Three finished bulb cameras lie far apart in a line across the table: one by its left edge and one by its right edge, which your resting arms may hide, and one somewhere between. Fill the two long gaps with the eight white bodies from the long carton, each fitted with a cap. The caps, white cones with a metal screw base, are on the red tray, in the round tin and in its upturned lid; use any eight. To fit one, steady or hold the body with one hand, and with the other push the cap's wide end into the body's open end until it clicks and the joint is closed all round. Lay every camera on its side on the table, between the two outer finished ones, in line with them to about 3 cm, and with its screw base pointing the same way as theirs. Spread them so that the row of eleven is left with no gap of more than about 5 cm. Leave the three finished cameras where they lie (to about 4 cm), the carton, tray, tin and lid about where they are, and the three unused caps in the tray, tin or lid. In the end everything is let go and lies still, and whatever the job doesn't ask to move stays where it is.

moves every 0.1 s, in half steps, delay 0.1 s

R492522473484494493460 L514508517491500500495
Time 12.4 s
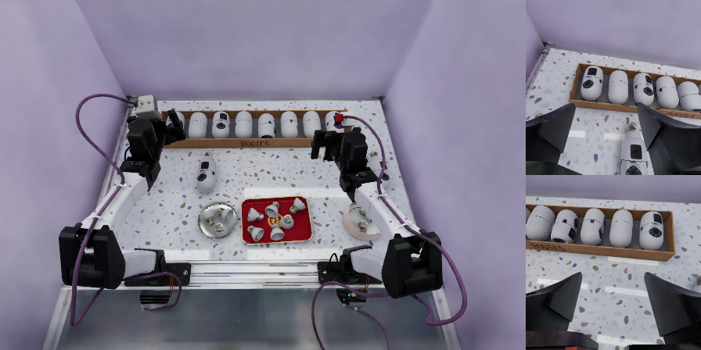C561 R552694394483533593599506516088 L424684401494523597598485509088

R482544446468488484460 L529516533481500498495
R470574386436476467468 L558534561463500499500
R459584337415464456493 L583540579450498500500
R442562321410454451500 L611544591449500501500
R437546321414452453500 L626554591450500504500
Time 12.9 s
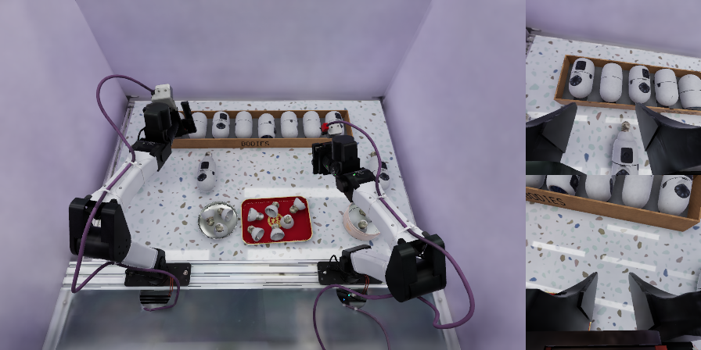C561 R545706376478566572595499530044 L436690414496543590599488510083

R427540334420450454500 L634568577455502508500
R420542344422448454500 L639576566458502512500
R420550366433452459500 L641582552464504512500
R420550385444458464500 L644584544470504513500
R440552412458470472500 L621576532480504511500
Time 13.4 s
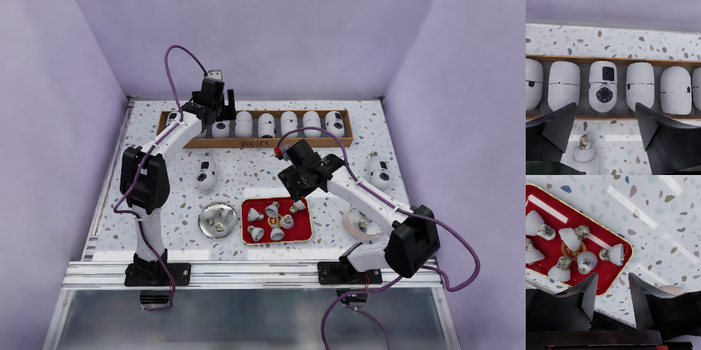C561 R526715350481594528577496564044 L467706431499564577600497504083

R457550435468480479500 L601570523488504508500
R481536459479492488500 L555548509491500505500
R494522473487498494500 L525524509497496503500
R499506482492500499500 L503500508500494500500
R500502485494500499500 L499486508504494500500
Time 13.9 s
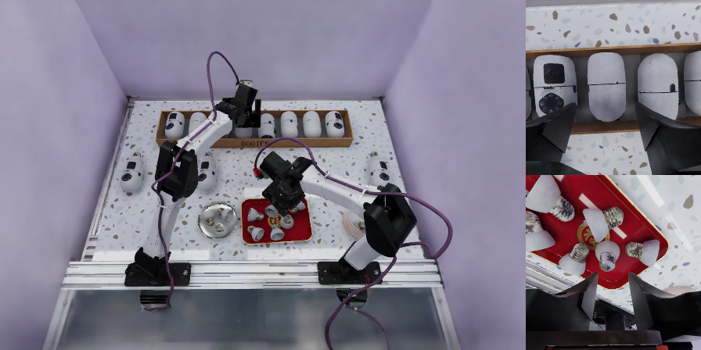C561 R521723343489598514570498571044 L482719432500570572600501499083

R500502485 L497482507504494500500
R500502485 L499484508504494500500
R502502486 L497484507504494500500
R502502486 L498484510503496499500
R502502486 L497488507
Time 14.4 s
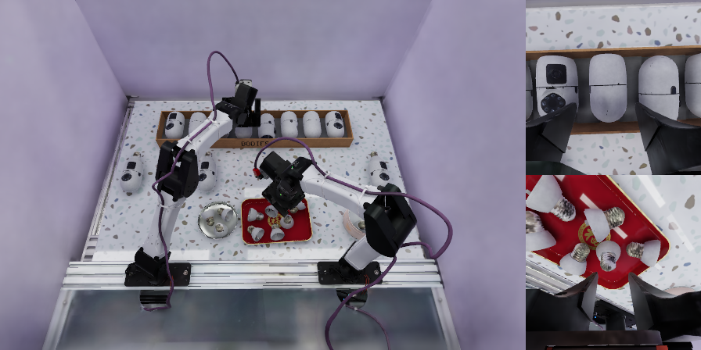C561 R521723343488598514570499571044 L481718433499569573600501501083

R501502487 L498494504
R502502490
R502502495 L499506497
R503502497 L499506497
L500504500
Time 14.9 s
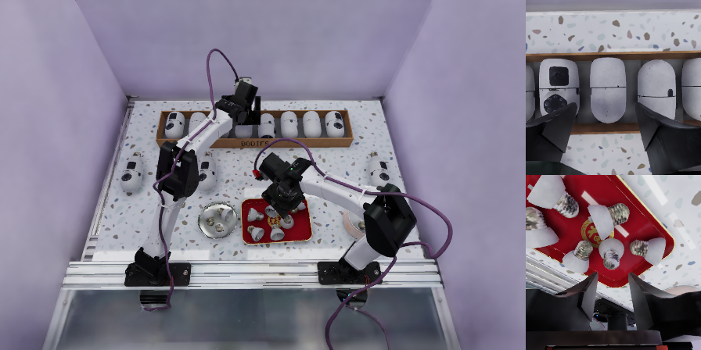C561 R521723342489599512570500571044 L481717434498569573600501502083

hold
hold
hold
hold
hold
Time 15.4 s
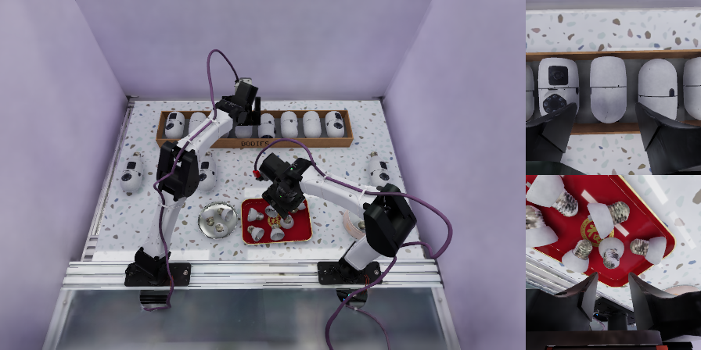C561 R522723341489599511570499571044 L481717434498569572600501502083

hold
R500504500 L500508509
R499510497 L502518516503498499500
R498520495 L503536523
R495526496 L500550529
R490532502 L500556529
R488534508505500504500 L499560528
R486534511505500504500 L497556523505498498500
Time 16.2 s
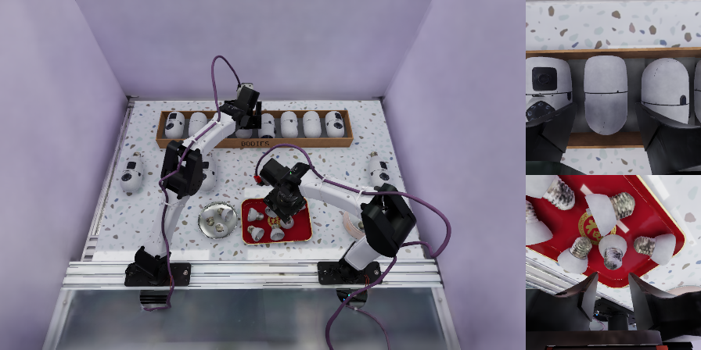C561 R523728339491599509570499571044 L482727436497570572600502502083

R485532513505500504500 L497558516
R485522513506500505500 L497550512
R485516513506500505500 L496540509
R485508513506500505500 L497522507
R488504512506500505500 L497510507
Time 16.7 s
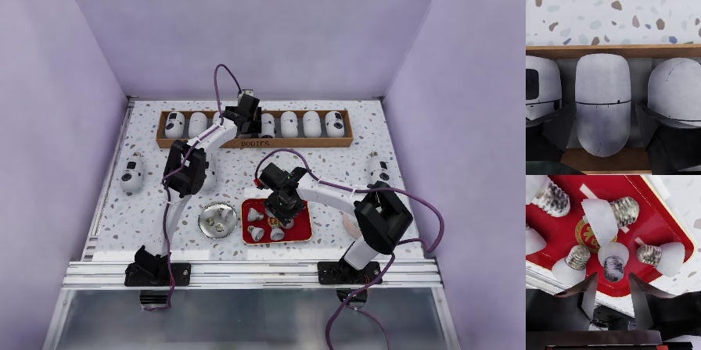C561 R523733339491599510570499572044 L482735438497570572600502502083

R489502510505502504500 L495508506
R491502509 L494510504
R491500509 L492510503
R491500509 L493510501
R491500509 L496504500
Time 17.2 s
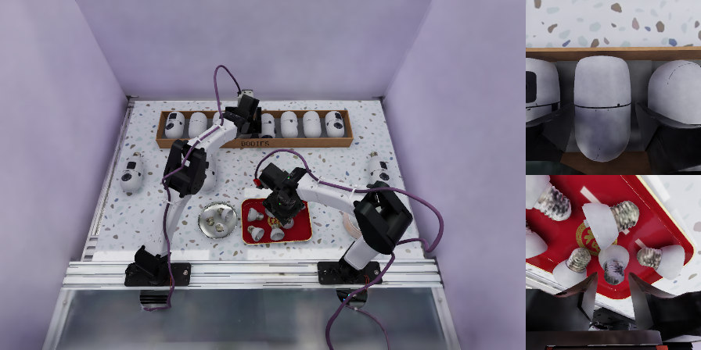C561 R522733339490599510570500571044 L482736438497569572600501503083

R495500506
R496500505 L501496503
hold
hold
hold
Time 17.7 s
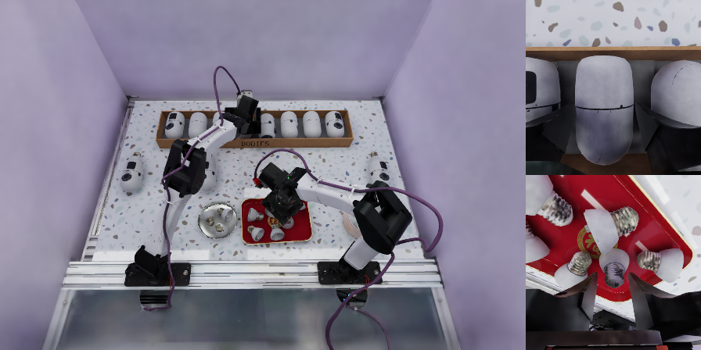C561 R521733340489599511570500571044 L482736438497569573600501503083

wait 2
R500498500500498500460 L500498500500500500460
R500498500500498500460 L500498500500500500460
R499498502500500500471 L500498500500500500460
R500498500500500500476 L500498500500500500460
R500498500500500500476 L500498500500500500460
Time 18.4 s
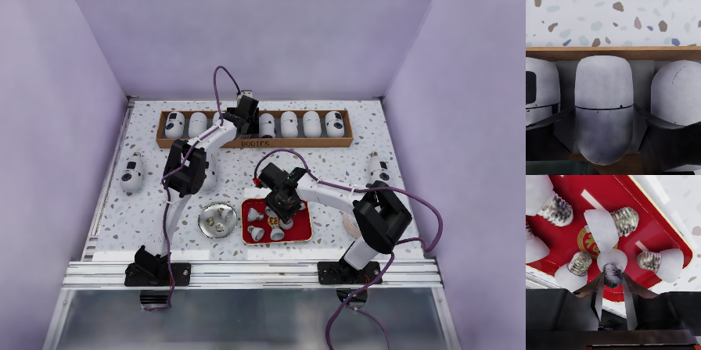C561 R521733340489599511570500571025 L482736438497569573600501503068

R500498500500500500476 L500498500500500500460
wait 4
L500482500
L498466499
L496432500
L497400503
L497374503506502496490
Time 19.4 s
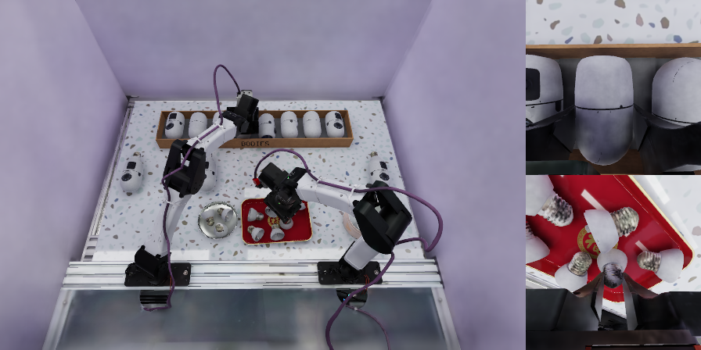C561 R521733340489599511570500571025 L481732438496570571600502503068

L495364498504504495490
L497378481506516492490
L504378471508526486490
L501400439507536484490
R499496502 L497408418506542481490
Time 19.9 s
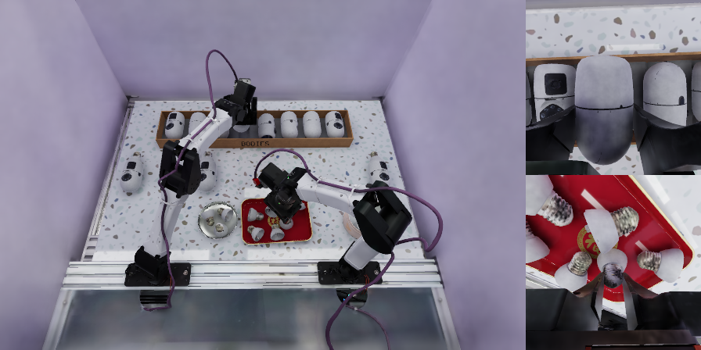C561 R521733340489599511570500571025 L479720434502572569600500496068

R499478502 L490418390509548480490
R499462502 L486422380511552476490
R493434497492502503490 L478428361516558474490
R487414490482504505490 L475430353517562471490
R457396479452516518490 L473436339523566469490
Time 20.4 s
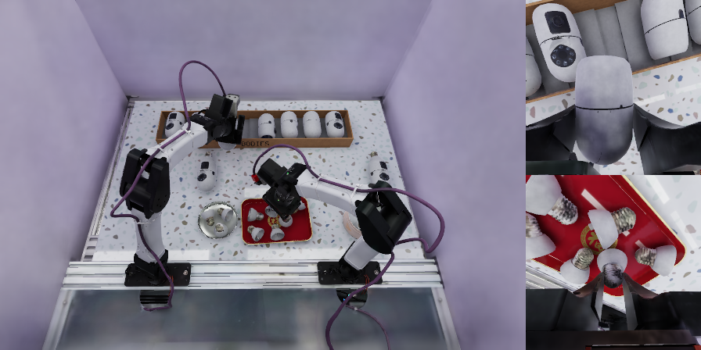C561 R519725341488599510570501571025 L469716405524576560596492472068

R434394466424528528490 L474442333524568467490
R407408483403540536490 L474452318526570466490
R391420500393546538490 L476462308526574466490
R374418518392550542490 L477470300529572465490
R363410533394554547490 L477476295531572464490
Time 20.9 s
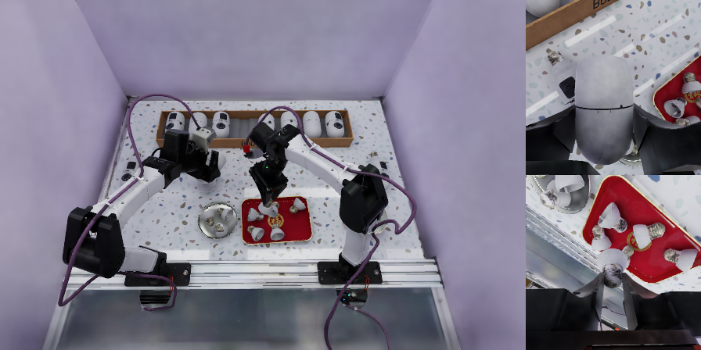C561 R499708348465590475578543546025 L456712369553565554580482443068

R357410550401552550490 L476480323534558467490
R356412567408550553490 L474482351535544472490
R363428566423542549490 L481484400529530478490
R376444557436534546490 L488488433521520483490
R409462523449522532490 L508494458511520485490
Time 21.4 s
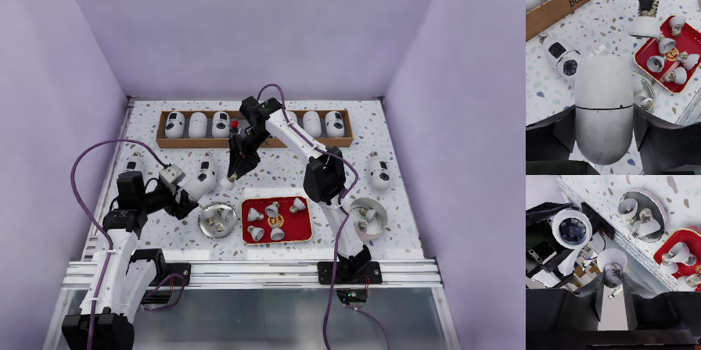C561 R473699363433561457568573498025 L444707347566545561571491430068

R430472504461514524490 L521502468501520487490
R454478486473506516490 L527502473500520489490
R467482476481500513490 L528500477500518489490
R478490479486498511490 L526498481500516489490
R489490486490498509490 L525498483500516489490
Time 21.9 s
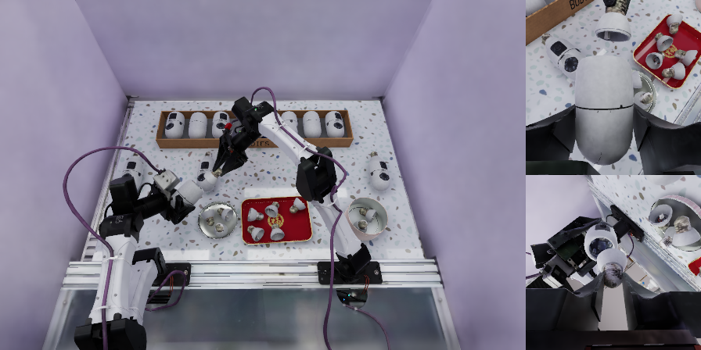C561 R464698363427551453563575483025 L443708345567544560569491429068

R494486493493498510490 L523498484500514489490
R496484494493498510490 L518496488501512492490
R496484494493498510490 L512496492501508494490
R496484494493498510490 L506496496
R498488495494498508490
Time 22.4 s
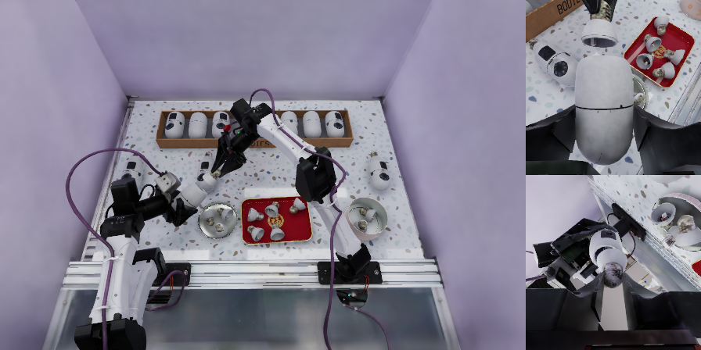C561 R463697363427549453562576482025 L446707343573540555564488424068

R500492496495500506490
R502496496
R501496498
R502484501
R502482501505500502490
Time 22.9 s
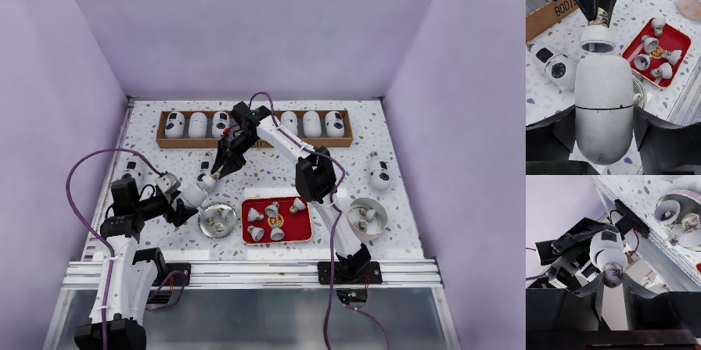C561 R463699362426545450561576479025 L446707343574540555563488424068

R502482501
R502484501
R502488501
R502490501
R502496501
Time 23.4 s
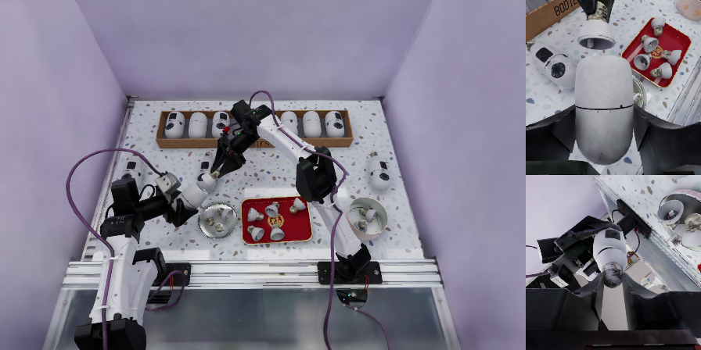C561 R463697362425545451560578480025 L447707343574540555563487424068

hold
R502504501
R502506501
R502506501
R499506502
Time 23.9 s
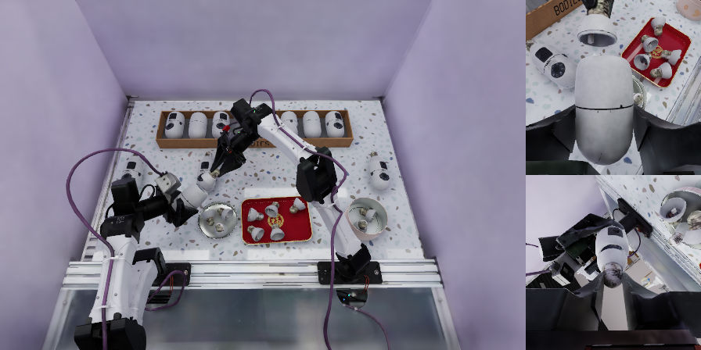C561 R463696362425545451560578480025 L447707343574540555563487424068

R499508502
R499506502
R499506502
R499506502
R498504495500500500490
R497504488499502502490
R496502481
R493498477498502505490
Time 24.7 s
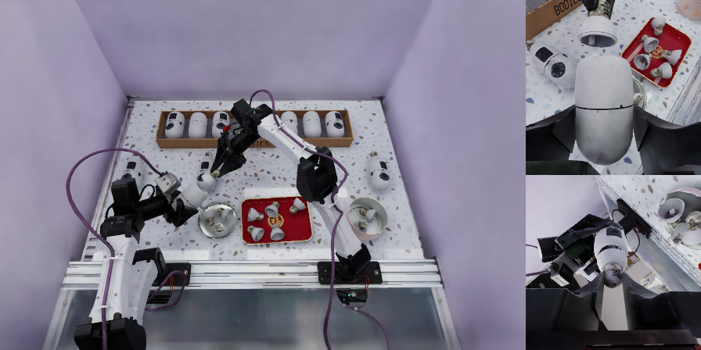C561 R464697361425546451561577479025 L446707343573540555564487424068

R489492484499502506490
R490496489
R492500494
R494504495
R494502493
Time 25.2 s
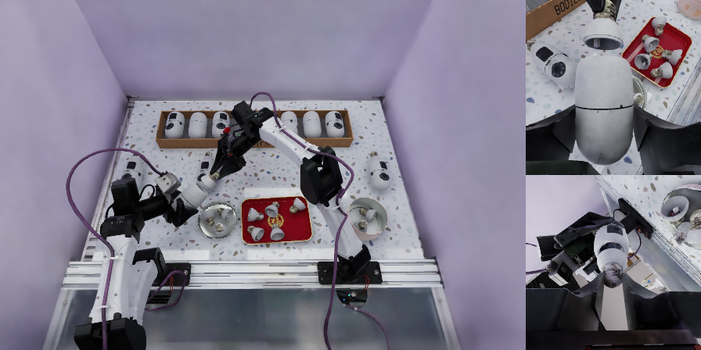C561 R463696360424545453559579480025 L446707343573540555564487424068

R497502492
R497502492
R497496492
R498492495
R499490497
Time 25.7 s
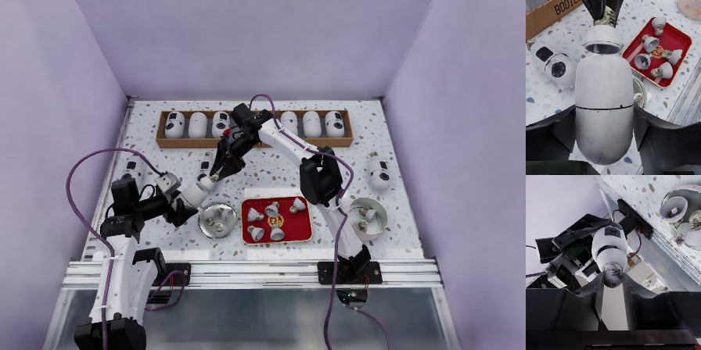C561 R463697359424545453559578479025 L446707343573540555564487424068

R501492498
hold
hold
hold
hold
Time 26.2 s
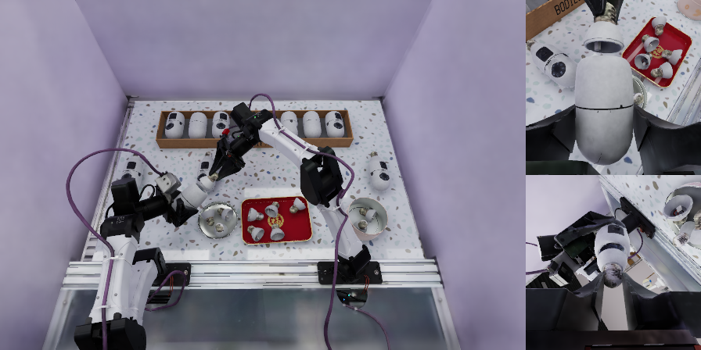C561 R462696359424543452558579479025 L446707343573540555564487424068

hold
R498504499
R496506498500498500490
R495508496
R492508494
R487510490
R485512489
R482514486 L502498501
R481512485 L501496503
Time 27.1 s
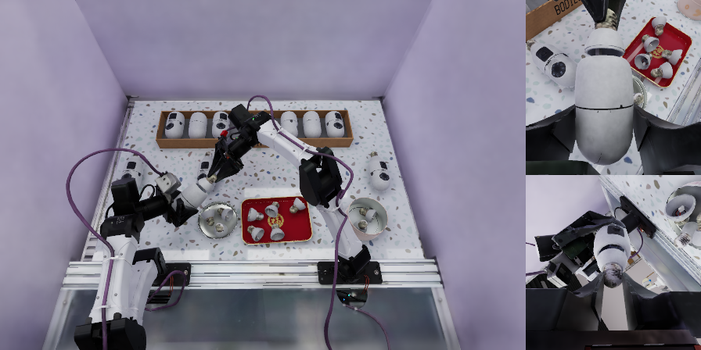C561 R461697357424543451558578479025 L446708343573540555564487424068

R483510484500498500490 L502490505506502501490
R485508480 L502482510509502500490
R483510475499494497490 L506476511514504498490
R482514468497492497490 L507468514519506497490
R480514465497492497490 L509466515519506497490
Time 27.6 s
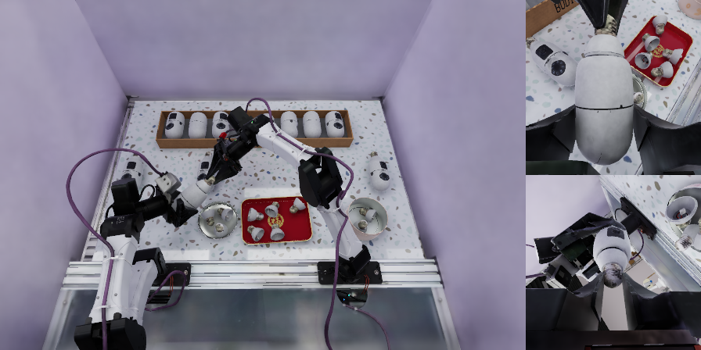C561 R460698357424543451558579478025 L446708343573541555564487424068

R479516462498492495490 L510462517521508496490
R480514465498492495490 L508462517521508496490
R480516465498492495490 L508464517521508496490
R488512477497494497490 L506474511514504498490
R494506489499498497490 L503484508507502499490
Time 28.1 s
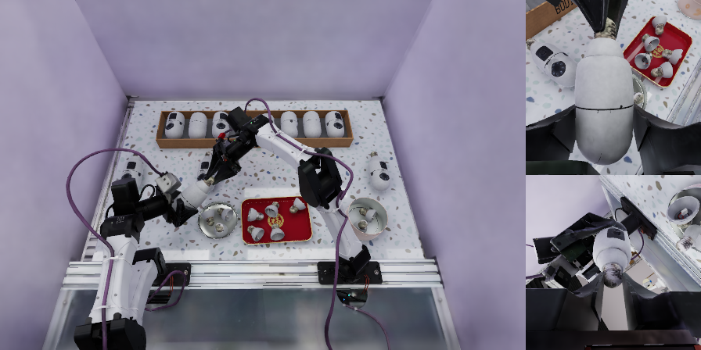C561 R459698356424543451558579479025 L446708343573541555564487424068

R494504493 L502490505
R497502497 L500494504504500500490
R497502497 L500494504
R496502494 L500494504
R495502496 L500494504
R495504496 L500494504
R495504496 L500494504
R495504496 L500496504
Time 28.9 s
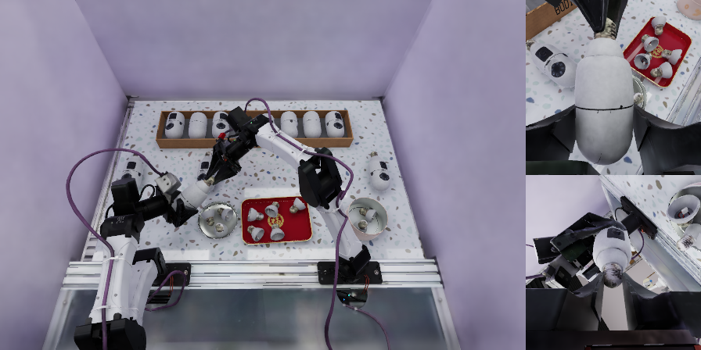C561 R460697356424543451558579479025 L446707343573540555564488424068

R495506496 L498496504
R495508496
R495512496
R496512494
R496512494
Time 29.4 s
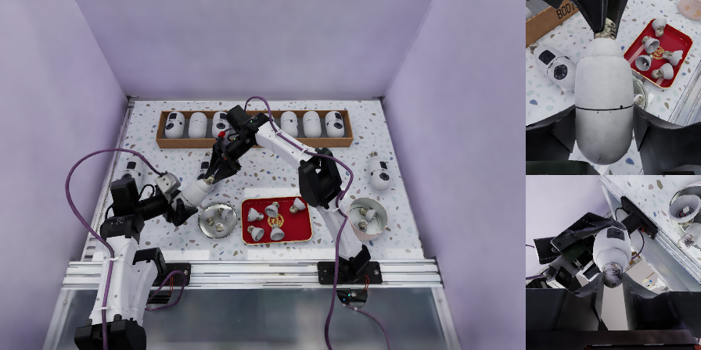C561 R459696356424543451558579479025 L446707343573539556564490424068

R498512495
R498512495
R497510497
R497510497
R497506497
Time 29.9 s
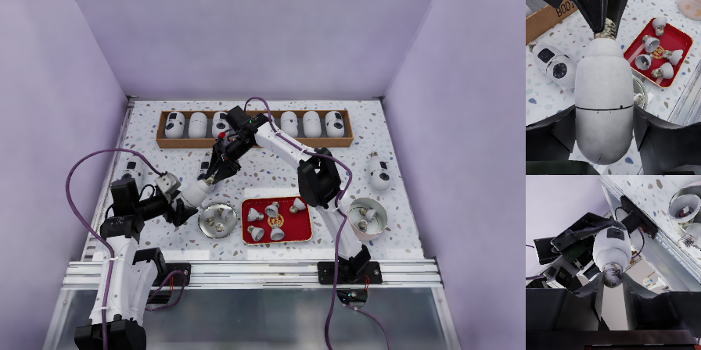C561 R459697356424543450558578478025 L446707343573540555564488424068

R499504497
R499504497 L502496501
R499504497 L502496501
R499504497502500501519 L501496503
R499504497502500501519 L501496503
R505500504502500501518 L501496503
R516494523
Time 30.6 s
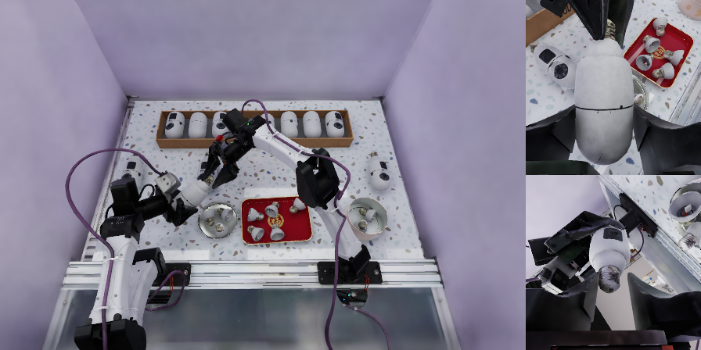C561 R457698352426542448559578480043 L446707343573540556564489424068

R534490546503508499500 L497500503498498499490
R547488558502510496500 L493500506497496501490
R562490567504512491500 L464504532493478506490
R578494576506516487500 L435508557490460513490
R596512575511522474500 L383516597481426522490
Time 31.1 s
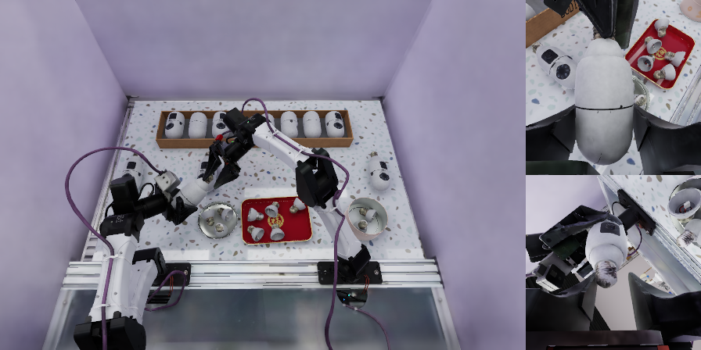C561 R461697356426543448559579481043 L444707346570541559568488428068

R607532569515528461500 L340520624478402530490
R624546551519534447500 L327520633475396531490
R640542534520538439500 L323518632475396531490
R653528524526540437500 L343512627482410527490
R659520527528544436500 L360508624489420526490
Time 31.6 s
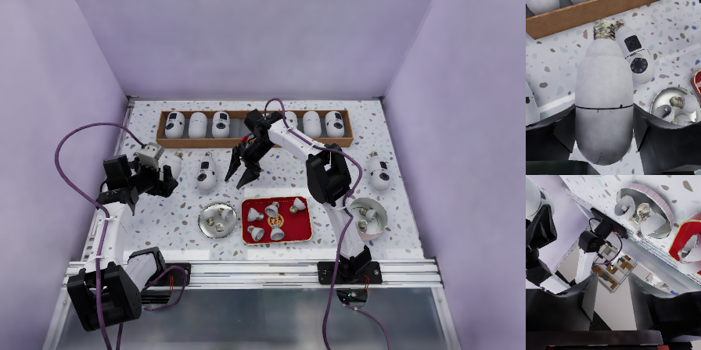C561 R481708358436565458577559475043 L418713369526563573596491474068

R660530529528548436500 L390518604499440522490
R659540531526550437500 L416532585503456517490
R644546531523548443500 L445556546503470512490
R630548532522546446500 L464570521502482510490
R605546529519540456500 L478576501499488508490
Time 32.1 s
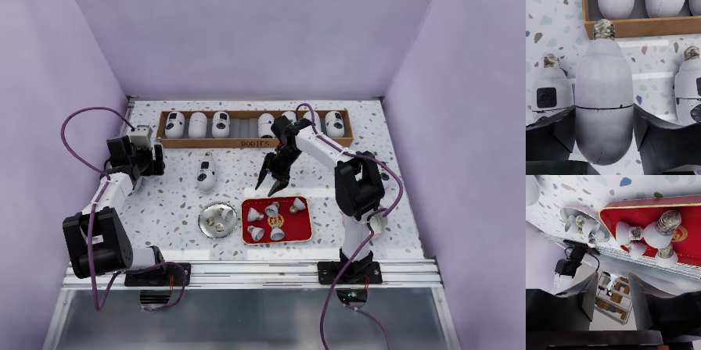C561 R505715355456586475587534464043 L405721385503566575600498498068

R585544525518534464500 L486584487496490505490
R563538521514528473500 L491578481492492503490
R548530521511524481500 L492566479494492504490
R537518525510520487500 L491548481494494504490
R530508526509518491500 L490536483496494505490
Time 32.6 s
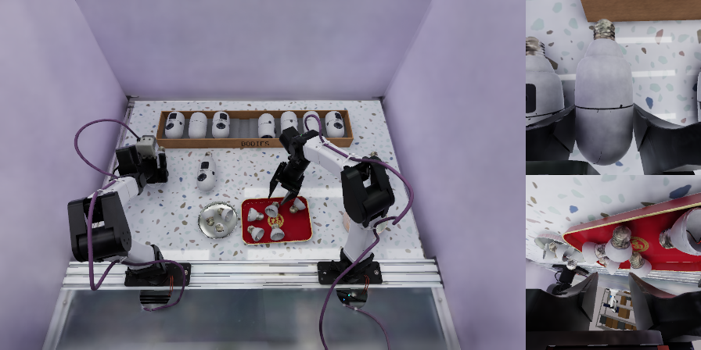C561 R513724353467592479588522458043 L405734383503569572600497499068

R527500527510516491500 L489524484496494505490
R527496527510516493500 L492518483496494505490
R529496528508516492500 L493518482496496505490
R529494528508518492500 L493518482493494506490
R527492527508516492500 L492518479493494506490
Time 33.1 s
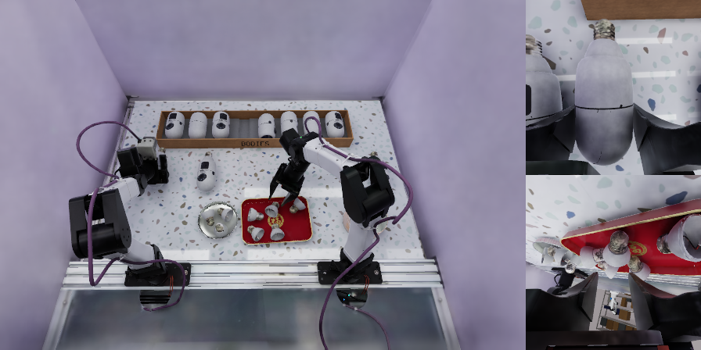C561 R513725353467592480588522458043 L405735383502568573600497499068

R527492527508516492500 L492518479493494506490
R525492522507514494500 L493516482494496504490
R519492517506510496500 L497510488
R510496507503506497500 L497502497
hold
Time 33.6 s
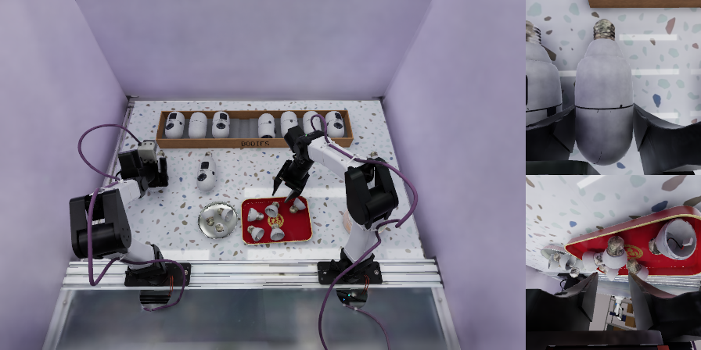C561 R516724356469594486585522453043 L404737381499570571600499502068

hold
R497502497
hold
hold
L500498500500502500514
L501498498500500500510
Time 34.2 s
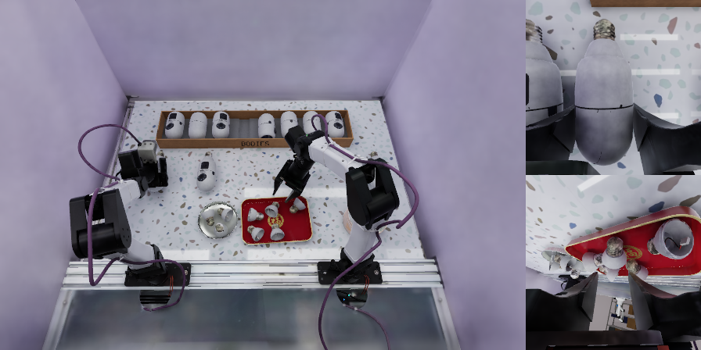C561 R517724356469594486585521452043 L404737381499570571600499502068

L500498500500500500510
hold
hold
hold
L501490498
L502480496
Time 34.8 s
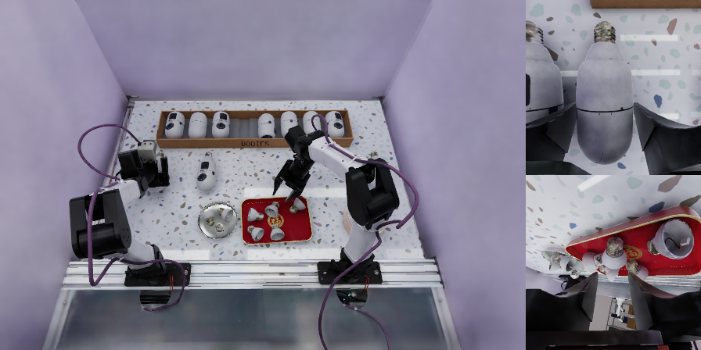C561 R517724356469594486585521452043 L404737381499570572600500502078

L502454495
L501432494
L502414505492500499500
L504412515486498496500
L513440534471494496500
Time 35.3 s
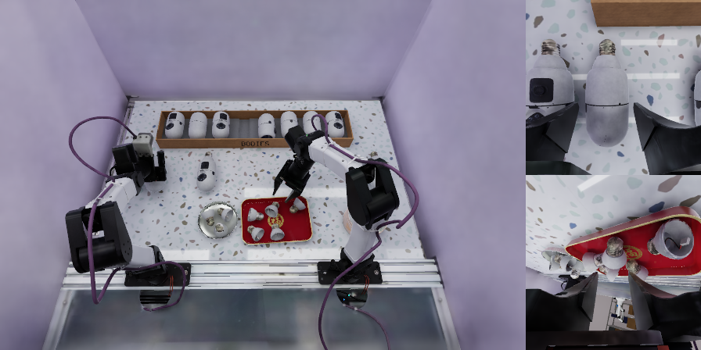C561 R517724356469594486585521452043 L403722384498567574600501502078

L521474546459492495500
L529508578450492493500
L529528596448494494500
L526526608453494497500
L527516612461494498500
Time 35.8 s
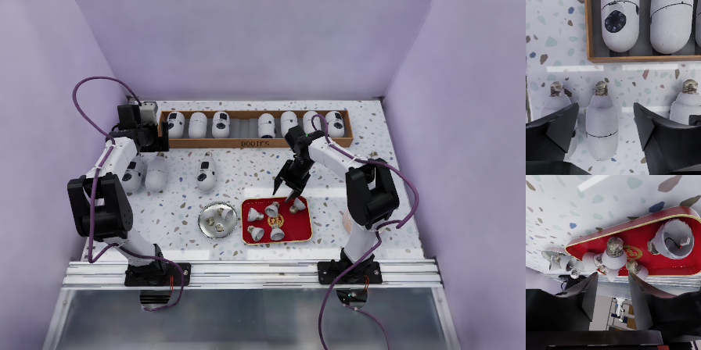C561 R517724356469594486585521452043 L408715406500579562600500501078

L521508606472494499500
L516508601478494499500
L513520578485494500500
L510528561487496499500
L508538526485496500500
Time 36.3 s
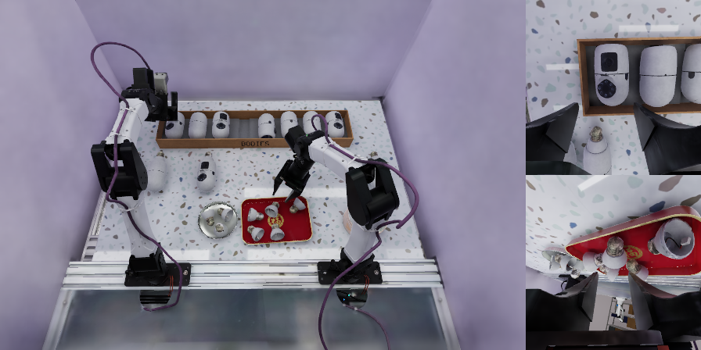C561 R516724356469594486585521452043 L411713431499581559600500501078

L506538507485496500500
L503534493487496499500
L504528491489496500500
L503524493491496500500
L503524493491496500500
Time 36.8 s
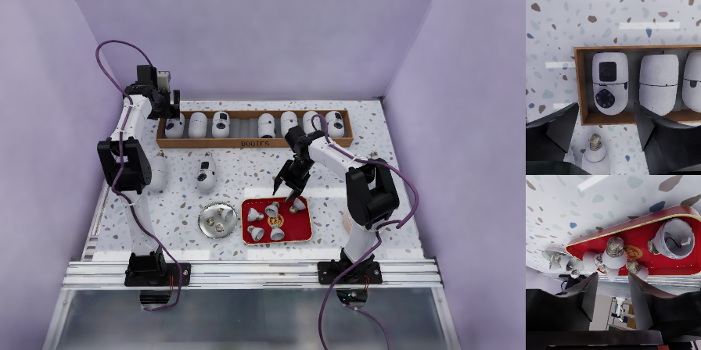C561 R516724356469594486585521452043 L411715433499582557600500502078

L505524494492496499500
L505524494492496499500
L505522494492498499500
L502520495492498499500
L500512496
hold
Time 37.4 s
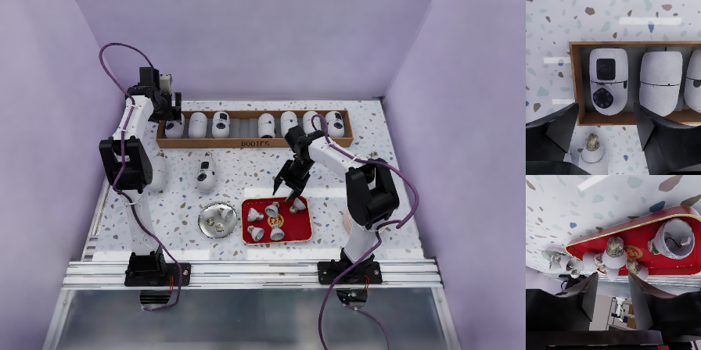C561 R516724356469594486585521452043 L412719431499585553600500503078

L499490502
L498488504
L498488504
L498490504
L499492502
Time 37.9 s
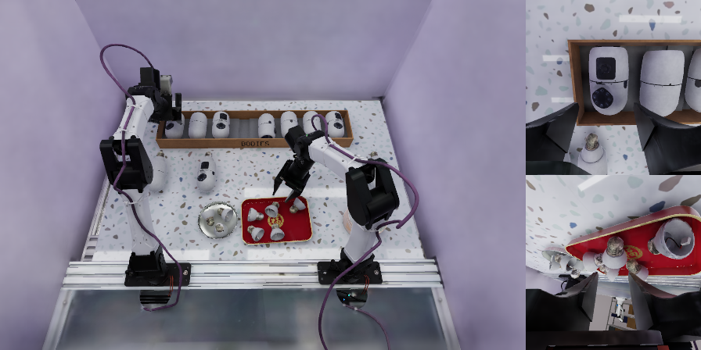C561 R516724356469594486585521452043 L412718432499584554600499503078

L500496500
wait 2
R500508500500502500493 L500508509
R500516500500504500493 L503516519
R498532499500506500495 L503536528
R493540501500506500500 L506558531
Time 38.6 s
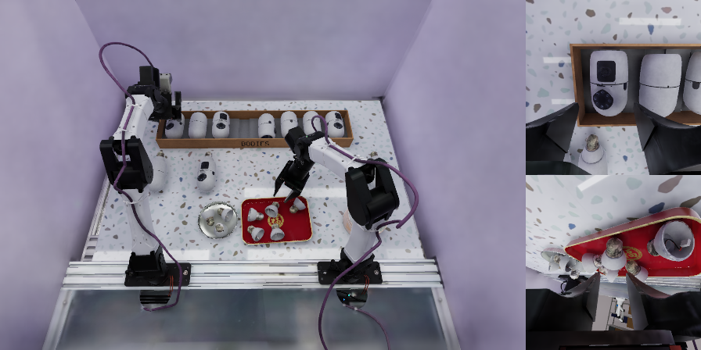C561 R517726356469594486585521452037 L412717434499583555600500503078

R488548503502506501500 L505580522
R481550503 L505586518
R478548501 L505576513
R475542502 L505574509
R478532505 L504562511
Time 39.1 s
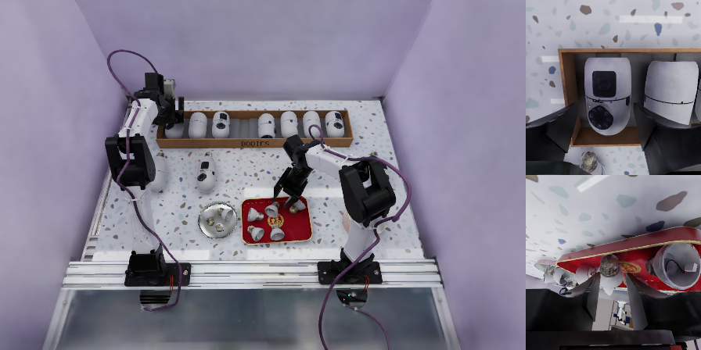C561 R515735354469594486584520450037 L412729435499585553600499503078

R484524506 L504550511
R489514504 L505540509
R492506503 L505534504
R493504501 L504532502
R496504500 L504532500
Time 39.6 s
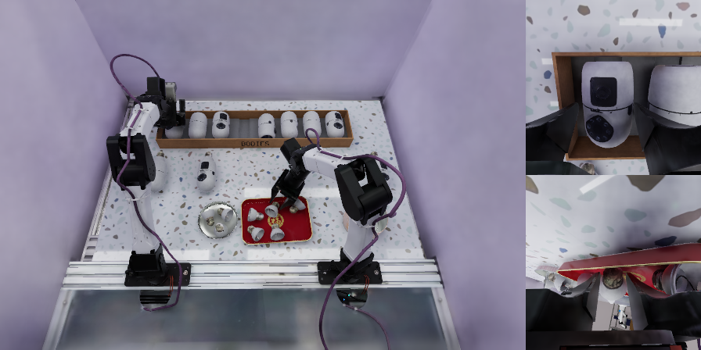C561 R514738355468594487584522450037 L412731437499583555600500503078

R496504498 L505534498
R496502498 L505534498
L504532495
L503522497
L500506500
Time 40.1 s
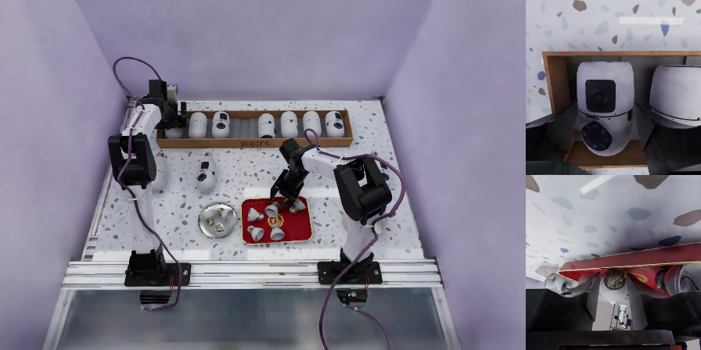C561 R513738355468594487584522450037 L413736436499585553600499503078

L498496504
L497494503
L497494501
L497494501
L497496501
L497496501
L497496501
L497496501
L497496501
L500496500
R502500501501500498463 L500496500502500501460
R502500501500500500463 L500496500502500501460
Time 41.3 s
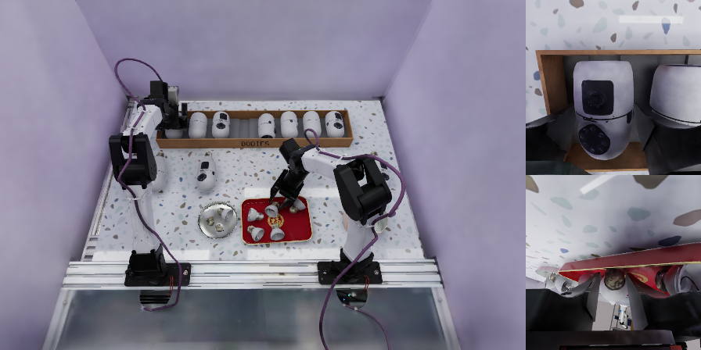C561 R513738355468594488584522450025 L413736436499584554600500503067

R500500500500500500476 L500496500502498501460
R500500500500500500475 L500496500500498500460
R501500498500500500475 L500496500500500500460
L500496500
hold
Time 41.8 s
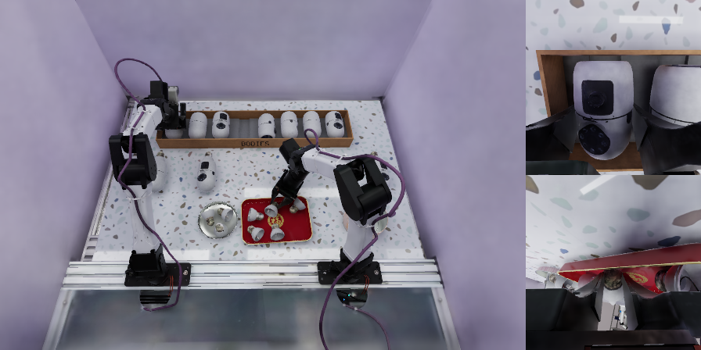C561 R513738355468594488584522450025 L413736436499584554600499503068

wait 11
R500488500 L500482500
R500476500 L500466500
R498452504 L499432502
R496430509 L499404506
R481404533508504501490 L507384499503504497490
R465386559518506504490 L513384486502506495490
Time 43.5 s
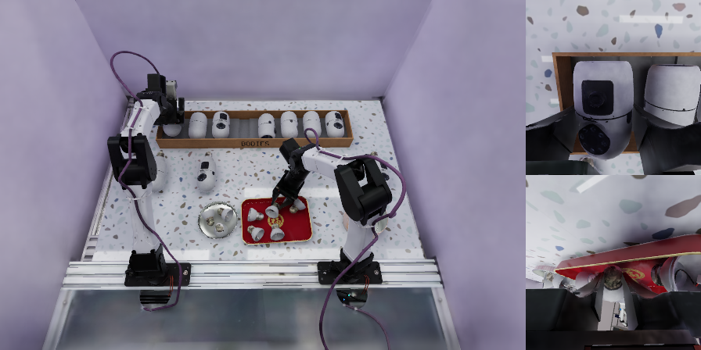C561 R513734355470594486584519449025 L412724438498584555600500503068

R447388590528508506490 L538404458500520480490
R437396608532510506490 L563412436501532468490
R427410621535512505490 L586420394502542457490
R421428629533512504490 L598422362501548452490
R421444629530512502490 L608430345502548446490
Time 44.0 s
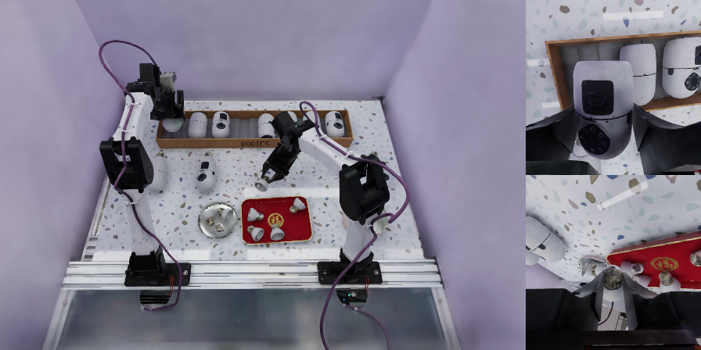C561 R501716375465593508580534451025 L422712423518585549598484491068

R421444629531510503490 L612434351505548443490
R420438626532510506490 L624450363507548440490
R420434622534510508490 L636462370508548438490
R424440597531508509490 L648476378505548439490
R430450574526506510490 L657484379504548441490
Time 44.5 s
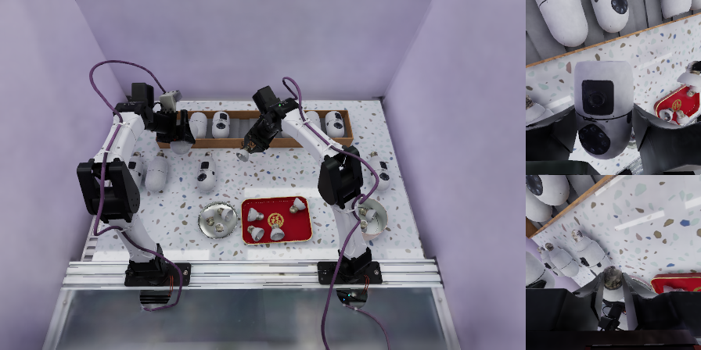C561 R485707399462588528576547456025 L440706394552576539585456472068

R445466535518504508490 L647494390501544448490
R454472515513502506490 L630502400497538453490
R469478501509502504490 L593500430497528463490
R477478503509502504490 L566498450498520471490
R485478509508502506490 L541488472501512478490
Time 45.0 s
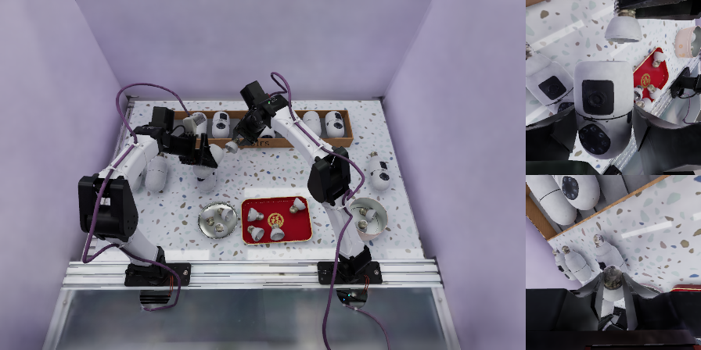C561 R478705400461587532576549458025 L459709376572566524568440459068

R490480513508502506490 L529484484502508481490
R492480514508502506490 L523480488501508483490
R492478514508502506490 L521484487501508483490
R491476516508502506490 L521486487500508485490
R489474515508502506490 L521486487500508485490
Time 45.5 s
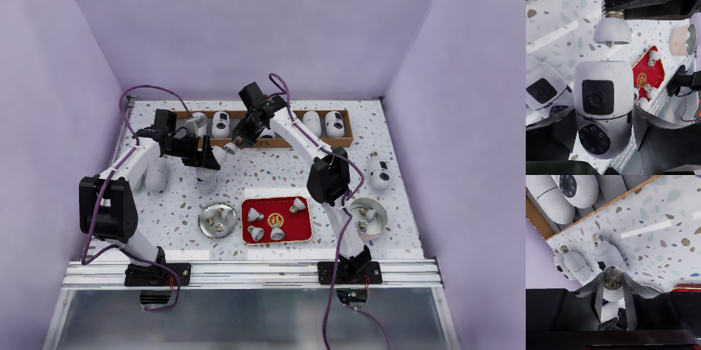C561 R478706400462587532576549457025 L461709376574563524566439457068

R489476515508502506490 L518488488499506487490
R490476513508500506490 L514490489500506489490
R491478511506500505490 L510492491499504493490
R495486506 L504494495
R497492503
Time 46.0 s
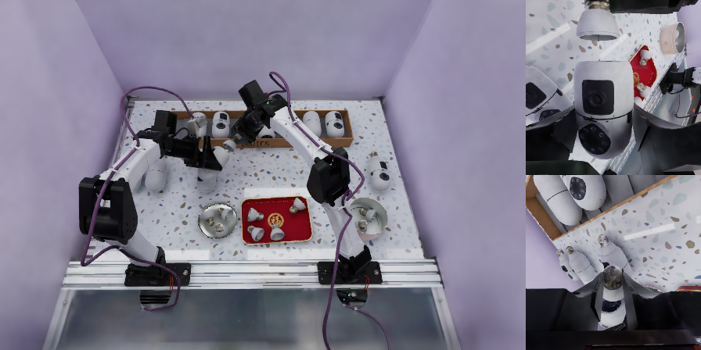C561 R477702402460584535574553459025 L463707374578559521561435456068

hold
R501506498
R501506498
R501508498
R501508498
R502508496
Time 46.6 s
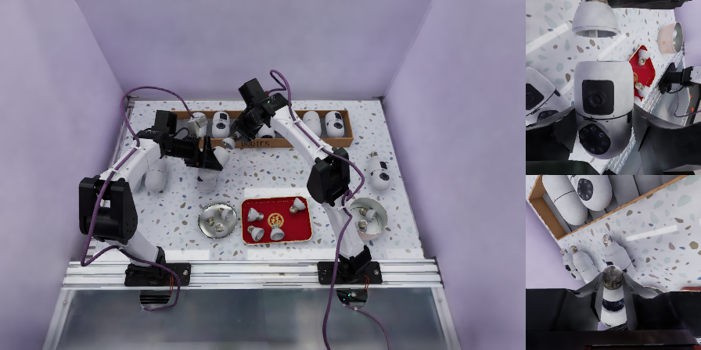C561 R476702402459584536574553459025 L463707374578558521561434456068

R502508496
R502508496
R502506496
R502506496
R502504496
R502504496
R502504496
hold
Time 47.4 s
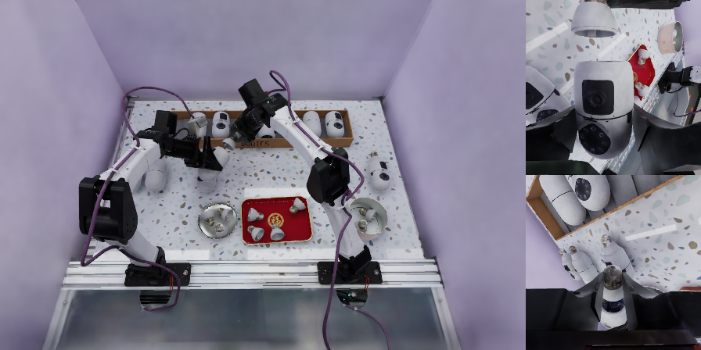C561 R477702402460584535574553459025 L463707374578559521561434456068

hold
R501500494
R499496488
R498494486497500501490
R499490482
R502490486
R503490488
R504488491
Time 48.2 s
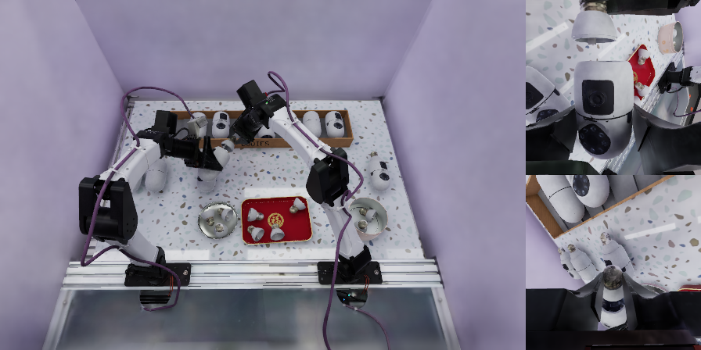C561 R476703400460585534575552459025 L463707374578559521561434456068

R503488493
R505488494
R505486494
R505484494
R502480496
R501476498
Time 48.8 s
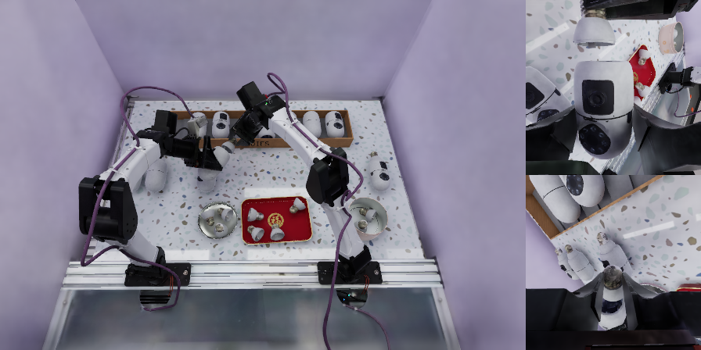C561 R476704400461586533575550457025 L463707374578559521561434456068

R500478500
R500484500
R500494500
hold
hold
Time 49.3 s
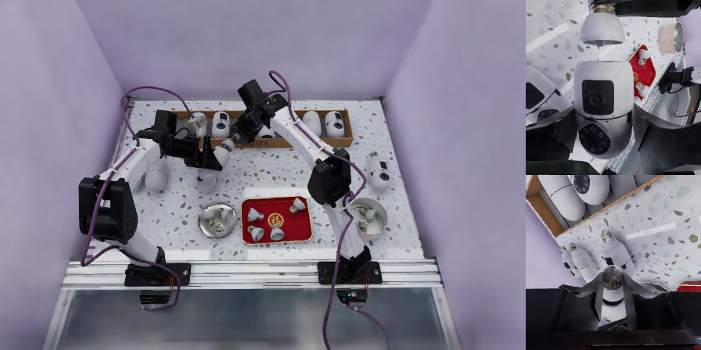C561 R476701399460585534574552458025 L463707374578559521561435456068

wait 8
R498502499
R495500496
R494500493
R493500490
R492500488
R492498488
R488492482501500503490 L501500503502500501490
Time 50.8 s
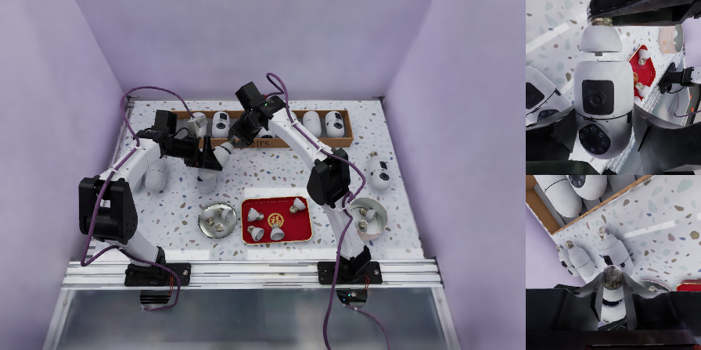C561 R475703397460586533575551458025 L463707374578559521562435456068

R484490477500498504490 L504498506505500498490
R476490465496494505490 L504492515510500498490
R474496456491490505490 L505488522514500498490
R472504444485486504490 L507484529519500497490
R467506431480482506490 L507480538524500495490
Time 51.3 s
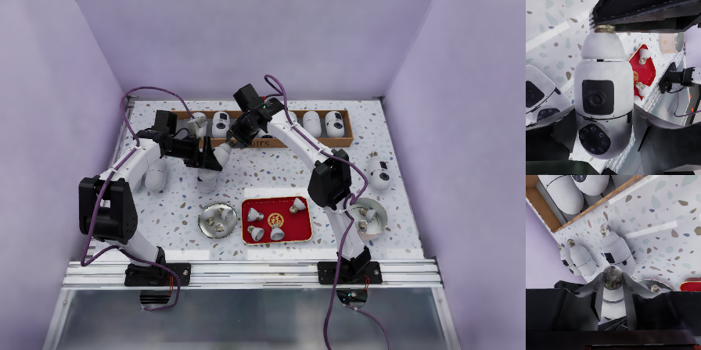C561 R474702396460585534574552458025 L463707374578560521562435457068

R463504425480480506490 L508476541526500496490
R460504417477478507490 L510474546528502495490
R462506418477478507490 L510474546528502495490
R466504424478478505490 L509474543528502495490
R479502449485486504490 L509482530519502496490
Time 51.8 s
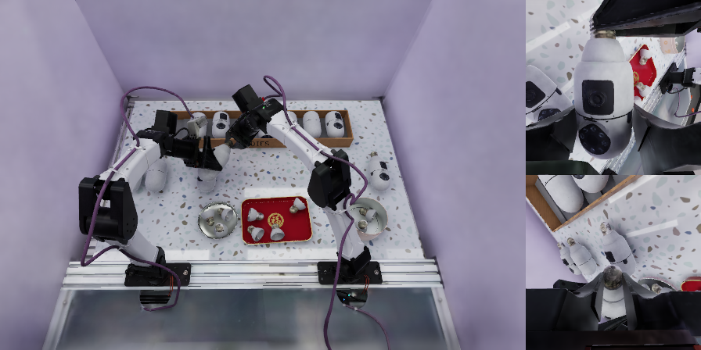C561 R473702395459585534574552458025 L463707374577560521562435456068

R492500474493492501490 L505490518512500497490
R497500488497496501490 L504494511508500497490
R504498500500500500490 L503498503503500499490
R503498499 L503498503
L503498503
L503498503
L503498503
L503498503
L503498503
L503498503
L503498503
L503498503
L503498503
hold
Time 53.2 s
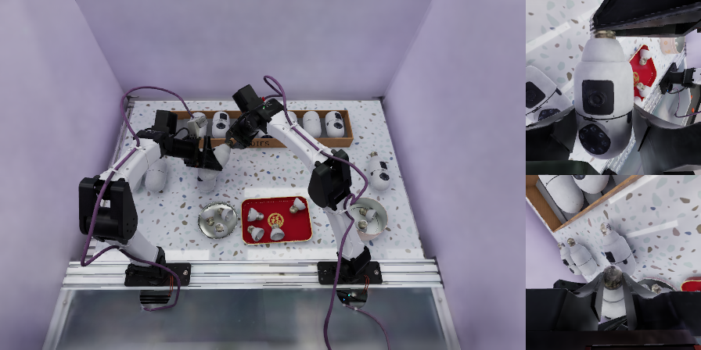C561 R473702395459585534574552458025 L463707374577560521562435456068

hold
hold
hold
R500500496
R500500496498498499540
R500500496498498499540
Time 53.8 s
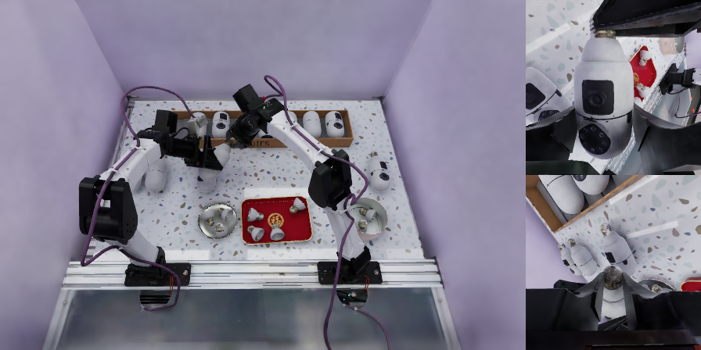C561 R474701395459585534574553457028 L463707375578559522562435456068

R502494495498498499540
R505486502503500499520 L497504488
R513478510507500499516 L494506484490500502490
R521470516511498496510 L489508484491498505490
R538468532519494487500 L465516491491486520490
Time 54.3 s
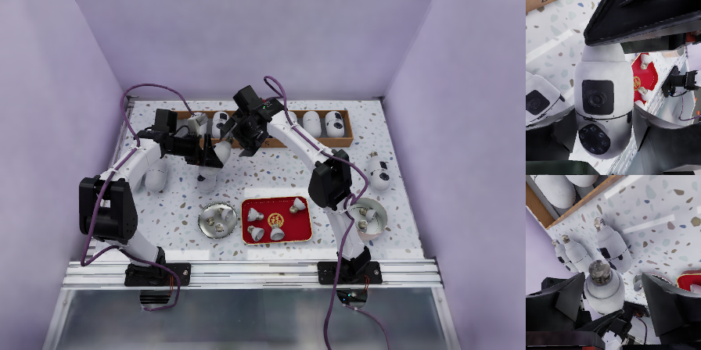C561 R475703392460587529575549456081 L463706377578558524562437453068

R554468546527490479500 L437526498493472536490
R572480576540484465500 L389536510496450564490
R588502598548480451500 L348544518498432584490
R594520623554480443500 L330540523502422589490
R590546636556480437500 L328534527506422586490
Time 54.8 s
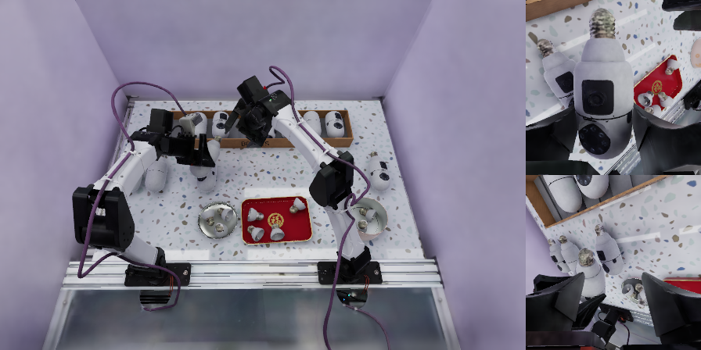C561 R483694399466584542585546476081 L449708380549576542587461469068

R587570639552482433500 L353536525507432573490
R579570642553484436500 L376536528509442563490
R574566638550486441500 L406554524508456547490
R573564631548488447500 L429566521507468534490
R570570612538492453500 L450580513503478523490
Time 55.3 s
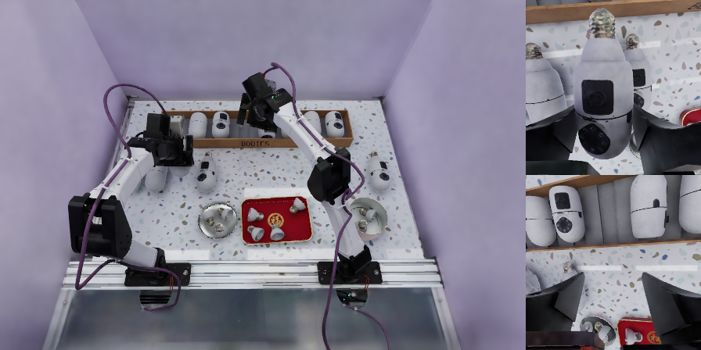C561 R494703416485580559598520497081 L431716382509583554600492496068

R565574599530496457500 L465590509502486516490
R553564583524500467500 L473590508499488513490
R543558570520502474500 L477586503497490512490
R536556553513504480500 L479572502495492511490
R531552544509506484500 L480562500496492509490
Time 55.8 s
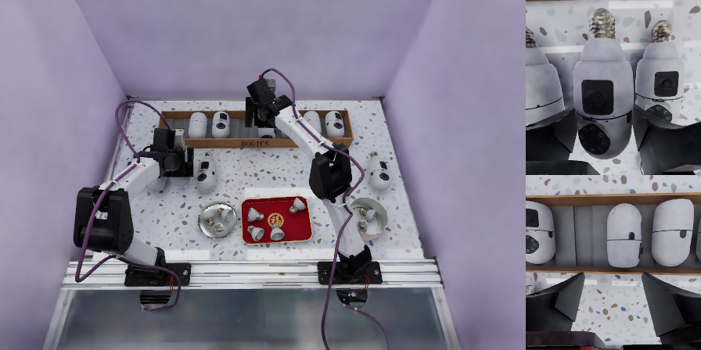C561 R501712424494576565600504505081 L429731381504585553600496499068

R525538542509508489500 L480548500496494509490
R524532539509508491500 L481538498494494508490
R525534537507510490500 L481528498496494509490
R526536536507510490500 L480522500496494509490
R527536534507510490500 L479520497496494509490
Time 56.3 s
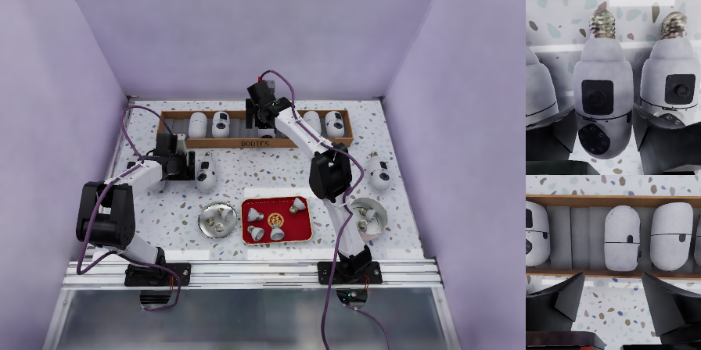C561 R501712425494575566600503505081 L429735381504585553600496499068

R527534534507510490500 L480520496493494510490
R522532529504508491500 L480520496493494510490
R515522520503506493500 L480520496493494510490
R507508510 L483518495494494508490
R498488504 L486510496498496505490
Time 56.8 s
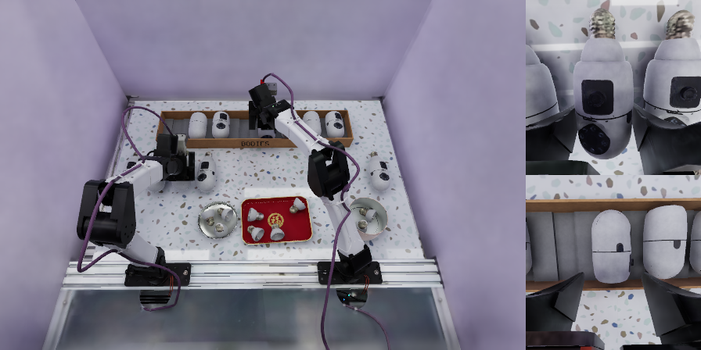C561 R505719429501575567600498501081 L428737380501586551600498500068

R497482503 L492504499
R496486498 L496502498
R497488497
R497488497
R499488497
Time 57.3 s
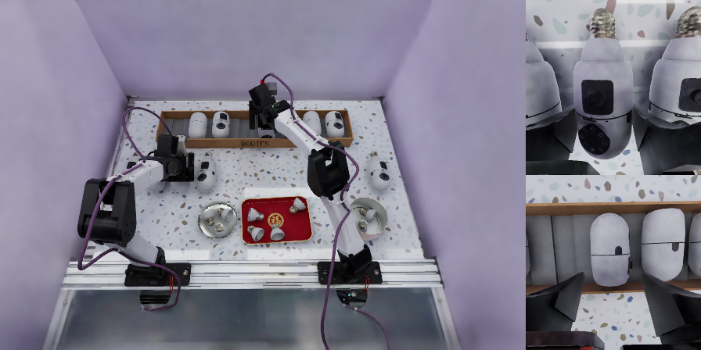C561 R505718429501574568600498501081 L427737380499586551600500501068

R499488497
R499488497
R499488497
R499490497
R499490497 L502500501500500500514
R499490497 L500500500500500500509
R501490498 L500500500500500500509
R501494498
L500502496
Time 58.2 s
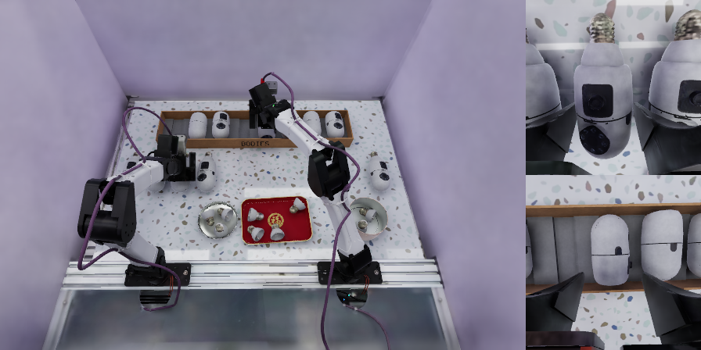C561 R505716429501573569600498501081 L427737381500586552600500501077

R499506497 L500502496
R499506497 L500490496
R499508497 L500480496
R499506497 L500450496
R499506497 L501420498
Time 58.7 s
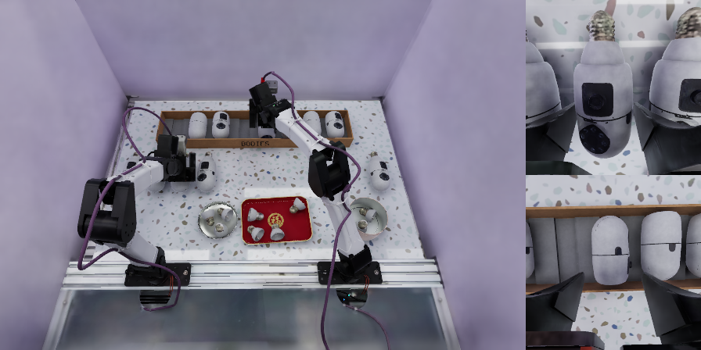C561 R505716429501573569600499501081 L427737379499587550600500501077

R501506498 L513390490504508500500
R501506498 L524380476509516500500
R501506498 L549406434511530500500
R501506498 L573434404514544502500
R500506500 L596468368515556500500
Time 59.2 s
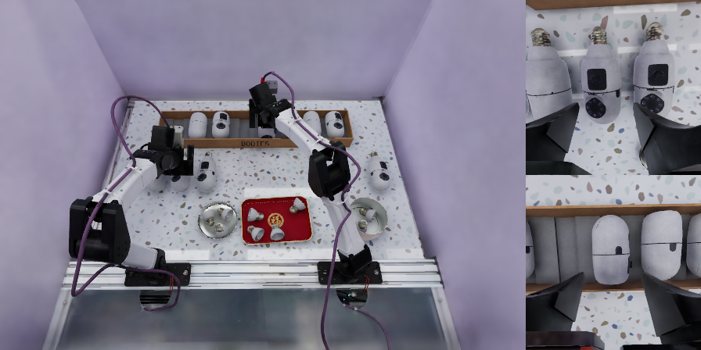C561 R505716429500573568600499501081 L432717376505581559600500492077

R500506500 L605498343516560498500
R500506500 L613502344520564494500
R500504500 L616496357526564490500
R500504500 L612498375525560487500
R500504500 L605510387522556486500
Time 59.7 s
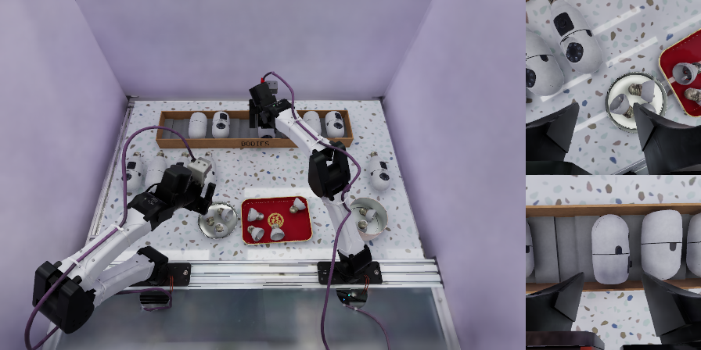C561 R505716429500573568600499501081 L456715346538569562585500448077

R500504500 L577530416511540490500
R500504500 L550542441505528494500
R500504500 L522540475501510498500
R500504500 L508530492
L505512502
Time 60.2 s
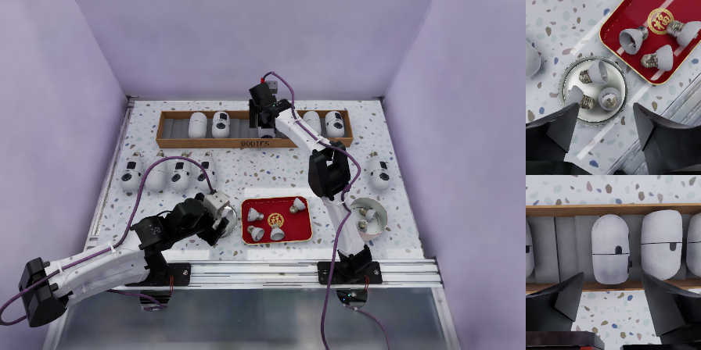C561 R505716429500573568600499501081 L465723332552567554572501430077

L506500505
L506496505
L506496505
L505498504
L503498503
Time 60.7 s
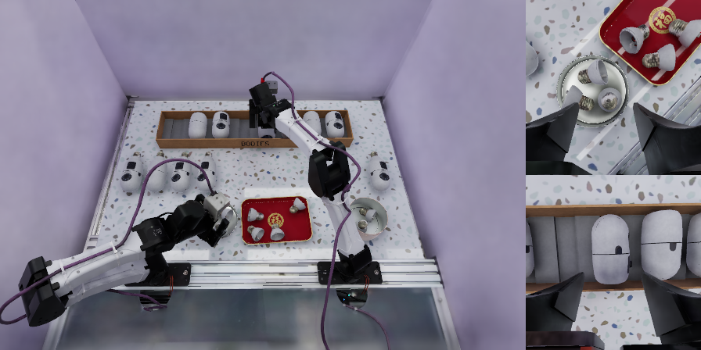C561 R505716429500573568600499501081 L466724333552566554572500430077

hold
hold
hold
hold
hold
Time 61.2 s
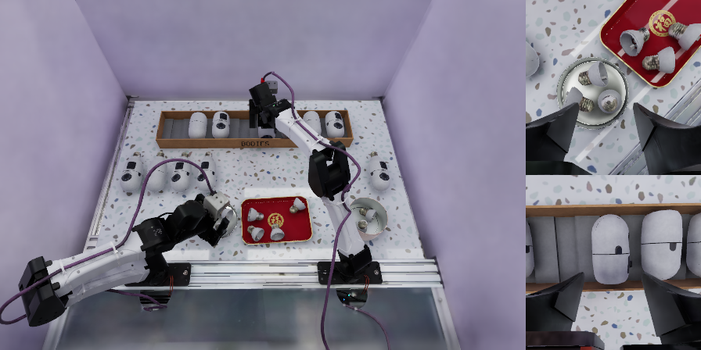C561 R505716429500573568600499501081 L466724333552565555572500431077

R498512510 L501502498499500502466
R496522518500498500500 L501504498499500502466
R493542525 L503508497499500502476
R490552533501496503500 L505512498
R487554534505496504500 L505520498
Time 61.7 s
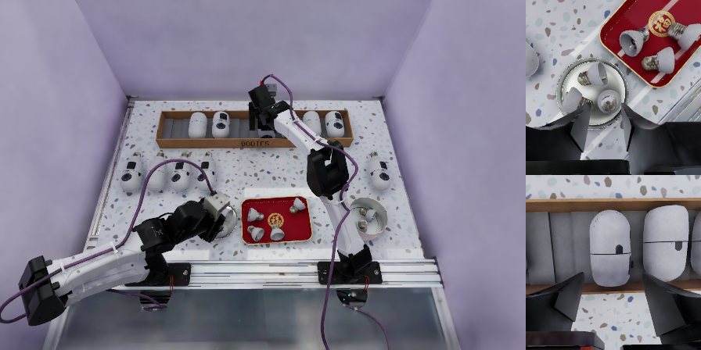C561 R505723429502576566600497502081 L466724333553565555572500431043

R488550532508496506500 L504524500
R490546526508498506500 L504526502
R492550518507498503500 L505526504
R490540517507498503500 L506522505
R493532516507498503500 L506520505
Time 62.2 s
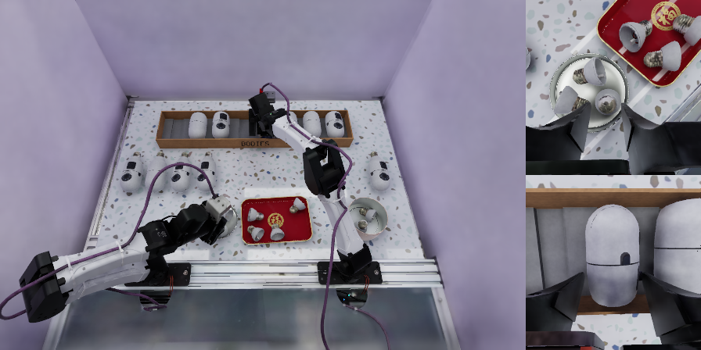C561 R504732431501575566600498502081 L466730332552566555572501431043

R493518516507498503500 L506512505
R493508516507498503500 L506508505
R494504515505498502500 L505504504
R494504513 L503502503
R495506511
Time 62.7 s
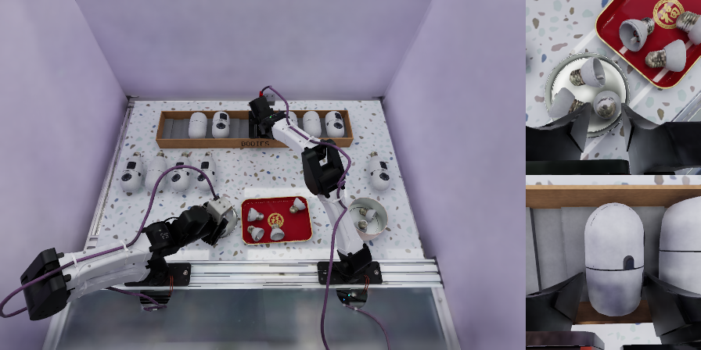C561 R504734432500574567600498502081 L467732333552565555572500431043

R496506509
R497502507
R499498506
R500494504
R501494503
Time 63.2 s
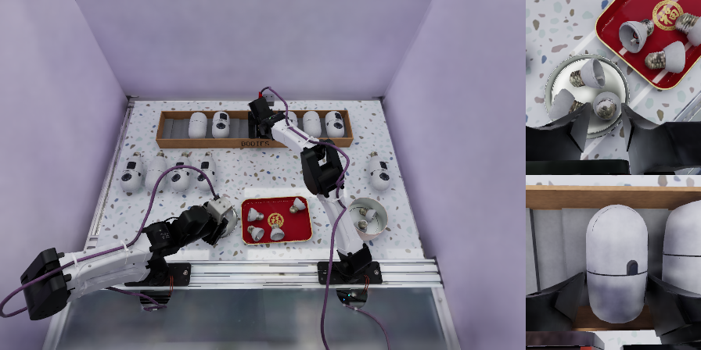C561 R503735433499573568600499503081 L467732333552565555572500431043

R500496500
R500496500
R498496499
R498496499
R498496499
R498496499
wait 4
R500496500500500500460 L500500500501500498460
R500496500500500500460 L500500500501500498460
R500496500499500502460 L500498500501500498470
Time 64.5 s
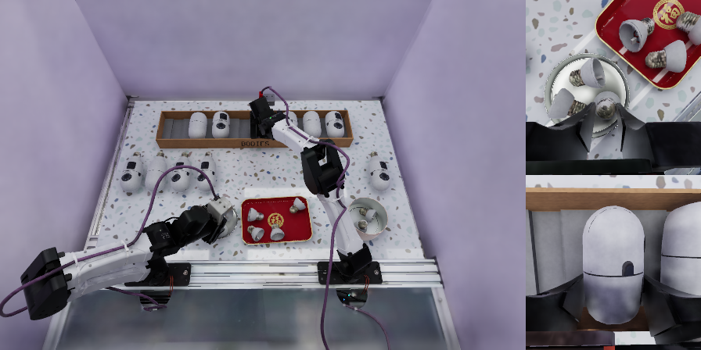C561 R504735433499573568600498503068 L467732333552565555572500431025

R500496500500500500460 L500500500500500500475
R500496500500500500460 L498500499497500501475
R498496499500500500460 L498502499497500501475
hold
hold
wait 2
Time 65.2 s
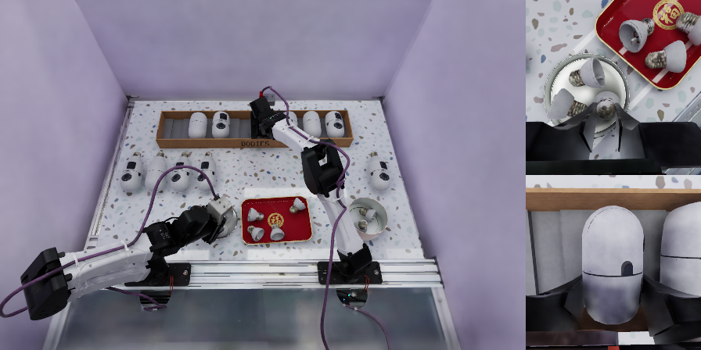C561 R504735433499574568600498503068 L467732333552565555572500431025

hold
hold
R499498502
R498498504
R498498504
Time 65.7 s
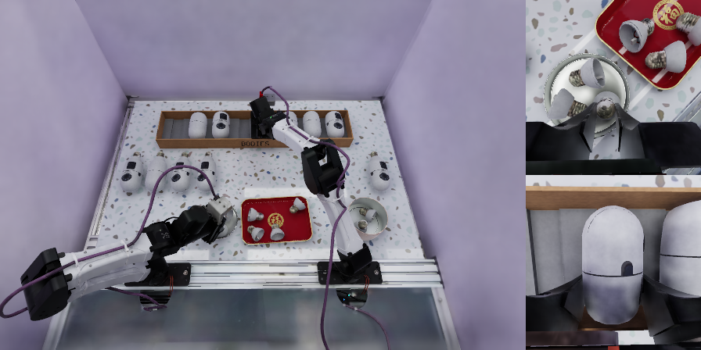C561 R504735433499574567600498503068 L467732333553565555572500431025

R498498504
R498498504
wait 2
R500484504 L499484502
R500468504 L500470504
R502438505 L501442513505502504490
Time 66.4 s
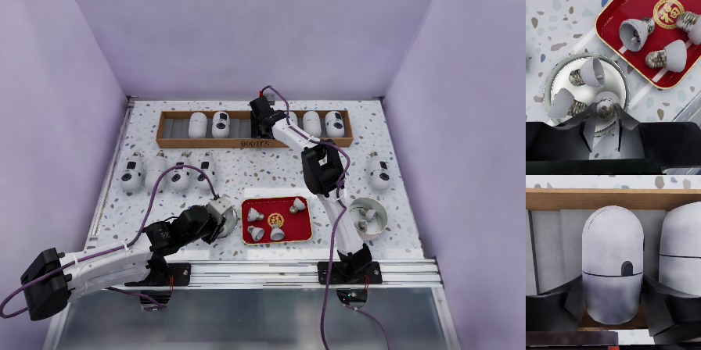C561 R504733433499573568600499503068 L466732333551567554573500431025

R505418502 L505418522510504507490
R497408481490496507490 L511394549530512526490
R490408463481494513490 L511388573545516546490
R454422427462484540490 L527394593560524568490
R420428399447476564490 L539404600566530582490
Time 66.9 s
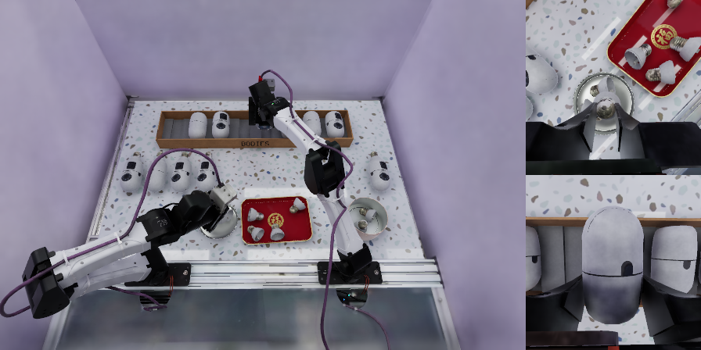C561 R500714433491573568600507506068 L470712342546565560566520428025

R399446377438472580490 L555402603571534586490
R393448363433468586490 L562392606575536583490
R394438359433468591490 L574380605577534573490
R397410358436468594490 L582380602575534568490
R407396365443472593490 L576398595565528555490
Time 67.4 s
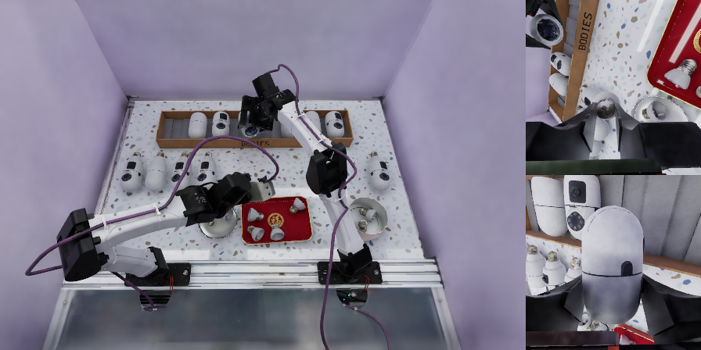C561 R484710414449579533585552508068 L484698359531561573524570433025

R411390375449474591490 L564412592557524545490
R427414384456476575490 L536436577543514530490
R440434394460478561490 L516454566533506519490
R458452418472482544490 L499466552523498508490
R467460431479484532490 L494472539517496501490
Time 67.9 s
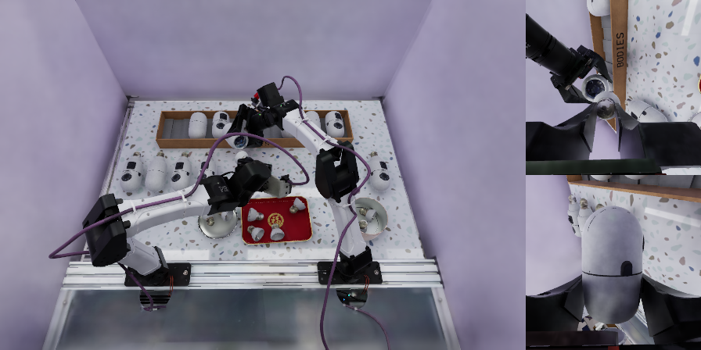C561 R474705397421561509561579493068 L491692372527553580496584446025

R475454447489486524490 L499472526515496496490
R481448459496488520490 L503474517514496493490
R485448465499490517490 L506476511512496492490
R489452466500492515490 L506478511510496493490
R490454467501492513490 L505480509510496493490
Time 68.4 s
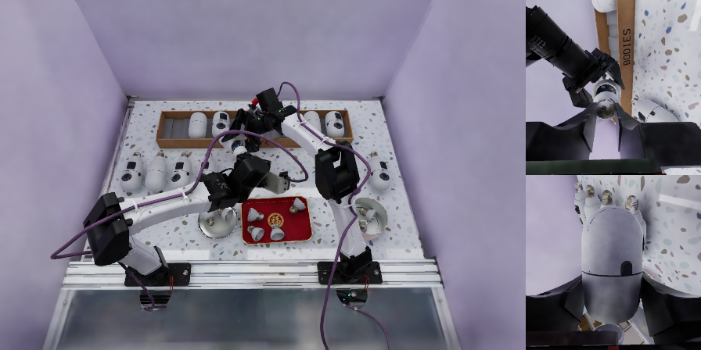C561 R472705395418557505557582491068 L490691374527551582495585448025

R491456465499490513490 L505480509510496493490
R491460470500492511490 L503482508508496492490
R492472479500494509490 L504488506507496494490
R496490489 L503492503
R499506497
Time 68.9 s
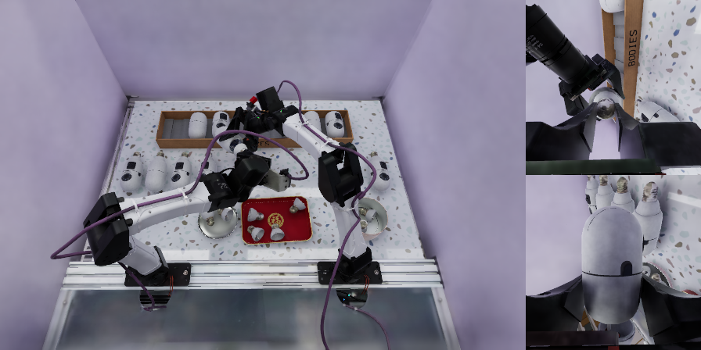C561 R471697390414552502551585494068 L491688375527547584499588452025

R500514504
R502516505 L501504498
R502516505 L501504498
R502514505 L501504498
R502514505 L498504499
R502514505
R502514505
R502514505
R502512505
R503512503 L497504501
R503512503 L494504504
R503510503 L493504506
R501508503 L490504507
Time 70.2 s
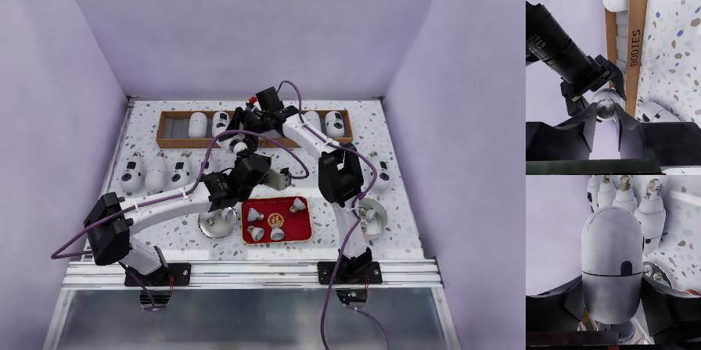C561 R470698390414552502551585493068 L490688375526546585499588452025

R501506503 L490504507
R501504503 L493504506
L493506506
L493506506
L490510509
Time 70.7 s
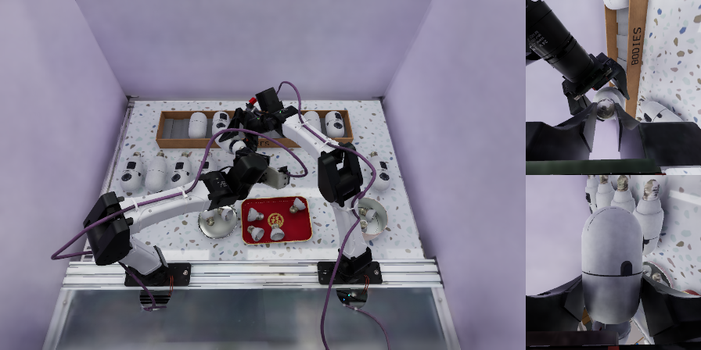C561 R470699391415552502552585493068 L489689377526547585499588452025

L488510512
R501498498 L485512513
R500498496497498501490 L482510516498500499490
R500492489497496503490 L479510513499498502490
R501486483494494504490 L474510510498494504490
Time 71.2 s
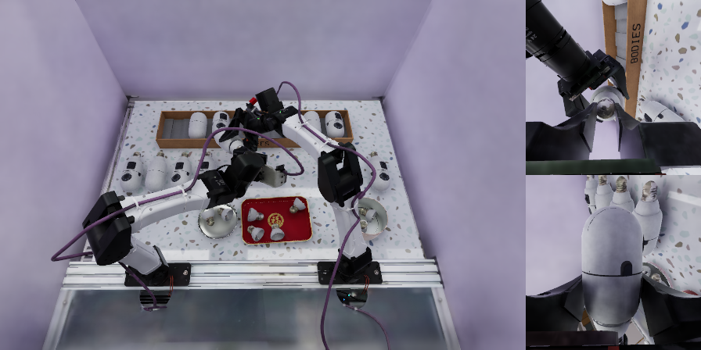C561 R471699391415553502552585492068 L487691379526548584498587451026

R501480474491492505490 L464514512499490508490
R501474468490490507490 L454518515500486511490
R501472463489488506490 L450520515499484513490
R503468460488486508490 L446522513498482514490
R503470460488486508490 L446520513498484514490
R502470461489488506490 L449520512498484514490
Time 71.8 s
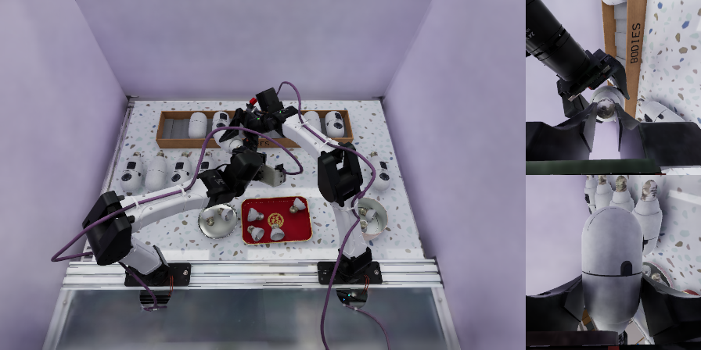C561 R471699391415553502552585492068 L487691379526548584498587451026

R501478474491492505490 L464512508499490508490
R502486486497494503490 L481506503501494503490
R501490492499496502490 L488502501500498500490
R501494498500498500490 L496498500501500498490
R502494496 L496498500
R500494496 L496498500
R500494496 L496498500
R500494496 L496498500
R500494496 L496498500
R502494496 L496500500
R500494496 L496498500
R500492496 L496498500
R500492496 L496496500
R499490497 L496496500
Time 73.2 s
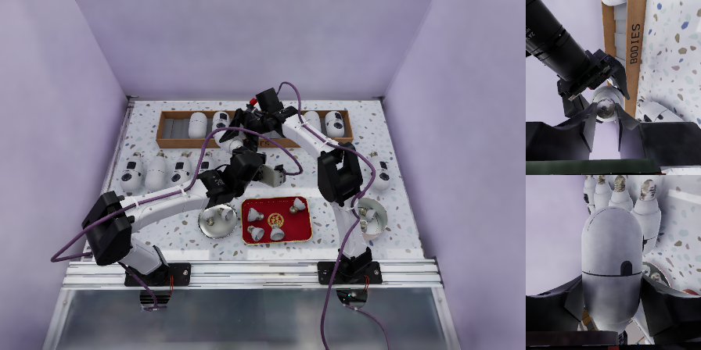C561 R471700391415553501553585491068 L487691379526548584498587451026

R499490497 L495496502
R498490499 L495498502
R498492499 L495498502
R499494497 L495500502
L496502500
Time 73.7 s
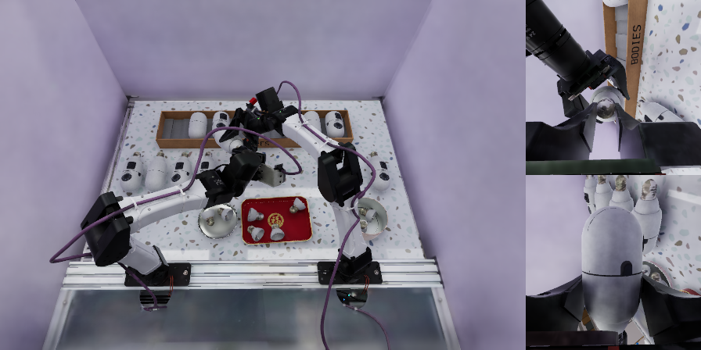C561 R471699391415553501553585492068 L487690379527547584499587451026

L496504500
L496504500
L496502500499498502540
L496502500499498502540
L497502501499498502540
L506504496499502502526
R498496504 L512504492498506499522
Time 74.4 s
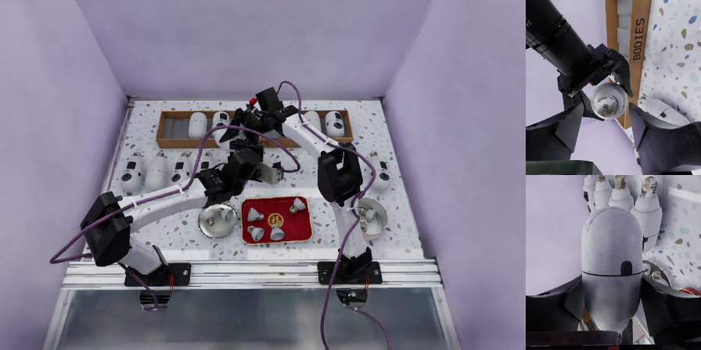C561 R471699390415553500553584492068 L485690380524547585500588452073

R498498504 L511504494498506499514
R498498504 L509504495
R498498504 L508504497
R498498504 L508504497
L506504496
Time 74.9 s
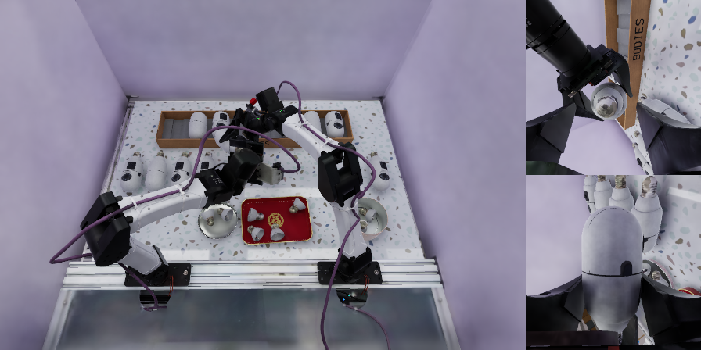C561 R471699390415553500553584492068 L485690380525547585499588452086

R498498504 L502502496
R498498504 L498500495
L483494495501510492500
L466490492502518486500
L445484495502532475500
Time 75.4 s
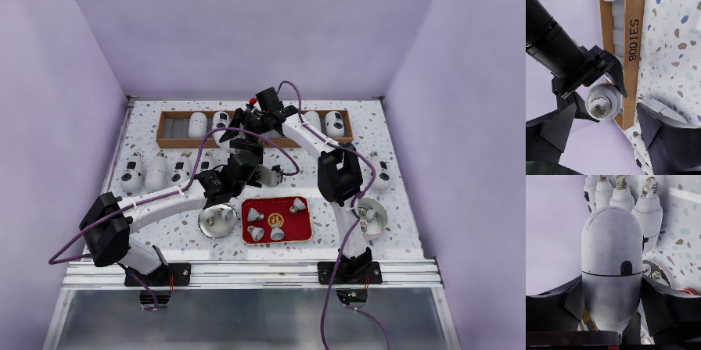C561 R471699390415553501552585492068 L483694378529550582496586449086

L438474507506542466500
L448476518510554458500
L468484523511566457500
L493492525512576457500
L508494526513582456500
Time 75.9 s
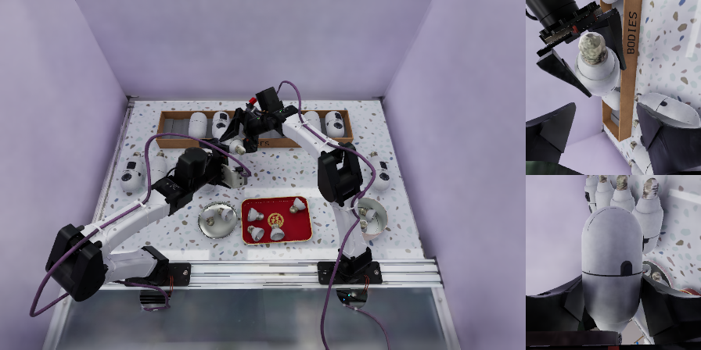C561 R471699390415553501552585492068 L464696382553542574504585448086

L524490526517590453500
L532492527520594450500
L535492524520596450500
L538484519525594450500
L540468513527586455500
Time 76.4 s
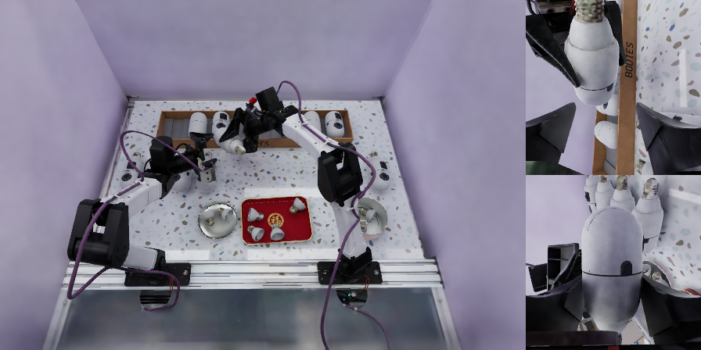C561 R471699390415553501552585492068 L462705391587521544508583445086

L539450515529576458500
L540450513527560468500
L537462516523548477500
L536474518516532488500
L536480523510522491500
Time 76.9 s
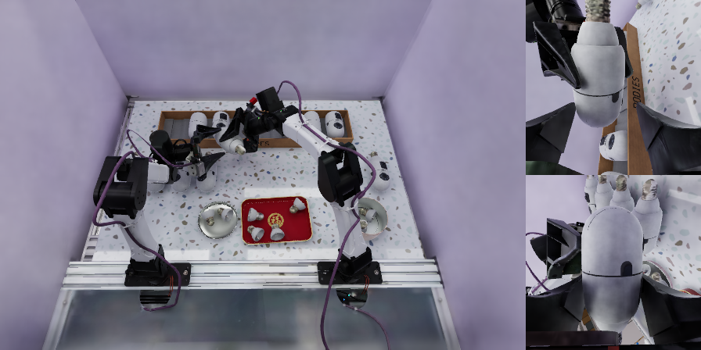C561 R471699391415553501552585492068 L468702398599498515509588453086

L534484517506514496500
L528494517501508498500
L516502514
L507506514
L503508512494500499500
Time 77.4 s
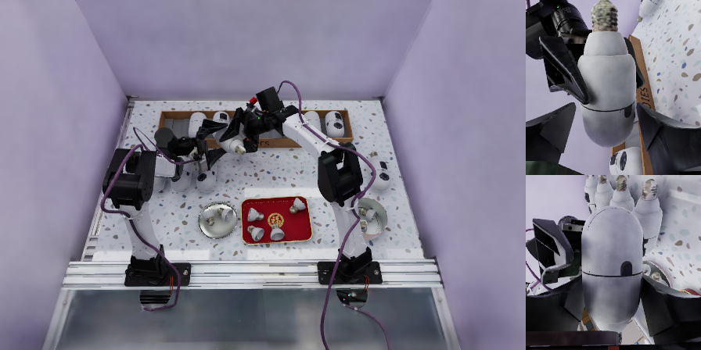C561 R471699391415553501552585492068 L473699399600496509507590457086

L503510512494500499500
L503510512494500499500
L503508512494500499500
L502506510494500499500
L502502505
hold
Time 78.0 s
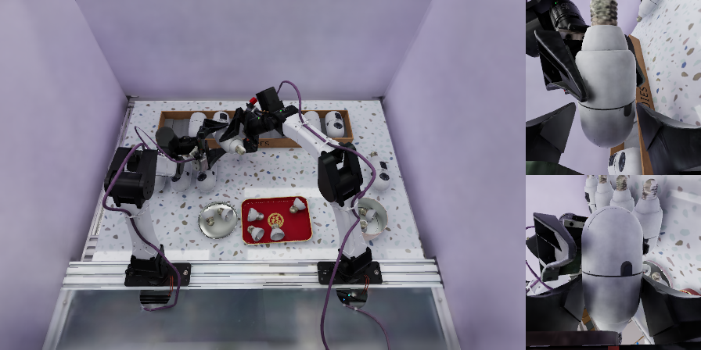C561 R471699391415553501552585492068 L473700400600496509507589455086

hold
hold
hold
L499502502500500500460
L499502502500500500460
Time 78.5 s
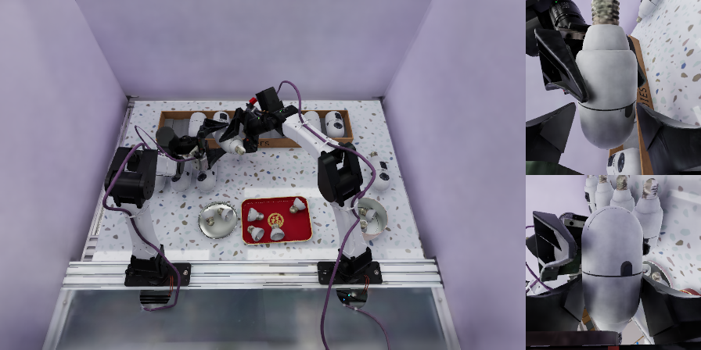C561 R471699390415553501552585492068 L473700400600496509507589455076

L500502500500500500460
L499498502500498500460
L499498502500498500460
L499498502500498500460
hold
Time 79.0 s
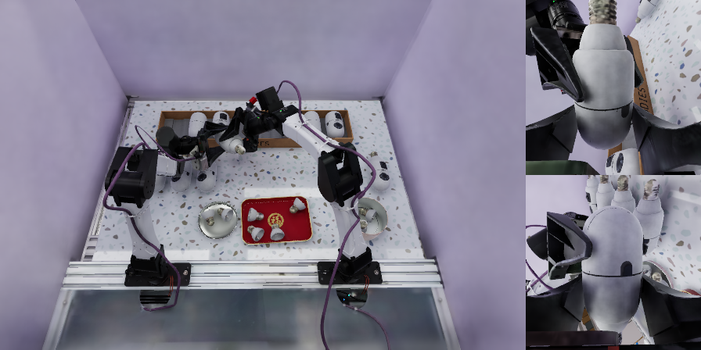C561 R471698391415552501552585493068 L473701400600496508507588454068

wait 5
R501502498500500500517
R501502498500500500517
R505498494500500500516
R509498491 L499492497
R519492482 L501490494509502500490
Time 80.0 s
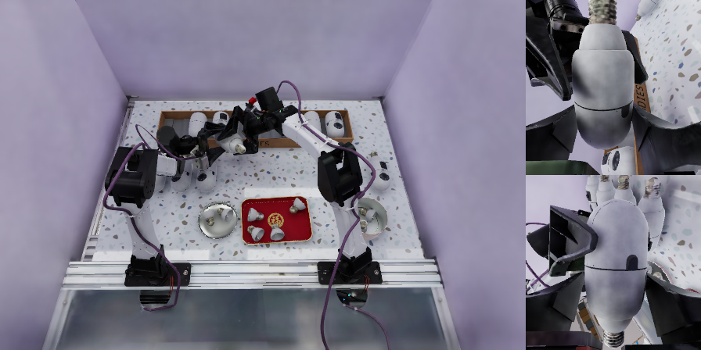C561 R470698390414552500552585493083 L473702401599497510508587451068

R527488473 L501488494509502500490
R540472459 L501490494509502500490
R545454452 L501490494507502499490
R554446447505502502500 L499494497495490498490
R558448447505502502500 L496500500481480498490
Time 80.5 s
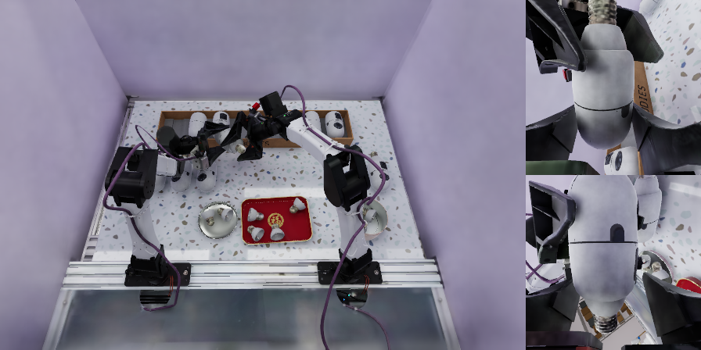C561 R475696382415553499553585491083 L473701401599496510508588454068

R561458446 L484520511449450497490
R565468443 L474534524425422497490
R569478443502502495500 L468544512410408500490
R573482443501502492500 L465554500403404501490
R580504437497500481500 L463558486404404499490
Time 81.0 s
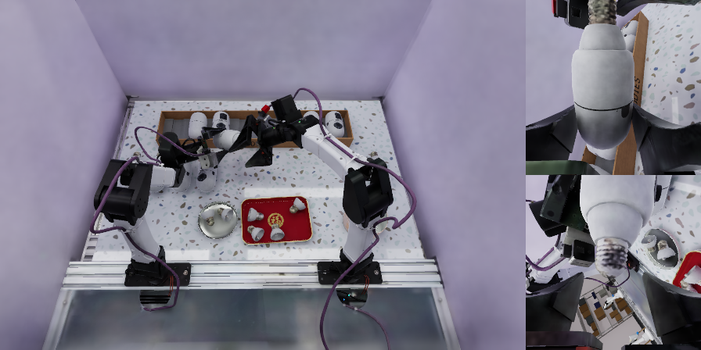C561 R484687370414551500551586494083 L471703399589505546530569434068

R588526430492498468500 L461560474406406500490
R600556428489496451500 L461560465410408500490
R610582429486494437500 L461558459413408499490
R617600434487494426500 L462554452416408498490
R620606437487492420500 L467542455420410497490
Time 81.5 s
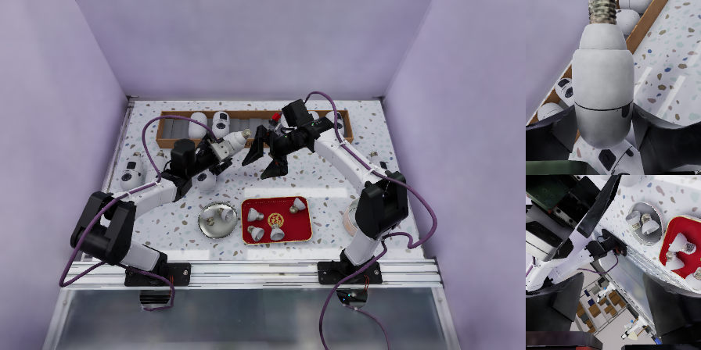C561 R496690358425566494566574494083 L470709389558537573563535431068

R618604441489490416500 L472524459425410497490
R617602443487490416500 L477512459430410495490
R614602441487488416500 L479514454432410496490
R609606437485486415500 L483526451429412497490
R605610435482486418500 L490536458429416497490
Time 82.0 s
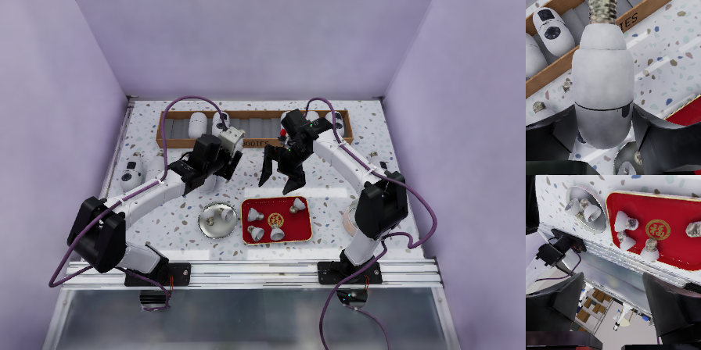C561 R510703350456589488590543496083 L470709381526565571590510458068

R604608433478486420500 L498534466432420496490
R597594440481486430500 L506532487446430494490
R589578443482488437500 L516530503458438490490
R576560453484490447500 L515550511472454494490
R567548458485490454500 L511566514480466496490
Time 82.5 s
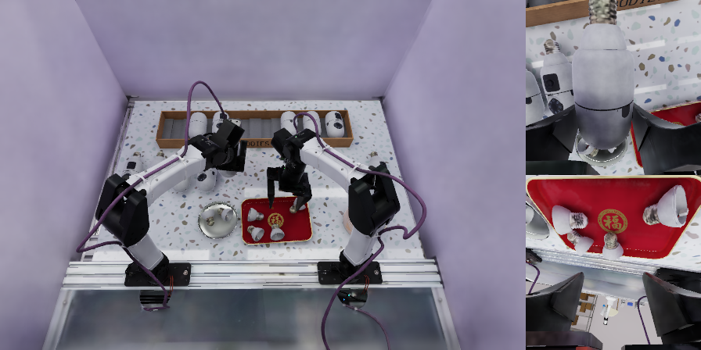C561 R519717342486597479599514501083 L474714380506584554600498492068

R558534467488494464500 L501582507487476499490
R554526472488496468500 L497588503490484502490
R549518474490498474500 L493590501494488504490
R545516476489498475500 L491590500494492504490
R545516476489498475500 L491578500496492505490
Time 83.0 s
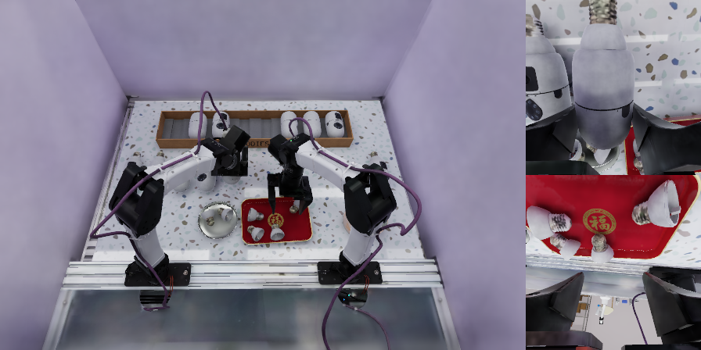C561 R521720341492597478600509503083 L474728378501588547600499500068

R544514476488498477500 L491566500497494503490
R540512478489498480500 L494548504498494504490
R529506484491500485500 L493538506498494504490
R517502492497500492500 L495528506498494504490
R507500499 L493522506498494504490
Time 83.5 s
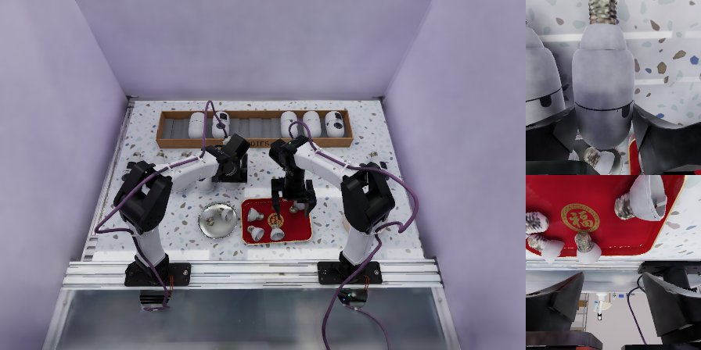C561 R526722338502596473600499503083 L473734377500589546600499500068

L492522503498494504490
L490522502498494504490
L490522502498494504490
L491520500496496505490
L494512499
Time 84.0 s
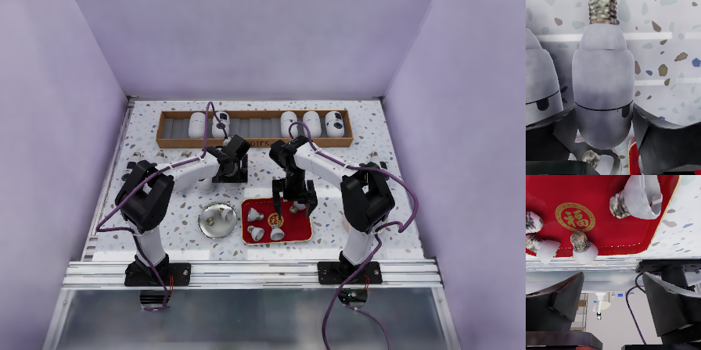C561 R526722337503596473600498504083 L473736377499589546600500501068

L497504501
hold
hold
hold
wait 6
R499498502502500501460 L500496500500500500514
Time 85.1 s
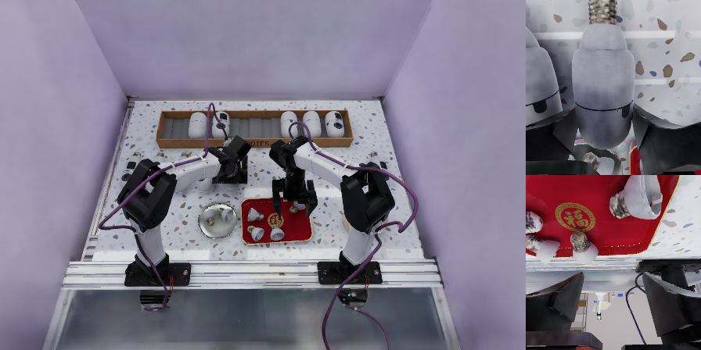C561 R526722337503596473600498504083 L473737377498589545600501502068

R499498502502500501460 L500498500500500500509
R499498502502500501472 L502498501501500498508
L500500500
hold
hold
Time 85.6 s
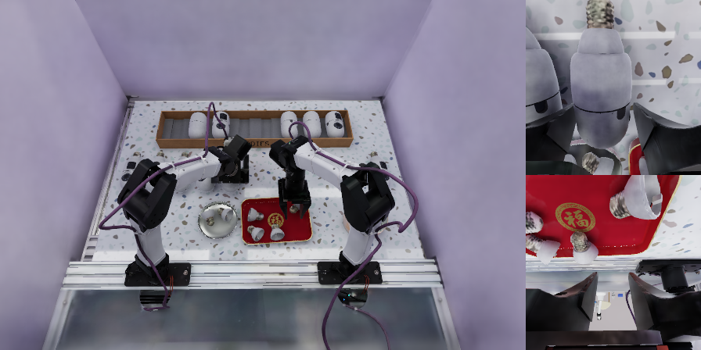C561 R526722337503596473600498504044 L473737378498589545600501502077

hold
L499490497
L499482497
R496500500 L500454496
R491500500500498500500 L502426496
R476502500500494500500 L493396510503502499500
R462504501500490500500 L485382519503504499500
R445508502500486500500 L460396546502512501500
R433514503498484499500 L440420567501518503500
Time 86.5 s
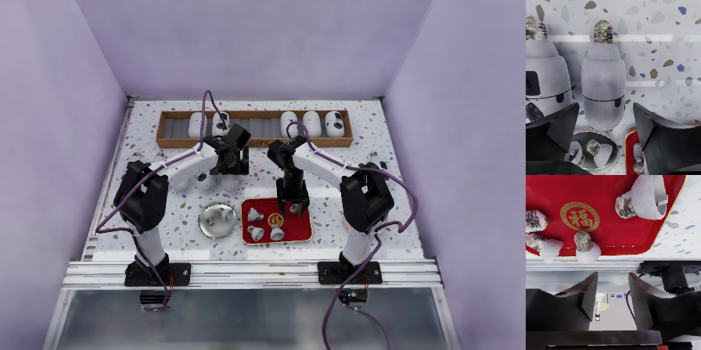C561 R523721338502597475600500508044 L472722383499588548600500503077

R434518501497486497500 L413454593498518504500
R436516500497488497500 L401478609498516505500
R450512500497492497500 L400500622496514505500
R461510498497494497500 L404510623496512505500
R477508497495498496500 L412508625499510502500
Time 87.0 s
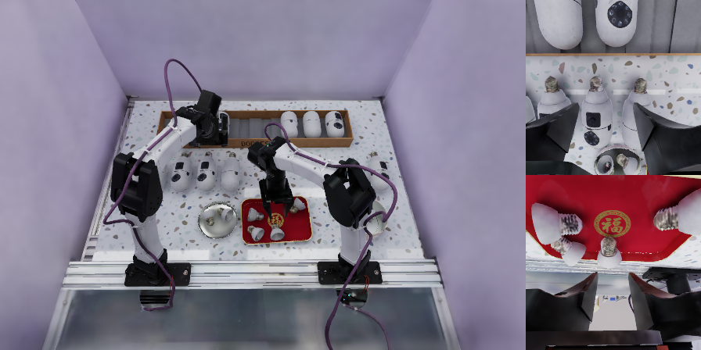C561 R512723339504597476599500517044 L451714408497586551600501504077

R487508494495500496500 L417502627504508500500
R492506494495500496500 L435504611505508498500
R494506495495500496500 L452510593505508498500
R494506495495500496500 L477520551501508498500
R494506495495500496500 L497522523496510498500
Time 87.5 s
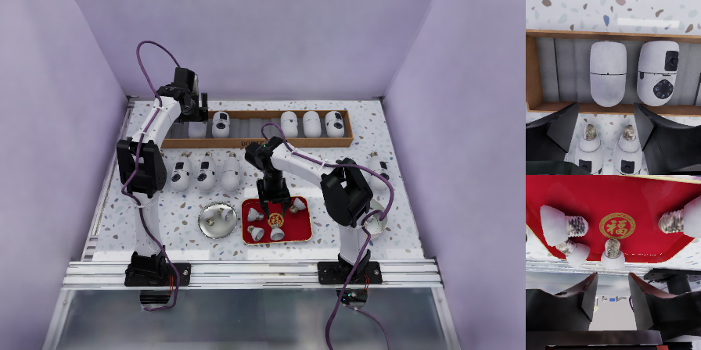C561 R512724339504597476598500517044 L434715431495583555600501507077

R494506493495500496500 L509518504496510498500
R499502493495500496500 L516508503499510497500
R501500494 L514504502499508497500
L514504502499508497500
L514504502499508497500
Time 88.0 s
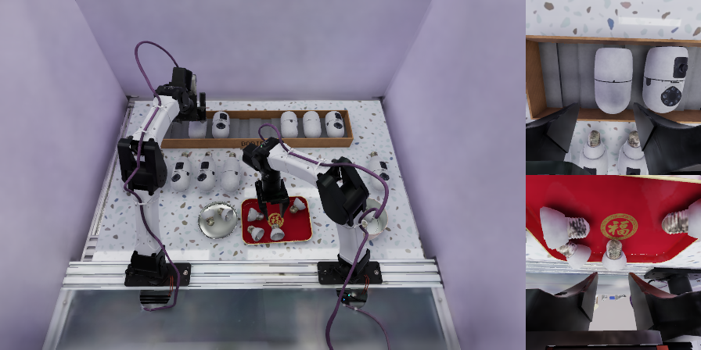C561 R511725338506596474598498518044 L433717431495584554600502506077

L514504502499508497500
L512504503499506497500
L510504502
L508504501
L505502498
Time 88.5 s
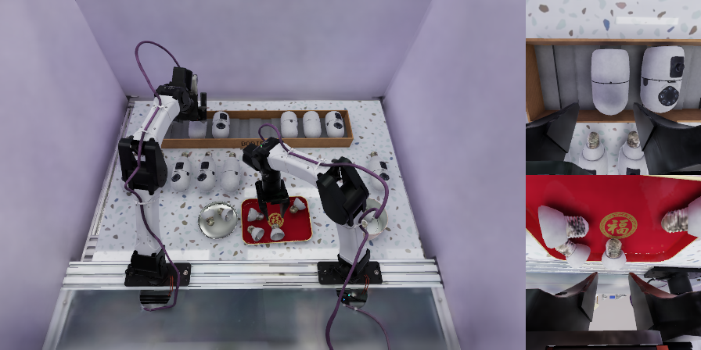C561 R511724338507596474598498518044 L435717431498584554600500503077

L504500500
hold
hold
hold
hold
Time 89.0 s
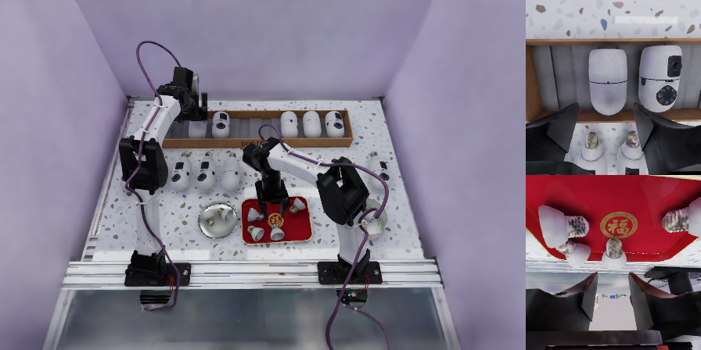C561 R511724338506596474598498517044 L435717431498584554600500503077

hold
R500508500 L500510509500498500505
R501516498 L501520518500498500505
R503532493 L502538525
R505548489 L501552527
R507564484 L499560522
R503568484 L499560522
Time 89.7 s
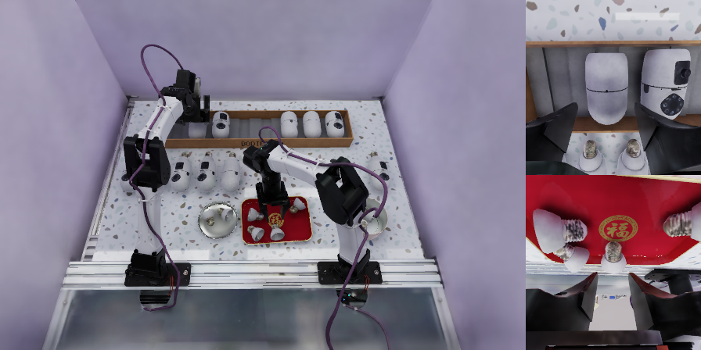C561 R512729336507596473598498518044 L436725434498586551600501503081

R499566487 L499554517507498499500
R498562490 L500556511507498499500
R496550494 L498546510507498499500
R497540497 L498536510507498499500
R497528497 L498520510507498499500
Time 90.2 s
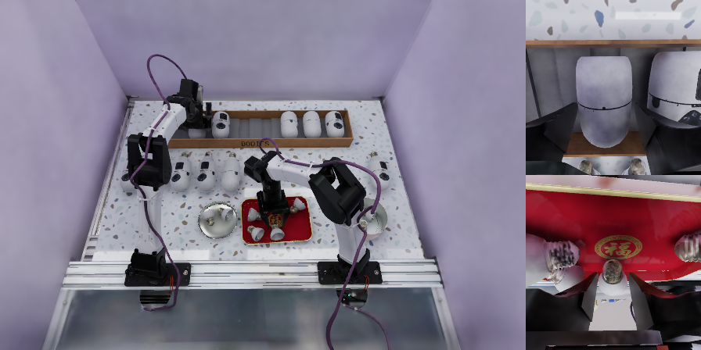C561 R512737335507596473598498518044 L436734434498585552600501503081

R500520496 L498512510
R502514495 L498510505
R504514495 L497510503
R505512494 L497510501
R505510494 L496512500
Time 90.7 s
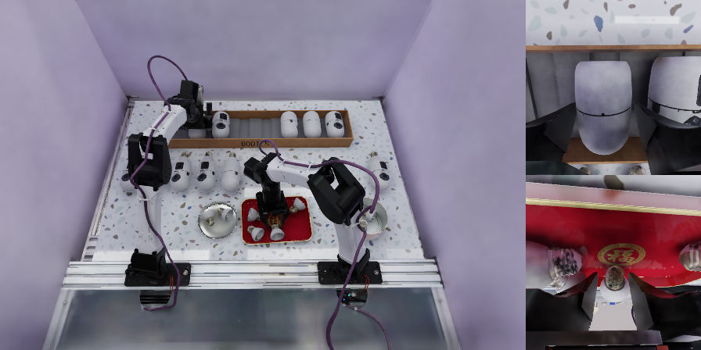C561 R512739334506596474598498518044 L436734436498584554600500503081

R502506496 L496510498
L496506498
hold
L497496503
L497496503
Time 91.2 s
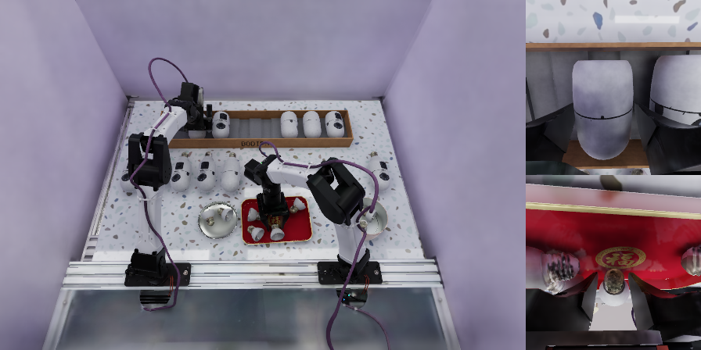C561 R512740334506596474598498517044 L436736435498584554600500503081

hold
hold
R500498500500498500460 L500498500500500500460
R502498501500498500460 L500498500500500500460
R502498501500498500471 L500498500500500500460
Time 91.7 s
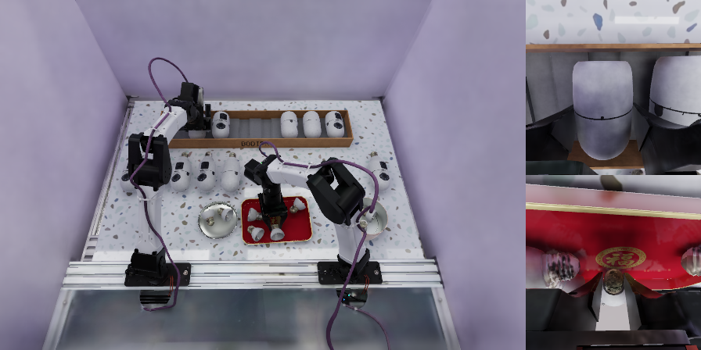C561 R512740334506596474598498518025 L436736436498584554600500503068

R502498501500498500475 L500498500500500500460
R502498501500498500475 L500498500500500500460
R502498501500498500475 L500498500500500500460
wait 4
R501488503 L500482500
R501478507 L499468502
R501456513 L498438504
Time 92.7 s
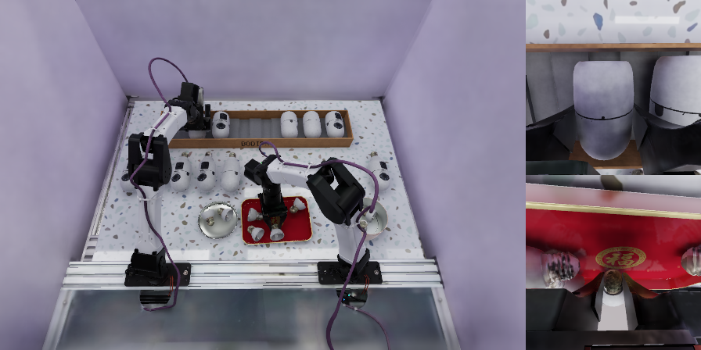C561 R512740334507596473598498518025 L436736435498584553600500503068

R500434524 L497408507
R505414544504502511490 L497386507
R514402557503502517490 L498386499
R524398579505504533490 L504404486501500498490
R524394594508504547490 L509424480503500497490
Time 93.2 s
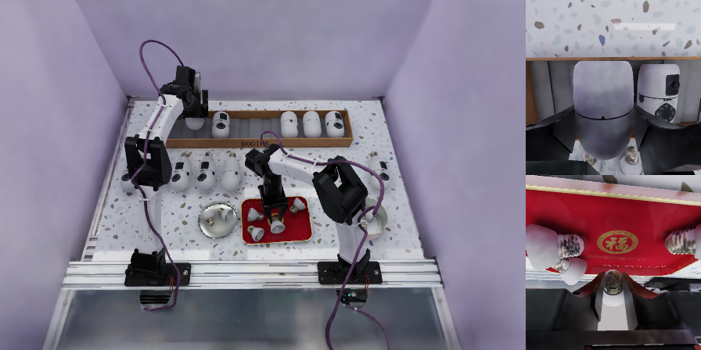C561 R513729341502596474598503517025 L436715438499581558600500503068

R522402613510510557490 L518456445502500496490
R518408626512516562490 L526458417502498495490
R501416641515522564490 L542444381506498492490
R487420647517524565490 L561416378517496490490
R463430652516522562490 L579412375523496488490
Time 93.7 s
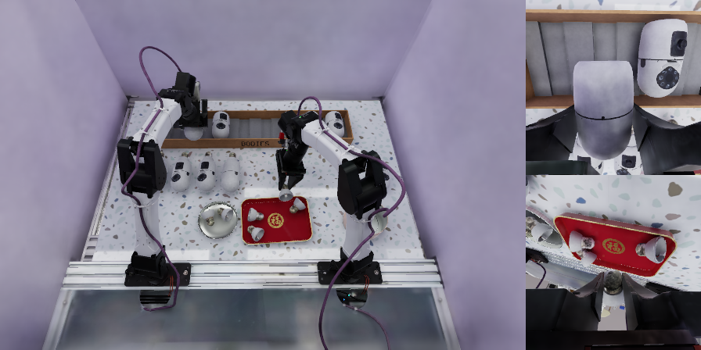C561 R519713367467593485594534503025 L440717418499588548600499503068

R447444654514522561490 L589422373523494488490
R430454653515520559490 L606444381520494489490
R421454653516520557490 L617462385517494490490
R414452650522520554490 L632472401516494489490
R414454645524518550490 L640476411514494489490
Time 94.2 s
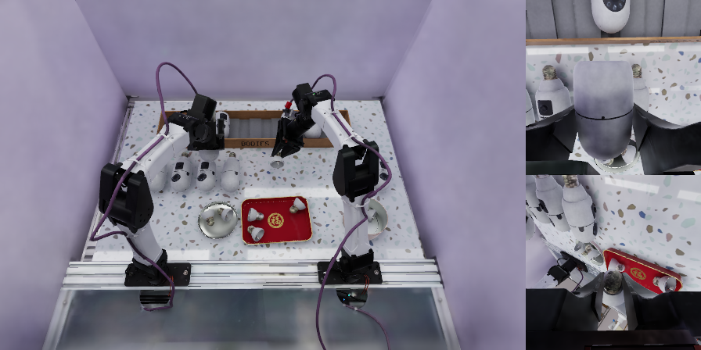C561 R509707393440580497580560497025 L462710390505585553600495499068

R427462610521514542490 L647478425514496489490
R439466582518512534490 L650482433513498490490
R460472541513508525490 L635484448512500492490
R470472517509506519490 L621486464510502493490
R477478503506502516490 L583488486509498495490
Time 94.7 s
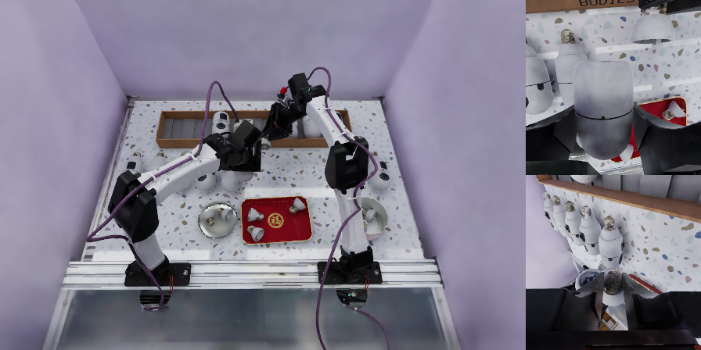C561 R501707406430571506571570496025 L493709374514582555599489490068

R481472494505502513490 L553488495508496497490
R482456501511500514490 L519486506507494499490
R484446506515500515490 L506484511506494501490
R484440511516500514490 L501484513506494501490
R487442510516500514490 L501486512506494501490
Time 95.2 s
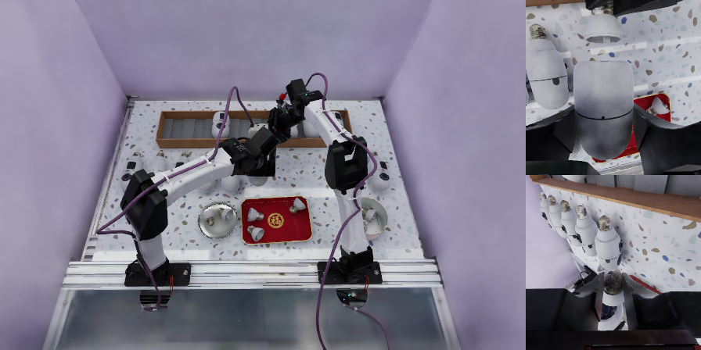C561 R500711404430571504571570493025 L499709373515582556599488490068

R487446510514500513490 L500488511506496501490
R487446510514500513490 L500486511506496501490
R488450508512500512490 L500488509506496501490
R490462507511500509490 L501490507
R494482504506500505490 L501496503
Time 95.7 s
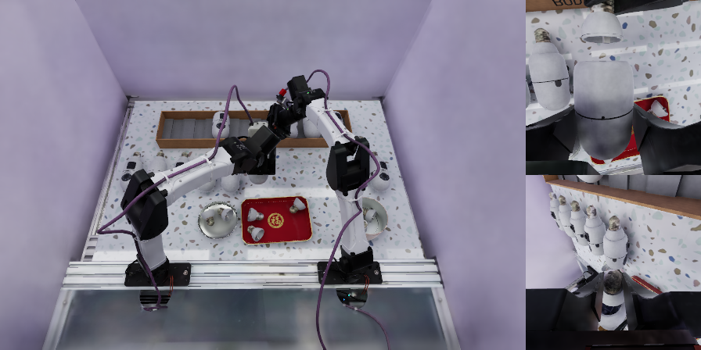C561 R499704404427568508568574497025 L499707374514580558599489492068

R497500503
R500512500
R501516498
R503516499
R503514499
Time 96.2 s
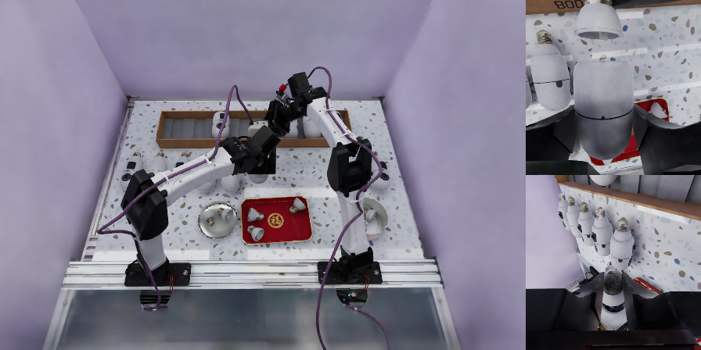C561 R498702405426566509566575498025 L499707374513580559599489493068

R503512499
R503512499
R502512501
R500510500
R502508501
R502508501
R503506497496500498490
R504506495
R506504492494498499490
R507502490494496499490
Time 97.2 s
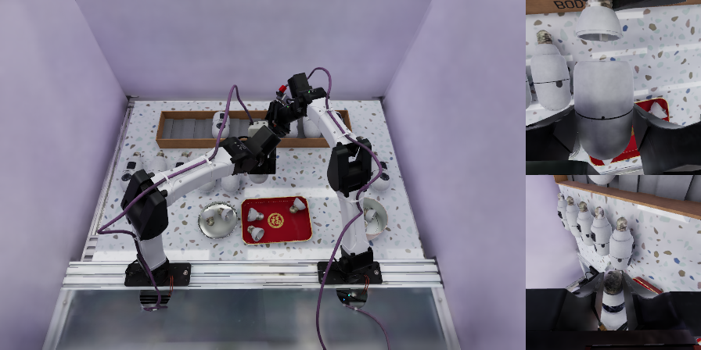C561 R498703405426566509566575498025 L499707374513580559599489493068

R507502490494498499490
R505500494
hold
hold
hold
hold
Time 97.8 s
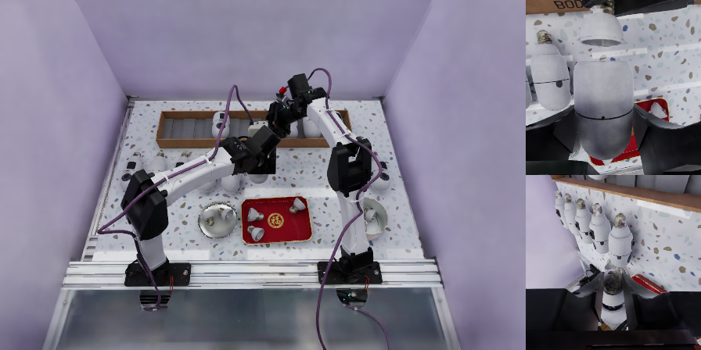C561 R499703403426567507567574496025 L499707374513580559599489493068

hold
hold
R502498505
R500498504
R500498504
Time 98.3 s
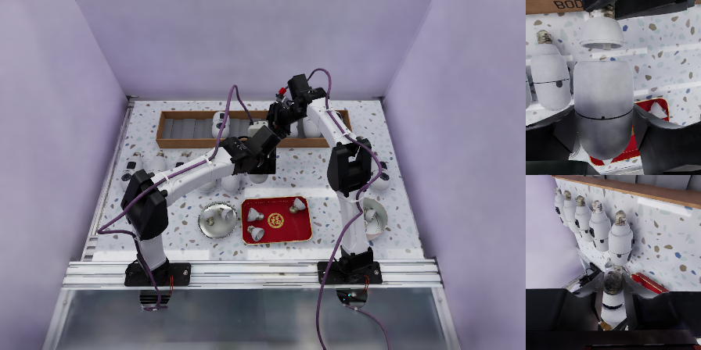C561 R499703403426567505567574496025 L499707374513580559599489493068

hold
R501498503
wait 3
R488488512507496514490 L502498496496490498490
R476476524514492528490 L505494494493480497490
R470472528519488541490 L515486491490462493490
R469474530520486548490 L521472492491450491490
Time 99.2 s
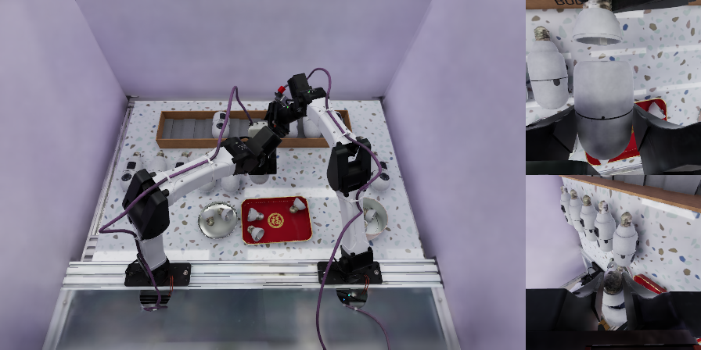C561 R496700404420560506560580501025 L500708374511581557599487499068

R479486513514488543490 L526460496493448490490
R486492496508490536490 L521460496493448490490
R493492486505494524490 L508470497495458496490
R497478483503496517490 L495480496496468500490
R498462490508498512490 L483490495496478505490
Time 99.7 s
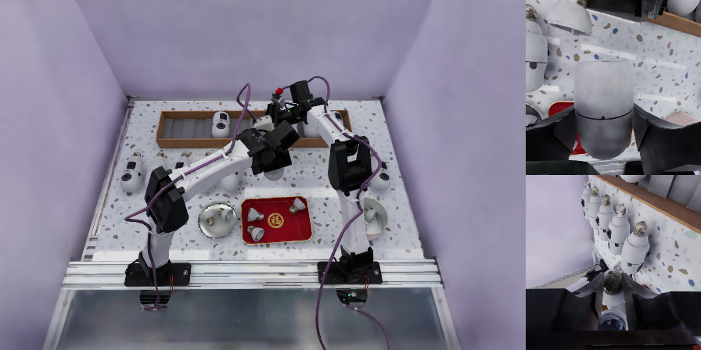C561 R494705405411545502545589506025 L510703374505582556595478523068

R501454494509500509490 L480492496498486505490
R503456493508502508490 L481490498499492506490
R503460493506502505490 L482488501502494505490
R504462491505502504490 L484488502502496505490
R503464493505502504490 L486488502504496506490
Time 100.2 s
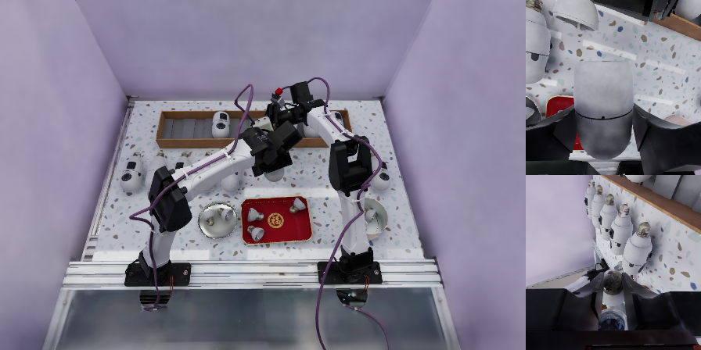C561 R494703405410543502543590508025 L509703373502584555594479528068

R502468495 L488488503503496503490
R502478496 L490490502
R502492501 L493496501
R502508501 L496498500
R500514500
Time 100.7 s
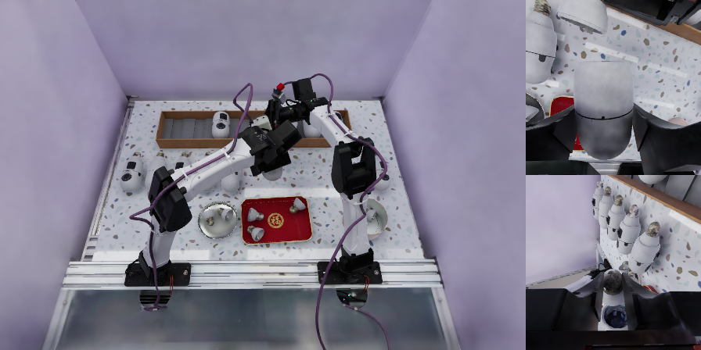C561 R494697404409541504541591511025 L507702374500583556594481529068

R500512500
R500510500
R499508502
R499508502
R499508502
R499508502
R499508502
R503512508498498495490 L499502502502504501490
R506516516498496490490 L497508503503508503490
R508514532501494487490 L494512504505510504490
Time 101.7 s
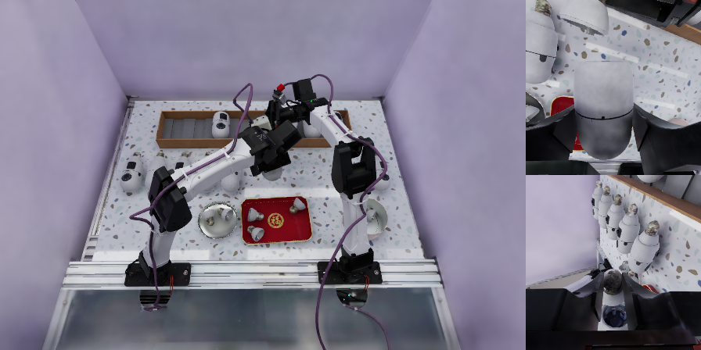C561 R494698404409541503541590510025 L507702374500583556594481529068

R510514542506494487490 L492516503506512507490
R514516522506496487490 L491510505508514506490
R519518497503498488490 L492500508511514505490
R517518477499498488490 L494490508511510500490
R514514473500500491490 L499486508509508500490
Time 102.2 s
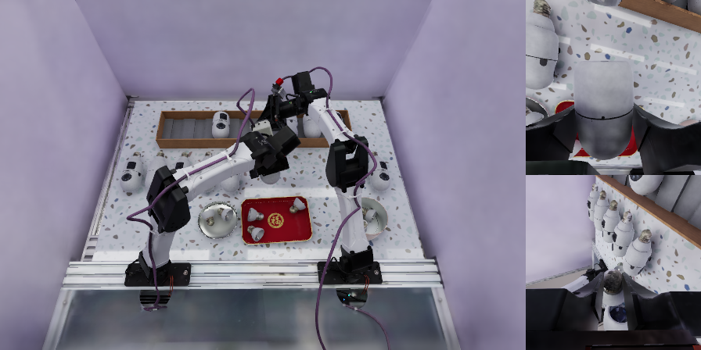C561 R495700409410544502544589513025 L506707373499582557596485523068

R512502479501500492490 L499486506507506499490
R510486487507502494490 L498488504505504498490
R506470496512500497490 L497490503
R506470496512500497490 L496490500
R505472498512500497490 L496490500
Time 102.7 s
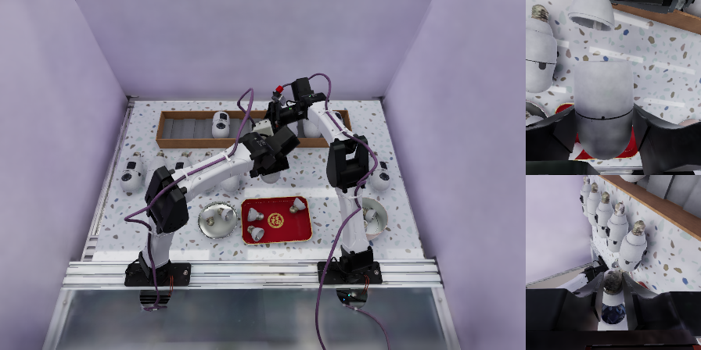C561 R496703406411546499546588509025 L506706374500581558596484521068

R505474498512500497490 L498492504
R505474498510502498490 L499496502
R503482497505500498490
R503494499 L499504502
R501510498 L500504500
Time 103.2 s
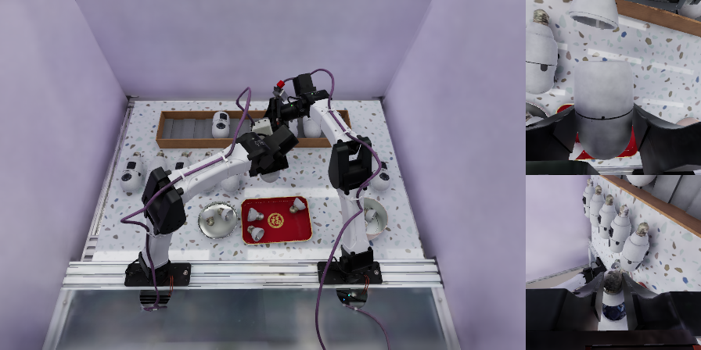C561 R497698406411546502546587515025 L506705374502580559596483520068

R499514502 L500504500
R498512504 L500504500
R498510504 L500504500
R498510505 L500504500
R498510505
R498510504 L499504502
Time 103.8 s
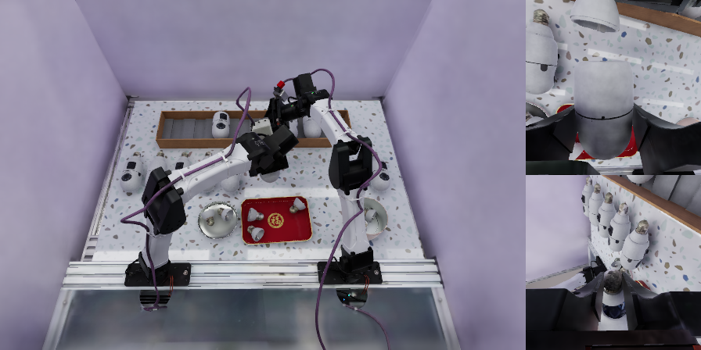C561 R497698406412547502547587515025 L506705374502580559596483520068

R499512502
R499510502
R499506502
hold
hold
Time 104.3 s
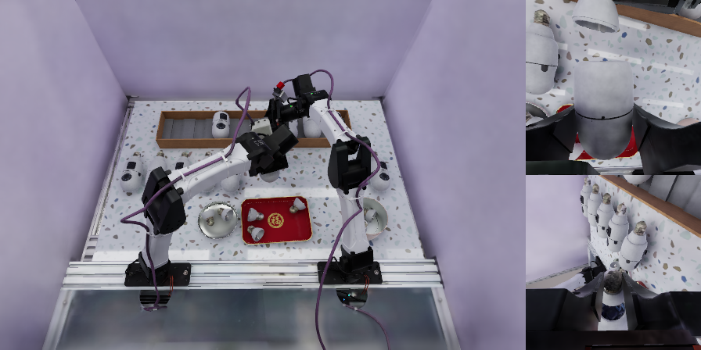C561 R497700406412548501547587513025 L506705374501580559596483520068

R500496500
R500496500
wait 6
R504498491
R508498482500498500490
R511498476
R514494469500496500490
R513484475
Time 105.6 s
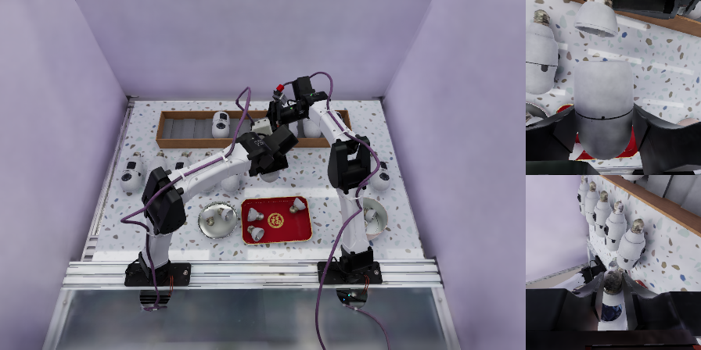C561 R497704405413549499548587511025 L506705374501581559596483520068

R510472483505496502490
R506468485505496502490
R505472485
R504470486
R502470490505498504490
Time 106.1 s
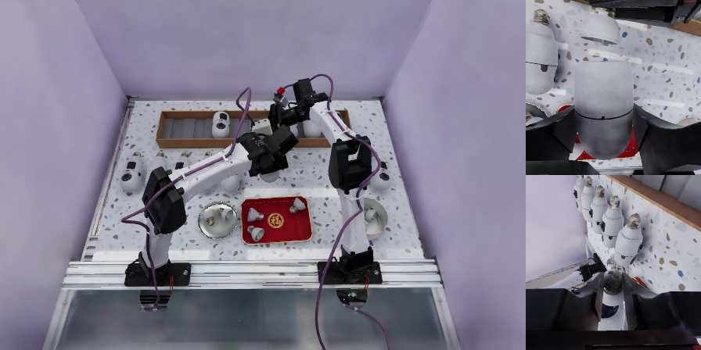C561 R498704404413549499549586511025 L506705374501581559597484520068

R502470490505498504490
R501474492505500504490
R501486494
R500502496
R499514502
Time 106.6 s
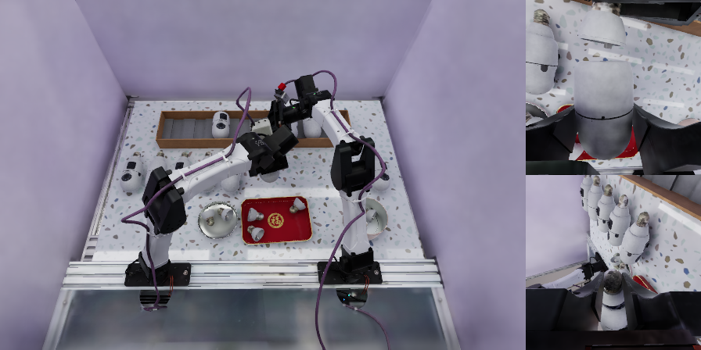C561 R499698402412547500547587515025 L506705374501581559597484520068

R498518504
R498514505
R498514504
R498512504
R499512502
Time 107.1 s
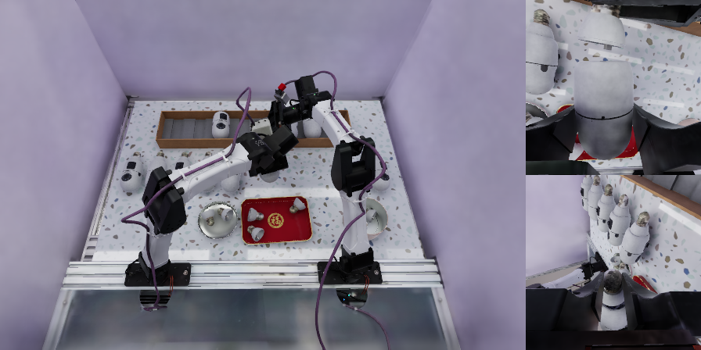C561 R499699402412547500547587515025 L506705374501581559597484520068

R499508502
R499510502
R499510502
R499508502
R504508506500506500490
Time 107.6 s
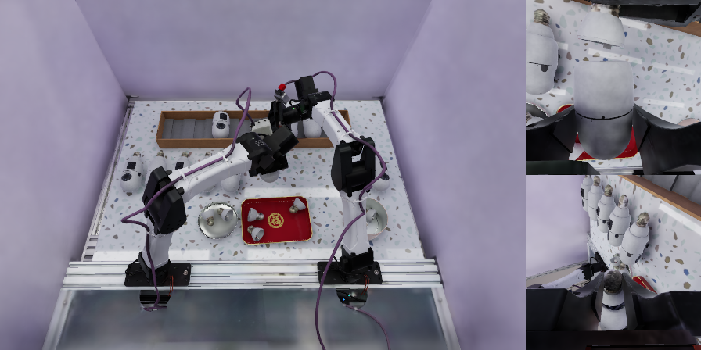C561 R498699402412547500547587515025 L506705374501581559597484520068

R508504508504514502490
R510500511510520502490
R511476514516524503490
R505444522527520503490
R501432527529514504490
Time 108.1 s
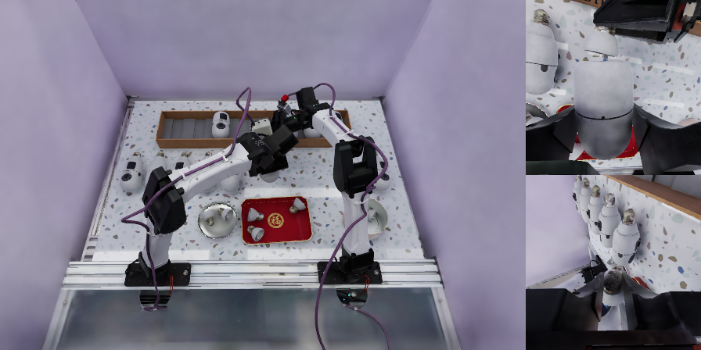C561 R500706401412547504548588506025 L506705374501581559597484520068

R500442524525508502490
R502462516516506498490
R504470511512506499490
R505472509512506499490
R503470508512504499490
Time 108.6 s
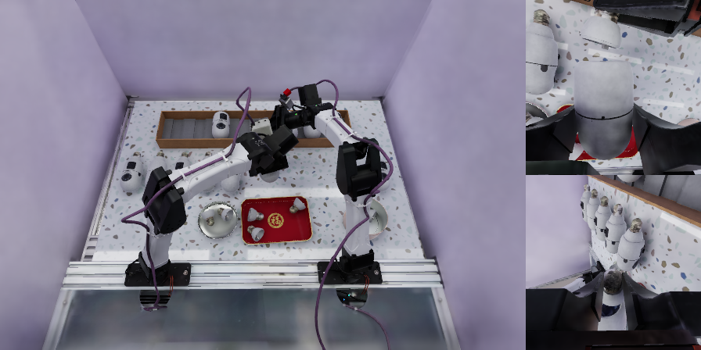C561 R500702404412546510546588510025 L506705374501581559596484520068

R503474503510502498490
R502484501507502499490
R502494501
hold
R500506500
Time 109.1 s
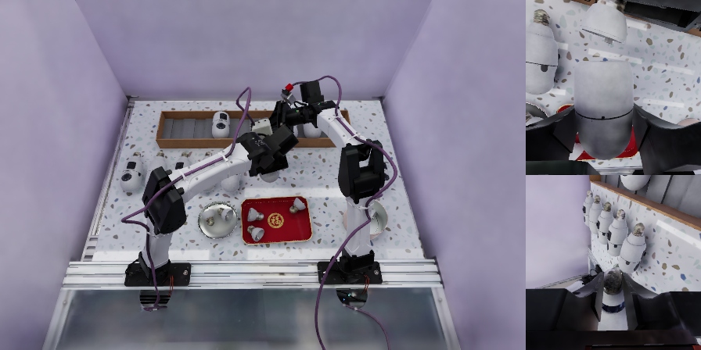C561 R500698404412546514547587514025 L506705374501581559596484520068

R500506500
R498506499
R498506499
R498504499
R500506500
R498504499
R498504499
R502504496496500500490
R502506495
R502506490
R504506486
R504500482
R504492480
R504484476 L499498502
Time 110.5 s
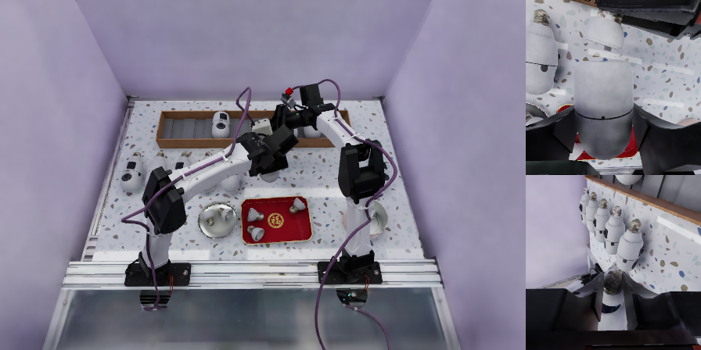C561 R501702402413547512548587511025 L506705374501581559596484520068

R502478475501498503490 L498498505502498501490
R499478469496496505490 L494494515506496501490
R496476465490492507490 L489494524510494502490
R493478456486490507490 L485490535514490502490
R491480450482488507490 L482486545517488501490
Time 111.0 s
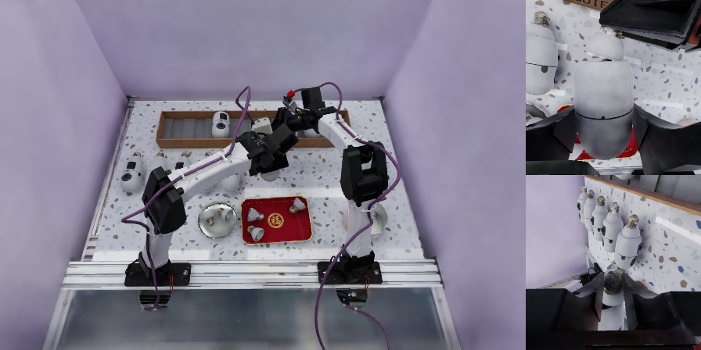C561 R502702400413548513549587511025 L506704375501580560596483521068

R491480446479488508490 L481484548519486502490
R489480441476486509490 L478480554522484501490
R491480441476486509490 L478480554522484501490
R491480441476486509490 L478480554522486501490
R494480460486490507490 L486490536514490502490
R495478476493494506490 L493498516508496501490
R498478486498496505490 L497502507504498502490
R499478493501498503490 L498506499499500502490
R500478491 L498506499
R500478491 L498506499
R500478491 L498506499
R500478491 L498506499
R500478491 L498506499
R500480491 L498504499
R500480491 L498504499
R499480493 L498504499
R499480493 L497506501
R496482494 L497506501
R496486494 L495506502
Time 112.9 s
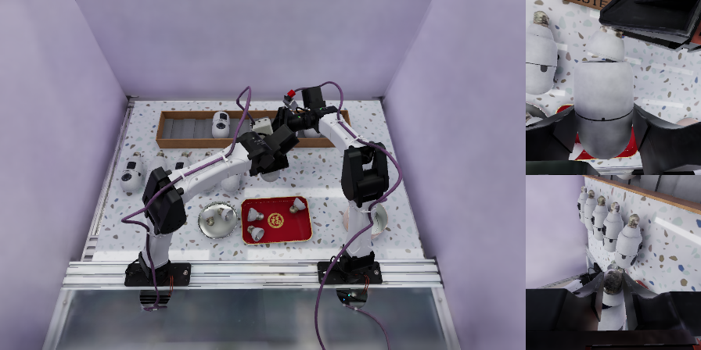C561 R502701400413548514549586512025 L506704374502580560596483520068

R495492496 L495504502
R497496497 L495504502
R497498497 L495504502
R497498497 L495504502
R497498497 L495504502
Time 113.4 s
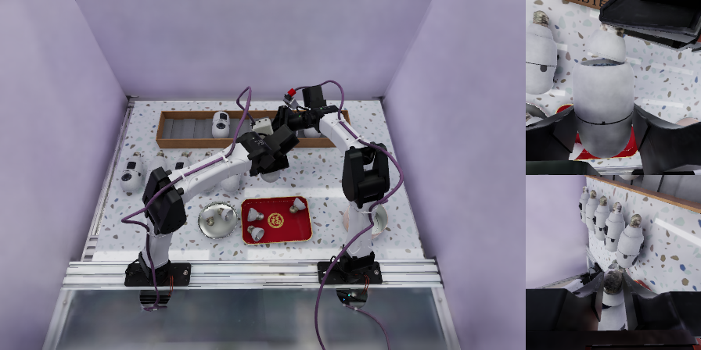C561 R502700400413548514549586512025 L506704374502580560597483520068

R497500497 L495504502
R497500497 L495504502
R497502497 L495504502
R498504499 L497504503
R498504499 L497504503
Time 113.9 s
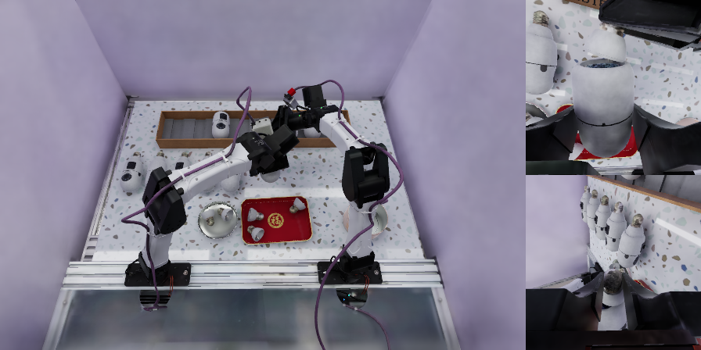C561 R502699400412546513548587512025 L506704374502580560597483520068

R498504499 L497504503
R498504499 L496496498
R498504499 L499488493
R498504499 L498480490
R498506499 L497474488
R499506502 L500470489
R500506504 L506468492
R501508507 L510472493503500493490
R501510507 L511472494503502493490
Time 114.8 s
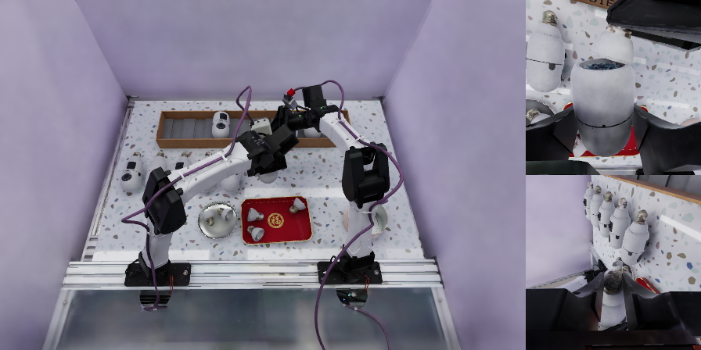C561 R502698398411545511546588510025 L503704373498581558597488521068

R502512510506504496490 L516472494504502491490
R502512510504504495490 L518472495504502491490
R502512510504504495490 L518472495504502491490
R502512510504504495490 L518472495504502491490
R502512510504502495490 L515472496504502491490
R503512508503502497490 L512476497504502491490
R502512505 L510480498503500493490
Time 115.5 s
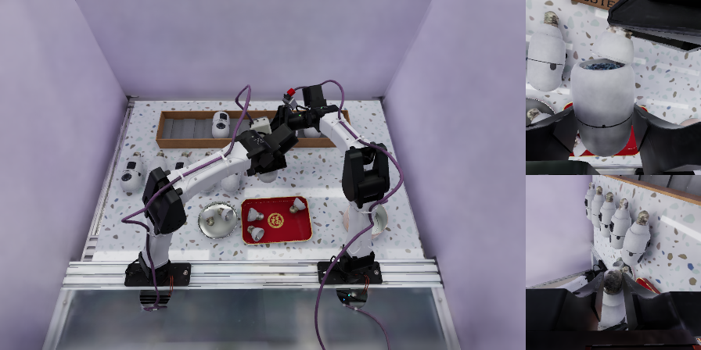C561 R501698399411545511546588511025 L504703374498581559597486521068

R502510505 L508482497502502495490
R501510503 L508482497502502495490
R502510501 L506486496
R502508501 L504492495
R501508498 L503496497
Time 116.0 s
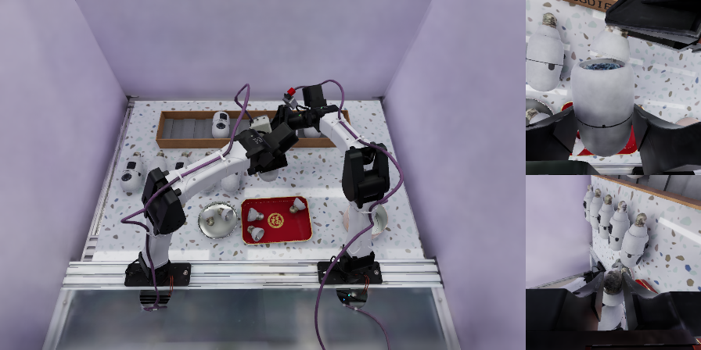C561 R502698399412545513547588512025 L504701373500580560596484521068

R501508498
R501508498
R501506498
R500506500
R500504500
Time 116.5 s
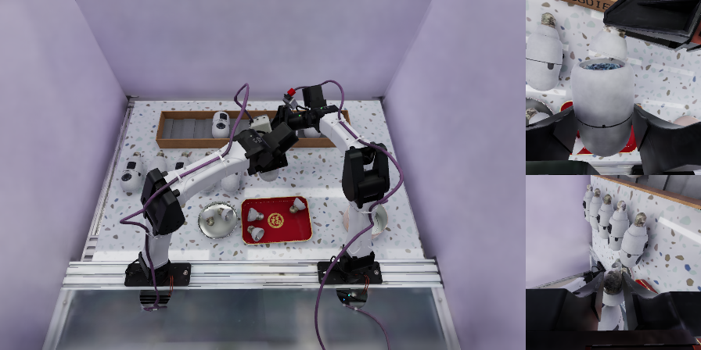C561 R502699399412545512547588511025 L505700373501580560596483521068

R500504500
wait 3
L498504499
hold
hold
L499504493
L499506487
L499510473499502502490
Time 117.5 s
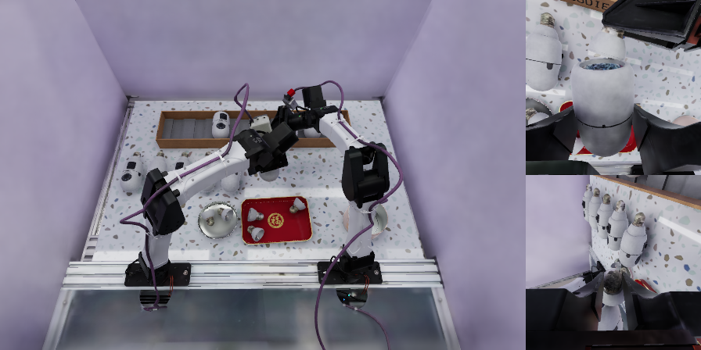C561 R502699399412546512547588511025 L505700373501580560596483520068

L497512462498506504490
L492514459496512505490
L489514465497518503490
L485522480494526504490
L483530488492536508490
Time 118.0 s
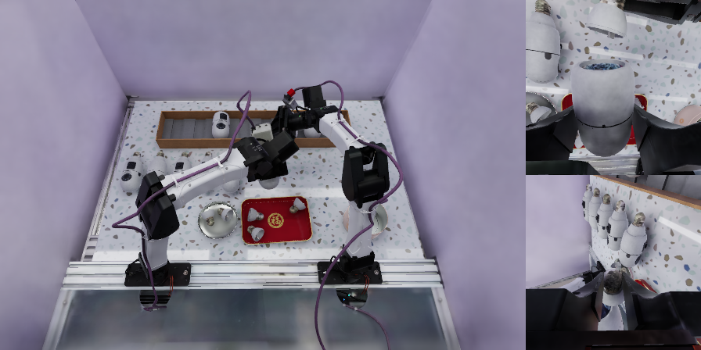C561 R502699399412546512547588511025 L504703366505581558598485513068

L488534501492538508490
L489536510492536508490
L488528521495528506490
L490516526497520503490
L496508524499514502490
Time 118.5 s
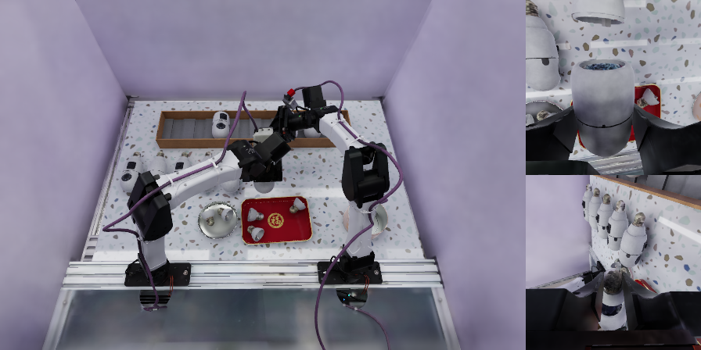C561 R502699399412546512547588511025 L503707367512584553599488495068

L496508520497508501490
L498508514499506502490
L499508513
L500508511
L500508511
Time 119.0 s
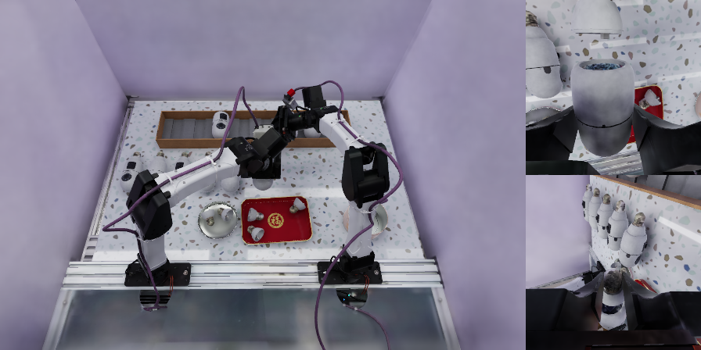C561 R502699399412546512547588511025 L502707368514584552599488492068

L498508510
L498508510
L499508508
L500508504
L504508502
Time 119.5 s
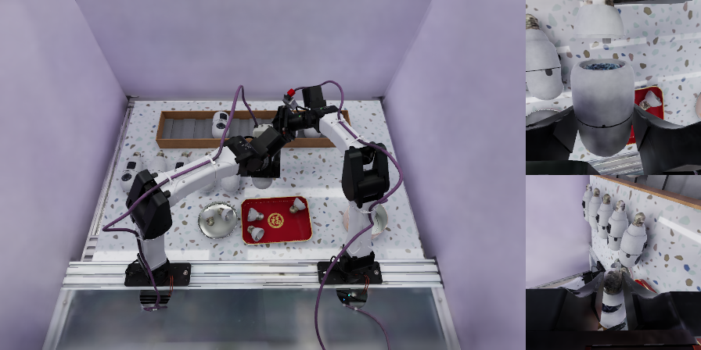C561 R502699399412546512547588511025 L502707369515584553599488491068

L504508502
L502508501
L502506501
hold
hold
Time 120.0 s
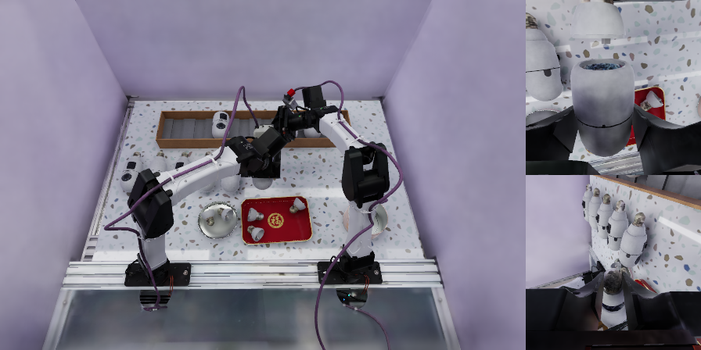C561 R502699399412546512547588511025 L502708370514584552599489491068

hold
R502500495
R503500488503498499490
R503500484
R501494483
R501486483
R500478480508500501490
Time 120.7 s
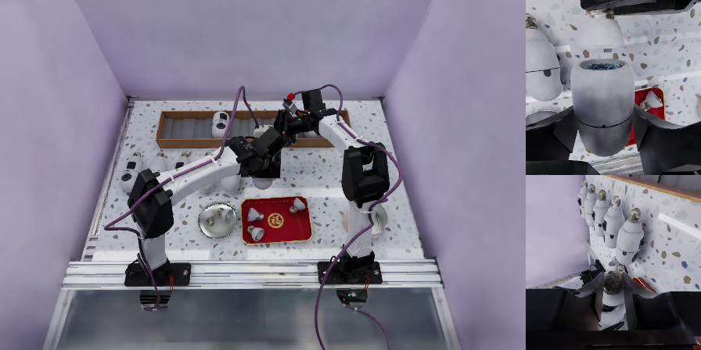C561 R502703397412547510548587509025 L502708370514584552599489491068

R496474474508498501490 L500496504
R493466471507498503490 L501494507503498499490
R490462469505496504490 L503488519506496496490
R489466466500494504490 L499486526511494496490
R486470457492492503490 L500478539516490494490
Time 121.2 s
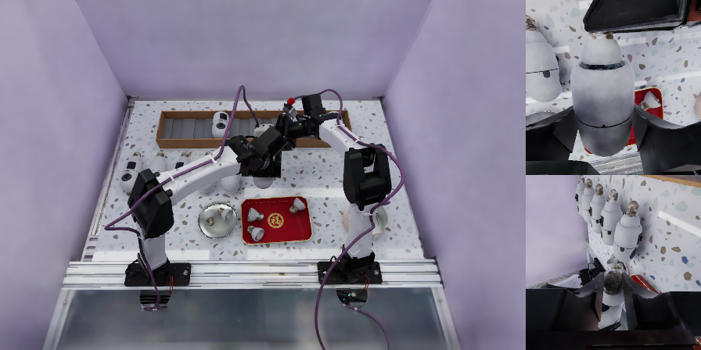C561 R502704394412547510548587509025 L503707370515584552599488491068

R484472447487490505490 L501470551521488492490
R484474443482488505490 L503466558524486491490
R482474437481488504490 L502462564526486490490
R482474437481488504490 L503462563526486490490
R482474437482488505490 L503462563526486490490
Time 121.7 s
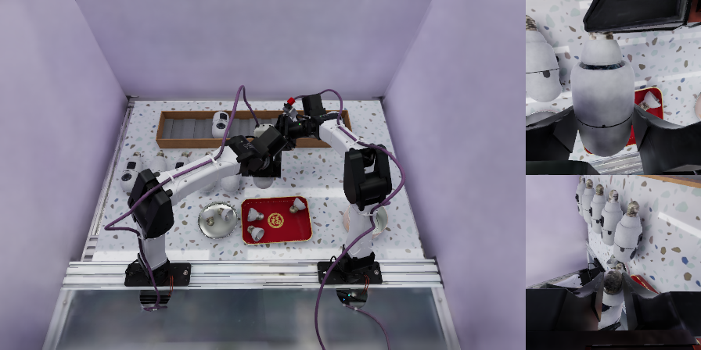C561 R502704394412547510548587510025 L503707370515584552599488491068

R486470457489492504490 L501476542518490495490
R490468474498496504490 L499490522508494497490
R492468483501498503490 L498496510504496500490
R495466491505500502490 L497502501499498502490
R495466491
R495466491
R496466489 L496502500
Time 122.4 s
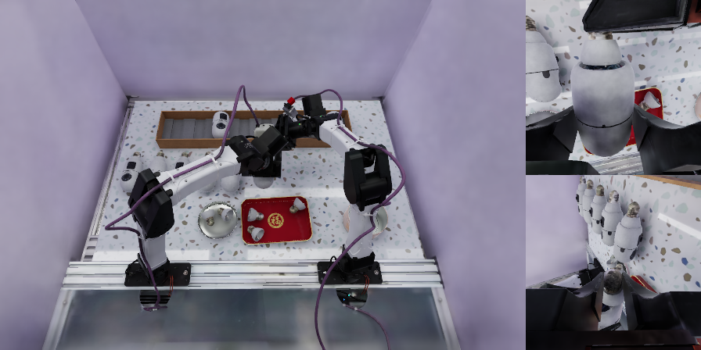C561 R502704395412547511548587511025 L503707370515584552599488491068

R494466489 L496502500
R494466489 L496502500
R494466489 L496502500
R496470489 L496500500
R497478492 L496500500
R495484491 L494506499
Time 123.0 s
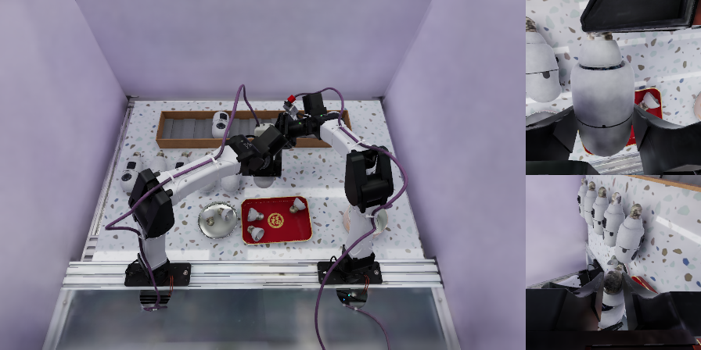C561 R502702395413547513548587513025 L503707370515584553599488491068

R495488491 L495508498
R495490491 L495508498
R495490491 L495508498
R495490491 L495508498
R497490492 L495508498
R497490492 L494506499
R497492492 L494506499
R497492492 L494506499
R497492492 L494506499
R497494492 L496506500
R498494495 L496504500
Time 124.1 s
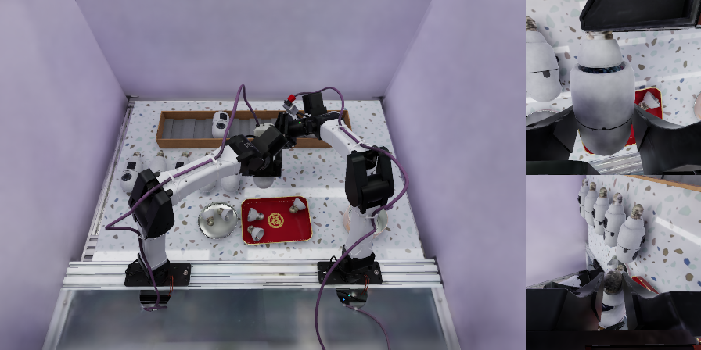C561 R502701394412547513548587513025 L503707370514584552599488492068

R500496496
hold
R501506498 L500496504
R501506498 L500496504
R501506498 L501496503
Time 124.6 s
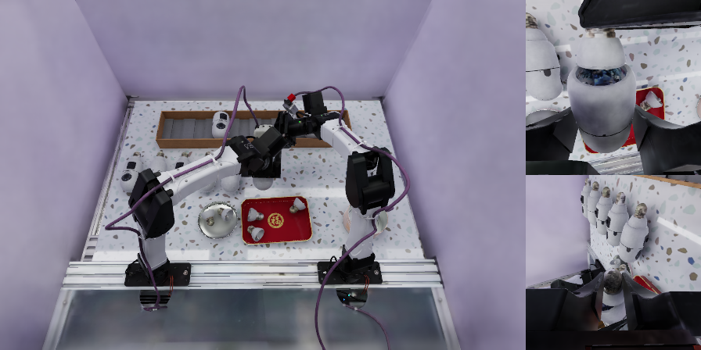C561 R502700394412546513547587513025 L502708370514585552599489492068

R501506498 L503496503
R501506498 L503496503
R502506501 L502496505
R502506501 L502496505
R502506501 L502496505
R502506501 L500492500
R502506501 L498490495500500500490
R501506503 L496484494
R501506503 L495480491
R501506503 L495476487
R500506504 L496474485
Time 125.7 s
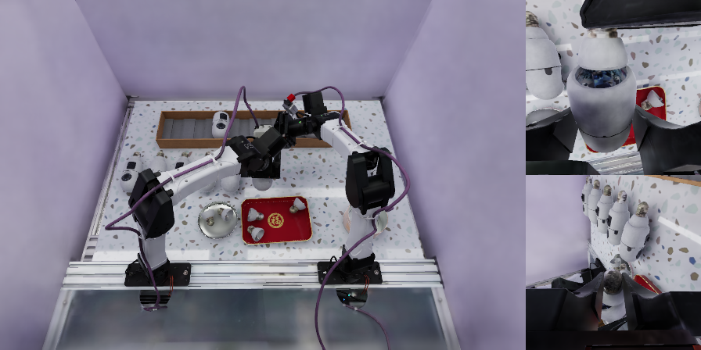C561 R502699393412545512547587513025 L502708369513585551599490492068

R500504509499500502490 L496474474498502495490
R500502515500500504490 L498474464496504489490
R501504518502500510490 L500478456488506482490
R502506525503502512490 L505484450482510477490
R504508530506504516490 L514492454474514469490
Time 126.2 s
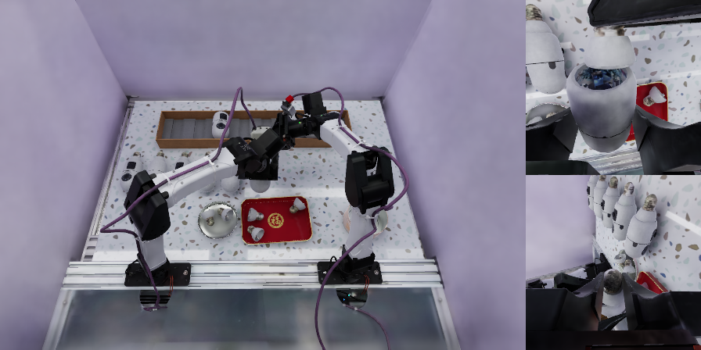C561 R501698390408540505540591512025 L499707366514586550599488493068

R506512536509506519490 L524502456470518465490
R508522536512510518490 L530504461469522462490
R511528540513512515490 L535494465471524461490
R510528542515514511490 L538480473476522461490
R508524541516516507490 L538474478480522465490
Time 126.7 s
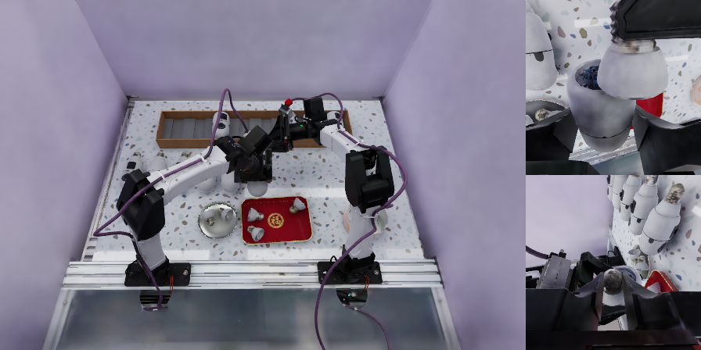C561 R500696388403525499525596510025 L498712365526590536596474495068

R507526538516518503490 L536474479486522472490
R508528532515518500490 L533476480491520476490
R507526529514518498490 L531476483494518480490
R507522529513518495490 L528476486497516483490
R506518531514518493490 L527478488498514486490
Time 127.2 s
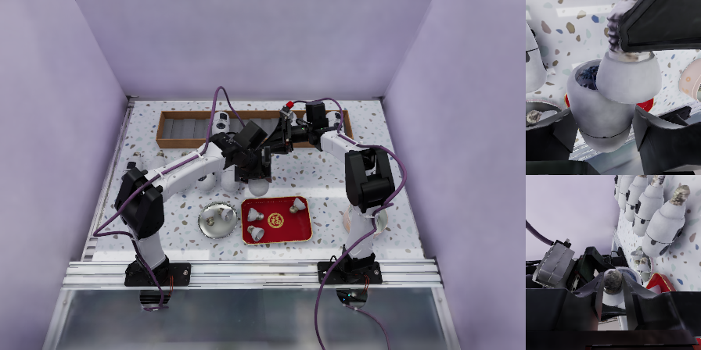C561 R500698388402520499519597511025 L500711364534589529594467493068

R508516532514518493490 L525478489499512487490
R508516532514518493490 L525478489499512487490
R508516532514518493490 L525478489499512487490
R507516534515520491490 L524478491499510487490
R507514534515520491490 L521480492500508489490
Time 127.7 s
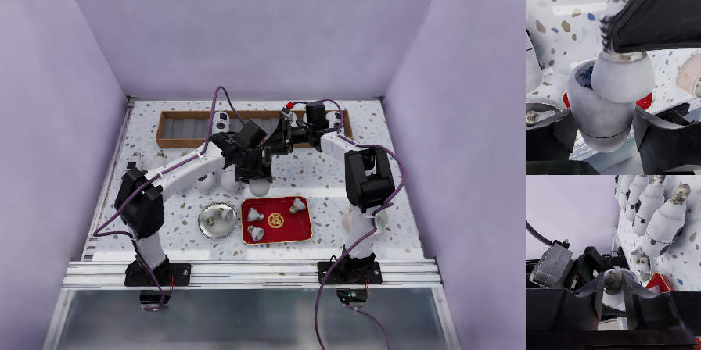C561 R500699387402519499519598511025 L501711364537589527593464491068

R504510535513518490490 L515482496501506492490
R501506531512516492490 L509486495500504496490
R500506529510516491490 L509486495500504496490
R499508526508514492490 L509486495
R501510522505512494490 L507488494
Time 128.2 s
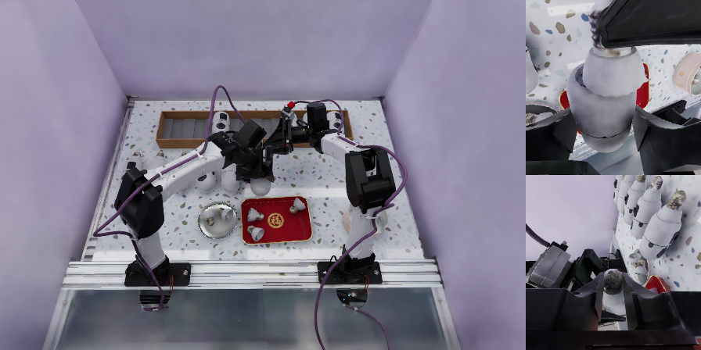C561 R500698389402519503520597515025 L501710365539588528592462490068

R501514518503510493490 L506492492
R502518516501508494490 L507494490
R501516513501508494490 L507494490
R501516512500506496490 L507496490
R501516512500506496490 L507496490
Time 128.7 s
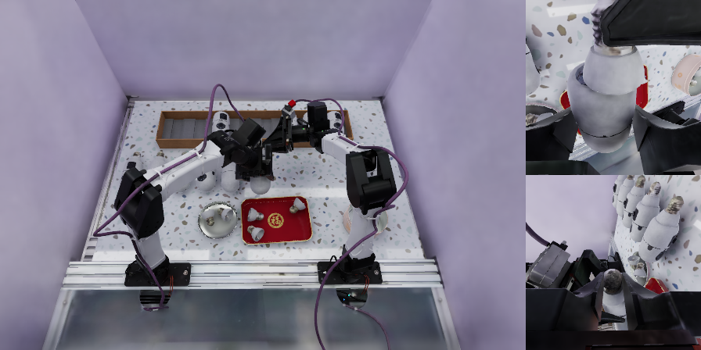C561 R500698389402520504521597515025 L501709365539588528592462490068

R501514512500506496490 L507496490
R501514512500506496490 L507496490
R500514509 L507496490
R500512509 L507498490
R500512509 L509498491
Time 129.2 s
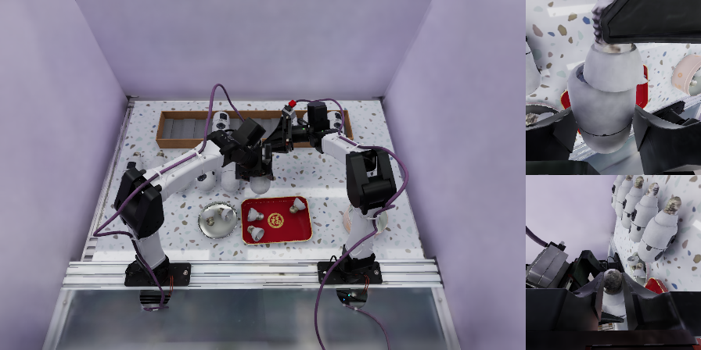C561 R500698390402521505521597515025 L501709365539588528592463490068

R500510509 L508498492
R500510509 L508498492
R500510509 L508498492
R500508509 L508498492
R499508508 L508498492
R499508508 L506498492
R499508508 L506498492
R499508508 L505498494
R499508508 L505498494
R499508508 L505498494
R499508508 L505498494
R499508508 L505498494
R500502500503502499490 L503500497500502500490
R502496490500500500490 L500500500500500500490
R505488489
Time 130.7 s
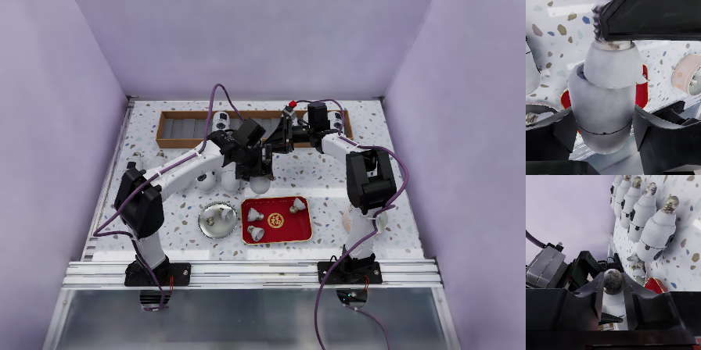C561 R501699389403522505522597513025 L501709365538588527592463490068

R509476491 L500498504
R510468491 L499498506
R511462490 L499500508
R509462491505496502490 L495504506
R507462490505496504490 L492506508
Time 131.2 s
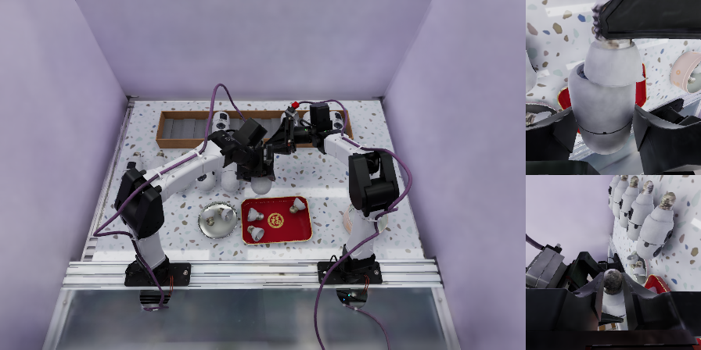C561 R503698389403524508525596511025 L503708364540587527591461489068

R502464490504494506490 L490508507
R500464491506492507490 L488508508
R500466491506492507490 L488508508
R500466491506492507490 L489508506
R500466491506492507490 L489510506
R500464491506492507490 L489508506
R500466491506492507490 L489508506
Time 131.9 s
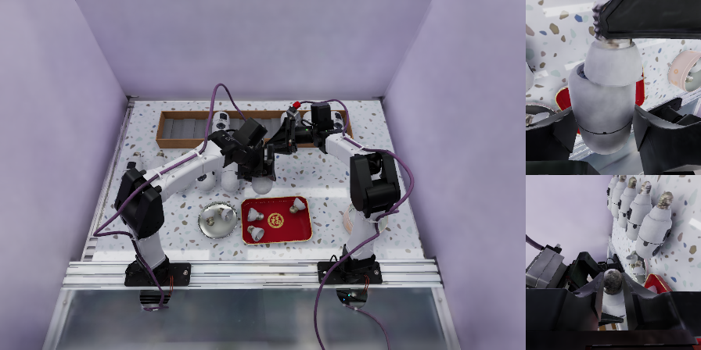C561 R503698389404525509526596511025 L503708364541587527591461488068

R500468491505492509490 L489508506
R498474490504492506490 L489508506
R498484486499492506490 L484510511502494505490
R498488486498492505490 L484510512503492508490
R498492484496492505490 L485508513503492508490
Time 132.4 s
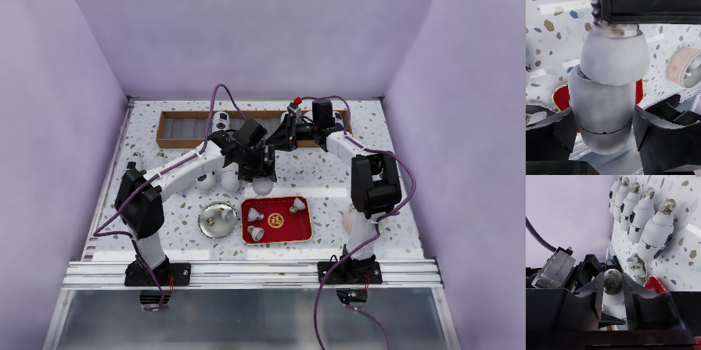C561 R503695390403524510525596515025 L503708363542587525591459488068

R498494486496494505490 L488504512504494506490
R499496488497496503490 L491504509503494503490
R499498493 L493502506
R500500496 L497502503
R499504497
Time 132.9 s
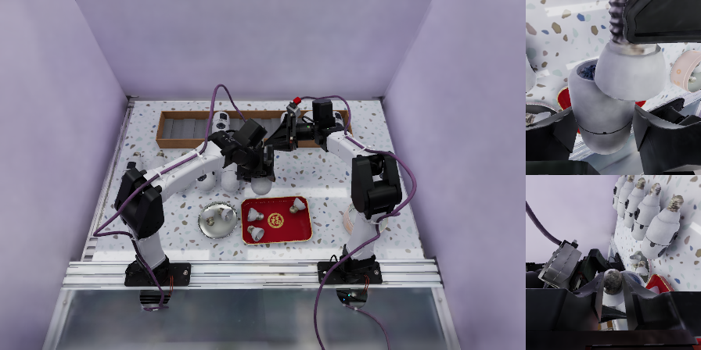C561 R503693388403522507523596516025 L502709364540588527592462488068

R501506498
R500506500
R500506500
R501506498
R500506500
R500506500
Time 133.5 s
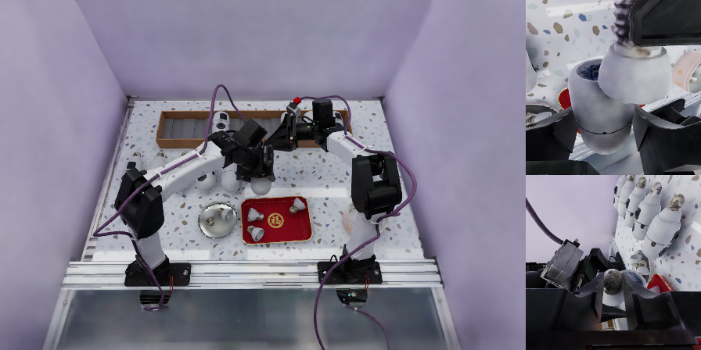C561 R503693388403522507523596514025 L502709364539588527592462489068

R500506500
R501506498
R500506500
R500504500
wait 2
R501498507 L502500496
R501494512 L500502491
R500494520 L499502482
R499494526497500501490 L502500477
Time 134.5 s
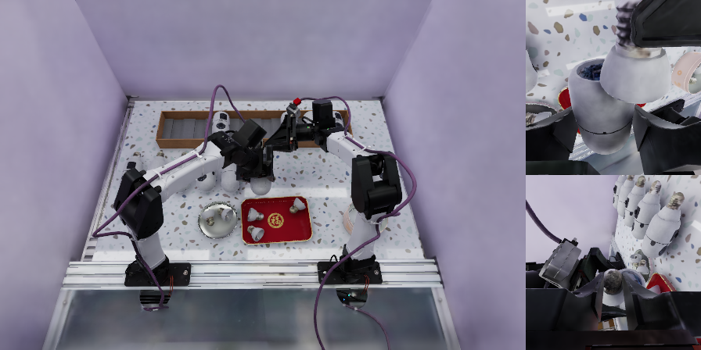C561 R503694388403522507523596514025 L501709363539588527592462490068

R500498530496502500490 L503498477
R499510532491502500490 L504498480
R494536528485502500490 L507500484
R489552526482502501490 L508502488
R487554520487502501490 L506502496
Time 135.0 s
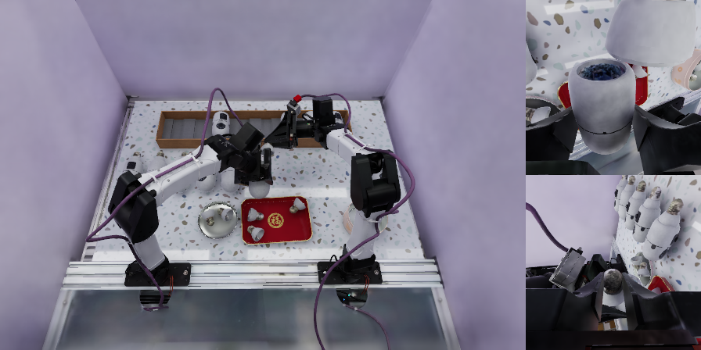C561 R503694391403522507523597510025 L501709361540588527592461490068

R484554517491502500490 L506502501
R488546508 L505502502
R488542501 L506502507
R489536495 L506502507
R487530494 L505502509
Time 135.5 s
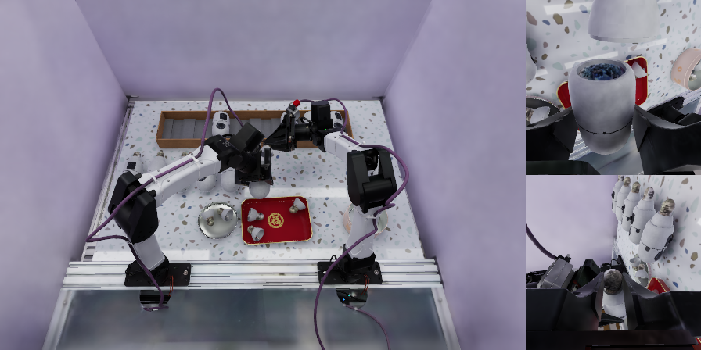C561 R503698392403521508522597508025 L501709361540587527592461490068

R487526494 L507502510
R487522494 L507502510
R488518497 L507500510
R490514498 L507502510
R489512500 L507500510
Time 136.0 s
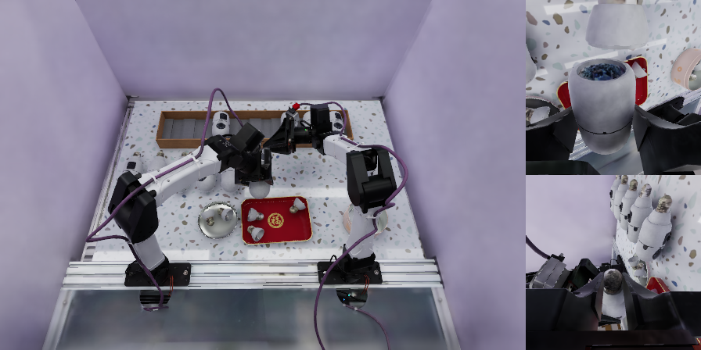C561 R503700391403521508522597506025 L501709361540587527592461490068

R489512500 L508502508
R489512500 L504504506
R489512500 L499510502
R491512500 L498510499
R496512500 L498504499
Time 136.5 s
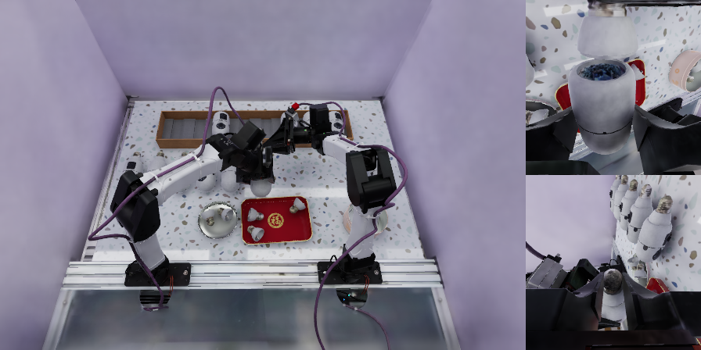C561 R502700391403521508522597507025 L502709362540587528592461490068

R499512502
R499512502
R499510502
R499508502
R500506500
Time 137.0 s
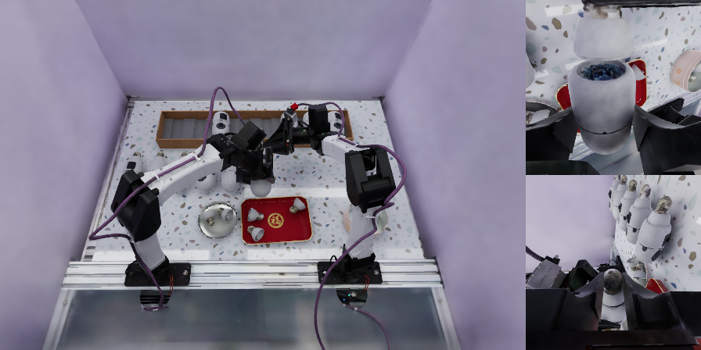C561 R501701391403522508522597507025 L502709362540587528592461490068

hold
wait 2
R498500499
R495502498502500501490
R495502496
R496502494
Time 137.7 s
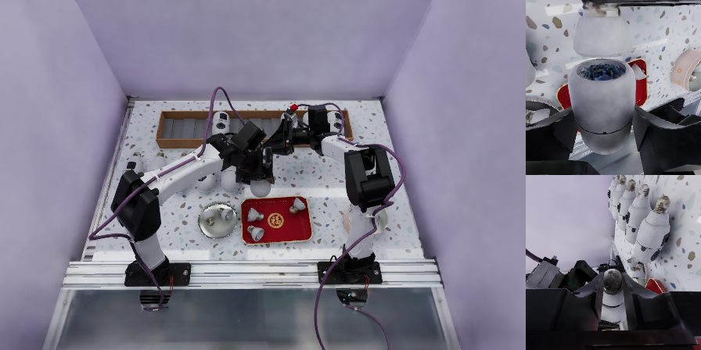C561 R501702391403522508522597506025 L502709362540588528592462490068

R497498492
R499496493
R498494490
R500490491
R500486491
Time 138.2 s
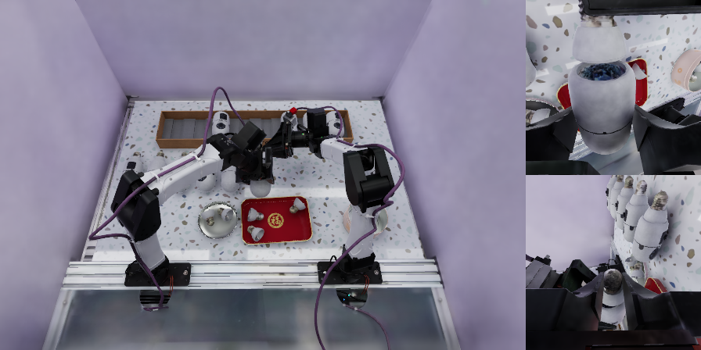C561 R501704389403522508523597505025 L501709362539588527592462490068

R500484491
R499482493 L505498504
R500482491 L505498504
R498482490 L505498504
R500482491 L505498504
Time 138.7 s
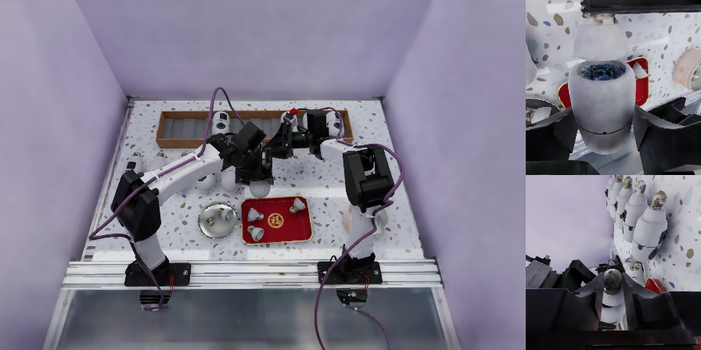C561 R501705389403522508523597505025 L501709361539588526592462490068

R499482493 L504498506
R498484495 L504498506
R501490498
R501496498
hold
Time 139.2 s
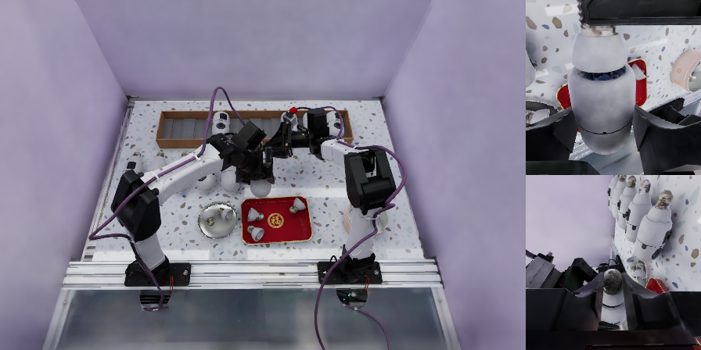C561 R500702388403522508522597507025 L502709362540588528592462490068

hold
hold
R501500494
R499502487
R498502484 L500500500
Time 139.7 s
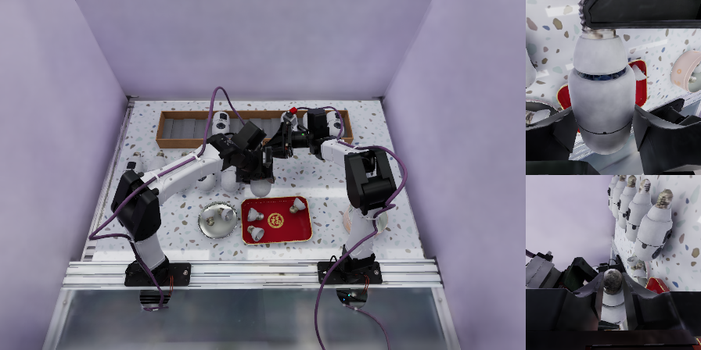C561 R501702388403522509523597506025 L502709362540587528592461490068

R497500483499496502490 L499498506502500501490
R495500482497494503490 L502494516507498499490
R492500479496490505490 L502492525512496499490
R491500472493488506490 L505488533514494498490
R490498467491486505490 L506484540517494497490
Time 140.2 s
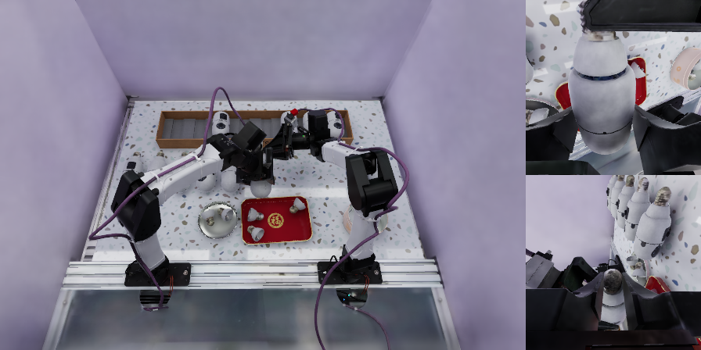C561 R501703387403523510523597506025 L502709361540588526591461490068

R488498462489484506490 L507480549519492496490
R488498458488482508490 L506476555525490493490
R487498455486480507490 L507474558525490493490
R488498453486480507490 L508472561525490493490
R489498456486480507490 L509474559525490493490
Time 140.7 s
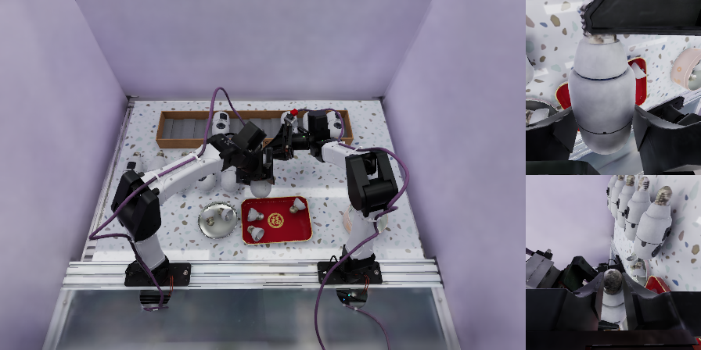C561 R501703386403522509523597506025 L502709362540587527592461489068

R490500458487482505490 L508474556523490493490
R491500470491486505490 L507482538518494495490
R494500484494492504490 L505490522510496498490
R497498492497496503490 L504494511505498498490
R497498501499498502490 L501498498500500500490
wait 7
R498498499499498502540
R498498499501498503540
R508496501501498503540
R522496510502500501520
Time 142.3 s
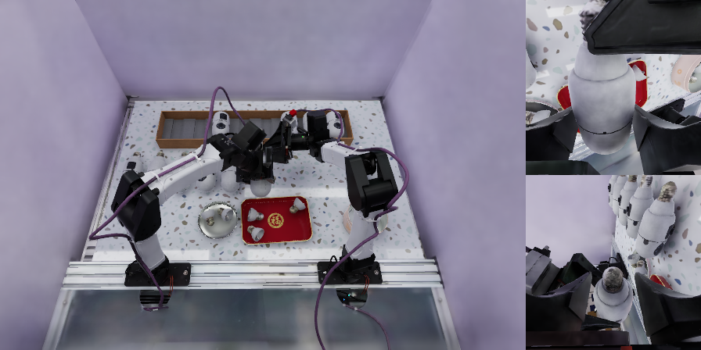C561 R500702385402521507521597506065 L502709363540587529592462489068

R548498519502506495516 L497500501499500502490
R570500529503510488510 L497502503498500505490
R599518553509522469500 L477512512492496523490
R616532569516532450500 L457528518485494539490
R624546581522540426500 L435544533478490560490
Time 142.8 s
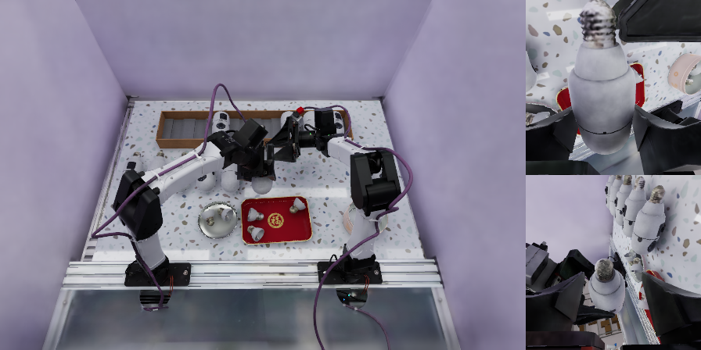C561 R510702391405527512528596507081 L503707366537588530593464490068

R629560588525546410500 L418552542474486574490
R631560589525544399500 L436554559481486564490
R638554590525542395500 L459554567489488550490
R640546588522536392500 L472564549494494534490
R645548588516534389500 L479574532496496524490
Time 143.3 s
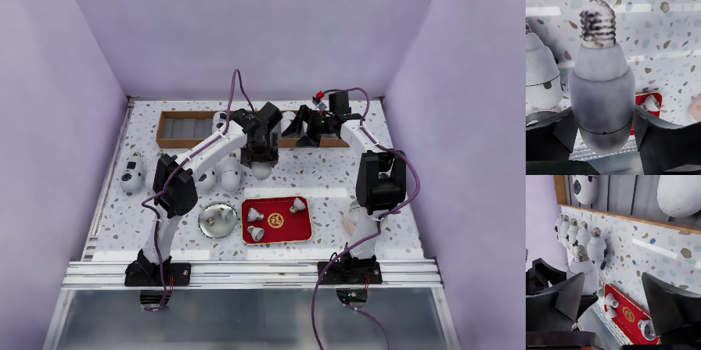C561 R528706408433562541571569511081 L502714383511595529599488500068

R638554588509530390500 L471588502491498520490
R632560583502528392500 L471594491490500517490
R610558577500522402500 L468600484488500517490
R594550575501516413500 L466598483489500515490
R576544565500512430500 L468586484490500513490
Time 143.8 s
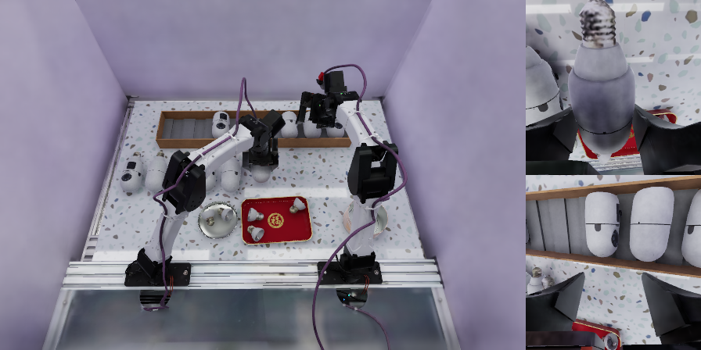C561 R542710427478581554597524505081 L500728383505597525600495501068

R563540554500510445500 L469576482490500513490
R552538530498508460500 L472556485492500512490
R544532513496508470500 L472546483492502512490
R539524502495506476500 L472538483492502514490
R534516502497506481500 L471532483490502513490
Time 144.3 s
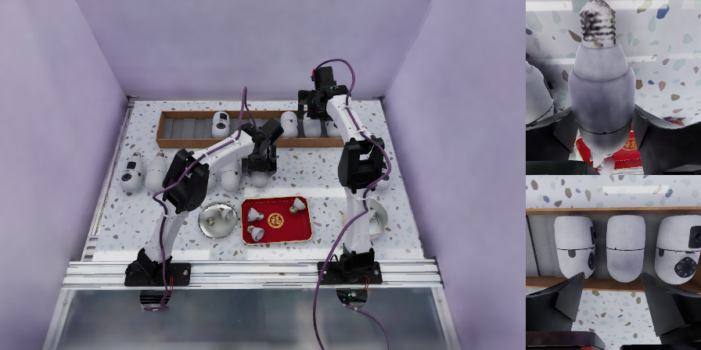C561 R546715434493583555600507503081 L499734382504597525600495501068

R532514501498506484500 L471528483490500513490
R530512502498506486500 L471528481490500513490
R530512502498504486500 L471526481490500513490
R530512502498504486500 L473526482491500511490
R526512501497504488500 L473524482491500511490
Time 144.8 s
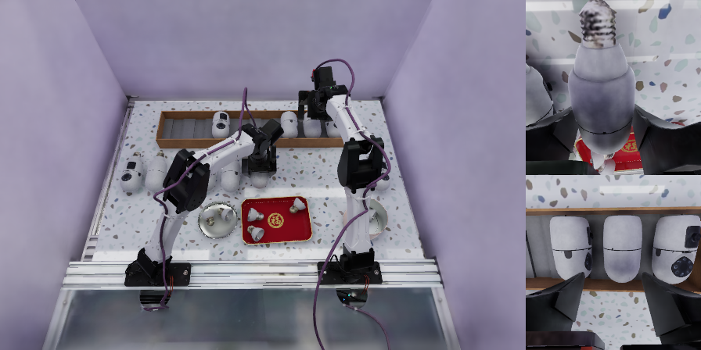C561 R547715434495584555600504503081 L498736382503597524600497501068

R522508501498504490500 L475520482491500509490
R515504500499504493500 L483510488494502508490
R511500500 L491504491
R506498501 L497498497
L501496498
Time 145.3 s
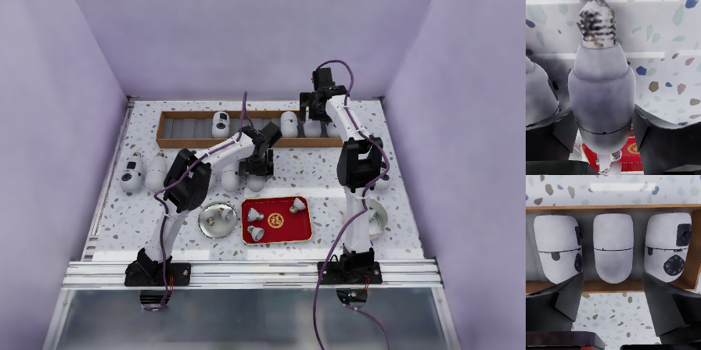C561 R550717434501584554600499501081 L495738380499598521600501501068

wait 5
L502496501
L501496503
L503496503
L503498503
L506498505
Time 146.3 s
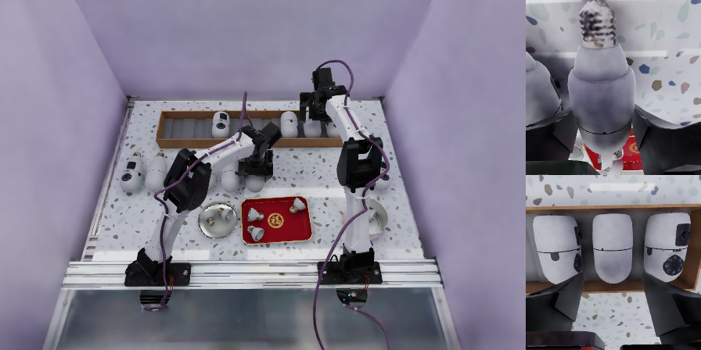C561 R550717434501584554600499501081 L494738380497598520600503500068

L506498505
L506498505
L506498505
L505498504
L505498504502498496514
L505500504502498496509
L503500503501500498509
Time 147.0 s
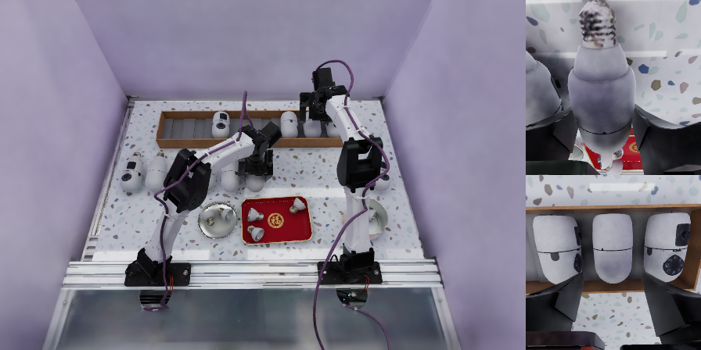C561 R550717434501584554600499501081 L495738380498598521600502501077

hold
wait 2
L501490498
L501478498
L500448496
L495424491
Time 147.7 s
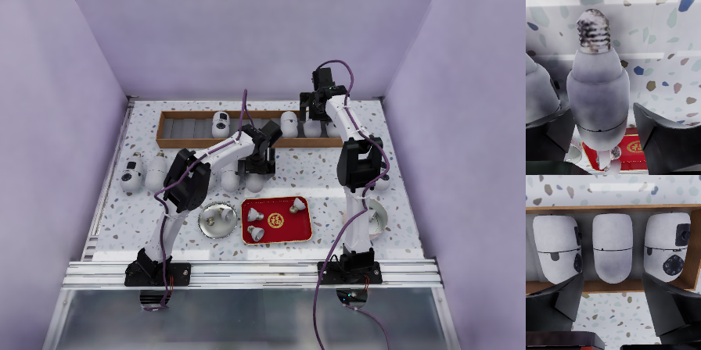C561 R550717434501584554600499501081 L496735382500597522600500501077

L479408484503490508500
L466402474507480514500
L433416455524458524500
L412416446544440528500
L391428410561436529500
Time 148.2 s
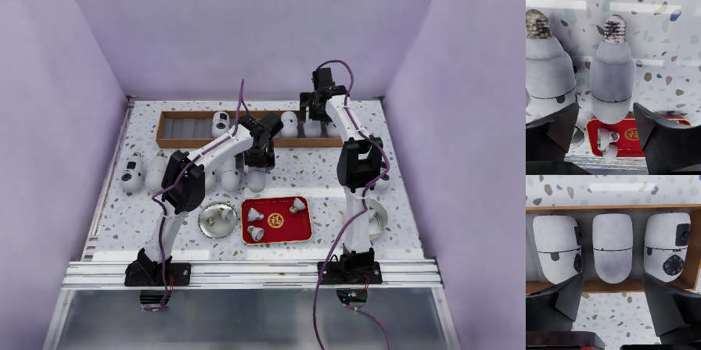C561 R550717434501584554600499501081 L491723378489595529599508513077

L380442390571436527500
L371462373579446520500
L374470370587454512500
L389490381582472502500
L407504393576486497500
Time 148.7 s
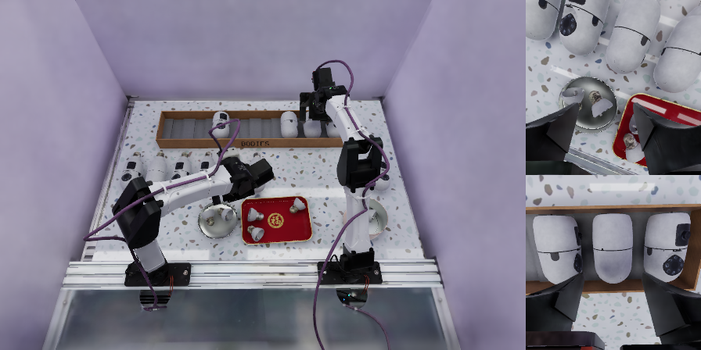C561 R550717434501584554600499501081 L469717349467575558591510539077

L427522428556496497500
L441534456541500501500
L454530486526498505500
L462522503519496506500
L474506510515496505500
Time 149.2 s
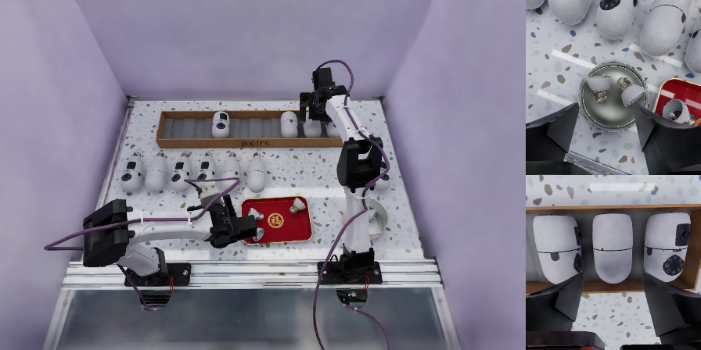C561 R550717434501584554600499501081 L461723337469562572592501539077

L479500508513498506500
L480498506510500507500
L478498505508500508500
L477498503507500510500
L477498503507500510500
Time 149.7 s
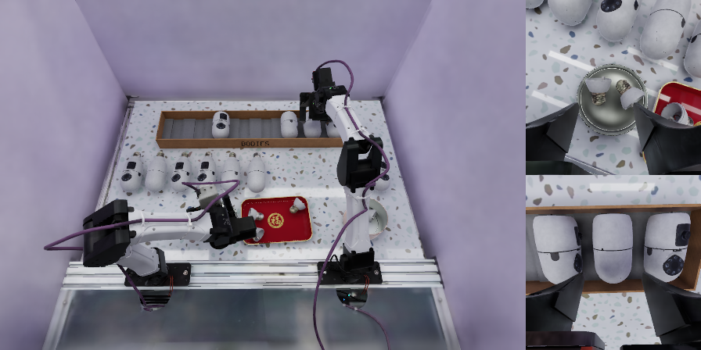C561 R550717434501584554600499501081 L461723338469560574592498540077

L478498501507500510500
L482496501504500506500
L487496499
L494496499
hold
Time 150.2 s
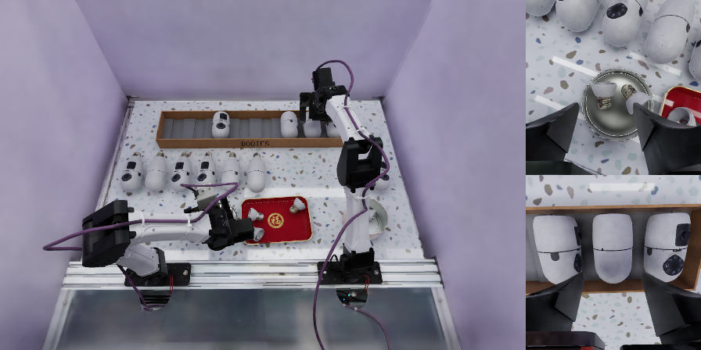C561 R550717434501584554600499501081 L458723338467557575592500540077

hold
hold
hold
hold
R500508511 L501506498499500502466
R499518522500498500500 L499508497500502500466
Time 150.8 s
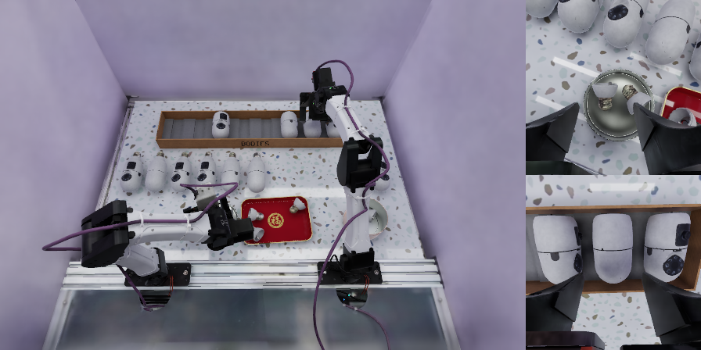C561 R550717434501584554600499501081 L458723338467557575592500540068

R499536532 L496516498500502500476
R498558539 L495526498
R500584530 L501534503501504498500
R502598521 L504540506
R502590514 L507546510502504496500
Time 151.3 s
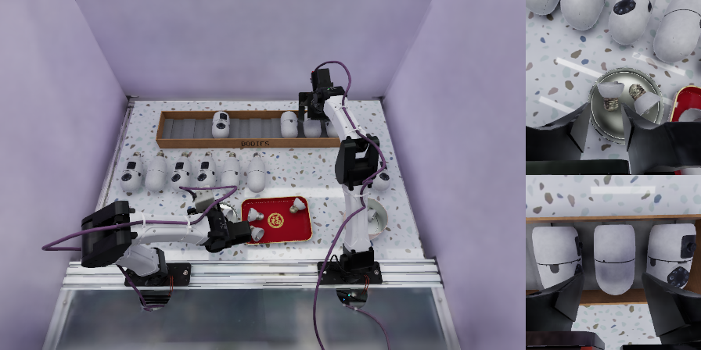C561 R549722439500583555600499501081 L455727337467557575592502539043

R503588508 L510550513
R501574507 L513548515
R501566507 L512546516
R502552505 L513534515
R503546503 L511526514
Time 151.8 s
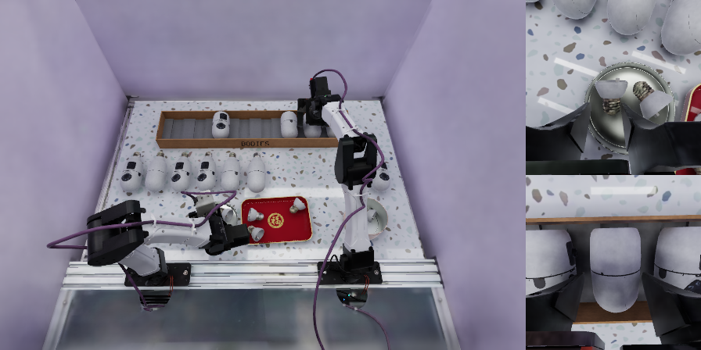C561 R549729439500583556600499501081 L455735338468557575592502538043

R503544499494496499500 L510516511
R503544497494496499500 L509510510
R504546495492498499500 L508508508
R504544495492498499500 L504506506
R503538497492498499500 L502506505
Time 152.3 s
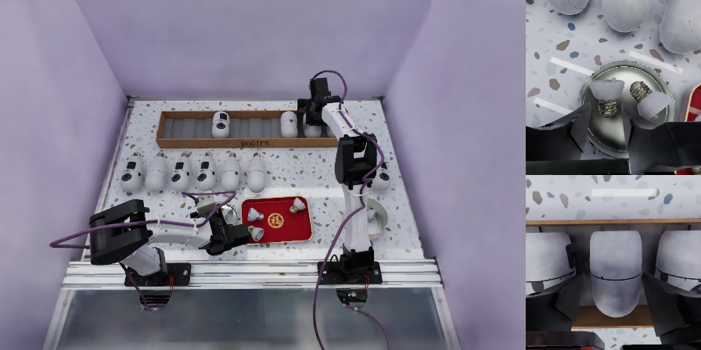C561 R549731440499583556600500502081 L456737339469557576593500538043

R502528496 L502506505
R501510498 L502506505
R500496500 L501504503
R499490502
R499490502
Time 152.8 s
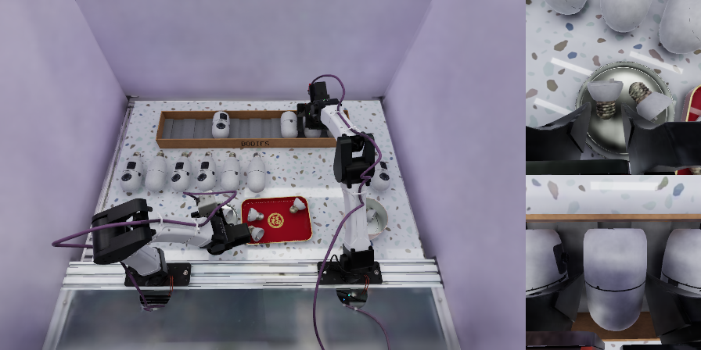C561 R550736439499585553600499503081 L456738339469557576593501537043

R499490502
R499490502
R499490502
R500492500
R499490502
R499492502
R500492500
R500492500
R500494500
R500494500
R500494500503500499460 L500500500500500500460
R499494502503500499460 L500500500500500500460
R499494502502500501460 L500500500500500500470
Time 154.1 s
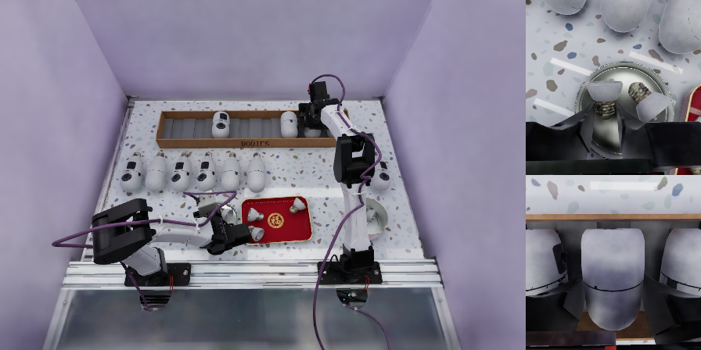C561 R550735439500585553600499503068 L456738339469557576593501537025

R499494502502500501460 L500500500500500500475
R499494502502500501460 L500500500500500500475
R497494501502500501460 L500500500500500500475
R499494502
R499494502
R499494502
R499494502
R499494502
R499494502
R499494502
R501496503
R501496503
R499494502
R499494502
R499494502
R501496503
R500480500 L500484500
R498466499 L500468500
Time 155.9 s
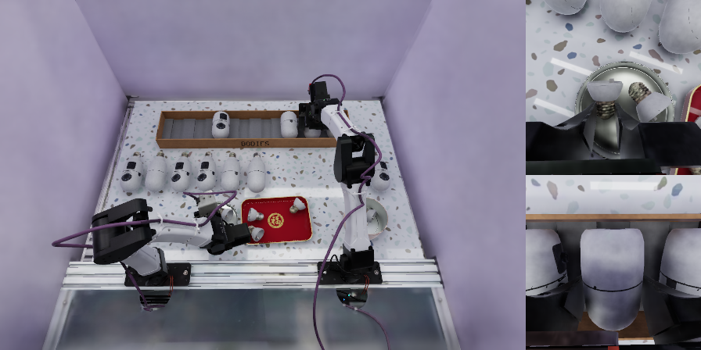C561 R550735439499585553600499503068 L456738339469557576593501537025

R496434498 L504442500496506500490
R497408497 L517416501493512497490
R496380485499490497490 L554410496477540492490
R494374464495478496490 L583420486459568493490
R489376427496444489490 L601440475448592488490
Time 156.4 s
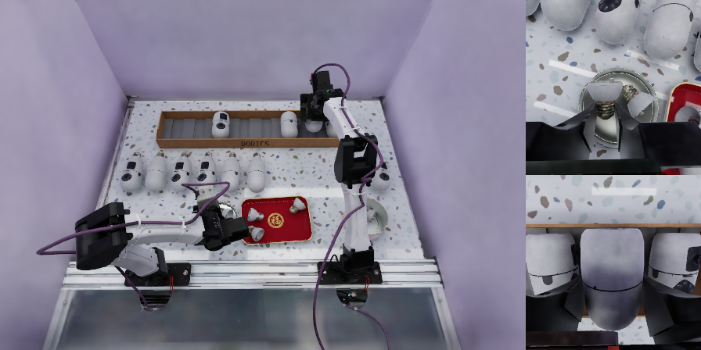C561 R549718440498583556600499505068 L459725340479561576597501526025

R484384399496414485490 L619448470443608481490
R486400360499396482490 L629446472445616471490
R487414341503388484490 L637438473448618464490
R489448322505388483490 L638428476451618458490
R487464323513388486490 L637422473452616455490
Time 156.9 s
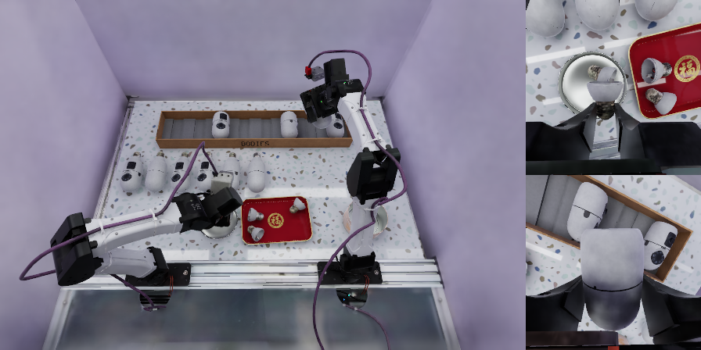C561 R548693416475581553584490554068 L473718337520584550596493475025

R486492321518390488490 L632420473450614454490
R480508323523392493490 L621422468448612455490
R475526325528394495490 L611420466448608455490
R468538330533396499490 L603416465445606456490
R466560334532406501490 L602414473450596456490
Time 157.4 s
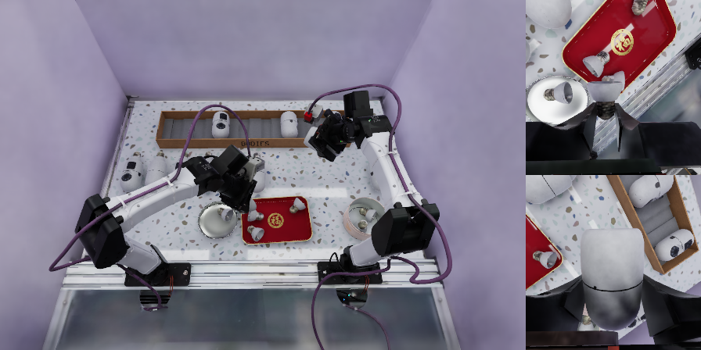C561 R548690377451576543538474589068 L491708340549587503568464436025

R466574340531414505490 L600412481451586457490
R471580369524432506490 L601422490460570458490
R475574395516446507490 L602432497467558461490
R477558437506462507490 L595444498476544465490
R479546462499474506490 L588454495483532469490
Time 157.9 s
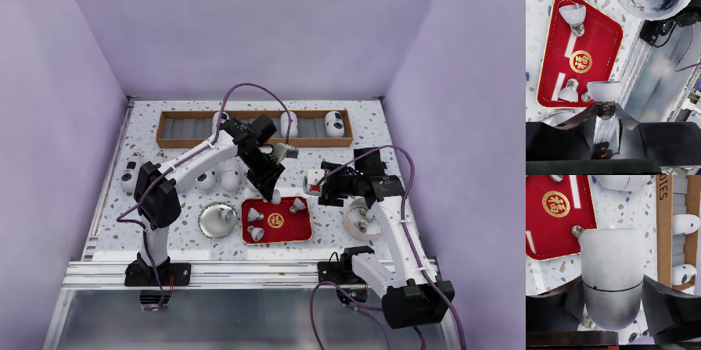C561 R546700351437568537504455589068 L510701347555577468535444425026

R481534483493482506490 L564460485485522474490
R484530491489488506490 L549462474486518476490
R485524495487492505490 L535462470487514479490
R486524496487492505490 L527464473489510480490
R486524496487494505490 L524464476489508480490
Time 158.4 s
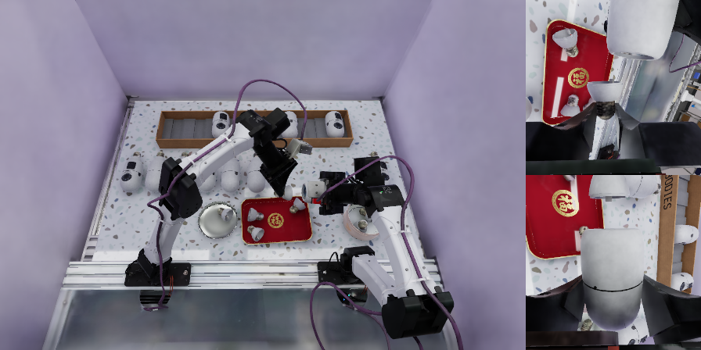C561 R545701349435567535500453588068 L515701348554575463529441424026

R488524497487494505490 L525466478490508478490
R488522497487494505490 L526466476490508478490
R493516497489496504490 L525466478492508479490
R495506498495498502490 L524468480491508481490
L521470483495506482490
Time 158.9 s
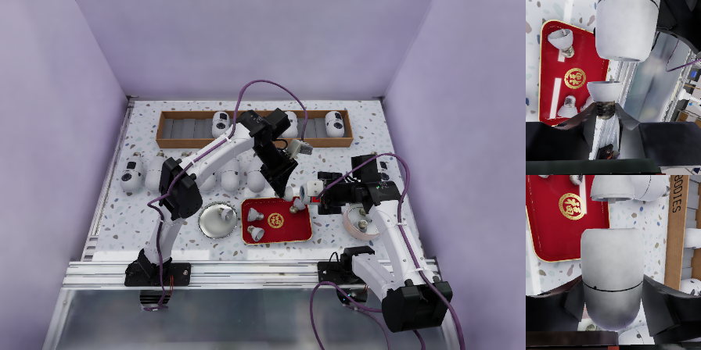C561 R544704349433568529498459591068 L517700346556573460526439425026

L517476490496504485490
L510486493495502491490
L505490498498502495490
L502494501
hold
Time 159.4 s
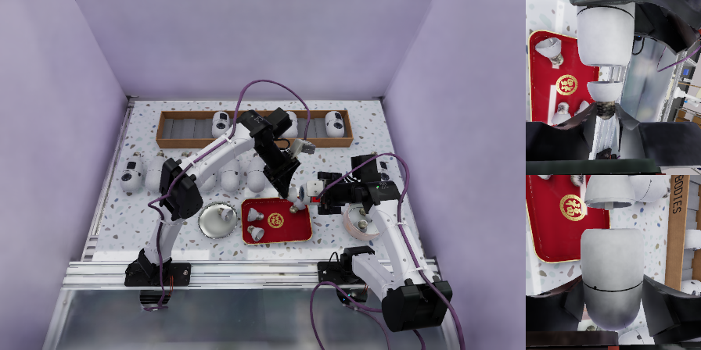C561 R544704349433568529498459591068 L519696345560568457520436426026

hold
L497504501
L497504501
L497504501
L497504501
L497506501
L497506501
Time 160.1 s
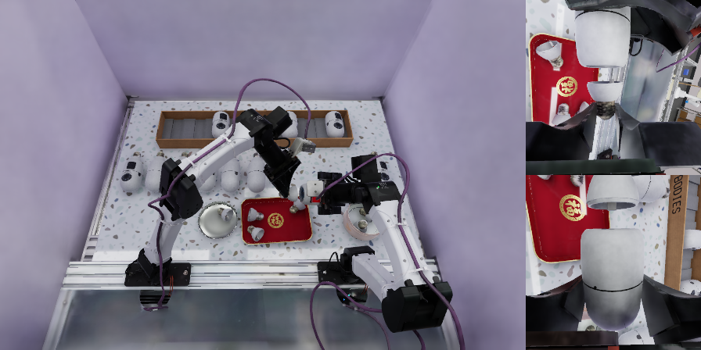C561 R544704349432568529498458591068 L519696345560568457520436426026

L497506501
L497506501
L499504502
L499504502
L499504502
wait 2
L503502503501500498490
L505502504502502496490
L507502503
L511502505501504494490
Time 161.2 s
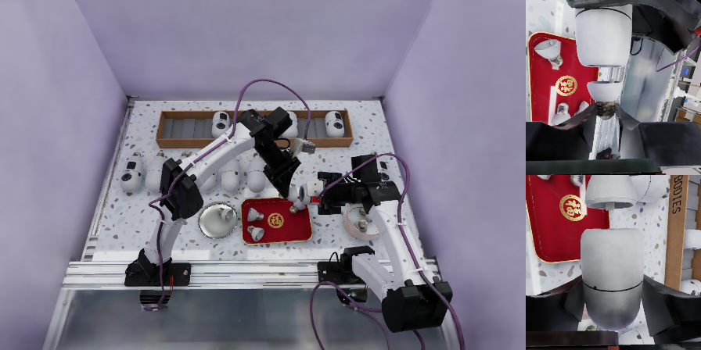C561 R544704349432568529498459591068 L519697345559568457520435426026

L509500504501504494490
L509498504501502494490
L506494501
L504492500
L504492500
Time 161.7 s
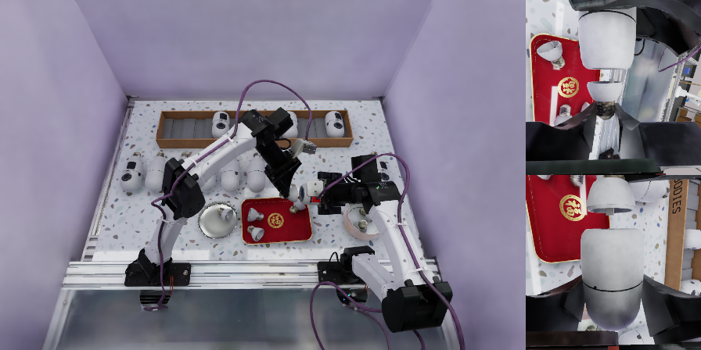C561 R544704349432568529498459591068 L520698346559568456519436426026

L504492500
L505492498
L505492498
L505492498
L503494499
L501496498
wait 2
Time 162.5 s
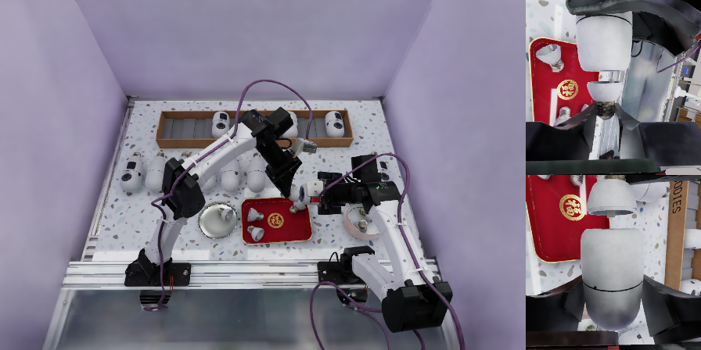C561 R544704349433568530498459591068 L520697346560566456518435426026

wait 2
L501498498501500503490
L501498498500498504490
L504498500
L509500500
L513502499
L514508498499498506490
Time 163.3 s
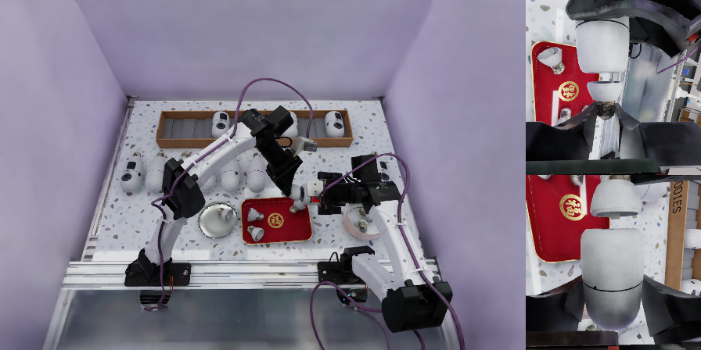C561 R544704349433568530498459591068 L521695346562566457516436425026

L518516499497498507490
L520518504499498508490
R496498500501498503490 L522514505
R494496499 L520510504501498503490
R490494498501494507490 L520506504503500497490
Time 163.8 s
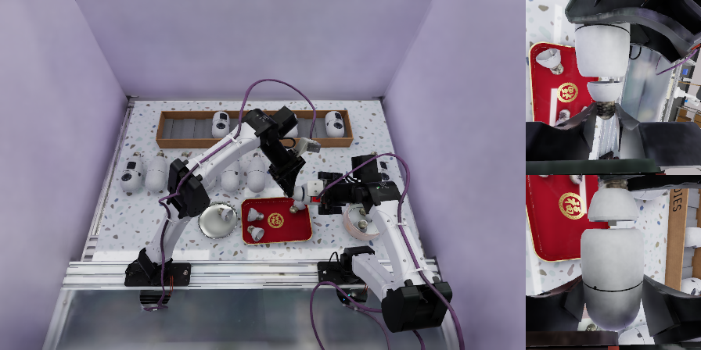C561 R544704349433568530499459591068 L523697346559567456518435426026

R486492496501494507490 L524502506507500494490
R481490494502492510490 L527502508508500492490
R476486494501490512490 L532502508509500491490
R473484492502488514490 L535500509509502489490
R469484491502486516490 L539500511510502487490
R469486491502486516490 L536500512510502487490
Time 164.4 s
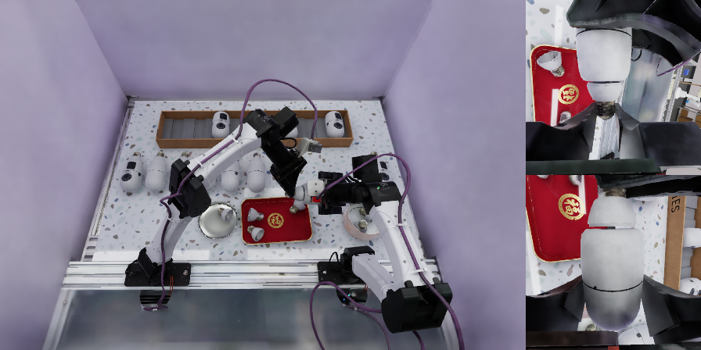C561 R544704349433568530499458591068 L524697346560567456517436426026

R469484491502486516490 L538500513510502487490
R469484491502486516490 L536500512510502487490
R469484491502486516490 L536500512510500487490
R477490492501490512490 L527502508506500492490
R486496496499494506490 L517502505503498497490
R490498498500496504490 L512502503503498499490
R496502498499498502490 L505502502501498503490
R496502498 L505502502
R496502498 L506502501
R495502498 L506504501
R495502498 L508504501
R495502498 L508504501
R496502498 L508504501
R496502498 L507504503
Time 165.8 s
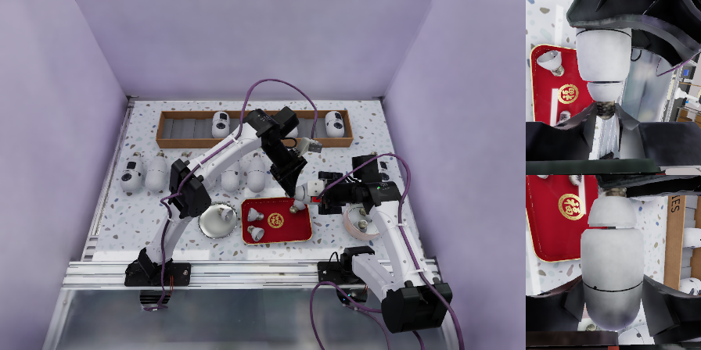C561 R544704349433568530499458591068 L524697346560567456519436426026

R496502498 L507504503
R496502498 L507504503
R496502498 L505504502
R496502498 L505504502
R496502498 L504502502
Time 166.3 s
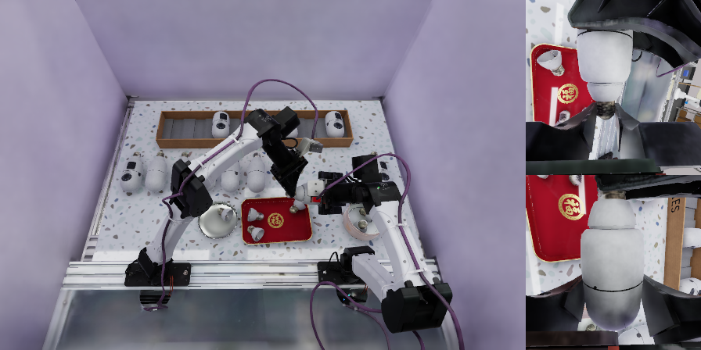C561 R544704349433567530499458591068 L525697346559568457519436426026

hold
hold
L499502502501500498519
L499502502501500498519
L494498504501500498518
L481492498
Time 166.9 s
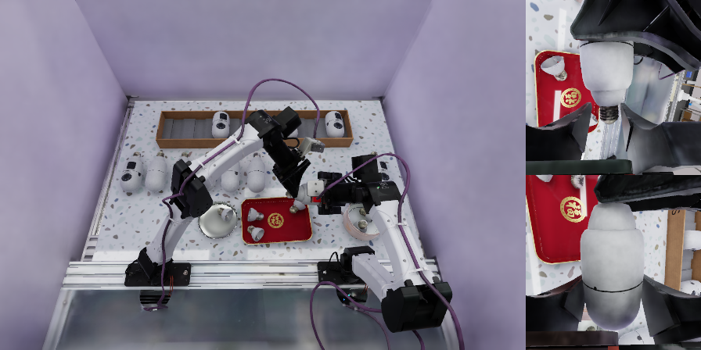C561 R543704349432567529498459591068 L526698347561567458517437424043

R504502502 L468486503496500505500
R505502504500504500490 L456480505496498505500
R519504517495520502490 L451474511500496504500
R533506530490538502490 L446472513503494503500
R560510553480570506490 L451472526513488501500
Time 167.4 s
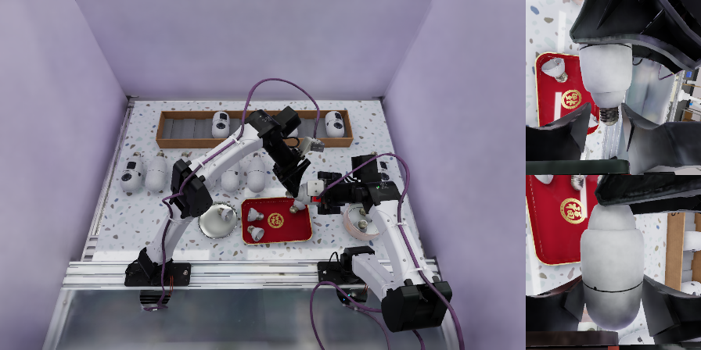C561 R544704349431566530502460592068 L525697348562567458517437424043

R581514573473596508490 L459472534522482499500
R601520584469612506490 L480474541535474496500
R609524584467616505490 L494482548544464495500
R613524581467618505490 L502494545548458495500
R616520578468618503490 L504502545550452496500
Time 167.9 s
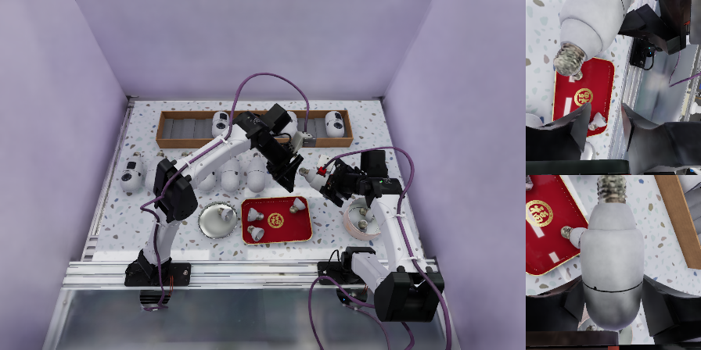C561 R556708360448570549553481583068 L523698353568570477525448418043

R616516578471618502490 L510508537553450495500
R617504581473618501490 L512508538555446494500
R617490591481616498490 L510508542558440493500
R616484598484612497490 L508506545561438492500
R608490601492598494490 L507508538559438489500
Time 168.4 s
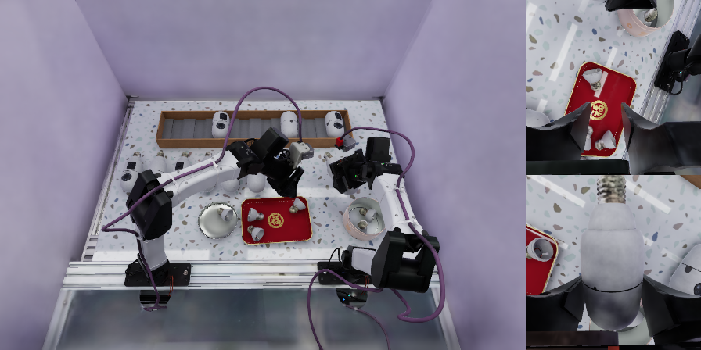C561 R571715371476582552591501541068 L525706352570570513544472415043

R604496601499586493490 L506512531557442490500
R590516584504566491490 L503522523550448491500
R576528571508552488490 L503528523544454493500
R561540549508538486490 L497532523537462497500
R549552533508528486490 L494536524529468498500
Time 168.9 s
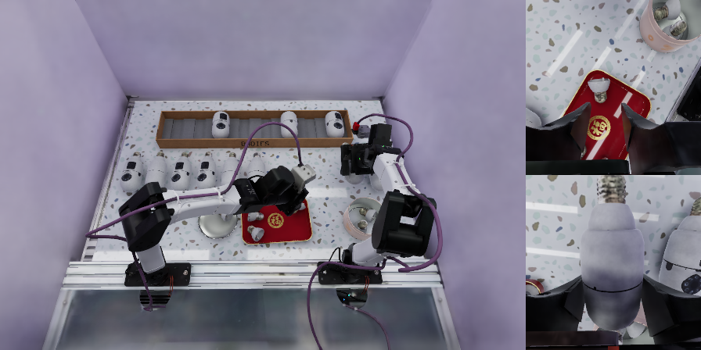C561 R580722383491585552599505510068 L529716347567561542558492419043

R542562514506522487490 L489540526521474503500
R538566504501520487490 L484550526513478506500
R538552504501518487490 L479546523507482510500
R539540506502516486490 L477536523505484509500
R540524509502516486490 L478522521505486509500
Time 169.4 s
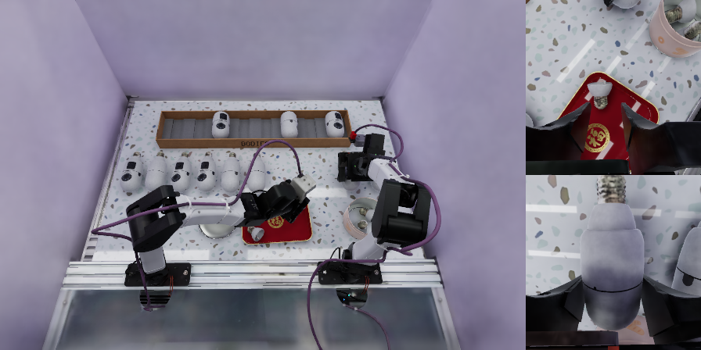C561 R579736381491586549600506507068 L530722348565558550563496422043

R539516506502516486490 L477516518505486509500
R539506506502516486490 L475518517505488509500
R539502506502516486490 L475518517502488510500
R539500506502516486490 L473520516502488510500
R538500504502516486490 L473518516502488510500
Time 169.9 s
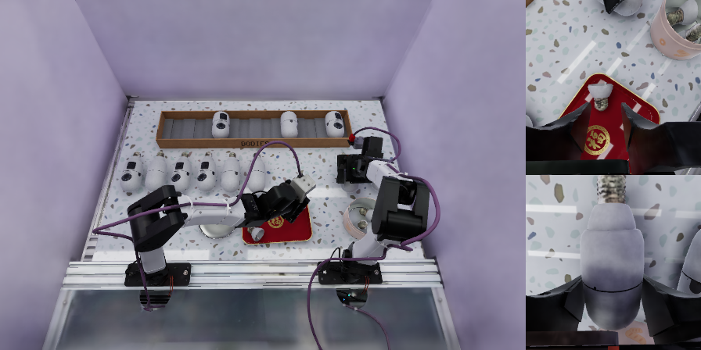C561 R580737382491586550600506507068 L531722348565556551564497423043

R538500504500516485490 L476518515502490510500
R538500504500516485490 L480516511500492509500
R536498503499514487490 L486512507499494506500
R530498502500510489490 L491510500499498506500
R521498503500508491490 L494506499
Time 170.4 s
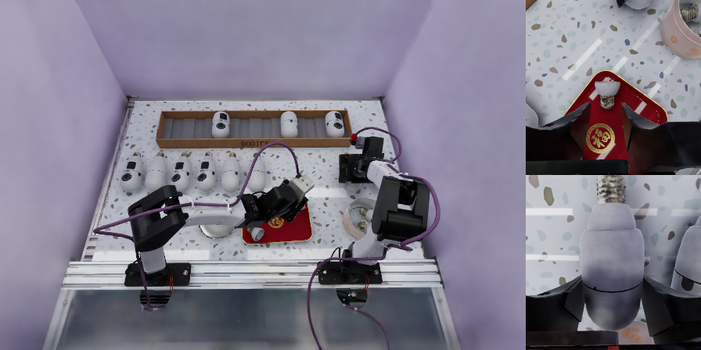C561 R583738382497586550600503502068 L528724350561558555567500426043

R510498502501504494490 L498502499
R504498502
hold
hold
R497498503 L503496499
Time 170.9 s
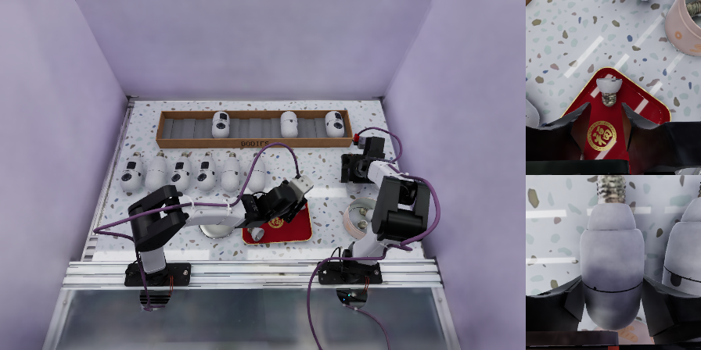C561 R585738382501586550600499499068 L527724350559559554567501426043

R497498503 L504496500
L504496500
L503496499
L503496499
L503496499
R499498502500498500514 L503496499
R499498502500498500509 L503496499
R499498502500500500509 L503496499
L502496501
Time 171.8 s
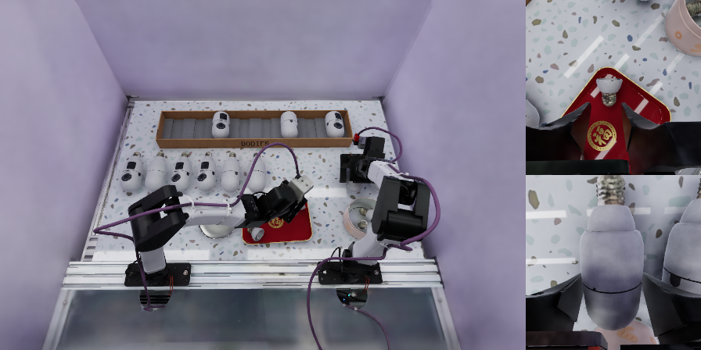C561 R585737382501586551600499499077 L527724350559559554567501426043

L502496501
L502496501
R499488497
R499476497
R499448497
R499422493
R497398503495500502500
R493388510493502501500 L502496501
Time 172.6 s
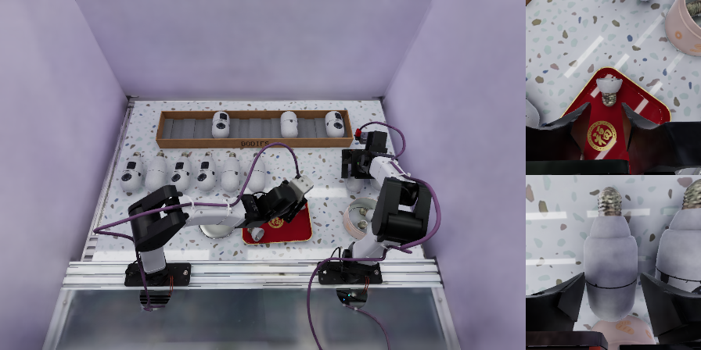C561 R585728385501585552600499499077 L527724350559559554567501426043

R488406543488502501500
R479432563483504503500
R466470601481504504500
R460496624481504503500
R452512638487502501500
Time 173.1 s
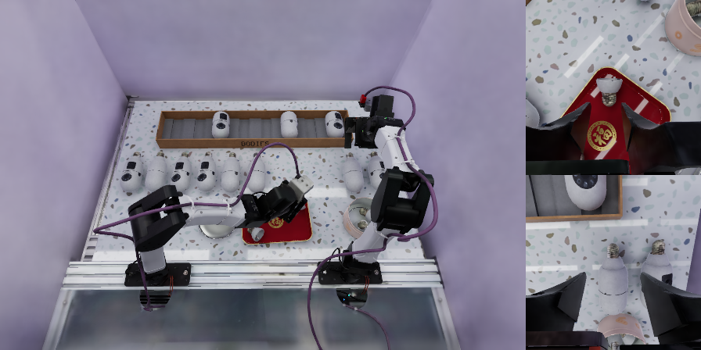C561 R583710408500584554600500500077 L527724350559559554567501426043

R447516645494500499500
R449522620498500499500
R456528594500500500500
R471532546
R483528519494504499500
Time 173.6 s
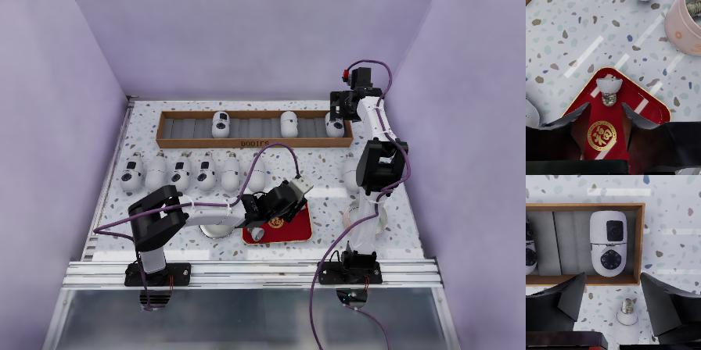C561 R574714435498582557600500503077 L527724350559559554567501426043

R493520497492504499500
R494510493494504499500
R494508493494502499500
R492508492494502499500
R493508490494502499500
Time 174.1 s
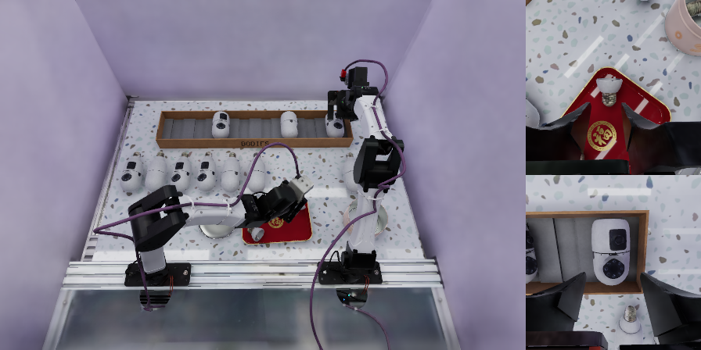C561 R574715436499583556600500502077 L527724350559559554567501426043

R493510490494502499500
R493512490494502499500
R494510493
R497506497
hold
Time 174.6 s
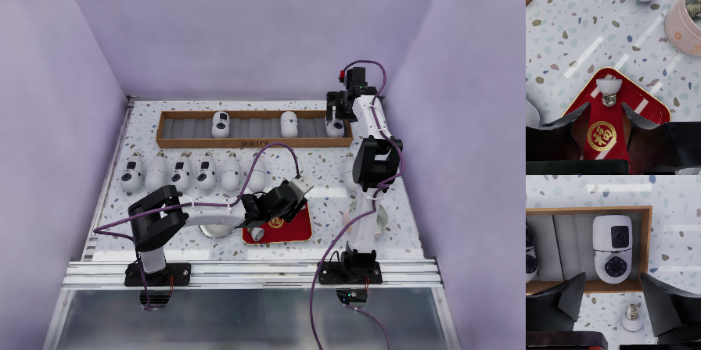C561 R573716435499584554600500501077 L527724350560559555567501426043

hold
R501496503
R501496503
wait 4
R500510511500498500505 L504506502
R499518522500498500505 L507514503500502500500
R500538529 L513528506
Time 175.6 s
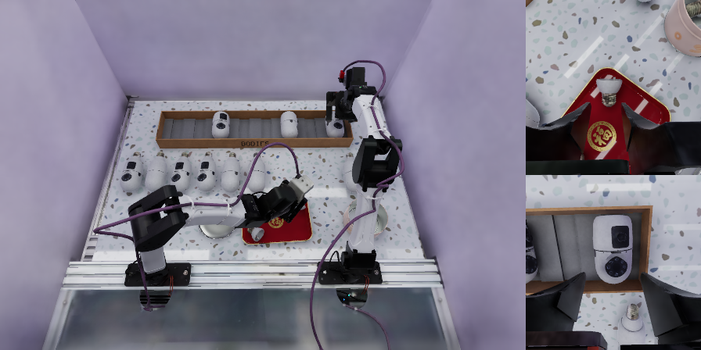C561 R573716436500584554600500501081 L528724350560558555567501426043

R500558529 L515546506500504500500
R499568517498496499500 L512564508
R499568517 L508574508
R500558515507496499500 L503572508
R500558511506496501500 L497572507
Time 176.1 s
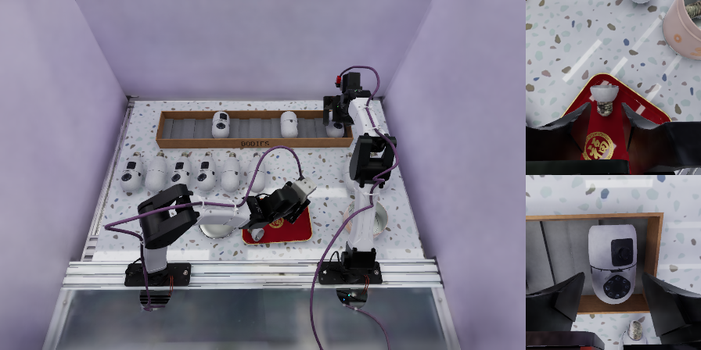C561 R573728439500585552600500501081 L532730351562556554566500425043

R500548509504496500500 L492564503498500505500
R500538509504496500500 L487558501495500506500
R501526507 L483548499495500506500
R501522503 L481544498495500506500
R500520500 L479542497496500509500
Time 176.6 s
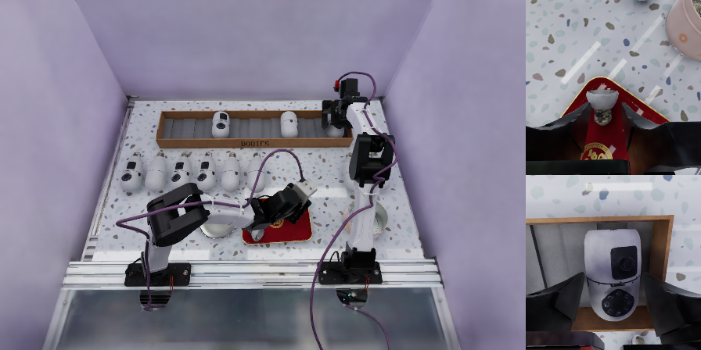C561 R573732440500584554600500501081 L533733352563555554566499424043

R499520497 L478544495496500509500
R500522496 L478546495495500511500
R500522496 L478546495495500511500
R500518496 L480542496495500511500
R501510498 L485526495497500507500
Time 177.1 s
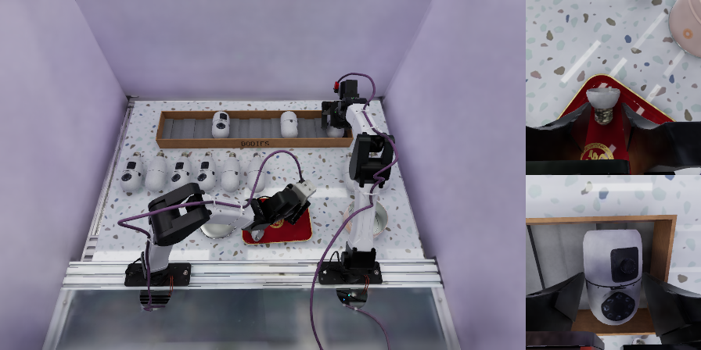C561 R573734440500585553600500501081 L532737352562558553565500424043

L492510499
L498500499
hold
hold
hold
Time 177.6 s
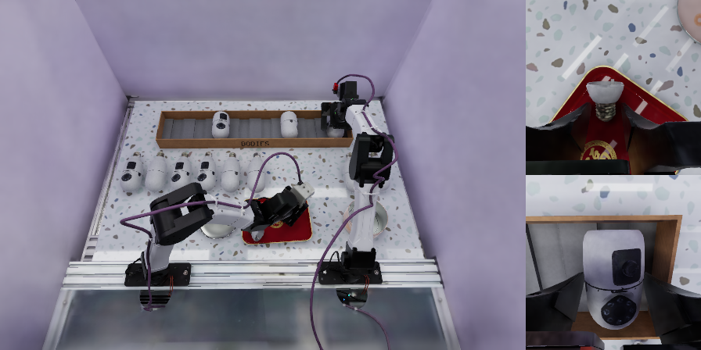C561 R573735440499584554600500503081 L531739352561559553565501424043

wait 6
R503498499500502500460 L500496500500500500460
R503498499500502500460 L500496500500500500460
R502496501500502500460 L500496500501500498469
R500496500502500501460 L502496501501500498475
R500496500502500501460 L502496501501500498475
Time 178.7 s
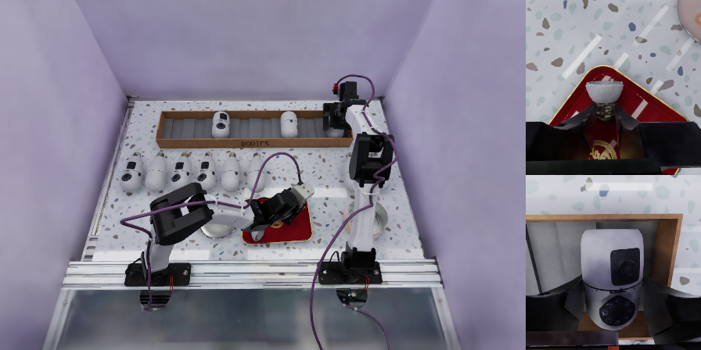C561 R573735440499584554600499502068 L531739352561559553565501424025

R500496500502500501460 L502496501501500498475
R500496500
hold
L502496501
hold
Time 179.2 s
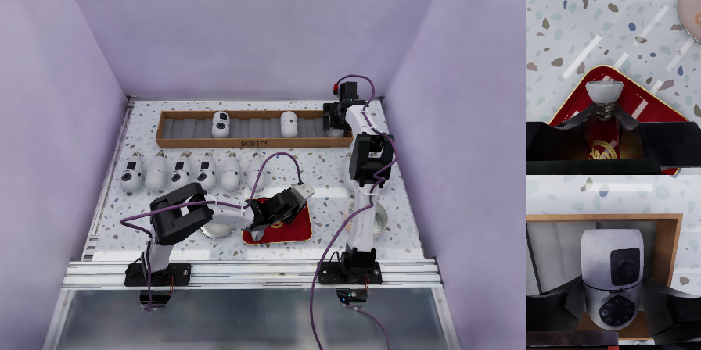C561 R573735440499584554600499502068 L531739352561559553565501424025

hold
hold
hold
hold
hold
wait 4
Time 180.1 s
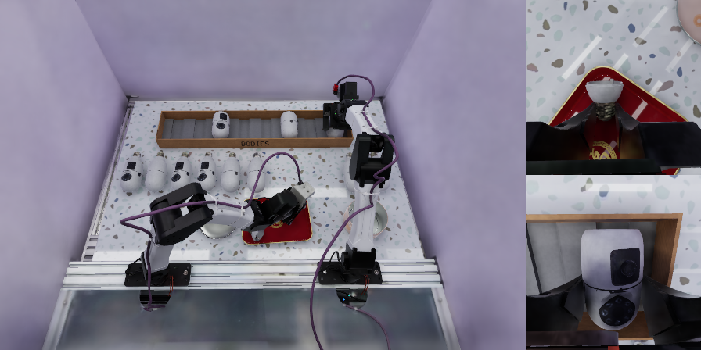C561 R573735440499584554600499502068 L531738352561559553565500424025

hold
R497482501 L498488499
R497468501 L498476499
R497438503 L497456501502504501490
R496406505 L496438500501506503490
R491378505502498501490 L496424505511526505490
R487368501502496501490 L496416509517544505490
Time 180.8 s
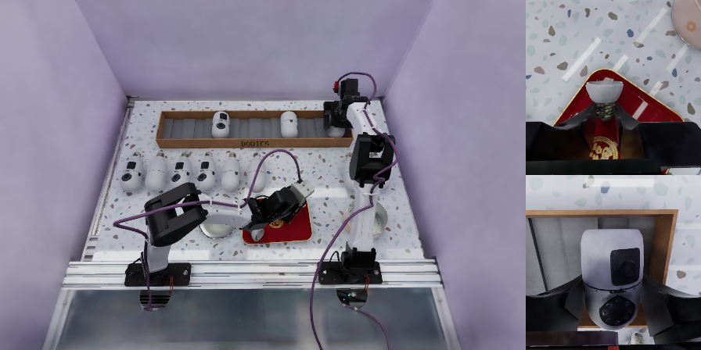C561 R573727440499585553600500503068 L530732352563558552563502423025

R467396466493482506490 L492422514532570506490
R448424435486470511490 L484434512541590507490
R425458383476456515490 L465460515543598511490
R409458350472448518490 L454480515543600512490
R398450326473444521490 L447490516542598510490
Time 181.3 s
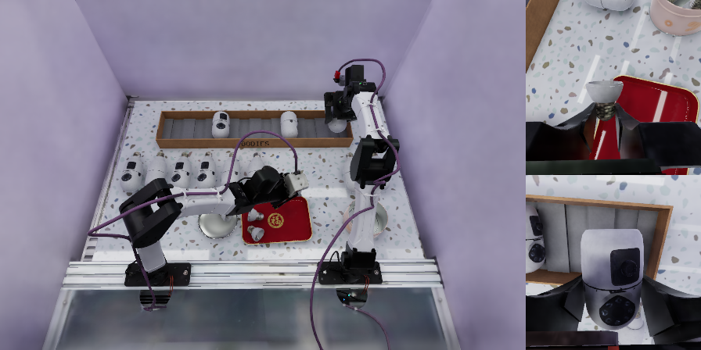C561 R567717427486590542598508516068 L523720360579551534526521406025

R395440328479442523490 L444492512540598509490
R396448329480444526490 L440492506538596508490
R399460328477446527490 L440490506534592508490
R400470326474448530490 L452472518531582503490
R398472326474450530490 L467458531529572498490
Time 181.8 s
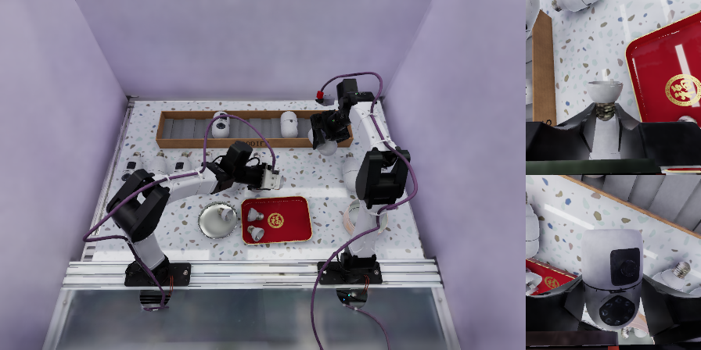C561 R550710395464591520587525542068 L509717371585551508481544412025

R401472329474452530490 L484466526522558499490
R405472331474456530490 L496488514513546501490
R419474352478462525490 L509504489501536503490
R431480371479468522490 L519506478495526502490
R451482408485476515490 L521508468490520502490
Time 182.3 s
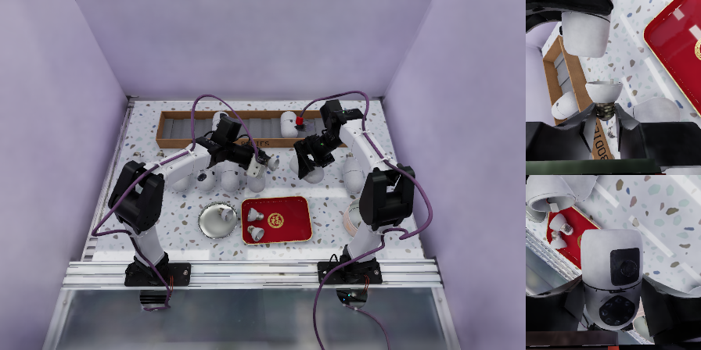C561 R534707366450586497570543557068 L507708380587550499465560428025

R465486436486484511490 L521512468488516501490
R478488462490490509490 L518514469486514502490
R485490474492494508490 L517516471484512502490
R487488479493494506490 L513514475484510502490
R488486482495494506490 L512516477485508500490
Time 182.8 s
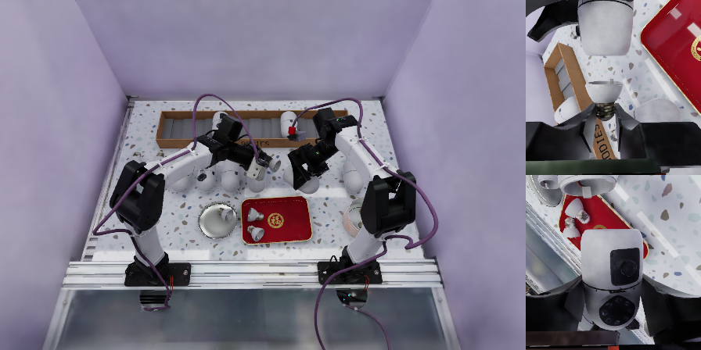C561 R531707360448585492566546559068 L508708379586550496462561430025

R488486484495494506490 L512516477485508500490
R487486485495494506490 L514516478485508500490
R489486486496496505490 L512514479487508501490
R491488490 L509508484488504501490
R496490498 L502502490494502499490
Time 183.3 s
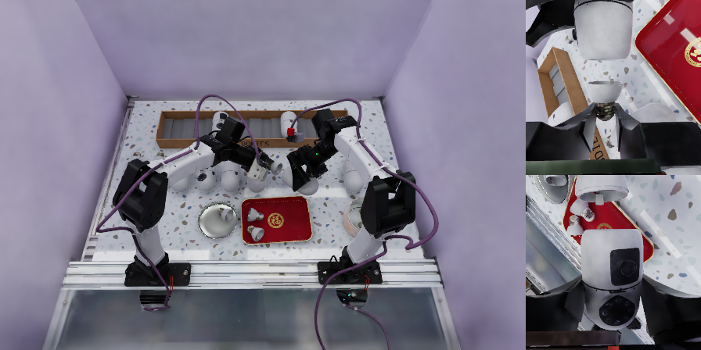C561 R530707358446584488564549559068 L510710377586550491459557428025

R498492504
R499494506
R499494508
R499498506
R500500504
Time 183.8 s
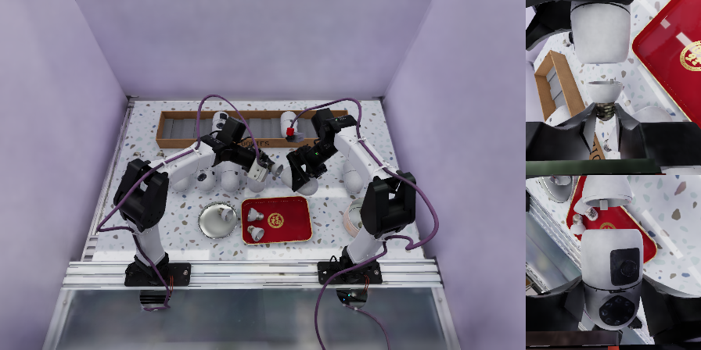C561 R530705358446583489563549560068 L510710376586549489459556428025

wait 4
L504500502
L511498500501502498490
L513498499501504498490
L518498499500506496490
L517498501500504496490
L517498501
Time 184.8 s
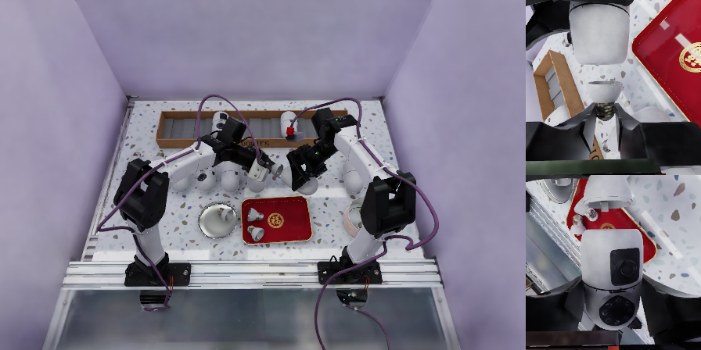C561 R530705358446583489563549560068 L510710376586549488459555427026

L514494502
L513494501
L513494501
L511494500
L510496502
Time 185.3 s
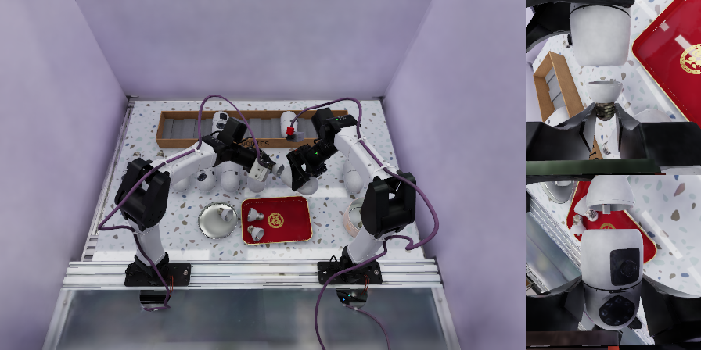C561 R530705358446583489563549560068 L511710376587548488459555427026

L507496503
L503498503
hold
hold
hold
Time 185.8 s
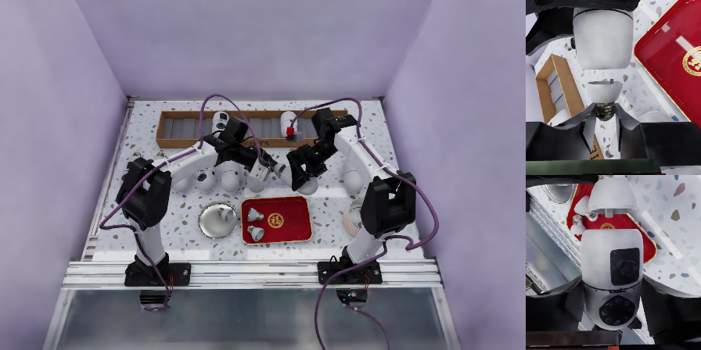C561 R530705358446583489563549560068 L512709376587547488459556428026

L501500498
L502500495
L503498493
L506498492
L506498492
L506498492
L504498491
L503498493
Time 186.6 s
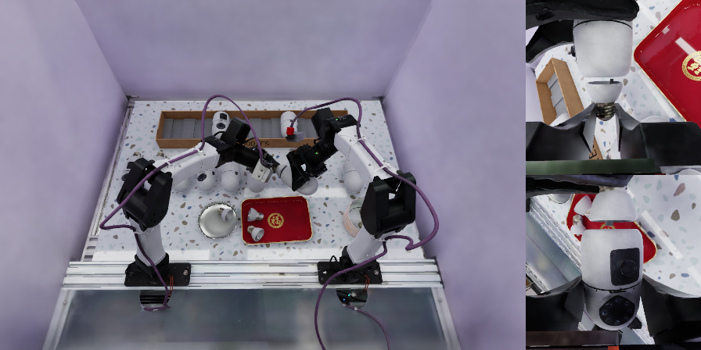C561 R530705358446583489563549560068 L514709374587547487459556428026

L505498494
L509498491
R497500501501500503490 L508496488502498501490
R495500506 L508494488503500499490
R491498511506500505490 L511490485503504497490
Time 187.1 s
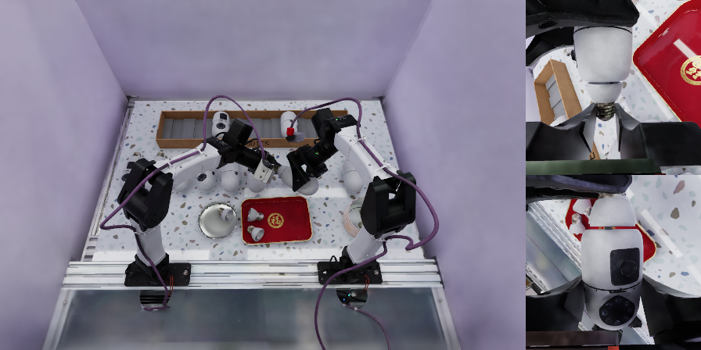C561 R530706358447584488564549560068 L515709374587547486459555427026

R486498516508498508490 L513486480502506495490
R484498521511498509490 L518482473503510493490
R480496526513498510490 L524478467501512492490
R477496531514498513490 L525474463502514490490
R474496534518498514490 L528472458501516487490
R472494538518498514490 L528470456501518487490
R470494537519496515490 L529468454501518487490
R473494536518496514490 L526470457499516488490
R473494536518496514490 L526472457499516488490
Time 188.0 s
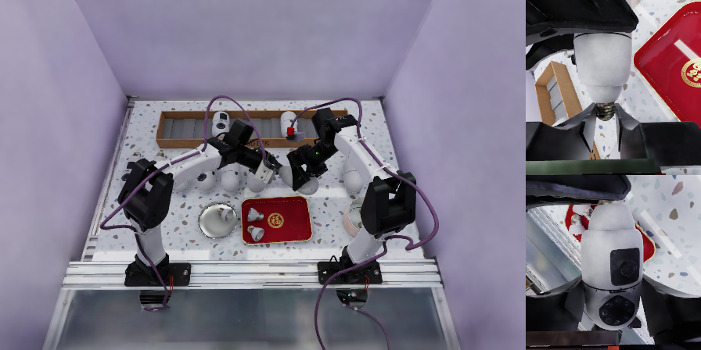C561 R530706358447584489564549560068 L516709373587547486459556428026

R480496526513498510490 L516480470501512492490
R487498514508498508490 L508488482502506496490
R490498507504498506490 L502492490503502499490
R496498500501500503490 L497498497504498502490
R496498500 L497498497
R496500500 L497498497
R496500500 L498498495
R496500500 L498498495
R496498500 L497498497
R496498500 L497498497
R496498500 L497496497
R495498502 L497496497
R495498502 L497498497
R497498503 L499496497
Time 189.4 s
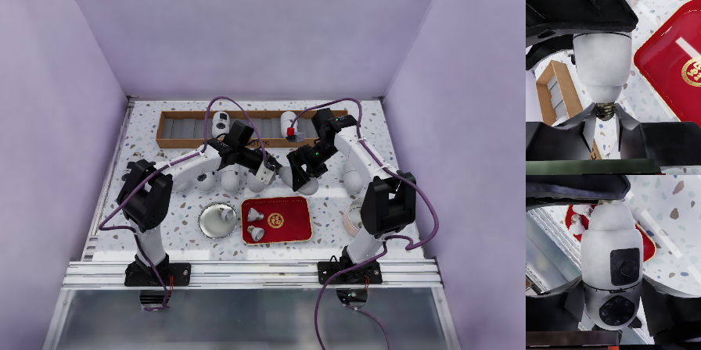C561 R530706358446584489564549559068 L516709373587547488459556428026

R497498503
hold
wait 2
L501498498498502499519
L501498498498502499519
L495494498498502499518
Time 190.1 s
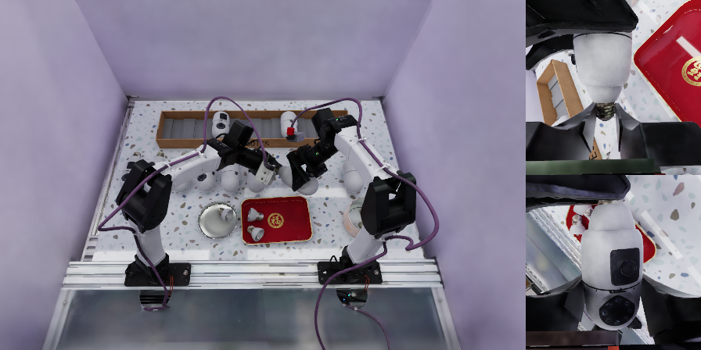C561 R530706359445583490563549560068 L516709373587548488459557429042

R502500496 L487492499
R506500496 L474484499
R509502500500504496490 L463478499
R529508524508520486490 L443480490493500506500
R550516546519538478490 L426488485490500509500
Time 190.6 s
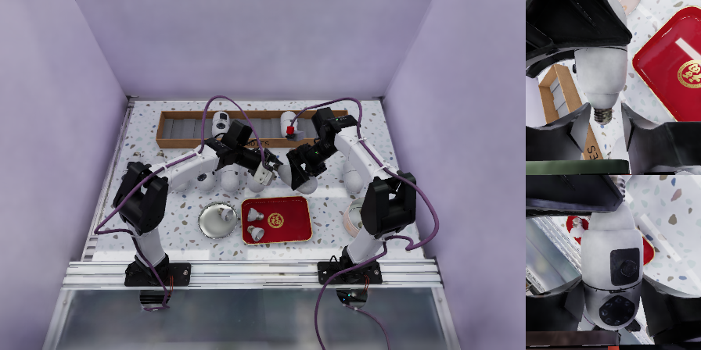C561 R529706359445583491563549561068 L514704370587547486458557429043

R591520586536566463490 L406508469483498519500
R625522619550590452490 L393522455478498525500
R640518632555600450490 L382544435470498533500
R643514631557602451490 L375558422466498537500
R629518619551590459490 L373566422463498538500
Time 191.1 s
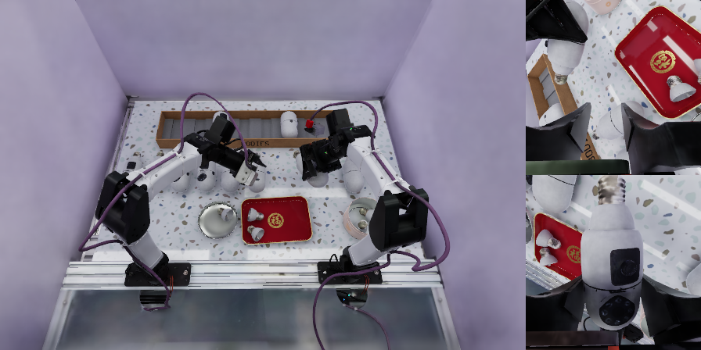C561 R545709372467589530591521536068 L497703363582554483454546424043

R617522607549582465490 L373566422465496539500
R593540585538562473490 L379564433470496539500
R575554568531548479490 L383564439473494536500
R554566550523534484490 L396564449476494533500
R541572540517526486490 L404568455478494530500
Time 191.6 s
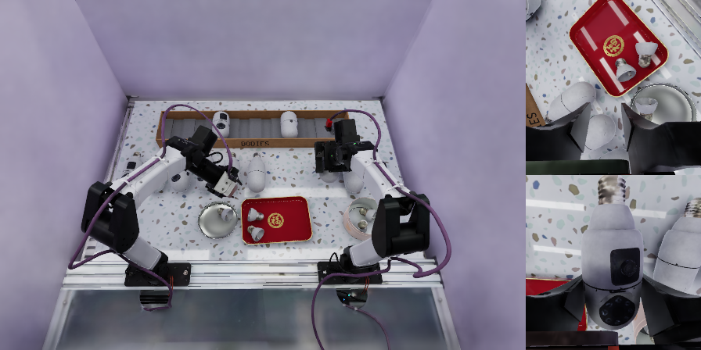C561 R557720381490586550599506509068 L478710351573564476450525417043

R534572532512520488490 L421568465482494525500
R532574527508516488490 L435566473484496521500
R530564520505514489490 L452560479486496518500
R529556517503514488490 L463552484489498515500
R529538517503514488490 L471544487490498513500
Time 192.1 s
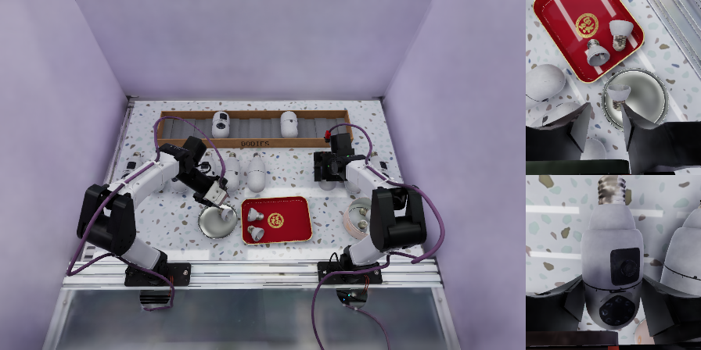C561 R558734380493586550600504507068 L470719346568568473451515414043

R529528517503514488490 L475540491491498511500
R528518517504514491490 L479532497493498510500
R528514517504512491490 L480528500494498508500
R528512515502512490490 L480526500494498508500
R528512515502512490490 L480524500492498508500
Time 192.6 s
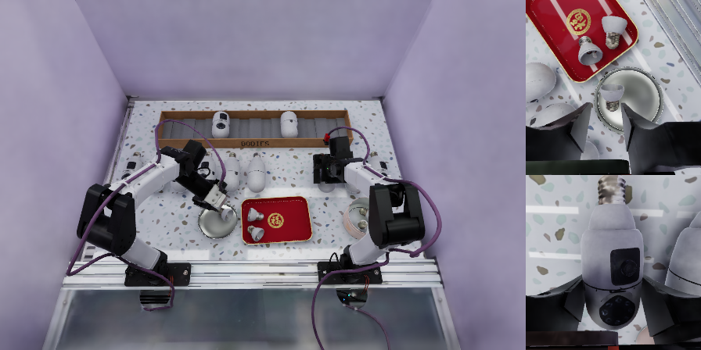C561 R558736381493586550600504506068 L469720346567569473450514414043

R529512513502512490490 L480524500492498508500
R527512512502512490490 L481524498492498508500
R526510511502512490490 L484524497492500508500
R519506506501508492490 L488518492492500508500
R511502505501506494490 L492510494496500505500
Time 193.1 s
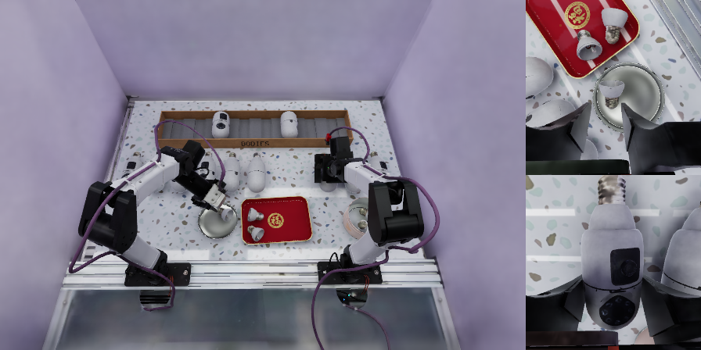C561 R561737382498586551600501502068 L467723346566570472451512414043

R506502501 L496502494
L498500495
hold
hold
hold
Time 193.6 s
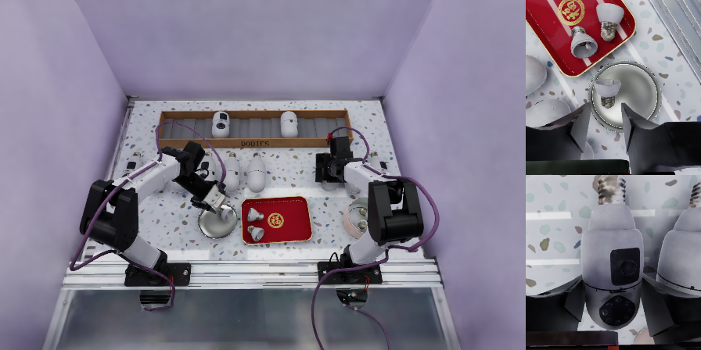C561 R562737383501585552600499500068 L466724345565570471450510414043

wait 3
L502496501
L502496501
hold
R501500498499500502514 L502496501
R501500498499500502509
R501500498499498502509
hold
hold
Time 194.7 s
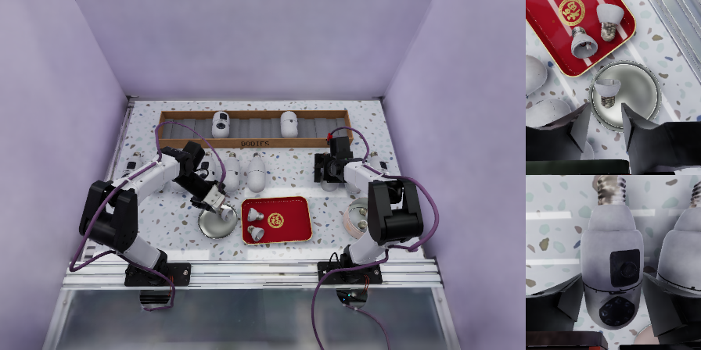C561 R562737382501586552600499500077 L466724345565570471451510414043

hold
R498488499
R498478499
R497450501
R498420505
R489392519506500501500
R482380527506502501500
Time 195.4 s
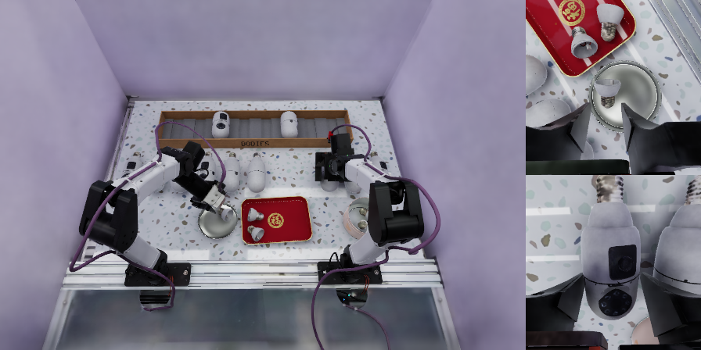C561 R562731383501586550600499500077 L466724345565570471451510414043

R461400553507504499500
R445426570505506498500
R418462595502504496500
R407490610498504495500
R402496623501504494500
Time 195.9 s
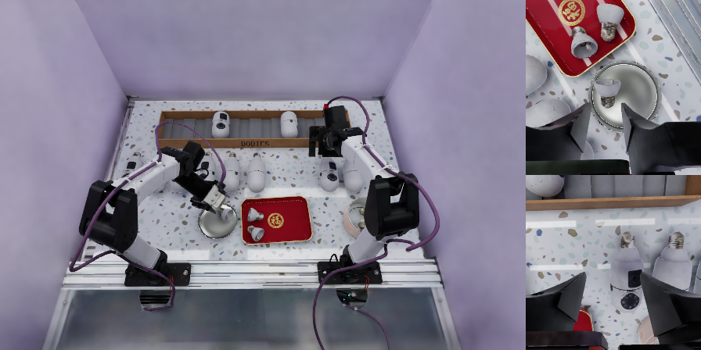C561 R551716401500584555600500501077 L466724345565570471451510414043

R399490628504504495500
R403482630512502499500
R406480627515502500500
R426488603515502500500
R439496582513502499500
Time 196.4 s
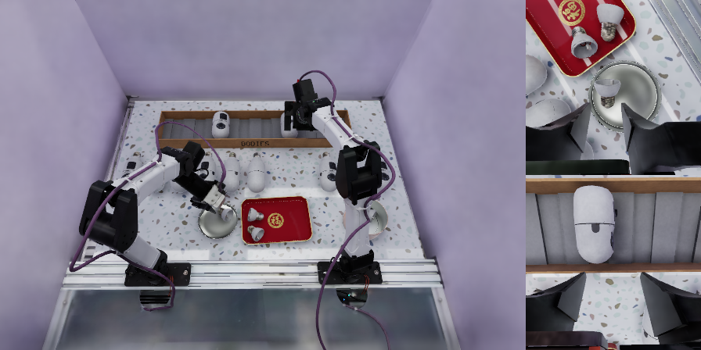C561 R532715429498580560600500502077 L466724345565570471451510414043

R463504545507502499500
R479506522
R489502506
R490494502
R490492502
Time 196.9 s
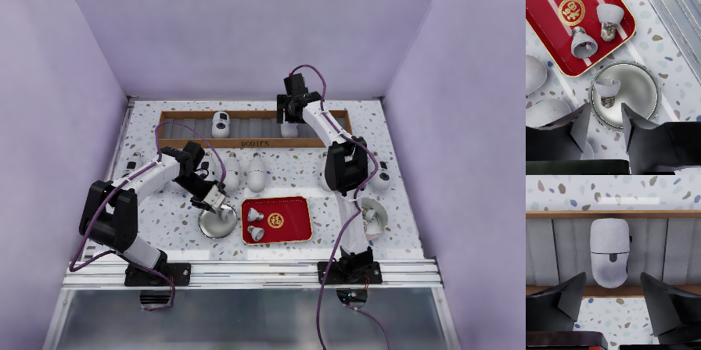C561 R528717434498579561600500502077 L466724345565570471451510414043

R490492502
R490492502
R490492502
R490492502
R492494503
R494496504
hold
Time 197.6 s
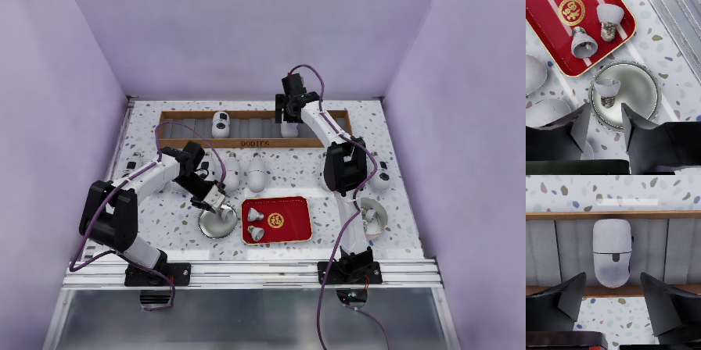C561 R527716434499578562600499502077 L466724345565570471451510414043

hold
hold
hold
hold
hold
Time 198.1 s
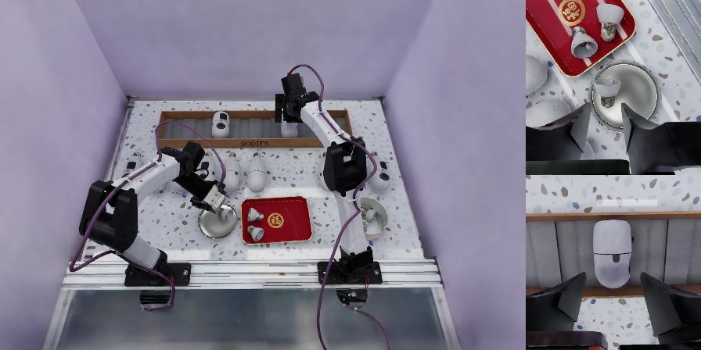C561 R527716434500578563600499501077 L466724345565570471451510414043

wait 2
R500508511500500500504 L502506501500500500493
R498518519 L502514501500500500493
R499536528500498500500 L503528503500500500495
R501554527 L503544503
R502564521 L502560501
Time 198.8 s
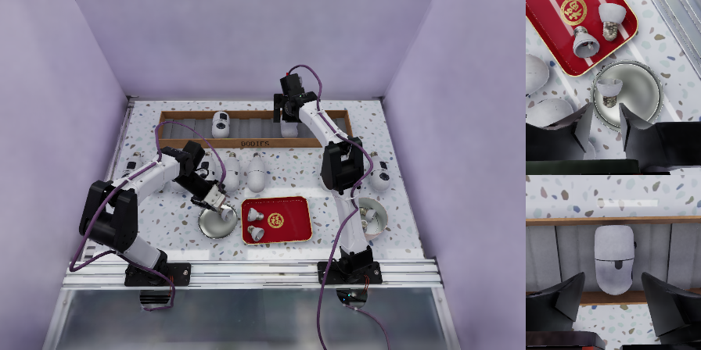C561 R526721437500579562600499501080 L467724347566570473451512414037

R503562517 L502570496
R505556513 L503568499
R508560506 L504560502
R507552503 L504548502
R507546503 L503540499
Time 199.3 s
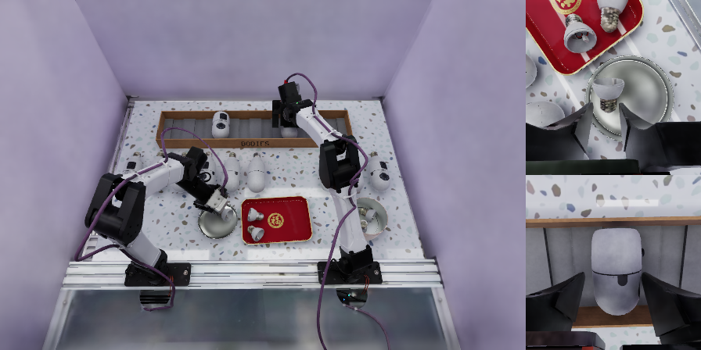C561 R525730438500578563600499501080 L467733347565570472451511413037

R508532501 L500530496
R508524501 L499524493
R508520497 L499522488
R508518497 L497520488495502502500
R508520497 L498520486493502501500
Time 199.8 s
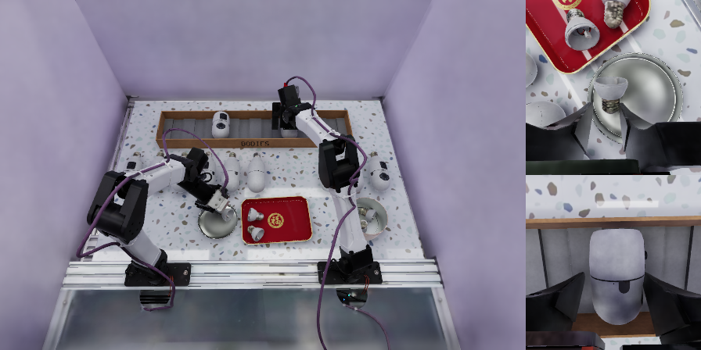C561 R525732439500577564600499501080 L468735348566570474451513414037

R509520495 L498520486493502501500
R507516494 L497518488495502502500
R504510495 L500510491
R504502500
R504498502
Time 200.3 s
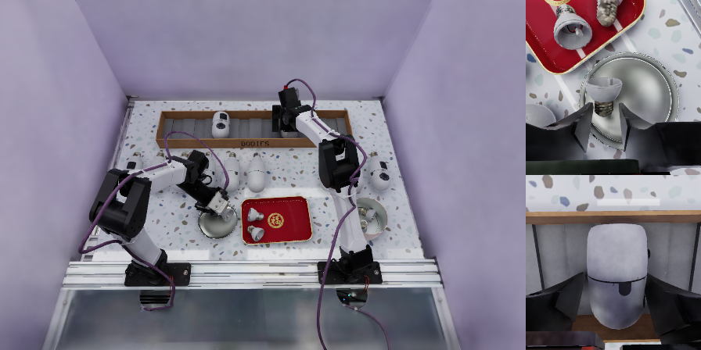C561 R526735438499578563600500502080 L467737347565570471451509413037

hold
hold
hold
hold
R500498500500498500460 L500500500500500500463
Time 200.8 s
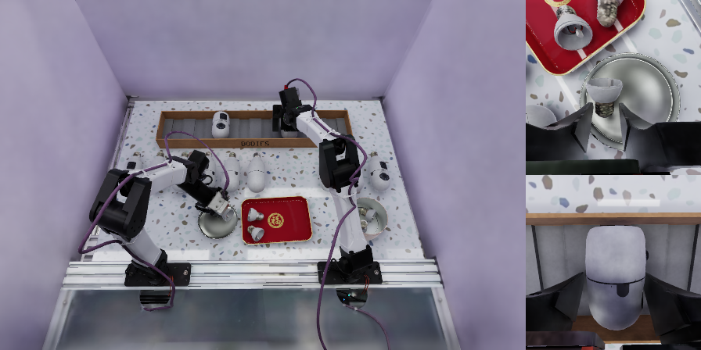C561 R526735439499578563600500503080 L467737347565570471451510413037

R501498498500498500460 L500500500500500500463
R498498499500498500460 L500500500500500500475
R496498498500500500460 L500500500500500500475
R496498498500500500460 L500500500500500500475
R500498500500500500460
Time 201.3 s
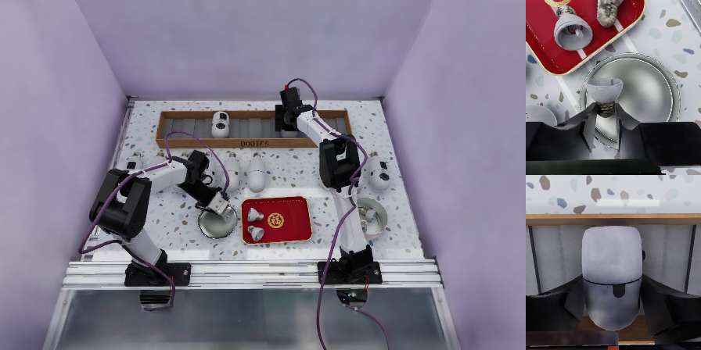C561 R527735439499578563600499503068 L467737347565570471451510413026

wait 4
R500482500 L500490500
R502466501 L500480500
R502434501 L499460502
R503400503 L498440504
R492374494498492504490 L500418524508496497490
R485366480492484508490 L499406541513494495490
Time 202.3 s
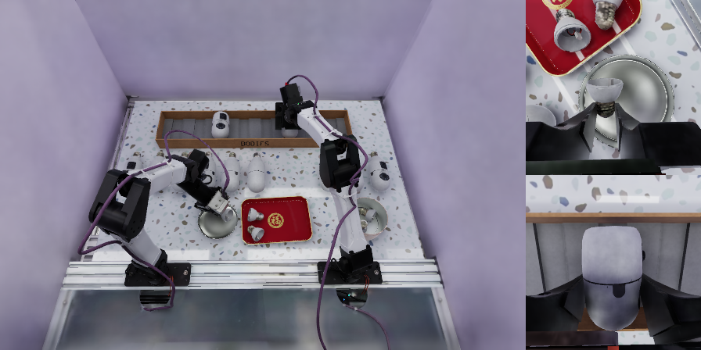C561 R526726439498579562600500503068 L467733347565570470451509413026

R456396421475458517490 L495408575522486490490
R432424371459436528490 L493414600525482487490
R418456321446420533490 L486424630531474483490
R411448292444414538490 L485428647536470483490
R405432281446412544490 L488440646534470482490
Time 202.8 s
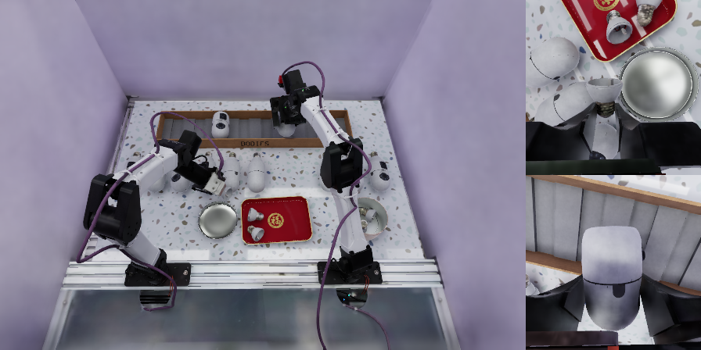C561 R518718422472589537594517531068 L466719364571569489461526412026

R397422279450410548490 L491448643531468485490
R393426288452412549490 L499454620525474487490
R398438295452416544490 L506454599523478488490
R412450323457430538490 L514458567517484490490
R422456350464442532490 L518464548514488493490
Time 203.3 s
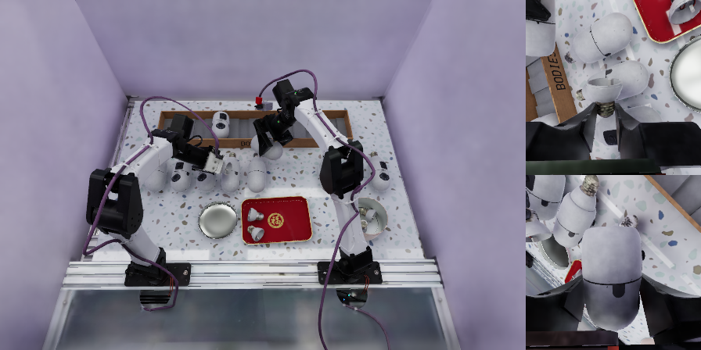C561 R501711389445583491563548561068 L466715381575565507474539412026

R442464393472458525490 L517468531510492493490
R459472425478472519490 L515470524509494495490
R475478454483484514490 L511474520508496497490
R484482467487490510490 L508474521508496497490
R488480473488494508490 L504476521508496497490
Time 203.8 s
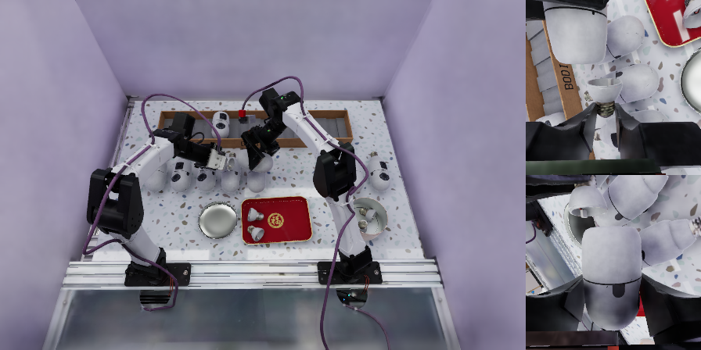C561 R494709378442577475548557567068 L468714383576564509476540412026

R487482475490496509490 L501476522508496497490
R486482476490496509490 L504476521508496497490
R486482476490496509490 L502476521508496497490
R487484479490496507490 L502476521508496497490
R490486483494496504490 L502482516507498499490
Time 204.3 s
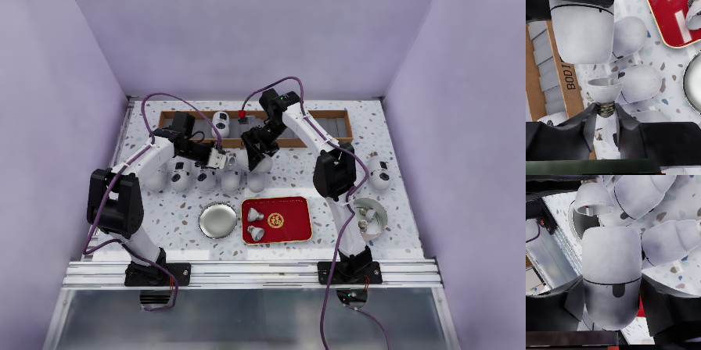C561 R494708376440575472546560565068 L468713384577563511478542412026

R493490490 L500488509
R499496497 L498494504
hold
R502504505
R502504505
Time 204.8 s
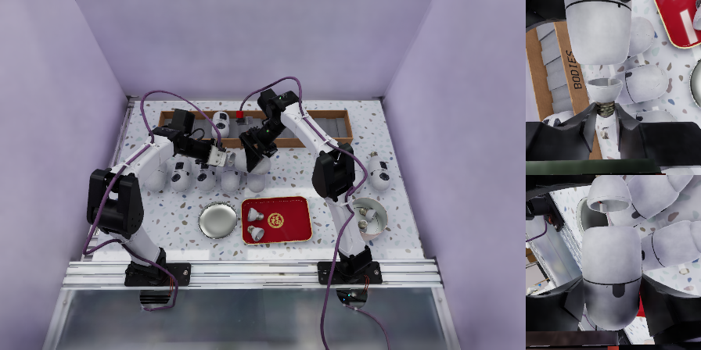C561 R492707374440574470544562565068 L468711386577563512478544413026

R502502505
R502500505
R502500505
R503500503
R503502503
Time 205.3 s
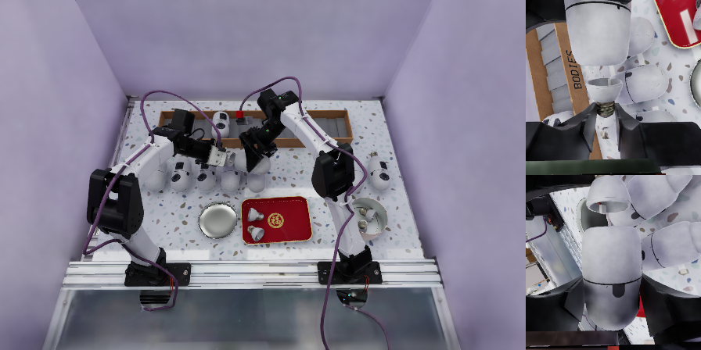C561 R492707375440574470544562565068 L468711386577563512478544413026

R503502503
R503502503
R504502502 L504500500
L508498501499500497490
L512500503
L516500503499502497490
L516500503
L514502504
L510506502
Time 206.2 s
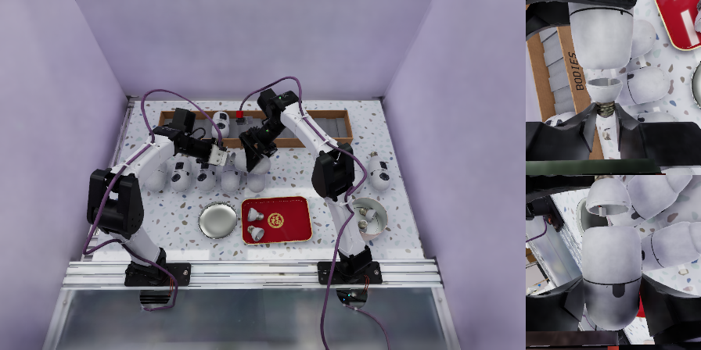C561 R492707375440574470544562565068 L469710386577562512478545413026

L506510501
L507510499
L507510499
L506510501
L506510501
L504510500
L503508499
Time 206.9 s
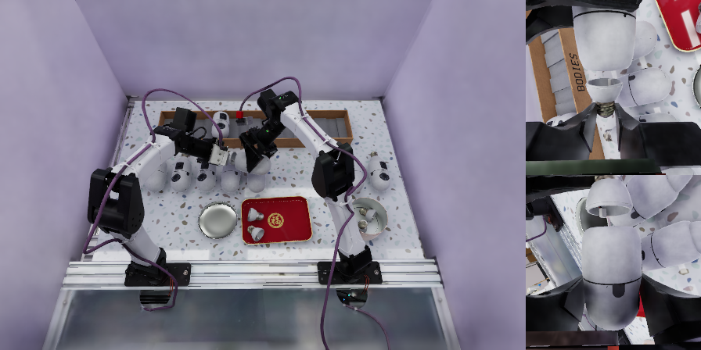C561 R492707374440574470544562565068 L470711386577562512478544413026

hold
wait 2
L502502495
L506502492
L506502492
L509502491
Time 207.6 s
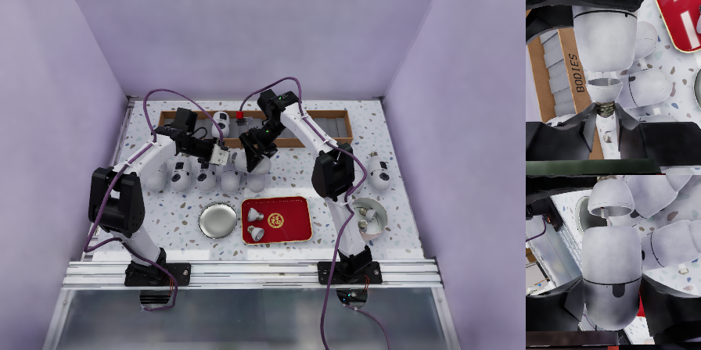C561 R493707374440574470544562565068 L471711386578562512478544413026

L507502490
L508502488
L508502488
L505502489
L509498489
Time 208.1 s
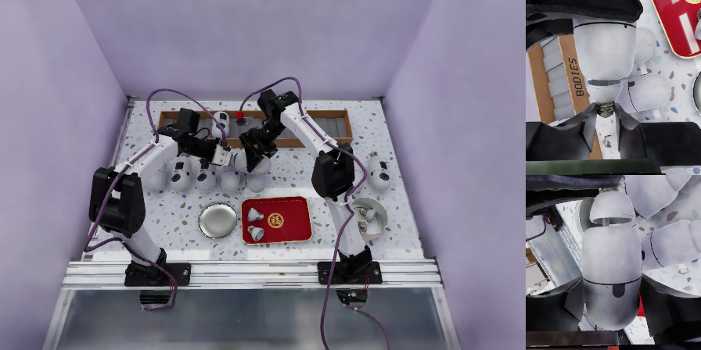C561 R493707375440574470544562565068 L473711385578561511478543413026

L511496490
R497498501 L511494490503500499490
R492498503501500503490 L509492491503500497490
R487498505504500506490 L512488488504504495490
R483498508505498509490 L517484486503506493490
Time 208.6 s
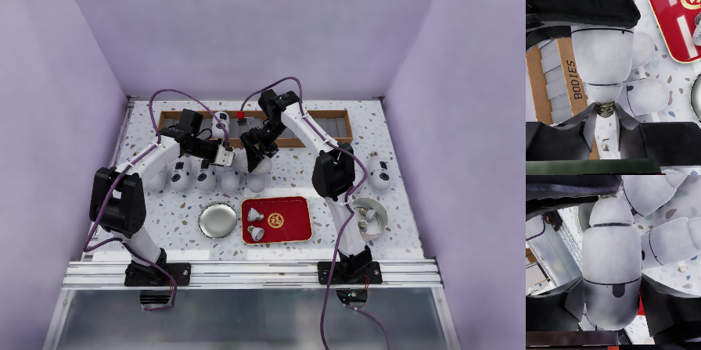C561 R493707375441575470545562564068 L474711385578561510478542412026

R477498512507498510490 L522480481504508491490
R472496514510498513490 L528476477503510488490
R469494517511498514490 L531472474504512486490
R465494520512496516490 L536470472503514484490
R463494519512496516490 L537468471503516484490
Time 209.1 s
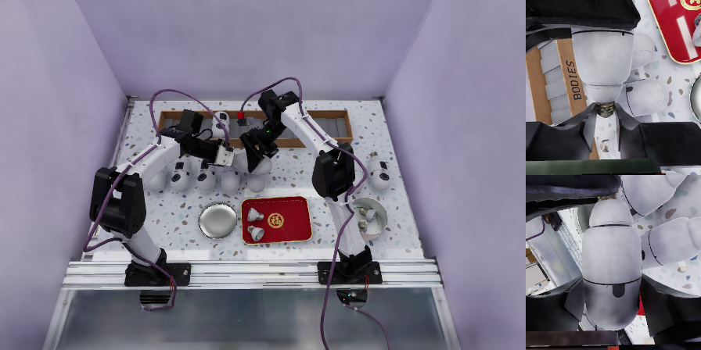C561 R493708375441575470545562564068 L475711385578561510478542412026

R463494519512496516490 L537466471504516482490
R463494519512496516490 L533468471503514484490
R463494519512496516490 L533468471503514484490
R473494512508498512490 L521476478503510488490
R483494508505500509490 L510484487502506495490
R488494503502500505490 L502488490503502497490
R494494499499500502490 L495492496504500500490
R494494499 L496492494
R494494499 L496492494
R493494501 L496492494
R493494501 L496492494
R493494501 L496492494
R493494501 L496492494
R493494501 L496492494
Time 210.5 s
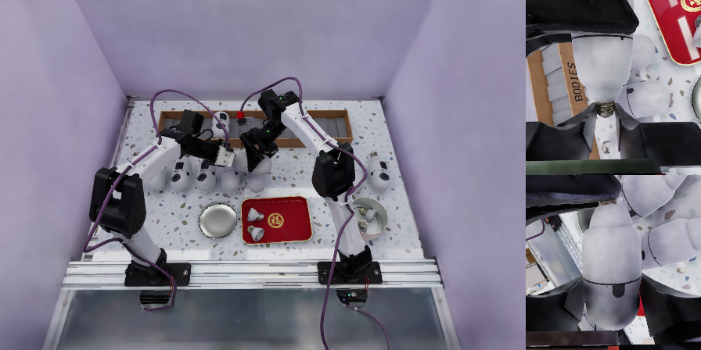C561 R493707375441575470545562565068 L475711385579560511478544413026

R493498501 L496496494
R495500502 L497500497
R495502502 L497502497
R494504504 L499502497
R494504504 L499502497
R495504502 L499504497
R495504502 L499504497
R497504503 L499504497
R497504503 L499504497
R497504503 L499504497
R497504503 L499504497
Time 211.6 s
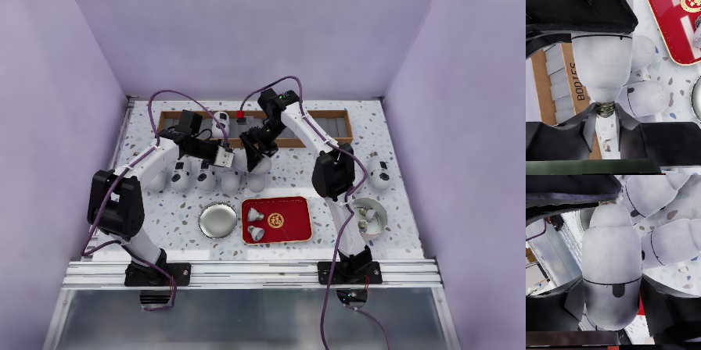C561 R493706374440574470544562565068 L475710384579560511478545413026

R497504503
R498504504
R498502504
hold
L501500498498500499540
L503500499498500499540
L495492496498500499540
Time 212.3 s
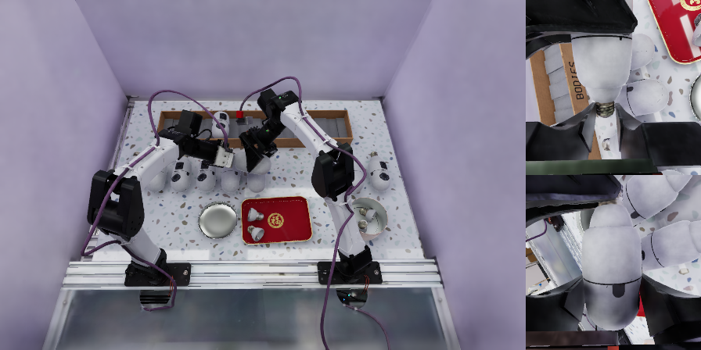C561 R492707376439574471543562566068 L474710384579561511478544413061

R505498494 L488482497500500500520
R513494490498502495490 L474466499500494500516
R517494492499504493490 L463450505501488498511
R540498509513520480490 L453436536498462495500
R563500526526534466490 L447430566494440493500
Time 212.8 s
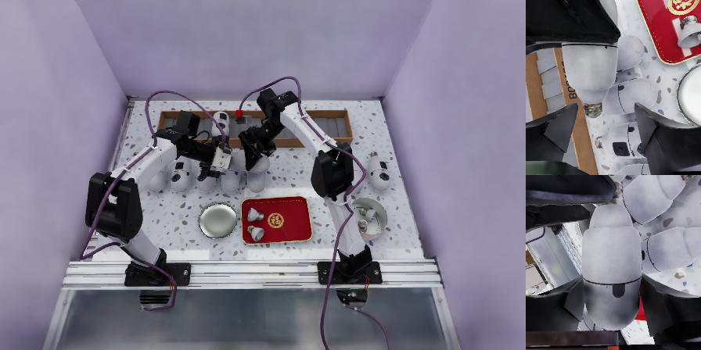C561 R492709376439574472545561565068 L471708381578561510481540410081

R602492552545562452490 L451448590485414489500
R626468580567582447490 L455464611483396490500
R641458582577594451490 L458482619478388490500
R647458583579600456490 L458494619478386490500
R645474573576602466490 L459504617476384489500
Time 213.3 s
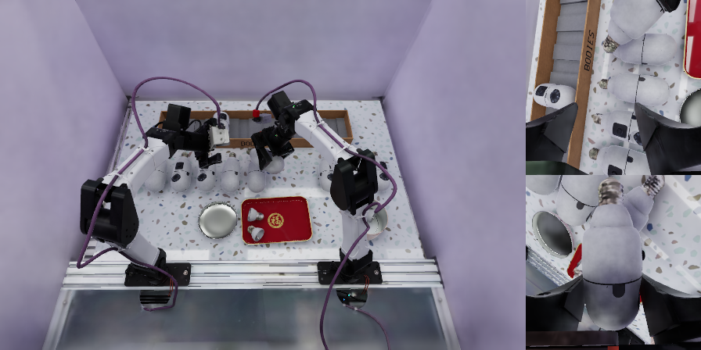C561 R510708380461591514581527552068 L464704392568562538528526408081

R642488565571602473490 L463512617476386489500
R631506556567592482490 L466512616478386490500
R620510551564584489490 L462510615482386492500
R597530543554566491490 L461510612483384495500
R577546534544552493490 L462516606482384496500
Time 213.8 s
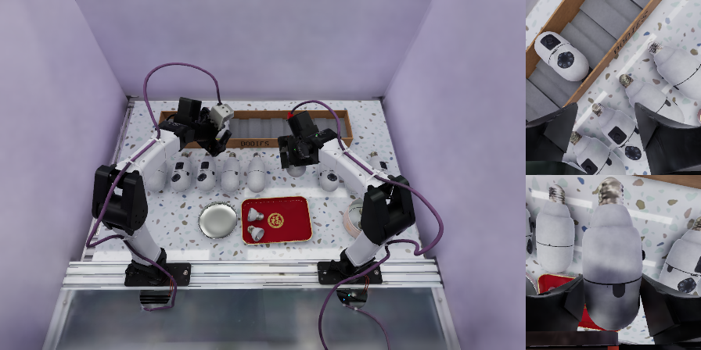C561 R530714382487585552599505515068 L461710406541571557576508435081

R554558531535536496490 L464520600482390496500
R543568526527526494490 L464524596482394496500
R534558526522520495490 L470522598486406496500
R530554526518516493490 L476520599492416499500
R530554522512514492490 L482516590500436500500
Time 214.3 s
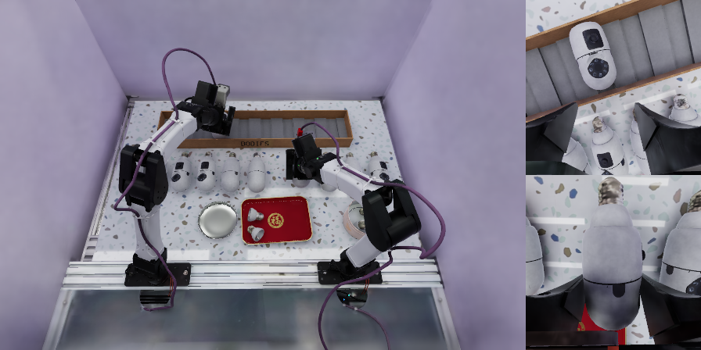C561 R534728381493581558600504506068 L460714423513579560598499480081

R535554511509514491490 L484516576504450500500
R535540509507512490490 L482516551505464502500
R535526509509512491490 L480510539507472503500
R532512512509512491490 L480504530508478506500
R532506512509512491490 L483496529511482505500
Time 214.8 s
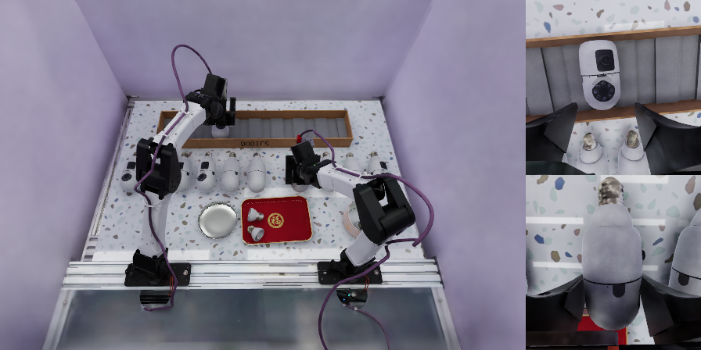C561 R535736381494582557600504505068 L460718429504581559600498496081

R533506510509512491490 L484492532511484505500
R533506510509512491490 L484492532511486505500
R533506510509512491490 L484492532511486505500
R534506508508512488490 L484496530511486505500
R531506505507510490490 L484498526510488507500
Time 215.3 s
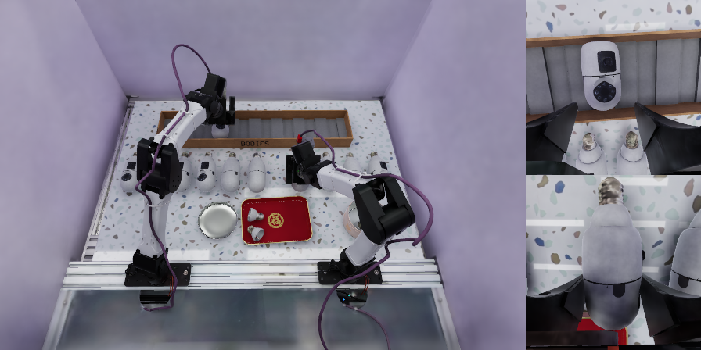C561 R536736381496581559600503503068 L460718430502580560600498499081

R522502505506508492490 L487498520509490504500
R514500504504506495490 L492492518508494501500
R510500502 L498490514506498501500
R504500500 L500492511
L500496504
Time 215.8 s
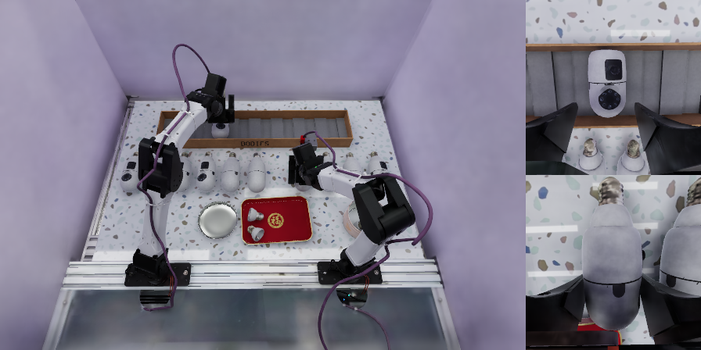C561 R539737382501579561600499499068 L459717433498578563600500503081

hold
R497500497 L500504496
L502504496
L502504496
L500504496
L500504496
L500504496
L502504496
L502504496
R498498499500498500514 L500504496
R498498499500498500509 L500502496
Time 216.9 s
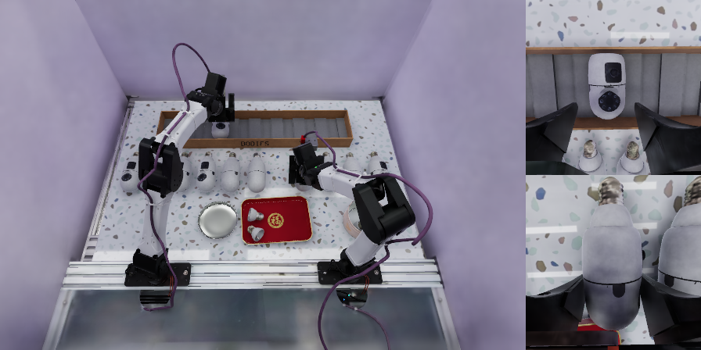C561 R539737382502579561600499499068 L459717433498578563600500503081

R498498499498498499509 L499502497
L500502496
L499502497
L499502497
R498490499
R498480499 L499502497
R498452499
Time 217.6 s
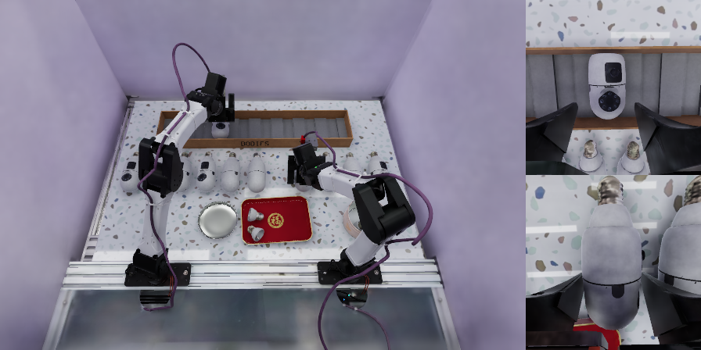C561 R539737382502580560600498499077 L459717433498578563600501502081

R498424505
R488400501505490504500
R482394492503480503500
R455412469506452507500
R431428454508424508500
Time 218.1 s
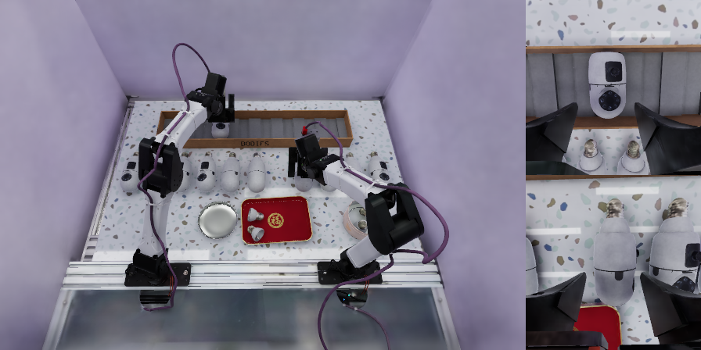C561 R537721382496577563600502505077 L458717433498578562600501502081

R411456430511402509500
R401480408514392508500
R403504393514388508500
R400506394517386512500
R399496403521386516500
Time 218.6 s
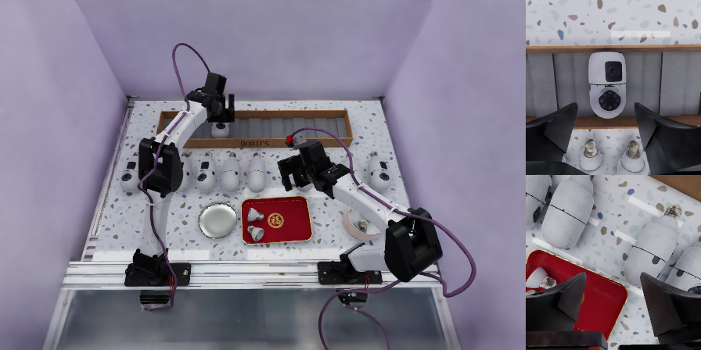C561 R523716367456572554581506558077 L458717433498578562600501502081

R398490404525388518500
R397486411526392520500
R400486414528396521500
R410498427524410519500
R417512435521422518500
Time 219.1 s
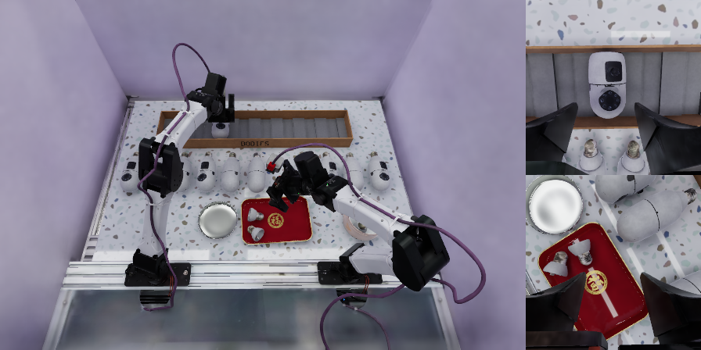C561 R508714352426562526535502594077 L458717433498578562600501502081

R436536447510442511500
R453552457504458506500
R471548467499472502500
R480540476499480502500
R484522482500486504500
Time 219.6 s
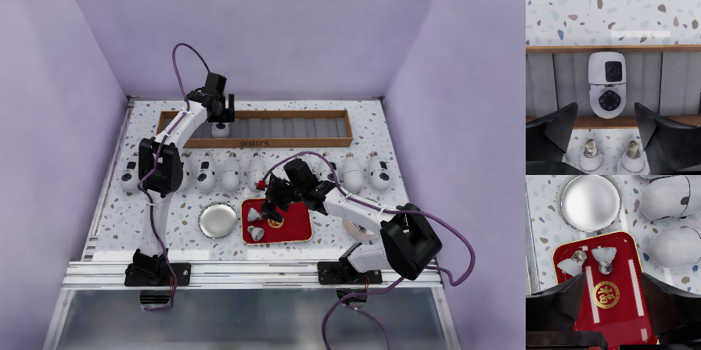C561 R501721346421560510513501599077 L458717433498578562600501502081

R487514485500488504500
R487510485498488504500
R487508485499488502500
R489508486499490502500
R489508486499490502500
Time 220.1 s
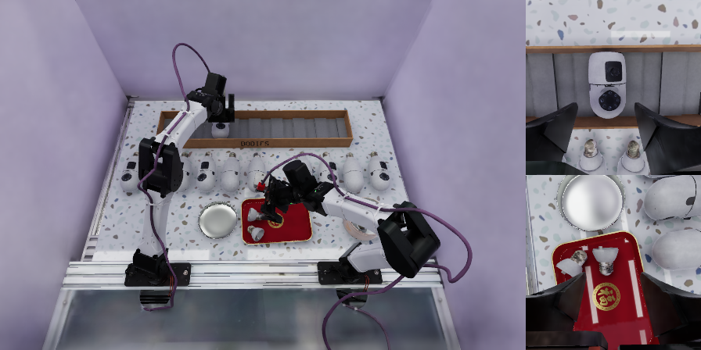C561 R501722345420560509512501599077 L458717433498578562600501502081

R490506489499492502500
R494504493499494502500
R497504497
hold
hold
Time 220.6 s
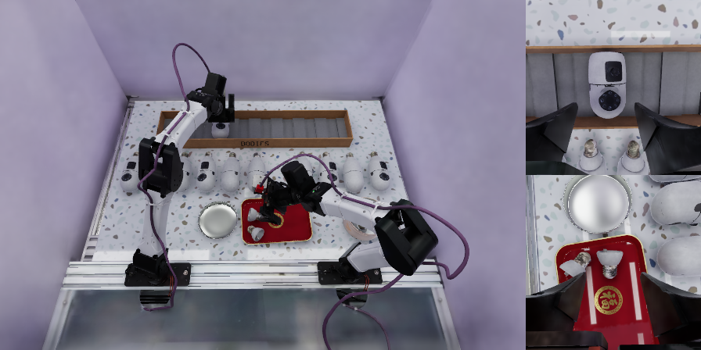C561 R499722344419559506508501600077 L458717433498578562600501502081

hold
hold
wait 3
R501504498500502500466 L500510509
R499506497500502500466 L500520520496498498500
R498514495500502500477 L499540528
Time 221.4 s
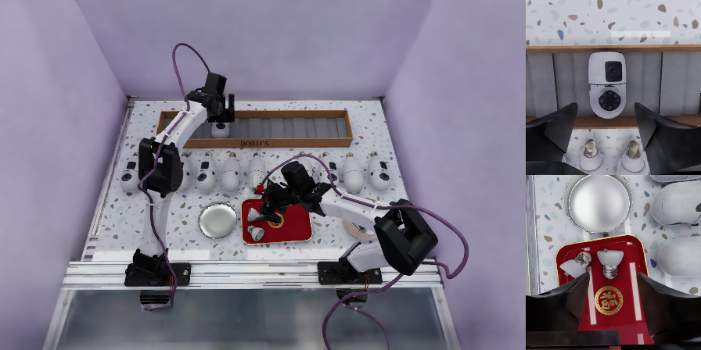C561 R500724343419559505507501600045 L459718433498578562600501502081

R494516495 L501552533494498499500
R491528496 L497560521
R489536500 L496556518
R489540506500506500500 L497546512
R487540510502508501500 L498544514506498496500
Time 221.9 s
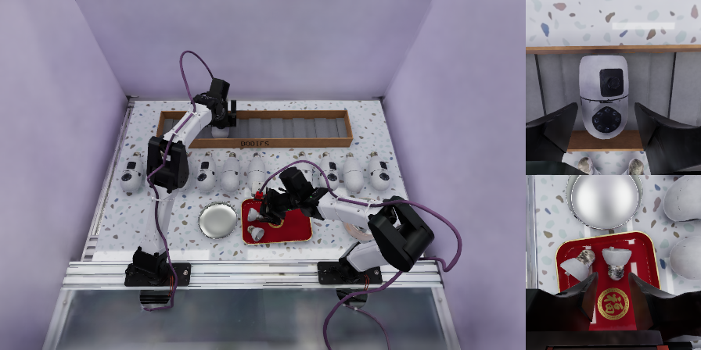C561 R499730341420560503505502600044 L459731435497582557600502502081

R487534514503508503500 L498534514508498497500
R487530514505508504500 L499524517508498497500
R486518516505508504500 L499510517508498497500
R486510516505508504500 L499498517508498497500
R489498515505508502500 L498500514505498498500
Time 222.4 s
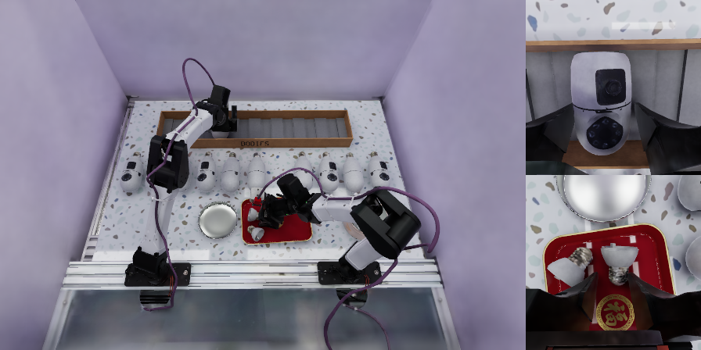C561 R498737341419559503505502600044 L459736436497581559600502502081

R494496513504508502500 L496502509
R497496512502508501500 L496502509
R498498510500508500500 L496502509
R499498508500508500500 L497504507
R501500507499508497500 L498502505
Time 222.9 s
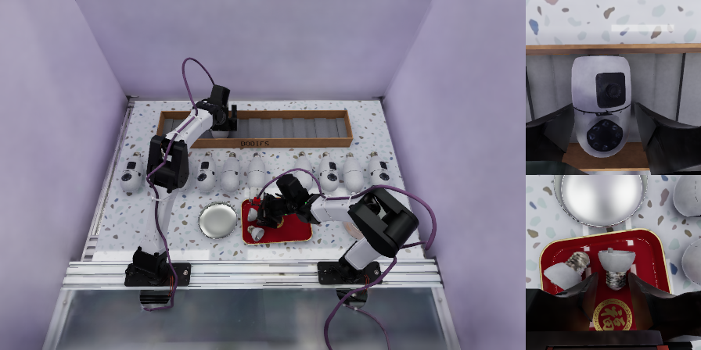C561 R497737342419558505506501600044 L459736437497581559600501503081

R500500504 L498500504
hold
hold
hold
hold
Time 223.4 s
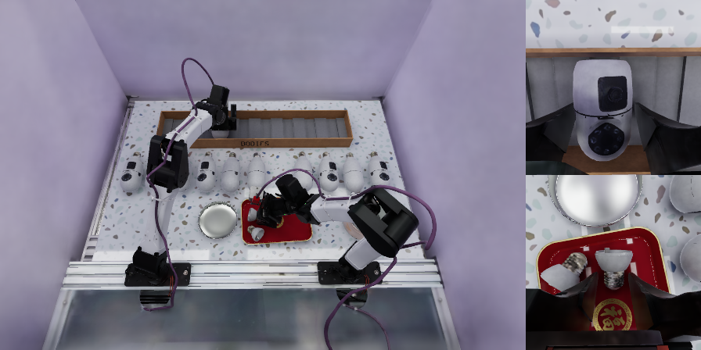C561 R497737342420559507510501600044 L459736437498580560600501503081

hold
hold
R499498502500498500460 L501500498500500500460
R499498502500498500460 L501500498500500500460
R499498502500498500471 L501500498500500500460
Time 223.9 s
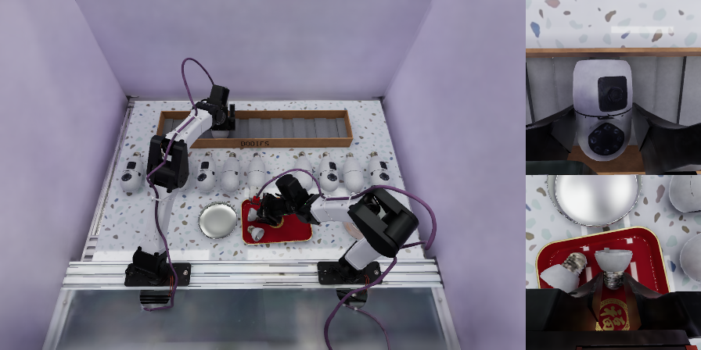C561 R497737342420559507510501600026 L459736437497580560600501503068

R499498502502498501475 L501500498500500500460
R499498502502498501475 L501500498500500500460
R499498502500498500475 L501500498500500500460
hold
hold
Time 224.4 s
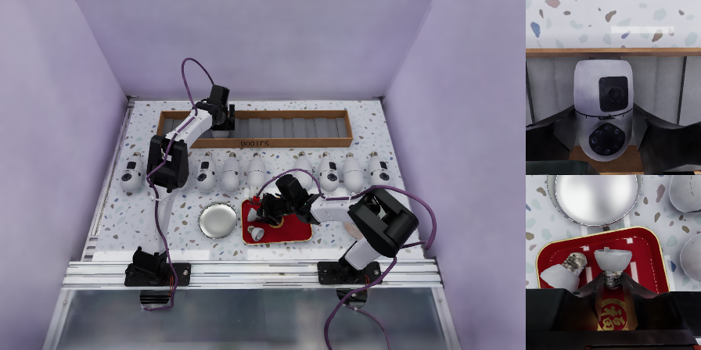C561 R497737342420559507510501600026 L459736437497580560600501503068

hold
hold
R498490499 L499484497
R498480499 L499468497
R500464500 L498434495
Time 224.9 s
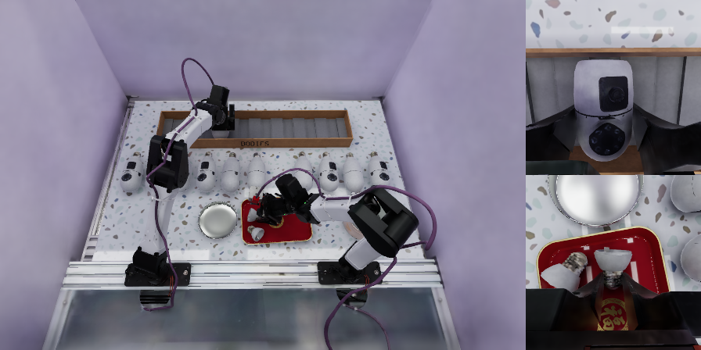C561 R497737342420560506509502600026 L459736437497580560600501503068

R501448503 L496400494
R513434506507496503490 L505372478495510498490
R525430507511490500490 L515354467493518497490
R551440509519480497490 L541374418477546492490
R569448511525470493490 L565400369464572488490
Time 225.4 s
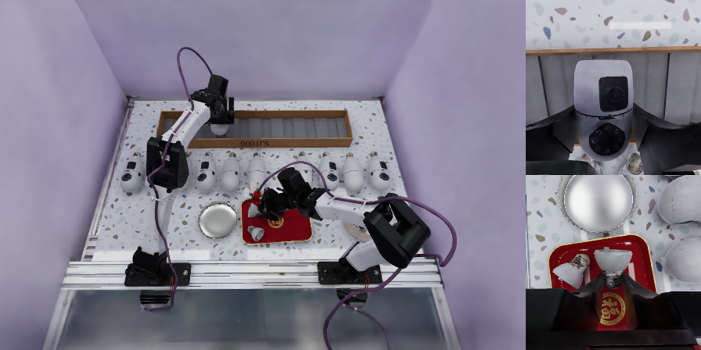C561 R499726344419559507506497600026 L460722435502583556600500498068

R588458519532464492490 L582426324455590484490
R596462525537462495490 L599426301452598479490
R600462540538468497490 L613418294458600471490
R601462549540474498490 L620416295461600465490
R587458552535480500490 L616424298461596459490
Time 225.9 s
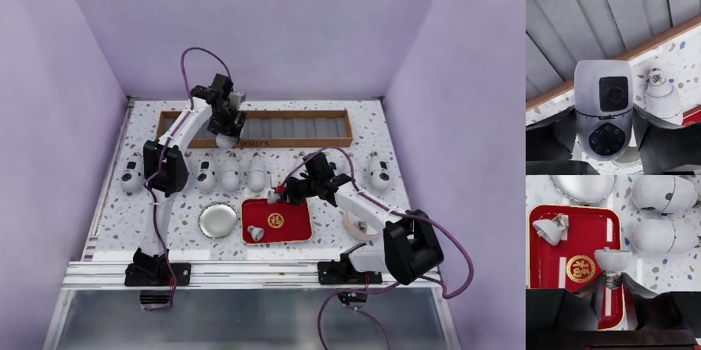C561 R518718356420560510494475597026 L475717405531593520586482452068

R572458550533484499490 L611430300460590456490
R547464536526488501490 L605438304459582455490
R529474528517492501490 L603438307461576454490
R509488510508492501490 L590440328466564459490
R495492502502492501490 L574440347471554463490
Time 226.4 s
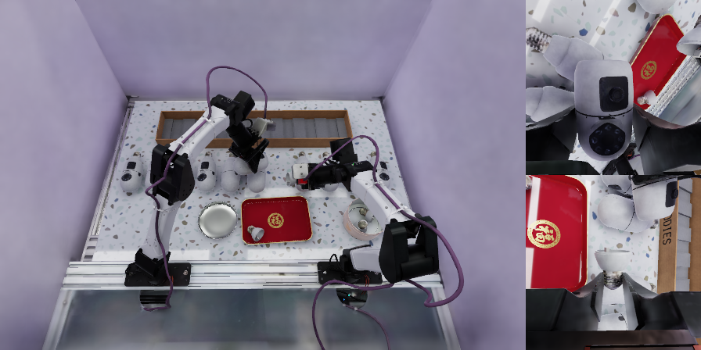C561 R529710366421558519490457590026 L495715373548585478550453427068

R488496492499494502490 L552438387478536471490
R487498490 L532440418484524477490
R490500489 L517440446488514482490
R490500489 L509442460492510483490
R491500491 L503444469493506486490
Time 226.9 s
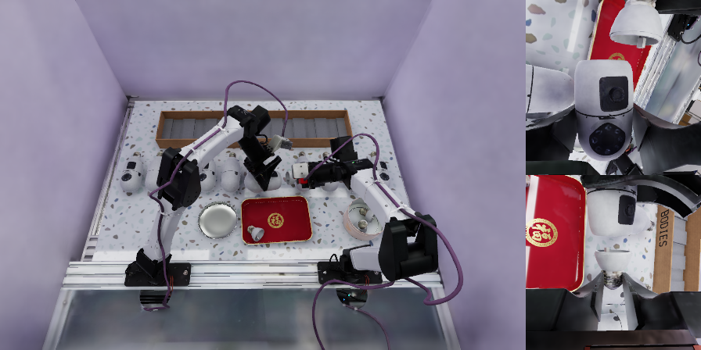C561 R529710366420558518489456589026 L502715362550579464535444425068

R491500491 L501444472493504486490
R492500492 L501444472494504489490
R492500492 L501444472494504489490
R492500492 L502448475494504489490
R494500493 L503460484496502489490
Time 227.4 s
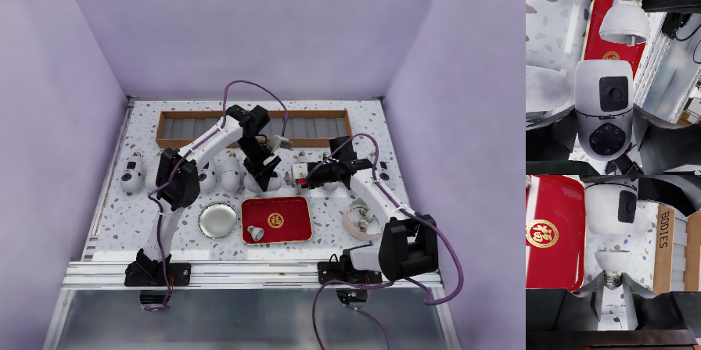C561 R528710366420558518488457589026 L502711360551577462532442425068

R496500494 L503476493498502495490
L504492500
L503502503
L501508503
L501514503
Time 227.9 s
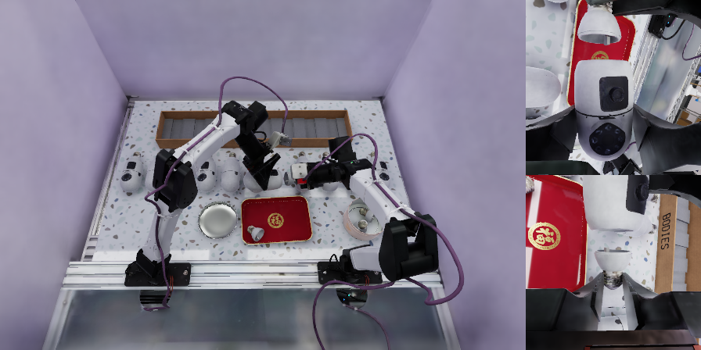C561 R527710365420557517489458590026 L502706358554575461529440425068

L501512503
L501512503
L501512503
L501512503
L501512503
R503504499 L501512503
L501510503
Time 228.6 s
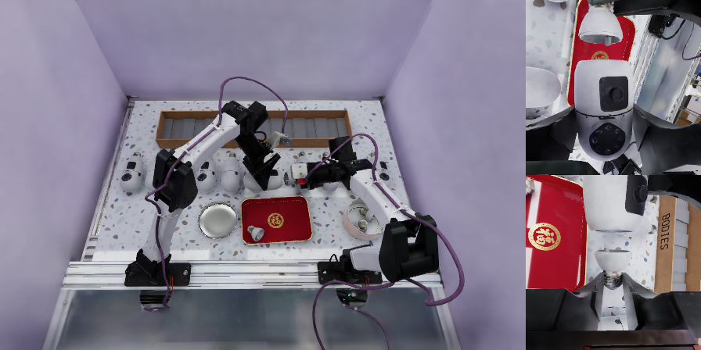C561 R527709365420557517489458590026 L502707358554575461529440426068

L499506502
hold
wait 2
R497502501501498503490
R493506501
R490508502500498504490
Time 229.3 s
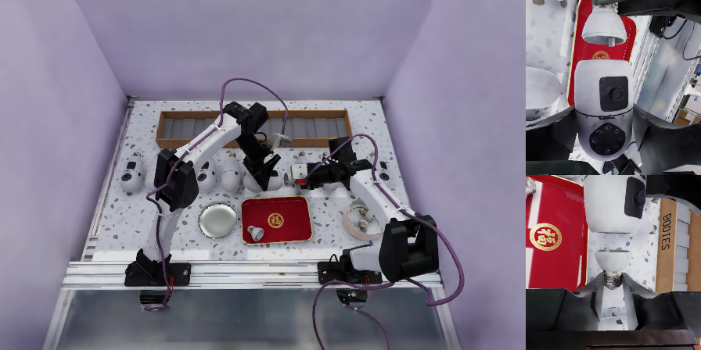C561 R527710365419557516489458590026 L502707359553575460530440426068

R489508504499498506490
R489506504499498506490
R492504503
R494506504
R497506503
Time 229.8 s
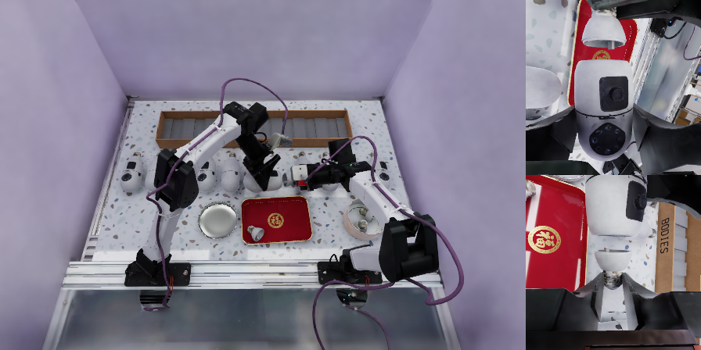C561 R526710365418554516489456589026 L502708359553575461530440426068

R497508503
R497508501
R499504502
R498502499
hold
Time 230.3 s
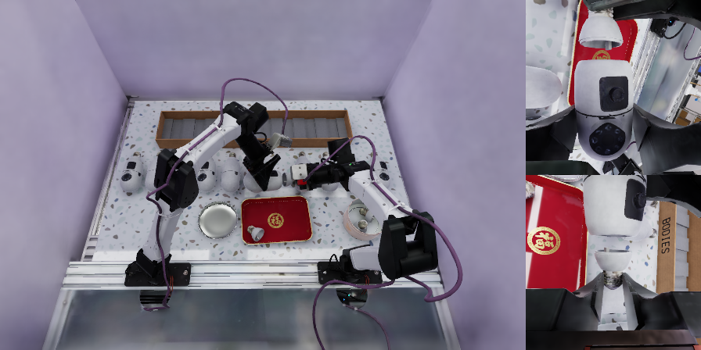C561 R526711365417554516489458590026 L502708359553575461530440426068

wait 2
R498498499
R499496497
R499494497501500498490
R499492497
R501492498
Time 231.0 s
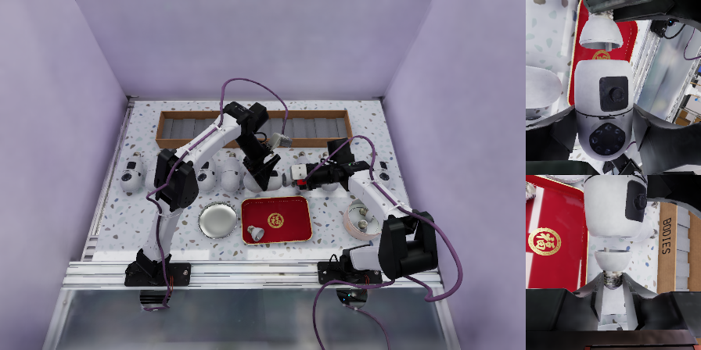C561 R525711365417554515489458590026 L502708359553575461530440426068

R503492499
R504492502
R504492502
R504492502
R504492502
R504492502
R504492502
R503492503
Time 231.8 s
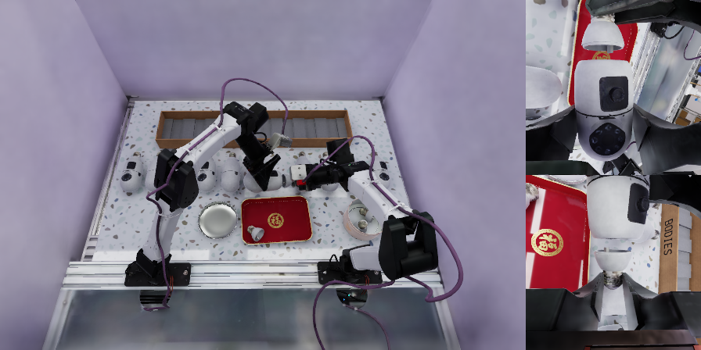C561 R525711364417554514489459590026 L502708359553575461530440426068

R502494505
R502496505
R502498505
hold
hold
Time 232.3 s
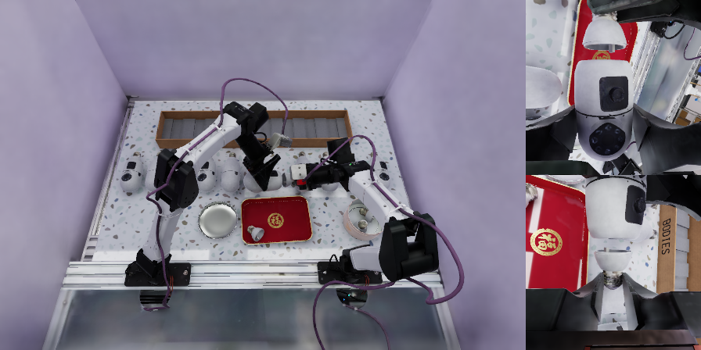C561 R525710365418555515489458590026 L502708359553575461530440426068

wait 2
R497500501
R496500500
R492498499
R487496499
R486496498
R485494500
R483492503
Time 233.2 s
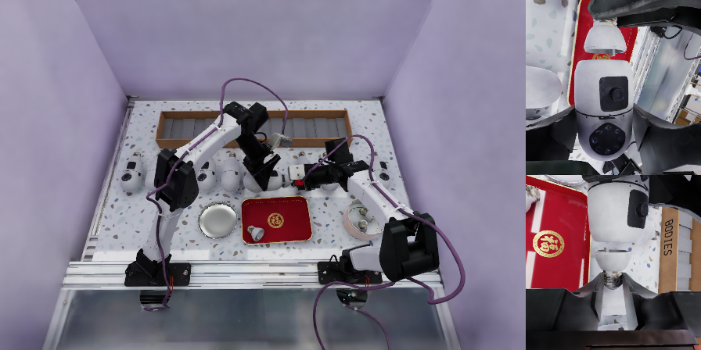C561 R524710364418556514488460591026 L502708359553575461530440426068

R481490504
R481488503505500502490 L504500502501500498490
R482488501505498504490 L507500503502500496490
R481486498504496506490 L513500506503500493490
R482486496503494508490 L516500509506500492490
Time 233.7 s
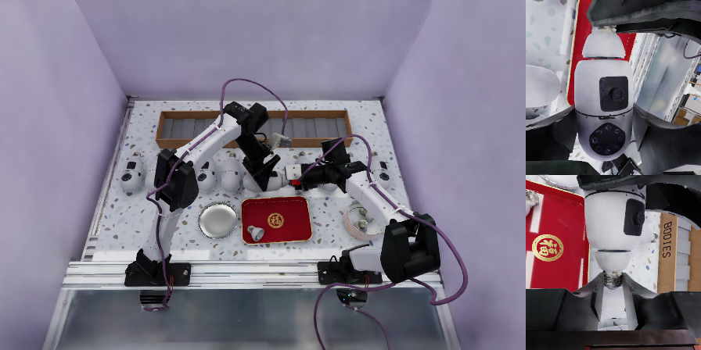C561 R522710364419556515489459590026 L501708358552575460530440426068

R478482495504492511490 L521500512508502488490
R474478495505490513490 L528500515508502486490
R471474491507488514490 L532498516509502484490
R467472490506486516490 L536498518510502483490
R465470489506484516490 L538498519510502483490
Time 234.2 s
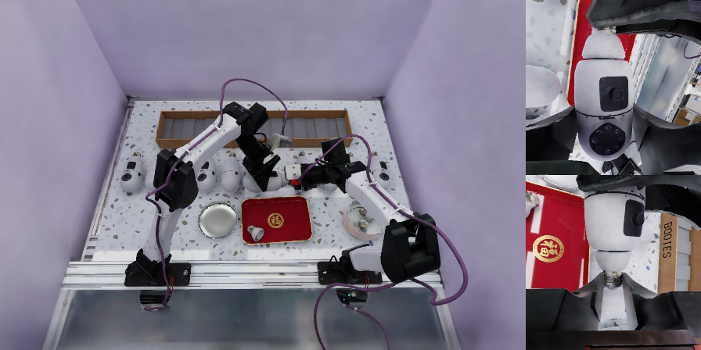C561 R522709364418556515489459591025 L502708358553575460530440426068

R465470489507484518490 L539498520511502481490
R466470487505484518490 L538498519511502481490
R468472488505484518490 L536498518510502483490
R477480492505490513490 L523498512506500487490
R486488496503494508490 L514498508503500493490
R492492499502496505490 L506500505500500496490
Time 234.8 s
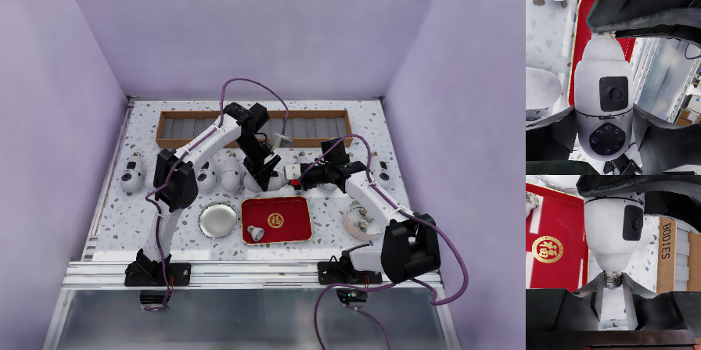C561 R522709364418555515489458590025 L502708358553575461530440425068

R497498503504498502490 L501500503498498499490
R497498501
R497498501
R497498501
R496498500
R496498500
R497498501
R497498501
R497498501
R497498501
R497498501
R497498501
R497498501
R497498501
R497498501501498503540
R497498501501498503540
R502488495501498503540
R513486486496500498520
R530472481489510500516 L501500503
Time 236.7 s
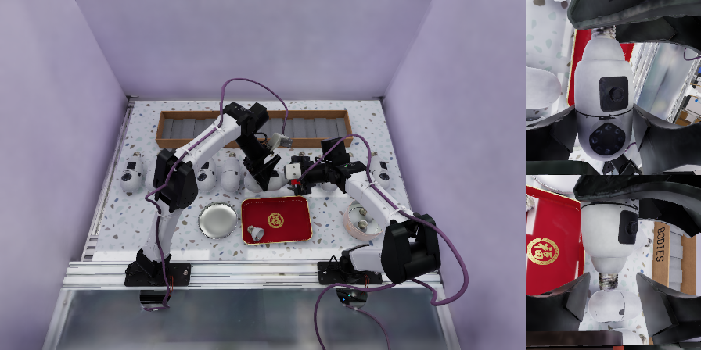C561 R521707365417553516488454588071 L502707358553575461530440426068

R545462478483520499510 L503500503502498501490
R567456492472548503500 L508500521510480507490
R581454510464572508500 L517500536518464514490
R596470521455594513500 L518500567532430525490
R605490529452606514500 L516494588545404537490
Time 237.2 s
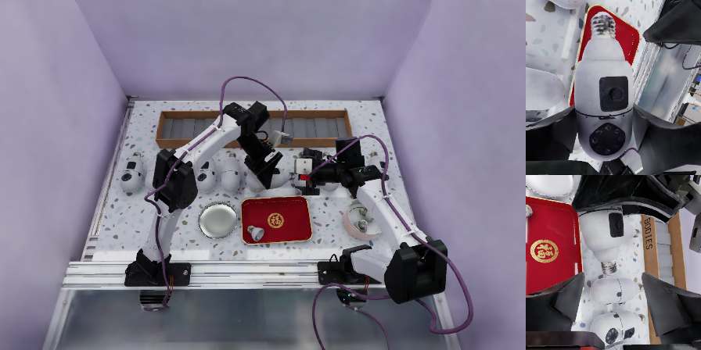C561 R530696364419549533511458590081 L504708362555578470541444428068

R610506533451612516500 L514488592553392539490
R612518534453614516500 L516484592558388537490
R614526533453616516500 L509496587556388536490
R616526534457618518500 L504506585555388538490
R616526534459618519500 L507514582554394535490
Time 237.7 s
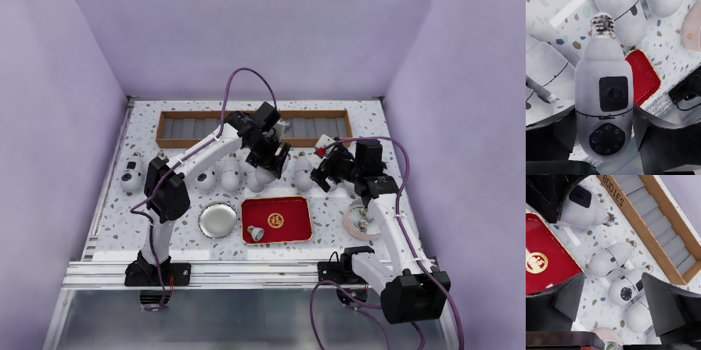C561 R547694369444551565565478573081 L509707370538591519585474454068

R617526532463620519500 L510518581556400531490
R613524531466614518500 L530532585555414524490
R608518533469610515500 L542548587551426518490
R596510534475594513500 L537570575544442515490
R587502532478582510500 L529578568537456510490
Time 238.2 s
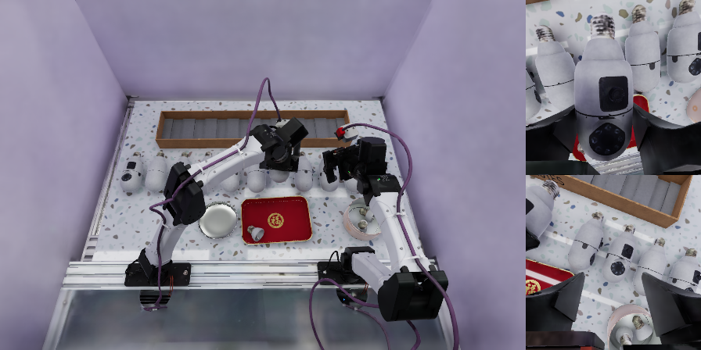C561 R562697375479561577596496529081 L519714378512587548599492489068

R569500522484562506500 L508580552531470509490
R555502514488548503500 L494578543526478510490
R541504505489534500500 L481582533521484512490
R534504502492526499500 L479580528518488513490
R530502500492522499500 L482570527518490513490
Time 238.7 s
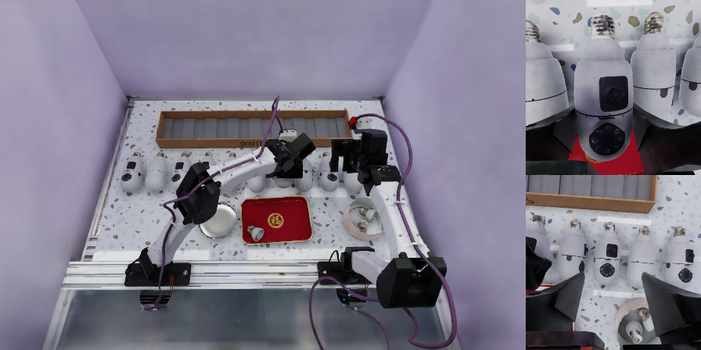C561 R567697378492563577600501510081 L520729379505585552600495497068

R529502500493520497500 L482560527518490513490
R529502500493518497500 L482546527518490513490
R526502501493518497500 L480538526516490514490
R524502500495514498500 L481528524516490514490
R516502498496510498500 L481522524516490514490
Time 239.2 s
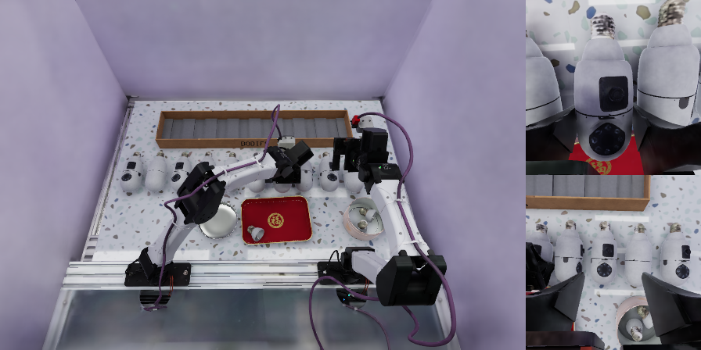C561 R569697378497565576600500504081 L519735379505586551600496498068

R510502498496506498500 L481518524517490512490
L481514524517492512490
L480514526518492513490
L479514523518492513490
L479514523516492514490
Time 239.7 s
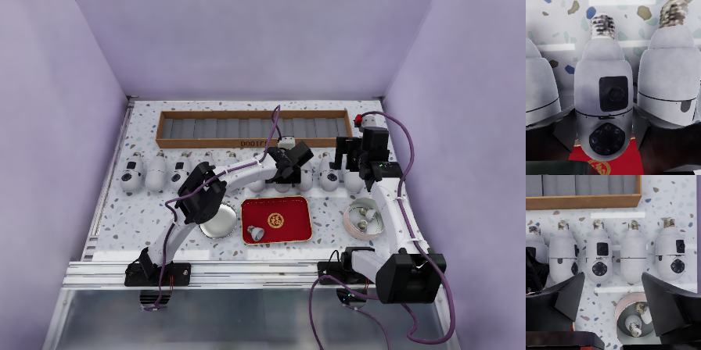C561 R571697378500566575600500500081 L519736380504585553600496499068

L483510519512494512490
L486504516511494509490
L490500513508496506490
L491498509505496504490
L494498504
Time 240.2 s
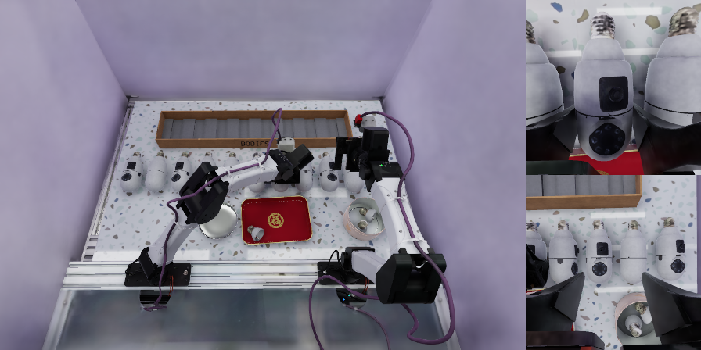C561 R571697378500566575600500500081 L517738382499582558600501501068

L496498500
hold
hold
hold
L498498499498500499514
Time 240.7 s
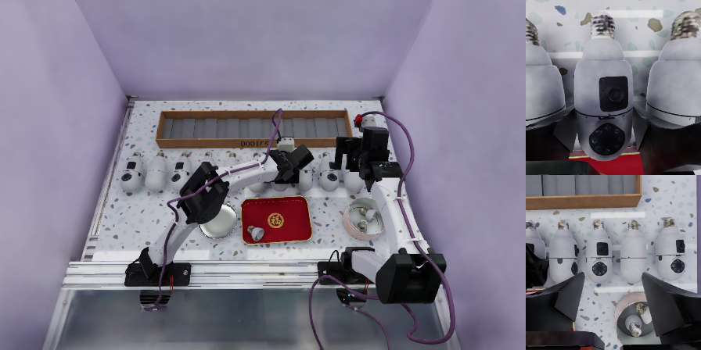C561 R571697378500566575600500500081 L517738382498581558600501502068

L499498497498502499508
L499498497498502499507
L500498496
hold
L502498496
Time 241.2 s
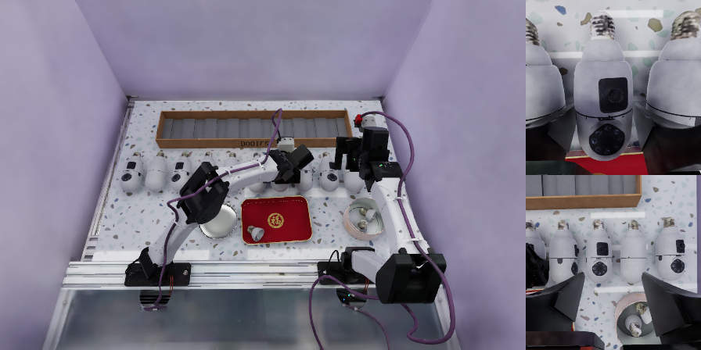C561 R571697378500566575600500500081 L517738382498581558600501502075

hold
L500488496
L502476496
L500448496
L501418498
L497388503
L488370503503502493500
L454376499502508490500
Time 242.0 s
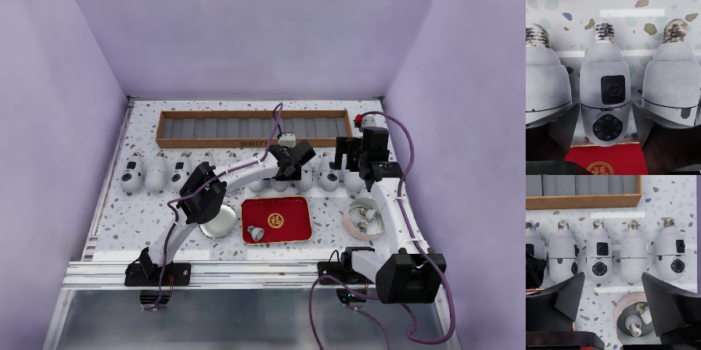C561 R571697378500566575600500500081 L517729382498581558600502501075

L428384501504510486500
L376406498504510486500
L346428497505510489500
L331444495508510492500
L335448497510514491500
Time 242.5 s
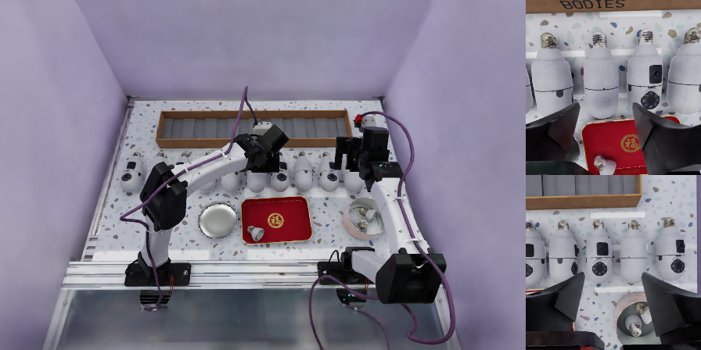C561 R571697378500566575600500500081 L490714379500582557600499500075

L341448497515516491500
L341450497518518493500
L345450499522520495500
L347450500525522498500
L346452502528518501500
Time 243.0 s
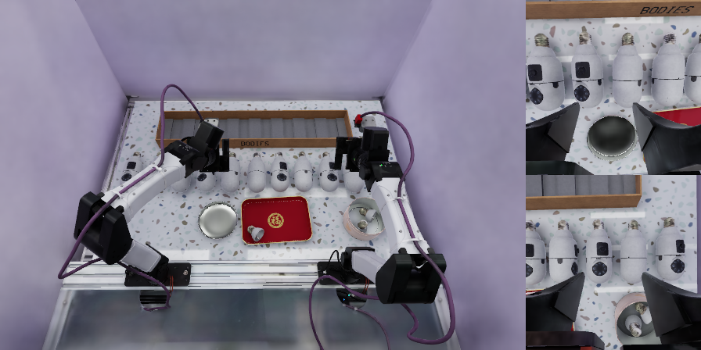C561 R571697378500566575600500500081 L453705376503578563600496499075

L343454503529514504500
L356462504526508505500
L371468504524502506500
L417478509517504505500
L451486511514506504500
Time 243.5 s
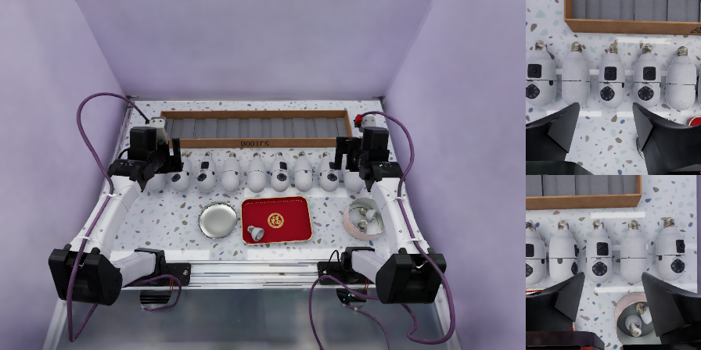C561 R571697378500566575600500500081 L420699373495569572600500507075

L485490513511510500500
L502492514509512500500
L509490515507510499500
L508490517507508499500
L508490517508506497500
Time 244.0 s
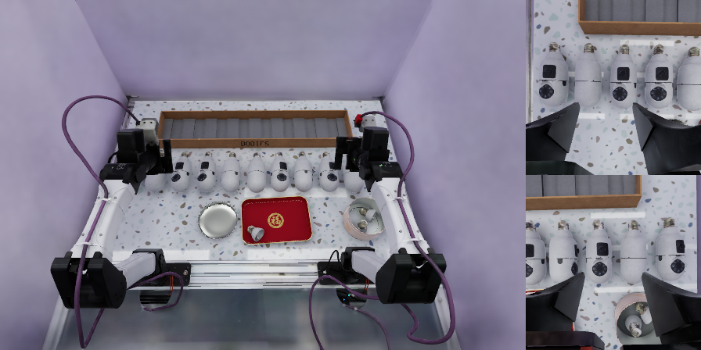C561 R571697378500566575600500500081 L418699373496568573600501505075

L508490517508506497500
L507490514507506499500
L504494511505504498500
L501498507
hold
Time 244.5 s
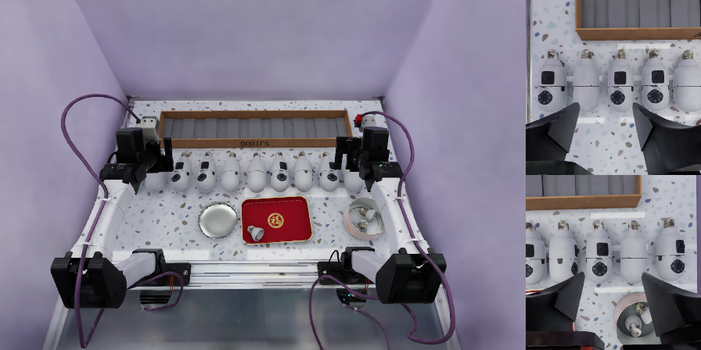C561 R571697378500566575600500500081 L419697375499565576600500502075

hold
L499504497
L499504497
L499504497
L499504497
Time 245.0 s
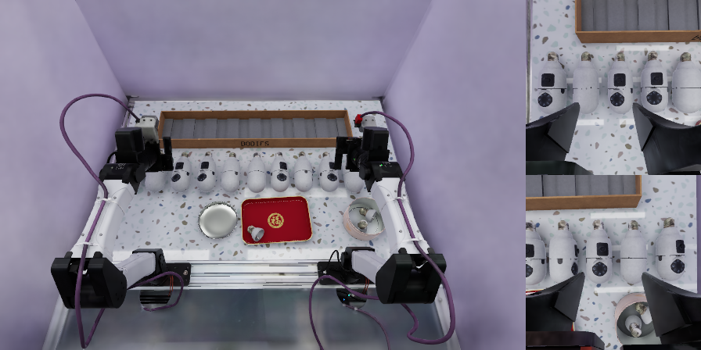C561 R571697378500566575600500500081 L419697375499565576600499502075

L499504497
L499504497
L499504497
L499504497
L499504497
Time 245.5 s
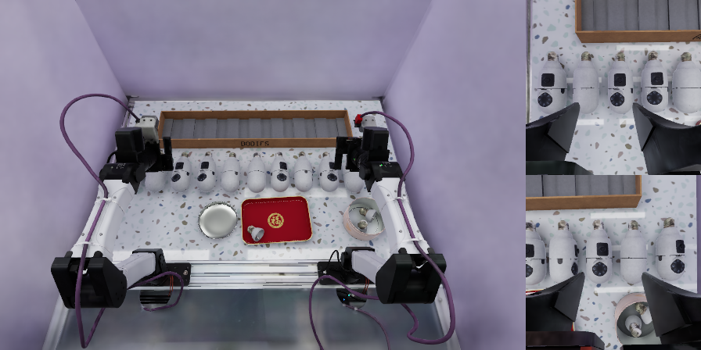C561 R571697378500566575600500500081 L419697375499565576600499502075

L501504498
hold
hold
hold
hold
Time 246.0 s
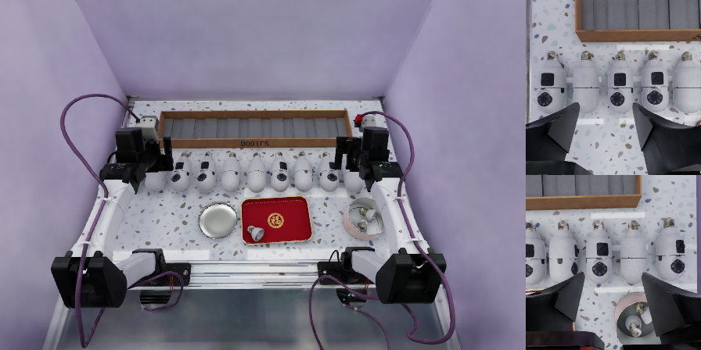C561 R571697378500566575600500500081 L419698375499565576600499502075

done
